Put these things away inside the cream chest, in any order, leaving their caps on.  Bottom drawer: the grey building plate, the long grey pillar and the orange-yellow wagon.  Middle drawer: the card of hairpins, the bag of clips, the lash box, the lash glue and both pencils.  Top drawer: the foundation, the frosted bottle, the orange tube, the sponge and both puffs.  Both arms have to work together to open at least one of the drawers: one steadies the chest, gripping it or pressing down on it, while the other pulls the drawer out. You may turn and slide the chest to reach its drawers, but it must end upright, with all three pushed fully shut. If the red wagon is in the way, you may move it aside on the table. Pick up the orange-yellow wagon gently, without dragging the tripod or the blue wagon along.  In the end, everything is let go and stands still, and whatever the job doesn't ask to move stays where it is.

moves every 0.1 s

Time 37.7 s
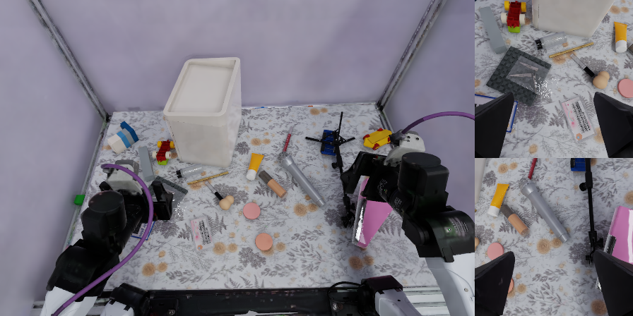C556 R570652337491550586597523496085 L442659331512539591599487493084

R499499510503505500467 L505491512504503499460
R497497520506509499467 L509482523509505499460
R497497521507510499476 L510481525509505499470
R490501527507510499500 L508477534511504499500
R486504530506510499500 L506474539512503500500
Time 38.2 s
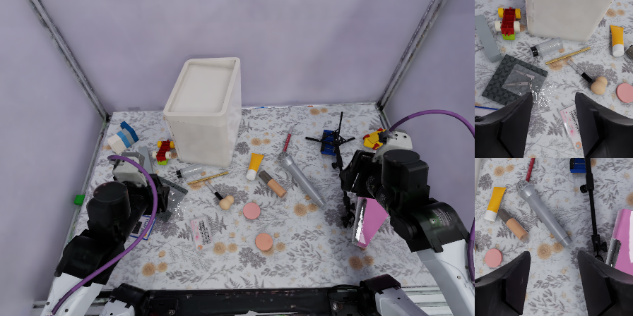C556 R567655341495551586598521493052 L444659336515538591599487489045

R478509532505509499500 L503471545513503500500
R475510532505508499500 L503469548512503500500
R475512532505509499500 L503463548514503500500
R475512531505508500500 L503458548515503500500
R483505525506508500500 L503456537516503500500
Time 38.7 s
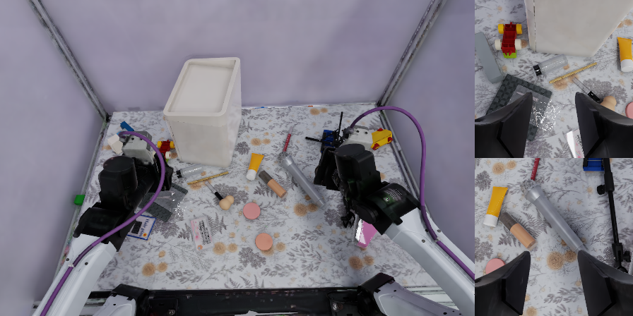C556 R554665350500554584598515490052 L444660353515539591599489488045

R483507524505507500500 L502457537514502500500
R481508524504507499500 L501459539513502500500
R474513528503507499500 L500458545512502501500
R479509523503506499500 L499463536512501500500
R479503525504506500500 L499463535512502501500
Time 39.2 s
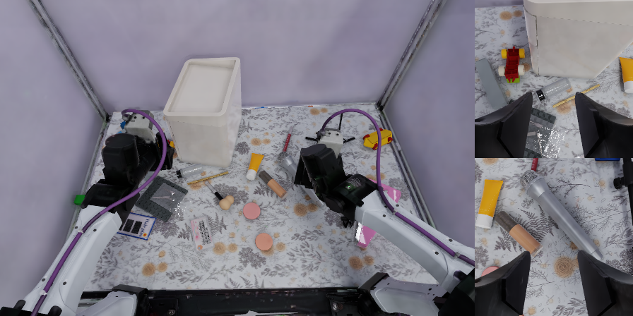C556 R546676356505559581599509487052 L444657365516536592599491486045

R477496527506506501500 L500461537512502501500
R471499532506506500500 L499458545512502501500
R467507533504506499500 L499459550513502501500
R468510532503507498500 L499462549513502501500
R470507532503507498500 L499462549513502502500
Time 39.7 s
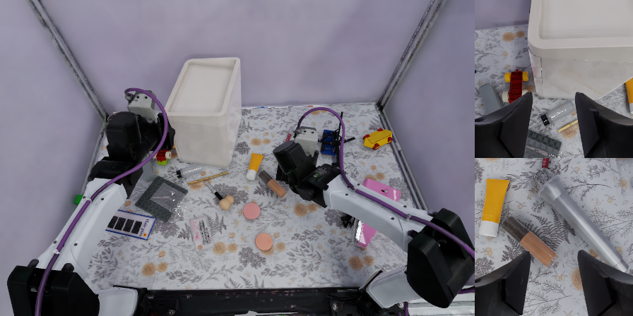C556 R535685364510561578599503484052 L444653380517533593599493485045

R472508529502507497500 L500462550513502502500
R474511526500507495500 L500463552513502502500
R477514521498507493500 L500466549513502501500
R476515521497507493500 L500471548512502501500
R476514522498507493500 L501473548512502501500
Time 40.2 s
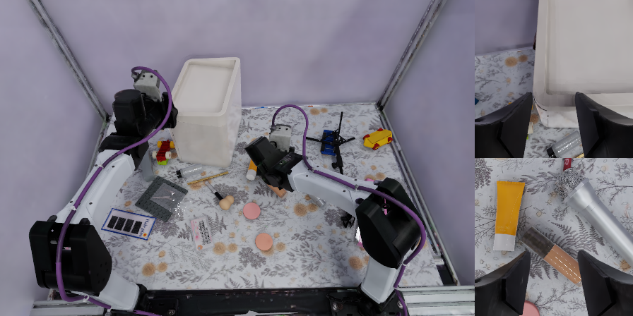C556 R525693371516564575598497481052 L444651396518529594598496483045

R475512525499506494500 L501473548512502502500
R474512526500506494500 L501475548512501502500
R476511524500506495500 L501477544512501502500
R479509521500506495500 L500477539512501501500
R485507516500505495500 L499476533511501501500
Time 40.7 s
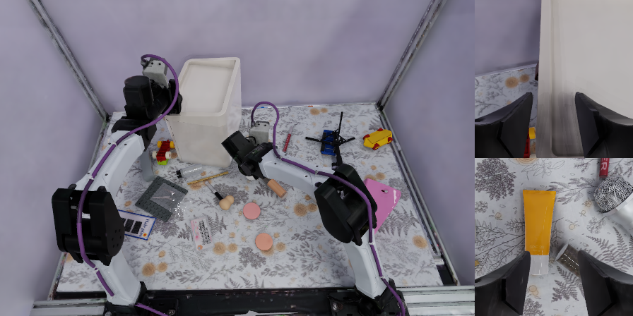C556 R512702381521566572597493478052 L446653412519526595598498481045

R491505512501505495500 L498477526511501501500
R495504510502504496500 L497477520510501500500
R497503508502504496500 L497479515510500500500
R497501508502503497500 L497479514509500500500
R497499508503503497500 L497479513509500500500
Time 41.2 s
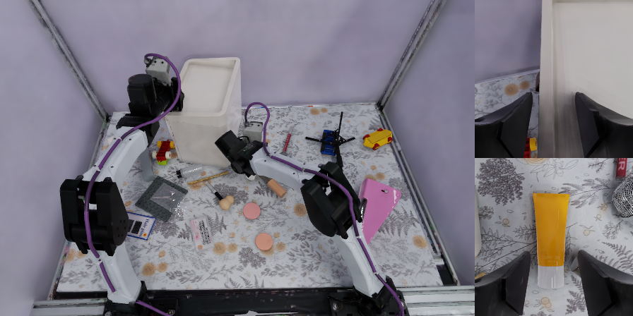C556 R508707385524567570597490476052 L446655418519525595598499480045

R498498507503503497500 L497478512509500500500
R497496506503502498500 L495479510508499500500
R496494506504501500500 L494480508506498500500
R495492506504501500500 L493481507505497500500
R495491505504501500500 L493482507505497500500
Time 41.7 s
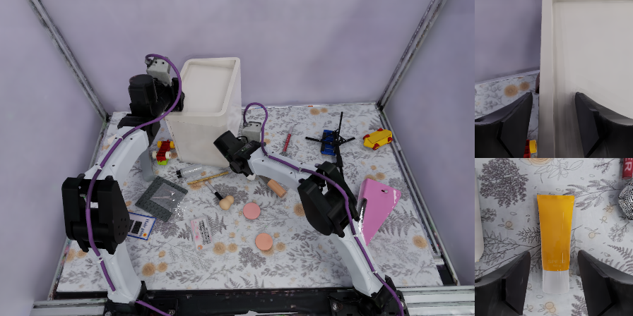C556 R507709386524567570597490476052 L446656419519525595598499480045

R496491505504501500500 L493481507505498500500
R496491505504501500500 L494481506505498500500
R496491505504501500500 L494481506505498500500
R496491505504501500500 L494482506505498500500
R496491505504501500500 L494481506505498500500
R496492504503501500500 L494483505505498500500
R498494503 L495488504503499500500
R500498502 L497495502
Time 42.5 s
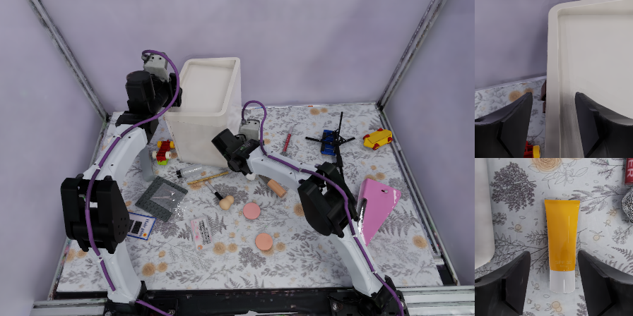C556 R506706387523566572597492476052 L444652420518521596598500482045

R503501500 L499497501
R503502500
R502501499
hold
hold
hold
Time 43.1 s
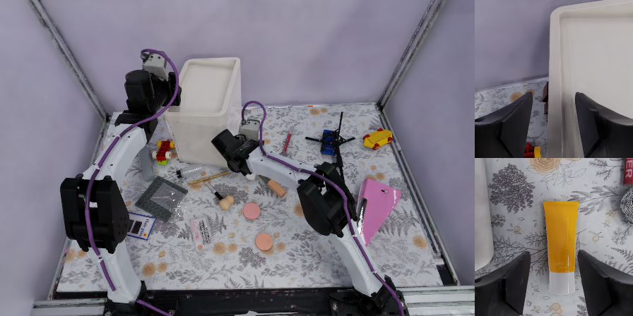C556 R506706387524565572596492475052 L444651420518521596598500482045

hold
hold
hold
hold
hold
R503499501 L500504501501499500500
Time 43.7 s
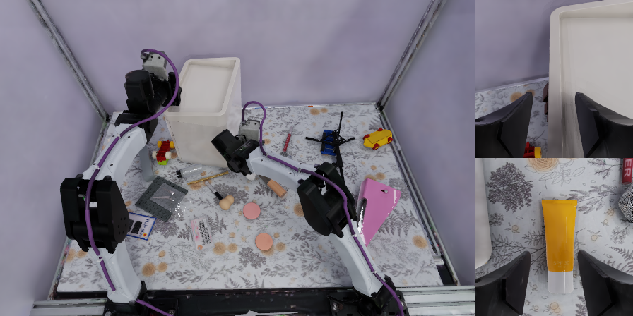C556 R506707387525565572596491475052 L444651420518521596598500482045

R505499501500500499500 L500508501502499500500
R506499501 L500511501
R507498500499500498500 L501517500501499500500
R505498501 L501520498498500500500
R503498501500500499500 L502520497497500500500
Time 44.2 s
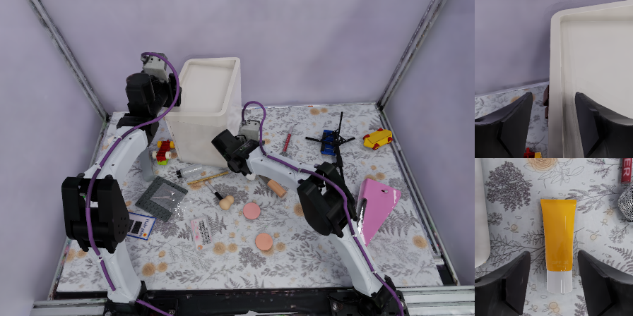C556 R506706387525566571596490475052 L444652421517517597598500482045

R502497502 L502518496496500500500
R502498502 L502516496496500500500
R502499502 L502515496496500500500
R502499502 L502514497496500500500
R502498502 L502514497496500500500
R502499502 L502514497496500500500
R502499502 L502514497496500500500
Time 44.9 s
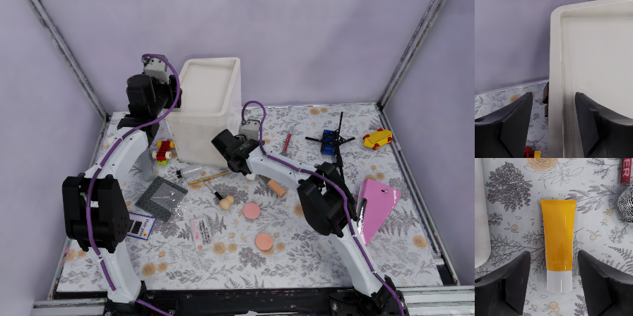C556 R506706387525565571596490475052 L444654421517518597598500482045

R502499502 L502512497497500500500
R502499501 L502507498
R501499501 L501503499
R501499501
hold
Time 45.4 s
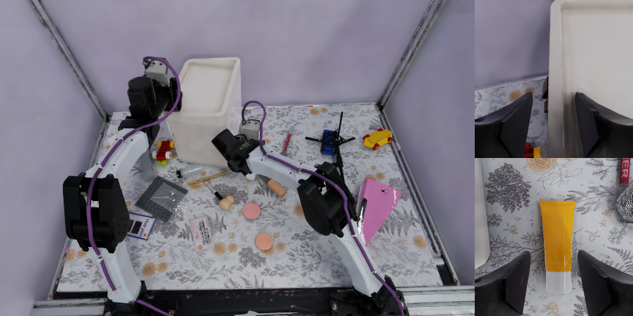C556 R507706387526565571596490475052 L444656420517520596598500482045

hold
hold
hold
hold
R500507505501499502500 L500501499499500500460
R500513508 L500501499499500500460
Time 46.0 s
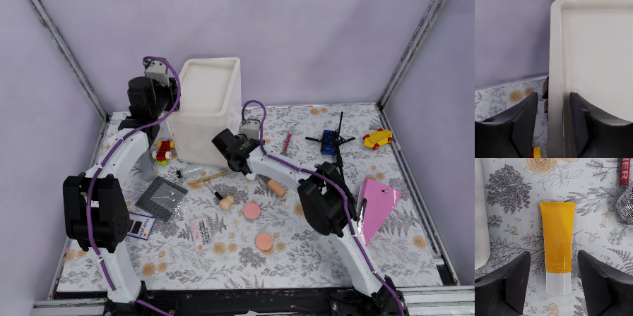C556 R507706388525565572596491475052 L444656420517520596598500482024

R500518510 L500501499499500500467
R501523507499499502500 L499501499499500501486
R500527504 L499501499499500501486
R500527501497498501500 L499501499499500501486
R499526500497498501500
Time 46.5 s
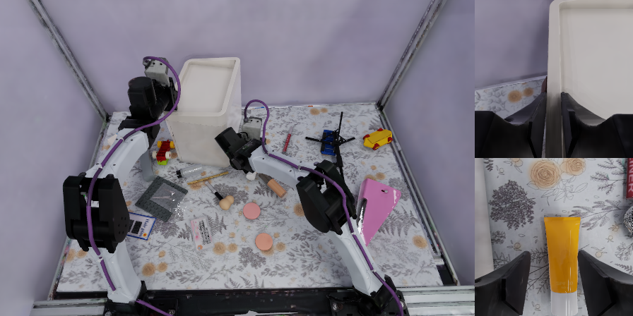C556 R507708392524563574596494474052 L444656420517520596598499482015

R498523498497498501500
R500521496496498500500
R503520493495499498500
R505520491494500498500
R505519491495500498500
R504519491495500498500
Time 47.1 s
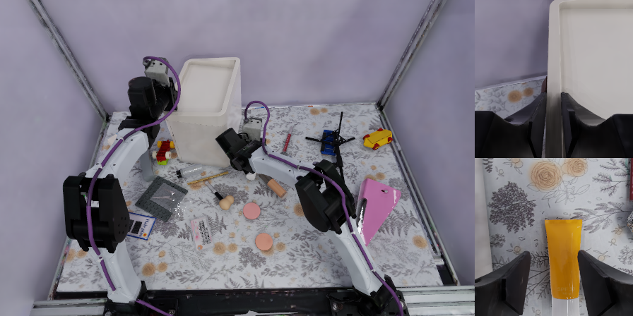C556 R507709393524562575596494474052 L444656420517520596598499482015

R504518491495500498500
R504518491495500498500
R504517491495500498500
R504517492495500498500
R502513494496500499500
R501507496
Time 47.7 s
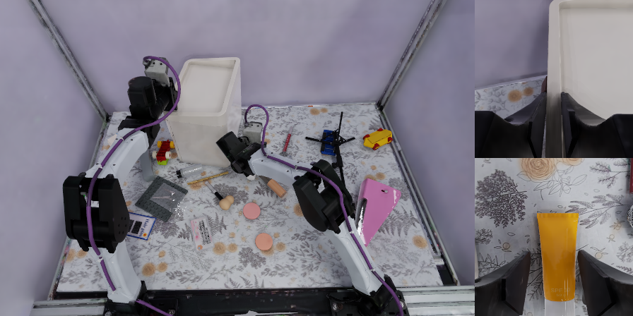C556 R509714391526564572596490474052 L444656420517520596598499482015

R499502498
R498499499
R498498500
R498497500
R498497500
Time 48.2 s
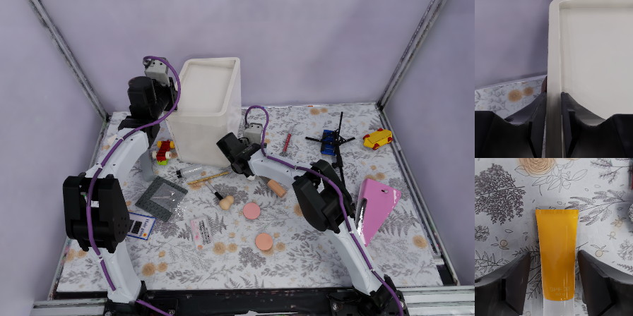C556 R509715391526565571596490474052 L444656420517520596598499482015

R499497501
R499497501
R499497501
R499497501
R500497501
R500497501
R500497501
R500497501
R500497501
R500497501
R499497501
R500497501
R500497501501500500467
R499497501501500500467
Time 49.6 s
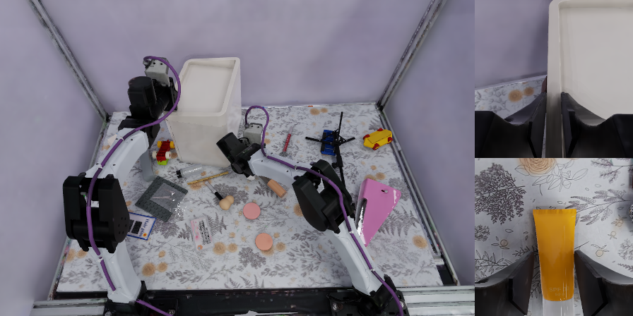C556 R509715391526565571596491474041 L444656420518520596598500482015

R500497501500500500475
R500497501500500500482
R500497501500500500482
R499497500500500500482
R499498500
R499497501
R499498501
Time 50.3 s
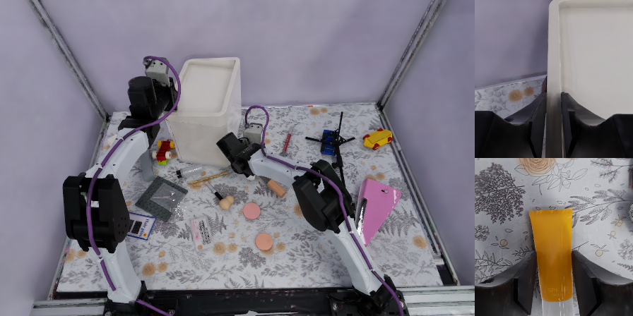C556 R509715391526565571596490474038 L444656420518521596598500482015

R499497501
R498498502
R498498502
R498498502
hold
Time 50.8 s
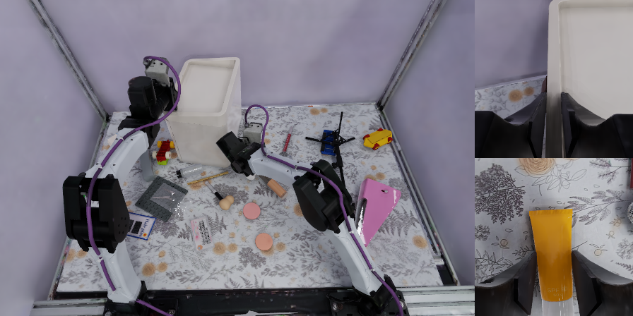C556 R509714391526565571596490474038 L444656420518521596598500482015

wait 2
R504492494500501498490
R508484488500502495490
R508465483501500495490
R507445481503499495490
R509428489506494500490
R510422496508489504490
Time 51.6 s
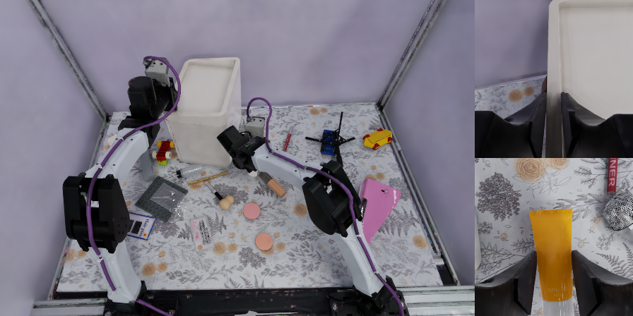C556 R511701388525564572596491475038 L444656420517521596598500482015

R525432498504486502490
R535445499500485500490
R550459498494487496490
R557468494489488493490
R553468492488487493490
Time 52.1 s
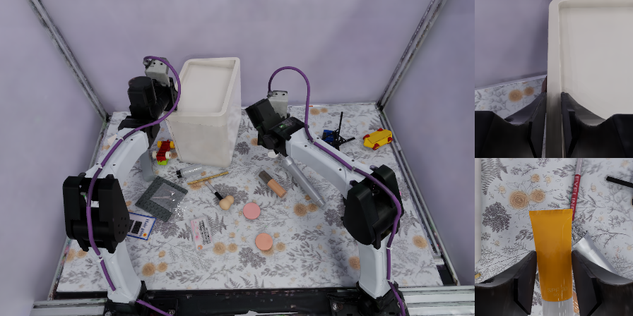C556 R526678390516564575599493485038 L444656420517521596598500482015

R548465491489487494490
R542458496493487496490
R539450501497488498490
R531454502500491500490
R524462503502493500490
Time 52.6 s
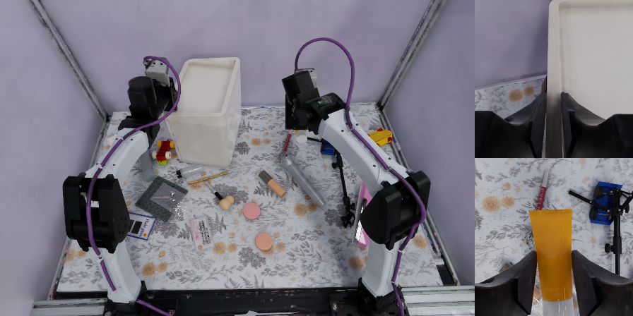C556 R544663393512567573599490492038 L444656420517521596598500482015

R512476502503496500490
R504485503503497500490
R499490502503498500490
R498491502503498500490
R498493501502498500490
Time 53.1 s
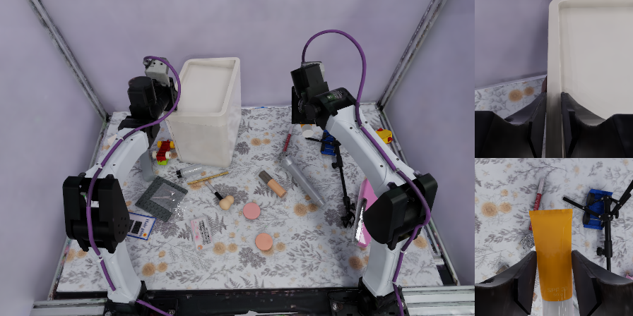C556 R546659394512566574599491492038 L444656420517521596598500482015

R498493501502498500490
R498493501502498500490
R498493501502498500490
R498494501502498500490
R498494501
R498494501
R498495501
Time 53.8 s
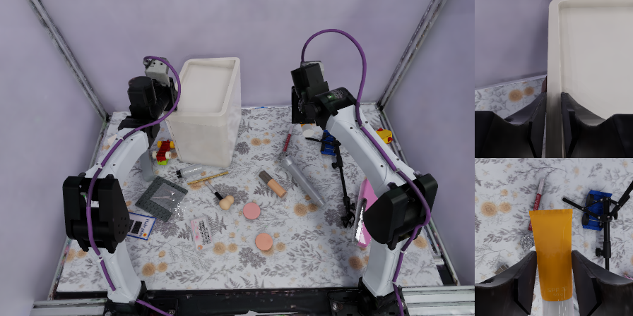C556 R546659394511566575599490494038 L444656420517521596598500482015

R498495501
R498496501
R499497501
hold
hold
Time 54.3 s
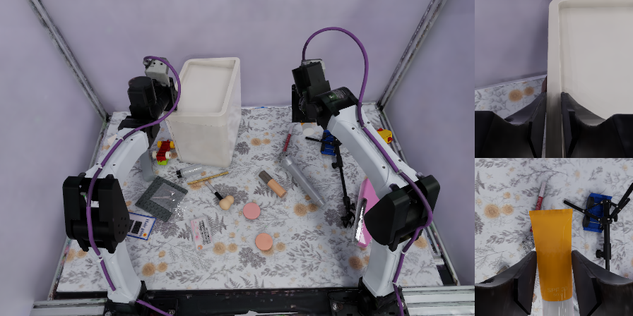C556 R546657394511564576599491494038 L444656420517521596598500482015

hold
hold
hold
R500502500
R500502500
hold
R500502500
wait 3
R500502500 L510500499500497499490
L519500497500494499490
L527500493500489499490
L536499491501486499490
L539499488502484498490
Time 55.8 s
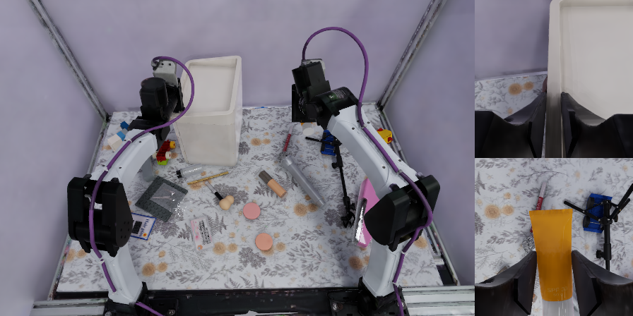C556 R546657394510564576599491494038 L449656418506522597600501494015

L538499486502482498490
L531499484502481498490
L524500482502480497490
L516500481502479497490
L509500481502479497490
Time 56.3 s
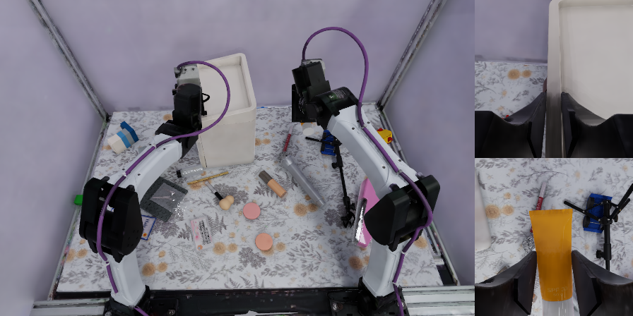C556 R546657394510564576599491494038 L460656411485522596599502515015

L503500481502478497490
L497500481502476497490
L493500482502475497490
L490500483502474497490
L489499489502479497490
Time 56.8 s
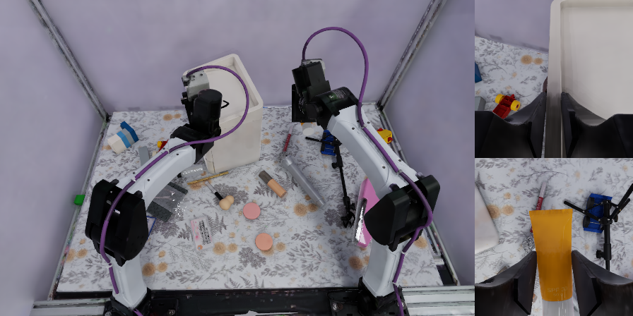C556 R546657394510564576599491494038 L462656404467521592594501534015

L488500492502478498490
L488500495502479499490
L490499497502480499490
L488499496503478500490
L486499495503475500490
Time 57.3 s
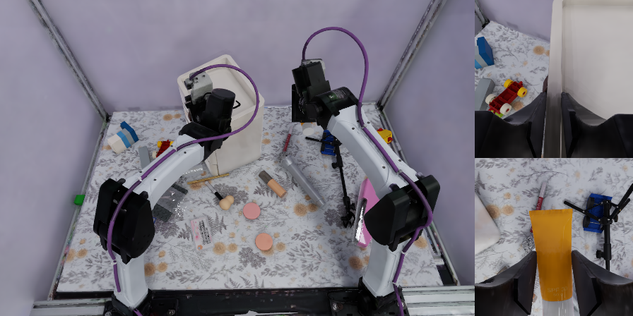C556 R546657394510564576599491494038 L463656400452524584587501549015

L486499497504478501490
L485499496504476501490
L483499495504475501490
L484499498504478501490
L484499499505483502490
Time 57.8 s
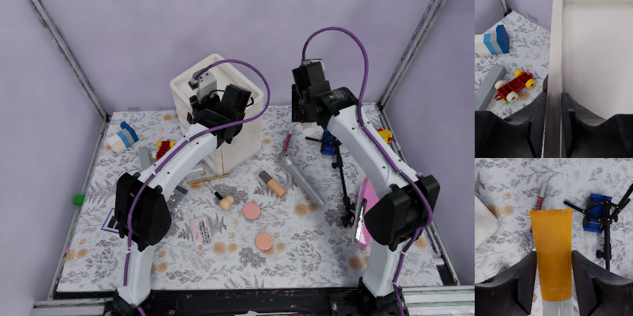C556 R546657394510564576599491494038 L463656398438525574577501564015

L483499498505487502490
L485498501505490502490
L488498503505492502490
L490498505504493502490
L491498506504494501490
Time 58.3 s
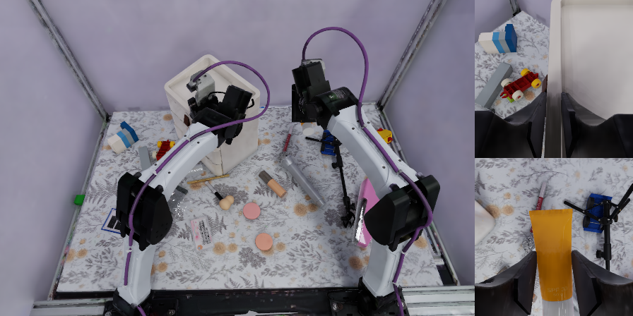C556 R546657394510564576599491494038 L462656396434524571574501568015

L491498506504494501490
L491499505504495502490
L491499505503495501490
L491499505503495501490
L492499505503496501490
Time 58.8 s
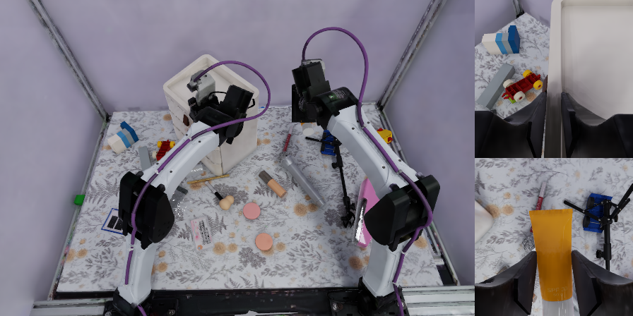C556 R546657394510564576599491494038 L461656397432522570572501570015

L493499504503497500490
L494499504502498500490
L496499503
L498499503
L500499502
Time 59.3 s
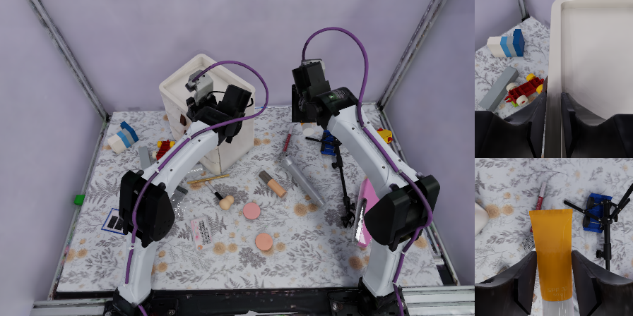C556 R546657394510564576599491494038 L459656397429520568570501572015

L502499502
L502499501
L502499501
L502499501
L503499501501501498530
L503499501501501498530
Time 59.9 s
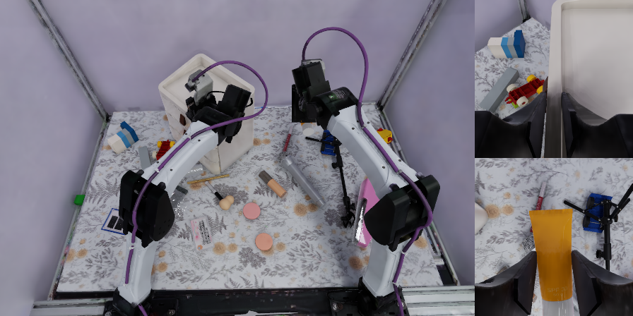C556 R546657394510564576599491494038 L458656398428520567569502573029

L503499500501501498527
L510500499500503498500
L515500498500505497500
L514499499500504497500
L512500499500504497500
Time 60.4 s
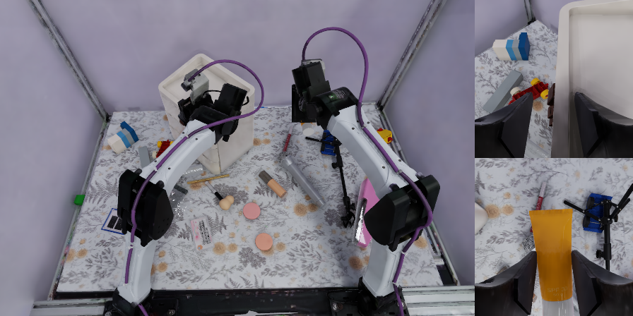C556 R546657394510564576599491494038 L456656398427519566567502574044

L510499499500504498500
L507500500500503498500
L501494496497502500500
L497489492495501502500
L498479492496500502500
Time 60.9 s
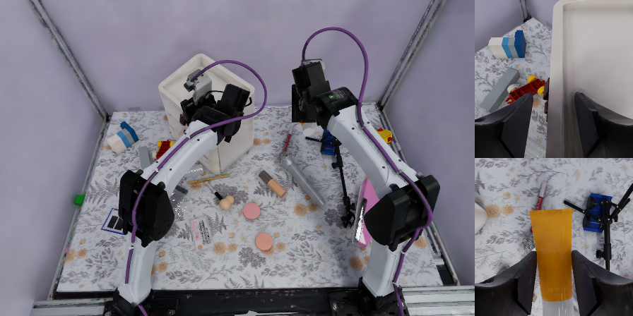C556 R546657394510564576599491494038 L458656398429520567569501572044

L500470494499500500500
L502473499503499499500
L501486502502500499500
L499498502
L499501502
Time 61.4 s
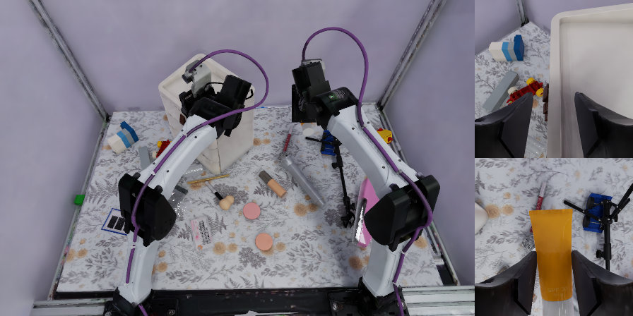C556 R546657394510564576599491494038 L459648397430521569570499571044

L498500502
L498500502
L498500502
L498500502
L498499501
L497497501
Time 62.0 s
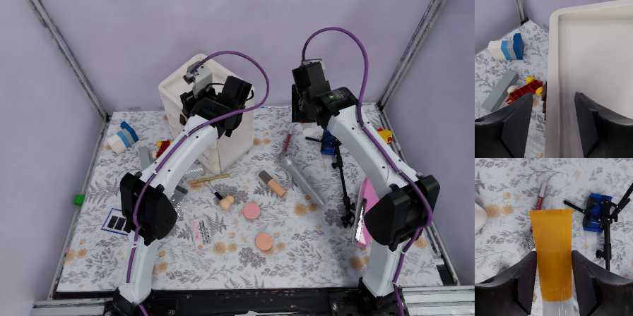C556 R546657394510564576599491494038 L460649397430521569570500571044

L497494500
L497494499
L498495499
L498498499
L498498499
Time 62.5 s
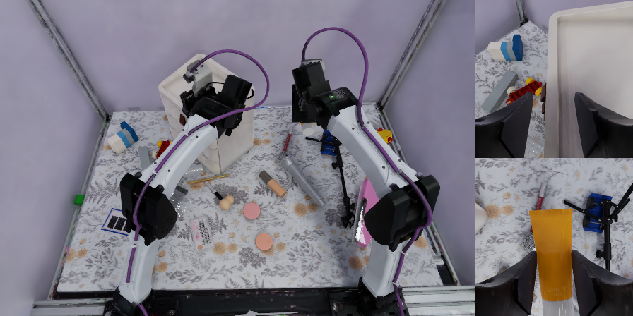C556 R546657394510564576599491494038 L460648397431521569570500571044

L498498499
L499498499
L499498499
hold
hold
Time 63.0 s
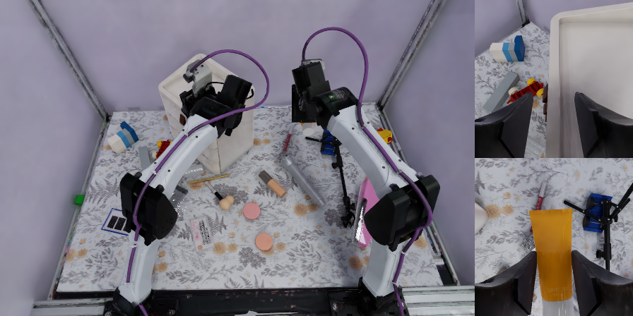C556 R546657394510564576599491494038 L460648397430521568570501571044

hold
hold
L506490510504507497500
L513480521507514495500
L510475526508522496500
L504466526510528497500
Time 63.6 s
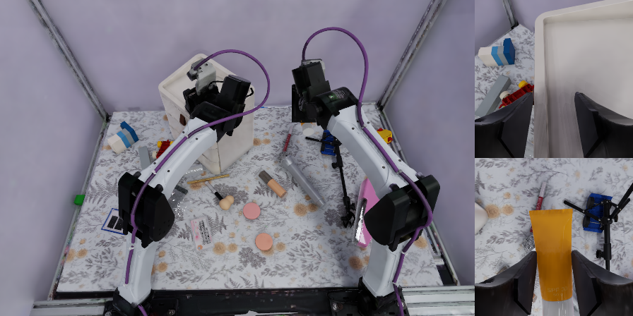C556 R546657394510564576599491494038 L462649400435520573575501566044

L495461526511531498500
L494457527512533499500
L499461529511535500500
L504470528509536501500
L506480527506537502500
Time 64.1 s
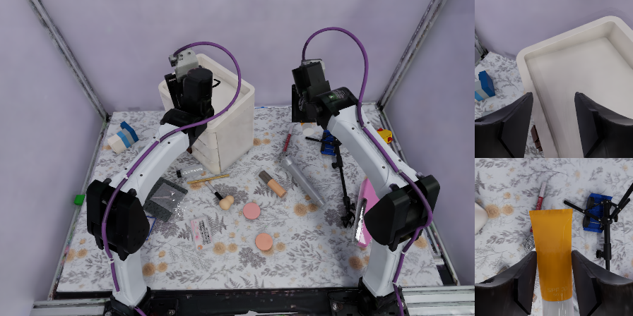C556 R546657394510564576599491494038 L455641410463516591593500538044

L506486525505538502500
L506488523504539501500
L506488521503539500500
L507486520504539499500
L509486519505539499500
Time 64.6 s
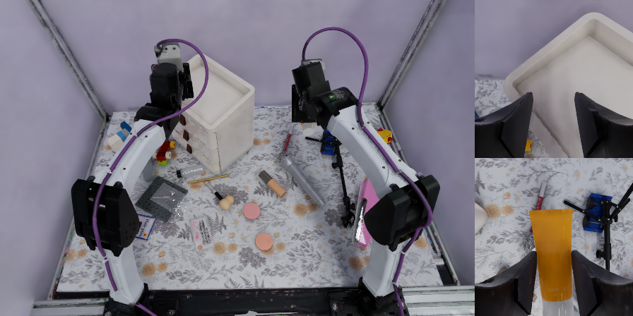C556 R546657394510564576599491494038 L450643419495519598600502505044

L511489519504539499500
L511498520502538499500
L512511517499538499500
L511520513496538500500
L511520511497538499500
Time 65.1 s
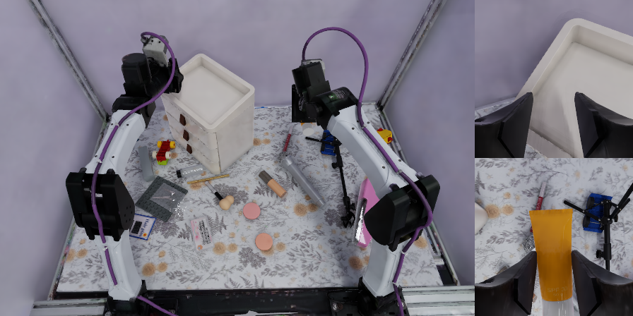C556 R546657394510564576599491494038 L446645428529521594596500471044

L510514510499537498500
L509510509501535498500
L508508506502531498500
L509507502502527498500
L508507499502522499500
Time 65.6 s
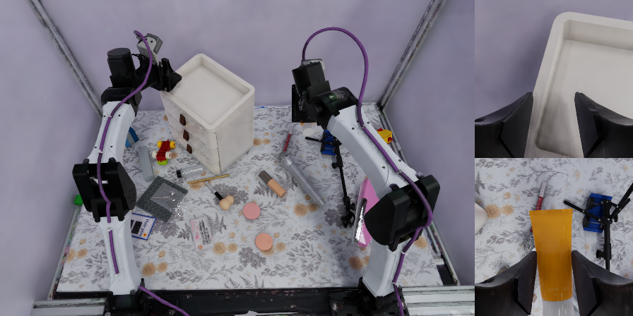C556 R546657394510564576599491494038 L445649434554520582584498445044

L508505498502517499500
L505504499502514499500
L503503500502512499500
L501500501503508499500
L499498502503505499500
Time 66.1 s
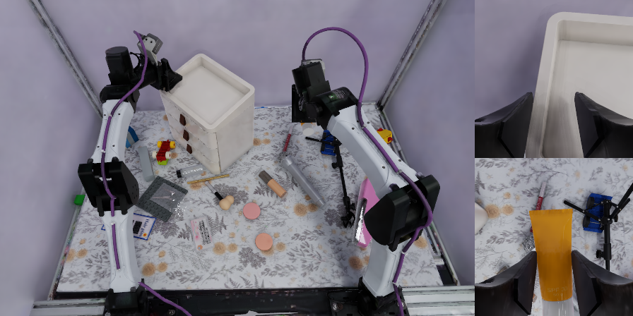C556 R546657394510564576599491494038 L445650436561519577579499438044

L500498499503504499500
L501497499503504499500
L501498499503505499500
L501498499503504499500
L501498499503504499500
L501498499503504499500
L501499499502504499500
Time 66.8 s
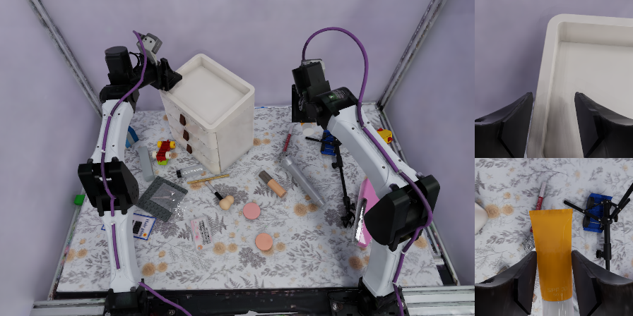C556 R546657394510564576599491494038 L445650436561519577578500438044

L501500499502504499500
L501502499
L501503500
L501504500
L500502500
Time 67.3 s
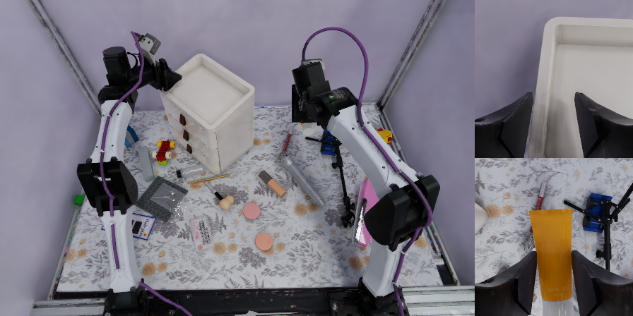C556 R546657394510564576599491494038 L446649436564516575576500435044

L500502500
L500503501
L500503501
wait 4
L493498503501497500500
L487494506504494500500
L483497507504493500500
L480498506503493500500
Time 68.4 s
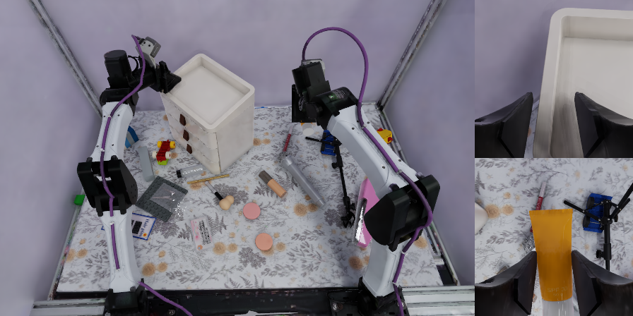C556 R546657394510564576599491494038 L443653437562517576578500437044

L484488502504494500500
L489484500505496500500
L495486498504498500500
L498487496503498500500
L497491494
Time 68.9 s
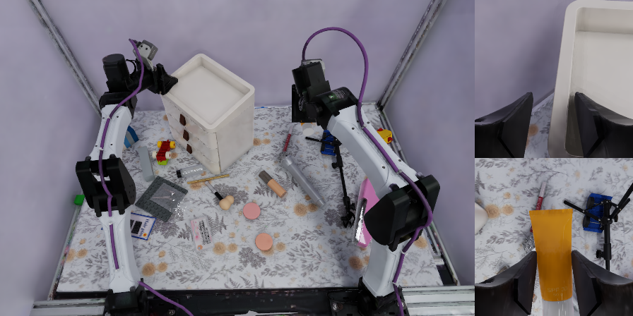C556 R546657394510564576599491494038 L440655439560515579579502439044

L499493492499499500500
L500496490497501499500
L501497490495501499500
L501497490495501499500
L501497490495501499500
L501497490495501499500
L501497490495501499500
L501497490496501499500
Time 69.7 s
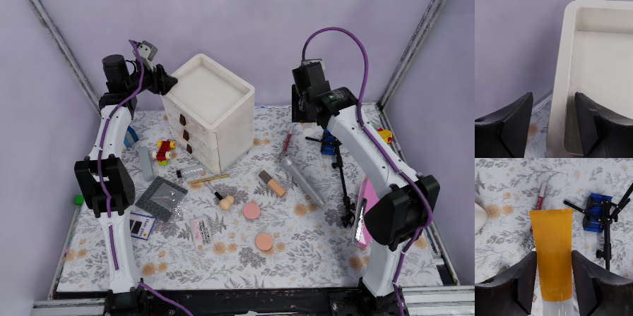C556 R546657394510564576599491494038 L441655438560516579579501439044

L501497492497501500500
L500496494
L500496498
L499495500
L499495501
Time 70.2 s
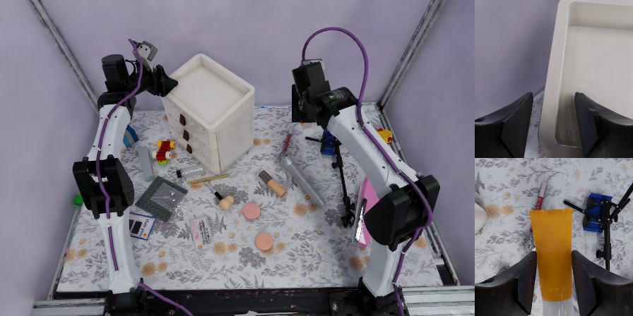C556 R546657394510564576599491494038 L441655436561518577579499438044

L499495501
L499495501
L499495501
L499495501
L499495501
L499495501
L499495501
L499496501
L499496501
L500496501
L500496501
L501496501
L501496501
L501496501
L501496501
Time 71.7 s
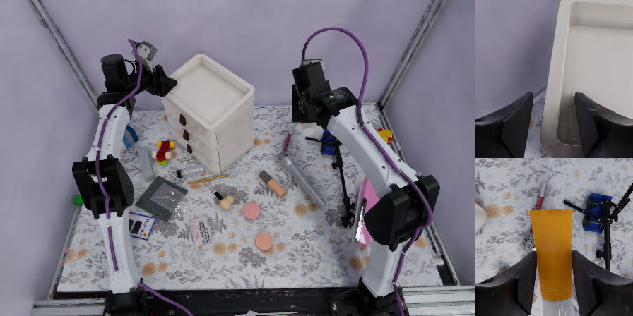C556 R546657394510564576599491494038 L441655436561518577579499438044

L501496501501500499460
L501497501501500499460
L501497500500500499468
L500498502500498499486
L500498502500498500486
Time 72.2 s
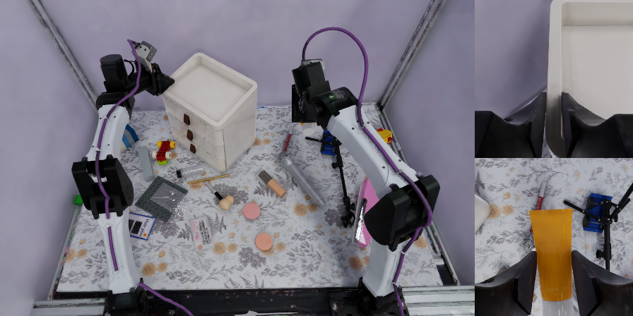C556 R546657394510564576599491494038 L441655435562517576578500437015

L500498502500498500486
L500498502
L499498502
L498498502
L498498502
L498498502
L498498502
L498498502
L498498502
L499498501
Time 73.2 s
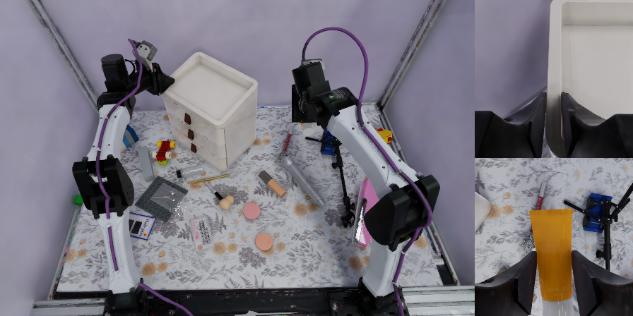C556 R546657394510564576599491494038 L441655436561518577579499438015

L500498500
hold
L500498500
L503498495501496500490
L506498490501491500490
L508499484501485499490
L507500481501481499490
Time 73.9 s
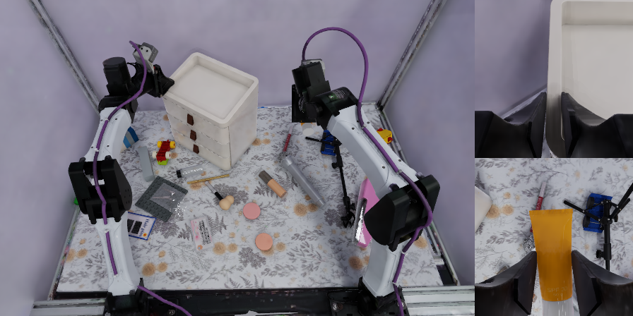C556 R546657394510564576599491494038 L441655433552519583585499447015

L511500480502480499490
L513500481502480498490
L514500482502480498490
L514500482502480498490
L514501483503480498490
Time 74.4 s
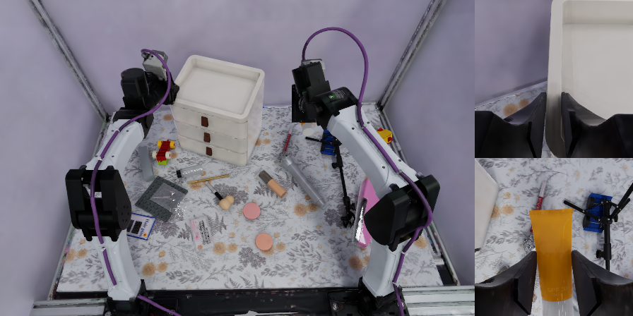C556 R546657394510564576599491494038 L445655425529520593595500470015

L513501484503479499490
L513501485503479499490
L513501486503478499490
L512501487503479499490
L510502489502481499490
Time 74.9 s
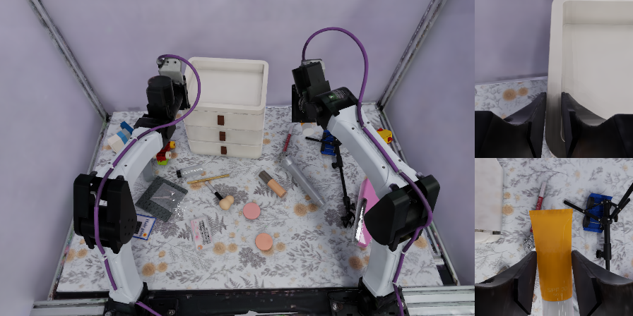C556 R546657394510564576599491494038 L452655420506520598600500494015

L507502491502483499490
L505502493502486500490
L503501495502489500490
L503501496502490500490
L505501497502492500490
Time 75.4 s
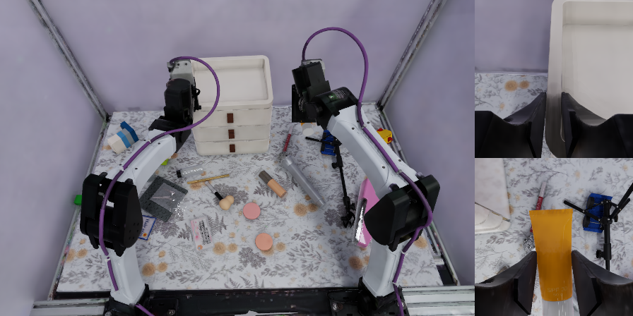C556 R546657394511564576599491494038 L457655417492519598600500508015

L506501498502492500490
L504501500502493500490
L502501502502495500490
L501501504502497500490
L502501505
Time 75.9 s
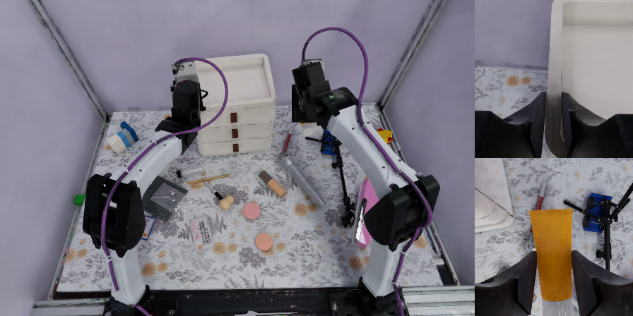C556 R546657394511564576599491494038 L458655416486519597599500514015

L501501505
L501501505
L501501505
L501501505
L501501505
L501501505
L501501504
L501501503
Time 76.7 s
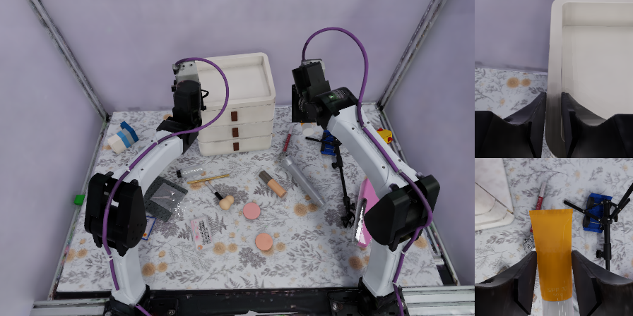C556 R546657394511564576599491494038 L458655417485518597599500515015

L500501502
hold
hold
hold
hold
L501503499499501501540
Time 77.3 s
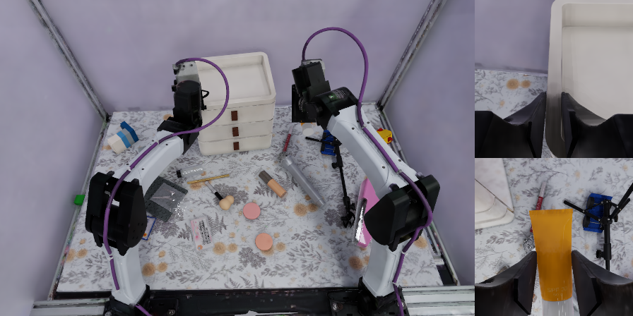C556 R546657394511564576599491494038 L459654417485517597599500516016

L502505499498502501540
L502506498498502501536
L503515496494503502500
L501520489488502504500
L499521482485501506500
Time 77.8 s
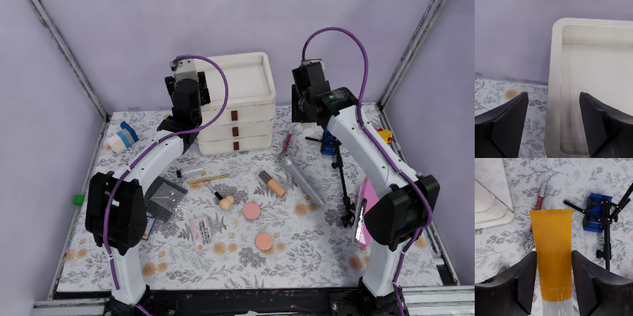C556 R546657394511564576599491494038 L458650418483510598598496517054

L498511477484500506500
L499502471485501505500
L506494465487501503500
L512489459489501501500
L524496455489502500500
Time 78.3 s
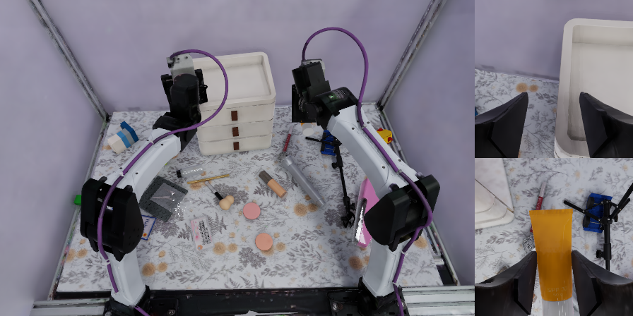C556 R546657394511564576599491494038 L457644413478513597598498522054

L534508452488504500500
L535520453487504501500
L536530457488504501500
L535540460490504500500
L532544466490504501500
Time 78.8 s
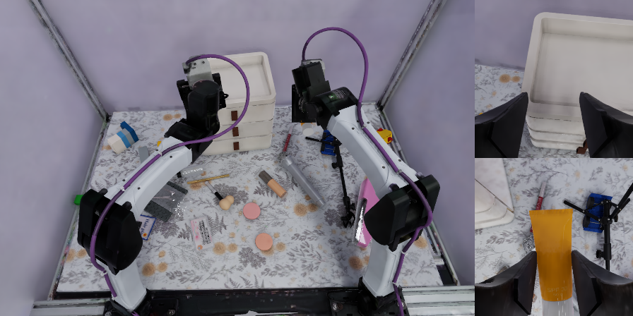C556 R546657394511564576599491494038 L472641402482513598598493519054

L531551472490504502500
L530551478490504502500
L530557481489503503500
L523556484488503505500
L525566489486503507500
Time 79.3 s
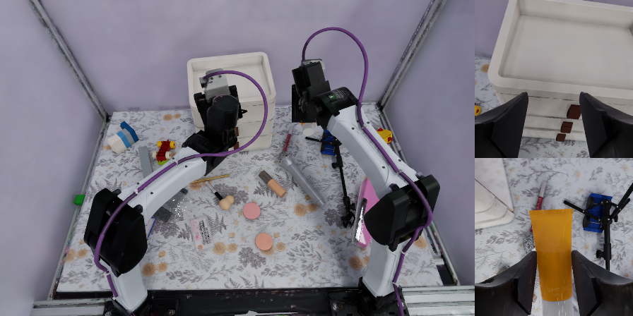C556 R546657394511564576599491494038 L483646398484512598598488517054

L526574492484504508500
L529578493484504509500
L524568492485504508500
L516552490487504507500
L512541497488505506500
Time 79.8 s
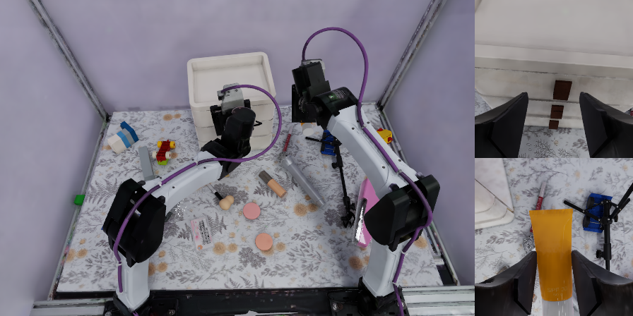C556 R546657394511564576599491494038 L490661399485517597598492517054

L512538502488505506500
L513539504488505507500
L511543505486507509500
L506544504484507510500
L502540504484508510500
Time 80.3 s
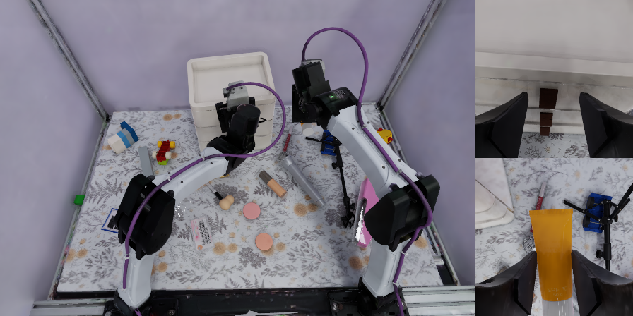C556 R546657394511564576599491494038 L494662404486517598598491515054

L499539503484507511500
L498541500483507512500
L498536498486505510500
L495532499489503508500
L493532498489502508500
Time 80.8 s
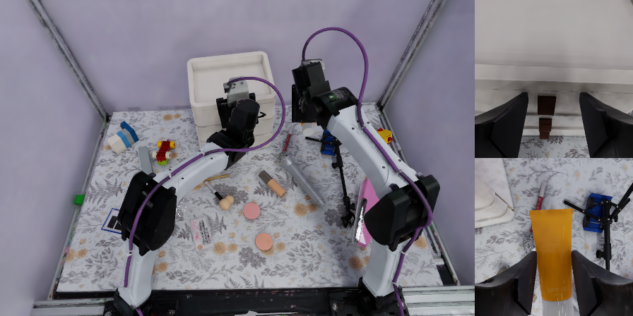C556 R546657394511564576599491494038 L494662407488519597599492514054

L494532497489502508500
L494532497489502508500
L493532497489502508500
L493532497489502508500
L493532497489502508500
L494532496490502508500
L494530496490501508500
L495526494491501507500
L496521494492501506500
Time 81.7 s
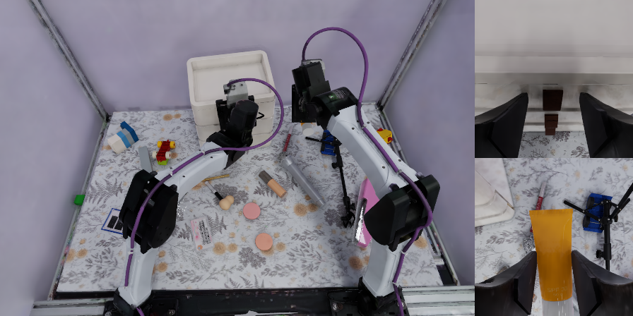C556 R546657394511564576599491494038 L493667408488523597599496513054

L498515493494501504500
L500510493496501503500
L503507494497501502500
L504505495
L504503495
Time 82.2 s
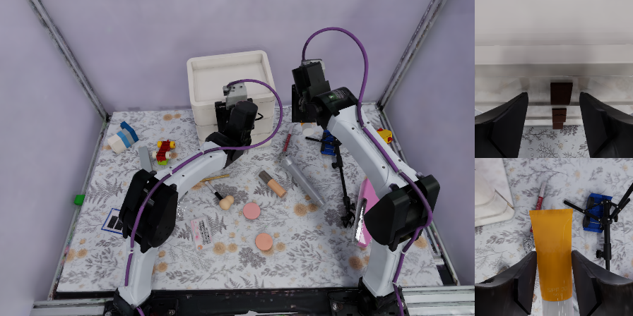C556 R546657394511564576599491494038 L491670407487527595599500514054

L504501496
L503500497
L502497499
L502496500
L502495500
L502495500
L502495500
L502495500
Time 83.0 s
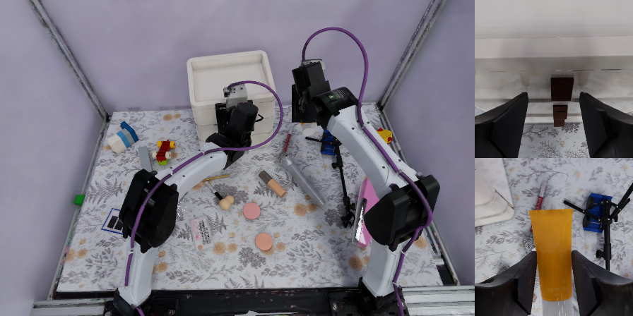C556 R546657394511564576599491494038 L491671406487528595599501514054

L501495500
L501495501
L500496501
L500496501
L501497504501499500500
L503498506500497500500
L504499509500495500500
L503501509499495501500
L503505506499497501500
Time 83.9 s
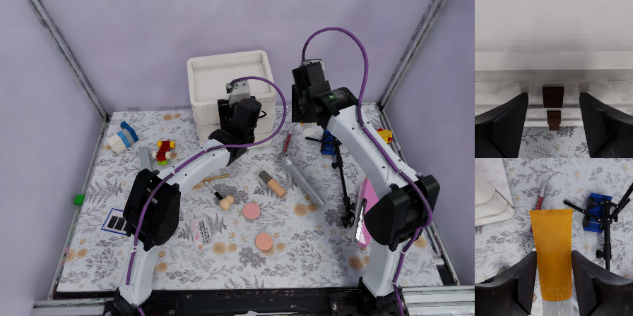C556 R546657394511564576599491494038 L493669408486527595599500514054

L503505505500499500500
L501504505
L500503505
L500503505
L500503505
L500503505
L500503505
L501503505
L501502504
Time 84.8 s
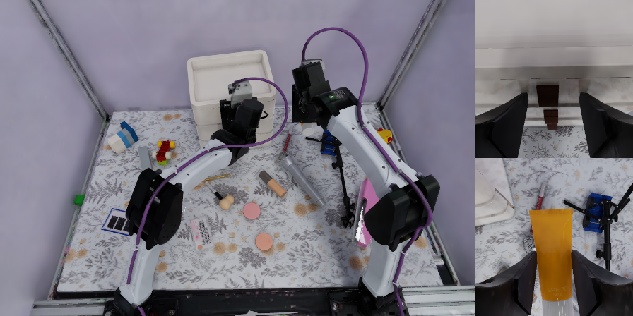C556 R546657394511564576599491494038 L495670408486528595599501514054

L501500502
L499498501
L498497501
L498497501
L498497501
L498497501
L499497501
L499497501
L499497501
L499497501
L499497501
L499497501
L499497501
L499497501
L499497501
L499497501
L499497501
L499498501
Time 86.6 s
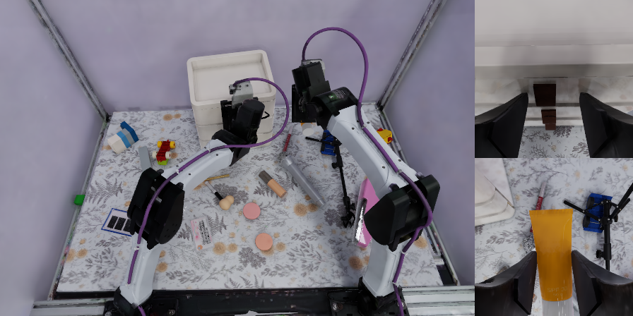C556 R546657394511564576599491494038 L495670409486527595599500514054

hold
hold
hold
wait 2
L499500500500500500460
L499500500500500500460
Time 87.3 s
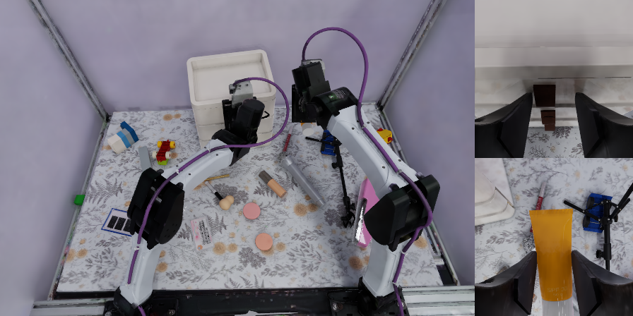C556 R546657394511564576599491494038 L495670409486527595599500515032

L499501500499500500460
L502503498499501500481
L502503498499501500481
L502503498499501500481
L501503498
L501503498
L501503499
L501503498
L501502498
L501503499
L501503498
L501502498
L501503499
L501503499
L501502499
L501502499
L500502499
L500502499
L500502499
L500502499
L500502499
L500502499
L500502499
L500502499
L500502499
L500502499
L500502499
L500502499
L500502499
L501502489
L503503479
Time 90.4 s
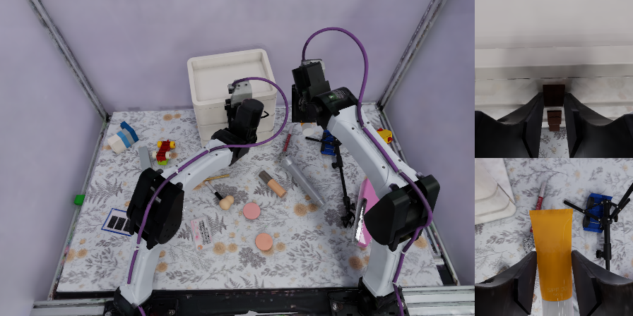C556 R546657394511564576599491494038 L494669408486526595599500515020

L505503465
L506504458
L504504468
L505504467
L506504465
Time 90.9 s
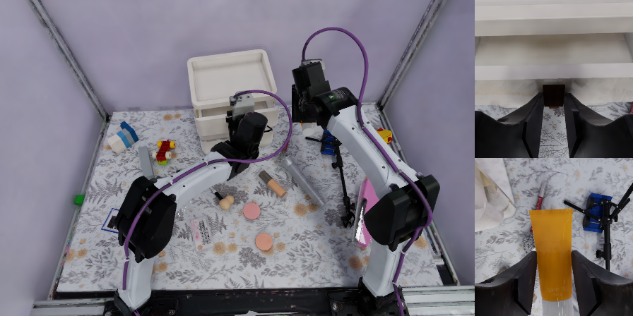C556 R546657394511564576599491494038 L496669397487527595599500514020

L505504470
L506504465
L507505464
L506505468
L506505468
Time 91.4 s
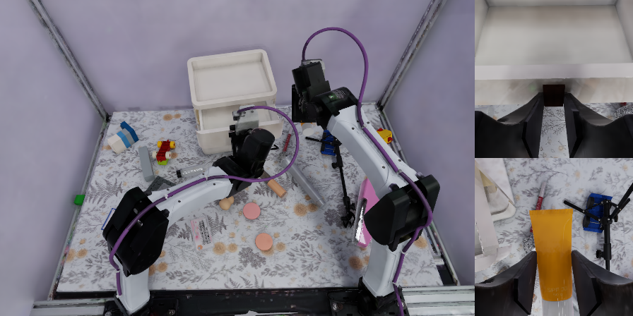C556 R546657394511564576599491494038 L498669384486526596599500514020

L506505472
L506505472498499501490
L506505475
L505505478
L504505481
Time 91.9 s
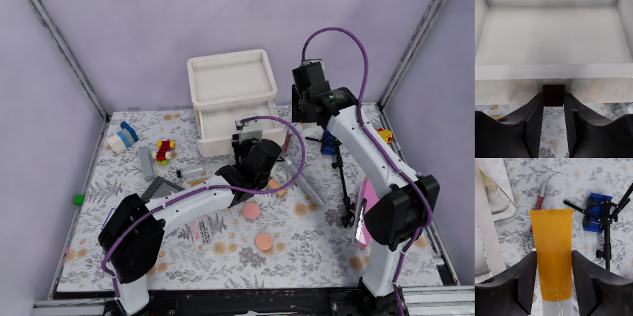C556 R546657394511564576599491494038 L500669376485526595599500515020

L503505482
L503505484
L503505485
L503505486
L503505486
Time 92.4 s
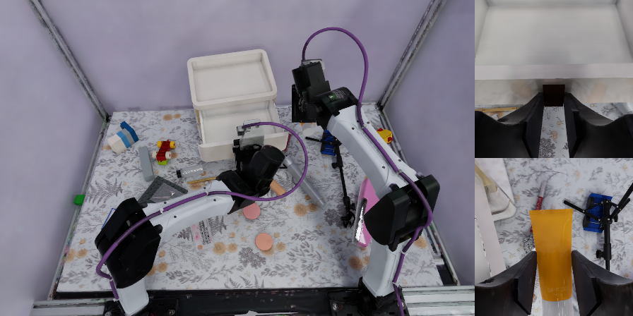C556 R546657394511564576599491494038 L500669372485526595599500515020

L503505489
L503505491
L502505494
L502505495
L502505495
L502505495
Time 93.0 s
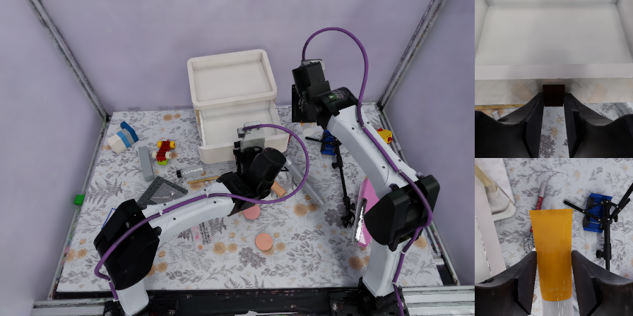C556 R546657394511564576599491494038 L501669370485526595599500516020

L502505496
L501505497
L501505498
L500505499
L500504500
L500504500
L499504500
L499504500
L499504500
R493491505506495501490 L499498501501499499540
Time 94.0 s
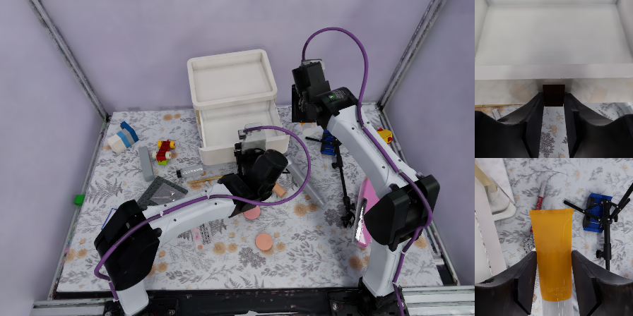C556 R546657394511564576599491494038 L501669369485526595599500516020

R486482510511490503490 L499492502502498498540
R484476511510490497490 L499492502503499498540
R484466509508491490490 L499486504504498499512
R476456510509494490490 L497486500504497501508
R466458512509495490490 L494486495504496502505
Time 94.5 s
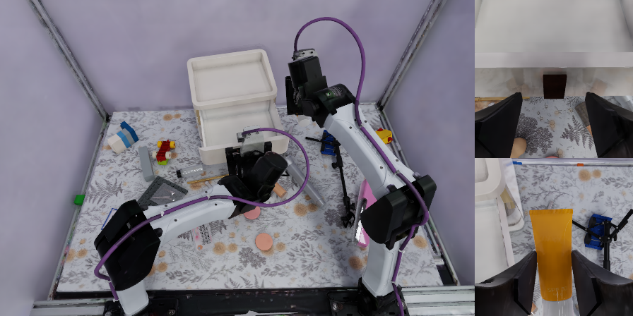C556 R540648398506555583599488501038 L502672368486529594599498516067

R467476510504497491490 L492487492504495503500
R466495504501500495490 L491487488503496503500
R466502500501502499490 L491485485503496503500
R463502496502503502490 L492483483503496502500
R460500496504503506490 L494486476499499499500
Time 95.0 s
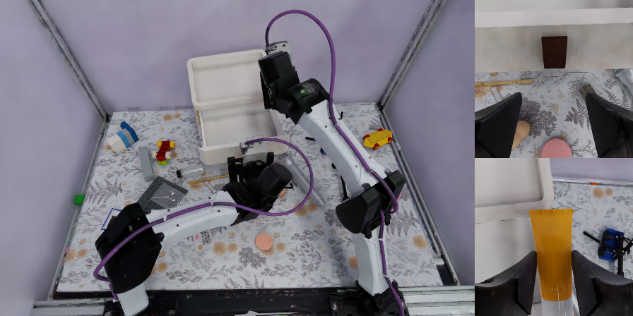C556 R524644400505550586599485503038 L502677361485534593599501515068

R459501498505503509490 L496491470494502497500
R473503499503503507490 L494490477495502497500
R480512504501502508490 L493496478494503497500
R484519508500500508490 L490501479493504497500
R487531507497499507490 L487508478491504498500
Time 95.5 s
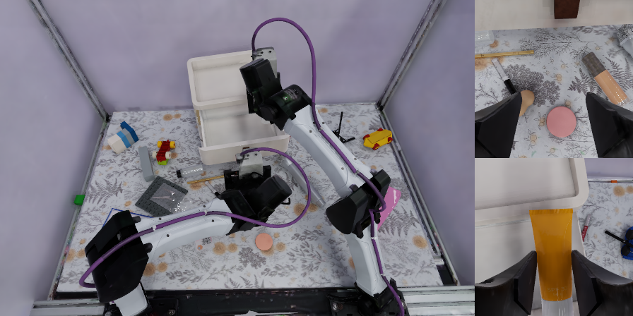C556 R514649399502551586600491503038 L500683350489546588599500512068

R488543505493498505490 L487509478491505498500
R491529502495498505490 L493499487495504498500
R492522502496499506490 L495496491496504498500
R493524503496500505490 L498493494497504498500
R496527502495500504490 L497492495498504498500
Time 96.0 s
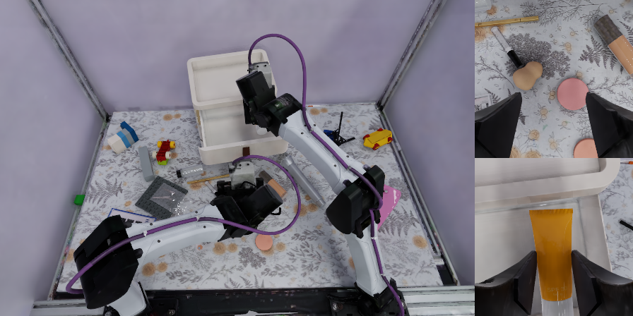C556 R512661399500557582600493505038 L497690342493558581600500509068

R497529502495500503490 L497489498499503499500
R498528503495500502490 L498486502
R499524504496500502490 L500484505503502499500
R499520505497501503490 L500483506504502499500
R500519504497501502490 L500482506504502499500
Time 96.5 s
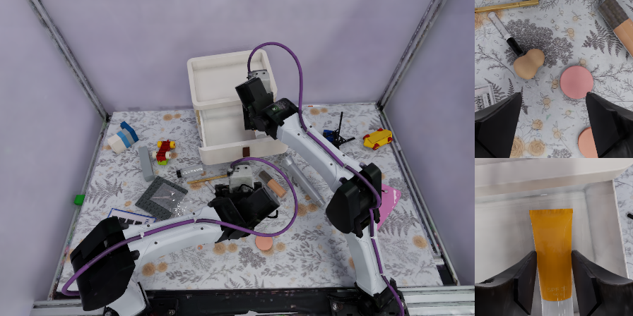C556 R511667398499561580600493506038 L496692340495562578600500507068

R500517504497501502490 L501481507504502499500
R502516502496501500490 L501482508505502500500
R505515500496501499490 L501484509506501501500
R507513499496501498490 L500484510506501501500
R507511499497501498490 L500484510506501501500
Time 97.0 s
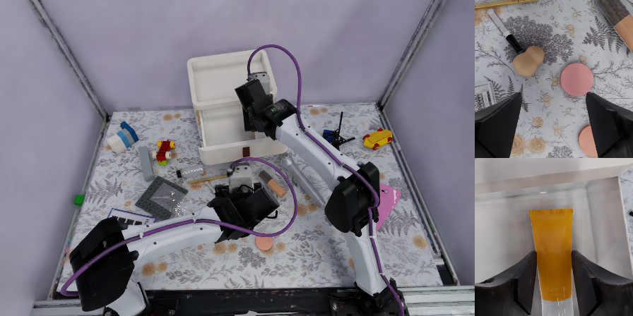C556 R511669399500562579600493505038 L496692339495563577600499506068

R507510499497501498490 L500484510506501501500
R506510498497501498490 L501484510506501501500
R506509499497501498490 L501484510506501501500
R506509499497501498490 L501484510506501501500
R506509499497501498490 L501484510506501501500
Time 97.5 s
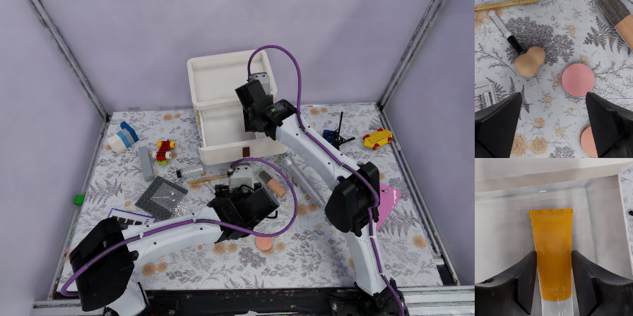C556 R512670399500562578600493505038 L495692339495563578600501505068

R505508499497501499490 L502485509506501500500
R504508499 L502487508505500498500
R502507499 L503490506503500498500
R500505499 L502494504
R499502499 L502498501
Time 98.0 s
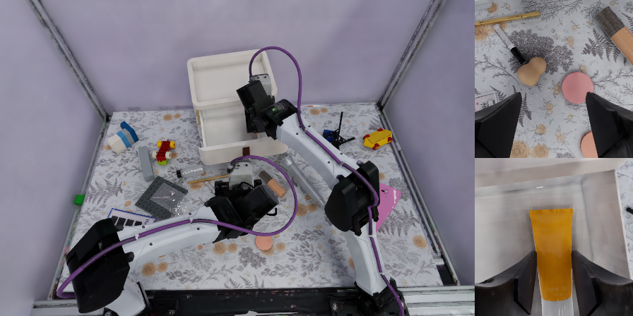C556 R513672398502564577600491504038 L495689341496559581600501505068

L502499500
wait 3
L501502499
L501502499
L501502499
L500502499
L500502499
L500502499
L500502499
L500502499
L500502499
L500502499
R500499500501500500514 L499506495498499501507
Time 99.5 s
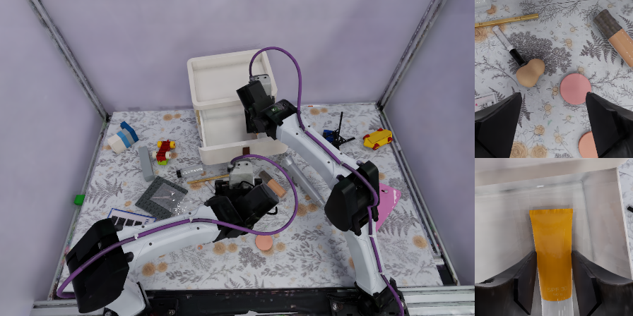C556 R513672398502564576600492504038 L496688342496559581600500505068

R500499500501500500507 L498509492496499501507
R500499500501500500506 L502512488494500501505
R499495501 L505515486492501501500
R503491496498500498500 L509516483492501501500
R507488489495500496500 L511519482491501501500
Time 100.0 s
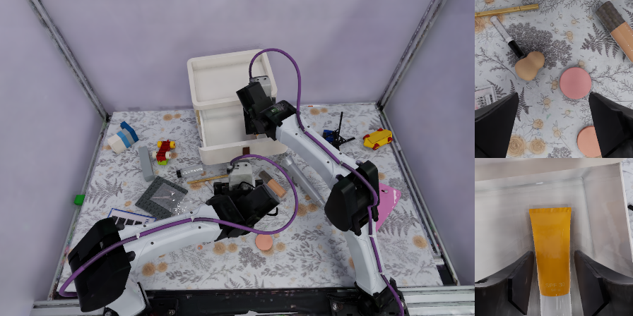C556 R514673398502565576600491504044 L496690340495563578600499506074

R506473486495497496500 L512520479491501501500
R504464486497494497500 L511520479491501501500
R502471487497493497500 L509518482492500502500
R502472485500491498500 L508517482492500502500
R502471483503489498500 L509516482492500502500
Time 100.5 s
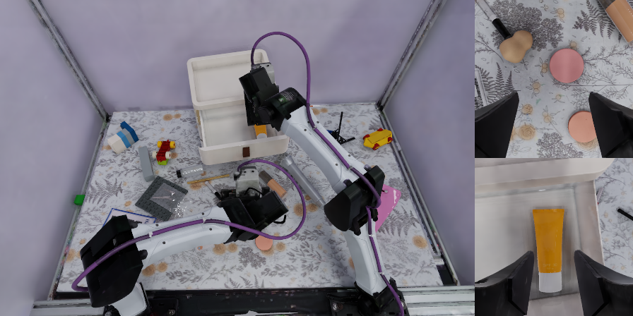C556 R514661396499564577599492507044 L500694335496568573600499506074

R502462482507487500500 L508517481492501502500
R508452474511485501500 L509517480491501503500
R512445470515483502500 L510518480491501503500
R513452469514483501500 L509517482491501503500
R515466471513482500500 L509518481491501503500
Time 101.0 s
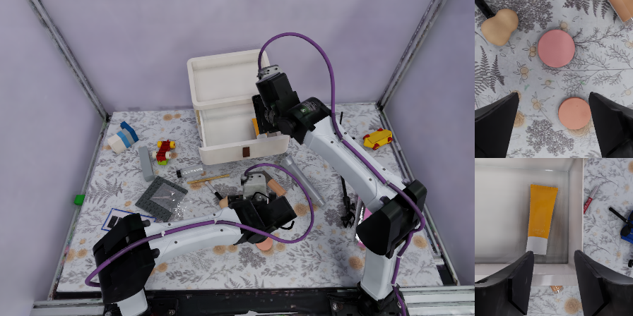C556 R520652383488560579597490523044 L505697330497574567600499506074

R518482475513482499500 L508519480491501503500
R519497478510483497500 L508518481492501502500
R519505483509485496500 L508519481492501502500
R516506489511485497500 L507518482492500502500
R516512490510486497500 L508518484493500502500
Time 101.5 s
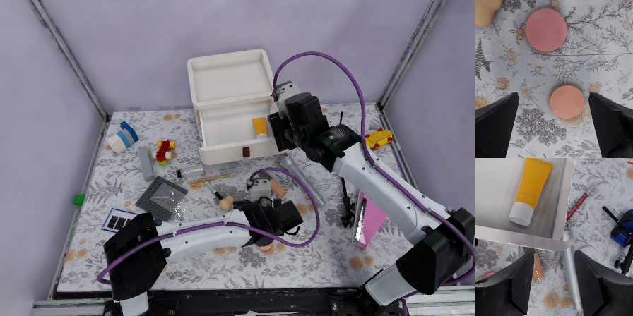C556 R529657374477556580592485537044 L509701326498578562600499506074

R517519492509487496500 L507518484493501502500
R515519497509488496500 L506518485494501503500
R514521499509488496500 L505518485494501503500
R508511502508490498500 L504515488495501503500
R507512503507490498500 L505515489496501502500
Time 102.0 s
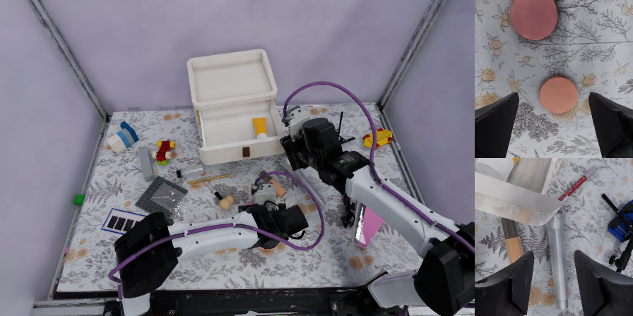C556 R538671370474557578588480544044 L512705323498581558600499505074

R505510505508491498500 L506513491497501501500
R507515504507491498500 L507513492498501500500
R507515504506492498500 L508513493498501499500
R505509505506493499500 L509512495
R502503506507494499500 L508513496499501499500
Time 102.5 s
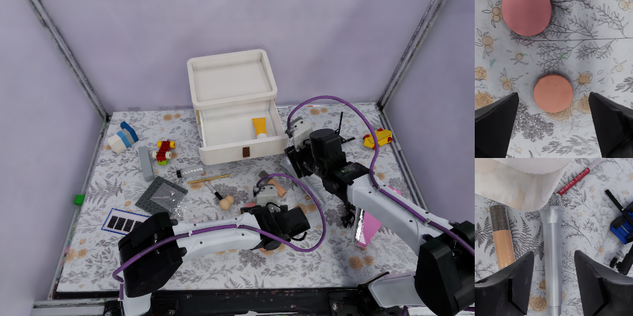C556 R542681370470556577584477549044 L514707323499582557600497505074

R500501505506494499500 L506513496
R500501504505495499500 L506512496499501499500
R501501504504495499500 L505511495
R501500504504496499500 L504511495
R502501502502497499500 L498512495499501502500
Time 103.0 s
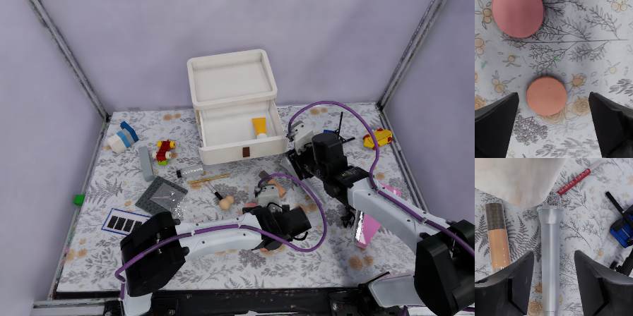C556 R543683370469554578582475551044 L516708323501582558600495505074

R503501501501499499500 L494512495500501505500
R504502499499500498500 L491511495500502506500
R503502500 L491511495500502506500
R503502500 L491511495500502506500
R502501499 L491511495500501506500
R502501499 L491511495500501506500
R502501499 L491511496500501506500
R502502499 L491510497500501506500
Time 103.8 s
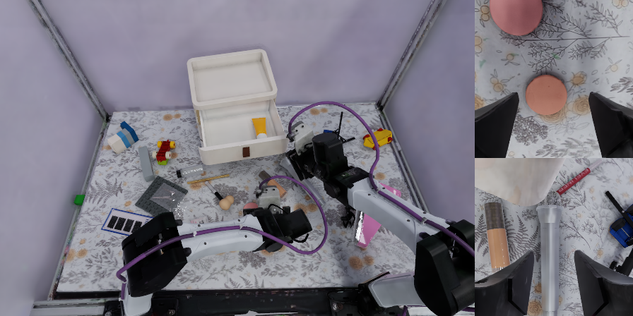C556 R543684370469555578582475551044 L516709322500582558600497505074

R502501499 L491508498500501505500
R502501500 L494504499
L497500500
hold
L501498500
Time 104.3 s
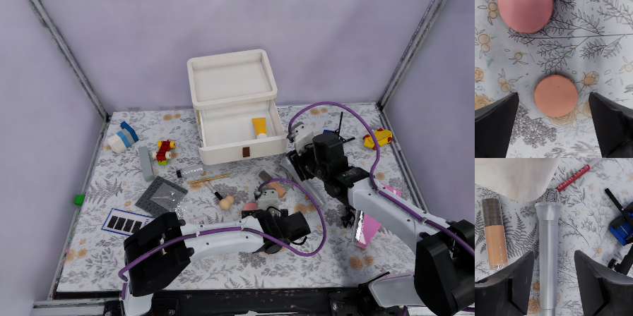C556 R544684370469556577582474551044 L514711322497582558600501504074

L501498500
L502498500
L502498500
L502498500
L502498500
R500498501 L502499501
L502498501
L502498501
L502499501
L502499501
L502499501
L502499501
L502499501
L502499501
L504506500500499498500
L505511499501499497500
L506516499501499497500
L506519498501500497500
L502522497
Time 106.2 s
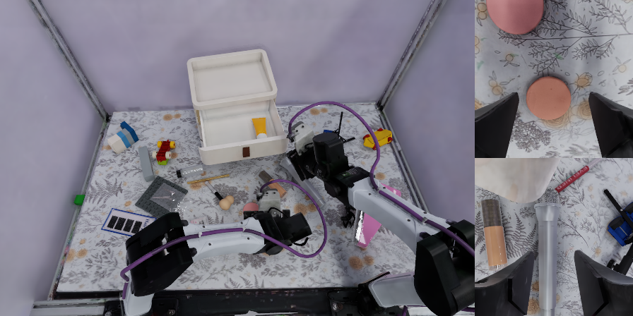C556 R544684370470555577582474551044 L516713322500581558600498503074

L501521497
L501518498
L497515497
L493513495499499502500
L491511495498499503500
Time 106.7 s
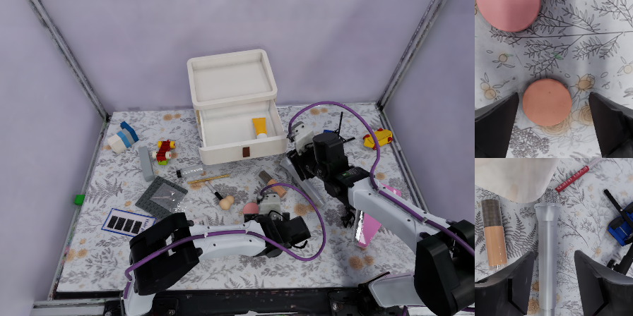C556 R544684370470555577582474551044 L516716322500581559600498503074

L493508496
L493508496
L493508496
L493508496
L493508496
L494508496
L495506497
L498503498
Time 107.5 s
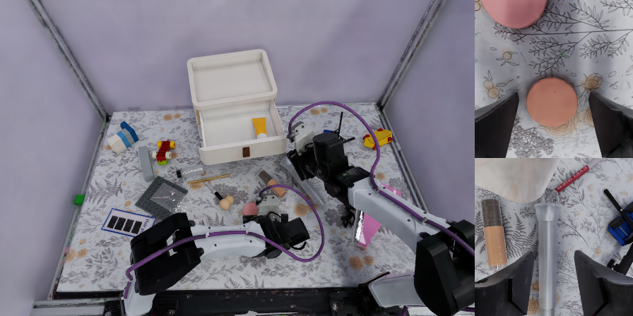C556 R544684370470555577582474551044 L515717321498582558600499504074

L498502498
L499502498
L499502498500501501461
L499502498500501501461
L498502499500501501471
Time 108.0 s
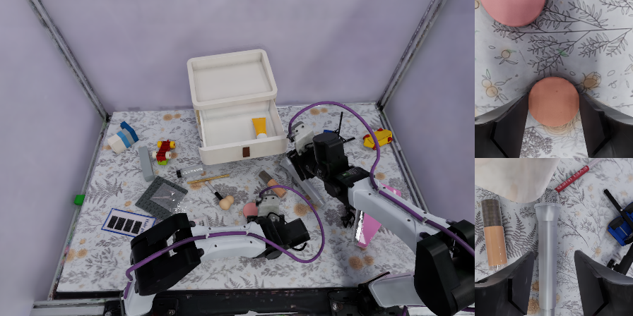C556 R544684370470555577582474551044 L515717321499581558600499504051

L497502500499501501485
L497502499499501501485
L497502499499501501485
L498502499
L497502499
L497502499
L497502499
L497502499
L497502499
L497502499
L497502499
L494493501500500503490
L490483502502500504490
L489476502502500505490
L489469503503500504490
L490459504503500504490
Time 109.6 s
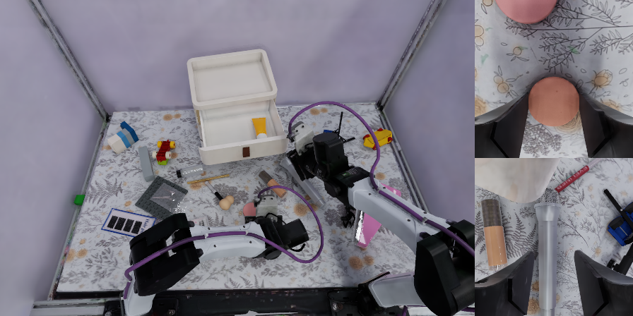C556 R544684370470555577582474551044 L512717320495582557600503504051

L494449505504500502490
L500436507506500499490
L504425509507500496490
L504425508507501496490
L503426511507502496490
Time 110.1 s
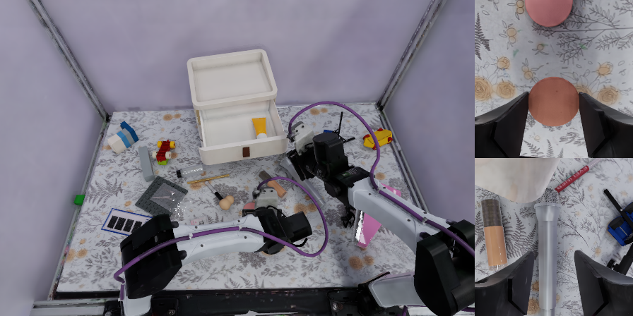C556 R544684370470555577582474551044 L509703319490582557599509504051

L502429513506504497490
L501432515506505497490
L500433522504507495490
L497433528503508493490
L496440530502506492490
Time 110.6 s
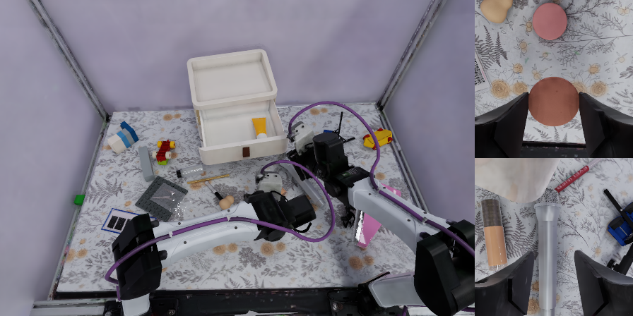C556 R544684370470555577582474551044 L509688324493581558600509499051

L495442532502506492490
L495444532502507492490
L494446533503508493490
L491443536504508492490
L490441536505508492490
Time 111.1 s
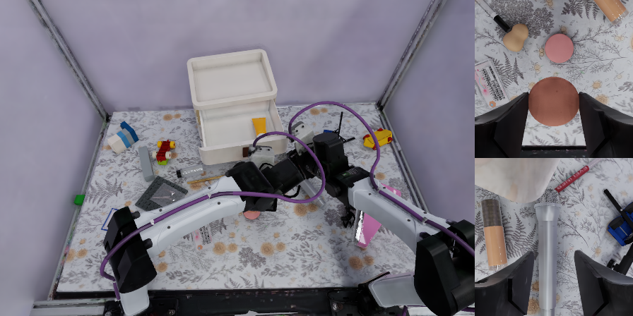C556 R544684370470555577582474551044 L505677336497582557600508494051

L491440533505508492490
L492437533506508491490
L492437533507508492490
L492441532506507493490
L493446534507507493490
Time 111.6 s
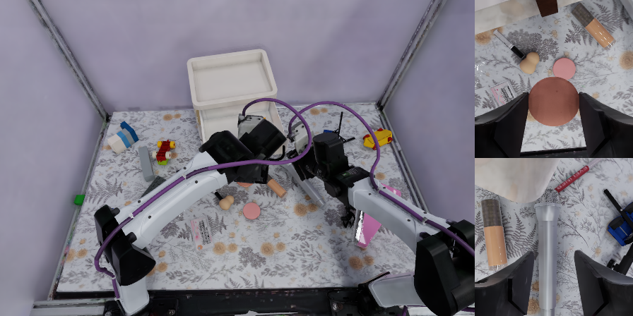C556 R544684370470555577582474551044 L501661348505580560599502489051

L494452536507507494490
L494458537507508495490
L495460541509508494490
L496461544511508494490
L497462546512508493490
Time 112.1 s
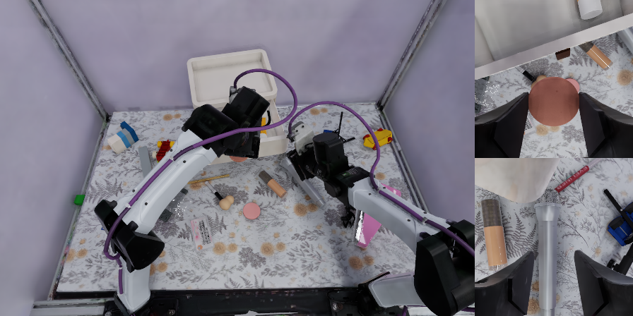C556 R544684370470555577582474551044 L496652361510577563599500485051

L501465540512507493490
R496500503503500501500 L502468543513507492490
R492499506506501501500 L502471546515507492490
R488499509509502502500 L501470554517507490490
R489500508509502502500 L502469547516505490490
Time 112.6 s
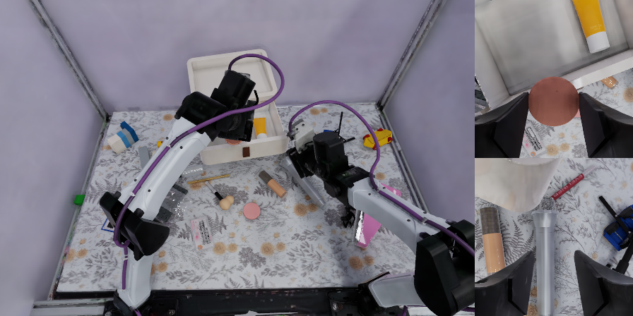C556 R543682372470552580582473549044 L494651373513574566598500480051

R481515501507499501500 L501477546514505492490
R475529494504496500500 L501486544511505493490
R471537491503494499500 L500491545510505494490
R470541491502493498500 L498501538505504496490
R472537494502494498500 L499506529502504497490
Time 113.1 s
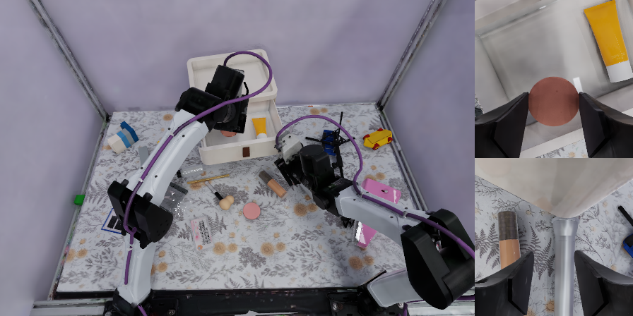C556 R534690370464548580579470553044 L490659386514574565598500478051

R475533496502494498500 L502505520500504497490
R479528497502495498500 L502501514500504497490
R486526497501497498500 L500498510499503497490
R491524497 L498495508500502497490
R494524496 L498492506500501497490
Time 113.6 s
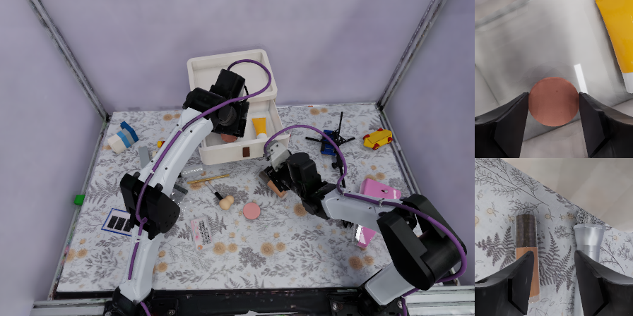C556 R527698370461549578576469557044 L490669388514581557597500477051

R496523495500499498500 L499491506501501497490
R497521495 L500489507502501497490
R497519495 L499489507502500497490
R498516494 L499485508503500496490
R498517491498498498500 L500480512506499495490
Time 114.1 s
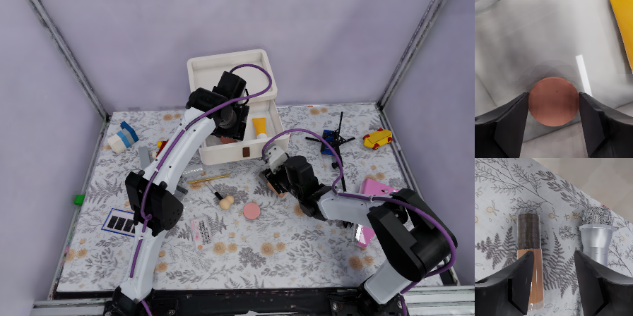C556 R526702371461549578576469557044 L489673387512584553597501476051

R498517489496498498500 L500478514508499495490
R498518488496497498500 L501476516510498495490
R498518488496497498500 L501476516510498495490
R498518488496497498500 L501476516510498495490
R498518488496498497500 L501476516509498495490
R498518488496498497500 L501476516509499494490
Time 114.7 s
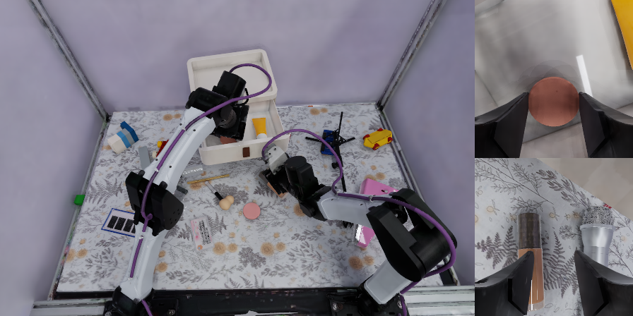C556 R526702370461549578576469557044 L489672388512583554597501477051

R499518488496498497500 L501477515509499495490
R499517489496498498500 L500485510506499496490
R500516490496498498500 L500489505504500498490
R500510493498499499500 L501490501503500498490
R499503497 L501491499
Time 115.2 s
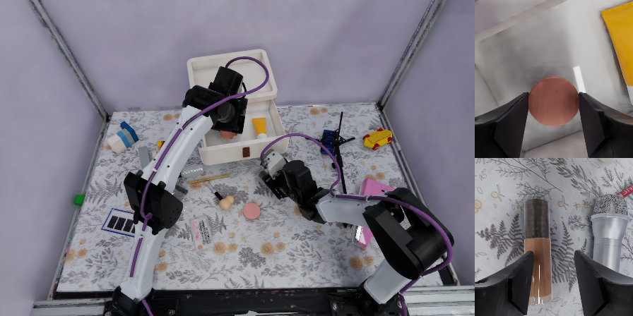C556 R527707368461552576574469559044 L489669391514580559598499478051

L500492498
R499497501 L500493497
R499497502 L499494496
R499497502 L499495496
R500497502 L500497497
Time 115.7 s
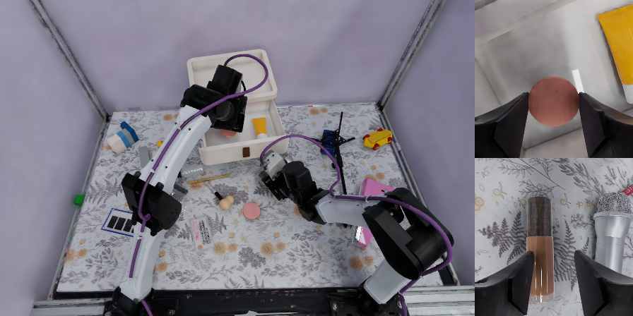C556 R526707367461553575574469560044 L489667391515578560598498478051

R499497502 L500502498
R500497502 L501506499
R500498501 L501508499
L501507499
L501507499
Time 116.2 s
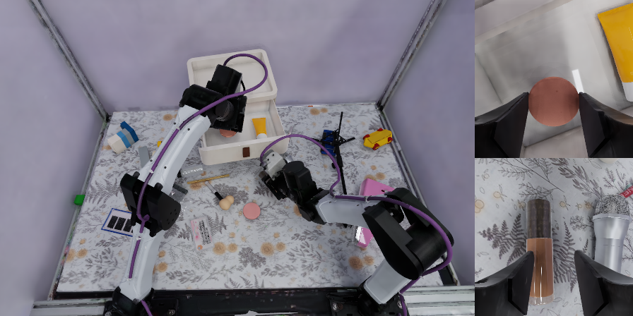C556 R526707367461552576574469560044 L489666391515578560598498478051

L501504500
L501504500
L501504500
L501504500
L501504500
L501503500
R500501498499500499500 L503511501498501500490
R499502496498500499500 L505517501498501499490
R498502495 L507522501498502499490
R498503494497500499500 L508519501499502497490
R498503494497500499500 L509504503502502495490
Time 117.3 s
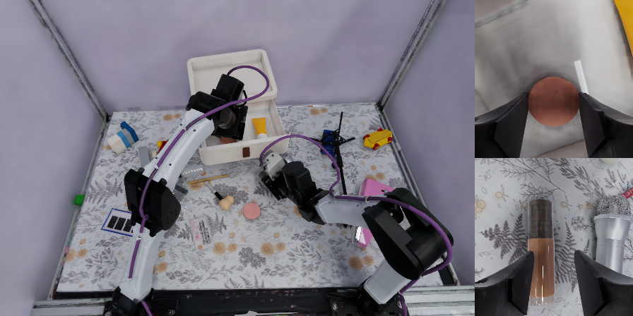C556 R526707367460552576574469560044 L489676390513583555598500478051

R499503494496501499500 L509493505504502494490
R499503494496501499500 L508490503504502494490
R498500496498500500500 L503493499502501497490
R496496498 L499494496501501499490
R495494500501499501500 L497495495500500501490
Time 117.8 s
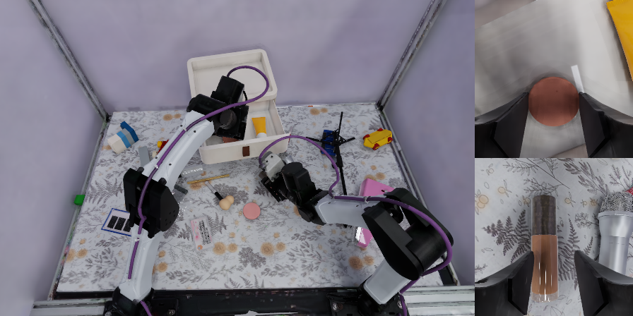C556 R526708366460554574573470561044 L490677392515580557597497478051

R495494501 L497495495
R496494501 L498495495
R496494501 L497495495
R496494501 L497495495
R496494501 L497495495
R496494501 L497495495
R496494501 L497495496
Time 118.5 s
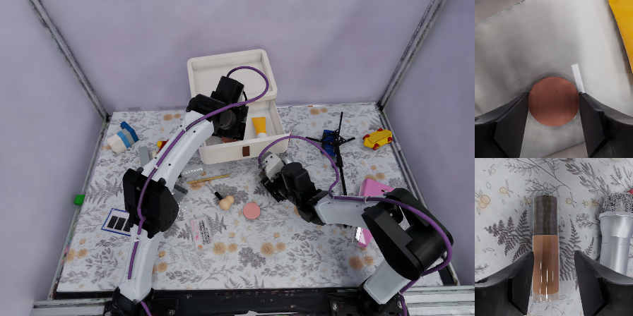C556 R525708366460554574573470561044 L490677391515581556597498478051

R497494501 L498495498
R498494502 L500495500
R499495502 L500497501
R499495502 L501498502
R499495502 L501499502
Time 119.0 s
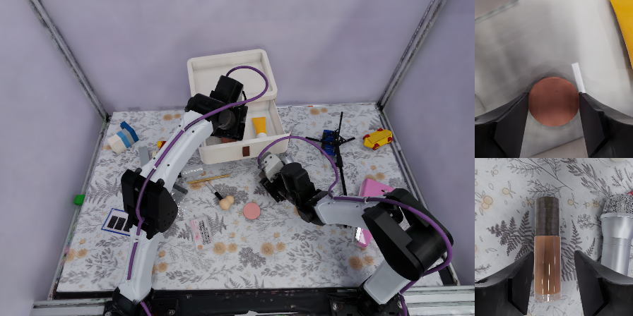C556 R525707366460553574573470562044 L489676390515581556597498478051

R499496502 L501499502
R499497501 L501499502
L501499502
L501499502
R501502499 L501499502
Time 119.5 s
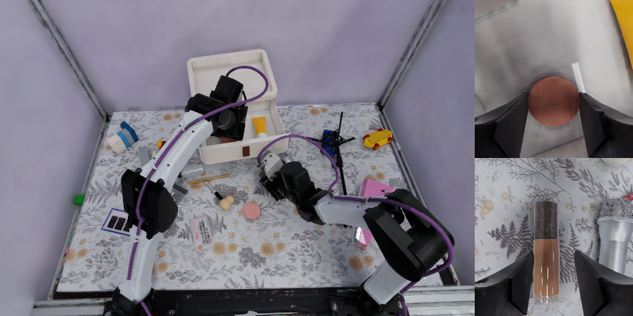C556 R524706366459553575573470561044 L489676390515581556597498478051

L501499502
L501499502
L501499502
L501499502
L501499502
L501499502
L501499502
hold
R500508501500501501500
R500513502501501501500
R499517502
R499522502501501501500
R501526500
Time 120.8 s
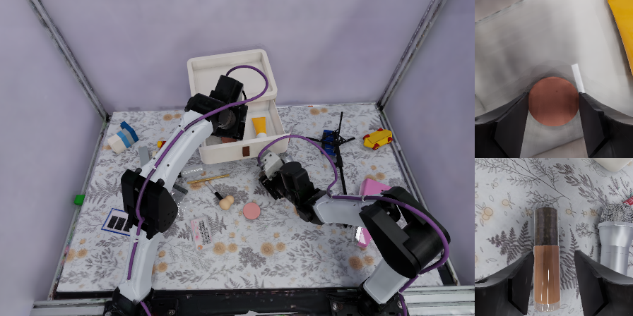C556 R523707367458550576574470560044 L489676390515581557597498478051

R502526498500501500500
R502522498
R504521496499500499500
R505521494497500498500
R505520493497500497500 L500502500
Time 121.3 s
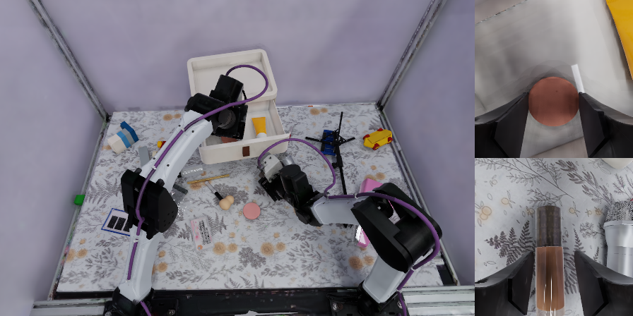C556 R523710368458549576574470560044 L490675391515581557597498478051

R505520493496500497500
R505520493496500497500 L500502500
R506520493496500497500 L500502500
R506520493496500497500
R505520493496500497500
R505518493497500498500
R503511496
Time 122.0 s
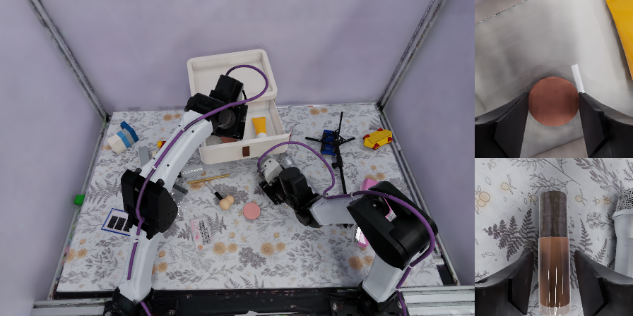C556 R524714366459553574574471561044 L490675391515581557597498478051

R501502499
R499498502
R500498501
R500499501
hold
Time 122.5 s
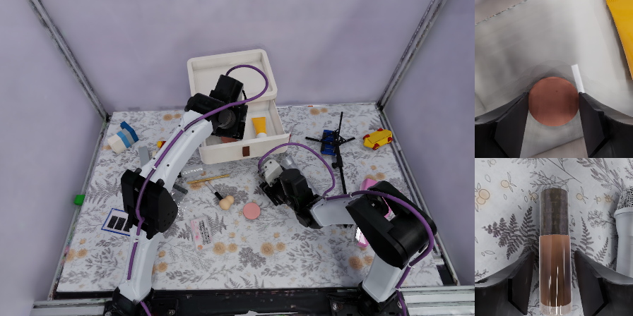C556 R524715366459553575574471561044 L490675391515581557597498478051

hold
hold
hold
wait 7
R500500500500500499473
R500500500500500499473
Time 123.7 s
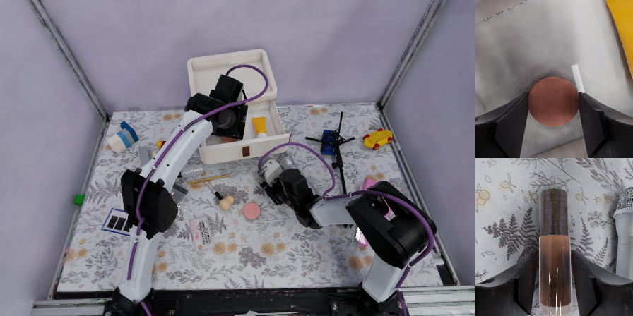C556 R524715366459552575574471561035 L490675391515581557597498478051

R500500500500500499480
R500500500500500500486
R500500500500500500486
R500500500500500500486
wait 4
L499500500500500500526
L499500500500500500526
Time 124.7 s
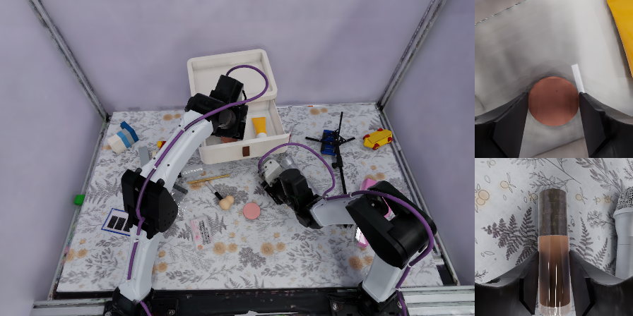C556 R524715366459552575574471561032 L490676391515581557597498478052

L500500500500500500523
hold
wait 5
L495493495499500502500
L490485491499499504500
L490471491502498503500
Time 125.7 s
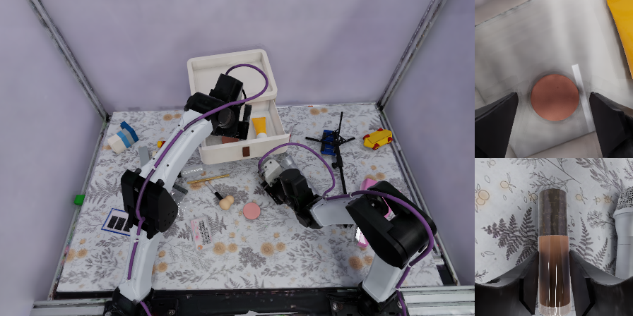C556 R524715366459552575574471561032 L489675390515581557598498478075

L491459491505497502500
L492457492506496500500
L495454486509495498500
L498454480511494497500
L499452476512492495500
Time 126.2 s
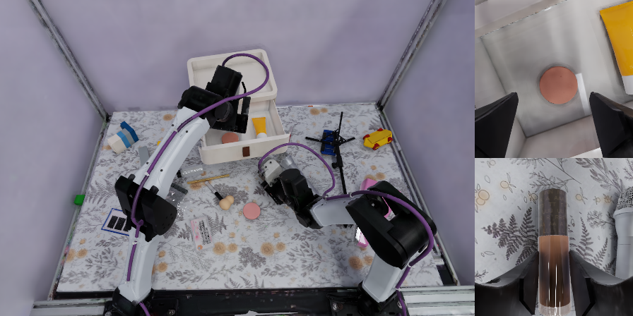C556 R524715366459552575574471561032 L488663388511576564598501481075

L499449468515490493500
L498451464516488492500
L495463463513488493500
L497476464511488494500
L497490464509488495500
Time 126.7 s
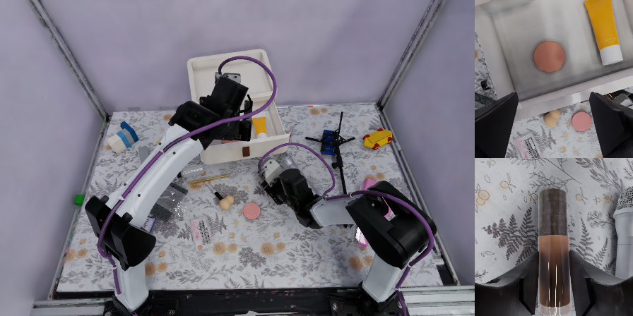C556 R524715366459552575574471561032 L489652374508567574599500489075

L496502464506489497500
L497511466505490497500
L497514470506491495500
L496516475507491495500
R503498496497500499490 L496519477507492494500
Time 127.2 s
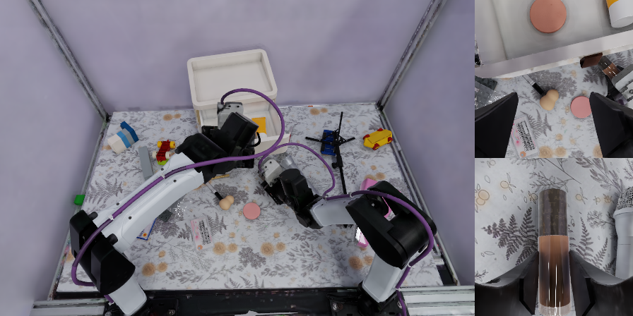C556 R524715366459552575574471561032 L490662360502567575600502495075

R505496492495501497490 L498520480508492494500
R507494488493501496490 L498522481507493493500
R507483483493502497490 L497524481507493494500
R505471480495504499490 L497525482507494493500
R503462479497506501490 L496526481507494493500
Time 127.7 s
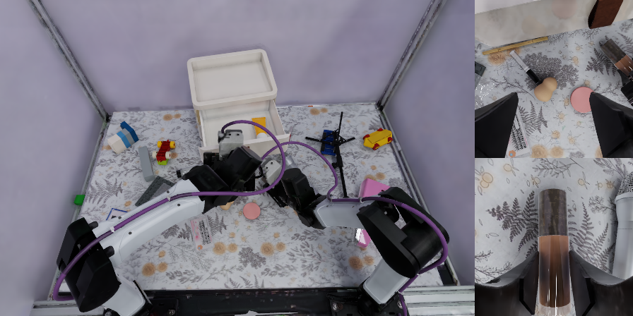C556 R527712361462559571573472562032 L490676351500565576600501498075

R497452479501506504490 L495527481507494494500
R494448480503506505490 L495527482506494494500
R492447480503505506490 L495529482506494495500
R495459487503505505490 L495518488506495495500
R494457488503505506490 L495518488506495495500
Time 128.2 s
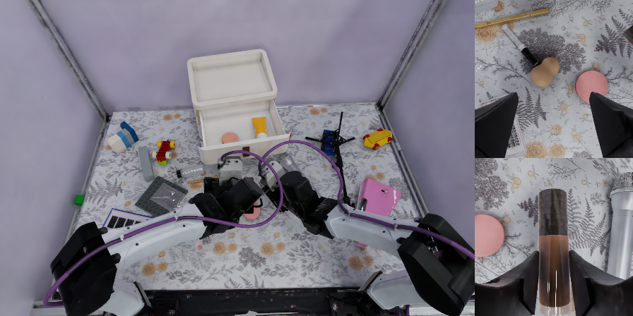C556 R525700352461558572575474561032 L489691343499563578600501500075

R492452489504506507490 L495518488506495495500
R488443486504506508490 L493526484506495495500
R489447492505505508490 L493519488504496496500
R491445493505507509490 L494514491504496496500
R493448492503509508490 L495509495505496496500
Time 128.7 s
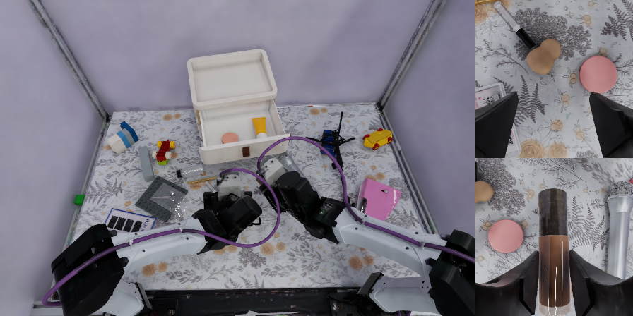C556 R521688346461555574578477559032 L489700338500561579600499501075

R493448488502509507490 L494512493504496497500
R488439494503510509490 L491512492502497500500
R489435500503511511490 L492508493500498501500
R490438505503512510490 L491506495499499502500
R488442512502511510490 L491506495499499503500
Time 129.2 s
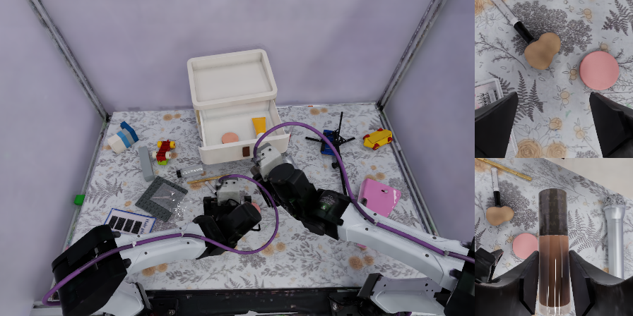C556 R515673344461552576583483554032 L489702336500561580600498501075

R485450517502511510490 L491506495499499503500
R483455521501510509490 L491506495499499503500
R489466516501508507490 L491506495
R488465519501508508490 L491506495499499503500
R487464524502508509490 L491505496
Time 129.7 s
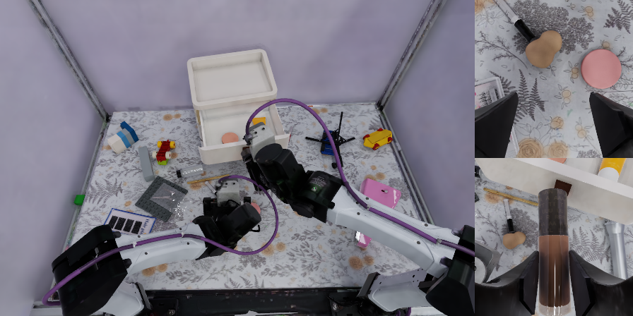C556 R508661350463549579587490547032 L488703335500561579600499501075

R482460531502509510490 L493503497
R478460535502509510490 L495500499
R480462538501510510490 L497499500
R483465538501510510490 L498498500
R483470537500509509490 L499498500
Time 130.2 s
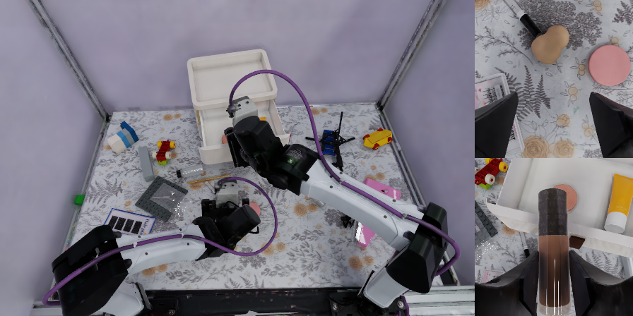C556 R495652362464547580591499542032 L486704334498562579600501502075

R482474537499509509490 L500498500
R482475535499508509490 L500498501
R480479534498507509490 L501498501
R479482533497506509490 L501498501
R479483531497505508490
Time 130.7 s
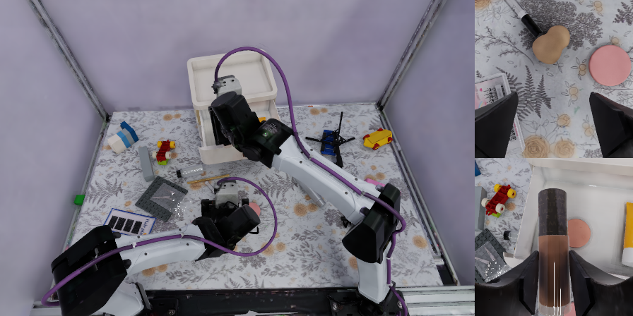C556 R484648376466547581593507535032 L486704334498562579600501502075

R479488529496503509490
R481494525495502508490
R489506516492501506490
R496516508491500504490
R504528499488499500490
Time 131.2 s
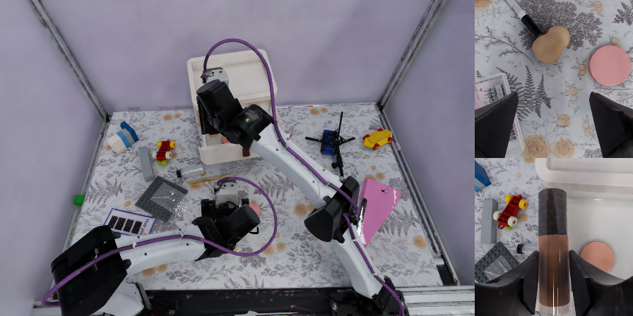C556 R475653384464552578593514534032 L486704334498561579600501502075

R506530497487499500490
R505530499488499500490
R504532500488500499490
R504530500490500498490
R505534500489500497490
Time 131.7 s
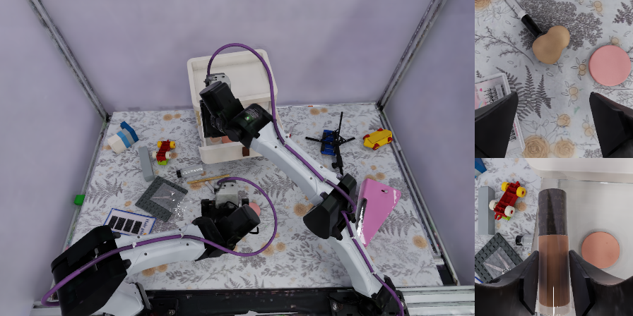C556 R476658385463558573593517533032 L486704334498561579600501502075

R505537498489500495490
R504538496488499495490
R504537495489498495490
R503533496490498495490
R503516496494499498490
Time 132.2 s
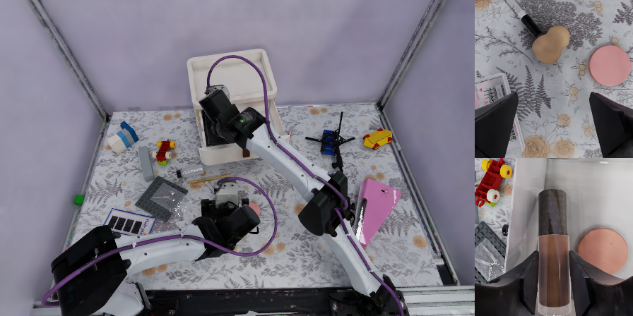C556 R477671384466567566594516532032 L486704334498561579600501502075

R503497500499500500490
R503493502501501501490
R503491504502501500490
R503491504
R503491504
R503492503
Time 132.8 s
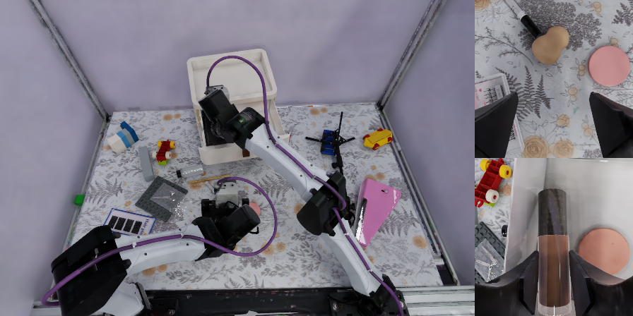C556 R476672385467567566594516532032 L486704334498561579600501502075

R503491502
R503492502
R503492502
R502493502
R502494502
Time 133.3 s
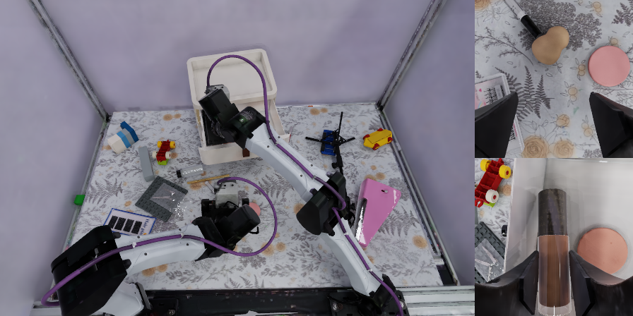C556 R477671385467567566594515531032 L486704334498561579600501502075

R502494502
R501496501
R501496501
R500497501
R500497500
R500497500
R500497500
R500497500
R500497500
R500497500
R500497500
R500497500
R500497500
R500497500
R500498500
R500498500
hold
R500499500500500501514 L502499501501499499500
R500498499500500501511 L503499502
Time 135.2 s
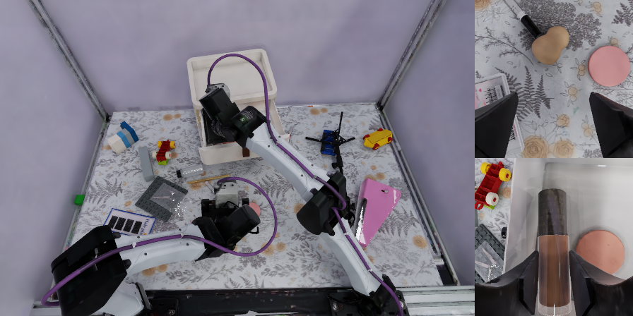C556 R477670386467566567594515531037 L486704335498561579600500502075

R500498499500500501510 L505498504502498499500
R500498499 L507498506503497499500
R500487503505501501500 L509500506503497500500
R501476508510503502500 L510504506502497502500
R501476508510503502500 L507507504501497502500
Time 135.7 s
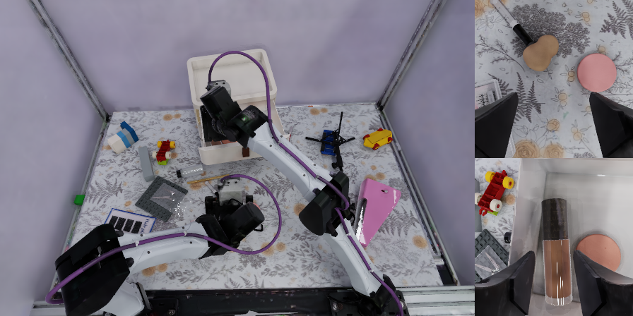C556 R477666387466562570594516531043 L490702336499559580600499502075

R503464505512503503500 L507507504501497502500
R504458500513503503500 L506507503501496503500
R505463497512503502500 L507507503501497503500
R513466492510503501500 L508509504501497503500
R520469487509503501500 L507510504500497504500
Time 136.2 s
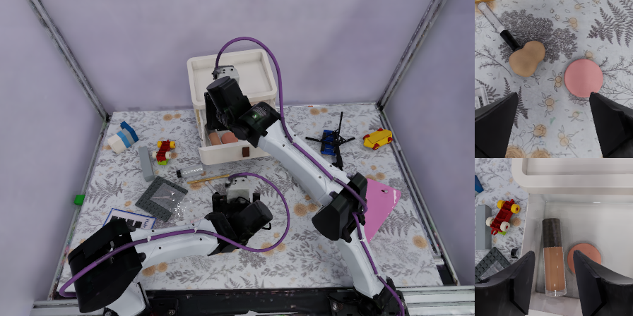C556 R482652387467550580594517529043 L495701338499558581600499502075

R520478485506503500500 L506509505500497504500
R525486482503503500500 L510508506501497503500
R528493482501503500500 L509509506501497502500
R533506478497503499500 L511510507502498501500
R533514476494503498500 L511510508502498501500
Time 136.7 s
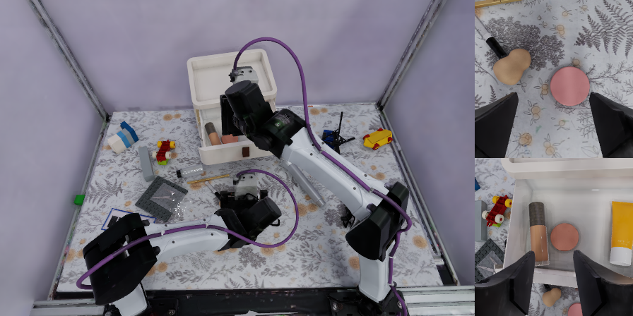C556 R493646378469548582595516527043 L500702341499557582600499503075

R534517479492504499500 L512509509503498500500
R534521479490504499500 L514508510503498499500
R524522484491503499500 L510507508503498500500
R524526481489504498500 L507509507
R526529478487505497500 L505510506
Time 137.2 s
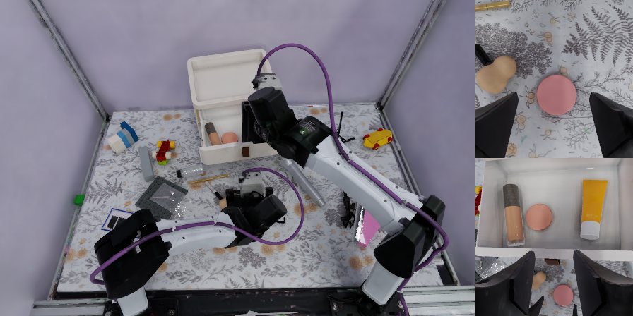C556 R505646373473551582596515522043 L504702344499556583600496503075

R533534474485506496500 L504512506
R530531478486506496500 L503512505
R529529480488507497500 L501512505501499503500
R524528483490506497500 L500511504501499503500
R523531483490506497500 L500511504501499503500
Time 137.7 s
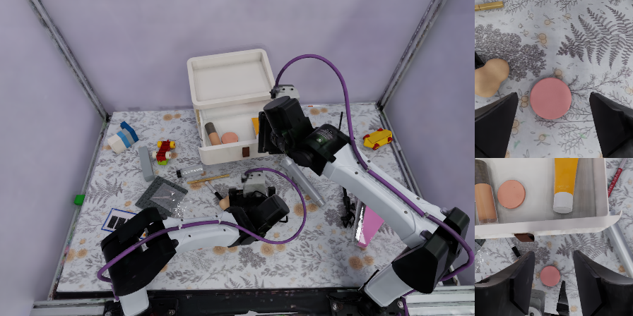C556 R516651366480559578598515515043 L506704345500555583600496503075

R521528486491506497500 L500511504501499503500
R518523489492506497500 L499511504500499503500
R515521491492505497500 L499510503500499503500
R512520493493504497500 L499510502500499503500
R512520494495503498500 L499512501500499503500
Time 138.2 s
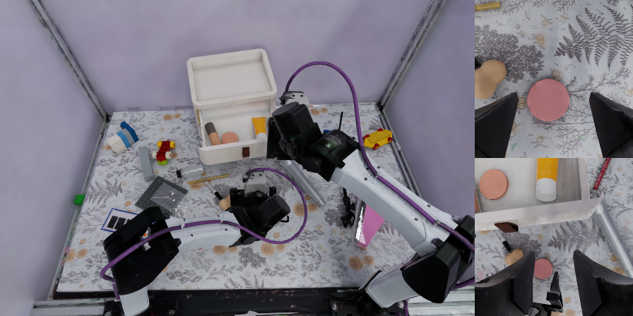C556 R522655363483561577598514510043 L507704346500555583600496503075

R512519495497501500500 L498515501500499503500
R509516497 L497515501500499503500
R505513498498500500500 L496516500499499504500
R499512498496499499500 L494517497497500504500
R498516497495499498500 L493518496497500505500
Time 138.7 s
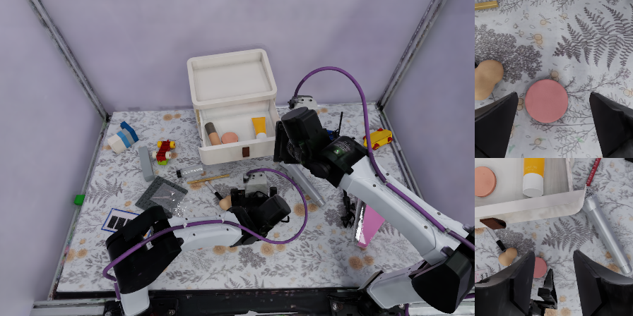C556 R527656361485561578599515508043 L507705346500555584600496503075

R498517497494499498500 L494517496497500505500
R498517497494499498500 L494517495497500505500
R497517497494499498500 L494517496497500505500
R497517497494499498500 L493517496497500504500
R498517497494499498500 L493517497497500504500
R498517497494499498500 L493517496497500505500
R498516498494499498500 L494516496497500504500
R499514499495499498500 L495513496497500503500
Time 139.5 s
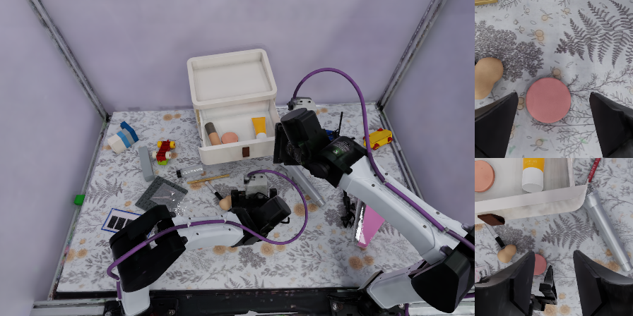C556 R526658361484563576599514509043 L507708346499556583600498503075

R499511500497500498500 L495508497
R500505500 L495504497
L496503497
L497502498
hold
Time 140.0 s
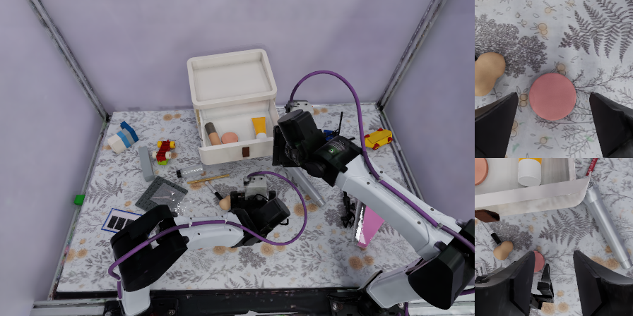C556 R526660360485565574599513509043 L506710345498558582600500502075

hold
R500498501
R501498501
R501498501
R501498501
R501498501
hold
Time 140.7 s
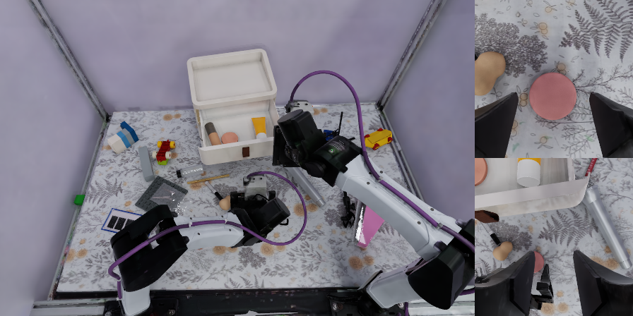C556 R526660360485565574599513509043 L506710345498558582600500502075

hold
hold
L501505502
L502511503501500498500
L503515503
L503517504502499497500
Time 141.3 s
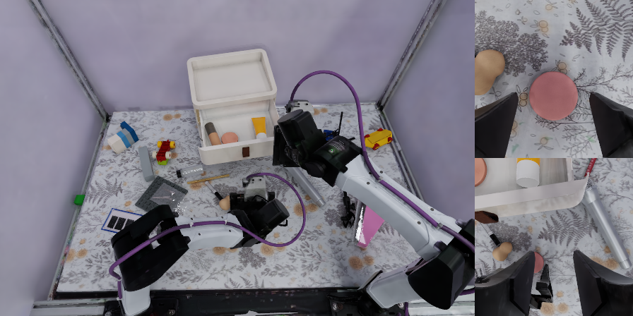C556 R527660361486565574599512508043 L505712344498558582600499502075

L505516505502499497500
L505513506502499497500
L505510506502499497500
L501508504501499499500
L497508502500499501500
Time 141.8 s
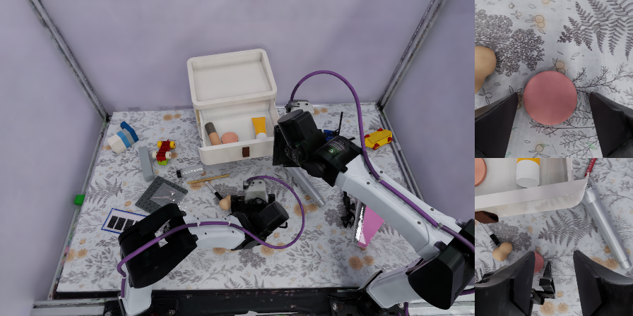C556 R527660361486565574599512508043 L506715345499557582600498503075

L496507502
L497507502
L497507502
L498506502
L498506502
L497506502
L498505502
L499503503
L499502503
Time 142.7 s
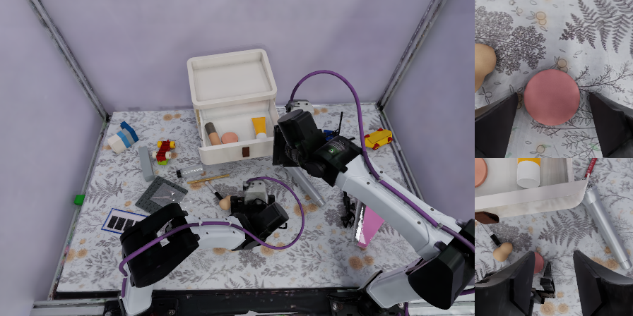C556 R526660361485565575599513508043 L506717345498557582600499503075

L498502502
L498502501
L498502501
L498502500
L499502499
L499502499
L499502498
L499502499
L499502499
L499502499
L499502499
L499502499
L499502499
L499502498
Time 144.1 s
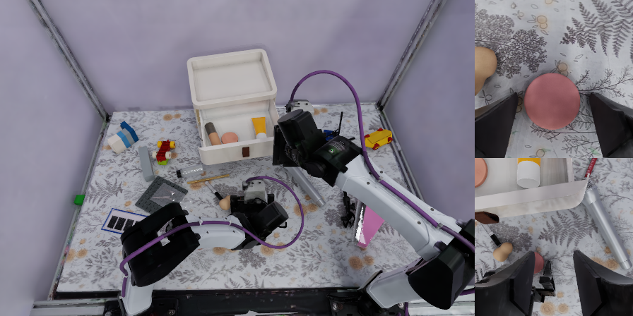C556 R526660361485565575599513508043 L506716346498556582600498504075

L499502498499501501460
L499502499499501501460
L500501498499501500469
L501501498499501500485
L500501498499500500485
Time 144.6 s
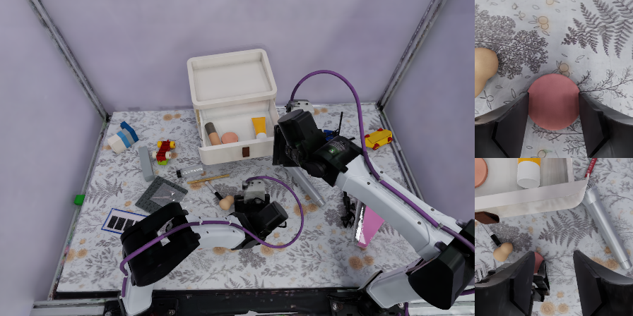C556 R526660361485565575599513508043 L505717346498556583600499504050

L501501498499501500485
L500501498
L500501498
L500501498
L500501498
L500501498
L500501498
L500501498
L500501498
L497493498499500502490
L493485498499499504490
L492478497498499504490
L493470496498500504490
L494453498499501504490
L497437501500503502490
L501416507503504498490
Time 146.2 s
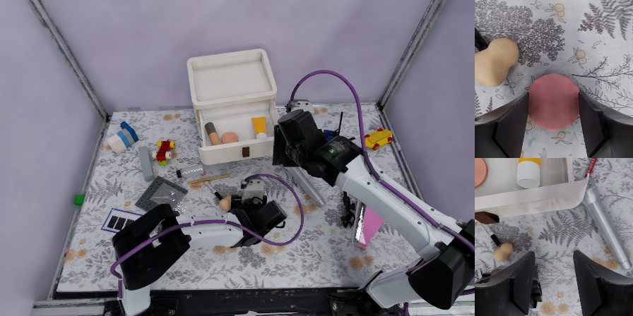C556 R526660361485565575599513508043 L501712342494563577600508501050

L505423511505503495490
L503417514507503494490
L500418515507503495490
L496411516507504495490
L499421515508503494490
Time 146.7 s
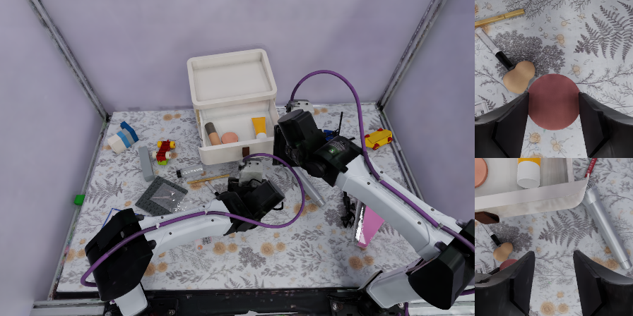C556 R526660361485565575599513508043 L500692345498563578600506497050

L498416516509504493490
L496417517508505494490
L497431514507504495490
L496421519508504494490
L495416520508505494490
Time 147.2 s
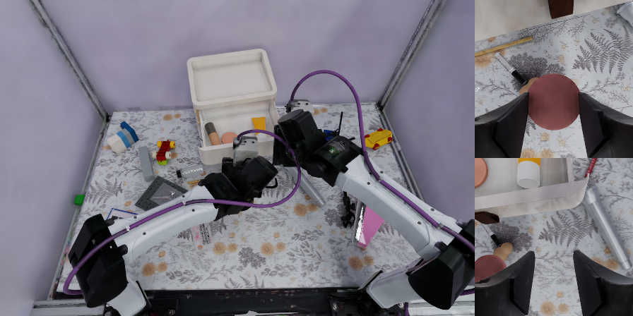C556 R526660361485565575599513508043 L498675350503562578600504493050

L497427517508504495490
L496423525508504494490
L495427528506506496490
L497430537506506496490
L500438544506505496490
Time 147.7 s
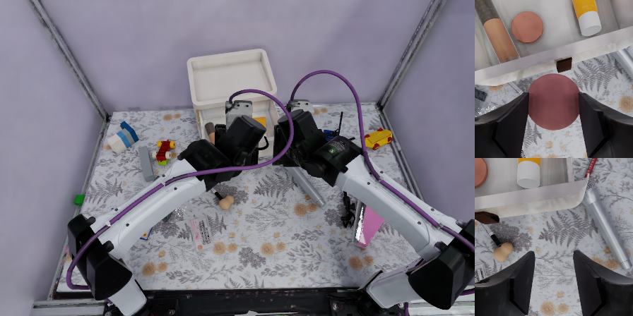C556 R526660361485565575599513508043 L496654362510559580599499489050

L502456542505505498490
L504469528504505499490
L505474530505504498490
L505474534508503496490
L507471545510503494490
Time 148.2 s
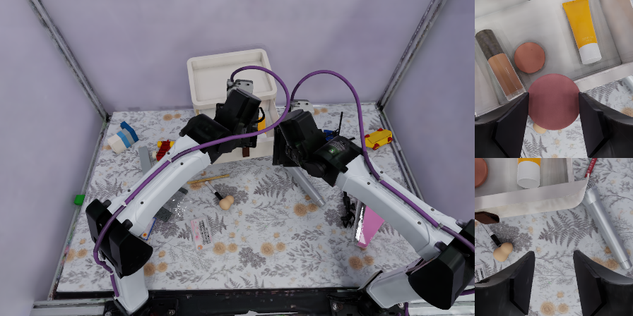C556 R526660361485565575599513508043 L497653374512562578599500485050

L506472540511501494490
L508474542513501493490
L511475543515501492490
L512475549517501491490
L510470542517500491490
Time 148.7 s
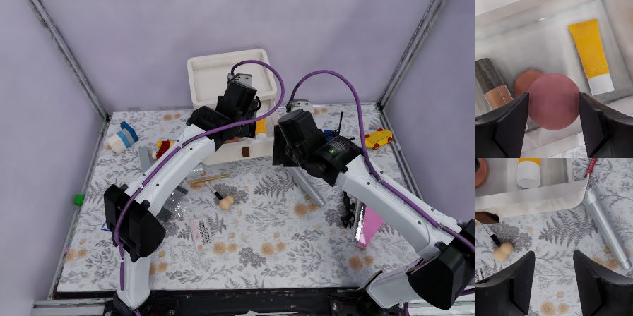C556 R526660361485565575599513508043 L497660387513562578599499484050

L508476539515500492490
L507479536515501493490
L506486539514501494490
L504495538513500495490
L503501534511499496490
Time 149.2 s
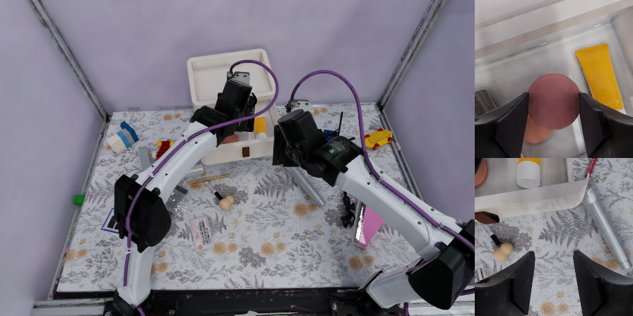C556 R526660361485565575599513508043 L497665396515559580599498484050

L504500527510500497490
L506490522511500496490
L505484518511500496490
L504482515511499496490
L504483513510499496490
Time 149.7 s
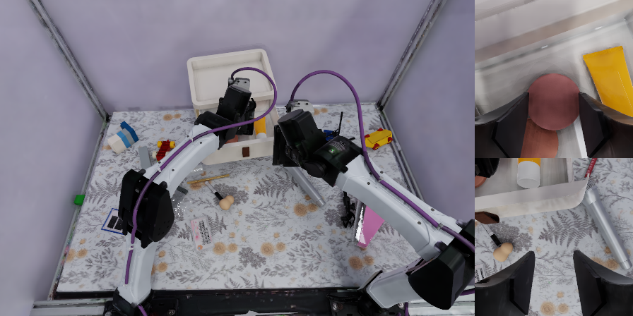C556 R526660361485565575599513508043 L496674401515559579599499483050

L503484512509499497490
L503483512509499497490
L503481512509499497490
L500483510508498497490
L498483509507497498490
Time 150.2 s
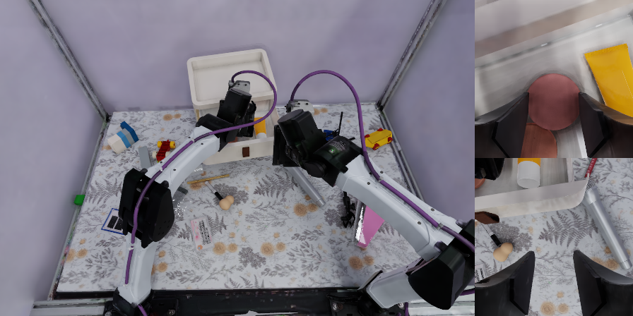C556 R526660361485565575599513508043 L497676401515559579599499483050

L497482509507496498490
L497482507507496499490
L497482507507496499490
L497482507507496499490
L497482507506497499490
L497482507506497499490
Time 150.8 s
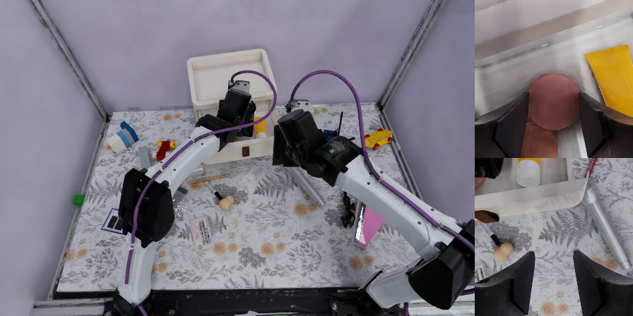C556 R526660361485565575599513508043 L496676401514558580599499484050

L498482507506497499490
L499482506506498498490
L500483506505498498490
L502484504505499497490
L502486503504500497490
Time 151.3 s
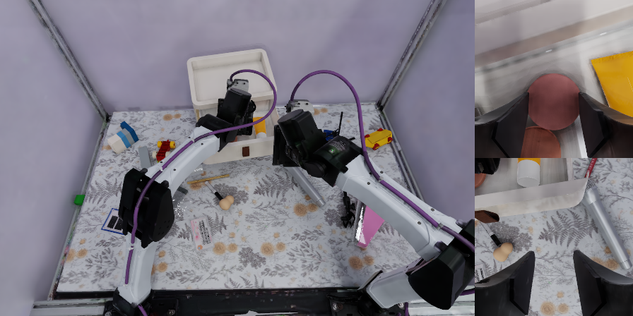C556 R526660361485565575599513508043 L495675403511556582599500487050

L502487502503500498490
L502489500
L501491499
L501491499
L501491499
L501491499
L501492499
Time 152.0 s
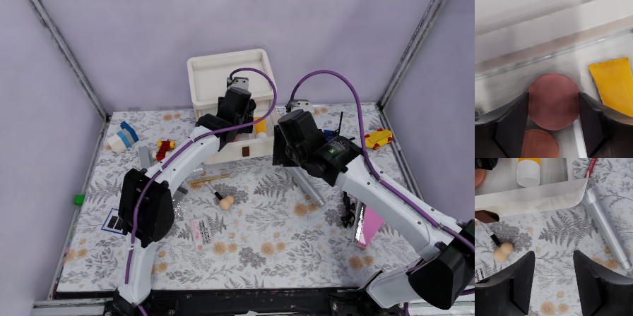C556 R526660361485565575599513508043 L496673403511554583599499487050

L500494498
L500497498
hold
L500503498
L500505498
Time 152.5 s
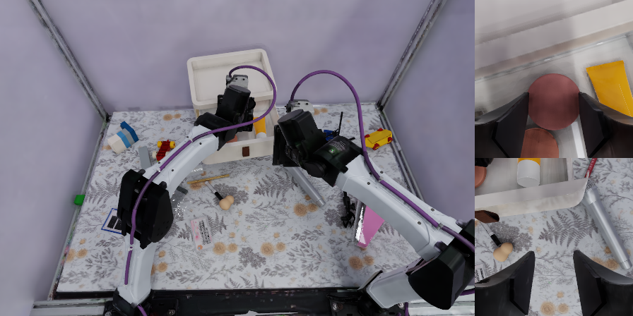C556 R526660361485565575599513508043 L495671403512553584599499487050

L500504499
L500504499
L501503499
L501503500
L501503500
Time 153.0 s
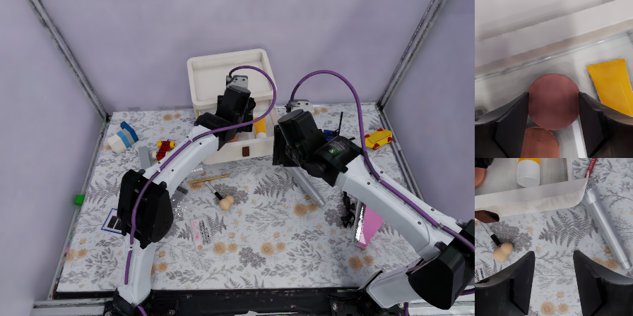C556 R526660361485565575599513508043 L495672403512554583599499487050

R499501502501503501519 L500503500500501500516
R498502504502507502519 L500502500500501500516
R493505504502510503515 L501502500500501500514
R489509504502512504500 L501502500
R482517501501514504500 L501499495497503501500
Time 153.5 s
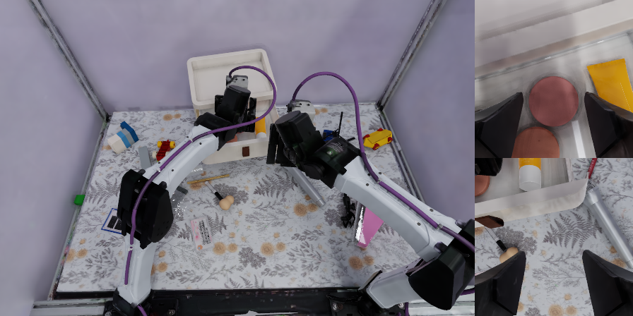C556 R525659361488563577599517502062 L495672403512554583599499487065

R479525501499515504500 L501496490494505502500
R480535498497517501500 L496484483494512501500
R482540495495517500500 L491470478496518500500
R490532496496514499500 L489473481498516499500
R493528495496513498500 L480472479498517499500
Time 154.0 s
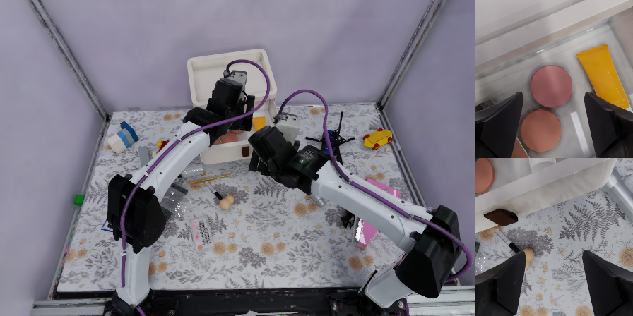C556 R516667358495565576597521489062 L494662398523555580597497474065

R496526494496513497500 L476481477497518499500
R494528492496513497500 L473492473494520501500
R489528492496512497500 L469495471494521501500
R488524494497513498500 L468493470495523500500
R487519496499513499500 L470494470495523499500
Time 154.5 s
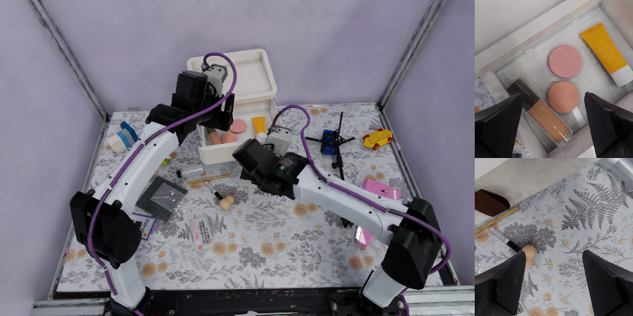C556 R511676355503568573595521477062 L482653390539555574590494457065

R486517497500513500500 L468499472495524499500
R486517496500513500500 L467504474495525498500
R488517496500512499500 L468511476495525499500
R488518497500512499500 L467521480495524498500
R488519496499512499500 L469529484496524498500
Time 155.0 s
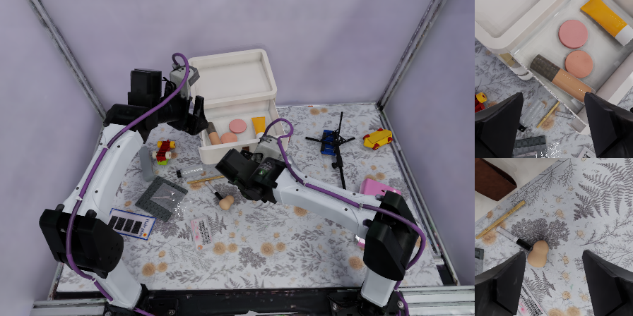C556 R503682353508569572591524466062 L467650384555554564579491439065

R489518497500512499500 L471533486497524498500
R489519497500512498500 L477540489497523498500
R490519497500512498500 L483546491498523497500
R491520497500512497500 L489555493496523497500
R491521498500512497500 L494563495494522497500
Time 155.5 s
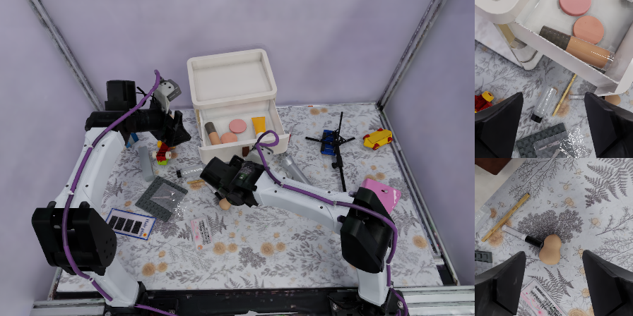C556 R496688352513571569585528456062 L456659382567553552564493424065

R492521498500512497500 L497568497493521497500
R492522498500511496500 L500571494492521497500
R493522498500510496500 L503569492492520496500
R494522498501510496500 L504567492492520496500
R495522498501509496500 L505566491492519495500
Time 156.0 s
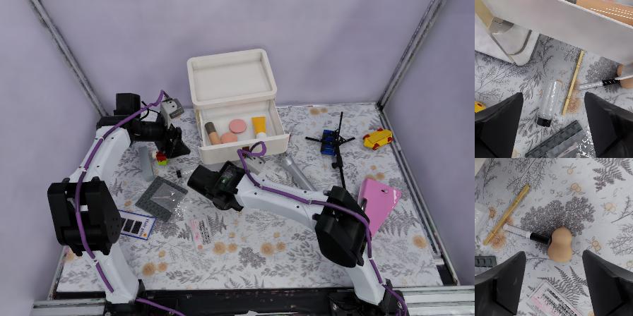C556 R490694351517572567580529448062 L455676384575554538550491414065

R496521499501508495500 L507565490492518495500
R498519500501507495500 L508559491492516495500
R500517500501506494500 L508550491493514495500
R503515500501505494500 L507540492494512495500
R502513500501504494500 L507531495496510495500
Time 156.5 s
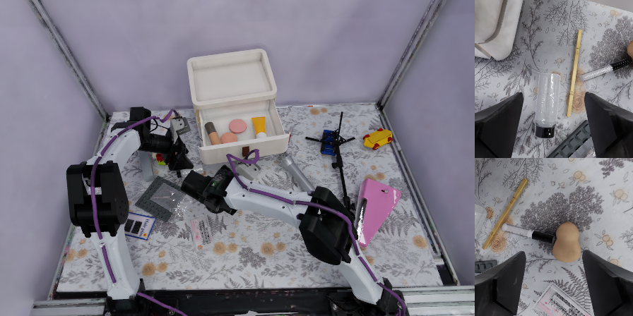C556 R486700352521573565575531442062 L456697383580556522534487407065

R502511501502503495500 L507524498497507495500
R501510501502502495500 L507520498497506496500
R502509501502501495500 L506520498497505496500
R501509502503501495500 L506519499497504496500
R501510503503501496500 L506519499497503496500
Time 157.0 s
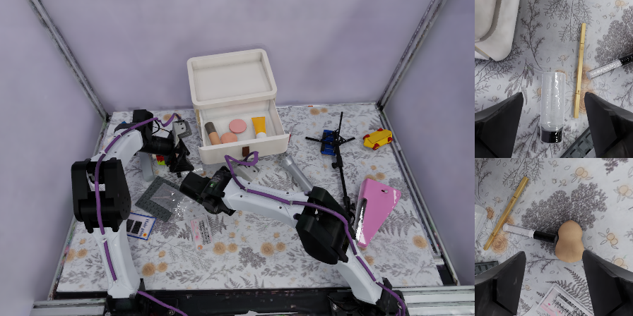C556 R485701352521573565574533441062 L456701384580556520531489405065

R501510502503501496500 L506518499497503496500
R503511499500500494500 L505517496495502496500
R506513496498499493500 L503518493493501497500
R507513495498499492500 L504517492492501497500
R507513495498499492500 L504517492492501497500
R506513495498499492500 L504517492492501497500
R507512495498499493500 L503517492492501497500
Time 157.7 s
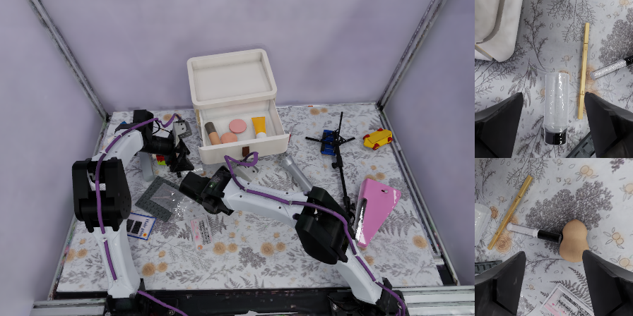C556 R484701352520573566573534441062 L456701385580556520530490405065

R507513495498499493500 L504517492492501497500
R507512495498499493500 L504515493493501497500
R506512496498499493500 L504508494495501497500
R506510496499500493500 L503499496498501497500
R506504498500500495500 L502495498
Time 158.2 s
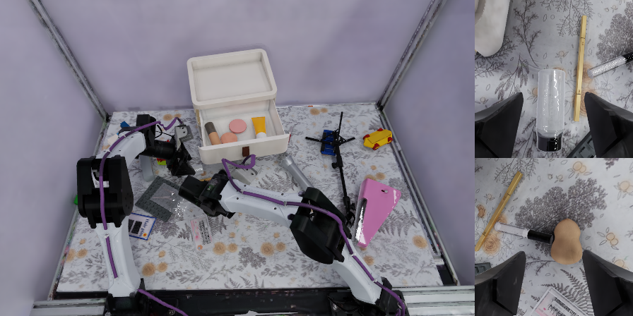C556 R485705351522573565575530441062 L456707383581556516530484406065

R504497501 L502495499
R501492503 L501496500
R500492503 L501497501
R499493503 L499497502
R498494503 L499497502
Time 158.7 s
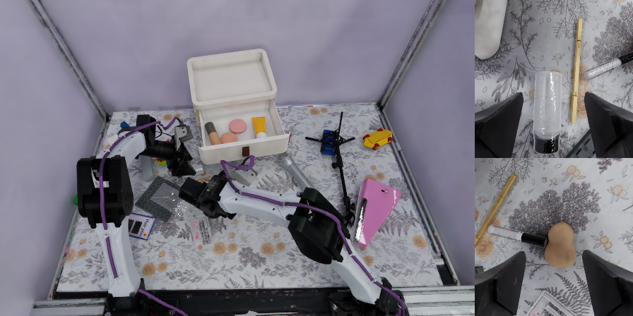C556 R486706351525572565576527441062 L457706382582555515529482406065

R498494502 L499498502
R498494502 L500498501
R498495501 L500498501
R499496501
R499497501
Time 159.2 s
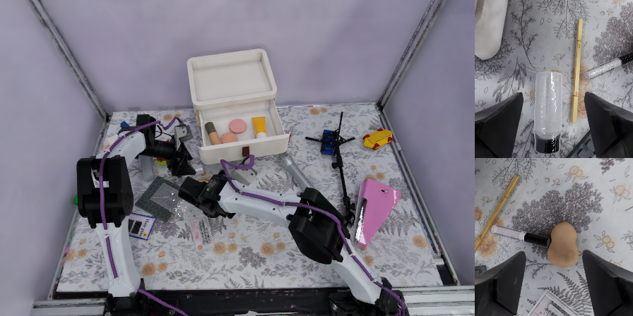C556 R486705351524572565576528441062 L457706383582555515529483406065

R500497501 L499498501
R500497500
R500497500
R500498500
R500497500
R500498500
R500506502 L499507502501500501494
R500514503502500501500 L499514504502501501493
R500519504 L499519505503501501495
R500523503502499500500 L499523504503501501500
R500521504503499499500 L499526503
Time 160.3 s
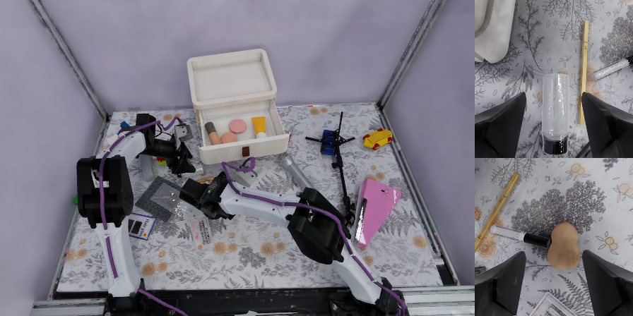C556 R485707351523571566575530441062 L457706385582554517528488405059

R499520504 L499530499
R500520504 L499533496497500501500
R502519503 L499533494496500501500
R505521499499499497500 L499531490494500501500
R507523495497499496500 L499528488492499500500
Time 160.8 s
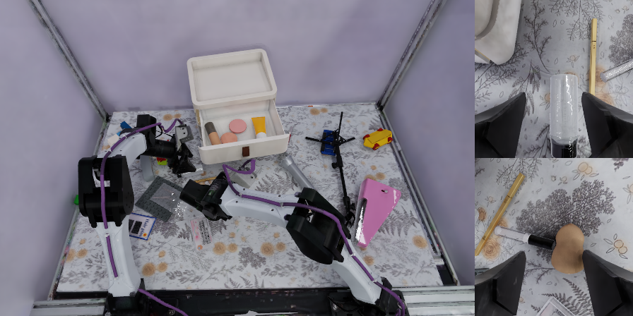C556 R484708353521570569574534442062 L457707386582554519528492404059

R507522493496499495500 L499527486491499500500
R505518495496499496500 L499526487491499500500
R504517495497500497500 L500525488491499500500
R505517496497500497500 L500524488491499500500
R504517495497500497500 L500524488492499500500
R505517496497500497500 L500524488492499500500
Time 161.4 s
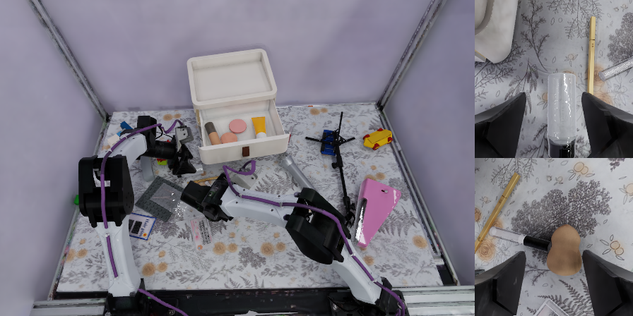C556 R485709352522570568575533442062 L457709385582554518528490404059

R505517496497500497500 L500523489492500500500
R505516496497500497500 L500515494495500500500
R504515496497500497500 L500506498
R502513497497500498500 L500497500
R501511498498500498500 L500495500
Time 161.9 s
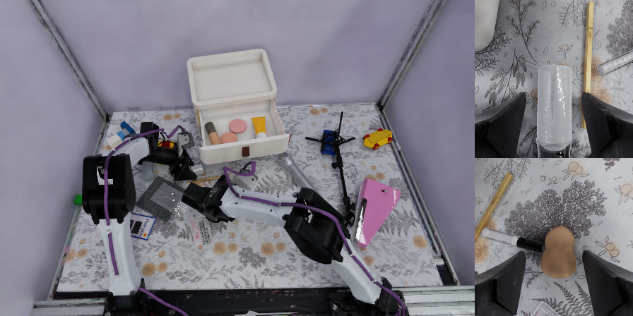C556 R486712352523570567575531442062 L457715383582555515528484405059

R501509498 L500495500
R500505498 L500495500
L500495500
L500496500
L500496500
L500496500
L500496500
L500496500
L500496500
L500496501
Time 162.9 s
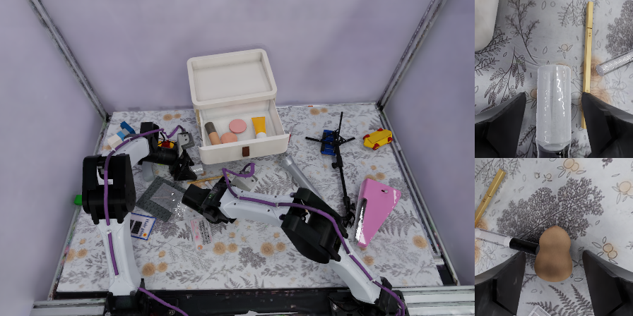C556 R486714351524571566576529442062 L457715383582555515528484405059

L500496501
L500498501
hold
hold
hold
R499499500500500500461 L500500500500500500461
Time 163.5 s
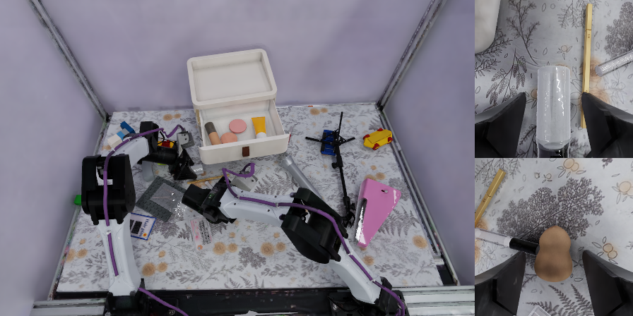C556 R486714351524571566576529442057 L457714383582555515528484405054

R499499500500500500461 L500500500500500500461
R499499500500500500471 L500500500500500500471
R499499501500500501495 L500500500500500500488
R499499501500500501495 L500500500500500500488
R499499501500500501495 L500500500500500500488
R499499500500499500505
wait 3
R506490497498499497500
R511482493496499494500
R511463491495494494500
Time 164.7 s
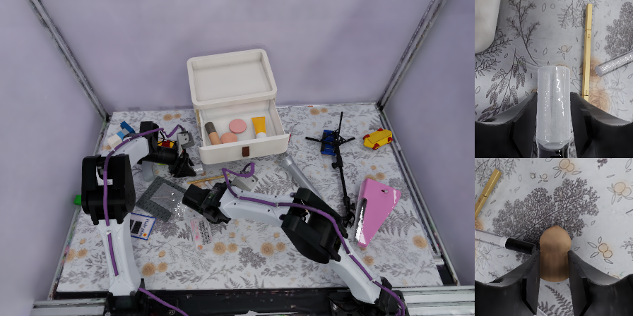C556 R487714350526571565577526441028 L457714383582555515528484405033

R508445490494490496500
R507427492496484498500
R506413494498481501500
R505429498500484501500
R508433500500483500500
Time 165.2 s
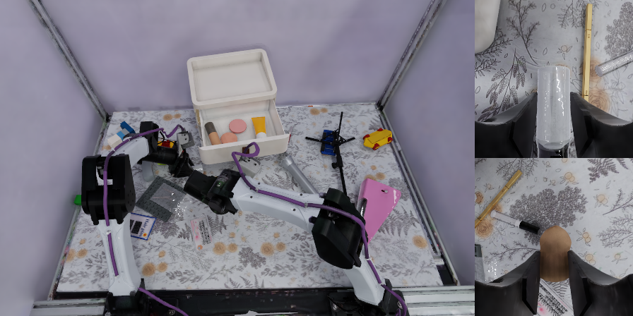C556 R490693347517574565586521453028 L457714383582555515528484405033

R510437501500481498500
R512432502500477498500
R512419506502475500500
R507409516506473504500
R503430514506479504500
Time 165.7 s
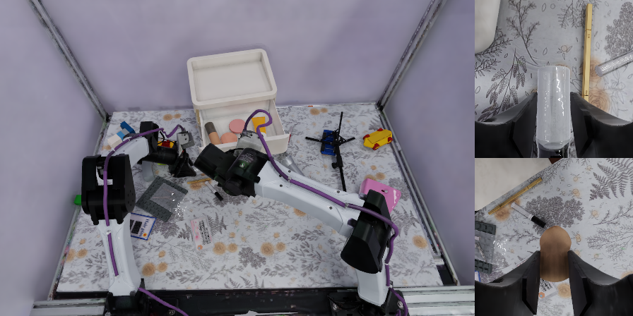C556 R494671349502574567595520475028 L457714383582555515528484405033

R500435519508478504500
R497441529510476504500
R494433543512472507500
R497436552513474509500
R498446553512475508500
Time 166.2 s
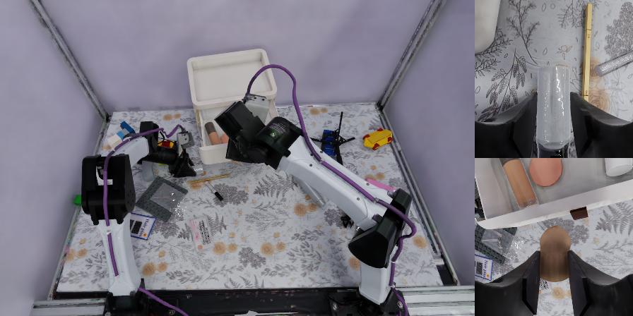C556 R497653362482569570597525499028 L457714383582555515528484405033

R496464545510477504500
R496486542505477501500
R498501542501478499500
R501506538499481499500
R503513535497484499500
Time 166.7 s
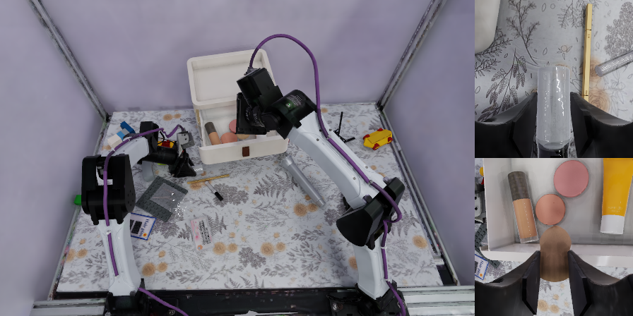C556 R499651378469569566595525518028 L457714383582555515528484405033

R502519529495486499500
R499516520496488500500
R497523514494490500500
R497526508493492500500
R495523506494494501500
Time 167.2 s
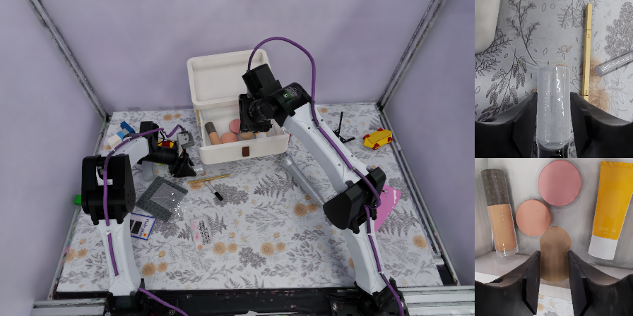C556 R501663384467577555594524524028 L457714383582555515528484405033

R495517507496495502500
R496513507498496502500
R497510507498497502500
R497510507499497502500
R497512507498497501500
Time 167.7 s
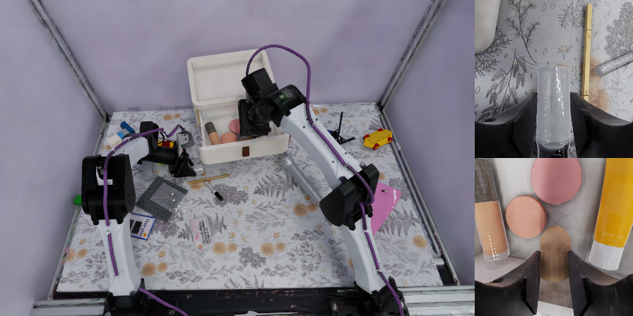C556 R501668384466580549594524524028 L457714383582555515528484405033

R497511507499497501500
R497509506
R497503509502499502500
R497499511503500503500
R497496514504501503500
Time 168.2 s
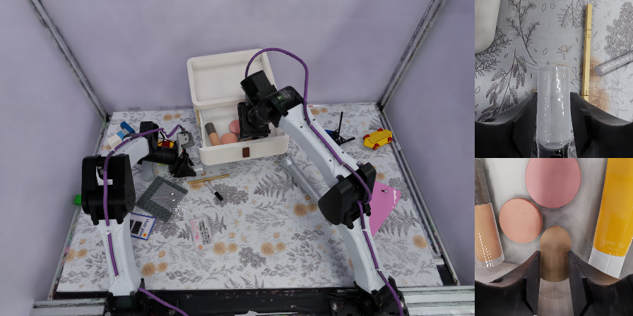C556 R501671384467582547594524525028 L457714383582555515528484405033

R497496513504501503500
R496496513505501503500
R496495511504500503500
R496494511504500504500
R496494511504500504500
R496494511504500504500
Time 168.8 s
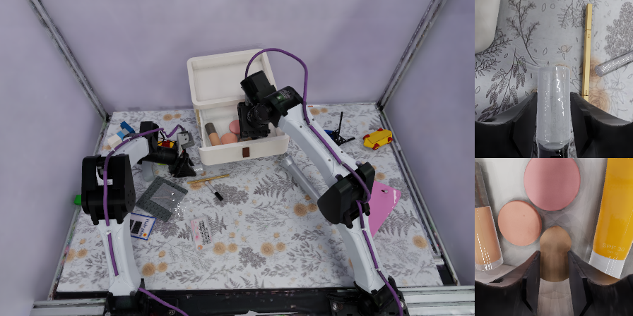C556 R501672385467582548594524524028 L457714383582555515528484405033

R496494510504500503500
R497495508504500503500
R497496505503500502500
R497497503
hold
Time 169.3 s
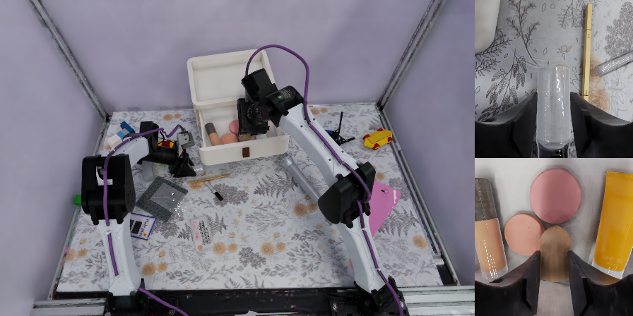C556 R500670388465578551593526525028 L457714383582555515528484405033

R501501498
R501502497
R501501497
R501501497
R501498498
R501497498
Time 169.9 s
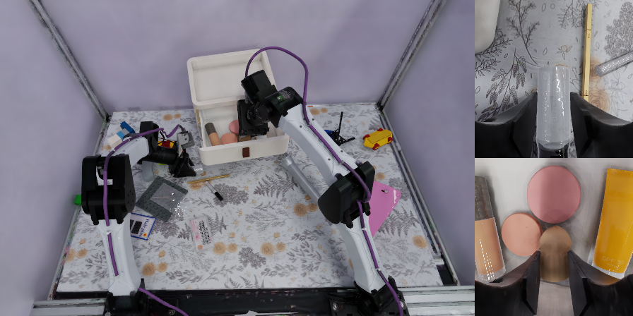C556 R500672388465579550594525525028 L457714383582555515528484405033

R500496499
R500495499
R500494499
R500494499
R500494499
R500495499
R500494499
R500495499
R500495499500500500526 L499491498497498500490
R500495499500500500526 L499482496495496500490
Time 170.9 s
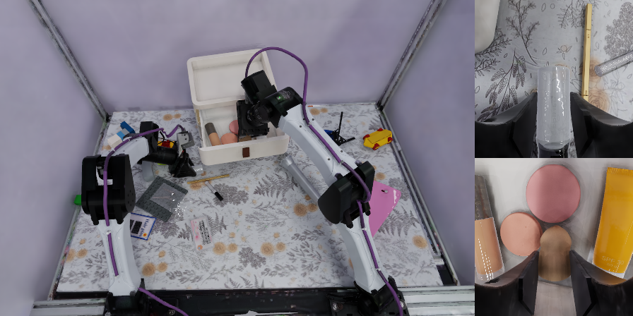C556 R500672388465579550594525525033 L457714383582555515528484405033

R500495499500500500521 L496468500498491501490
L493456507503486502490
R501506499 L491455511506485502490
R501499503502502500500 L490454511507482501490
R500492507505503501500 L490457511506481501490
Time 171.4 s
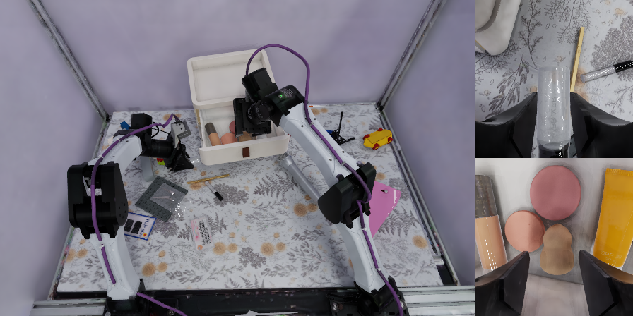C556 R500670387465579551593525525054 L456699381579555526541485410033

R500486511508504501500 L489460507504479501490
R500473510511505502500 L488449508505476501490
R501461509514507503500 L488439509506472500490
R502446507518508504500 L490433508506469500490
R502436506520508505500 L493430509505468500490
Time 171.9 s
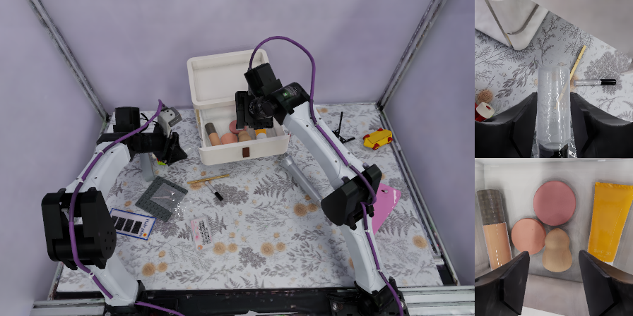C556 R501664389466574558594525523054 L453682379570555546562487422033

R499439505519507505500 L498433509503467501490
R496449504517505505500 L505437508501467501490
R496465504513504504500 L511443512500468502490
R497477501510504504500 L513444515501468502490
R499484500508504503500 L510453516501471502490
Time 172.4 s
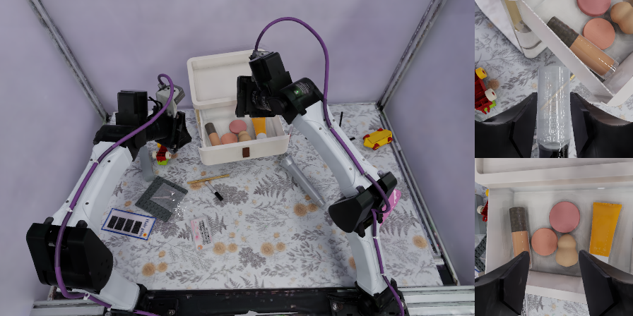C556 R502646389465561571594526524054 L459658379549557566584489447033

R503493487506504502500 L514464519501469503490
R505497477506504502500 L517472522501467504490
R509504467504503501500 L521485528502467504490
R509501466505503502500 L521499532502467505490
R507499474506503502500 L511509532502470504490
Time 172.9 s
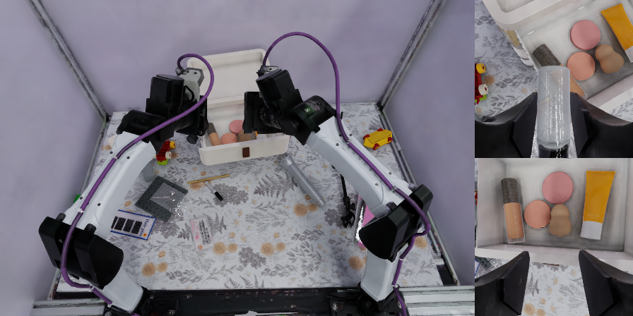C556 R506648377467562571594524523054 L470649380530559575594492468033

R508510478505504500500 L509513534503471504490
R508521479503503499500 L511510535505472503490
R507526483502503498500 L513504534507475502490
R508532487502503497500 L517509534508476502490
R507533493503503498500 L519514532508477502490
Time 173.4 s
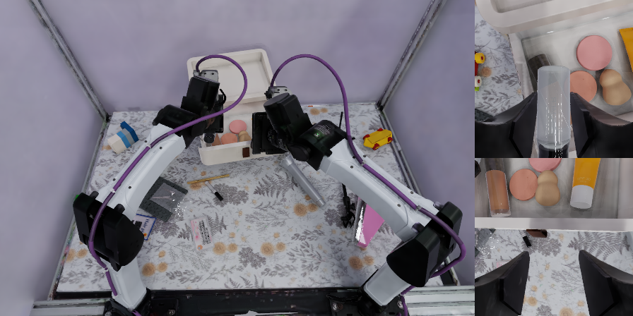C556 R512654366469563571595522522054 L477657387508562578600497492033

R507534496503502498500 L516514532508478502490
R506534500503502498500 L514515531508480501490
R503529504504502498500 L510513529508482501490
R503526506505502499500 L507509527509484500490
R503522506505501498500 L507505526509486500490
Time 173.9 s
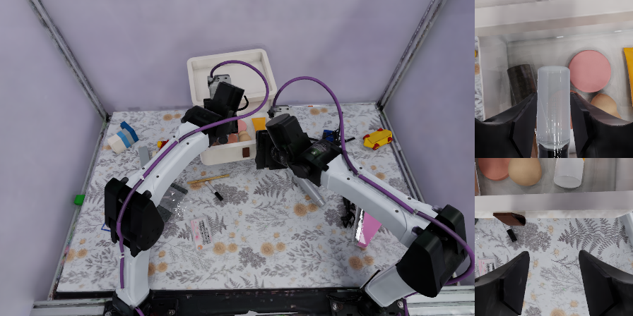C556 R515669362472566570596519521054 L484666393494562578600500508033

R502514506505501499500 L504500521509489500490
R502510507505501499500 L504499521510491499490
R503509507505501499500 L503500520511492498490
R504512506504501498500 L504501521511493498490
R505514505503501497500 L505506521511494498490
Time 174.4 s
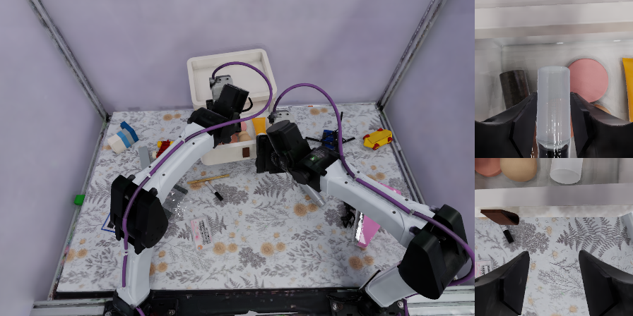C556 R515672362472564571596519521054 L485668395491559580599498513033

R504512504503501497500 L504505518510495499490
R503511502502500497500 L503505515508496500490
R502512499500500498500 L502502512506497501490
R502511498 L502500510505497501490
R502510499 L501500510505497501490
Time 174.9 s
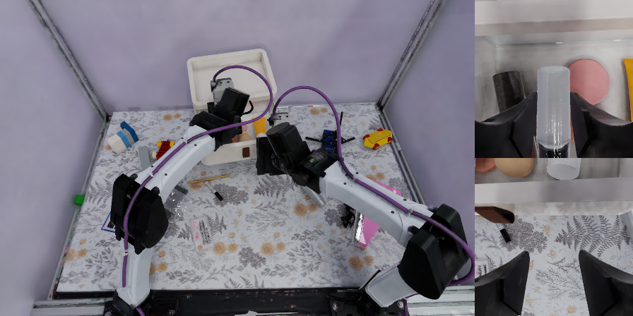C556 R516674362472565571596518521054 L486670396491559581599497513033

R502509499 L501500511505497501490
R502508501 L501500511505497501490
R502507501 L501500511505497501490
R502508501 L501500510505497501490
R501508501 L501500510505497501490
R501507501 L501500510505497501490
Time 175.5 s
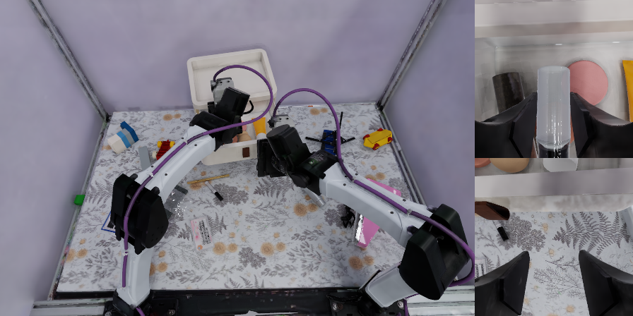C556 R516676362472566570596518521054 L486670396491558581599497513033

R501502502 L501501509504498502490
R501500503 L500503507502498502490
R501499502 L500503504
hold
L500494501
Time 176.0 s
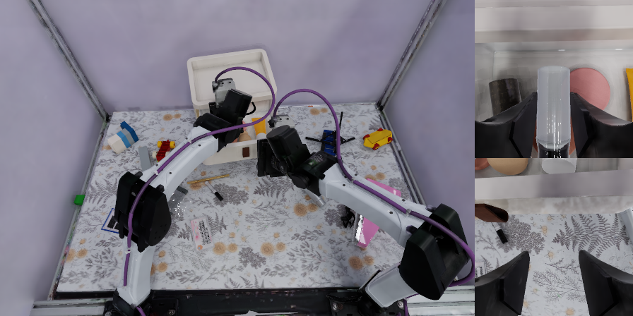C556 R516676362473565571596518521054 L486672398488555582599498516033

L500494500
L501494500
L500495500
L500496500
L500498499
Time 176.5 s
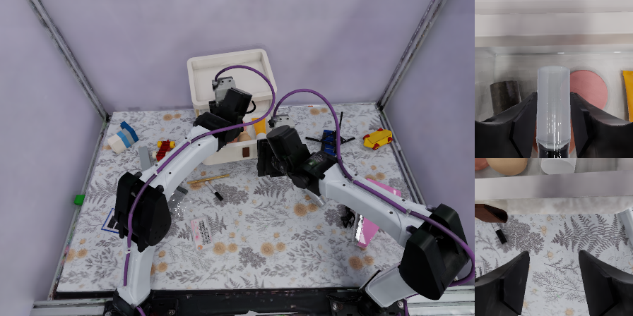C556 R517676362473565571596517521054 L486670399488555583599498515033

hold
hold
L500501498
L499502498
hold
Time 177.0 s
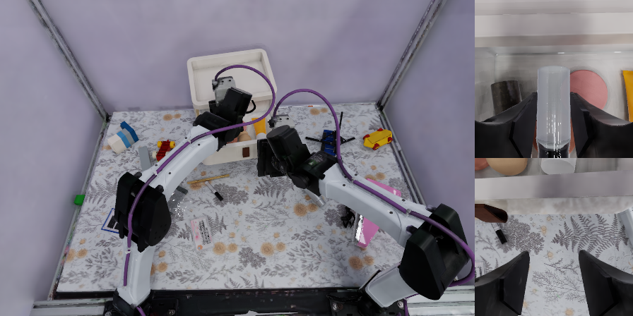C556 R517676362473565571596517521054 L486670399488555583599498515033

hold
hold
L500501499500501499514
L500501499500501499513
L500500499500501499511
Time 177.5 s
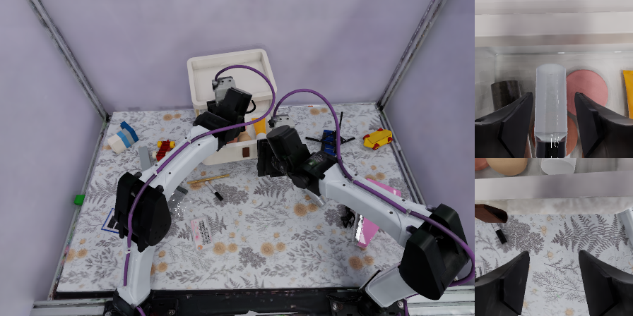C556 R517676362473565571596517521054 L486670399488555583599498515044

hold
hold
hold
R498498501506501498500
R495494502514503497500 L500498499
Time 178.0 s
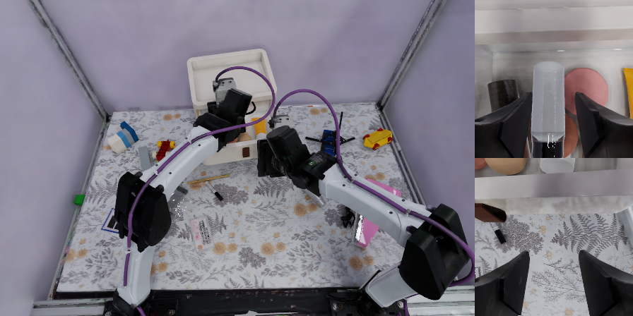C556 R517677362474564572597516521054 L486672398489555582599498514045

R486490499521504496500 L497490496499500502500
R476481499527505497500 L493483492497499504500
R472471505529506499500 L488470489500500504500
R474467511530507501500 L483456489503499503500
R481468515527508502500 L482456490505499503500
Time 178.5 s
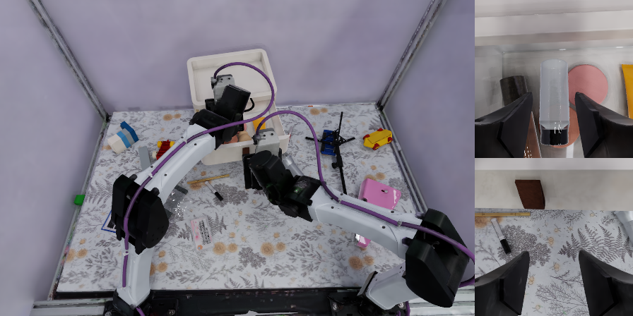C556 R508674358477546586597505523054 L485665396489555583599500513045

R487473519524508502500 L478453489509499501500
R489479521522508501500 L475455489512498500500
R490484522520507500500 L473459489514498500500
R489495520513503499500 L467466487514497501500
R488502518507499499500 L462474487513496502500
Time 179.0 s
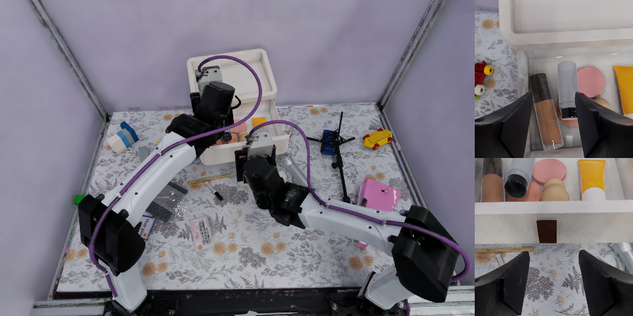C556 R504668363481526595598501519054 L478650388492544589599496510045

R488505516502497500500 L460483485510496504500
R488504521 L460484484509497503500
R487502526500497501500 L462483482508499502500
R488497527501498502500 L471487487506499502500
R488494532502498503500 L479489491504500501500
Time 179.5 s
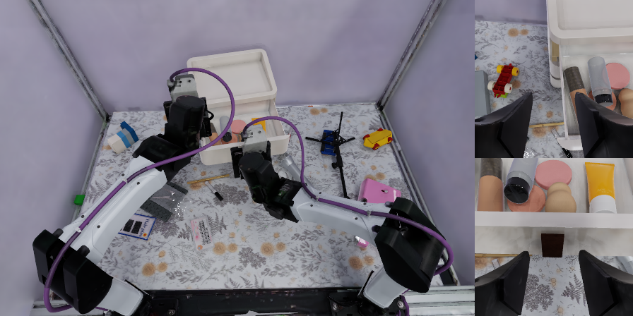C556 R502671369481527594598499521054 L464643379490535593599497511045

R487493535502497502500 L487493495502501501500
R486496543501497501500 L489505497499500502500
R486499549500497500500 L489511498496498503500
R488503549498497499500 L492511501496497503500
R490507547497497498500 L494510503497498502500
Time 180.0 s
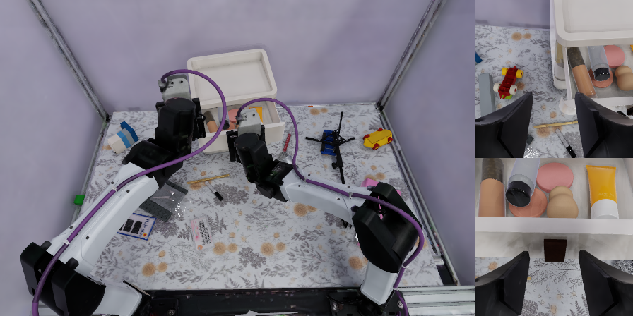C556 R499671383481527594598498521054 L462641377491533594599497511045

R490507547497497498500 L494510503497498502500
R490506548498498499500 L494510503497498502500
R490505547 L495510503497498502500
R491504543 L496509503497498502500
R492503536 L496509502497498502500
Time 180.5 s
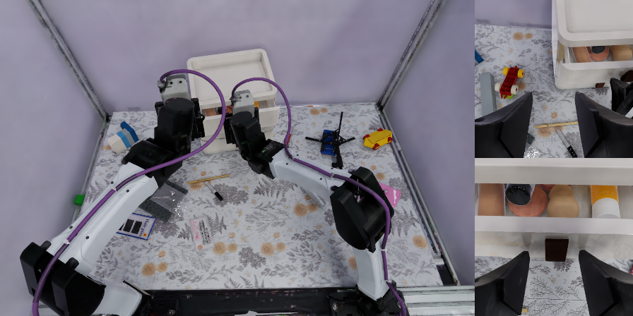C556 R496671399481529594598497520054 L461642377490534594599497511045

R493502530 L497509502497498502500
R494502526 L499508502497499502500
R494502523 L499507502
R495502521500499501500 L500505502
R496503519 L500501502
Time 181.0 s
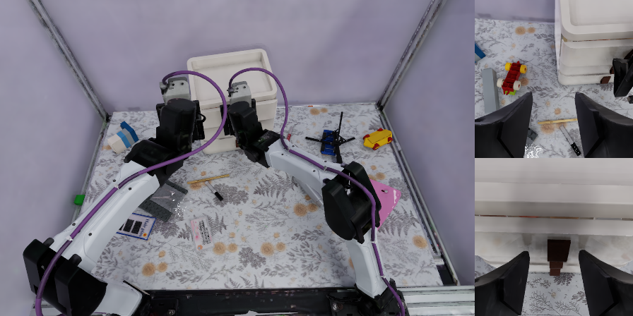C556 R494671406481529594598497521054 L460645377489537592599500512045

R496503518 L500497501
R498500516502500502500 L500495501
R499497515503501503500 L500495501
R500496513503501504500 L501495501
R500496512504501504500 L501495501
R499496512503501504500 L501495501
R499496512503501504500 L501495501
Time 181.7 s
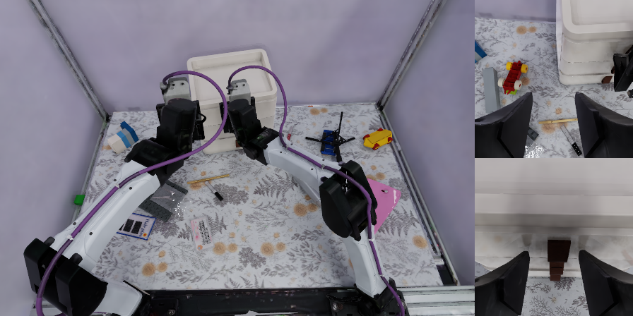C556 R494670408481529594598497521054 L460645377488537592599500513045

R500497512503501503500 L501496501
R500497512503501503500 L500498500
R500497511503501503500 L500499500
R499497507502500503500
R499497505502500502500
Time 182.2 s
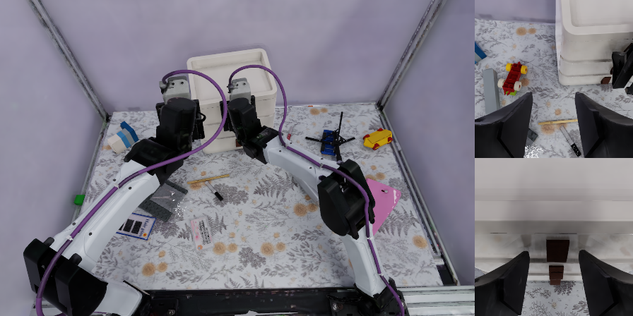C556 R494671410482528594598498520054 L460644377488536592599500513045

R499497504
R499497503
R499497502
R499497501
R499497500
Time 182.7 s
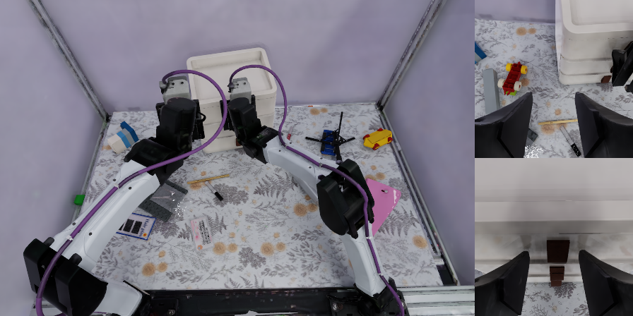C556 R494670410482526595598499519054 L460644377488536592599500513045

R499498500
R499498500
R499498500
R500498500
R500498500
R500498500
R500498500
R500498500
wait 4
R501495490502501502500
R503491480504502504500
R497499468501498504500
R490505456498493503500
R484506451495489502500
R481503457496489501500
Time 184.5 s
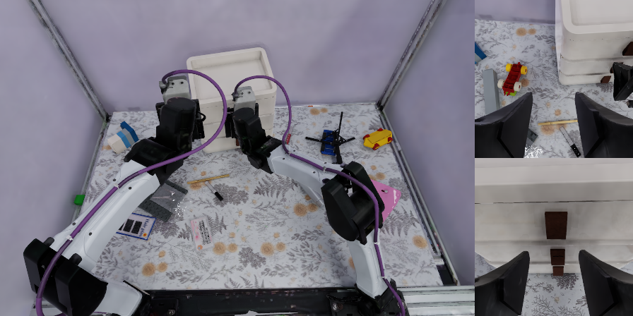C556 R494673404477524594597502523054 L460644377488536593599499513045

R477512457493487499500
R477522457492487498500
R478532453489485496500
R482529458490487496500
R481527457490486495500
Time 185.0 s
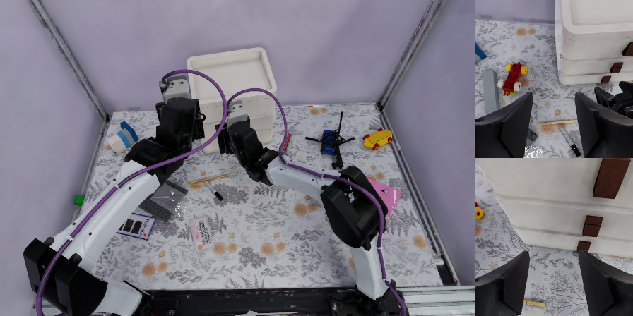C556 R487680393464530588593503536054 L460644377488536593599499513045

R481526456491486495500
R480530452490485494500
R484524458492487495500
R485526457491487493500
R486528456491486492500
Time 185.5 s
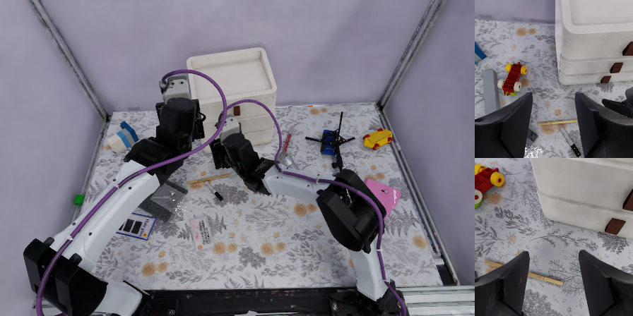C556 R480688384454537581588504548054 L460644377488536593599499513045

R485533453491485490500
R489529458492487490500
R489532457492487489500
R491535458491488488500
R493540458490488487500
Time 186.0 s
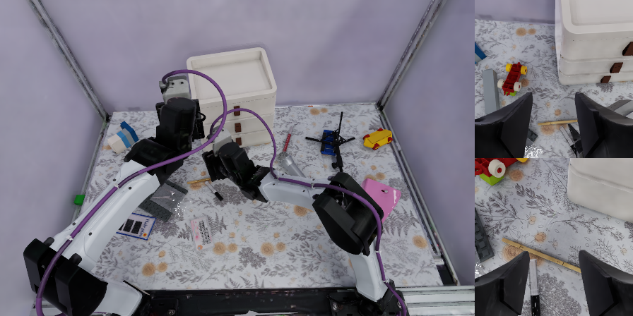C556 R475692376446541574582504557054 L460644377489536593599499512045

R494543458490489486500
R499543462490490486500
R502547466491492487500
R504549470491493487500
R504550472492494487500
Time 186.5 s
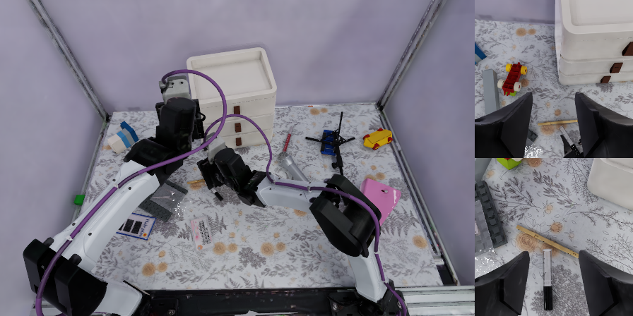C556 R471696370442544568577503564054 L460644377489536593599499512045

R502546473493494489500
R502541474494495490500
R502537475494495491500
R506534479494497490500
R510534480493499489500
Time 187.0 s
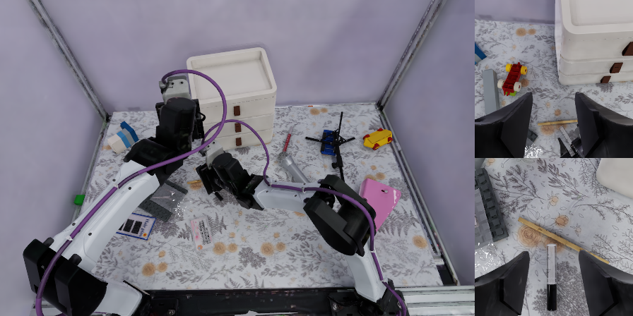C556 R470700368441546567576503565054 L460644377489536593599499512045

R511533481493499489500
R511533480493499489500
R510533480493499489500
R510533480493499489500
R510532480493499489500
R510532480493499490500
R511530481494499490500
R511525485495499491500
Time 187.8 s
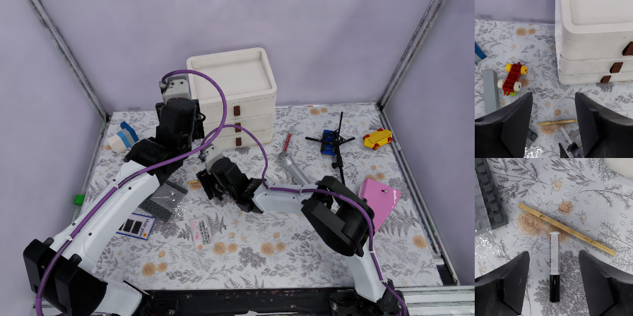C556 R471706364443551564575501566054 L460644377489536593599499512045

R508516492497500494500
R505505498499500497500
R502499501
R500498501
R500497502
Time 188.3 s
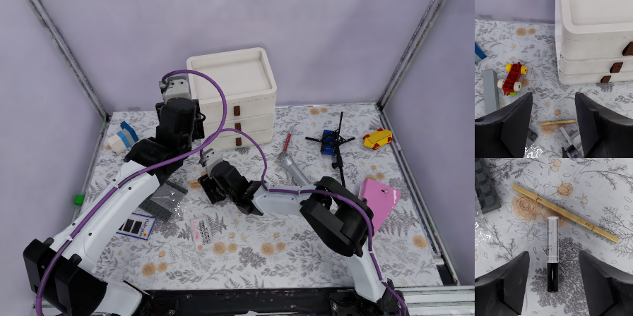C556 R473709363445555563575499566054 L460644377489536593599499512045

R500497502
R500497502
R500497501
R500497501
R499497501
R499497501
R499497501
R499497501
R498497501
R498497500
R498497500
R499497501
R499497501
R497503502501501502484
R495509503501501502484
R494513504501502503488
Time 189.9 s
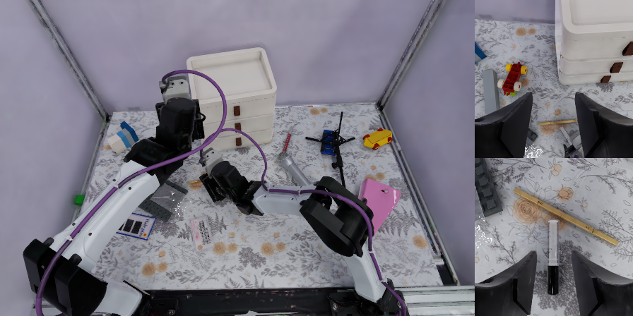C556 R472708364444553564575500566038 L460644377489536593599499512045

R496518504
R497522503
R498520503499503501500
R499516502499503501500
R500514500498502500500
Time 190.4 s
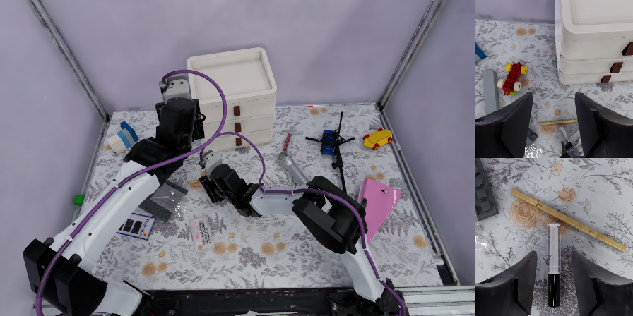C556 R471712365444552564575500566038 L460644377489536593599499512045

R502514497497501498500
R503514496496501497500
R503514496496501497500
R503514496496501497500
R503514496497501497500
R503514496497501498500
R503513497497501498500
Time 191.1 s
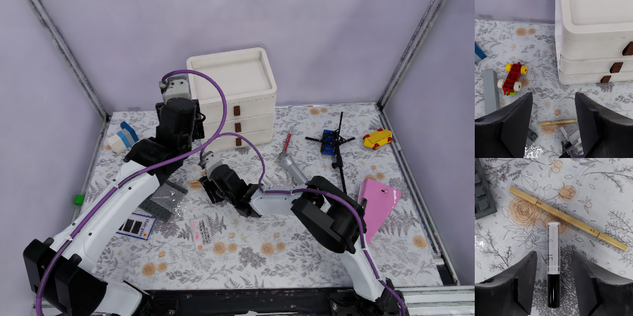C556 R471714365444553564575500566038 L460644377489536593599499512045

R502510497497501498500
R502506498
hold
hold
hold
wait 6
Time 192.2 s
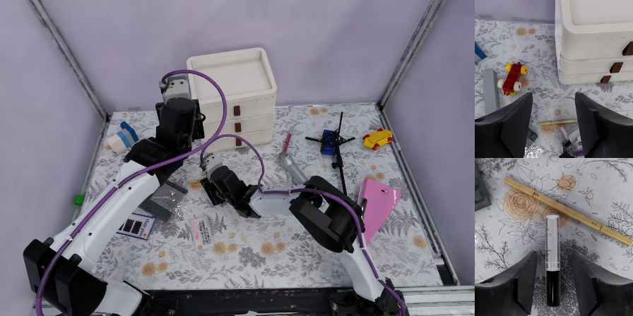C556 R472716364446555563576500565038 L460644377489536593599499512045

R499499500500500500462
R499499500500500500462
R498499499500499501474
R498499499500499501487
R498499499500499501487
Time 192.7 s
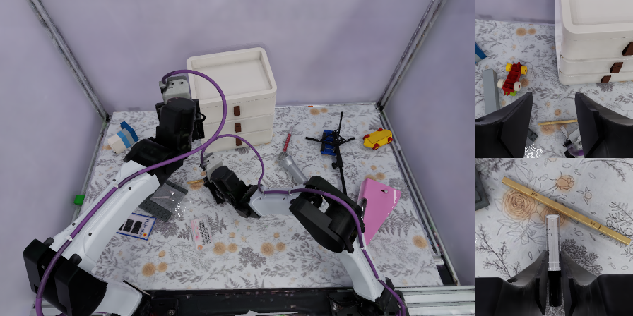C556 R473716364446555564576500565014 L460644377489536593599499512045

R498499499500499501487
R498499499
R498499500
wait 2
R504494497498500497490 L500500500500500500510
R509489494496500495490 L500500500500500500510
R518478497497502495490 L501500500500500500507
R527467501498504495490
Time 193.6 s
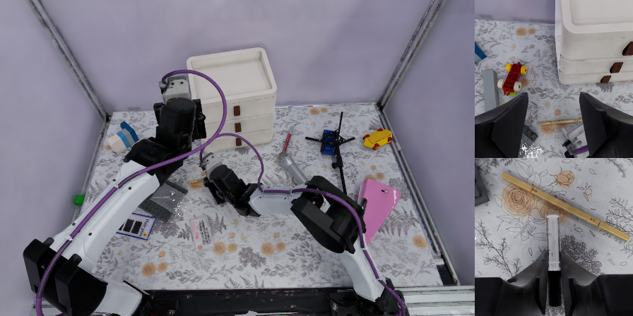C556 R474716363448559562576499565014 L460644377489536593599499512054

R532458506500506496490
R536453512502508499490
R542453519503511500490
R548457521504512499490
R552464520503514498490 L504500505503498498500
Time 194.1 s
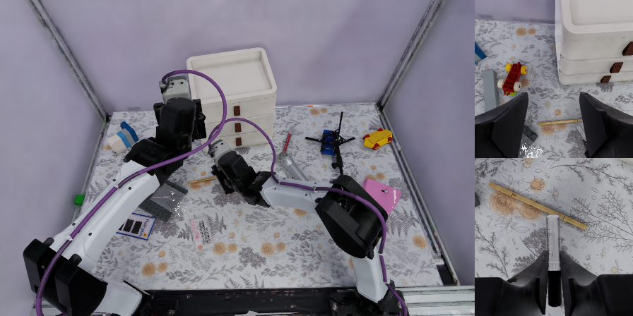C556 R482704366452560564579499561014 L460644377489536593599499512054

R554468517502514498490 L508500510506496497500
R553469515502514498490 L511500514509495496500
R553468515502515498490 L517512518508494496500
R553466515502516498490 L525525520506495496500
R551466514502516498490 L529533520505496497500
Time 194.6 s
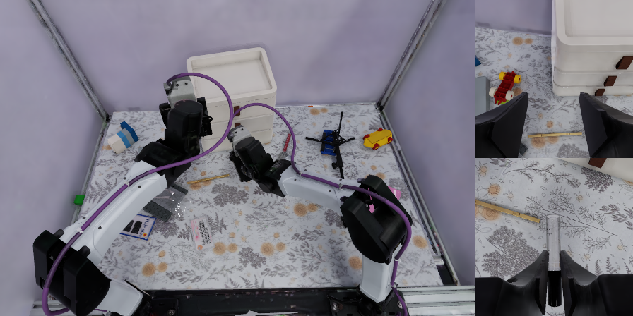C556 R496695371462561570587497550014 L463644381486529595599496516054

R551465514502515498490 L531537519504496498500
R550462516502515499490 L530535518504496498500
R548459517503514499490 L530532518505496497500
R546454518504513500490 L530534517504496497500
R545451518505512500490 L530536516504496498500
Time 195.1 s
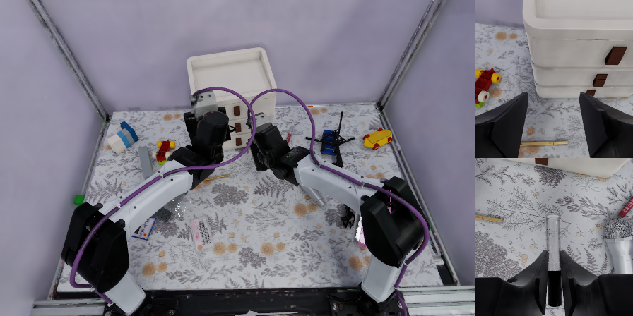C556 R513687377474563573593495537014 L475660388485527595598495517054

R546451517505512499490 L531537515503496498500
R545452517505511499490 L531537515503496499500
R544454517505509499490 L530536515503496499500
R543455516505508499490 L530533516503496498500
R533463511505506499490 L523517514504497497500
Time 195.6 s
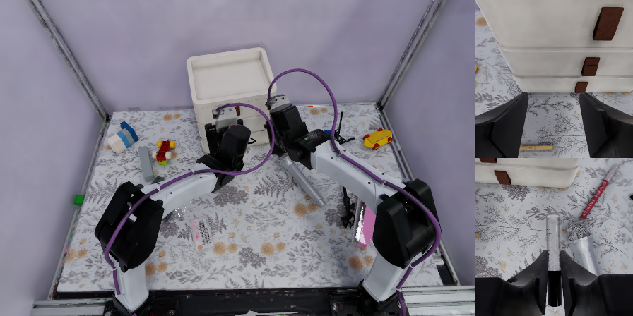C556 R524677383482563576596495527014 L484676391482528594598499519054

R526465509506504499490 L524513517505497496500
R521467508506502500490 L525512519505497497500
R521465510507502500490 L530518523505497497500
R519466510507502500490 L525518516503498498500
R514467509508502501490 L520517518502500499500
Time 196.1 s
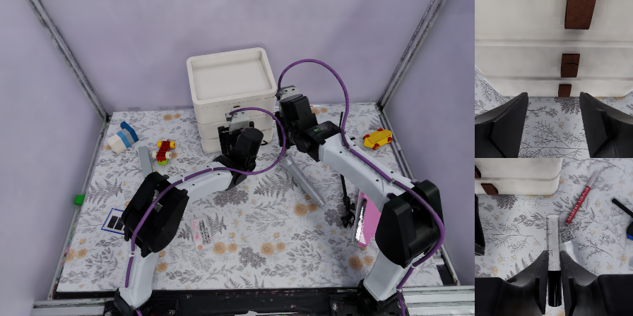C556 R530672387485562577597496522014 L492686398482527594598499520054

R508471506508501501490 L515508521502501499500
R506472506508501502490 L516502527503501498500
R506472506508501502490 L513504525501502500500
R506473506508501501490 L506508522498502502500
R507472506508501501490 L499509520497502504500
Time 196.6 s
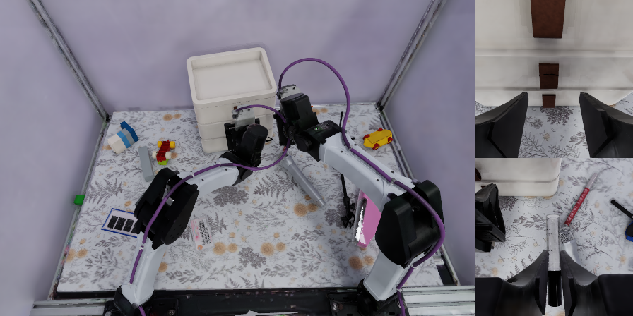C556 R530672387485562577597496522014 L497688405483526595598497518054

R507472506508501501490 L497508517496502504500
R507473506508501501490 L498510514496502505500
R507473506508501501490 L500511512495502505500
R506474506508501501490 L500508509497501503500
R505479505507501501490 L499504508499499501500
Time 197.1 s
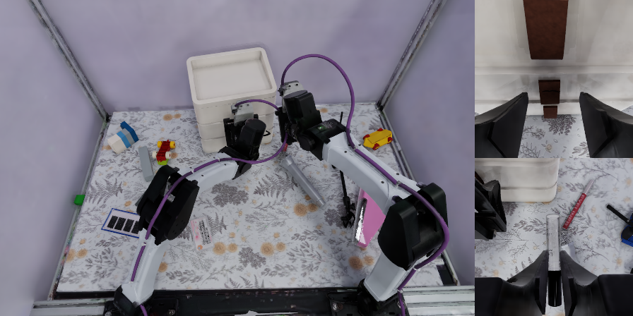C556 R531668388485559579598496522014 L496688408484527595598498517054

R503488504505501500490 L498502506
R502498503 L499502506
R501505502 L499502505
R501507501 L499502506
R501507500 L499502505
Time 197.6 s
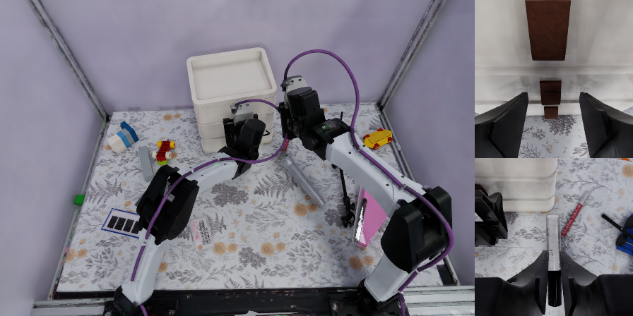C556 R532663389485554583598496521014 L496688409484527595598498517054

R500507500 L499502505
R500507500 L499503504
R500507500 L498504503
R499507500 L498505501
R499507500 L499503500
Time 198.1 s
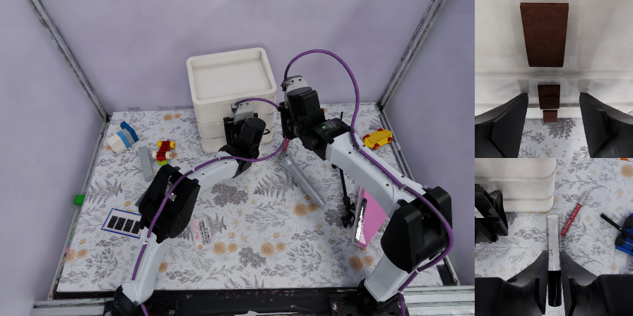C556 R532663389485554583598495520014 L496689410483527595598499518054

R499507499
R500507500
R499506499 L500498500
R499506499
R500504499
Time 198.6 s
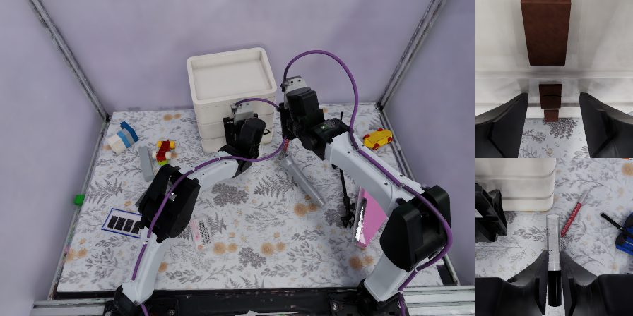C556 R532664389485555582598495520014 L495689410483528595598499518054

R500503499
R500502499
R500502499
R500502499
R500502499
R500502499
R500502499
R500502499
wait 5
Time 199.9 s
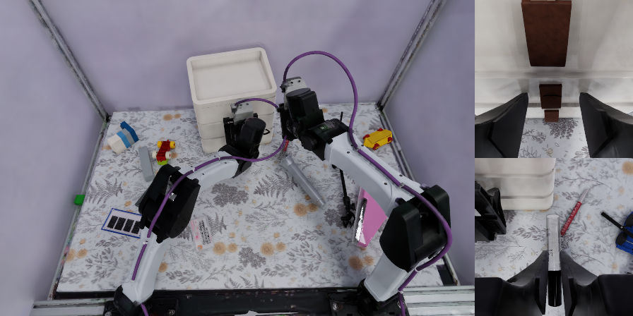C556 R532664389486555582598495520014 L495689410483527595598499518054

L500499500501500500460
L500499500501500500460
L500499500501500500460
L502499500501501499481
L502499500501501499481
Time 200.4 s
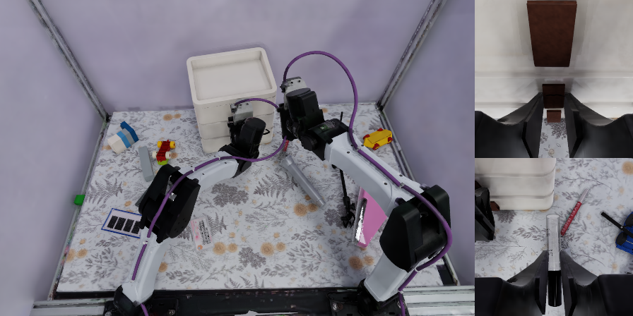C556 R532665389486555582598495520014 L495689410482527594598500519020

L502499500501501499481
L502499500
L502499500
L502499500
L502499500
L502499500
L502499500
L502499500
L502499500
L502499500
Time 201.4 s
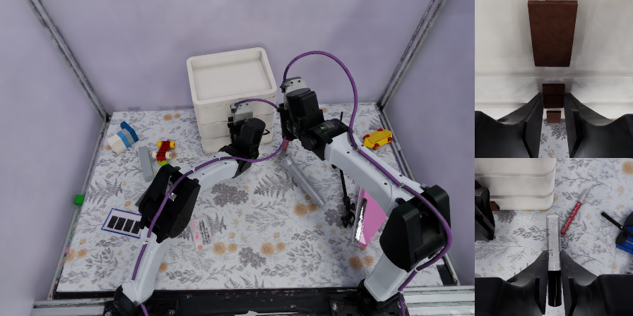C556 R532665389486555582598495520014 L495689410482527595598500519020

hold
L503500490
L504500480
L505501466
L506501454
L505501463
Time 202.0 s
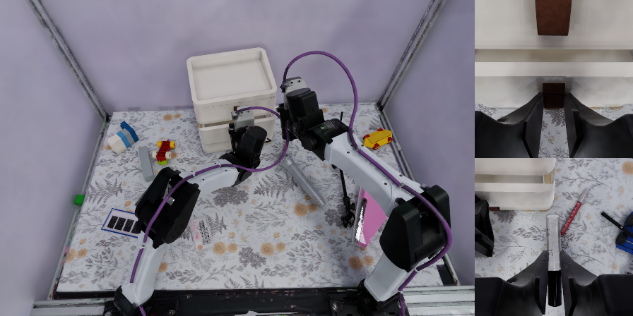C556 R532665389486555582598495520014 L496689404482524595598499519020

L505501461497499500490
L505501459497499500490
L504502463497499500490
L506502459497499500490
L505502458497499500490
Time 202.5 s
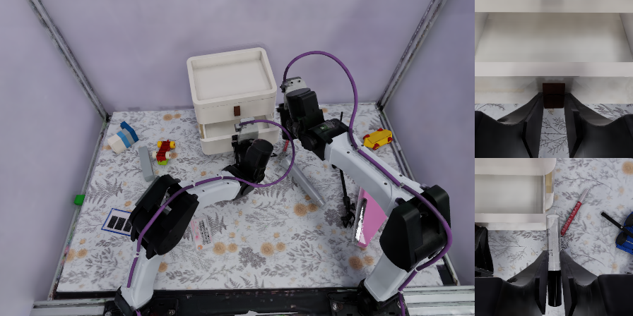C556 R532665389486555582598495520014 L498689391482524595598499519020

L504502463497499500490
L505502462497500500490
L504502466497499500490
L503502466497499500490
L503502469497500500490
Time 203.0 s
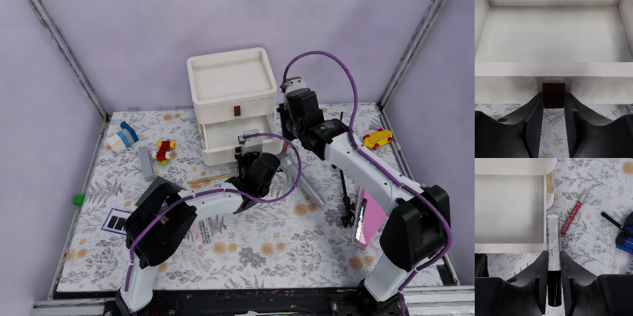C556 R532665389486555582598495520014 L500689382481524595598499519020

L502502473497500500490
L501502476497500500490
L501502479496500500490
L501502480496500500490
L501502481496500500490
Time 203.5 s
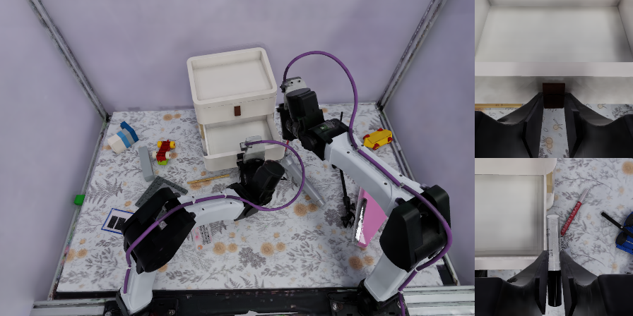C556 R532665389486555582598495520014 L502689376481524595598499520020

L500502480497500500490
L500502480497500500490
L500502483497500500490
L499502487497500500490
L499502489497500500490
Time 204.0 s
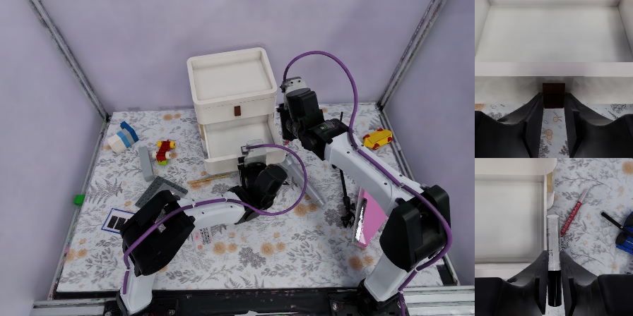C556 R532665389486555582598495520014 L502689373481524595598499520020

L499502490497500500490
L500502490497501500490
L499502490497501500490
L499503491497501500490
L498502494
L497502498
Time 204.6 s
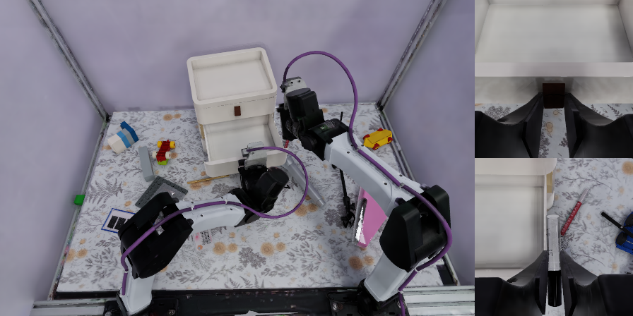C556 R532665389486555582598495520014 L503689370481525595598499519020

L497502500
L497502501
L498502501
L498502501
L498502501
L499502501
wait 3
R500499502500501500490 L499501500500499500540
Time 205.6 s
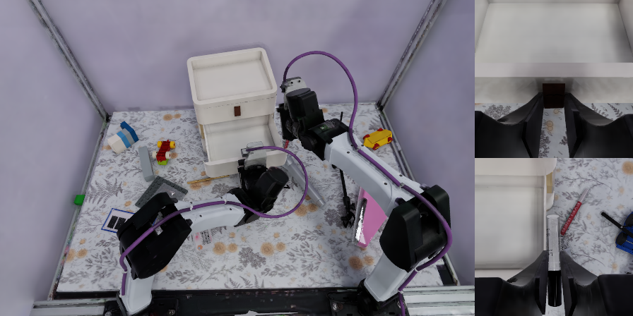C556 R532665389486555582598495520014 L503689370482526595598499519021

R500499503501502500490 L499500501500499500540
R498498506502503501490 L499500501500499501540
R496498509503504501490 L497499501500499503529
R495499511504505501490 L491501489500496505525
R493498514505506501490 L486503477500493507517
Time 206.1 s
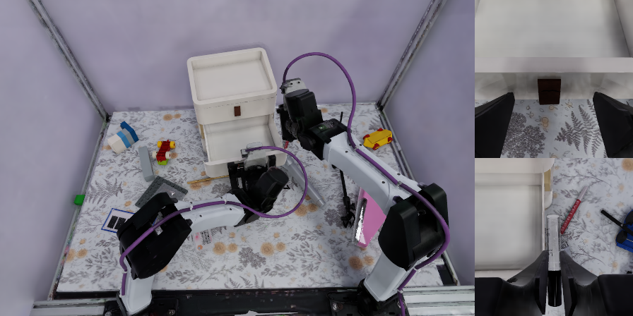C556 R532667389487556582598495519014 L504691369484529594598496518083

R489495515505506501490 L475505467499490508500
R487493515506505502490 L466503462498487508500
R488490515506505502490 L465500470499487507500
R490489514506505502490 L455498477499484506500
R490488515506506502490 L449501480499483506500
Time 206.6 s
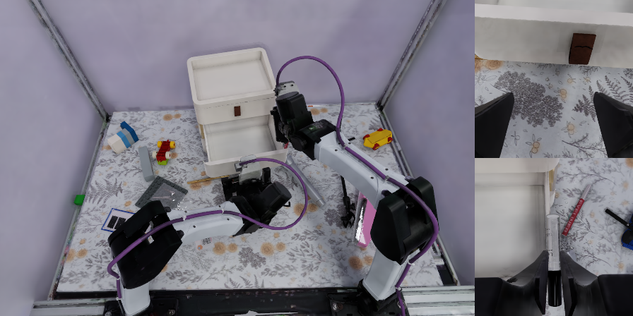C556 R529670391490557582598493516014 L497693357476535591596497527084

R489489515506506502490 L443503480498482506500
R488493514505506501490 L440503480497481505500
R488496512504506500490 L439503482497481504500
R489496512503506500490 L443502486497482504500
R490497511503506500490 L441504488496482503500
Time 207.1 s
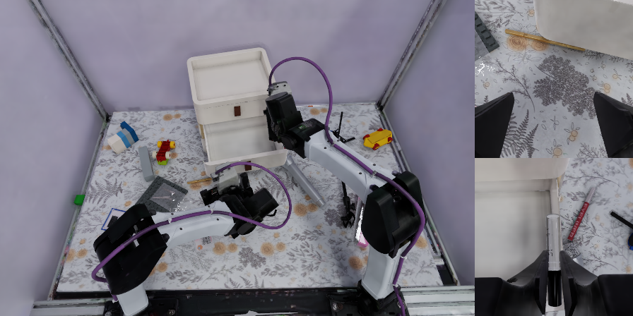C556 R525672394494557582599492513014 L482696349461542582589496545084

R492499510502506499490 L443505487494483502500
R494500508501506499490 L447505488494485502500
R494502508501506498490 L446504488494484503500
R493502508501506499490 L446503489494485503500
R494501508501506499490 L449503490494486504500
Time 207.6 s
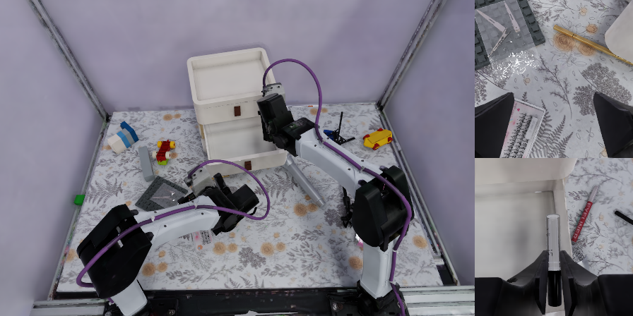C556 R522676396498558581599491510014 L465698345448550569578494562084

R493501510502505499490 L446503490494486504500
R493500512503505500490 L446501491494486503500
R493499512504505500490 L449502492494487503500
R492497515506505501490 L448502492494487503500
R491495517508505502490 L448503493493487503500
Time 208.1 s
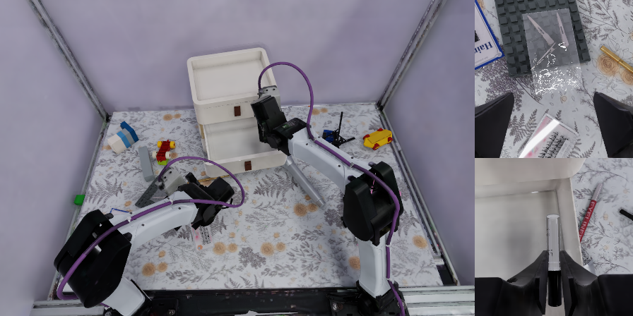C556 R521680397501559580599489508014 L448699341439557555563493577084

R490491519509505503490 L451504493493489504500
R490491520509504504490 L450505497495489503500
R491492519509504504490 L451506500496489501500
R492492517508504503490 L456505501497491501500
R493494515507504503490 L456505502497491501500
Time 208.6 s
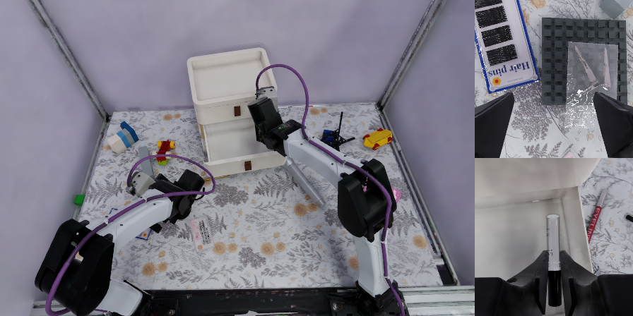C556 R519683401501557582599490506014 L431702339433563540546491589084

R495496513506504502490 L457506500496492502500
R495496512506504502490 L452508498495491503500
R495495512506503502490 L451510496494491503500
R496495511506503502490 L456510496494493503500
R496496510505503502490 L462509497495495503500
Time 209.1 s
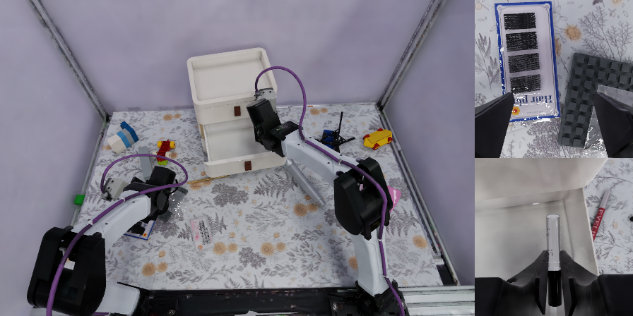C556 R518685402501557582599490505014 L415705337431567527529491595084

R497496509505503501490 L469507498495497503500
R497496508505503501490 L478504499495499504500
R498497507504503501490 L482506499495501505500
R498497507504503501490 L485508498495501505500
R498499506504503501490 L484510497494501505500
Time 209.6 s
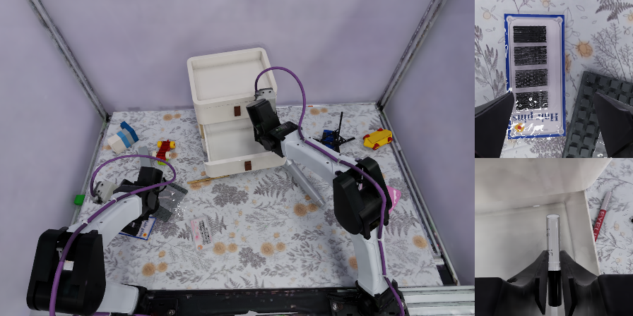C556 R518686403501556583599491505014 L410708336431569524523490597084

R498499506504503501490 L484510497494500506500
R498500506504503501490 L485510497494501506500
R499501505503503500490 L487510496493501506500
R499504502501502499490 L487508493492501507500
R499507500500501499490 L488505491491501508500
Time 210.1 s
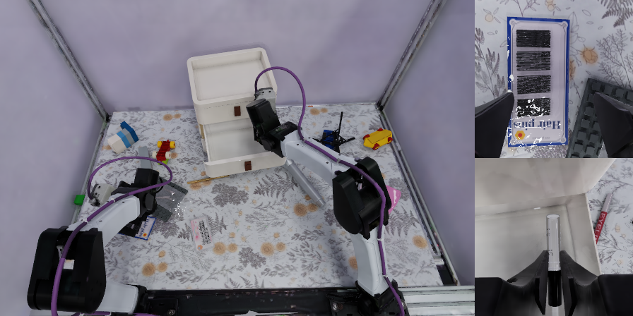C556 R517686403501555583599491505014 L408709336431569522521490597084

R499507499499500498490 L488504490491502508500
R499506499 L488504490491502508500
R499506499 L488504491491502508500
R499506499 L488503492491502508500
R498506499 L488502493491502508500
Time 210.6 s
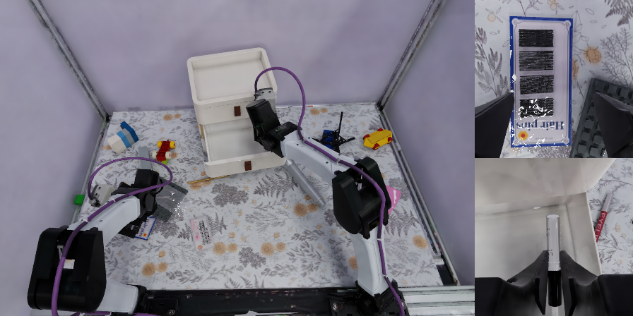C556 R517686403501556583599491505014 L408710335431569522522491597084

R499505499 L489502493492501508500
R499504499 L491500495494501507500
L494498497497500505500
R502499500 L497497499
R502498501 L499498501
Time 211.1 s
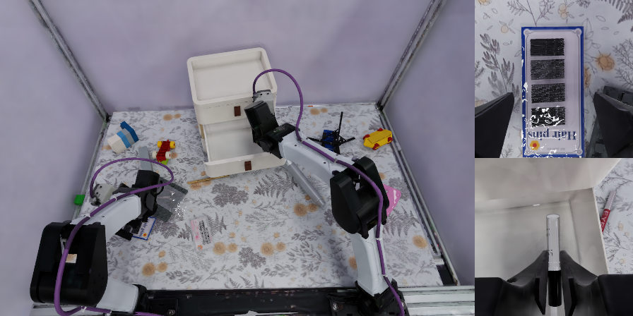C556 R517687403501556583599490505014 L405711333427566518523500597084

R502499501
R502499501 L501499502
R501499500 L502499503
L502499503
L502499503
L502499503
L502499503
L501499503
L501499503
L501499503
L501500502
L501500502
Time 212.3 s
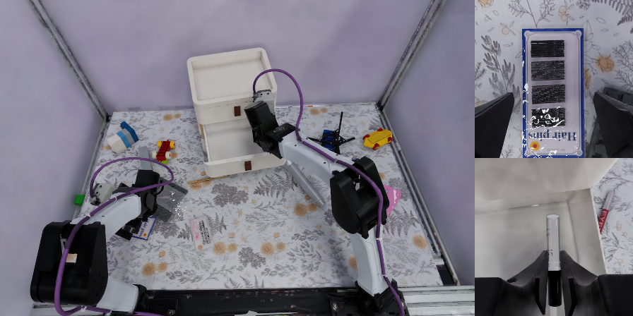C556 R517687403502556583599490505014 L405710333426565517523500597084

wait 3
R500504501501500501490 L500508502
R499508502 L500513503502501498500
R499510503 L499518504
R497507506503500502490 L499519502
R496506507504500503490 L498520497
R496507507504500503490 L498519495498501499500
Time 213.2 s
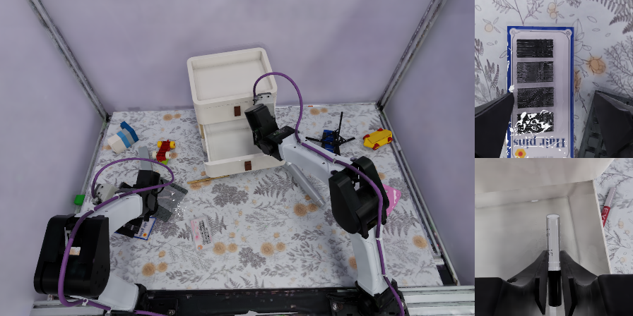C556 R517690402502556583599489505014 L405714337427565520522495597084

R496508507503500502490 L497517494
R497507505 L496514490497501500500
R499507503501500501490 L496512487495500501500
R500506501 L497510485494500501500
R499503502 L497510484494500501500
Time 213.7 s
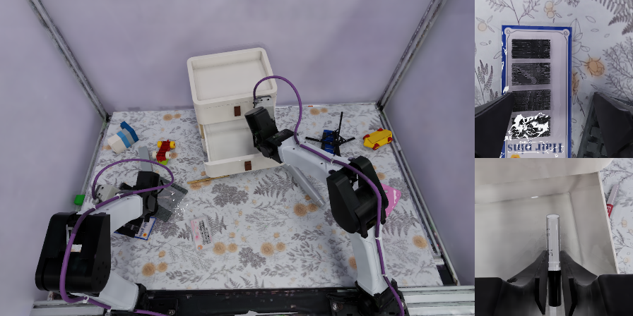C556 R517693402502556583599489505014 L405715338427565521522493597084

R499501503 L497510484494501501500
R498500503 L497510484494501501500
R498500503 L497510484493501501500
R498500503 L497510484494501501500
R499500503 L497510484494501501500
R499500503 L497510484494501500500
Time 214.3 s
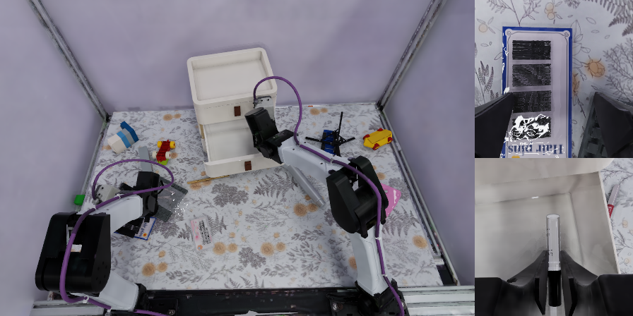C556 R517693403502556583599490505014 L404715338426564521522493597084

R499500502 L498510485494500500500
L498510485494500500500
L498510485494500500500
L498510485494500500500
L499510485494500499500
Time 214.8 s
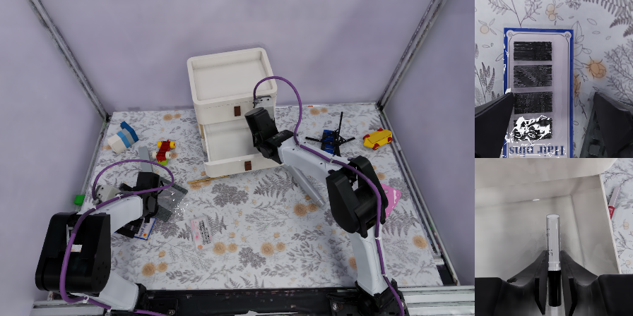C556 R517693403502555583599490504014 L404715337426564521522494597084

L499510486494500499500
L499510486494500499500
L499510486494500499500
L499503482492500499500
L499496479490500499500
L499496483492500499500
L500495491496500499500
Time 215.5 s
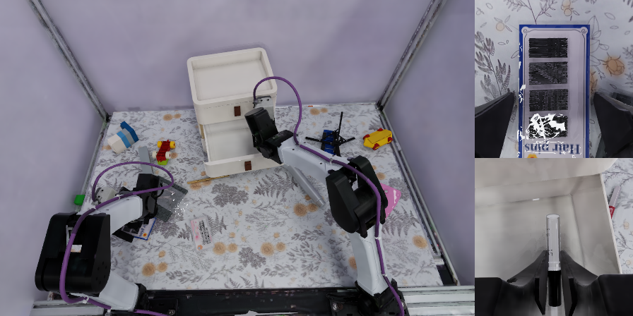C556 R517693403502555583599490504014 L404716333426565516522501598084

L501492501
L501492504503501499500
L501492504503501499500
L501492504503501499500
L500493504
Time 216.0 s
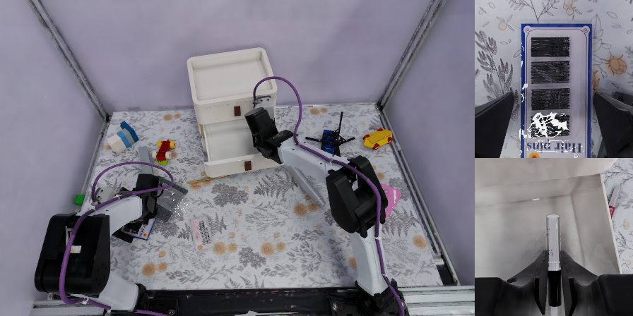C556 R517693403502555583599490504014 L404716333426566516522501598084

L500493503
L500494503
L500496502
hold
hold
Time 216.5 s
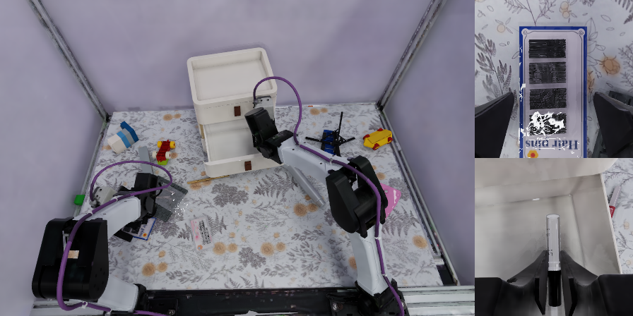C556 R517693403502555583599490505014 L404714333427566518522499597084

hold
L500501505502500500500
L500502508504500500500
L500503508504500501500
L500505506503500501500
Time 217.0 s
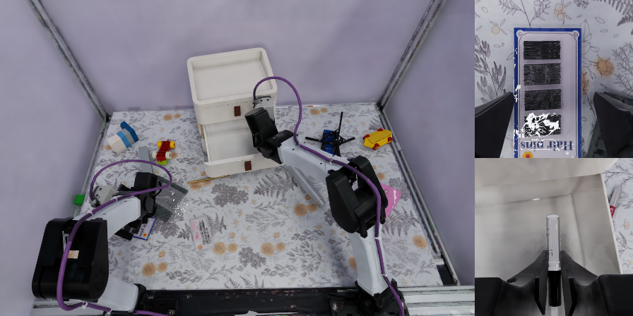C556 R517693403501555583599490505014 L404714335427565520523496597084

L499508502
L499510500
L499512497
L499513495497500502500
L499512492496500502500
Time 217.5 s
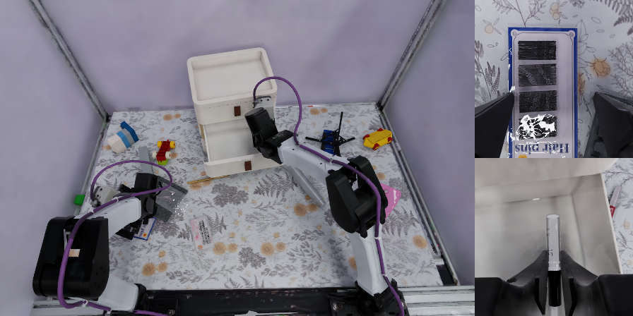C556 R517693403502555583599490505014 L404715336427565521523495597084

L500511490495500501500
L500509491495500501500
L500508492496500501500
L500508493496500501500
L500508493496500501500
L500508493496500501500
L500508493496500501500
L500507493496500501500
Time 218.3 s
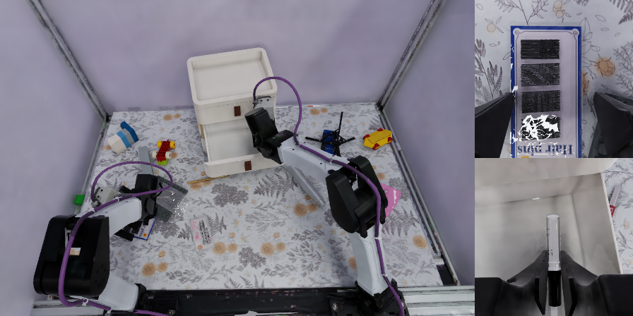C556 R517693403502556583599490505014 L404716335427565520523496597084

L500507493496500501500
L500507493497500500500
L501507494497500500500
L501507494497500499500
L501507494497500499500
L501503490496500499500
L501499486494499499500
L501499489496500499500
L502498494498500499500
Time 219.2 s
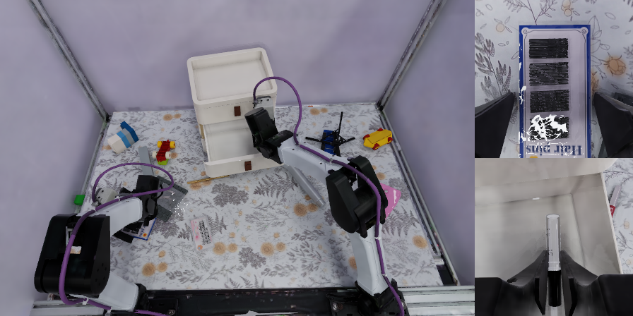C556 R517693403502556583599490505014 L403717333426565517523501597084

L502497499
L502496502
L502496502
L502496502
L502496502
L502496502
L502496502
L502496502
L501497502
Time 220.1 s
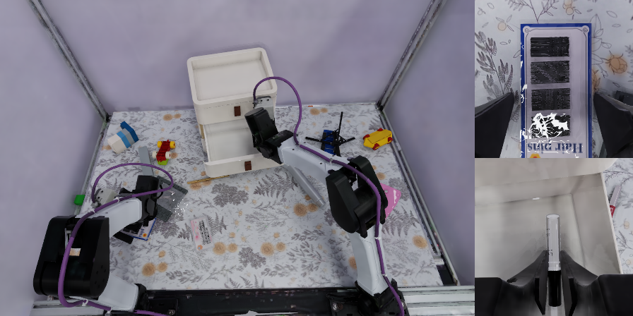C556 R517693403502556583599490505014 L404716332426565517523500597084

L500498502
hold
hold
L501502503502499500500
L501504505503499500500
L501506506504499500500
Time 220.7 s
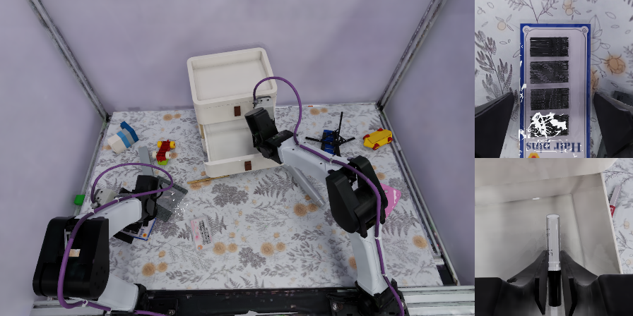C556 R517693403502556583599490505014 L404716333426565517522499597084

L500507503502500500500
L499508498499500501500
L499508496
L499507497
L499506497
L499506497
L499506497
L499506497
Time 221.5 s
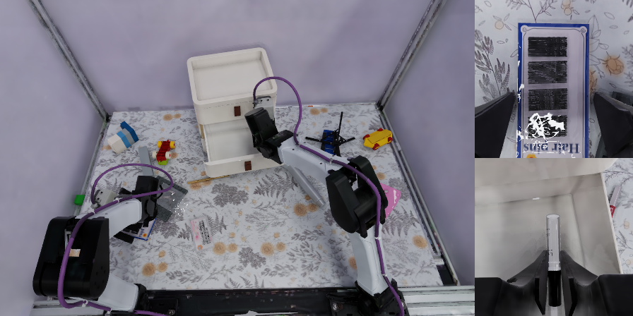C556 R517693403502556583599490505014 L404717333426565518522498598084

L499506498
L499504499
L499504500
L499504499
L500503499
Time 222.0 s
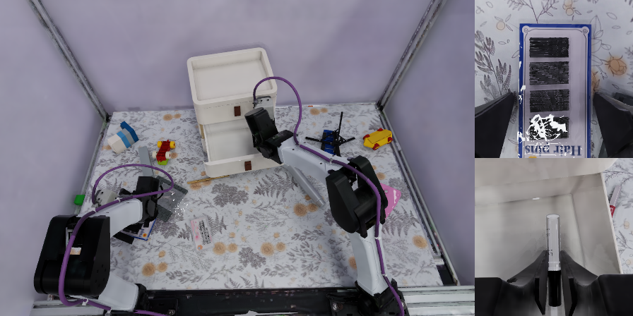C556 R517693403502556583599490505014 L404717333426565518522498598084

L500504499
L501503499
L501503499
L502503499
L502503499
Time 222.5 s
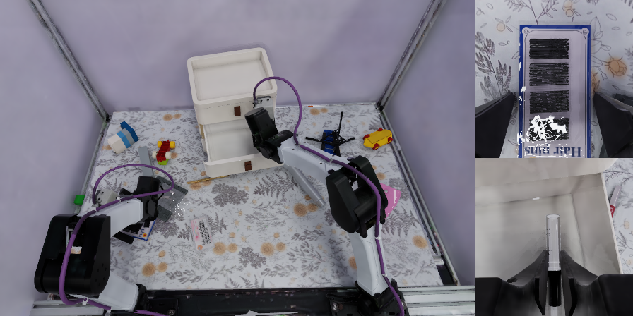C556 R517693403502556583599490505014 L403717333425564518522499598084

L502503499499501498476
L502503499499500498476
L502503500499500498482
L503503500499501498485
L503503500499501498485
L502503500499500498485
L502503500
L502503500
L503503500
L503503500
L503503500
L502503500
L502503500
L502503500
R500500500499500499520 L503496496496501497490
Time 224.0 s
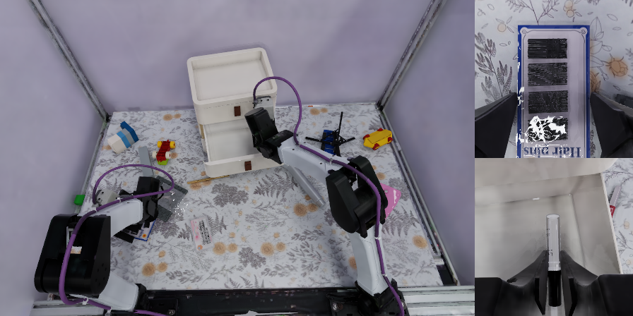C556 R517693403502555583599490505015 L403717333425563518522499598076

R500500500499500499520 L503488493494502497490
R500501500499500499518 L508480496493508497490
R501504499 L513471502494514498490
R504507494496500498500 L520461509496521499490
R506506492494500497500 L525453518499526501490
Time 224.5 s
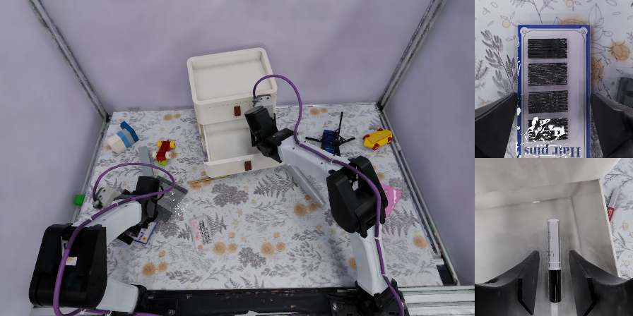C556 R517692403501555583599490505033 L406714330428567519530505595076

R505500492495500497500 L529448523501529501490
R503493494496500498500 L529448524502529502490
R501485496 L530450523501529502490
R501480497 L531451522501529503490
R502478497 L533452522502529502490
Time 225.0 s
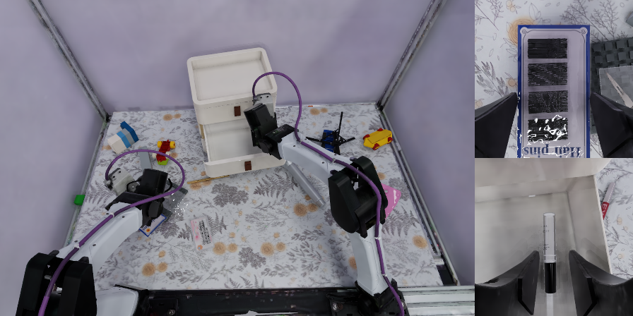C556 R518690402503559581599487505033 L418701338440567544562504578076

R502475497 L535451523504529502490
R502478497 L525459518504522501490
R501475497 L527458520505521501490
R501473496 L529457522507522501490
R501473496 L528458521508519500490
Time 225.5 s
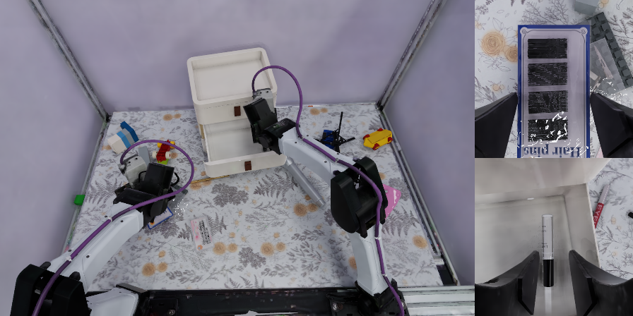C556 R518686401504560580599487505033 L426694343452567556579506561076

R501471497 L532455523509520499490
R501470497 L534452526511520498490
R501471497 L533452526511519498490
R501471499 L538452527512521497490
R501475499502499501500 L540452526511521497490
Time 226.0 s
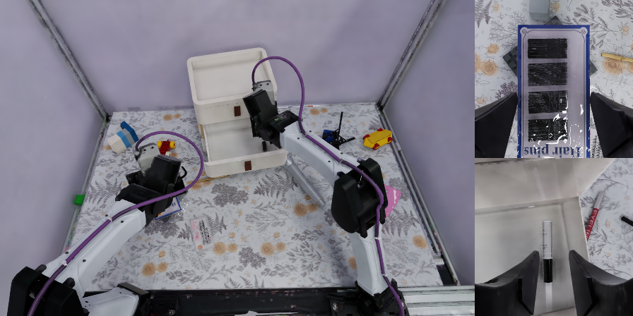C556 R518678402503559580599487505033 L438686349468565568592504540076

R502479498 L538455525511520498490
R503481499501498502500 L542455526511521498490
R505480501501497502500 L544458525510522498490
R505480502502497503500 L541460523509520498490
R511475509505497504500 L544459524509521498490
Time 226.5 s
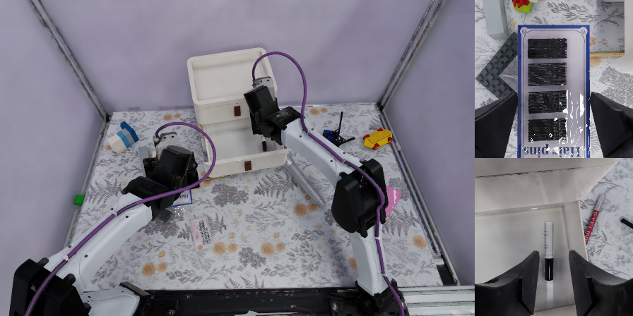C556 R517676402501560580599488507033 L449680354483564575598503519076

R515472514508498505500 L546458524510522498490
R514469515509499506500 L543460522510520497490
R516469516510499506500 L546460523510522497490
R518471514510498506500 L548459523510523497490
R516473511509498505500 L544459523510521497490
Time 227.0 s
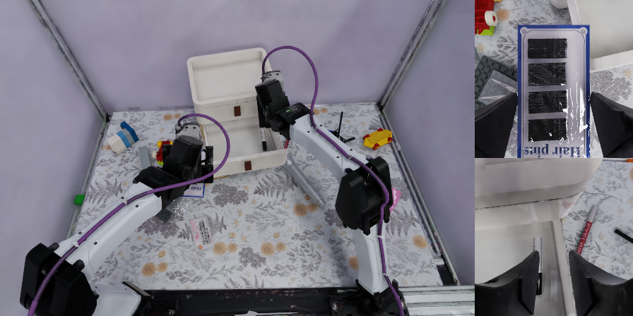C556 R523674408499557582600493506033 L464676360502564577600503495076

R520478510509498504500 L547459523511523496490
R521482510508498504500 L548460523511525496490
R516485507507498503500 L541461521511521496490
R518488509507498503500 L544461522511523496490
R520489510507498503500 L546461523511525496490
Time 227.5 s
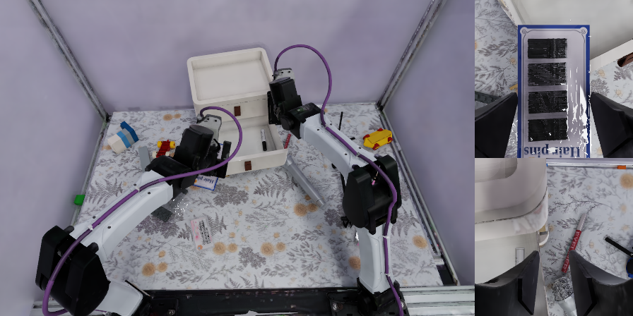C556 R529675411498556583600495505033 L475674365518563575597503474076

R521494510507497504500 L548460525511529496490
R524497511507498504500 L549461526512531496490
R522498512508498504500 L543465524511532497490
R519498512508498503500 L539467522511533497490
R515499513508499503500 L531472520508533498490
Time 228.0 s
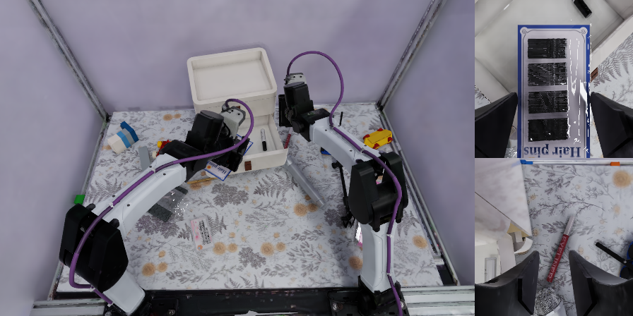C556 R539682415497555583600498505033 L491673373543563564582503442076

R513503513507499503500 L523477517506533498490
R511509513506500503500 L518479516506533498490
R510519513504501503500 L516481514506534498490
R509527514502504502500 L515481514506534497490
R508535514501506502500 L513480514507534497490
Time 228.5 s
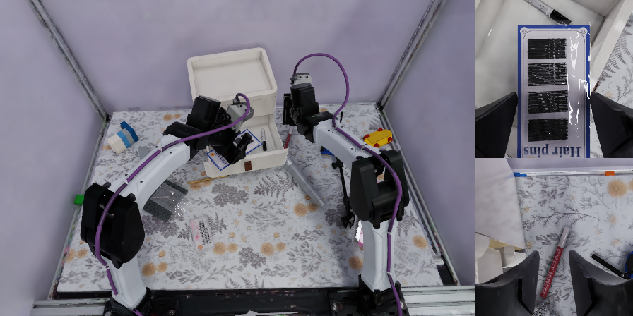C556 R542686420497551586600500503033 L495676380561565546558502419076

R507539512500508501500 L510482514507534496490
R508536512501510501500 L507484513507533496490
R506531512502509501500 L505488515507532496490
R503528511502508501500 L503491517507531497490
R500525510503506501500 L502497515507525498490
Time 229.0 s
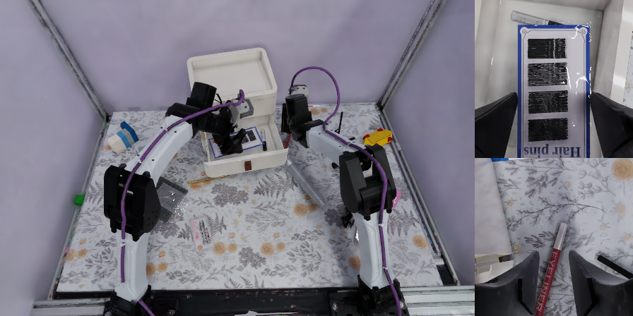C556 R543701423504555583600499496033 L496680389572564526530504405076

R499520508503505502500 L502501511507519499490
R500510508504504502500 L501498502505513499490
R500504507504503502500 L503493504507509499490
R500502505504502502500 L503487510510505498490
R500503504504502501500 L503485512511503498490
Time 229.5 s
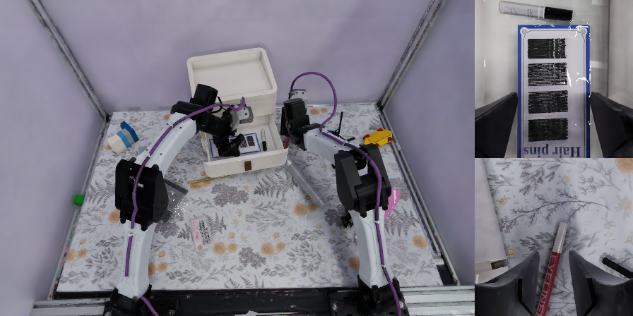C556 R544705424506555584600499494033 L496687391572567518520505402076

R501505504503502501500 L503487514511502499490
R501507502502502501500 L503490513510501499490
R501509501 L503493512509501500490
R501508501 L503493510508502499490
R500508499501501500500 L503491506505502498490
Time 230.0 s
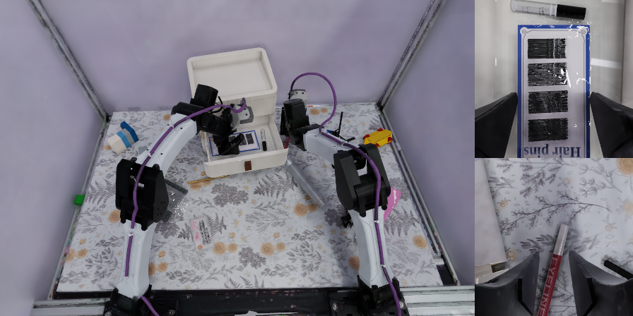C556 R543706425506554584600500494033 L495688394570568522521510403076

R500510497499500500500 L503490501503503497490
R499511496498499500500 L504489497501503497490
R499511496 L505489497502503497490
R499511496 L505489497502503497490
R499511496 L504489498502503497490
R499511496 L504487499502503497490
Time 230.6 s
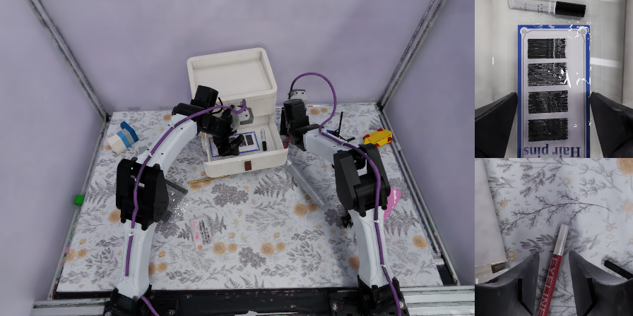C556 R543706425505554584600500494033 L495689393570568522521509403076

R499510496 L504486500503503497490
R499509496 L504486500503503497490
R499505498 L504486500503503497490
L504486500502502497490
R499497502 L503487501502501497490
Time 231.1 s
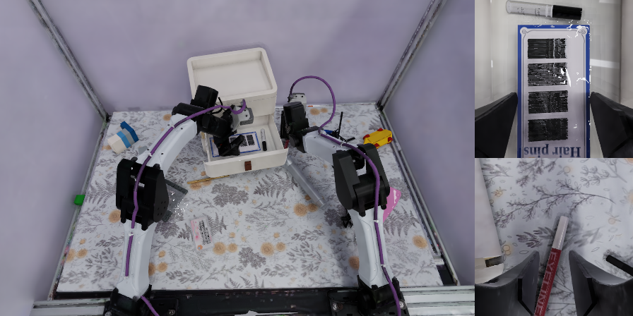C556 R544709423505556582600499494033 L496689393571567520519509402076

R499497502 L502488501
R499497502 L501491501
R499497501 L500492501
R500498501 L500493501
L500493501
L500493501
L500493501
L500494501
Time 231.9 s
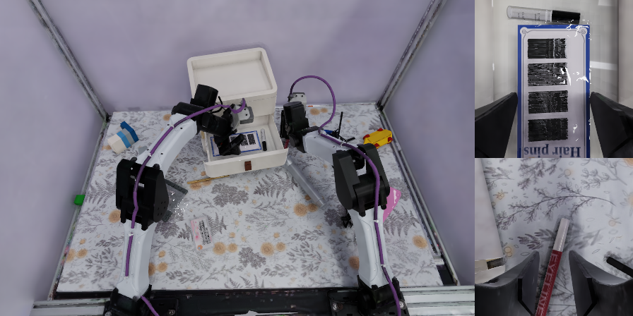C556 R543709423505556583600499494033 L496688393572566520519509402076

L500494501
L500495501
L500498501
hold
L500502501
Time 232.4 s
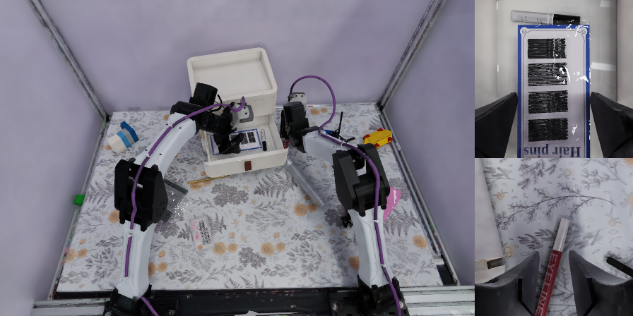C556 R543709423505556583600499494033 L496686393573565521519511402076

L500502501
L500502501
L500503501
R500506501501500500506 L501509500499500500490
R499511502502500500506 L503513500499501499490
R499516503 L504517500499502498490
R500520502 L503522498498502498490
R500521500500501500500 L503526496497502498490
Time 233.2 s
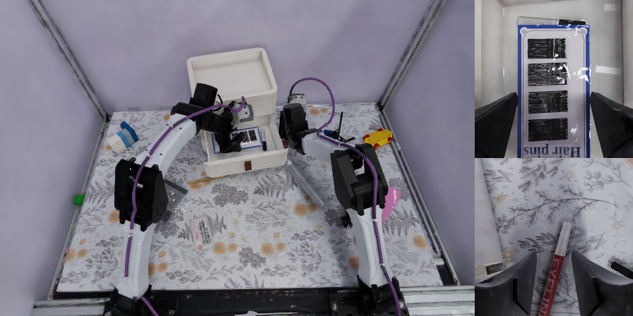C556 R543711425505554584600500494039 L497686395574563523518513403076

R500518500 L503526495496502499490
R500513500 L503521495497502499490
R501511498 L500518494496501500490
R501511495498500499500 L497521492494500502490
R502511494497500499500 L495522491493500503490
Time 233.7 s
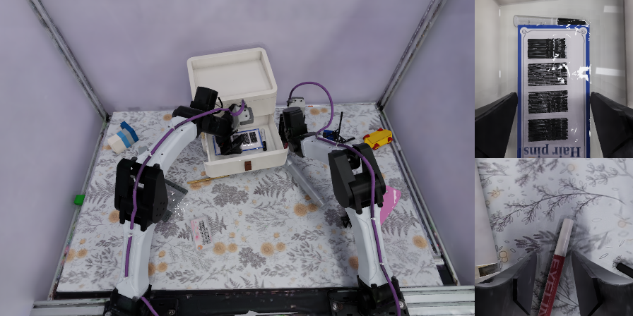C556 R543715425504554584600500494039 L498688395575562522518514403076

R501509495497500499500 L496520491493500503490
R501508495 L496520491493500503490
R501508495 L496520491493500503490
R501508495 L496520491494500503490
R501508495 L496520492494500503490
R501508495 L497519492494500503490
R501508495 L497517493495500502490
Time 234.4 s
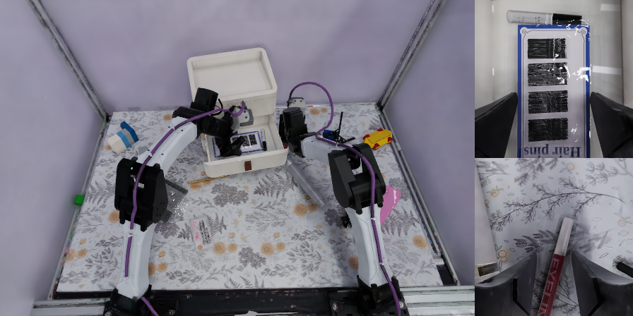C556 R543715424505554584600500494039 L497690393574564521518511402076

R501507496 L498514496496500502490
R501506497 L498512498497500502490
R501505498 L500507500
R500503499 L500505502
L500503503
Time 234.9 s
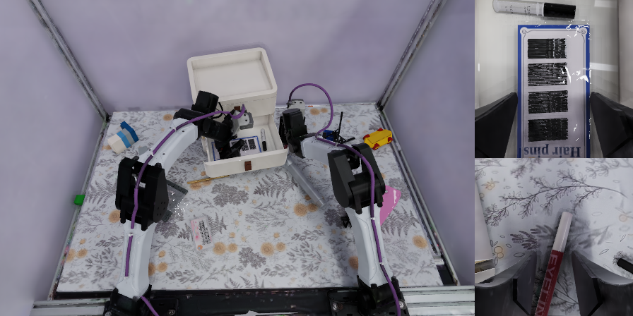C556 R543717423505556583600500494039 L497694392573566518518507402076

L500500503
L501496503
L501495503
L501495503
L500495503
L500495503
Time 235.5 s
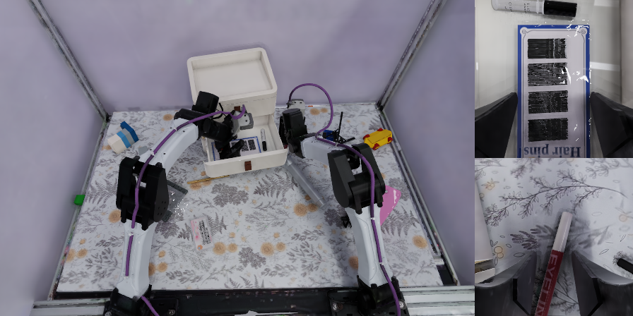C556 R543717423505556583600500494039 L496694392573566518518507402076

L500496502
L500497502
hold
hold
hold
R500500500500500500461
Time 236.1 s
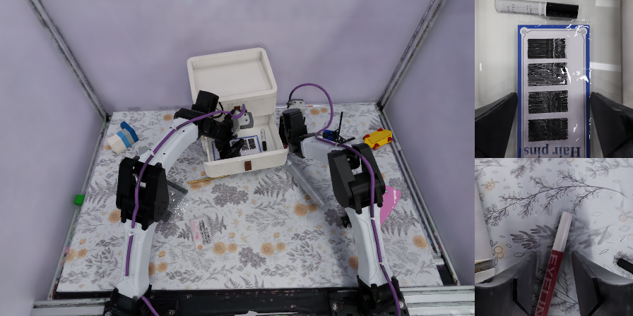C556 R543717423505556583600499494033 L497693392573566518518508402076

R500500500500500500461
R500500500500500500473
R500500500500500500489
R500500500500500500489
R500500500500500500489
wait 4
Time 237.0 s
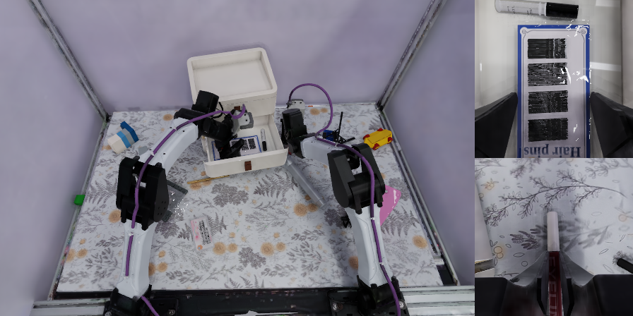C556 R543717423505555583600499494012 L497693392573566518518508402076

R501496497498500500490 L501499500500500499514
R502491494496500499490 L501499500500500499509
R501482494495500500490 L501499500500500499508
R501473493495499500490
R498461491496496500490 L504488501502501491500
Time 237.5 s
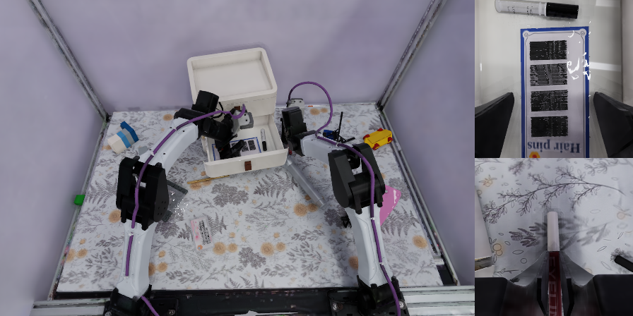C556 R544716422506559581600498494012 L497693393573565519518508402084

R496450490497494501490 L507476503504502483500
R495437486499491502490 L507465501505502476500
R494424487503488503490 L501454498504501472500
R495428494506490503490 L499453499505500477500
R496426492508489503490 L497442499505495478500
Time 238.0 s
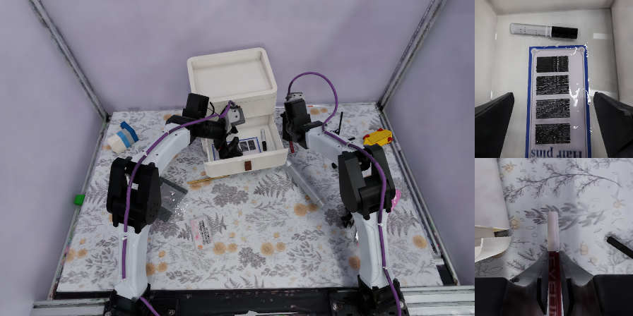C556 R542705417498564577600499503012 L498687394586547521519509402084

R496433486506488503490 L496438497503490480500
R495436478504486502490 L491443490498482485500
R493434473504485503490 L486443490496476490500
R490434470504484503490 L483451490495473497500
R488437469504484502490 L483461490493471501500
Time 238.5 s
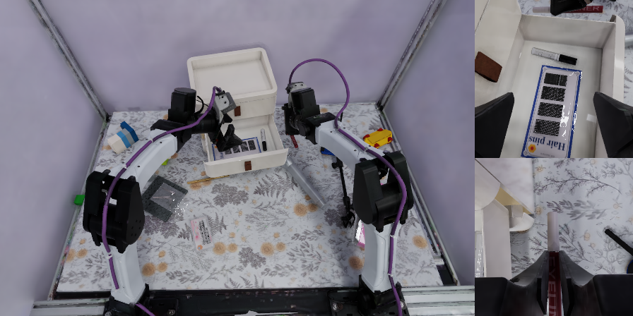C556 R539688409485564576598502518012 L495667391585536539539506408084

R491452476504487501490 L486480493493477502500
R488458475503488501490 L487494488489478505500
R482461473502487501490 L485504484485477507500
R473461470502486501490 L481507478483473508500
R465456469504485501490 L479502472483472508500
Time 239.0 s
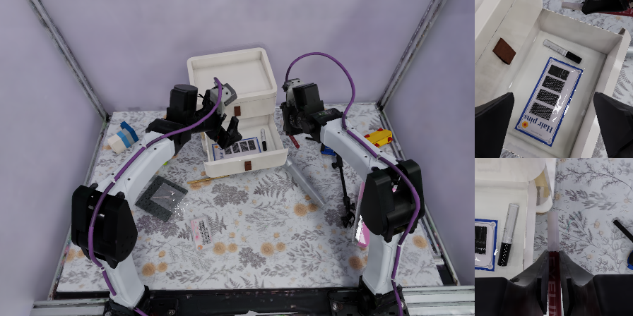C556 R534680401476566571596503529012 L492662387572544554559502419084

R460453473506485502490 L476501467485470507500
R455453476506485503490 L474505465485469506500
R446454479507484503490 L472515460485468505500
R438453481508484504490 L471521457486467503500
R449457488509486505490 L475520468490474502500
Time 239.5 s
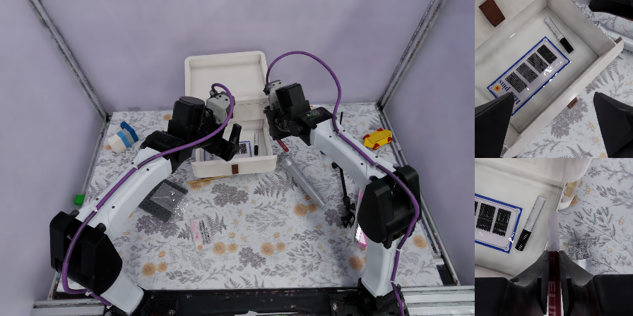C556 R519674392468567567591501542012 L487662373552556565580495440084

R458467492508489504490 L475520470492475501500
R471478499506492503490 L476520471495475500500
R478482503505494501490 L478523470495476500500
R472485505505493501490 L480523468497476500500
R465490503505491501490 L481520470499475499500
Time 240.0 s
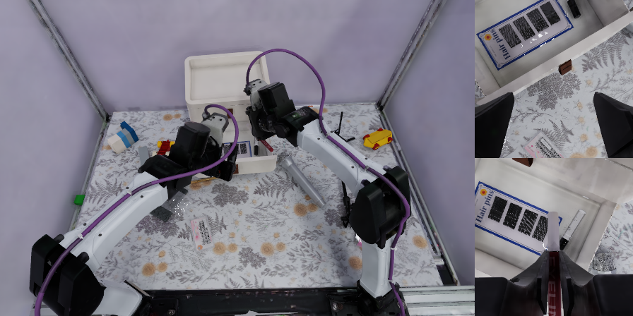C556 R507671389460564565586502551012 L483669359537561570591493458084

R465491502504491501490 L479523472499475499500
R465492505505490501490 L479527472499474498500
R466492508505490502490 L478528475500473498500
R467491509506490502490 L479529477500474498500
R465491512507490504490 L479531477500473499500
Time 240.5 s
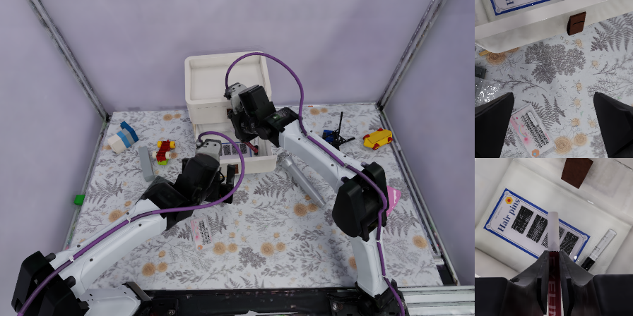C556 R494674390454565561580501559012 L479679346521565573597492479084

R463491515509490504490 L478532478500472499500
R465489516510491505490 L478532480500474499500
R468489518511491506490 L475535479498474500500
R470488518512492507490 L472536479498474502500
R471485520513493508490 L470538476497474503500
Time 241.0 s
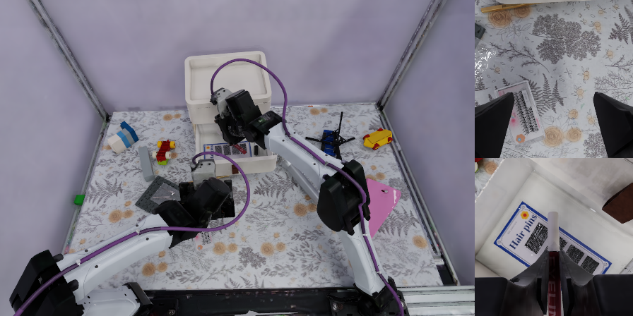C556 R484680392449563558575501566012 L477690337506567574599489502084

R475485518513494508490 L466542474495475507500
R479484515513495508490 L463542475495477509500
R484484513512495507490 L463540478495480511500
R487486511510496506490 L464536480495483512500
R490490508508496505490 L467530483497485511500
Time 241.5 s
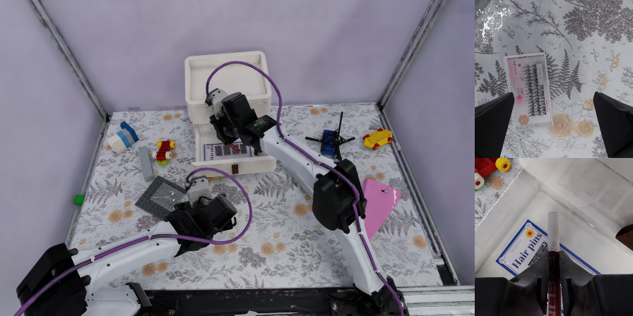C556 R479681395444557560573500568012 L472701329491573568598493520084

R492495507507497505490 L473526488499487509500
R493500505506497504490 L477524491500489507500
R495502504506497504490 L480522494501491506500
R495498505506498504490 L482519496502492505500
R494493505507498504490 L485516497503493505500
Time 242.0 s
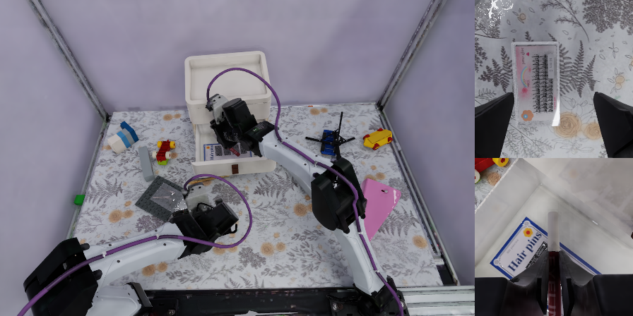C556 R479687395444557560573500569012 L470706326486575565596494528084

R496488505506499504490 L486513497502495506500
R498488505505500503490 L485512496501497507500
R500490504504501502490 L483511495500497507500
R500489504504500502490 L483510496500498507500
R500489503504500502490 L483510496500497507500
R499489503504500502490 L483510496500497507500
R499489503504500502490 L483510496500498507500
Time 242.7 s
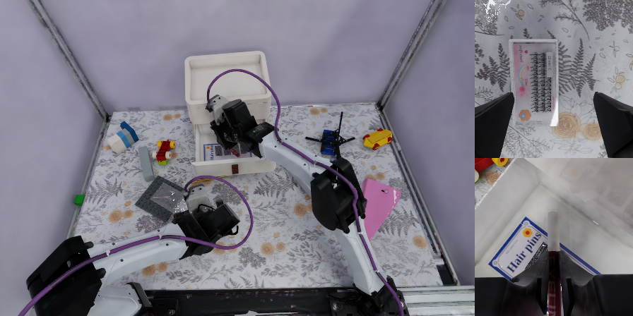C556 R479688395444557560573500569012 L471707326485575564596494529084

R499488503504500502490 L483510496500497507500
R499488503504500502490 L484509497500498506500
R499488503504500502490 L488505499501498505500
R499488503504500502490 L492502500501498504500
R499487503504500502490 L496499501
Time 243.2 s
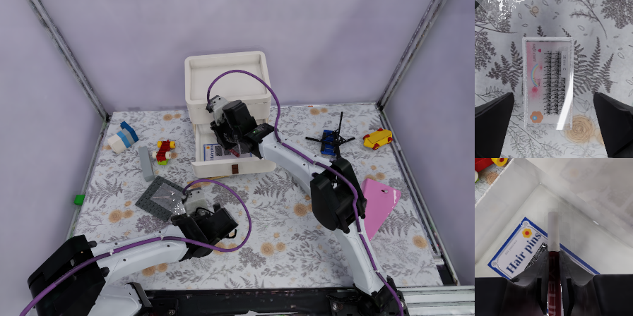C556 R479688396443556560573500568012 L467710325480574564595499530084

R499487503504500502490 L497499500
R500488502503500501490
R500489501 L501498500
R501490500 L502498501
R501490499 L503498501
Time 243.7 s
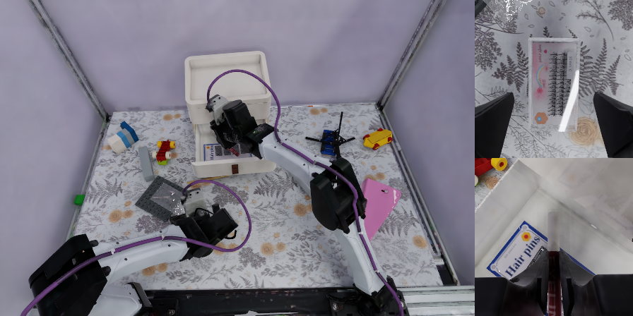C556 R479687396443555561573499568012 L466710325478574564595501531084

R501491499 L503498501
R500494499 L503498501
L503498501
R500503500 L503498501
R500504500 L503498501
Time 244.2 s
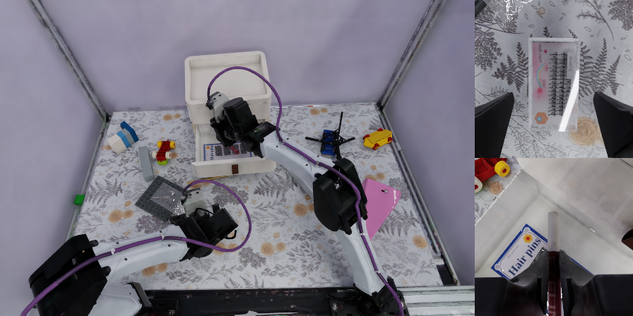C556 R479684396442553562573499568012 L466710325478574564595501531084

R500504500 L503498501
R500504500 L503498501
R500504500 L503498501
R500504500 L502499500
R500503500
R500503500
R499503500
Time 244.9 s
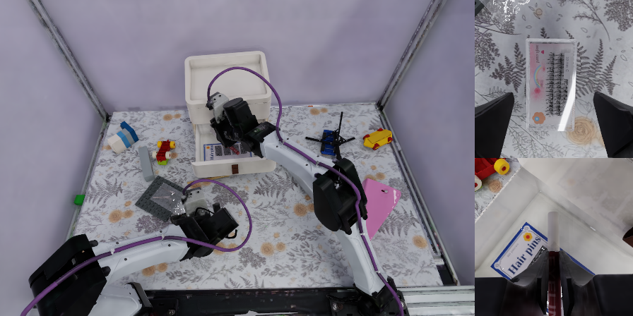C556 R479684396443554562573499568012 L466710325479574564595500531084

R499502501
R499502501
R497503503500503501490 L503504500501502497500
R495505506501507502490 L507507501501504495500
R489512505501509502490 L506512500501504495500
R485517503500509502490 L502516498500503496500
R483519503500508503490 L499516497500503498500
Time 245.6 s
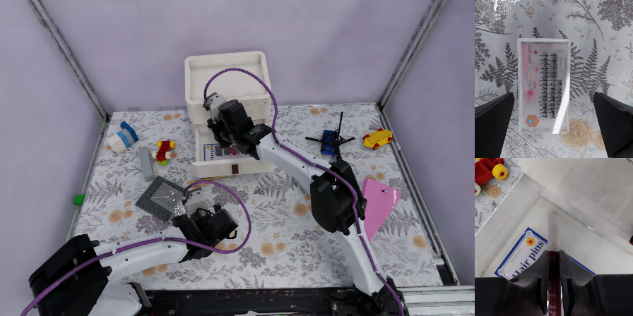C556 R476685396446553566576497565012 L468712325483574565595496530084

R485520503499507503490 L499515497
R489517505499506503490 L498515497499502500500
R491513506499506503490 L497516497498502501500
R492511506500505503490 L496517496498502502500
R493510505500504503490 L495516495497502502500
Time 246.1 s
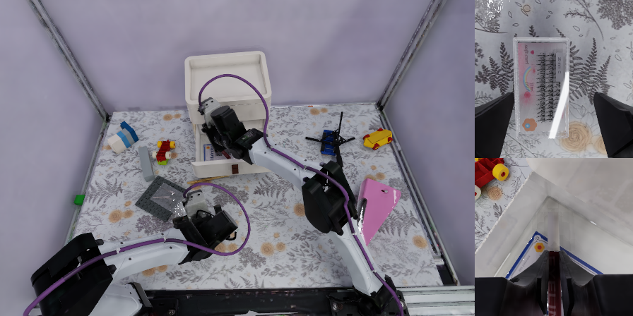C556 R473688395449553567579497562012 L468714326484573566595494530084

R495513501498502502490 L492514494497502503500
R496514499497501501490 L490512494498501504500
R497515499497500500490 L489511494498501505500
R497514499497500500490 L489511494498501504500
R497515499497500500490 L490510495498501504500
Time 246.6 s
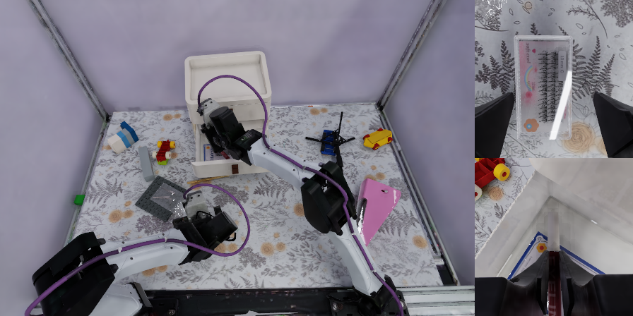C556 R472689395449553567579497562012 L468715325483574566595495530084

R498515499497500500490 L490510495498501504500
R498515498497500500490 L491509495498501504500
R498515498497500500490 L491509495498501504500
R498515498497500500490 L492508496498501504500
R498514498497500500490 L494506498
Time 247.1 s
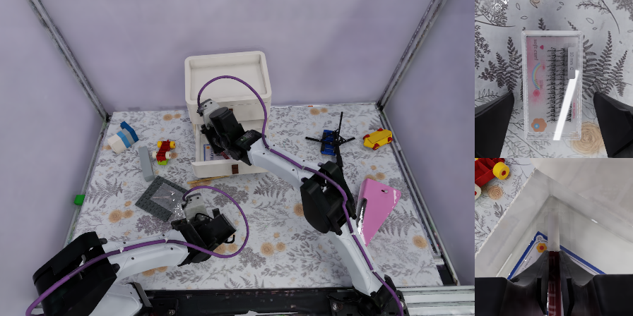C556 R472690395449554567579498562012 L466717324482574564596498529084

R498511499 L498502500
R499506499
hold
R500498500
R500498500
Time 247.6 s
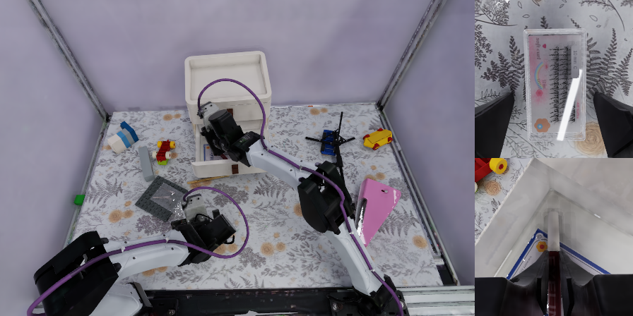C556 R472693395450555566579499561012 L466717324481574564596500528084

R500498500
R500497500
R500497500
R500498500
R500498500
R500498500
R500498500
R500498500
hold
R500498500
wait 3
L501500500501499499460
L501500500501500499460
L500500501501500499468
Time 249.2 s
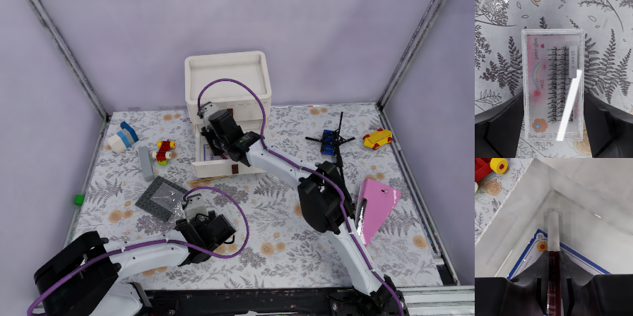C556 R472693395449555566579499561012 L466717324482574564596499528058

L499500501500499500485
L499500500500499500485
L499500499500500500485
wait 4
R500499500500500500540
R500499500500500500540
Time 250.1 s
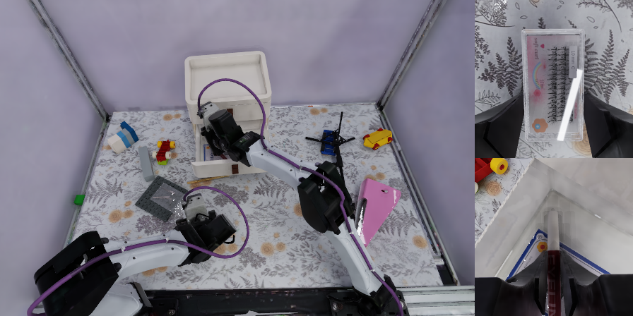C556 R472693395449555566579499561032 L466717324482574564596499528058

R500499500500500500540
R500499500500500500523
R503496496498500499520
R506494493496500497512
R510482486495498497500
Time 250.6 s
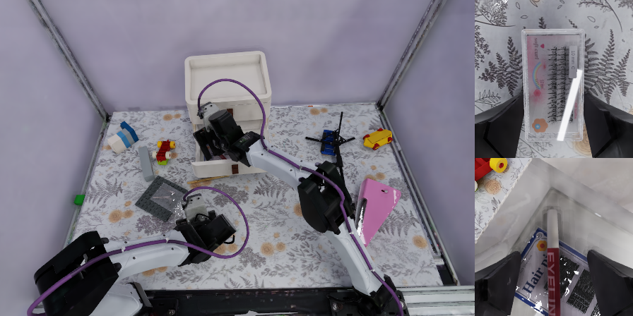C556 R473694394450557565579499561072 L466717324482574564596499528058

R514470481495496498500
R519456477497495500500
R524448475499495502500
R527456472498495500500
R529467471498496499500
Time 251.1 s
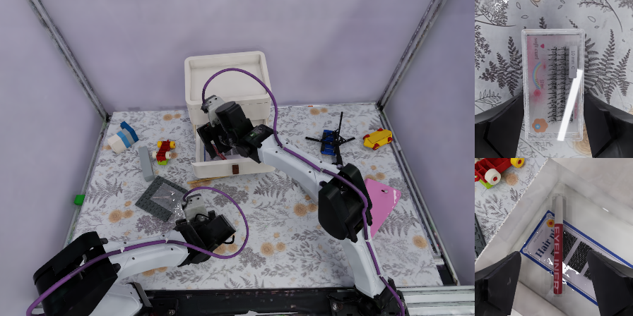C556 R477680387446557562576502565071 L466717324482574565596499528058

R531478471498497497500
R533489472497497496500
R532485470501498498500 L494491495497500504490
R531478468505498501500 L488482490495501507490
R531484465507500501500 L495468493495504503490
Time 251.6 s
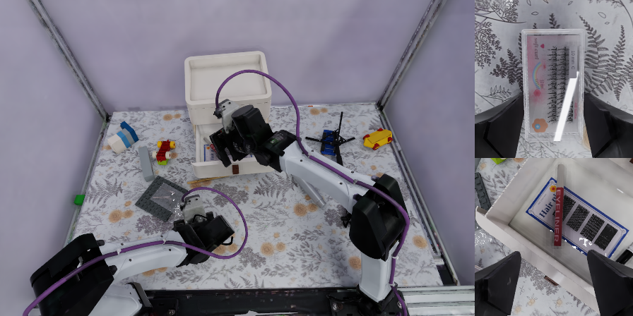C556 R489672372444557560574502567071 L463715322479575563596503529058

R528487467508502501500 L507456500497507497490
R522493474508503500500 L515456504498508494490
R518505475505503499500 L517457506497510495490
R515513473503502499500 L516459508496510498490
R516518470 L516458511496510498490
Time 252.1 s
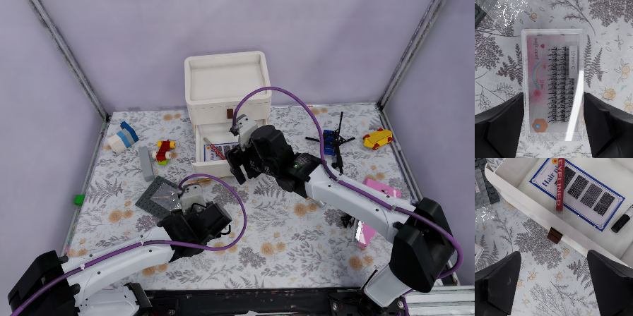C556 R497670361444553563574499567071 L467701324487575565597496523058

R516518469 L518455515497510498490
R516516471501503500500 L519456517498510498490
R515517472500503501500 L519457519498510498490
R512513482500503501500 L516469515497509499490
R513516482499503500500 L516475519497509501490
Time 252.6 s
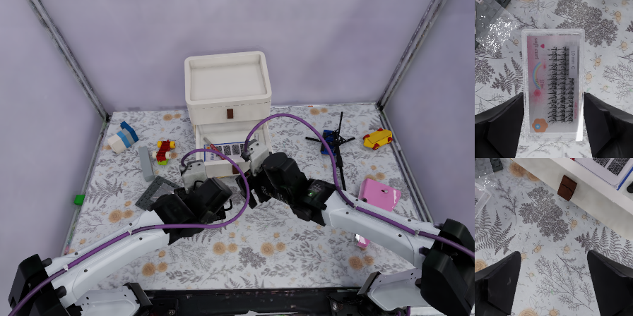C556 R504678346443554562573499568071 L473684331496575567598491516058

R513518481 L518477522496510502490
R516523475 L522472529497511501490
R513519481 L520476524498509499490
R511514488499503500500 L521479526498510499490
R509510493499503500500 L522483528498511500490
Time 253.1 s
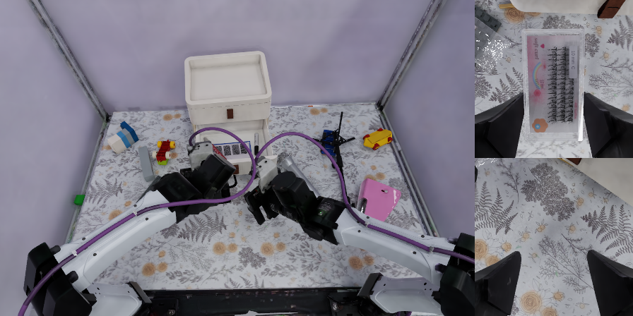C556 R509684338443555561573499568071 L477676340499575566599492510058

R510513491499503500500 L526481536498512500490
R509514491498502498500 L529482542498513499490
R506512493498501497500 L529483543498514499490
R503510496497500497500 L529486542499514498490
R503510498497500497500 L529490542499514498490
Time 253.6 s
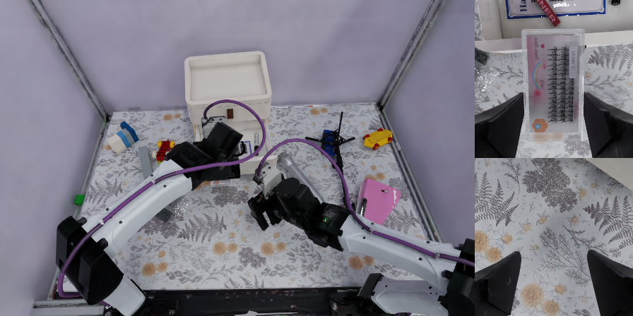C556 R511686335443555561573500569071 L484671356505576564600493501058

R504510498497500497500 L529492542499513498490
R504510498497501497500 L529492545500512498490
R504510498497501497500 L529497546501511497490
R504510499497501497500 L527501546501511497490
R504510498497501497500 L527504546501511497490
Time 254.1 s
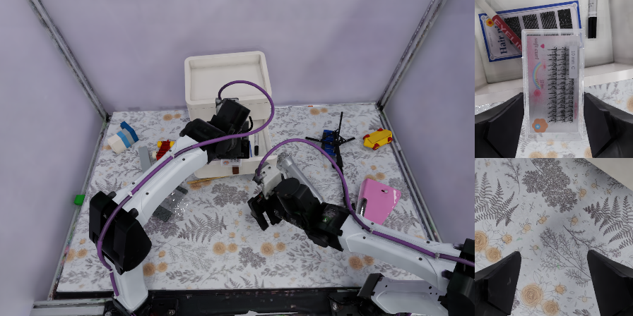C556 R511686335443555561573500569071 L492671372510577564599492494058

R504510498497500497500 L522501535501510497490
R504509498498501497500 L523503535504509495490
R503508499498500497500 L524504535506508494490
R502506500 L529504545509508492490
R501504500 L527501542509507492490
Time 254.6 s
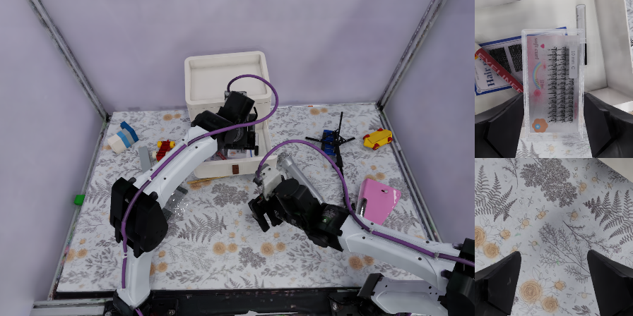C556 R512688334444557560573500569071 L496675381514576563599491489058

R500503501 L523511536508506493490
L518515528506506494490
L517518525506505494490
R499498501 L513526519504505496490
R499498501 L510530514502505497490
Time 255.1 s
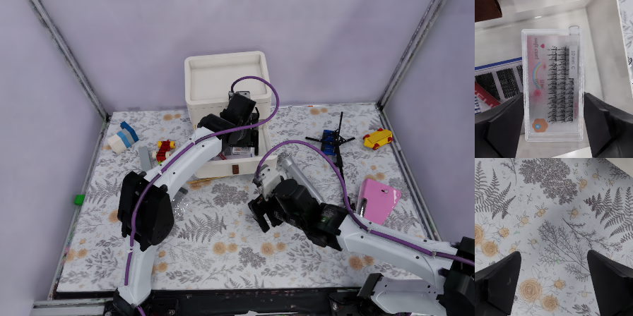C556 R512689334445559559573499569071 L500682388517573566598489487058

R499497501 L509526511501505497490
R499498502 L509519511502504497490
R499498501 L509514512502504497490
R499498501 L508513511502504497490
R499497501 L507513510502504497490
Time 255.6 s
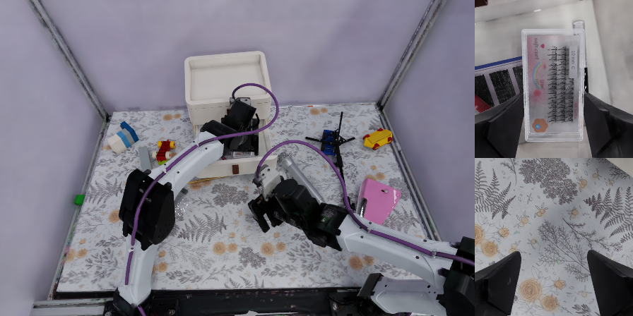C556 R512689334445559559573499569071 L500688389518573566598488487058

R499498501 L504513508501503498490
R499497501 L502511507500502499490
R499498501 L501508507500501500490
R499498501 L502506507
R499498501 L502506507
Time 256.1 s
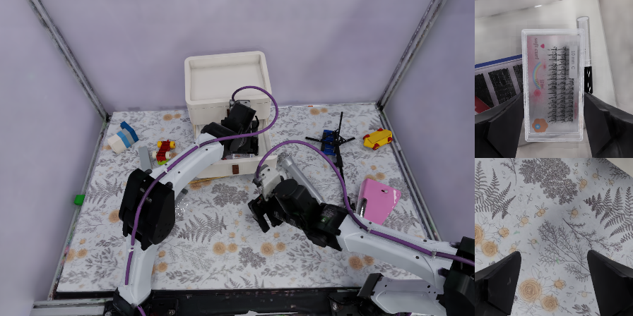C556 R512689334445559559573499569071 L499690388517574566599489487058

R499498501 L502506507
R499498501 L502506507
R500498501 L503506507
R500498501 L503505507
R499498501 L503501506
R499498501 L504494506502502497490
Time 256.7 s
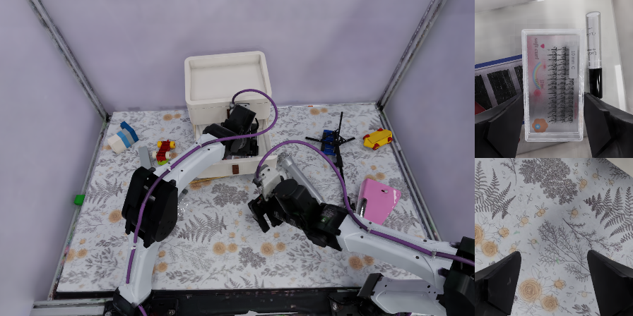C556 R512689334445559559573499569071 L499694389515576564599491488058

R499498501 L506489505503502497490
R499498501 L506489504503502497490
R500498501 L505490503503501498490
R500498501 L503494501
R500498501 L501496500
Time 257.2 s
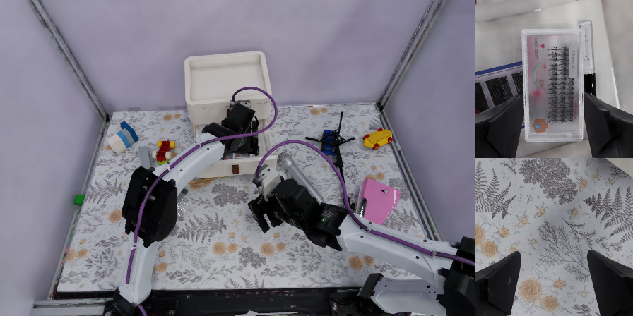C556 R512689334445559559573499569071 L500692390518574565598489486058

R499498501 L501496499
R499498501 L500497498
R499498501 L500497498
R499498501 L500497498
L500497498
L500497498
L500497498
L500498499
L499498499
L499498499
L499498499
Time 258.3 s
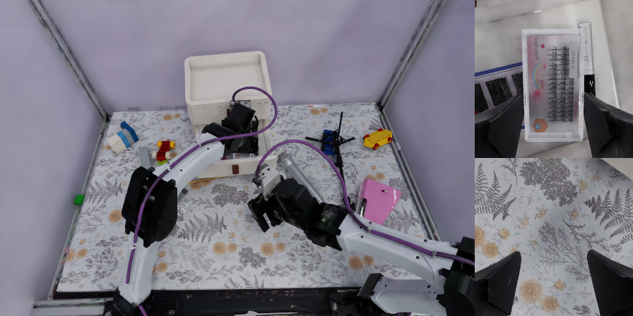C556 R512688334444558559573499569071 L500692391518573566598489486058

L499498499
hold
hold
L499502499
L499503499
L499503499
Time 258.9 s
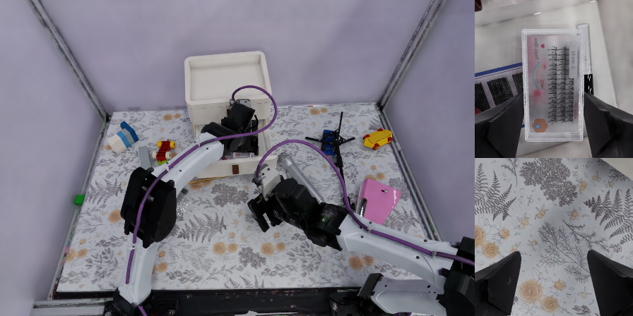C556 R512688334444558559573499569071 L500691391518573566598488486058

R492498505502501502513 L499503499499500500514
R484495510503501504513 L499503499499500500510
R473498514503501504510 L499503499499500500509
R464501513502501504500 L499503499
R457504511501499503500 L497498495497501502500
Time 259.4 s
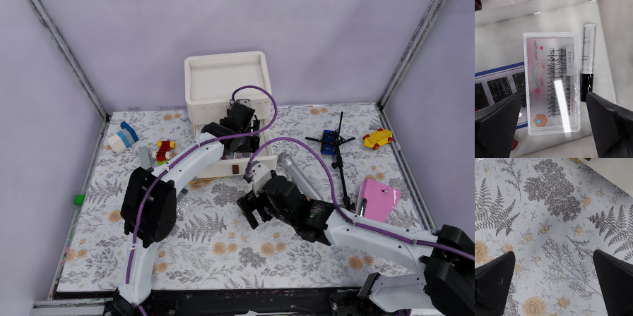C556 R504689338443556560572498569084 L500691391518573566598488486068

R454507510500499502500 L495493491496503504500
R466504507 L495491490496503504500
R466504506499500502500 L493477493499509502500
R465505505499500501500 L491462496502515499500
R470505504 L493462499503515498500
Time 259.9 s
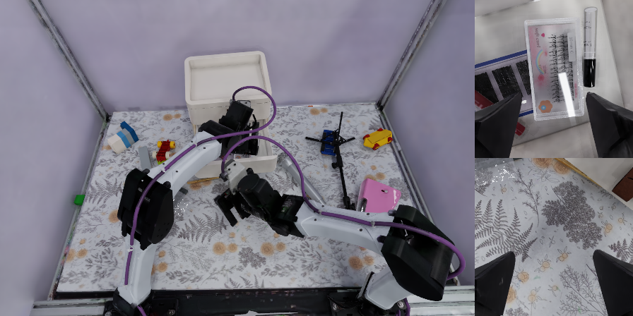C556 R491691341442556559570497571084 L498689387519576562598491481068

R471509501498500500500 L481461503505516498500
R476512499497500498500 L473468505505518499500
R475511500497500497500 L470475504505519500500
R473514498496500496500 L464481503505521500500
R475518494495499493500 L464485502505523500500
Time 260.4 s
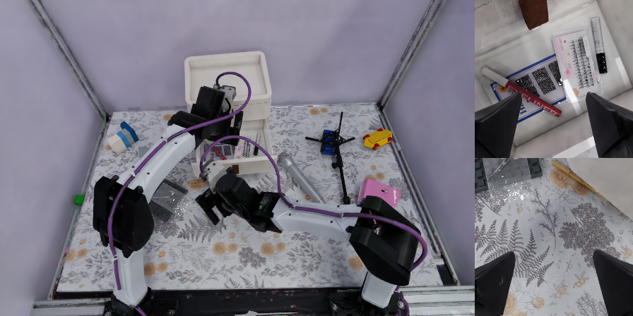C556 R477693343440556557567496574084 L485674389532570564593491464068

R479520493494500492500 L469488502505524499500
R478519494495499492500 L467492501503524499500
R478518495495499493500 L466497498502524499500
R478517497496499494500 L465501494500524500500
R475516497496497494500 L463507494500523500500
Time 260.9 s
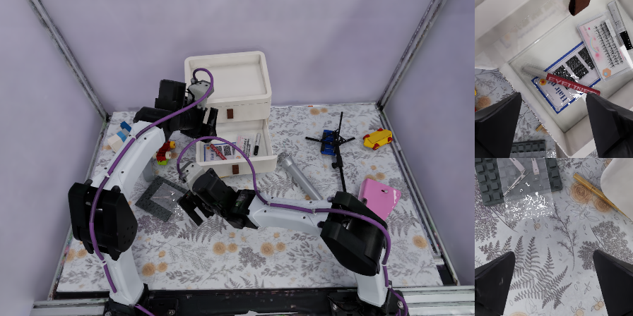C556 R466696343441559555565494576084 L471670391544567561584493447068

R473517496495495493500 L463509495500524499500
R473516495495494493500 L466511497501523498500
R473517495494492494500 L467517500501523497500
R474518495493490494500 L470524504501522497500
R475519496493489494500 L473530506500522497500
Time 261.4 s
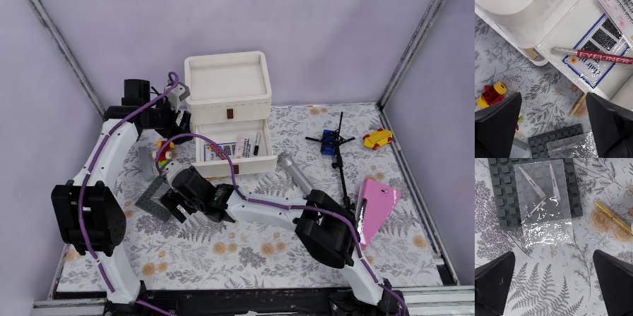C556 R451698346439561550560495580084 L452671392555564554572497430068

R476519501493489495500 L475540510499521496500
R479519504493490495500 L477542512499521496500
R482519508492491495500 L478541512499520495500
R486519508493492496500 L481539511500520494500
R494518509493493496500 L485537509500518494500
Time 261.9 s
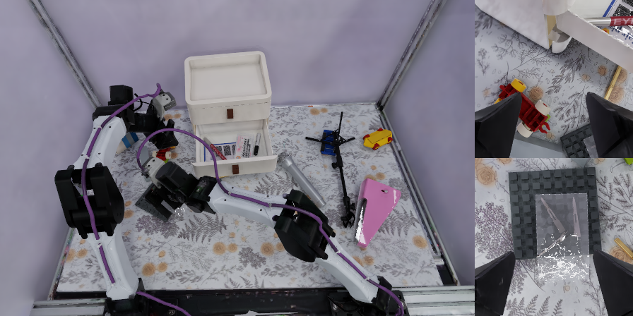C556 R439701349434562542552497586084 L440684397564563544558498419068

R500519507493494495500 L489534506499517493500
R501516505494495495500 L493530504499515493500
R502515501494496496500 L496525503498513493500
R504516497495497496500 L497522500498510493500
R505516496495497496500 L498520499497508493500
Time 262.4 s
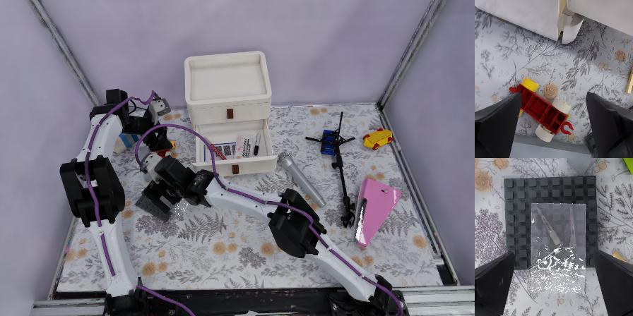C556 R437703353433563538549499587084 L436691401569562538548501412068

R505515498495498496500 L499519499496507493500
R505514499496498497500 L500518500496506493500
R505511501497500498500 L500516501496505494500
R505508502498501499500 L500516500496503495500
R504506503 L500513501497502496500
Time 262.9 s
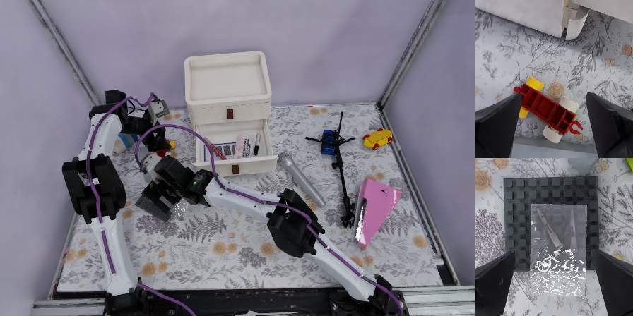C556 R436704353433564538548499588084 L434693402570561536545502411068

R504507503 L500512499496501495500
R504506502 L501513499496501495500
R504507502 L501512499496501495500
R504507501 L501512499496501495500
R504507501 L501513499496501495500
R504507501 L501512499497501495500
R504507501 L501508498497501496500
R503506500 L502502498499501497500
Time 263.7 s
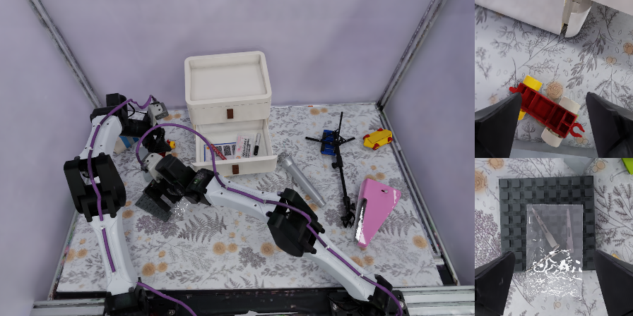C556 R437704354433564538549499587084 L434697402572560535545498411068

R502505498 L503497499
R501504496 L503496499
R500502496 L501497499
R500502497 L501498499
R501502497
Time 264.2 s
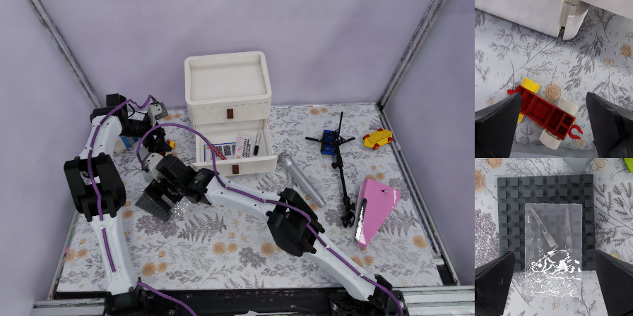C556 R437705354433564538549499587084 L434697402573559534544497410068

R501502497
R501502498
R501502498
R500501498
R500501498
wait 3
R498507502501502501500
R497512503501504501500
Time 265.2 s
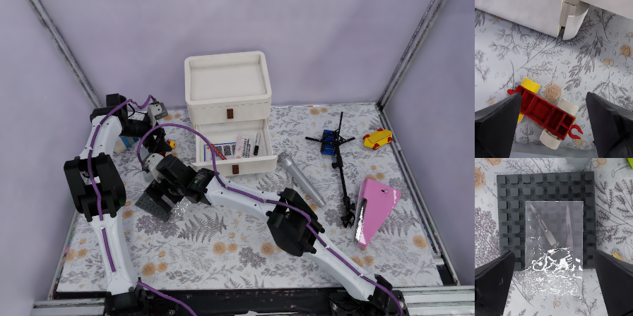C556 R437705354434565537549500587084 L434697402573559534544497410068

R496517505502505501500
R495517507502505502500
R495515507503505502500
R495512507503504502500
R494506506503504502500
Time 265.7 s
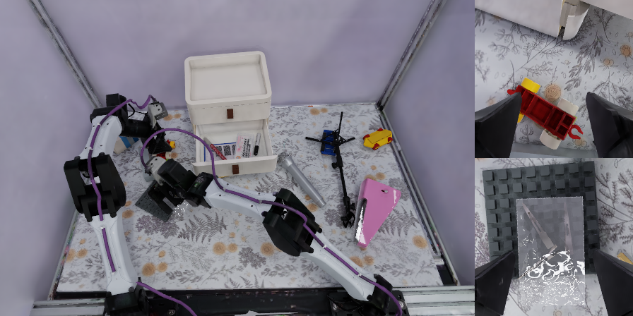C556 R437711355435565539552501585084 L434697402573559534544497410068

R495504503503502501500
R497504499502500500500
R497501498501499500500
R497500498
R497500498 L499502500
R497500498
R497500498
R497500498
R497500498
R497500498
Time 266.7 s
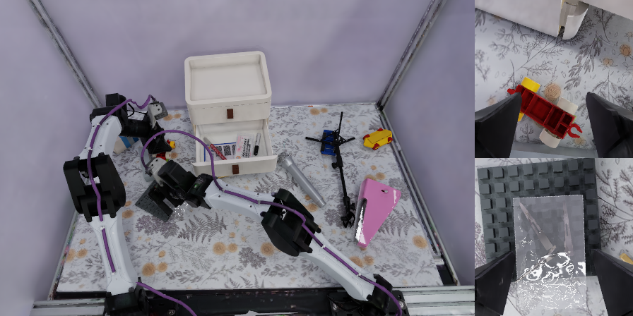C556 R437713355436566540553501585084 L434696402573559534544498410068

R497500498
hold
R500500502
R501500504
R501499504
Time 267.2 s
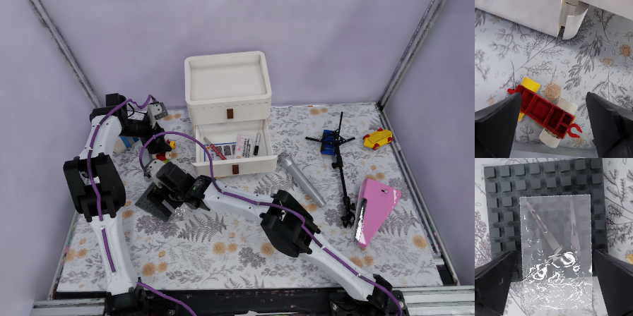C556 R436713354436566539552501585084 L434696402573559534544498410068

R501499504
R501500503
R501500503
hold
hold
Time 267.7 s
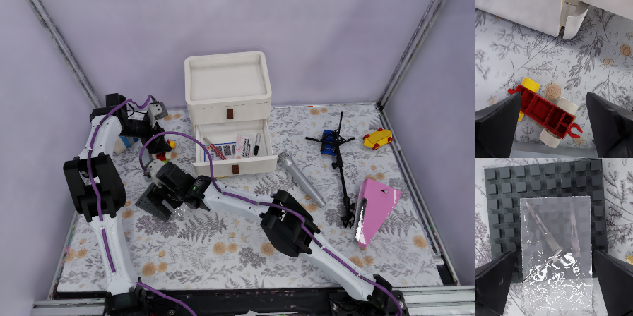C556 R436713354435565539552501585084 L434696402573559534544498410068

hold
hold
hold
R500499500501500500468
R500499500501500500468
R500499500501500500476
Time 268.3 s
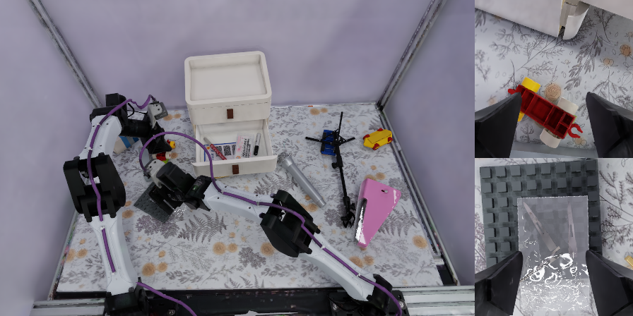C556 R436713354435565540552500585068 L434696402573559535544498410068

R501499500500500500485
R501499500500500500485
R501500500500500500485
hold
hold
hold
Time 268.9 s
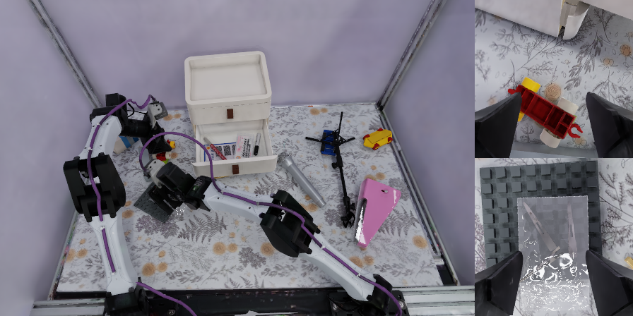C556 R436713354435565540552500585068 L434696402573559535544498410068

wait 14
R503491497499500499490
R506483496498500498490
R507466494
R507449495
R506429493500496501490
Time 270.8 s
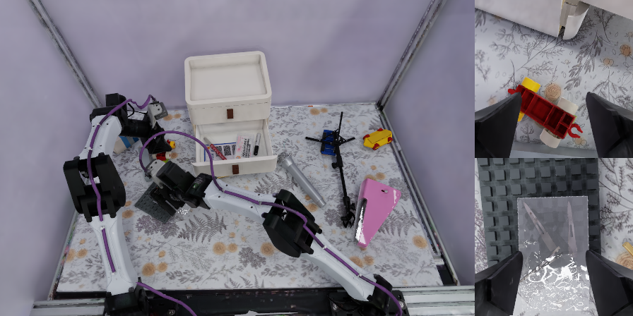C556 R440711352440570537552499585068 L434696402573559535544498410068

R503411493501492505490
R499419495503492507490
R505415496503490508490
R514418498502488507490
R527421503502485505490
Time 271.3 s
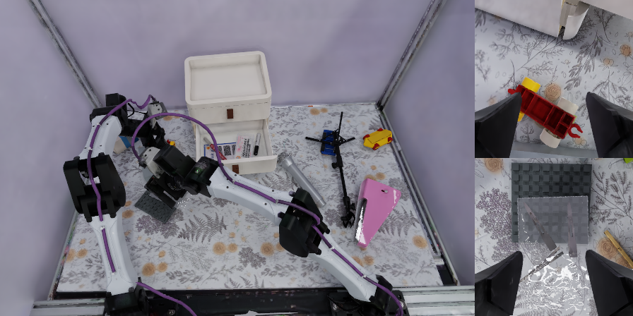C556 R443691349436571531543500590068 L434696402573559535544498410068

R534417509503484507490
R526431508503487507490
R524441511504488508490
R522452512504488509490
R526461514504487508490
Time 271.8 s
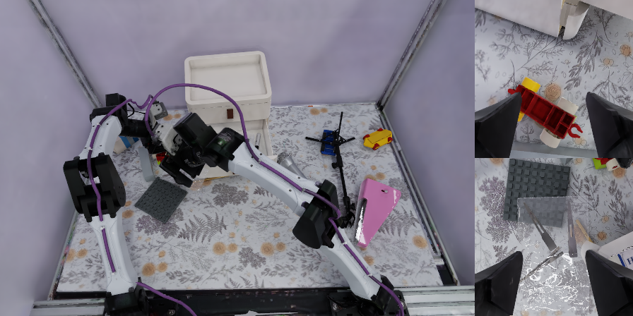C556 R456674356431569524533500595068 L434696402573559535544498410068

R530467517504488507490
R533469524504489508490
R532475525504490507490
R531481523503490507490
R530486522503490506490
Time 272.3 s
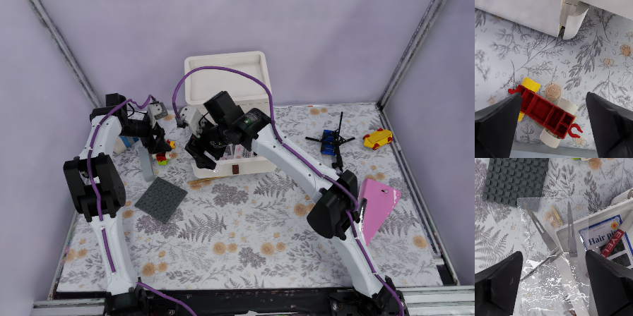C556 R470671367428567520526499597068 L434696402573559535544498410068

R530488521502490506490
R530487523503491506490
R529489524503491506490
R529491525503492506490
R526496527503493506490
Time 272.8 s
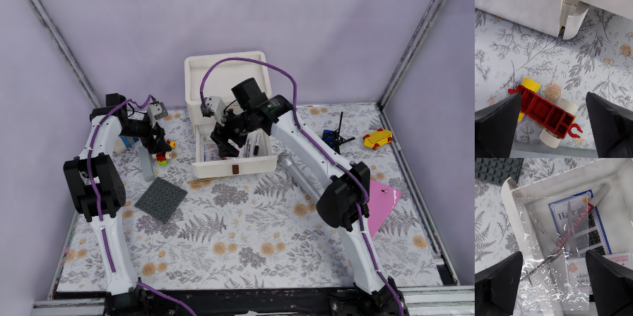C556 R485671377427566516521499598068 L434696402573559535544498410068

R523502530503494506490
R521510532502494505490
R511512523501494504490
R506518524503495505490
R503519523504495505490
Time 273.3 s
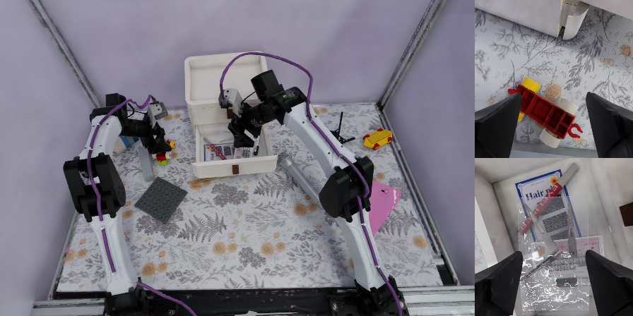C556 R494675387426565517519497598068 L434696402573559535544498410068

R501517526506496506490
R498511524506496507490
R497515520505498506490
R494520514503498504490
R493522509501498504490
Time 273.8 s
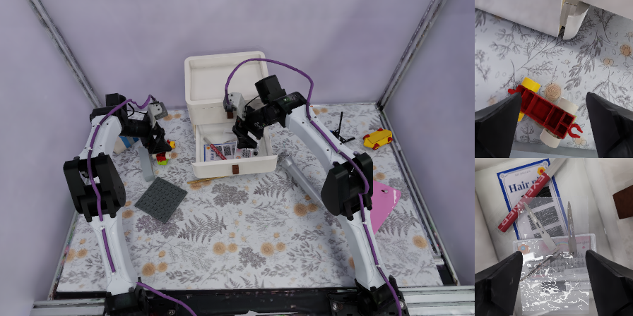C556 R496682391426565517519495598068 L434696402573559535544498410068

R492512509503498504490
R492506511504498505490
R493503510504498504490
R493500510504498504490
R495501507502499503490
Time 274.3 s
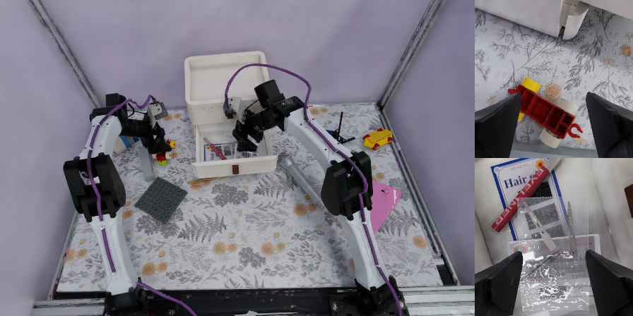C556 R496686392426565517518495598068 L434696402573559535544498410068

R497504504500500502490
R497504504
R497503504
R496500506
R496499506
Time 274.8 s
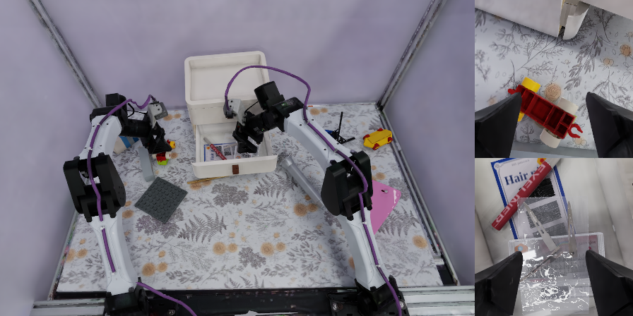C556 R496688391426566516518496598068 L434696402573559535544498410068

R496498506501500503490
R496498506501500503490
R496498506
R496498506
R497499505
R497500504
R498499502
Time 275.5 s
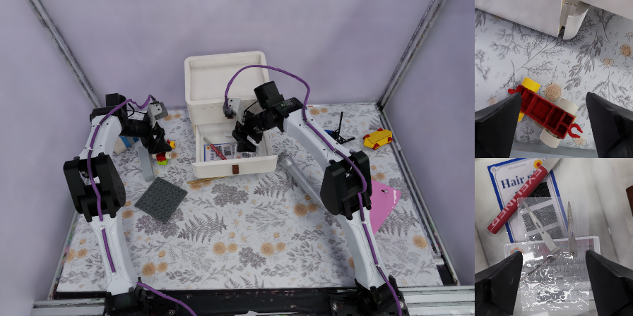C556 R496688392426565517518495598068 L434696402573559535544498410068

R499498501
R499498500
R500498500
hold
hold
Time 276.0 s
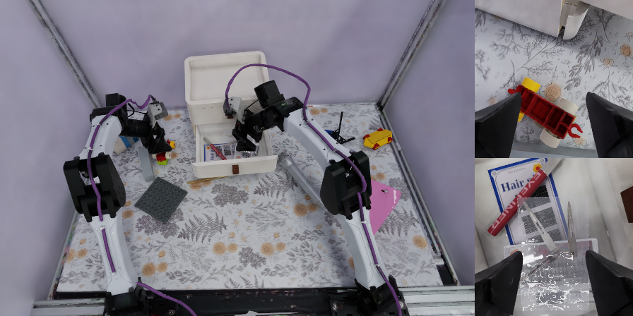C556 R495687393424563517518495598068 L434696402573559535544498410068

hold
R500501499499500500514 L504498495499503498460
R500501499499500500510 L509497490499505497460
R500501499499500500508 L513496484499507496471
L517494481499509495500
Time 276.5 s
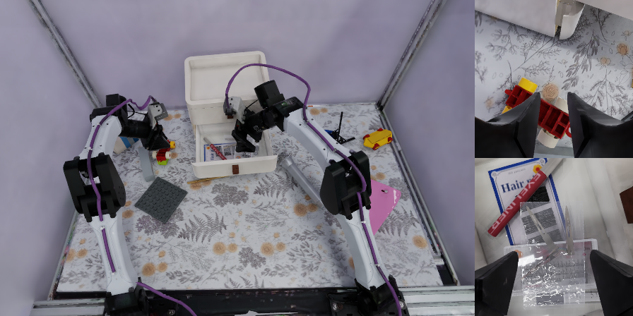C556 R495687393424563517518496598077 L435697400574559532542497409028

R502496498498502499500 L519494476500510494500
R502491497497503500500 L523490472501512493500
R504479502502509503500 L526489468502513493500
R507471506506515505500 L527484468505514493500
R515462504508522506500 L526481468507514493500
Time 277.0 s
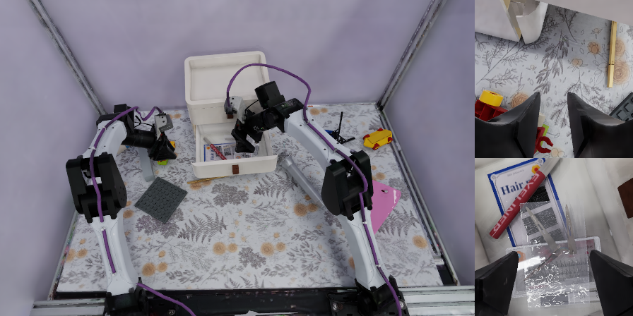C556 R496688392425563519524500597077 L442701391580555521531492405028

R521442504513527508500 L525483468507514492500
R527427506514528509500 L523488469507514492500
R532425508514528508500 L523493469506513492500
R527442510511522506500 L518491476505510494500
R532459510506522504500 L517490477505509494500
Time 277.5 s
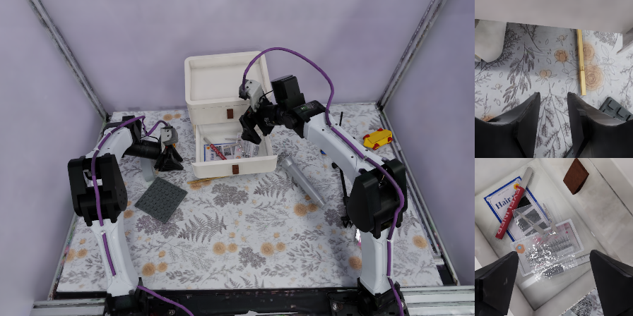C556 R503670392428554543548495588077 L448703382585550512518494402028

R536470509501521503500 L517488480505509494500
R537475507500520502500 L516489479504508493500
R541467510501521502500 L517492479503509493500
R541460510503522503500 L518494478503509493500
R535461508504520503500 L516493481502508494500
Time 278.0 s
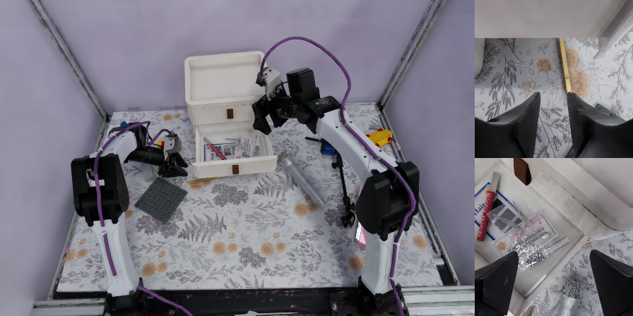C556 R514665398436553556565499576077 L452705377588547506508497400028

R530457510507519503500 L515495482501506494500
R525455511509518504500 L512494486501505495500
R521455512511517504500 L510496487500504495500
R519456511511516504500 L509494490500503496500
R516458510512513503500 L508494490500503496500
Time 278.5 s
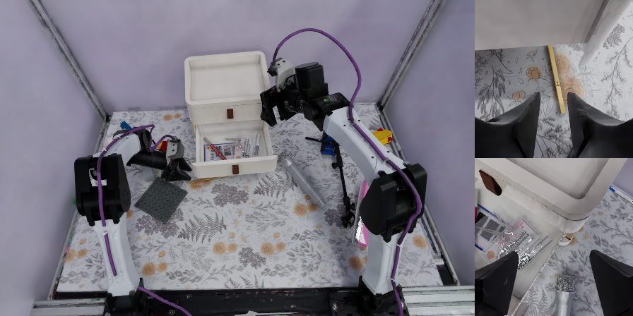C556 R521660402446551567578501562077 L456707374589545502502500400028

R515459508512512503500 L507497492500502496500
R514460506511512502500 L506499495501502496500
R514460505511512503500 L506501498502501496500
R513463504510511502500 L506501500502501496500
R510467501509508501500 L504501497500501497500
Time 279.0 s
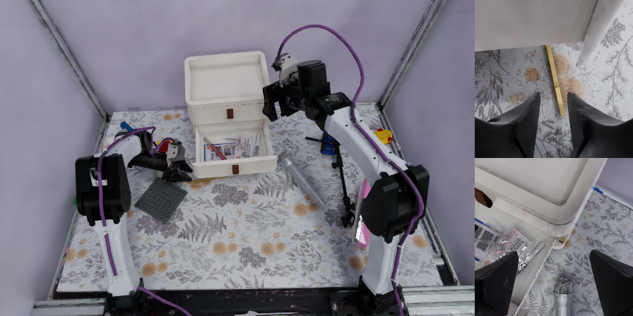C556 R523657404451548572583501556077 L456708374590544502501502400028

R508472497507505500500 L504500495498501499500
R506474495507503500500 L503501494496500499500
R506474495507502500500 L503501493496500499500
R506474495507502500500 L503501494496500499500
R506475496506503500500 L503501494496500499500
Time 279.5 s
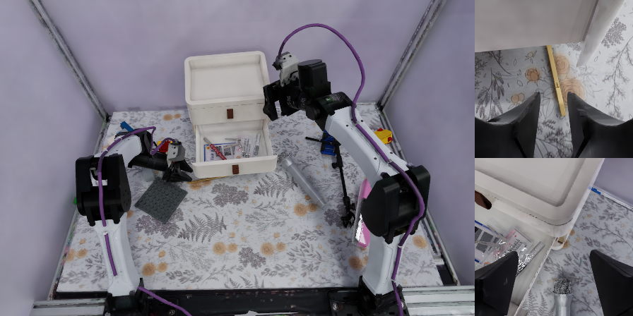C556 R523656404451548573583501555077 L456709374590544502501503400028

R506477496506503499500 L503501494497500499500
R506477496506503499500 L503501494497500499500
R506477496506503499500 L502501494497500499500
R505478496506503500500 L502499496
R504484497505502500500 L501498498
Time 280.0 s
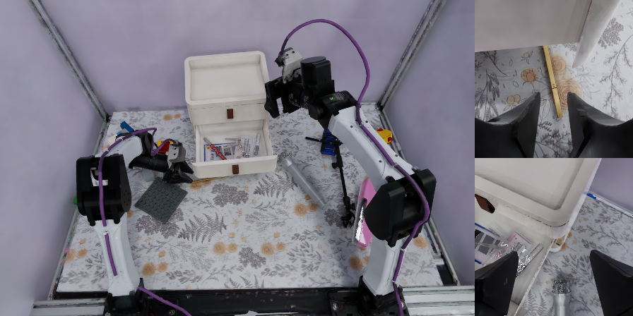C556 R525650403452544576584499554077 L457709373590544501500501400028

R502495499 L501498498
R500506502 L501498498
R499514503 L501498498
R498513502 L501498498
R498510503 L501498499
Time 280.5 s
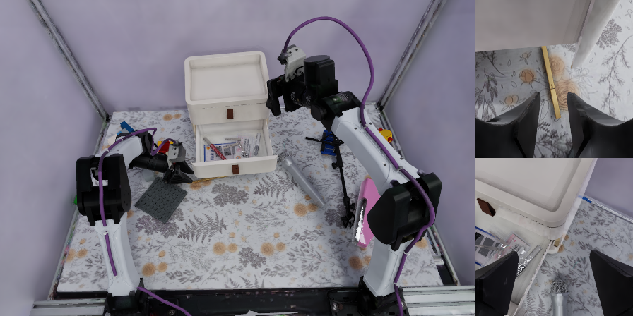C556 R525648403453542577585498553077 L457709372590544501501500400028

R498507503
R499506503
R498506502
R498507502
R499506502
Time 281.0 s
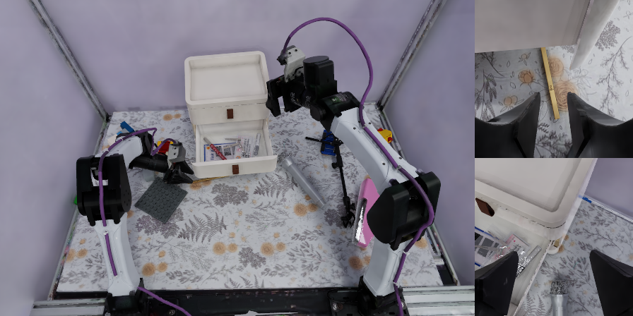C556 R525650403453543577585498553077 L457709372590544501501500400028

R500504501
hold
hold
R499498499
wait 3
L499503501501501500500
L499507501502502501500
L499511504504502501500
L498516507505502501500
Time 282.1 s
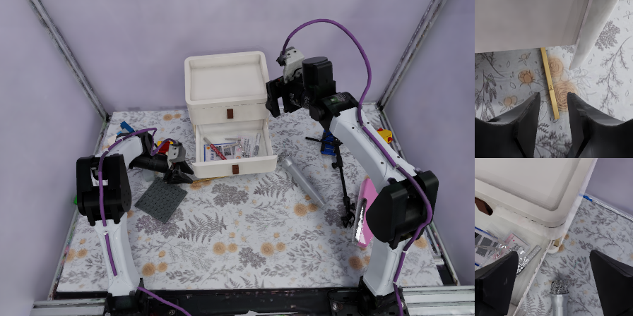C556 R525651404453544577585499553077 L457709372590544501501500400028

L498519507505502501500
L498523506504501501500
L499522504503501501500
L499523502
L499522502501501501500
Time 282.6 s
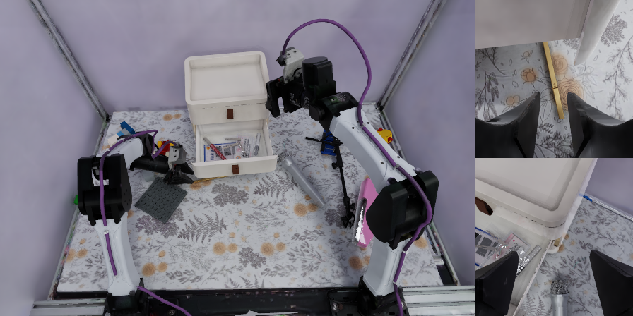C556 R525651404453544577585499553077 L457711373590544502500503400028

L499522501
L499520498497501500500
L499516495495500500500
L499514495496500500500
L499511497497500500500
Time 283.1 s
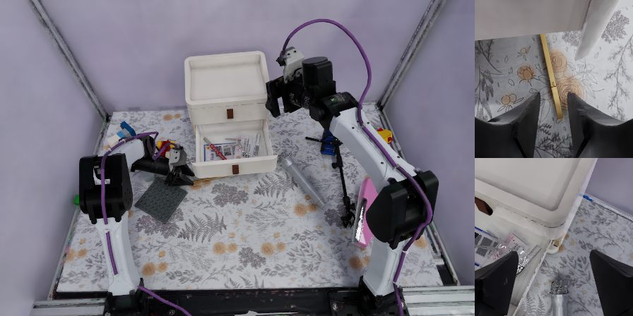C556 R525651404453544577585499553077 L457714373590544501500502400028

L499511497
L499511497
L499511497
L499511497
L499510497
L499509498
L500505499
hold
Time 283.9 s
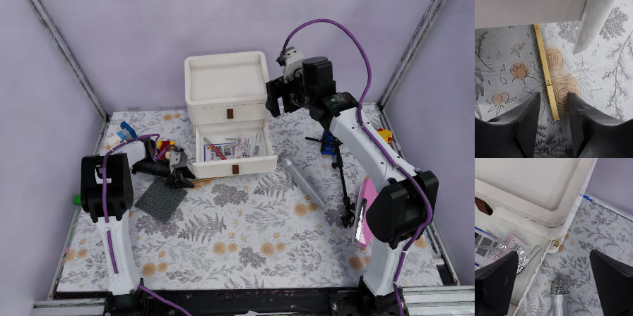C556 R525651404453544577585499553077 L457716372590543500500499400028

hold
hold
hold
L499500501501501501472
L499500501501501501472
L499500501501501501481
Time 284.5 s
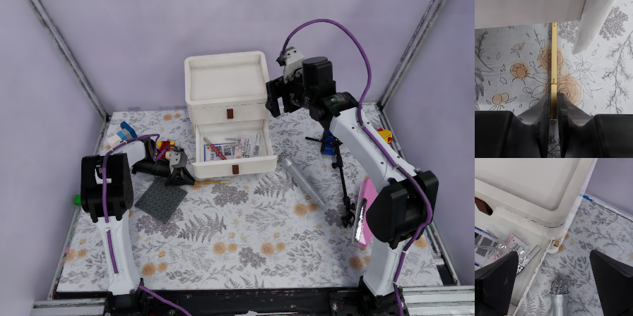C556 R525651404453544577585499553077 L457716372590543500500499400006

L499500501500500501495
L499500501500500501495
L499500501500500501495
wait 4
L500492498498500500495
L500484494496500500495
L500474486496499498495
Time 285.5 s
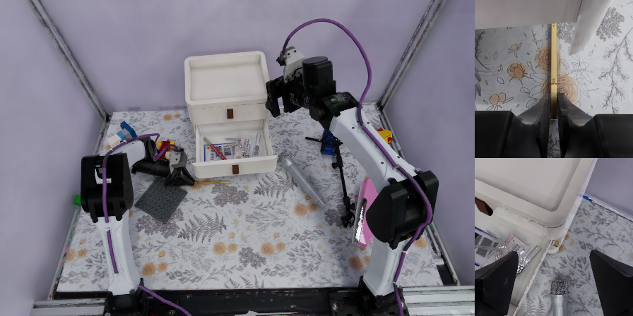C556 R525650404453543577585498553077 L457716371590543498500496400006

L501465481499498496495
L502452469500496495495
L504440459501495494495
L506430462504492493495
L508428470506490492495
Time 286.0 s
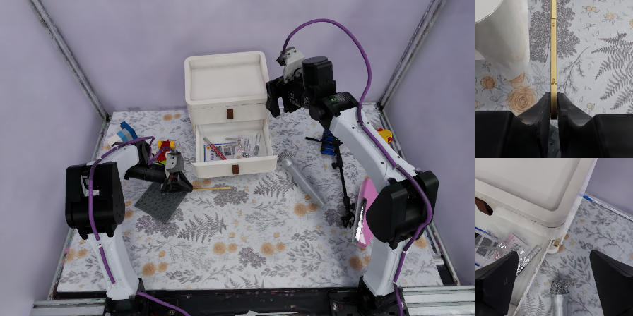C556 R525651404453544577585499553077 L459702358591542500502495400006

L515427483505487492495
L521425494504485492495
L528429512504482495495
L532432525504480498495
L532446535502480499495
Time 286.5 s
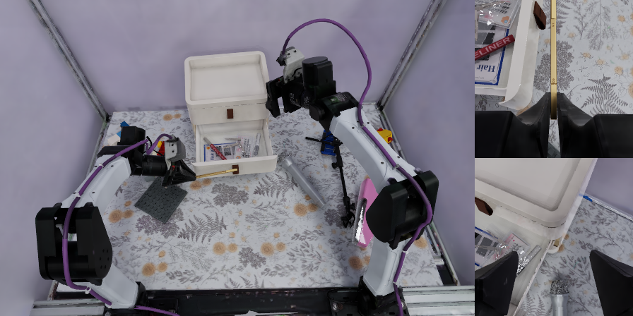C556 R525651404453544577585499553077 L466678356590541517519501402006

L528460541501480500495
L524466545502480500495
L523470551504481501495
L524477555505482501495
L522486553504484502495
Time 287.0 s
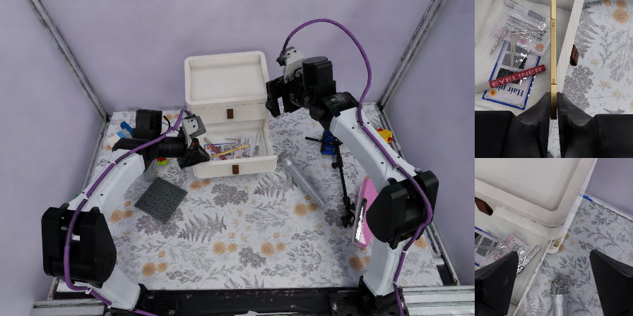C556 R525650404453544577585499553077 L475672368584544530534499406006

L520496551503485502495
L519499551504486502495
L518498549505487502495
L517500546506488501495
L514499541506490501495
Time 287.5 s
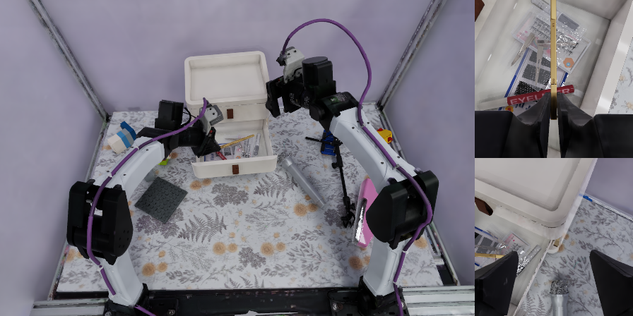C556 R525650404453544577585499553077 L482680383576552538547497412006

L512496537507491500495
L509491531508493499495
L507491524508495498495
L506491518508496497495
L506491517508497497495
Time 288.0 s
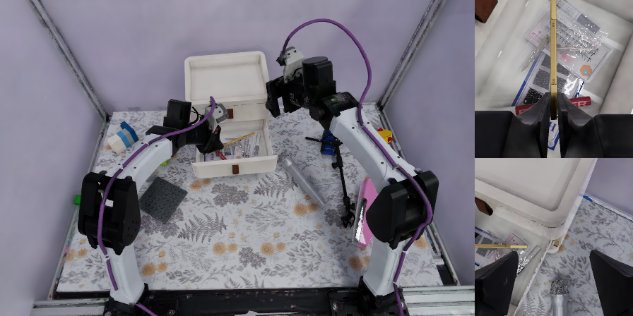C556 R525650404453544577585499553077 L483684388572555542551497414006

L506492515508498497495
L506495512507499497495
L505494511507499497495
L505494507506500497495
L505495503504501497495
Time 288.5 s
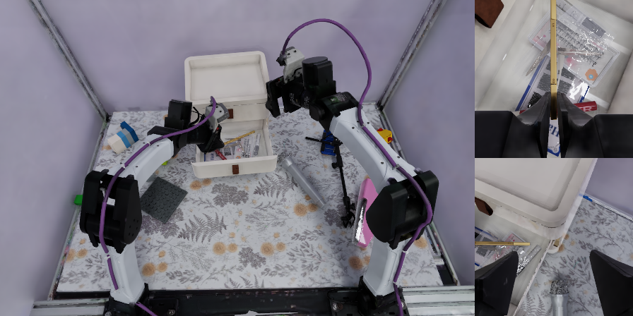C556 R525650404453544577585498553077 L484685390573554543552499414006

L505496501503501497495
L505496501503501497495
L505496501503501497495
L505496501503501497495
L505496501503501497495
L505495501503501497495
L505493502503501497495
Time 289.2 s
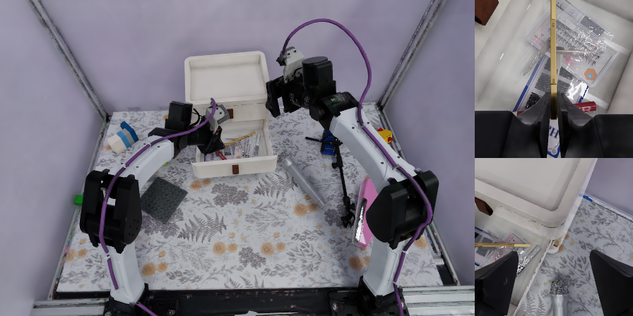C556 R525650404453543577585498553077 L484686389573553543551499414006

L504492503503501498495
L502493502
L501495501
L500496500
L499497500
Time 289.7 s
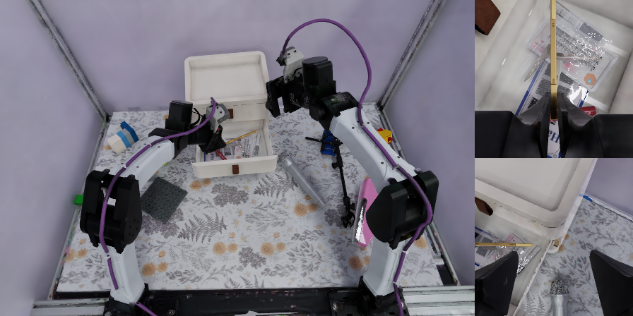C556 R525650404453543577585498553077 L485685390574551543550499414006

L499497500
L499497500
L499497500
L499497500
L499497500
L499497500
L500497500
L499497500
L500497500
L500497500
L500497500
L500497500
L500497501
L500497501
L500497501
L500497501
L500497501501500500540
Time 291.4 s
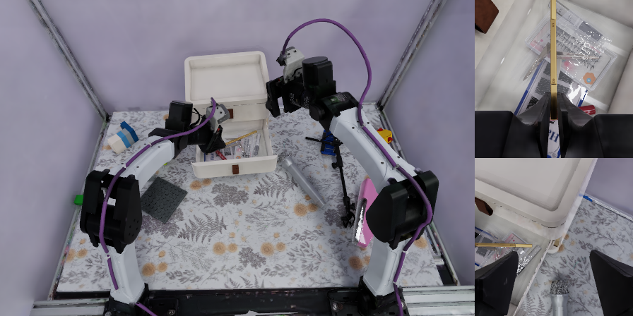C556 R525650404453543577585498553077 L485685390574551543550499414006

L500497501501500500540
L500497501501500500540
L500498501501500500512
L500499501500499500508
hold
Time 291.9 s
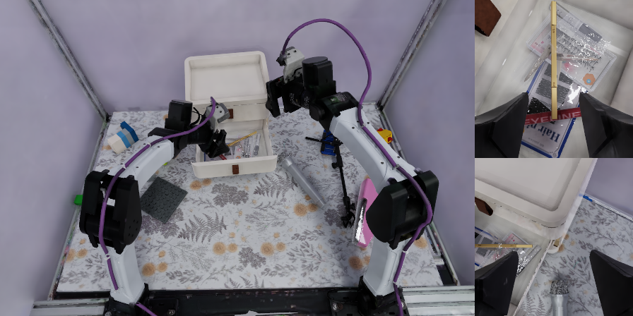C556 R525650404453543577585498553077 L485684390574551543550500414053

hold
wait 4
L497495501499495501500
L494490501497491502500
L495478496499484499500
L497469492502479497500
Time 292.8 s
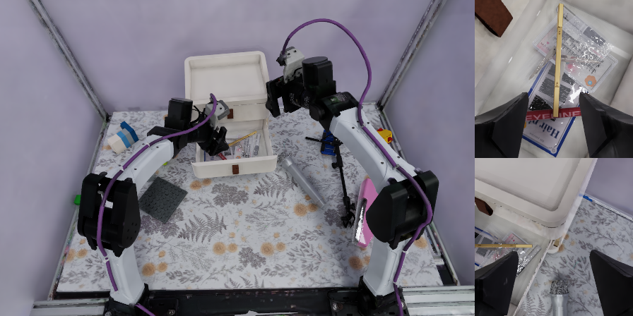C556 R525650404453543577585498553077 L484680390570551549557500418053

L499469483504475495500
L500477479504472495500
L500488477503470495500
L498496477502469495500
L496502473503468495500
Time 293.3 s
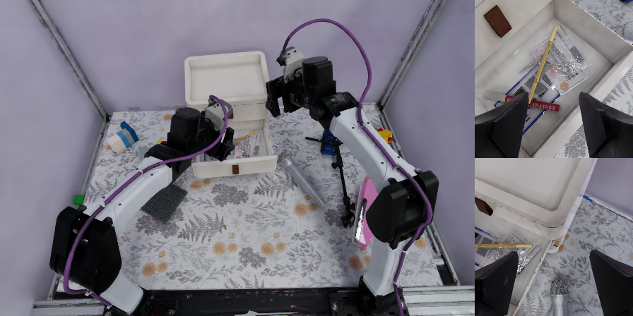C556 R525650404453543577585498553077 L488667378556544570577502437053

L495505469504467495500
L495511468505467495500
L495516468505466495500
L493526475505465495500
L491534480505464495500
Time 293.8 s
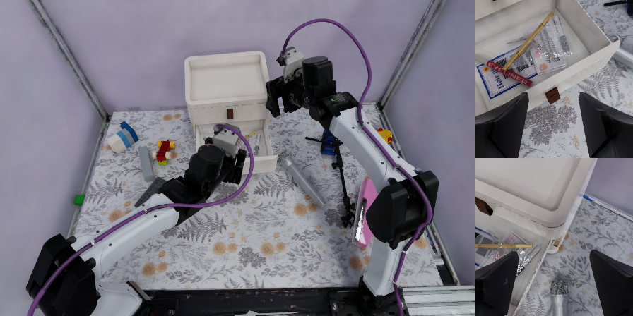C556 R525650404453543577585498553077 L493668361535537586592501462053

L490539489506463494500
L489540495508462494500
L491543504509463493500
L492549508508464494500
L492547512506471496500
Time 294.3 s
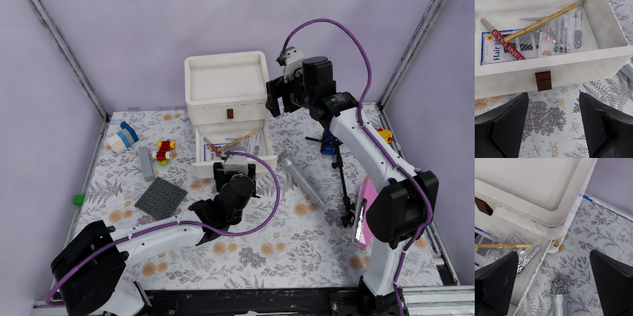C556 R525650404453543577585498553077 L496679358506528596600496495053

L492541513504478498500
L495529518502488500500
L501519521500497502500
L501512528
L499511532
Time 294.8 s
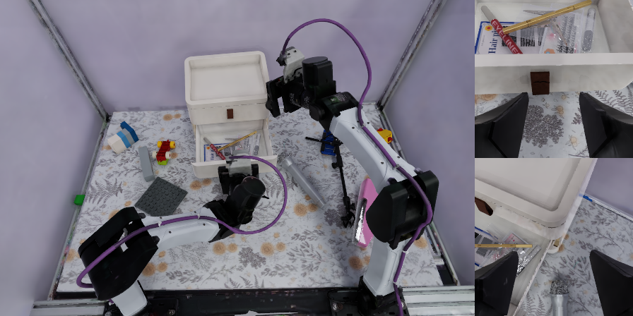C556 R525650404453543577585498553077 L497685363498526597600493504053

L496514538499500504500
L496517540499500505500
L496517543498501506500
L495516547499501506500
L493517549498501506500
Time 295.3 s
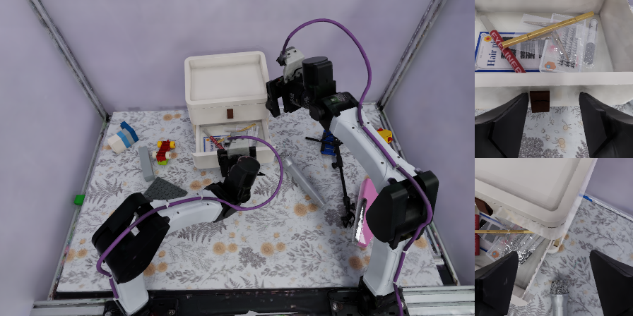C556 R525650404453543577585498553077 L495684378497526597600493505053

L493518549498501506500
L491522548496501507500
L489526546494500509500
L489526543494500509500
L489527539494500509500
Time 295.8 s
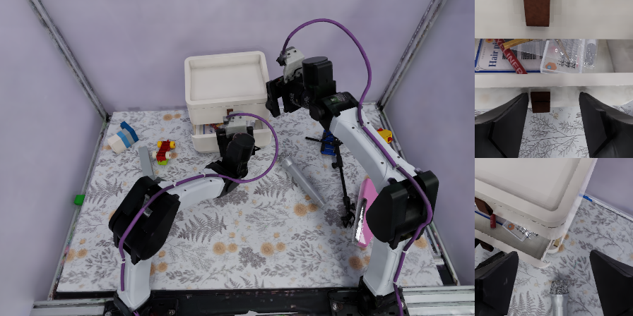C556 R525650404453543577585498553077 L494684395496526597600495506053

L489528531494500508500
L490527526495500507500
L490527522495500507500
L491527519495500506500
L491527517495499506500
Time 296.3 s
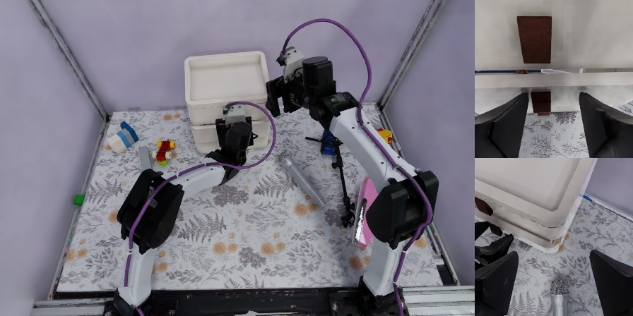C556 R525650404453543577585498553077 L493684404496526596600496505053

L491527515495499506500
L491526514496499506500
L491526511496499506500
L490523509497498504500
L489520509499497503500
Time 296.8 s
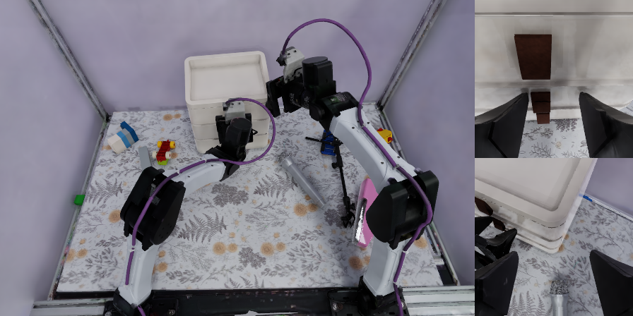C556 R525650404453543577585498553077 L492684407496526596600496506053

L489520508499497503500
L490520508499497503500
L490520507499497503500
L490520507498497503500
L490520507499497503500
L490521507498497503500
L490519506498497503500
L492514504499498503500
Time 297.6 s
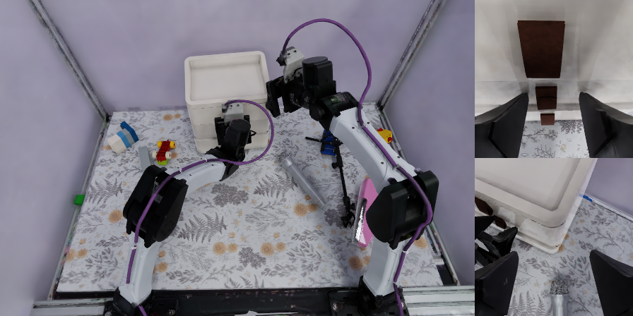C556 R525650404453543577585498553077 L491689408494528596600497507053

L496505502
L498499501
L498498501
L498498501
L498498501
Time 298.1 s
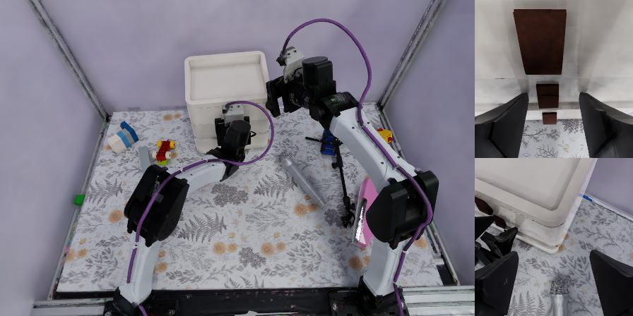C556 R525650404453543577585498553077 L490690408493528596600499507053

L498499501
L498498501
L498499501
L499499500
hold
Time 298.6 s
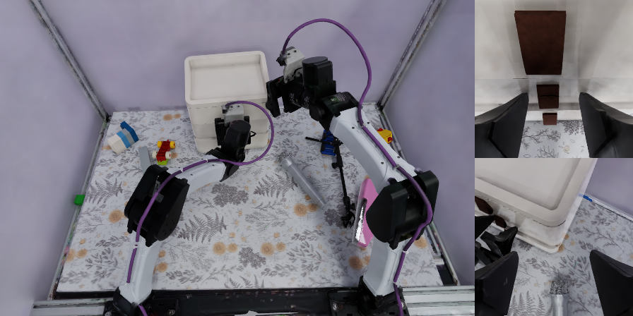C556 R525650404453543577585498553077 L490689409493527596600499508053

hold
hold
hold
R504496507502507501467 L499501491500499499500
R507491513505515502467 L500501482501497498500
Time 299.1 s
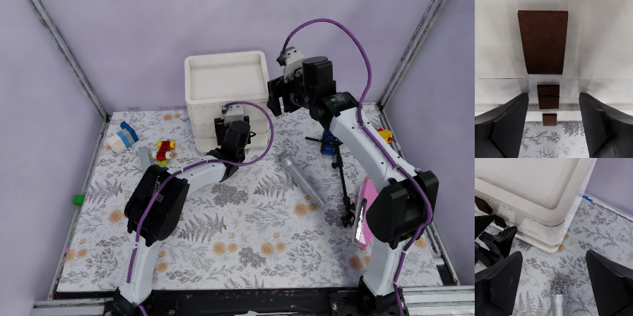C556 R526650404455543578586498551057 L489690408492526596600498509053

R505490519505519502476 L501506474501498498500
R501489523505521503500 L505507467
R494493527502519502500 L510511469501501496500
R492504531499518501500 L515515474502502495500
R494521530494516499500 L517517479502503495500
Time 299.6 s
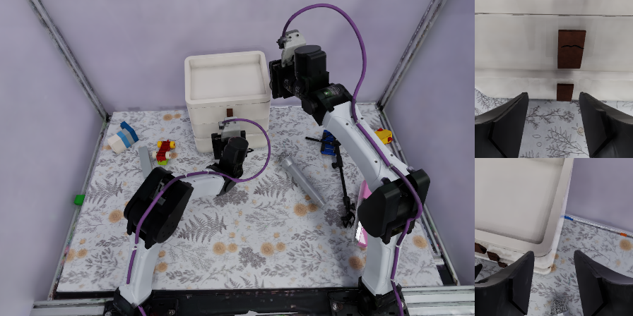C556 R525640411468534589594497535044 L486698401488526596599500512053

R495532531493517499500 L516525487500503496500
R494530534494518500500 L515536492498504498500
R492523535500519502500 L516539497495505500500
R490519533504519504500 L515539498492507502500
R494524521502514502500 L516526497492507502500
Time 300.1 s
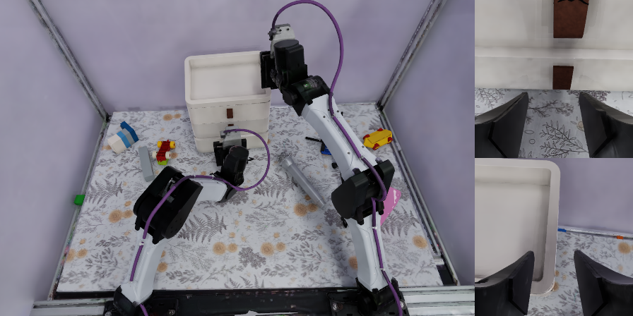C556 R521641423484532593599498517044 L487707401489525596599499512053

R496524516501511502500 L516515503493507502500
R497521513502507502500 L513510509493506503500
R496520513502506502500 L510513512492505504500
R495523512501504502500 L508517506491505505500
R494525508499502501500 L509515500492505504500
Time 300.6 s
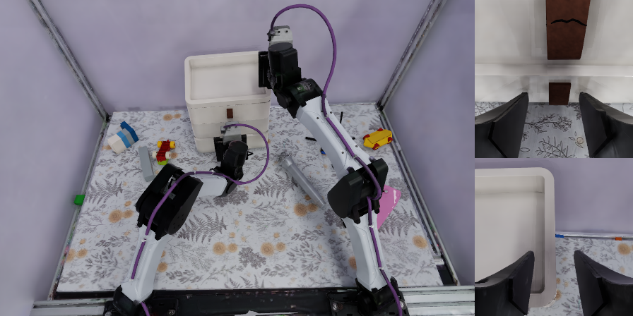C556 R521643426491528596600500509044 L487708405491526596599499510053

R493527506497501500500 L510511497494504503500
R493527504496500499500 L511505498496503501500
R493523503496500499500 L511502499498503501500
R493524502496499499500 L511499500499502500500
R493525502495499499500 L510498501
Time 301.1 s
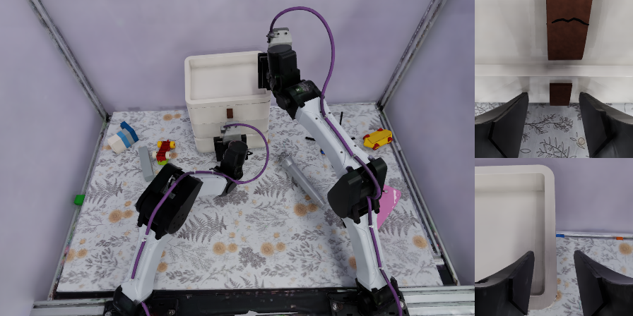C556 R521644426492528596600500509044 L487708406491526596600499510053

R493525502495499498500 L510499500
R493524502495499499500 L509500500
R493524502495499499500 L510501499
R493524502496499499500 L510501499
R493524502496499499500 L510501499
R493524502496499499500 L509501499
R494521502496500499500 L509502499
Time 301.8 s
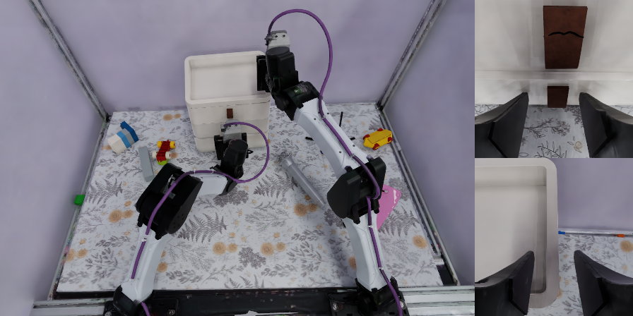C556 R520647426491531595600499509044 L488707407491525596600498510053

R496515503 L507504497497502501500
R499509502 L506507496497501501500
L504507496
R502493499 L503506497
R502491499 L502503497
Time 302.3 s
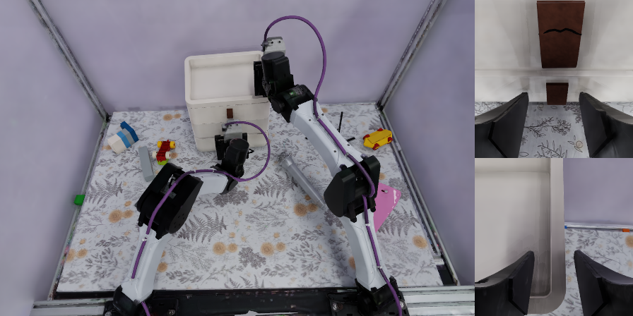C556 R518653426491534594600499510044 L488708407491528596600500510053

R502491499 L503500498
R502491499 L502499499
R502491499
R502492500
R502494500
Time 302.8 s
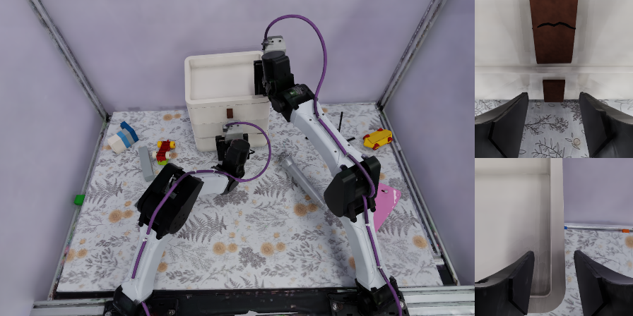C556 R519652426491533594600499510044 L489708406491528596600500509053

R502495500
R502496499
R502497500
R502498500
R502498500
R501498500
R501498499
R501498499
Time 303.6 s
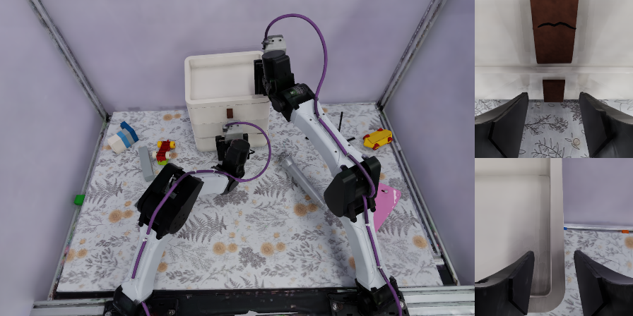C556 R519651426491533594600499509044 L489708406491528596600499509053

R501502501502500500500 L500499500501500500460
R501505501503500501500 L500499500501500500460
R500508502504501501500 L500499500500500500460
R500504502505501502500 L500500500500501500481
R499496501505500502500 L500500500500501500481
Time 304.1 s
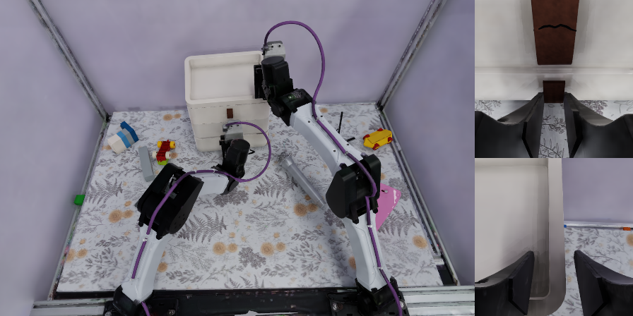C556 R519656426492533594600498509044 L489708406491528596600499510020

R500497499502499501500 L500500500500500500481
R500498498
R500498497
R499498497
R499498497
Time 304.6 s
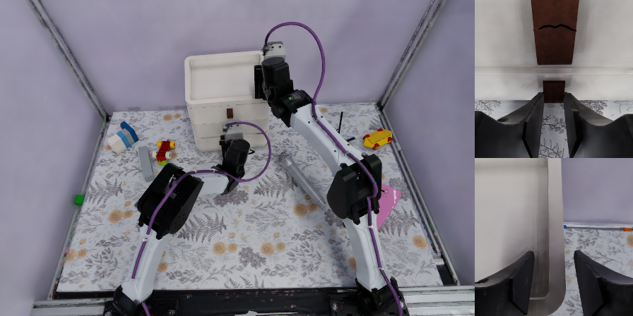C556 R519656426492532594600499509044 L489708406491528596600499510020

R499498498
R499498498
R499498498
R498498499
R498498500
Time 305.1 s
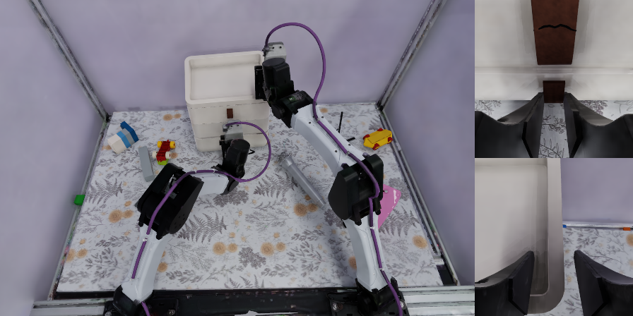C556 R519656426492532594600499509044 L489708406491528596600499510020

R498498500
R499498501
R499499500
hold
hold
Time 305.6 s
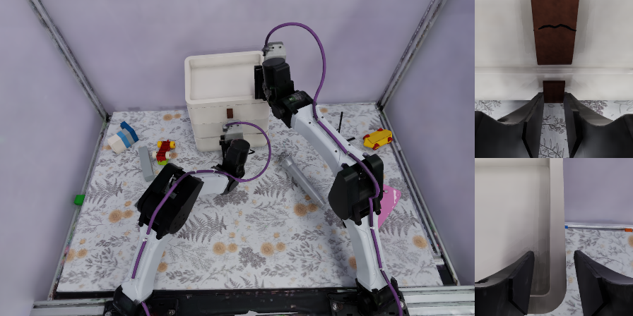C556 R519655426491532594600500510044 L489708406491528596600499510020

hold
R500500500499500500460
R500500500499500500460
R501500500499500500468
R498500500500499500486
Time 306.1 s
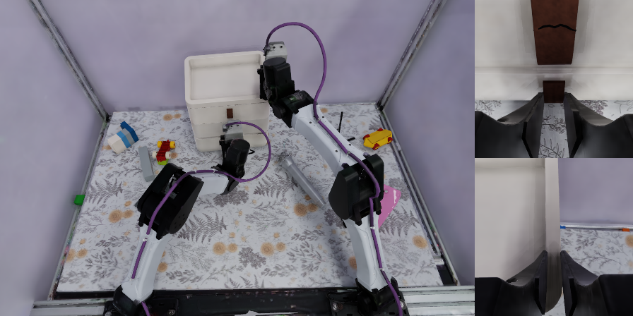C556 R520655426492532595600499509015 L489708406491528596600499510020

R499499500500500500486
R499499500500500500486
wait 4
L500500490
L501501481
L501501467
L502502455
L502502449
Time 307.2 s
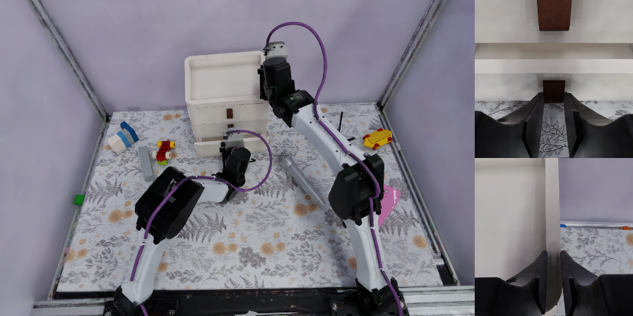C556 R520655426492533594600499508015 L490708398491526596600499509020

L502502449
R499499501 L502502449
R498499501 L502502451
R498499501 L501502464
R498499501 L501502468
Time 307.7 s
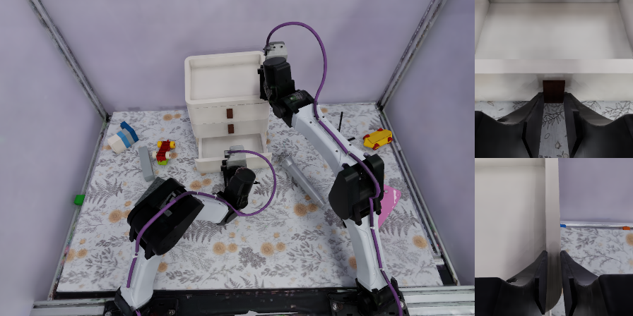C556 R520655426492533594600499508015 L491708382491526596600499509020

R498499501 L501502471
R498499501 L501502469
R498499501 L501502473
L501502477
L501502480
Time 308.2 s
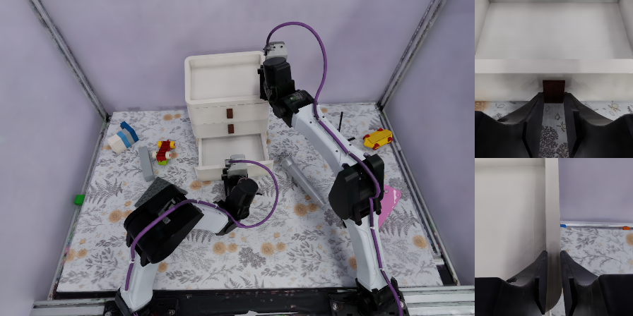C556 R520655426492533594600499508015 L492708374491526596600499509020

L500502482
L500502483
L500502484
L500502484
L500502484
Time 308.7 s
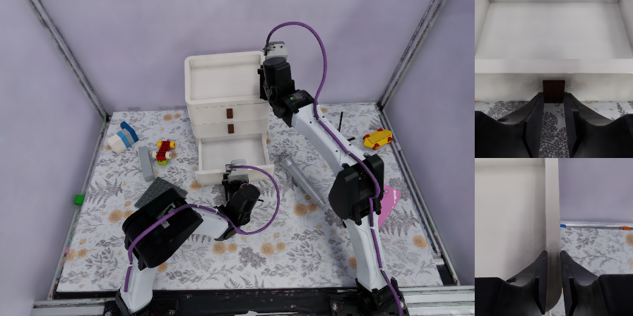C556 R520655426492533594600499508015 L492708370491525596600500509020

L500502487
L500502490
L500502492
L500502493497500499490
L500502494
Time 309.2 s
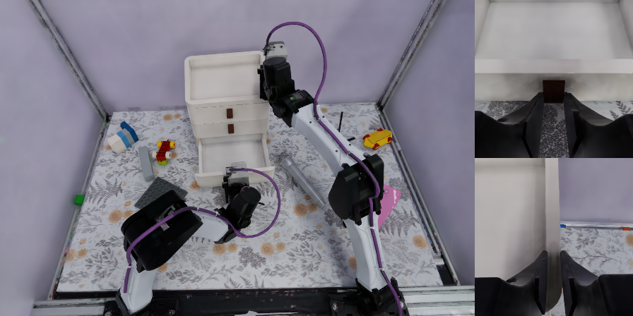C556 R520655426492532594600499509015 L492708367491526596600499510020

L499502496
L499502498
L499502500
L499502500
L499502501
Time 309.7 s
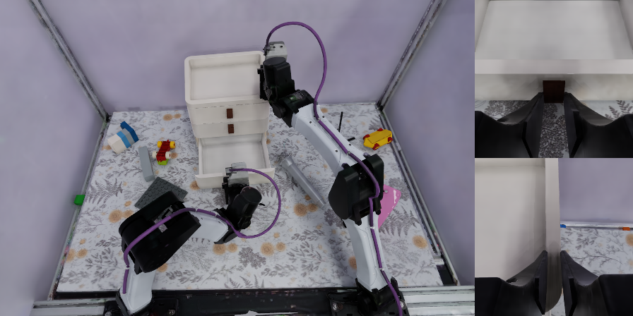C556 R520655426492532594600499509015 L492708366491527596600499509020

L499502501
L499502501
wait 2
R499500501500500500530 L500499501501500500540
R499500501500500500530 L500497501501500499540
R500500500500500500528 L500497501501500500539
R506513499495501499500 L499495502502500502506
R516523493489503496500 L496496491501499504500
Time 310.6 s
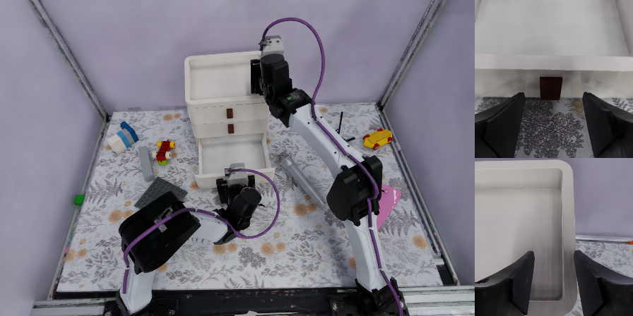C556 R515649426489525596599501512044 L493709366493529596599495509061

R518522486485503494500 L493499480500498506500
R515508485487503496500 L487499472497504506500
R514491487492504497500 L484495469495511506500
R511489492496503499500 L471489479494514505500
R508501496496502499500 L465486488493517504500
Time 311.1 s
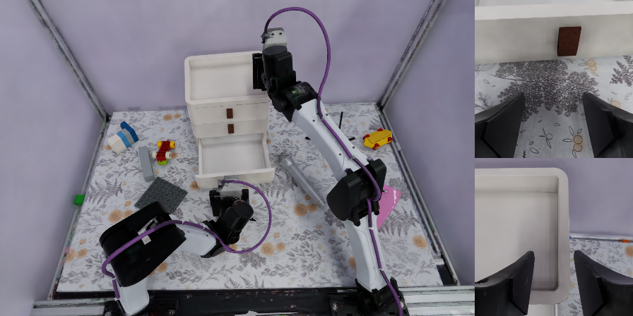C556 R517642424489526596599500512044 L489712354500536593600496502061

R508516498493502499500 L462487497493517505500
R508518498493502498500 L460490499493519508500
R507518498493502498500 L462493499492521509500
R507518498493502499500 L464495498492523510500
R507518498493502499500 L462495499492524510500
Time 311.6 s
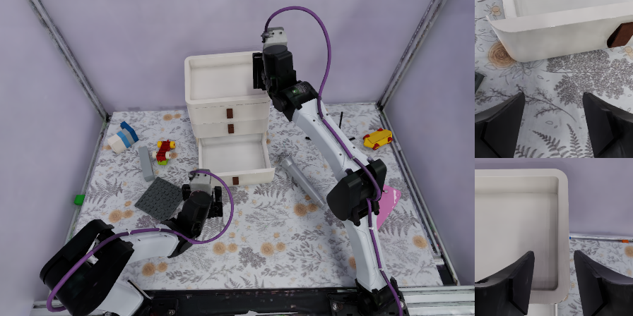C556 R517642424489526596599500512044 L472708352513547587599492489061

R507518498493502498500 L463496498492525511500
R507518498493502499500 L463498497492525511500
R506517498494502499500 L463500495492526511500
R505515499495502499500 L462500494492527511500
R505510500497502500500 L462498496493527511500
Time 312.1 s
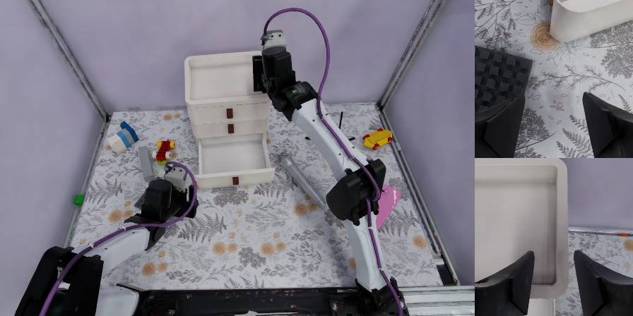C556 R517645423489530595599499511044 L454709351526560576596492474061

R505507501 L464490503496525510500
R504504501 L465483512500524508500
R503502501 L464480515502522508500
R502502501 L473485514503519507500
L476495512502518508500
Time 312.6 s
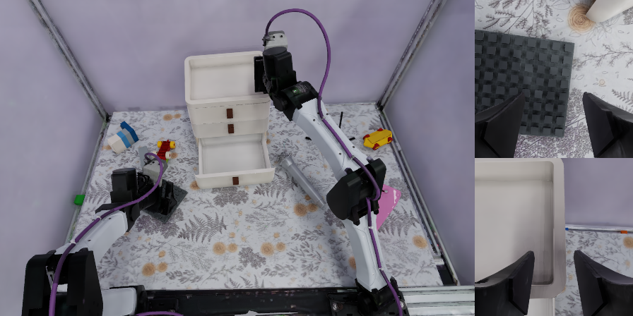C556 R518646423490532594599500510044 L437706351535567565592491461061

L479501512503516508500
L477501514504514508500
L482501519508511507500
R500498500 L489500522511510507500
R499497500 L493501524513509507500
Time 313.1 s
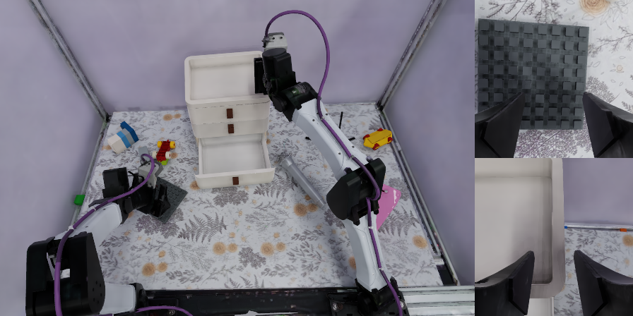C556 R518647423491533594600499510044 L432710350538571560589490456061

R499497500 L493500526514507507500
R499494500 L493499523513506507500
R499494500 L494501516509506506500
R499494500 L494503510506505506500
R499495500 L494504506504505505500
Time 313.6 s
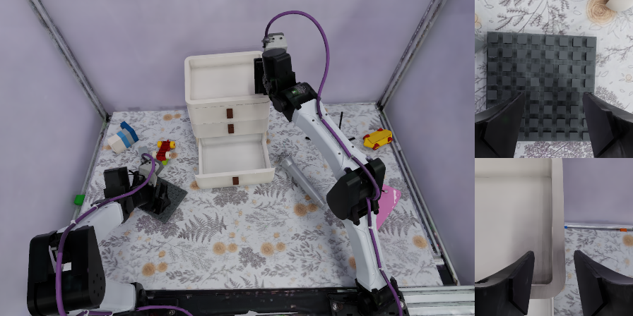C556 R518647423491533594600499510044 L432710354537568563589493455061

R499496500 L494506504503504505500
R500496500 L494505504503504505500
R500496500 L494505505503504505500
R499496499 L494503506503504506500
R500496499 L494503507504504506500
R500497500 L494503507504504506500
R500497499 L494502507504504506500
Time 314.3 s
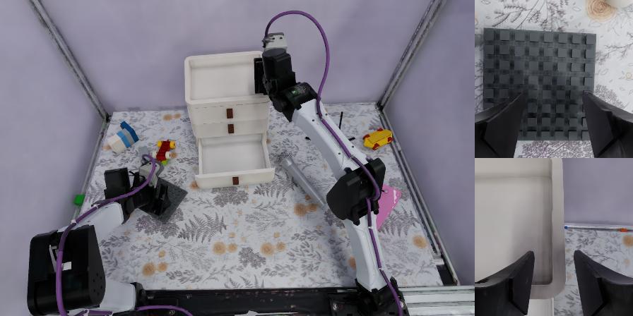C556 R518647423491532594600499510044 L432712353538569562589493455061

R500497499 L494502507504504506500
R500497500 L494499507504504505500
R500497499 L495497507504503504500
R500498499 L496496506503502503500
R500498499 L498496505503501501500
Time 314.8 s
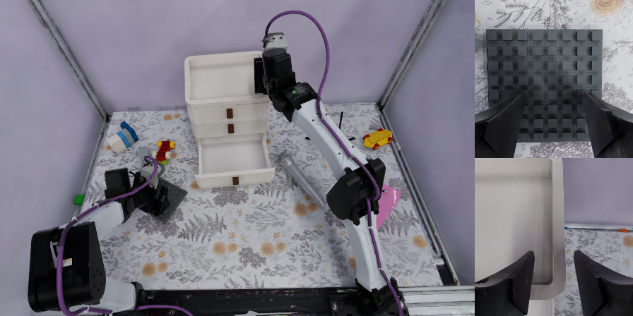C556 R518647423491532594600499510044 L430713354537569562587497451061

R500498499 L499496504
R500498499 L499496504
R500498499 L500497502
R500498499 L501497502
R500498499 L501498502
R500498499 L501497502
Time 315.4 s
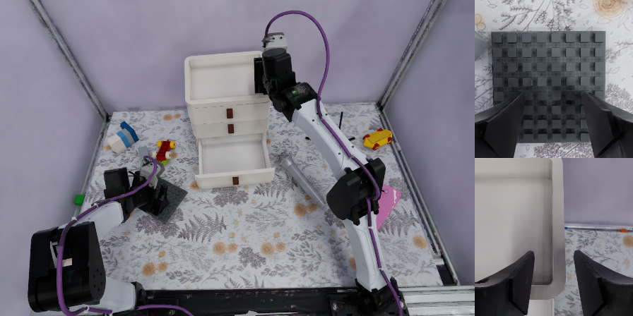C556 R518647423491532594600499510044 L430712355536569563587499451061

R500498499 L502498501
R500498499 L502499500
hold
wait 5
L499500502502500500500
L498499505505501501500
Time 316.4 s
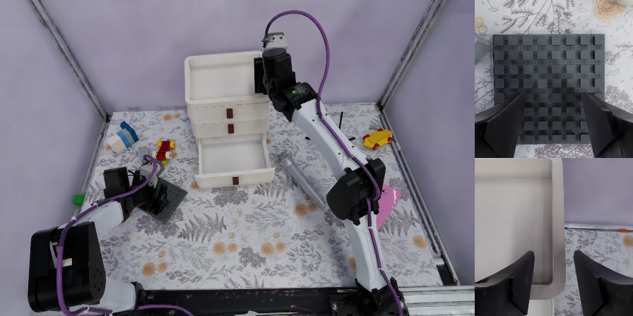C556 R518647423491532594600499510044 L430711355537568564587499451061

L496499507507502501500
L496503502504501501500
L496508496499499501500
L498512491496499501500
R499502501 L499513490496500501500
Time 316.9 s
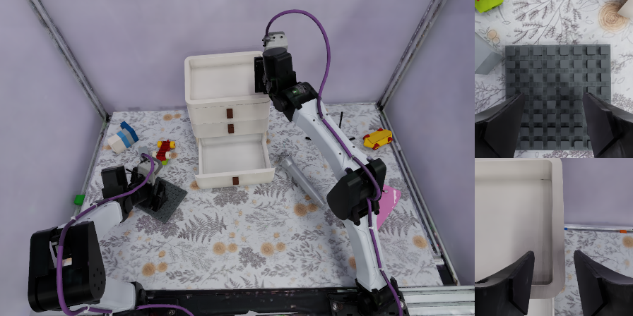C556 R518646423491532594600499510044 L429710358537564567587502451061

R499502501 L498512490496500501500
R499502501 L499512490496500501500
L499512490496500501500
L499512490496500501500
L499512490496500501500
L499511491496500501500
L498509492497500501500
L498506495
L498503497
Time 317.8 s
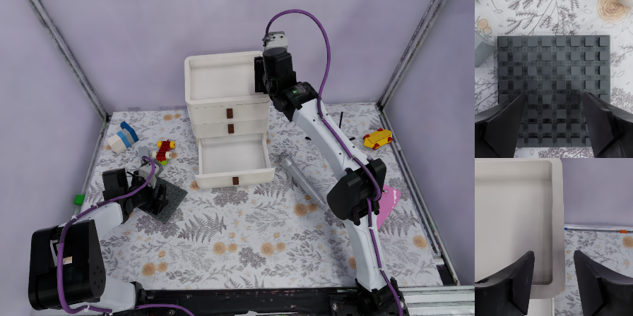C556 R518646423491531595600500510044 L429712356537566565587500451061

L499501498
R500503500
R500505500
R500506500
R500506500
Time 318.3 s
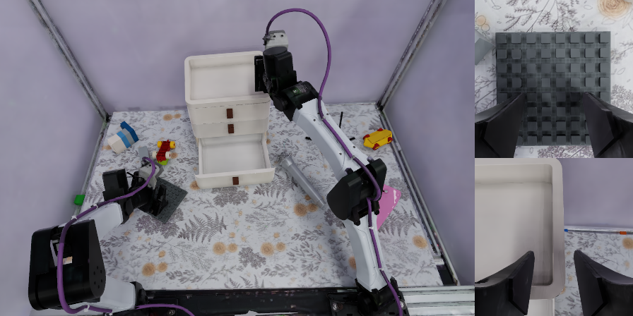C556 R518645423491531595600500510044 L429713355536567565587500451061

R500505500
R500505500
R500505500
R500505500
R500505500
R500505500
R500505500
R500505500
R500505500
R500504500
R500504500
R500502500
hold
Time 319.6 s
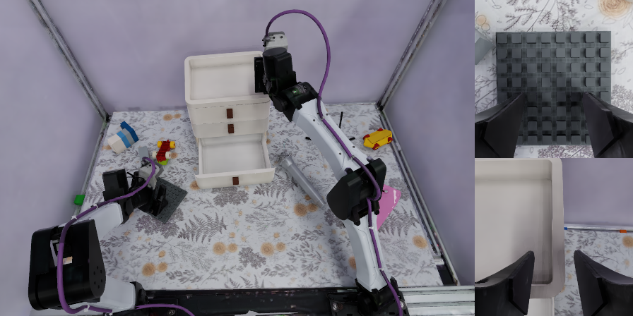C556 R518646423491532594600499510044 L429713355536567565587500451061

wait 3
L500502502
L500505503499500500500
L500507503
L500507502
L500508501498499500500
L500507501
L500507501
L500507501
L500507501
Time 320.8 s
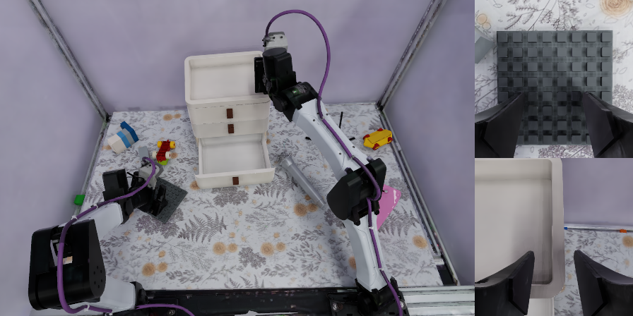C556 R518646423491532594600499510044 L428713355536567565587500451061

L500507501
L500506501
L500503502
hold
hold
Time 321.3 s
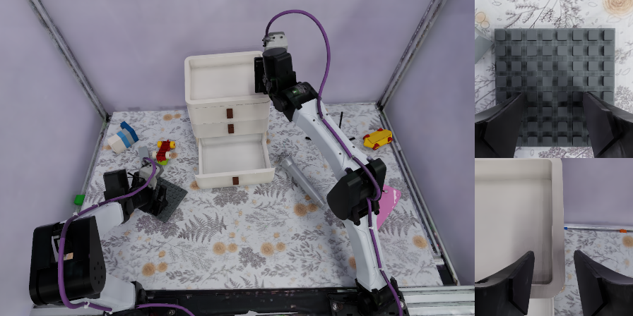C556 R518646423491532594600499510044 L428715356536568565588500452061

hold
hold
hold
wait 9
L500501499499500500480
L500501499499500500480
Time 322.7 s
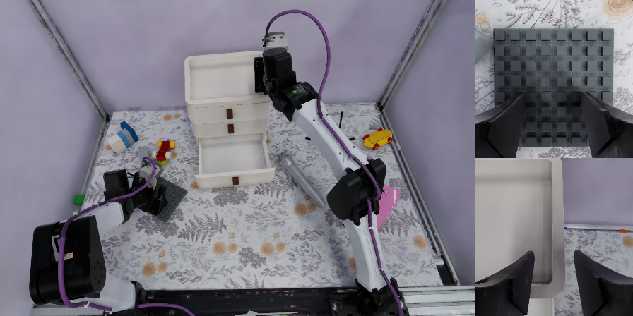C556 R518646423491532594600499510044 L429715356536567565588499452057

L499501499499500500484
L499501499499500500485
L499501499499501500485
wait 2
L501501498
L501501498
L500501498
L500501498
L501501498
L500501498
L500501498
L500501498
R505499498499501499512 L503490494498501498490
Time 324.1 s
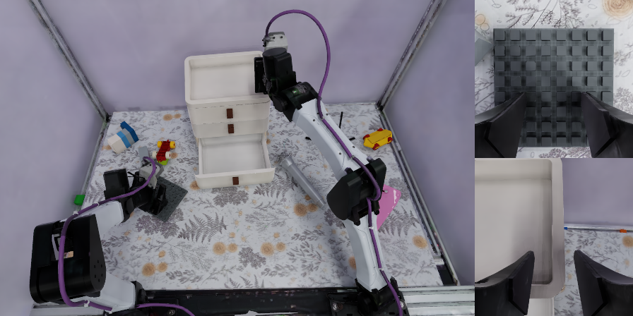C556 R518646423491532594600499510045 L429715356536568564587499451057

R510498495497503499512 L505480491497501496490
R523492494500507501509 L506466490497500495490
R535486494504510503500 L507453491498498494490
R547493490503513503500 L505441500502495496490
R555490486503514504500 L503433509505492499490
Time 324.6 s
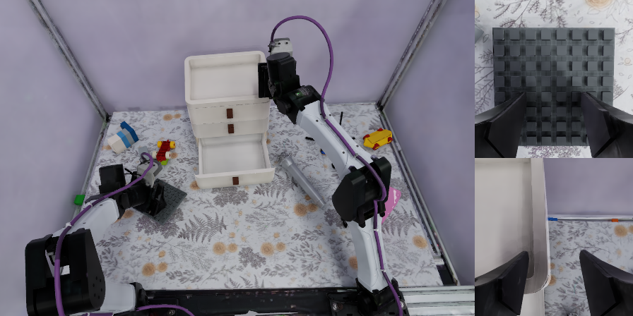C556 R524652422496536593600498505056 L430709351538572558587493451057

R549478486506512504500 L502439512506491500490
R551478484505513503500 L507444514505489501490
R560484484503515501500 L515447515504488502490
R557489484503514501500 L519448518504487502490
R548495483502512501500 L524449523505485502490
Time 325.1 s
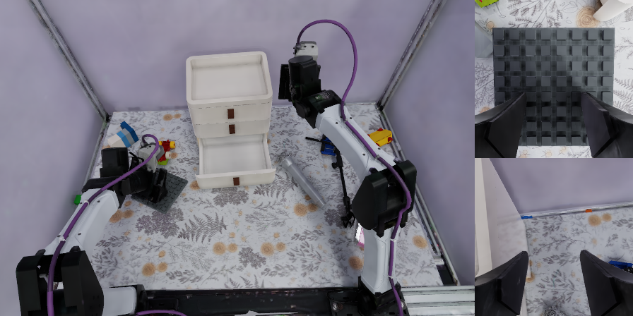C556 R542652418508537593600500492056 L434693354530575559591497458057

R541499483502511502500 L527452527505482502490
R540499483502511502500 L530458527504481502490
R543499483502512502500 L533466530502480501490
R544498483502512502500 L533472530502479501490
R543497484502512502500 L533474529502478501490
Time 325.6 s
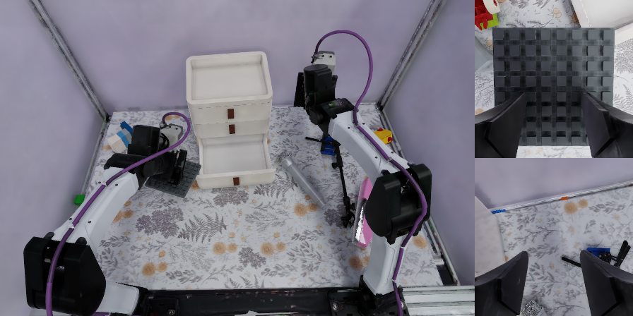C556 R555658414518540590598499481056 L447684361517580558595502470057

R543499484502512502500 L535473530503478501490
R544502484502512502500 L536472531504477501490
R542504483502512502500 L534474531505477500490
R543505484502513501500 L534476529505476500490
R542505485502513501500 L535478528505476501490
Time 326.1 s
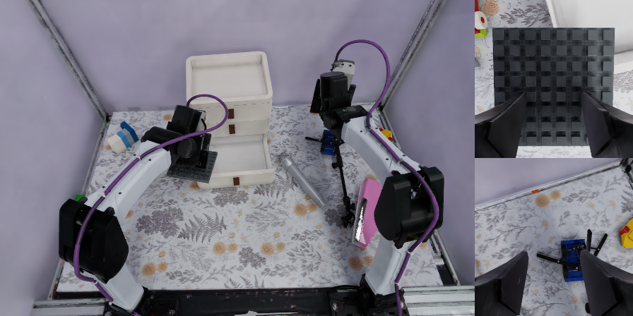C556 R569665411528543586595498469056 L462681370502584555599507486057

R540504486503513501500 L534478527506476501490
R541506486502513501500 L536478528507478500490
R542507486502514501500 L534480527508479499490
R540507487502514501500 L531479527509481498490
R542510488501515502500 L527481525511484496490
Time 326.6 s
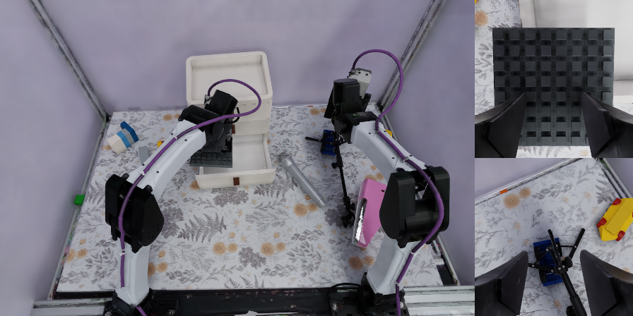C556 R582671409538545581591498458056 L475680379490584554599511501057

R543515488500516502500 L523483523512488495490
R539516490500515502500 L517483520512490494490
R538526489497515502500 L517486524515492492490
R537536490494515502500 L518489528517494490490
R535542490492514502500 L519491530519495489490
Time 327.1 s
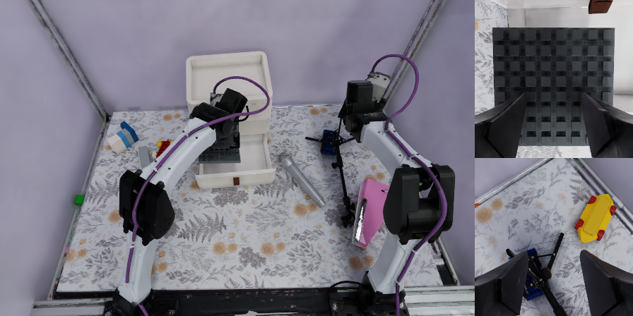C556 R596675408550547573583500444056 L480682384488582557599509508057

R538546490490515503500 L516499528518496491490
R539543489489516503500 L513502525517496492490
R535536489490516503500 L511498523516496493490
R537531494492517504500 L510494524518497493490
R537529497493517504500 L509490525519498493490
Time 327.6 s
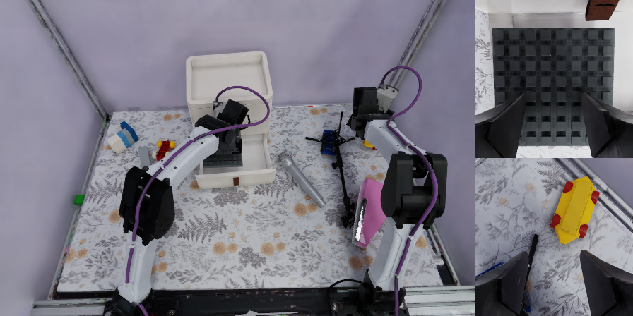C556 R608690409558556560573497432056 L482693387489580559599508508057

R533525498494515504500 L508488524518498494490
R535528498494516504500 L507482522520498493490
R535529498494516505500 L508477522523498491490
R531524499495515504500 L507477519522498491490
R529523498495514504500 L507474518522497490490
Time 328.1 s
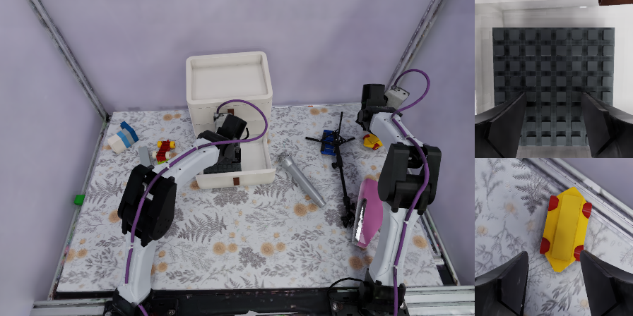C556 R619698414562561549562499422056 L481704387489578562599508507057

R525521495494512504500 L509467522523497489490
R521518496495511503500 L509465521522497489490
R516515494496508502500 L509466520520497490490
R511514490495506502500 L509467519518497491490
R508511489495505501500 L509467518517497491490
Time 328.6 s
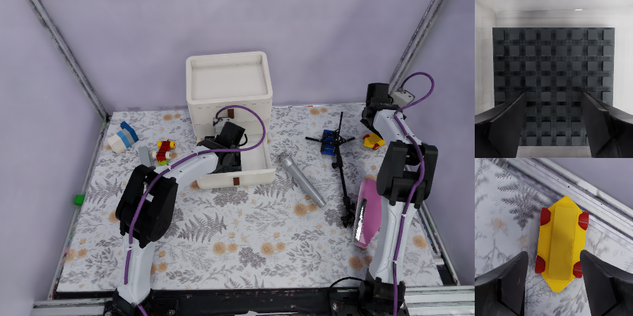C556 R625703416563564543556500417056 L481708388491574567600505507057

R507508491496504501500 L508468517516497492490
R506507492497504500500 L507469515515497492490
R506506494498503500500 L507470512513498493490
R505505497499502500500 L507470510511498493490
R505504498 L508469509511498493490
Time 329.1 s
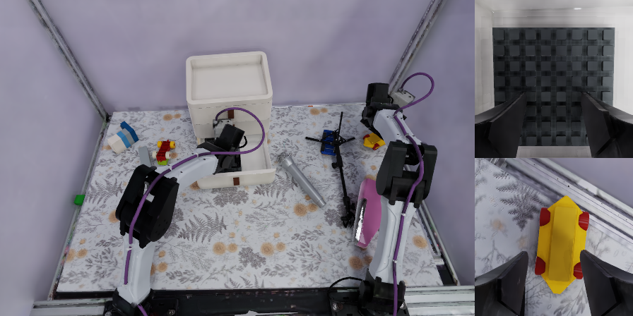C556 R625704417563565542556500417056 L481709388492573567600504507057

R506504498 L508468510511498492490
R505503497 L508468510511498492490
R505503496 L508468510511498492490
R505503495 L509467510511498492490
R505503495 L509467511511498492490
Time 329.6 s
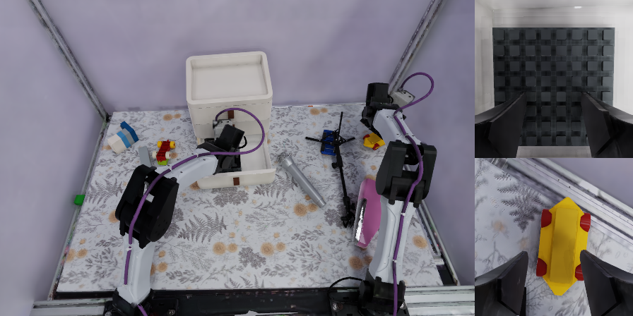C556 R625704417564565542555500417056 L481709388492573568600504507057

R505503495 L508468511511498493490
R504503496 L507471511510498493490
R502503497 L506480509508498495490
R500503497 L503492506504498497490
R499502498 L500503502
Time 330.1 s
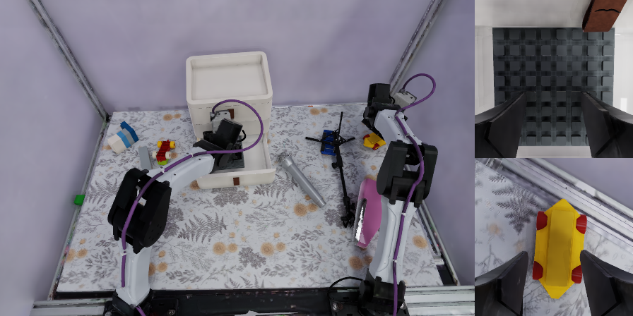C556 R626705417564565541554500416056 L483700391496566575600496509057

R499500498 L499507500
L498507499
L499507499
L499507499
L499507499
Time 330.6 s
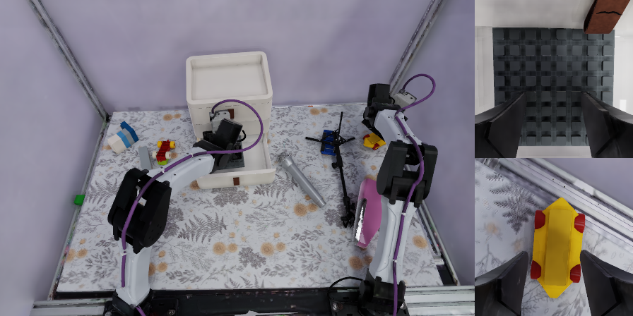C556 R626705416564565540554499416056 L483700391495566575599496510057

L499507499
L499507499
L500507499
L499506499
L500505499
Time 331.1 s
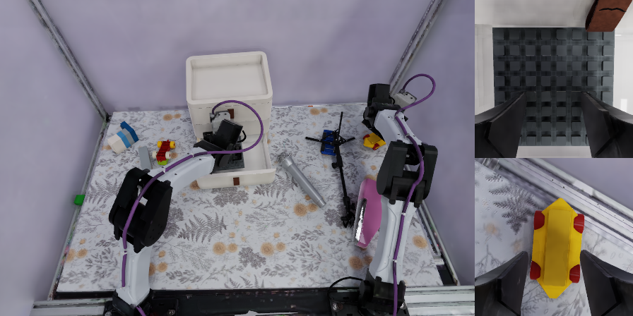C556 R626705416564565540554499416056 L483701391495567575599497510057

L500502499
hold
hold
hold
R502506502501500500500 L501507500
R504512503 L502513500
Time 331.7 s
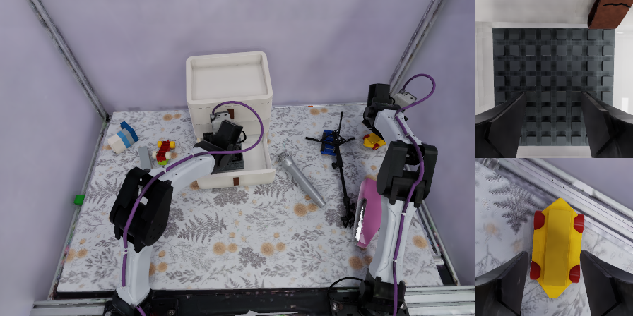C556 R626705416564565540554499416056 L482702391495567574599497510057

R505516504502500499500 L503517500501499500490
R505520505 L504519500
R505523504 L504516501
R506523503501500500500 L504511502502499498490
R506521502 L503508504503498497490
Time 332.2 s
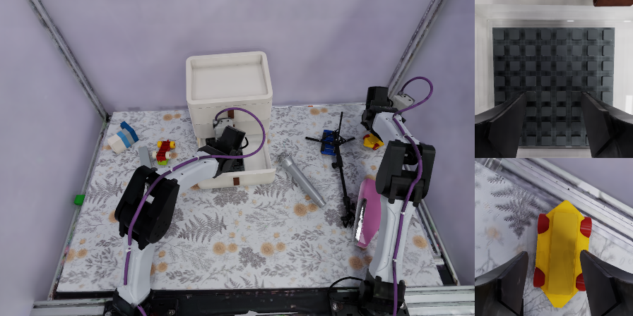C556 R627708418565564542554501416056 L483708390494568573600499510057

R505518498499500500500 L501506502502499498490
R504516496 L500507499500500500490
R503515494497500501500 L500506497
R503514494 L500505498
R503510496 L500504498
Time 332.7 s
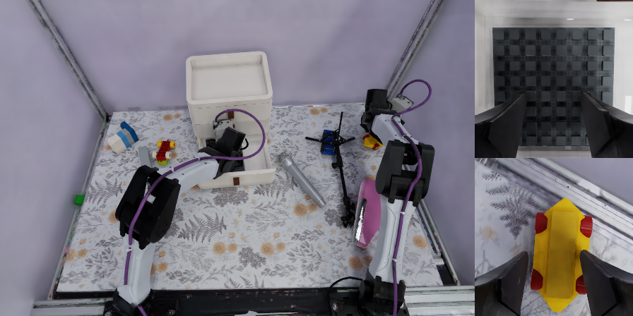C556 R627710418565564542554501416056 L483709390494568573599499510057

R503510496 L499504499
R504510496 L499503499
R503510496 L499503499
R502509497 L500503500
R500507498
R498504500 L501498502
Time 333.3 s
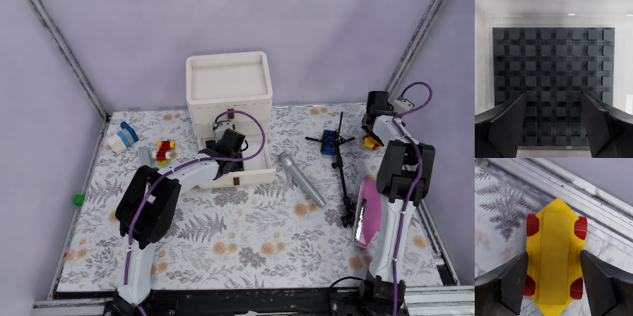C556 R628713416565565540553499415056 L483710389493569572600499510057

R498501501 L501499502
R498499502
R498498502
R498498502
R498498502
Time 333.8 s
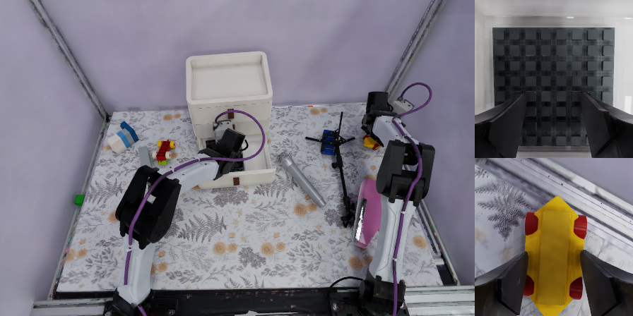C556 R628713416565565540553499415056 L483710389494568573599498510057

R499498502
R499498502
R499498502
R499498501
R499498501
R500498501
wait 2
R500499501500500499461
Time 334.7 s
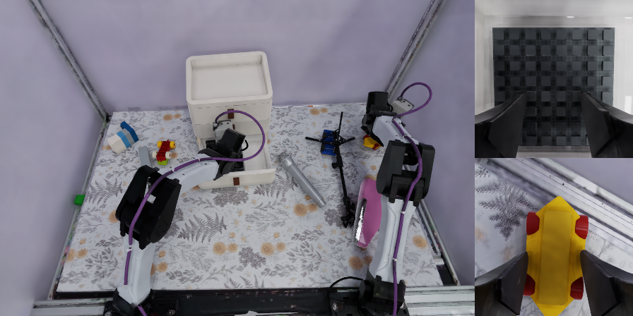C556 R628713416564565540553499415051 L483710389494568573599499510057

R500498501501500499461
R500499501500500500471
R501499500500500500485
R501499500500500500485
R500499500500500500485
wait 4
R497498496499501500490 L500500500499500500514
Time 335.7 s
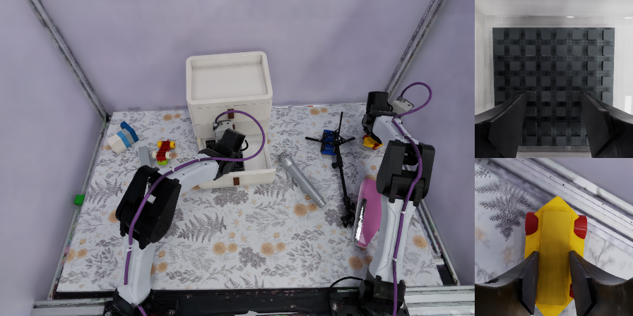C556 R628713416564565540554499416033 L483710389494568573599499510057

R495497491497502500490 L500500500499500500505
R494493490497502500490
R495490488497503499490 L500499500499500500495
R492487487497503499490 L498499496497500502500
R490484486497503499490 L496498492495500503500
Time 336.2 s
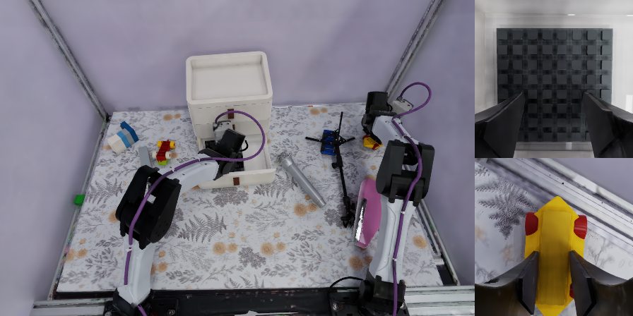C556 R628713416564565539553498415033 L483711389493569572600500510062

R488480486497503499490 L496490493496500503500
R488477486498503499490 L497481496
R488474487499504499490 L497473498
R489470489501504499490 L496466499
R489467489502504498490 L493458500503499498500
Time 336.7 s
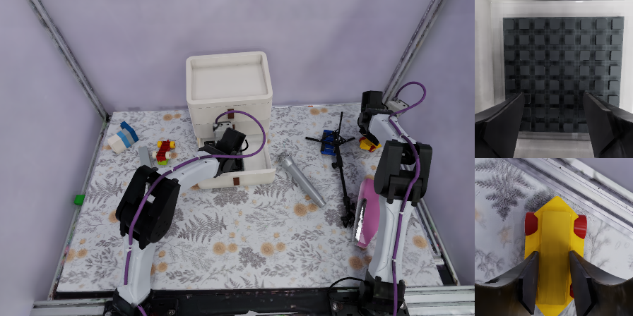C556 R623712413564568536554494416033 L481710386490573567599504510062

R489463490502504498490 L491450501505498497500
R491459490502504498490 L488444501507497495500
R492457490502503498490 L483442501509496494500
R496451494503503498490 L477447502509495494500
R499443498505503497490 L473454501509495493500
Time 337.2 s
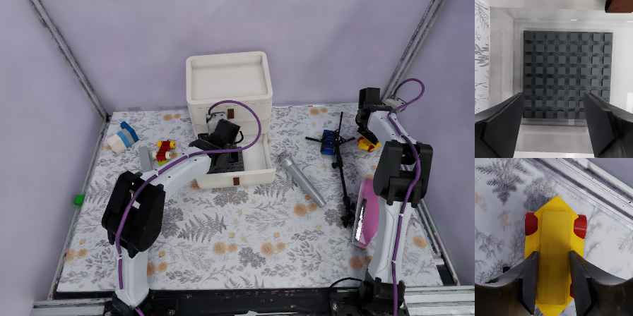C556 R620707410563569534554492416033 L478697386491569572599500512062

R493438501508500498490 L471464500508496493500
R485438500510497499490 L473470502509497492500
R472444492510493500490 L476474504508498493500
R462451487510489501490 L478476504508499493500
R459462486509487502490 L481478503507500494500
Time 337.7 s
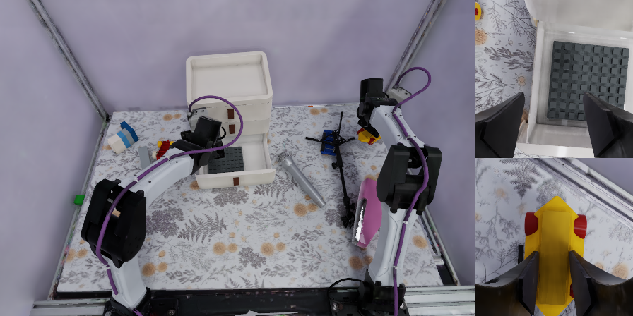C556 R613693407561567542559497419033 L467692386489566574598495519062

R458469486508487502490 L481481502506500495500
R460473485507488501490 L480483503505500496500
R459476480505488501490 L479484503505500496500
R470478486504491501490 L485485502504501496500
R469477486505491501490 L485486502504501496500
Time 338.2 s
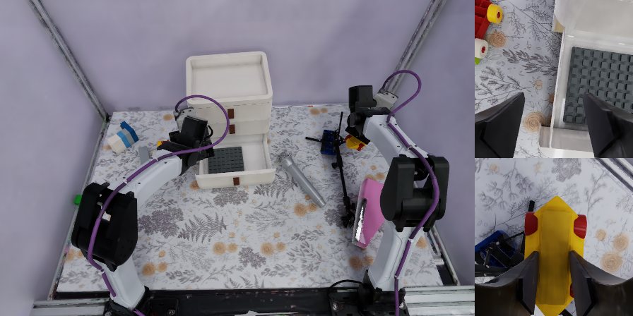C556 R599689400553568551570500428033 L459691386488566574597493522062

R468478485504491501490 L485485503505501496500
R462482477502490501490 L481487503505501496500
R468482484503491501490 L485486503505501497500
R467483483502491501490 L485486504505501497500
R468486480501491500490 L486486505505501497500
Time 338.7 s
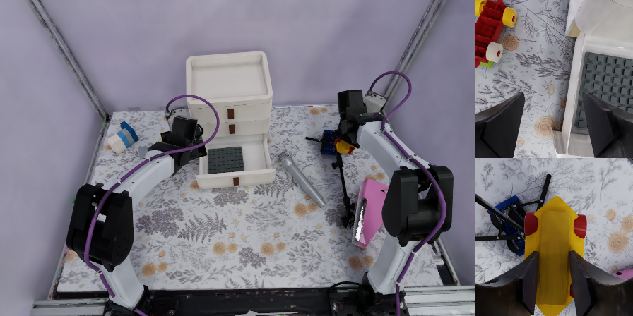C556 R588686393546568557577501436033 L453692387488566574597492523062

R462489476499490500490 L482488504505501497500
R468489480500491500490 L485487503505501497500
R467488480499491500490 L484487503505501497500
R467491478497491500490 L486486504505501497500
R461494473495490500490 L482487505505501497500
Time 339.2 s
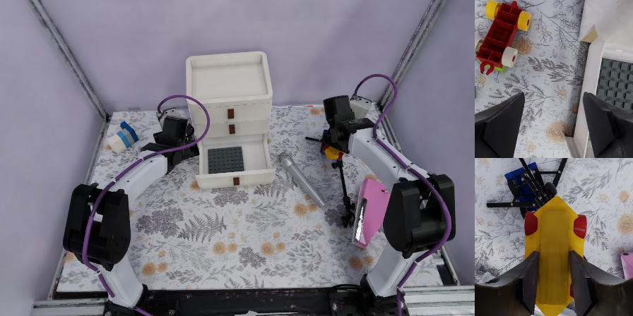C556 R577684388540569560583500445033 L448693388487567573596491525062

R469495477496492500490 L485487504505501497500
R467494480497491500490 L484488504505501497500
R467493484499491500490 L485489503505502497500
R461492485499490500490 L482489504505501497500
R455491488499488500490 L478489504505501498500
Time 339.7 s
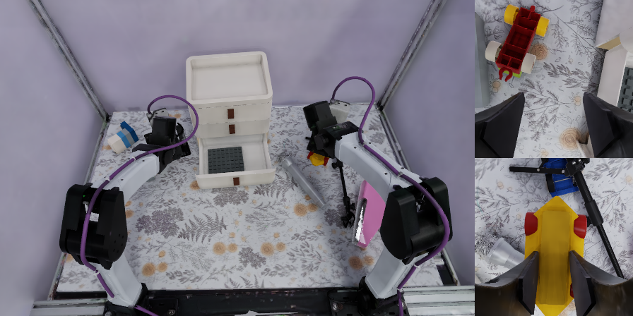C556 R561684382531571563591497458033 L440695389486567573595490528062

R453490490499487500490 L478488504506501498500
R455488495500487500490 L479489504506501498500
R455486502500487501490 L480490504506501498500
R453488506500486501490 L480488504506501498500
R453494508499486500490 L480488505506501498500
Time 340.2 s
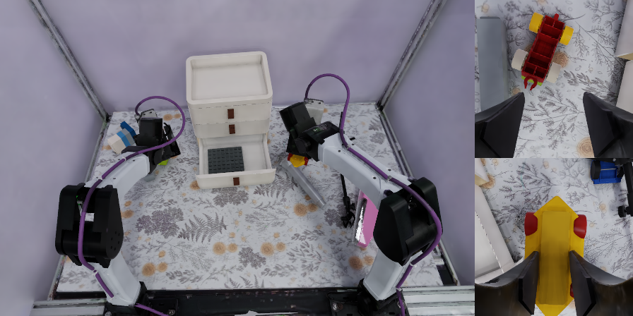C556 R543681381520571568597498474033 L431696389484567573594489531062

R453500508497486499490 L479489504506501498500
R453500510497486499490 L479490504506501499500
R453499512498486499490 L479491503506501499500
R454500515499486500490 L479492503505501499500
R455503516499486500490 L479493503505501499500
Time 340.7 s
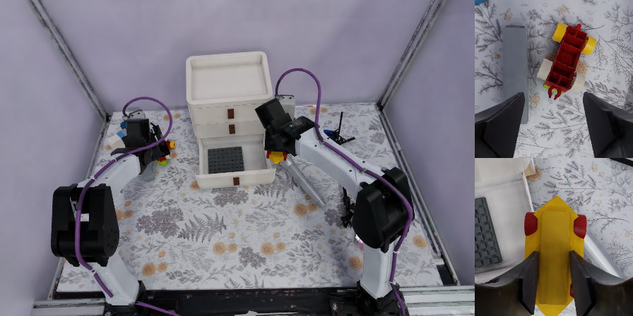C556 R527681385510571569599497489033 L423697390482566573593488534062

R455506518500486500490 L479494503505501499500
R468505512499490500490 L486494503505501499500
R469508514502491501490 L487497502504501499500
R469509519505492504490 L487499502504501499500
R468508523507493505490 L485500502504501499500
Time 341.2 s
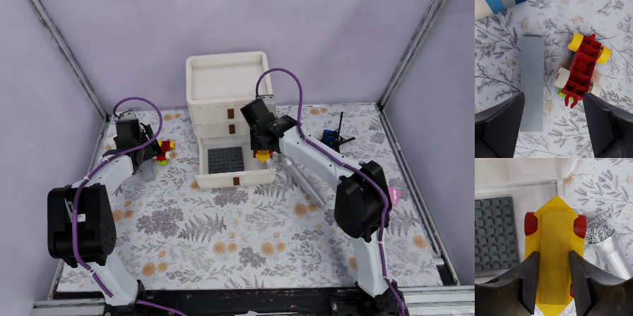C556 R515687390501572570600497502033 L416696390481564574592487536062

R471517521506494505490 L484503501503501499500
R476521516505495504490 L487505502503501500500
R481520511504496503490 L491506502503502500500
R487522506503498502490 L495508501502502500500
R491524502 L497508500502503499500
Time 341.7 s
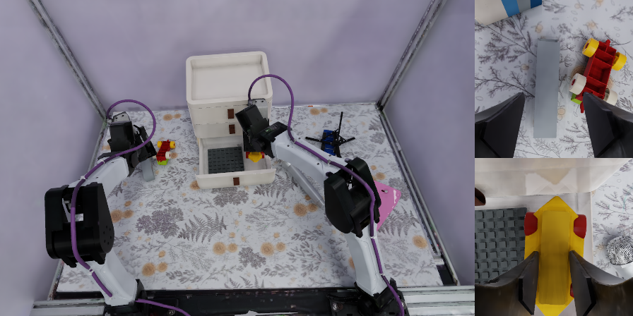C556 R509694394496569572600499506033 L411698390479564574592487538062

R494524500 L498506501502502499500
R495521500 L499504501502502499500
R494516501 L499504501
R494514501500499501490 L499504501
R495512500 L499504500
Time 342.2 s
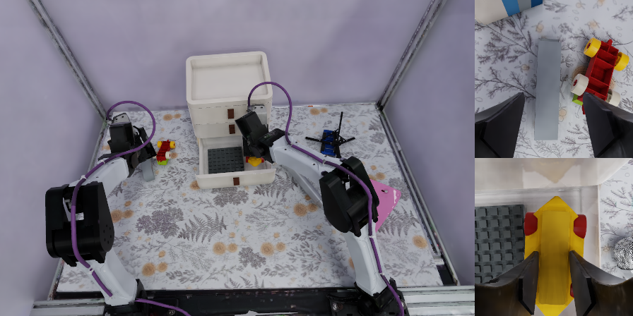C556 R509700394496569572600499506033 L411699390479563574592487538062

R498511498499500500490 L498506498500501500500
R501510497499501499490 L497507495499500500500
R502509496499501498490 L496507495498499500500
R502509496 L497506495
R501508497 L498506495
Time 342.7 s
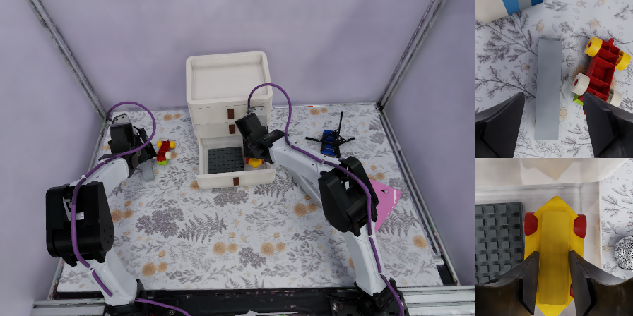C556 R509701394497570571600499506033 L411700390479564574592487538062

R501507497 L498506495
R501505498 L498506495
R500505498 L498506496
R500505499 L498505496
R500503499 L498504497
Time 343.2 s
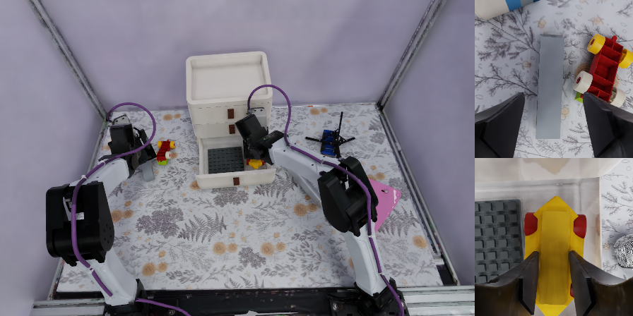C556 R509702393498570571600498506033 L410701389478565573591487538062

R500503500 L499502498
R500502500
hold
hold
L501499501
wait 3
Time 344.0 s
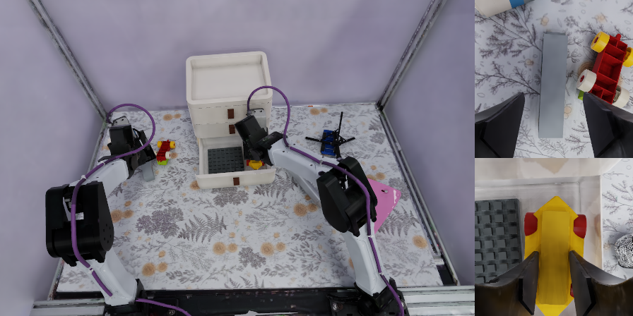C556 R510703393498570571600497505033 L410701388478565573591488539062

R498502504501501502490 L502507505503503500485
R495505507503501503490 L503516510506505500485
R496508506503501503490 L502523509505506500489
R498510504 L501524508504505500500
R499509502 L500515508504504501500
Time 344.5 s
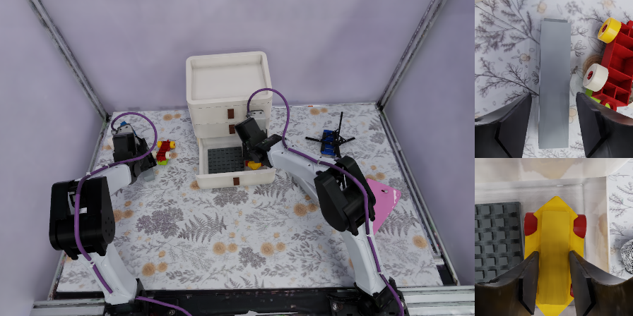C556 R509705394497569572600498505033 L410711388482566573592486536047

R499506502 L500507509505503501500
R499505502 L500504508505502501500
R500505501 L499504506504502501500
R500505500 L499505505503501501500
R502505498498500500490 L497504503501500502500
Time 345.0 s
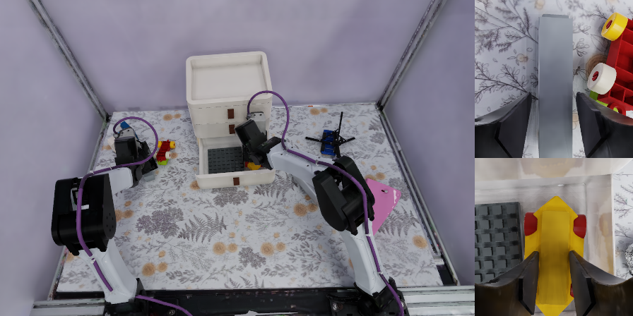C556 R509707395497568573600499505033 L411714388483565574593485534047

R503505496497500499490 L497503501500499502500
R504505496497500498490 L496503499499498502500
R504505496497500498490 L497502499
R503504496497500498490 L497501499
R503504496497500499490 L497502499
R503503496497500499490 L497502499
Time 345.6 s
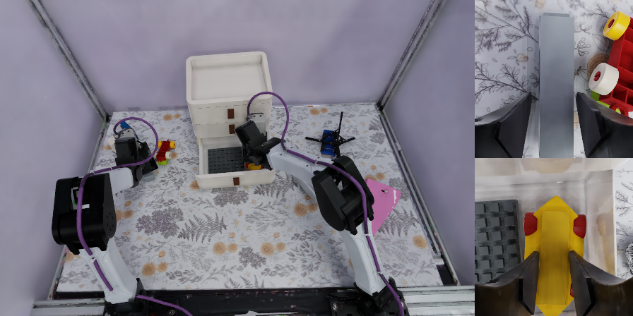C556 R509708394498569572600498505033 L411715388483565574593486534047

R503501497 L497502500
R502500498 L497501500
L498501500
hold
R499498502
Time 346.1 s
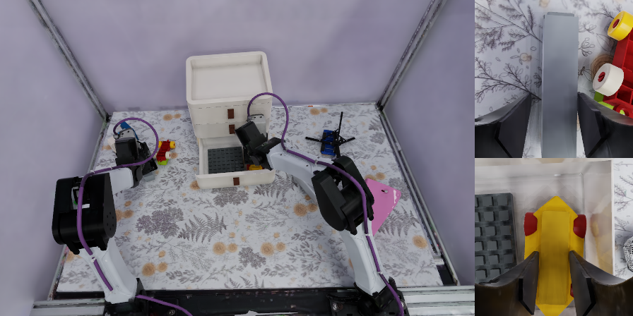C556 R510709393499571570600497505033 L410715388481565574593487536047

R499497502
R498497502
R498497502
R497497501
R498497501
R498497501
R499497502
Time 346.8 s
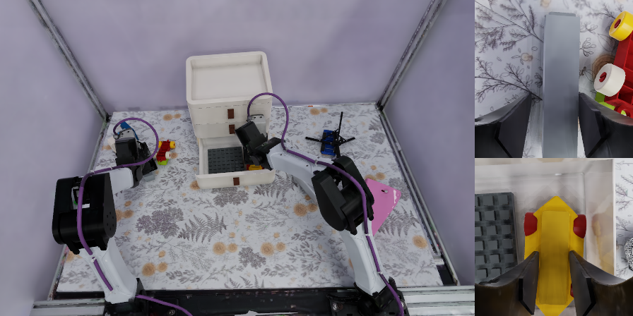C556 R509709393498571570600497505032 L410715388481565573592487536047

R499497502
R499497502
R498497501
R499497501
R499498501
R500498501
R499498501
R500498501
R500498501
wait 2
L500499501500501499461
L500499501500501499461
L500499501500501500472
L500502498499500500489
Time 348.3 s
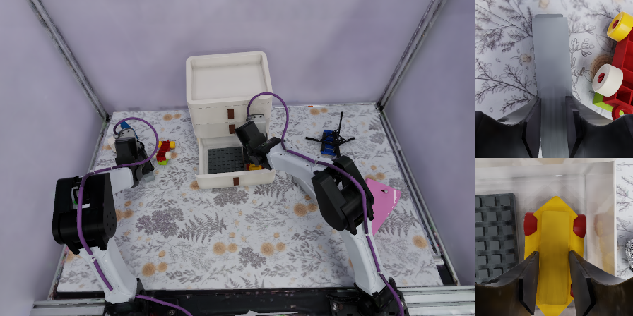C556 R509709393498571570600498505032 L410715388481565574593487535020

L500500500500500500489
L500500500500500500489
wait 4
R500500500500500500517 L501498493496500499490
R500500500500500500517 L501497487492500499490
R500500500500500499516 L502482485492500499490
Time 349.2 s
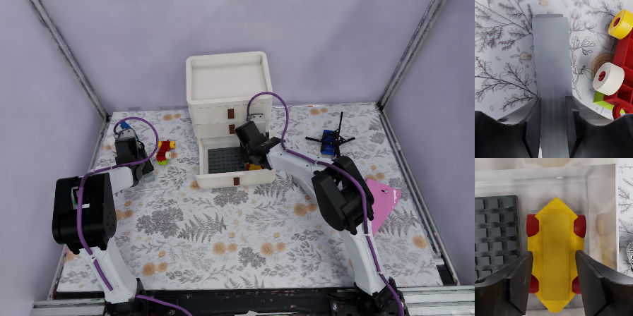C556 R509709393497570571600498505047 L410715387481567572593488535020

L501466485493500499490
R501501498 L501465488495500499490
R504501496498500498500 L503453495500502499491
R506502494497500497500 L506445500503504499491
R506502494497500497500 L506451500503505499490
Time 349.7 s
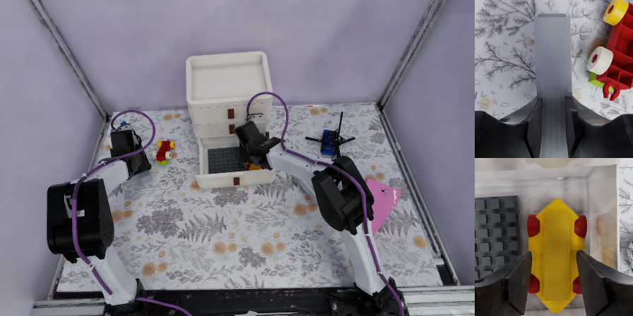C556 R509709393497570571600499505049 L411707383484573566593489535019

R506500493496500497500 L513449494504510499490
R506498492496500497500 L521451487505514499490
R506498492496500497500 L524457483504516499490
R505495493497500497500 L528459478504518499490
R505493494498500497500 L532465473502520499490
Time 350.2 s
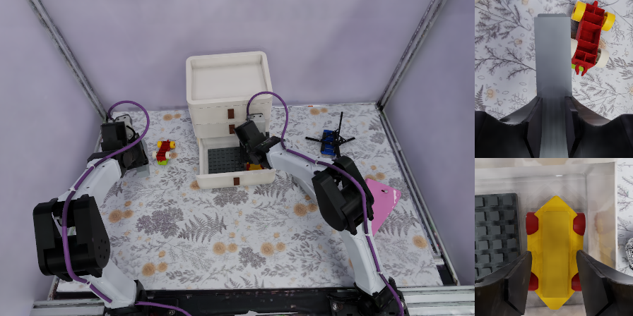C556 R509708393498571570600498505049 L416693380494571570597487521018

R505492495498500497500 L533474471500519499490
R505489496499501498500 L536477468499520498490
R505486497501501498500 L536480466498520498490
R505485498 L534482467498519499490
R505481499503501498500 L536479467498519499490
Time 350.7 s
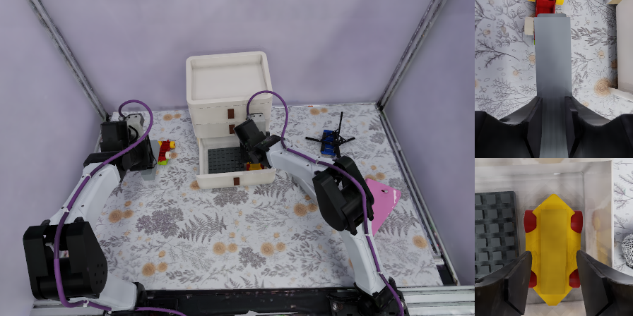C556 R510708392499572569600496505049 L427684372510571569599487500018

R506478500504502498500 L537477467498519499490
R506477500505502498500 L536477469498518499490
R504474503506501499500 L537471473500518499490
R502472505508501500500 L538465478502519499490
R500472506508500501500 L538459482504518498490
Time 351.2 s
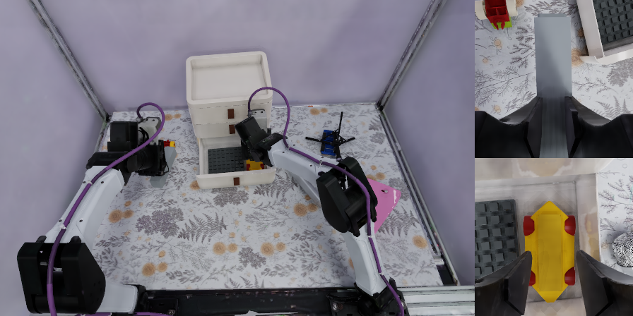C556 R510703393500569572600496503049 L439680364522575562597486482018

R500471506509500501500 L540458486505519498490
R499471506510499501500 L542459487505519498490
R500472505510499501500 L541463490505519498490
R502475503509499500500 L544469495505519497490
R504480500508499499500 L545476501506520497490
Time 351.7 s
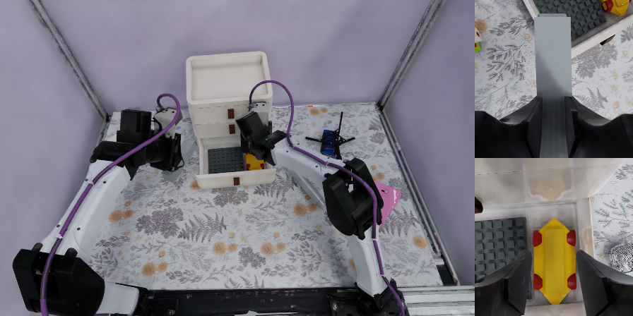C556 R509694396498562579600500503049 L455667362538571559590487458018

R506485499506499498500 L543484505505518497490
R507487499505499498500 L541493515506517497490
R507486499505499498500 L539497523509516496490
R508486499505500498500 L539498532512515495490
R508488499505500498500 L533494529513512494490
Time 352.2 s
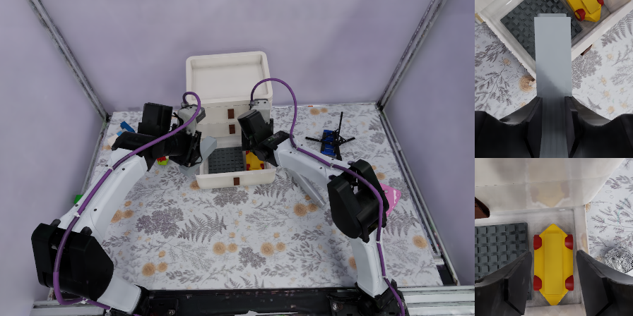C556 R510690397497558582600501503049 L468671367549570552580487442018

R508488499505500498500 L530497529513511494490
R509489499504500497500 L528502529512511494490
R510489499504499497500 L529510531510511495490
R510489500504499498500 L528521530507511495490
R510490499505499498500 L527525528506510496490
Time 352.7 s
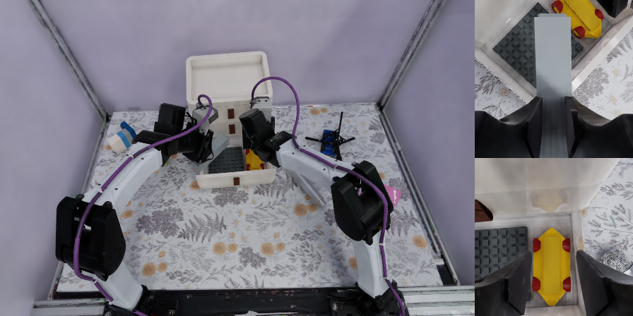C556 R511687397497555584600500504049 L475681376555567549574488434018

R511490500505500498500 L525521528507509495490
R512492501504500498500 L524520528508509495490
R513492502504500498500 L523522527507509495490
R514493501504500498500 L521519525507508495490
R513493500503500498500 L519517524507507495490
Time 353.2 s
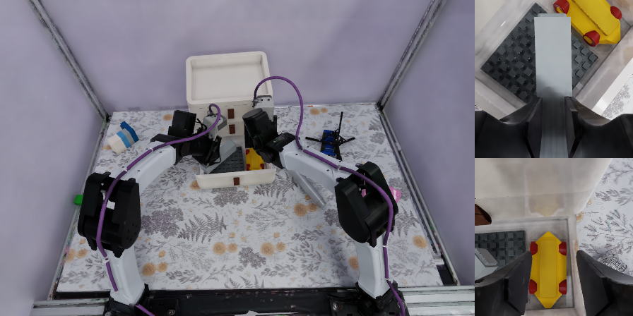C556 R512685397496552585600500504049 L479696383559567545569487429018

R512494500503500498500 L518511523507506495490
R510494500503500498500 L515512521506505496490
R509495500 L513510516505504496490
R509497499 L511503512505504496490
R509497499 L510497510506503496490
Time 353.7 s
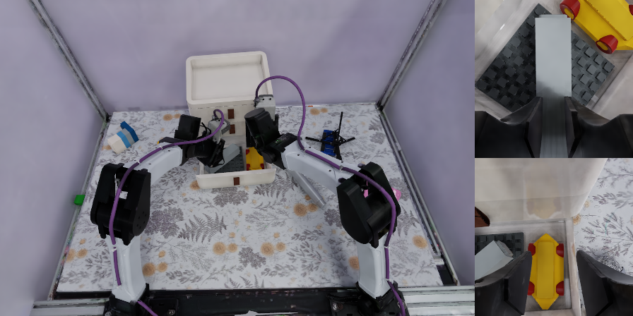C556 R513684398496550586600500504049 L481705387560567543567487427018

R510497499 L510496509506503496490
R510497499 L509499507505503496490
R509496500 L508502505504503496490
R506497500 L507501503503503497490
R504501497500499499500 L505502500501501498490
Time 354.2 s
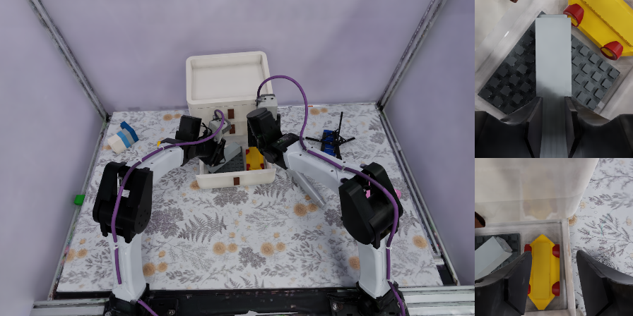C556 R515684398497550587600499504049 L482706390561565545566489426018

R504503495499499500500 L503503497499500499490
R503504494498499500500 L502504496
R503503496 L501503497
R502502497 L502503497
R502502497 L502503497
R502502497 L502503496
R502502497 L502503496
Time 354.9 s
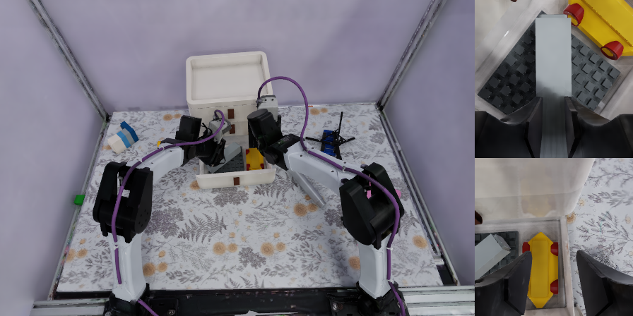C556 R515685397497551586600499504049 L482707389561565545566488426018

R501502497 L501503497
R500501498 L502501498
L502499500
L502498500
L502498500
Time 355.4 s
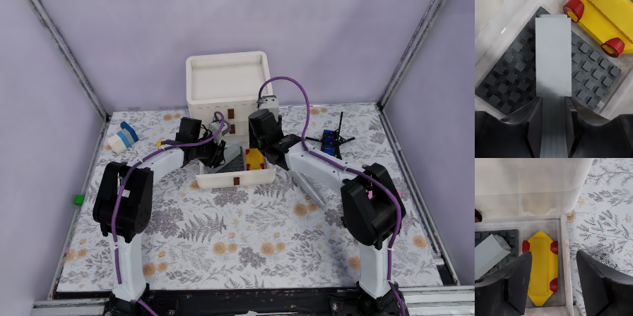C556 R516685397496551586600500505049 L481708389561565545566488426018

L502498500
L502498499
L502498499
L502498499
L501498499
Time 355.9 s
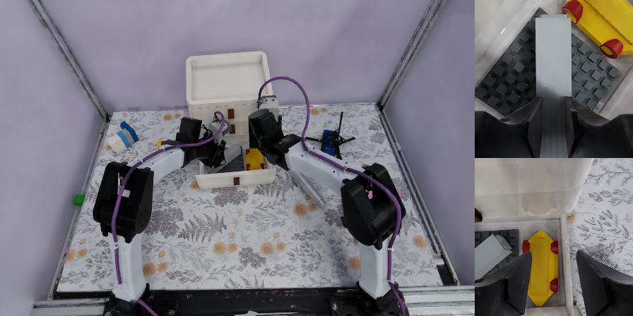C556 R516685397496551586600500505049 L482708389562565544566488426018

hold
hold
hold
R497496495505503501505 L499499500499500500525
R493492491509505504505 L499499501499500500525
R487493479511505504500 L499499500499500500522
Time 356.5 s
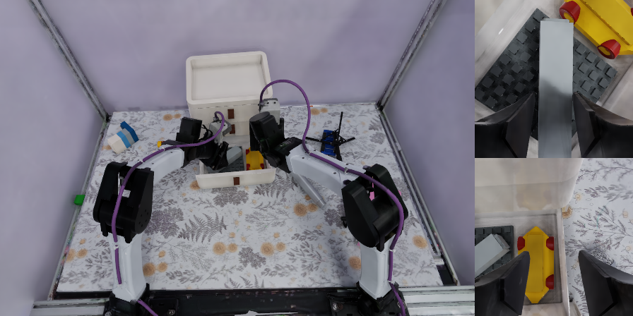C556 R517687394498551586600499503053 L482707388562565544566487426041

R479491472513505505500
R474490470513504506500
R474491468513503506500 L498497498498499501500
R477493469513504506500 L497495494496499502500
R480495467512504506500 L496493491494499503500
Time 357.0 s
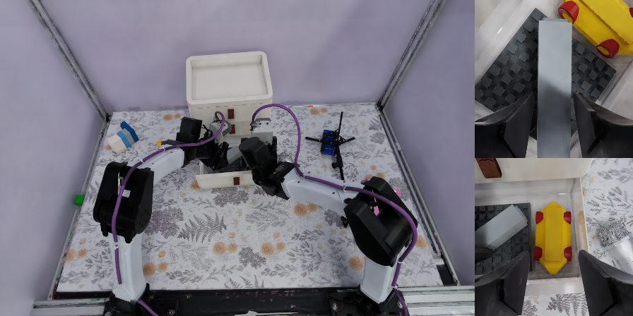C556 R510688380496543590600500504053 L482707388562565543566486426041

R477497467512503506500 L496488492495499502500
R476498467513503507500 L496483494497499502500
R477499469513503507500 L497479497
R477508473513504507500 L498474499
R477515478512504507500 L498469502
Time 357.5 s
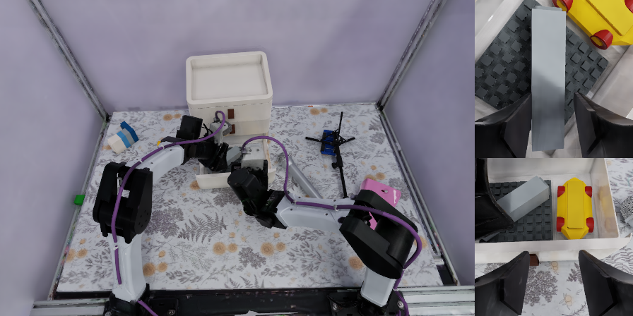C556 R502691366493535593600501507053 L482707385561569538566482427041

R477521482512504507500 L498466504503499500500
R481535489509503503500 L496462505504497500500
R484548493507502498500 L493461504505496500500
R489544497505502497500 L493464503505495501500
R492534502503500497500 L483461498506491501500
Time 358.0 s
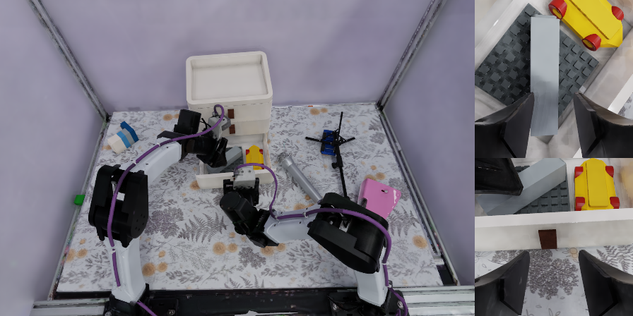C556 R495702361492526596600504507053 L481699385561569539567483428041

R493524504502499497500 L474460493507488502500
R494517505501499497500 L471463490507487502500
R493517509500498497500 L463468486507485502500
R491517513499496497500 L460474485506484502500
R488513517499495498500 L459481484506484502500
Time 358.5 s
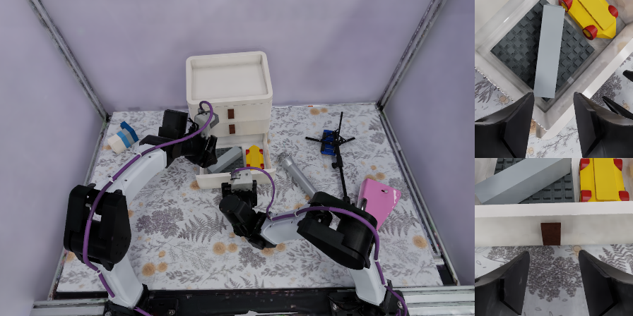C556 R494706362490526596600501510053 L473688378554567550575487436041

R489510521499496499500 L458482482505483502500
R490507523 L459483481505483502500
R491507522 L458485478503483503500
R492510516 L467490484502486502500
R493512518499498497500 L466493482501486503500
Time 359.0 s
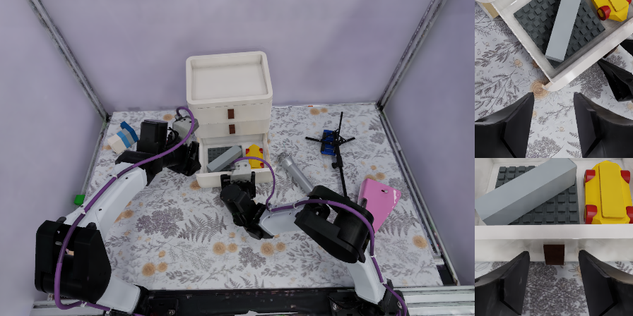C556 R493706368489526596599502511053 L461682369546566560584490447041

R494513521499498496500 L464497477499485503500
R494514527498499495500 L459499469498483504500
R496515522498499495500 L465497475498485504500
R497517522497499495500 L465494476499485504500
R498519522496498494500 L464496475499484504500
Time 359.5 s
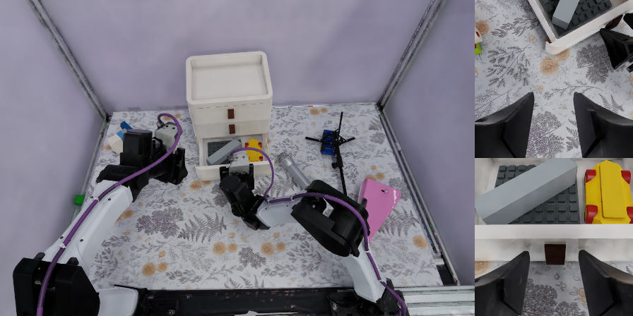C556 R492706375489527596599501511053 L452678360536566566591492459041

R498521526496498493500 L458500469498482504500
R498519531496499494500 L456496466499482504500
R498518532497499495500 L456493467499482504500
R497517531497499496500 L458494469499483504500
R497516531498499496500 L458496469498484504500
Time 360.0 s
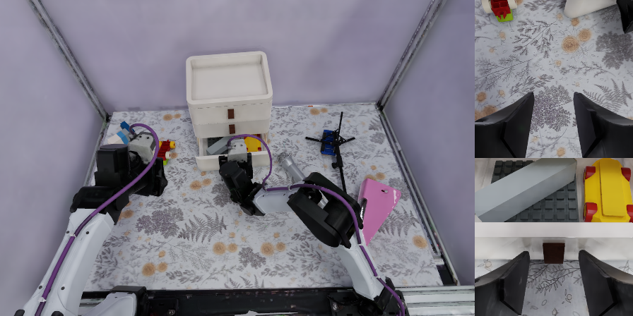C556 R492707386490529595599499511053 L438672348521565573597494477041

R497515532498499496500 L458497468498484504500
R497515531498499496500 L459497470498485504500
R497514533498499497500 L462496470498487503500
R497514532499499497500 L467497472498490503500
R497514530499499497500 L472497474498493502500
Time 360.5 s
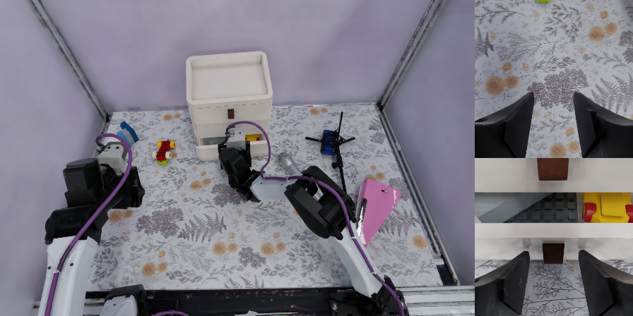C556 R491707398491529595599499510053 L425667337507564577600495495041

R497515522499499497500 L482499481499497502500
R497515520499499497500 L486498486499498502500
R497515518499499498500 L489498490499499502500
R496514519 L488498492500498503500
R497514517 L488496494501498503500
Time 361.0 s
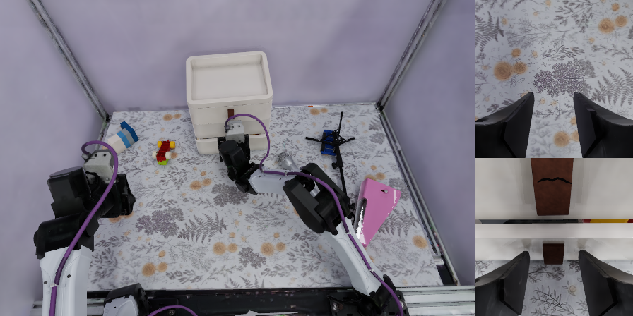C556 R490707404491528596600499510053 L421667332504565576600495500041

R497514515499499498500 L489494495501498503500
R497515513499499498500 L490494497501498503500
R498512512500500499500 L489493501502498504500
R499509510501501500500 L489490505504497505500
R499509508 L490489506504498505500
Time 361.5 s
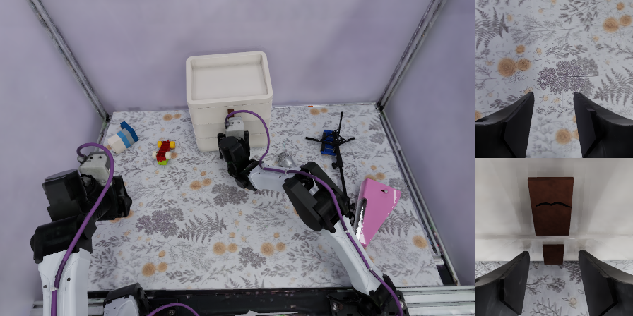C556 R490706407491528596600499510053 L419667330502565576600495502041

R499510507 L490490506504498504500
R499510507 L491489506504498504500
R499510507 L491489505504498504500
R499510507 L492489506504498504500
R499510507 L492489506504498504500
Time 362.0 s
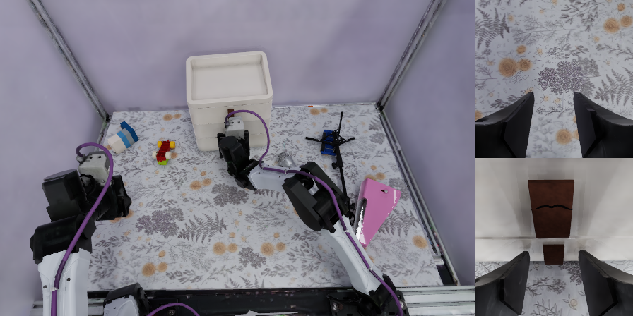C556 R490706408491528596600500509053 L418666330501564576600495503041

R499510505 L492490505504498504500
R500508503 L493494504503499504500
R500504502 L495497503502499503500
R500499502 L497499502
R499495502
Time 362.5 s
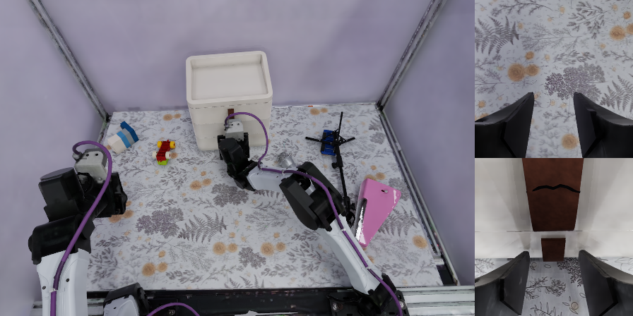C556 R490710408492529595600498509053 L416664332497562578600499504041

R499494502
R499494502
R499494502 L501502499
R499494502 L501502499
R499494502 L501502499
R499494501 L501502499
R499494501 L501502499
R499494501 L501502499
R499495501 L501502499
R499495501 L501502499
R499495501 L501502499
R499495501 L501502499
R499495501 L501502499
R499495501 L501502499
R499496501 L501502499
R499497501 L501502499
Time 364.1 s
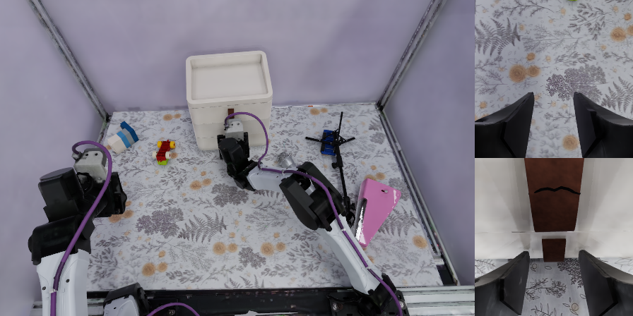C556 R490710409492528596600498509053 L416664332497561579600500504041

R500497501 L501502499
R500498500 L501502499
R500498500 L501502499
R501496490502502502500 L501502500
R502494481503504504500 L501502500
R509492467502504503500 L501502499
R516492455498503501500 L501502500
R517492451495501500500 L501502499
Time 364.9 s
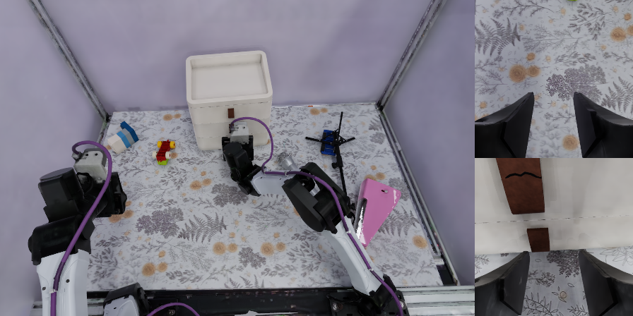C556 R494706404494524597600501506053 L416664332497561579600500504041

R518494450492500498500 L501502500
R523501451488499496500
R530512448484499492500
R526520456484499491500
R528520455483498491500
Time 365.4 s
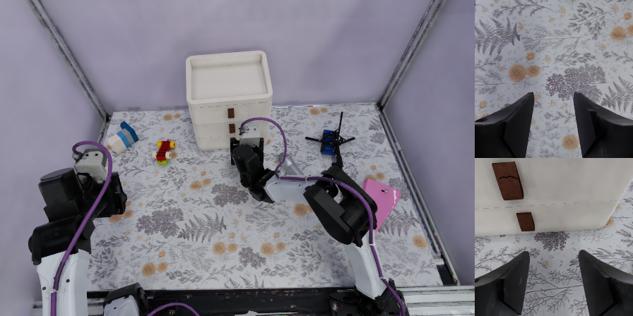C556 R501696393494526596600502506053 L416664332497562579600499504041

R529519454482497492500
R533519450480496492500
R535512449481496493500
R537509451482497494500
R542514450482499493500
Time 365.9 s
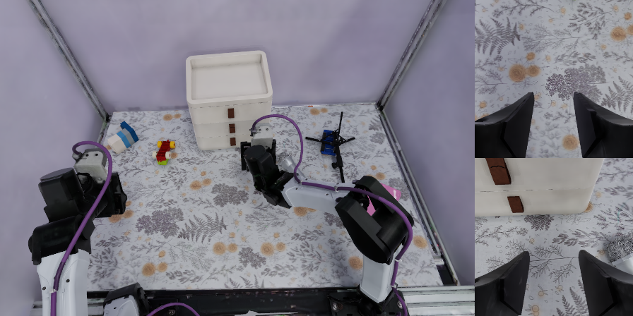C556 R510688383491532594600501509053 L416664332497562579600499504041

R534523459482499492500
R534526458482499492500
R534527456481499492500
R541526450480500491500
R535524457482500492500
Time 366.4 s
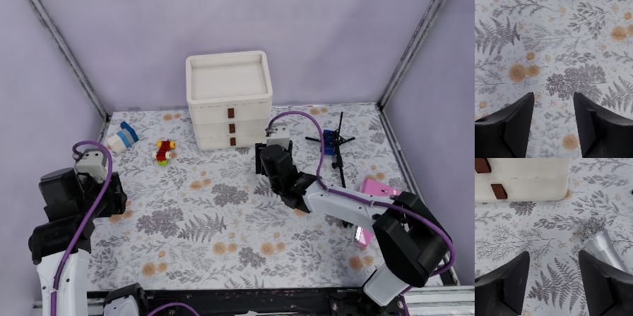C556 R521681374492537592600501509053 L416664332497562579600499504041

R534521457482500493500
R536525454481500492500
R541528448479500491500
R535530454480500491500
R534527455481499492500
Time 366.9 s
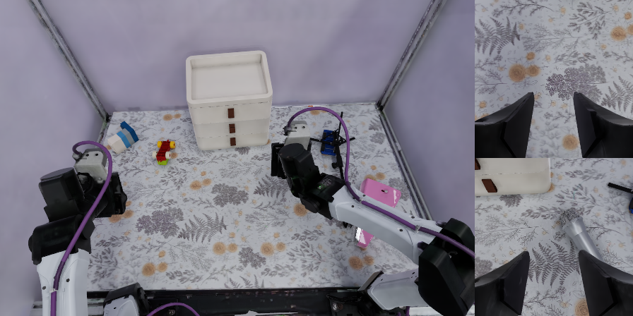C556 R530673367492540591600501508053 L416664332497562579600499504041

R535529454480499492500
R540528449478499491500
R533529455480499492500
R532528454480499492500
R532530454479498491500
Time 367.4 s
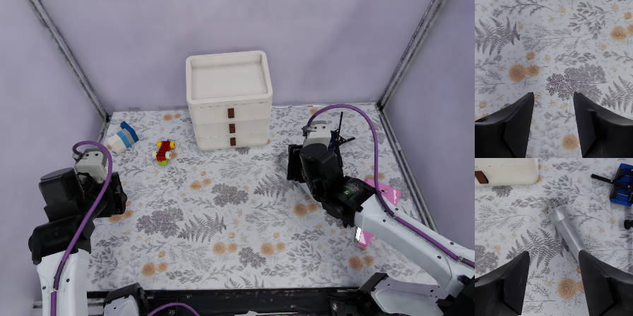C556 R540667358493545589600502508053 L416664332497562579600499504041

R537527450478498490500
R531527457480499491500
R534520452480498491500
R538514448479496491500
R545502443480497492500
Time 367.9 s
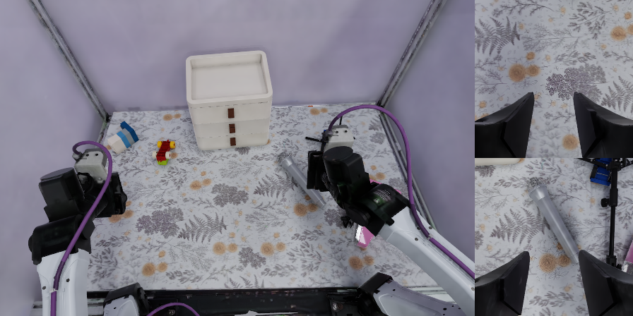C556 R552662348495551586600500506053 L416664332497562579600499504041

R548491441482497495500
R538494451484498496500
R530504462484498496500
R516517476485499496500
R507522486487499496500
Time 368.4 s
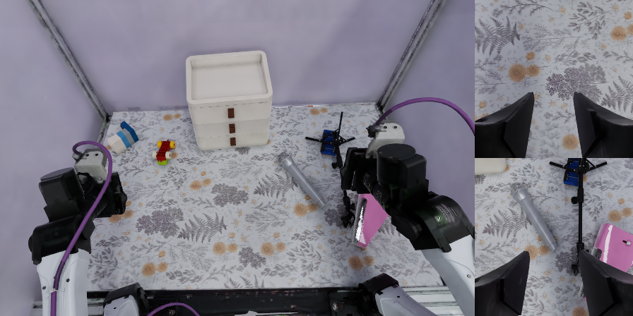C556 R566648340497549587600502502053 L416664332497562579600499504041

R501526488488499497500
R500526489488498497500
R500526489488498497500
R500526489488498497500
R500526489488499497500
R500526489488499497500
R500525489489499497500
R500523490490499497500
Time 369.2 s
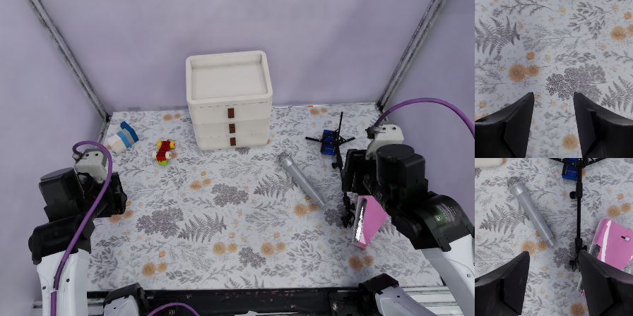C556 R567649339498551586600501502053 L416664332497562579600499504041

R500519492491499498500
R500516495493500499500
R500512497496500499500
R500506499
hold
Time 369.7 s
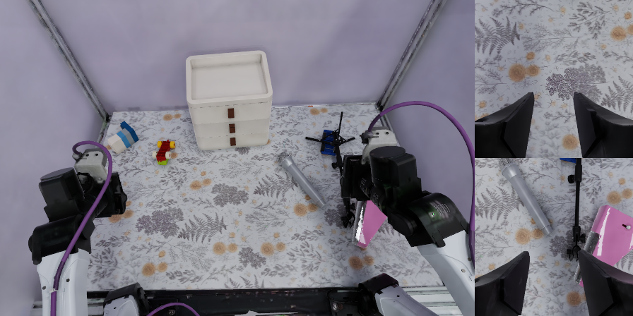C556 R567655337499559581600498503053 L416664332497562578600499504041

R499496501
R499495501
R500495501
R500495501
R501496501
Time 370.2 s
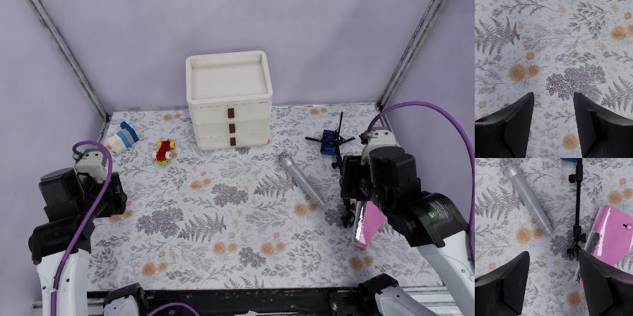C556 R567655337498559581600498503053 L416664332497562578600499504041

R501496501
R501496502
R500497502
R500498502
R500498502
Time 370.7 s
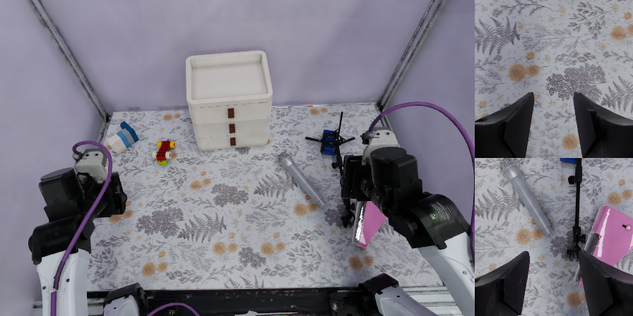C556 R567654337499558582600498503053 L416664332497562578600499504041

R500498502
hold
hold
hold
hold
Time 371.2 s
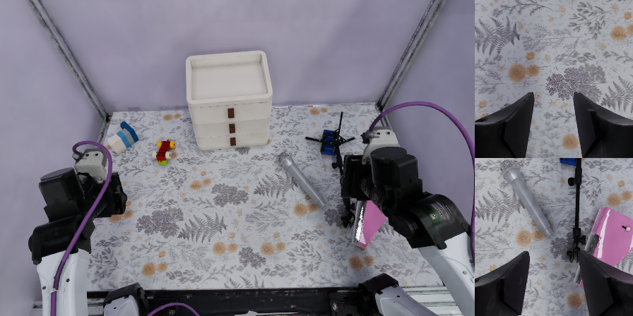C556 R567654337499557582600499503053 L416664332497562578600499504041

hold
hold
hold
hold
hold
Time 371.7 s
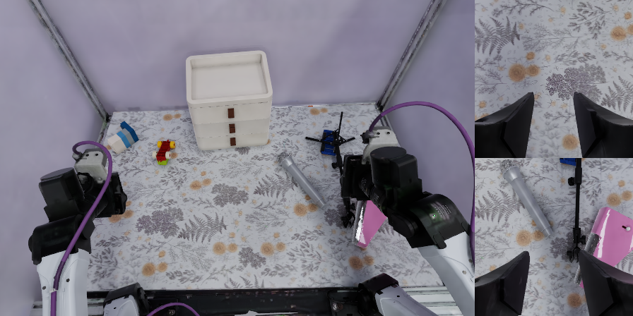C556 R567654337499557582600499503053 L416664332497562578600499504041

hold
hold
hold
hold
hold
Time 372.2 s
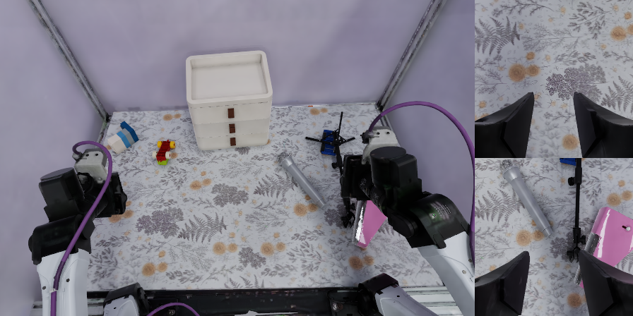C556 R567654337499557582600499503053 L416664332497562578600499504041

done
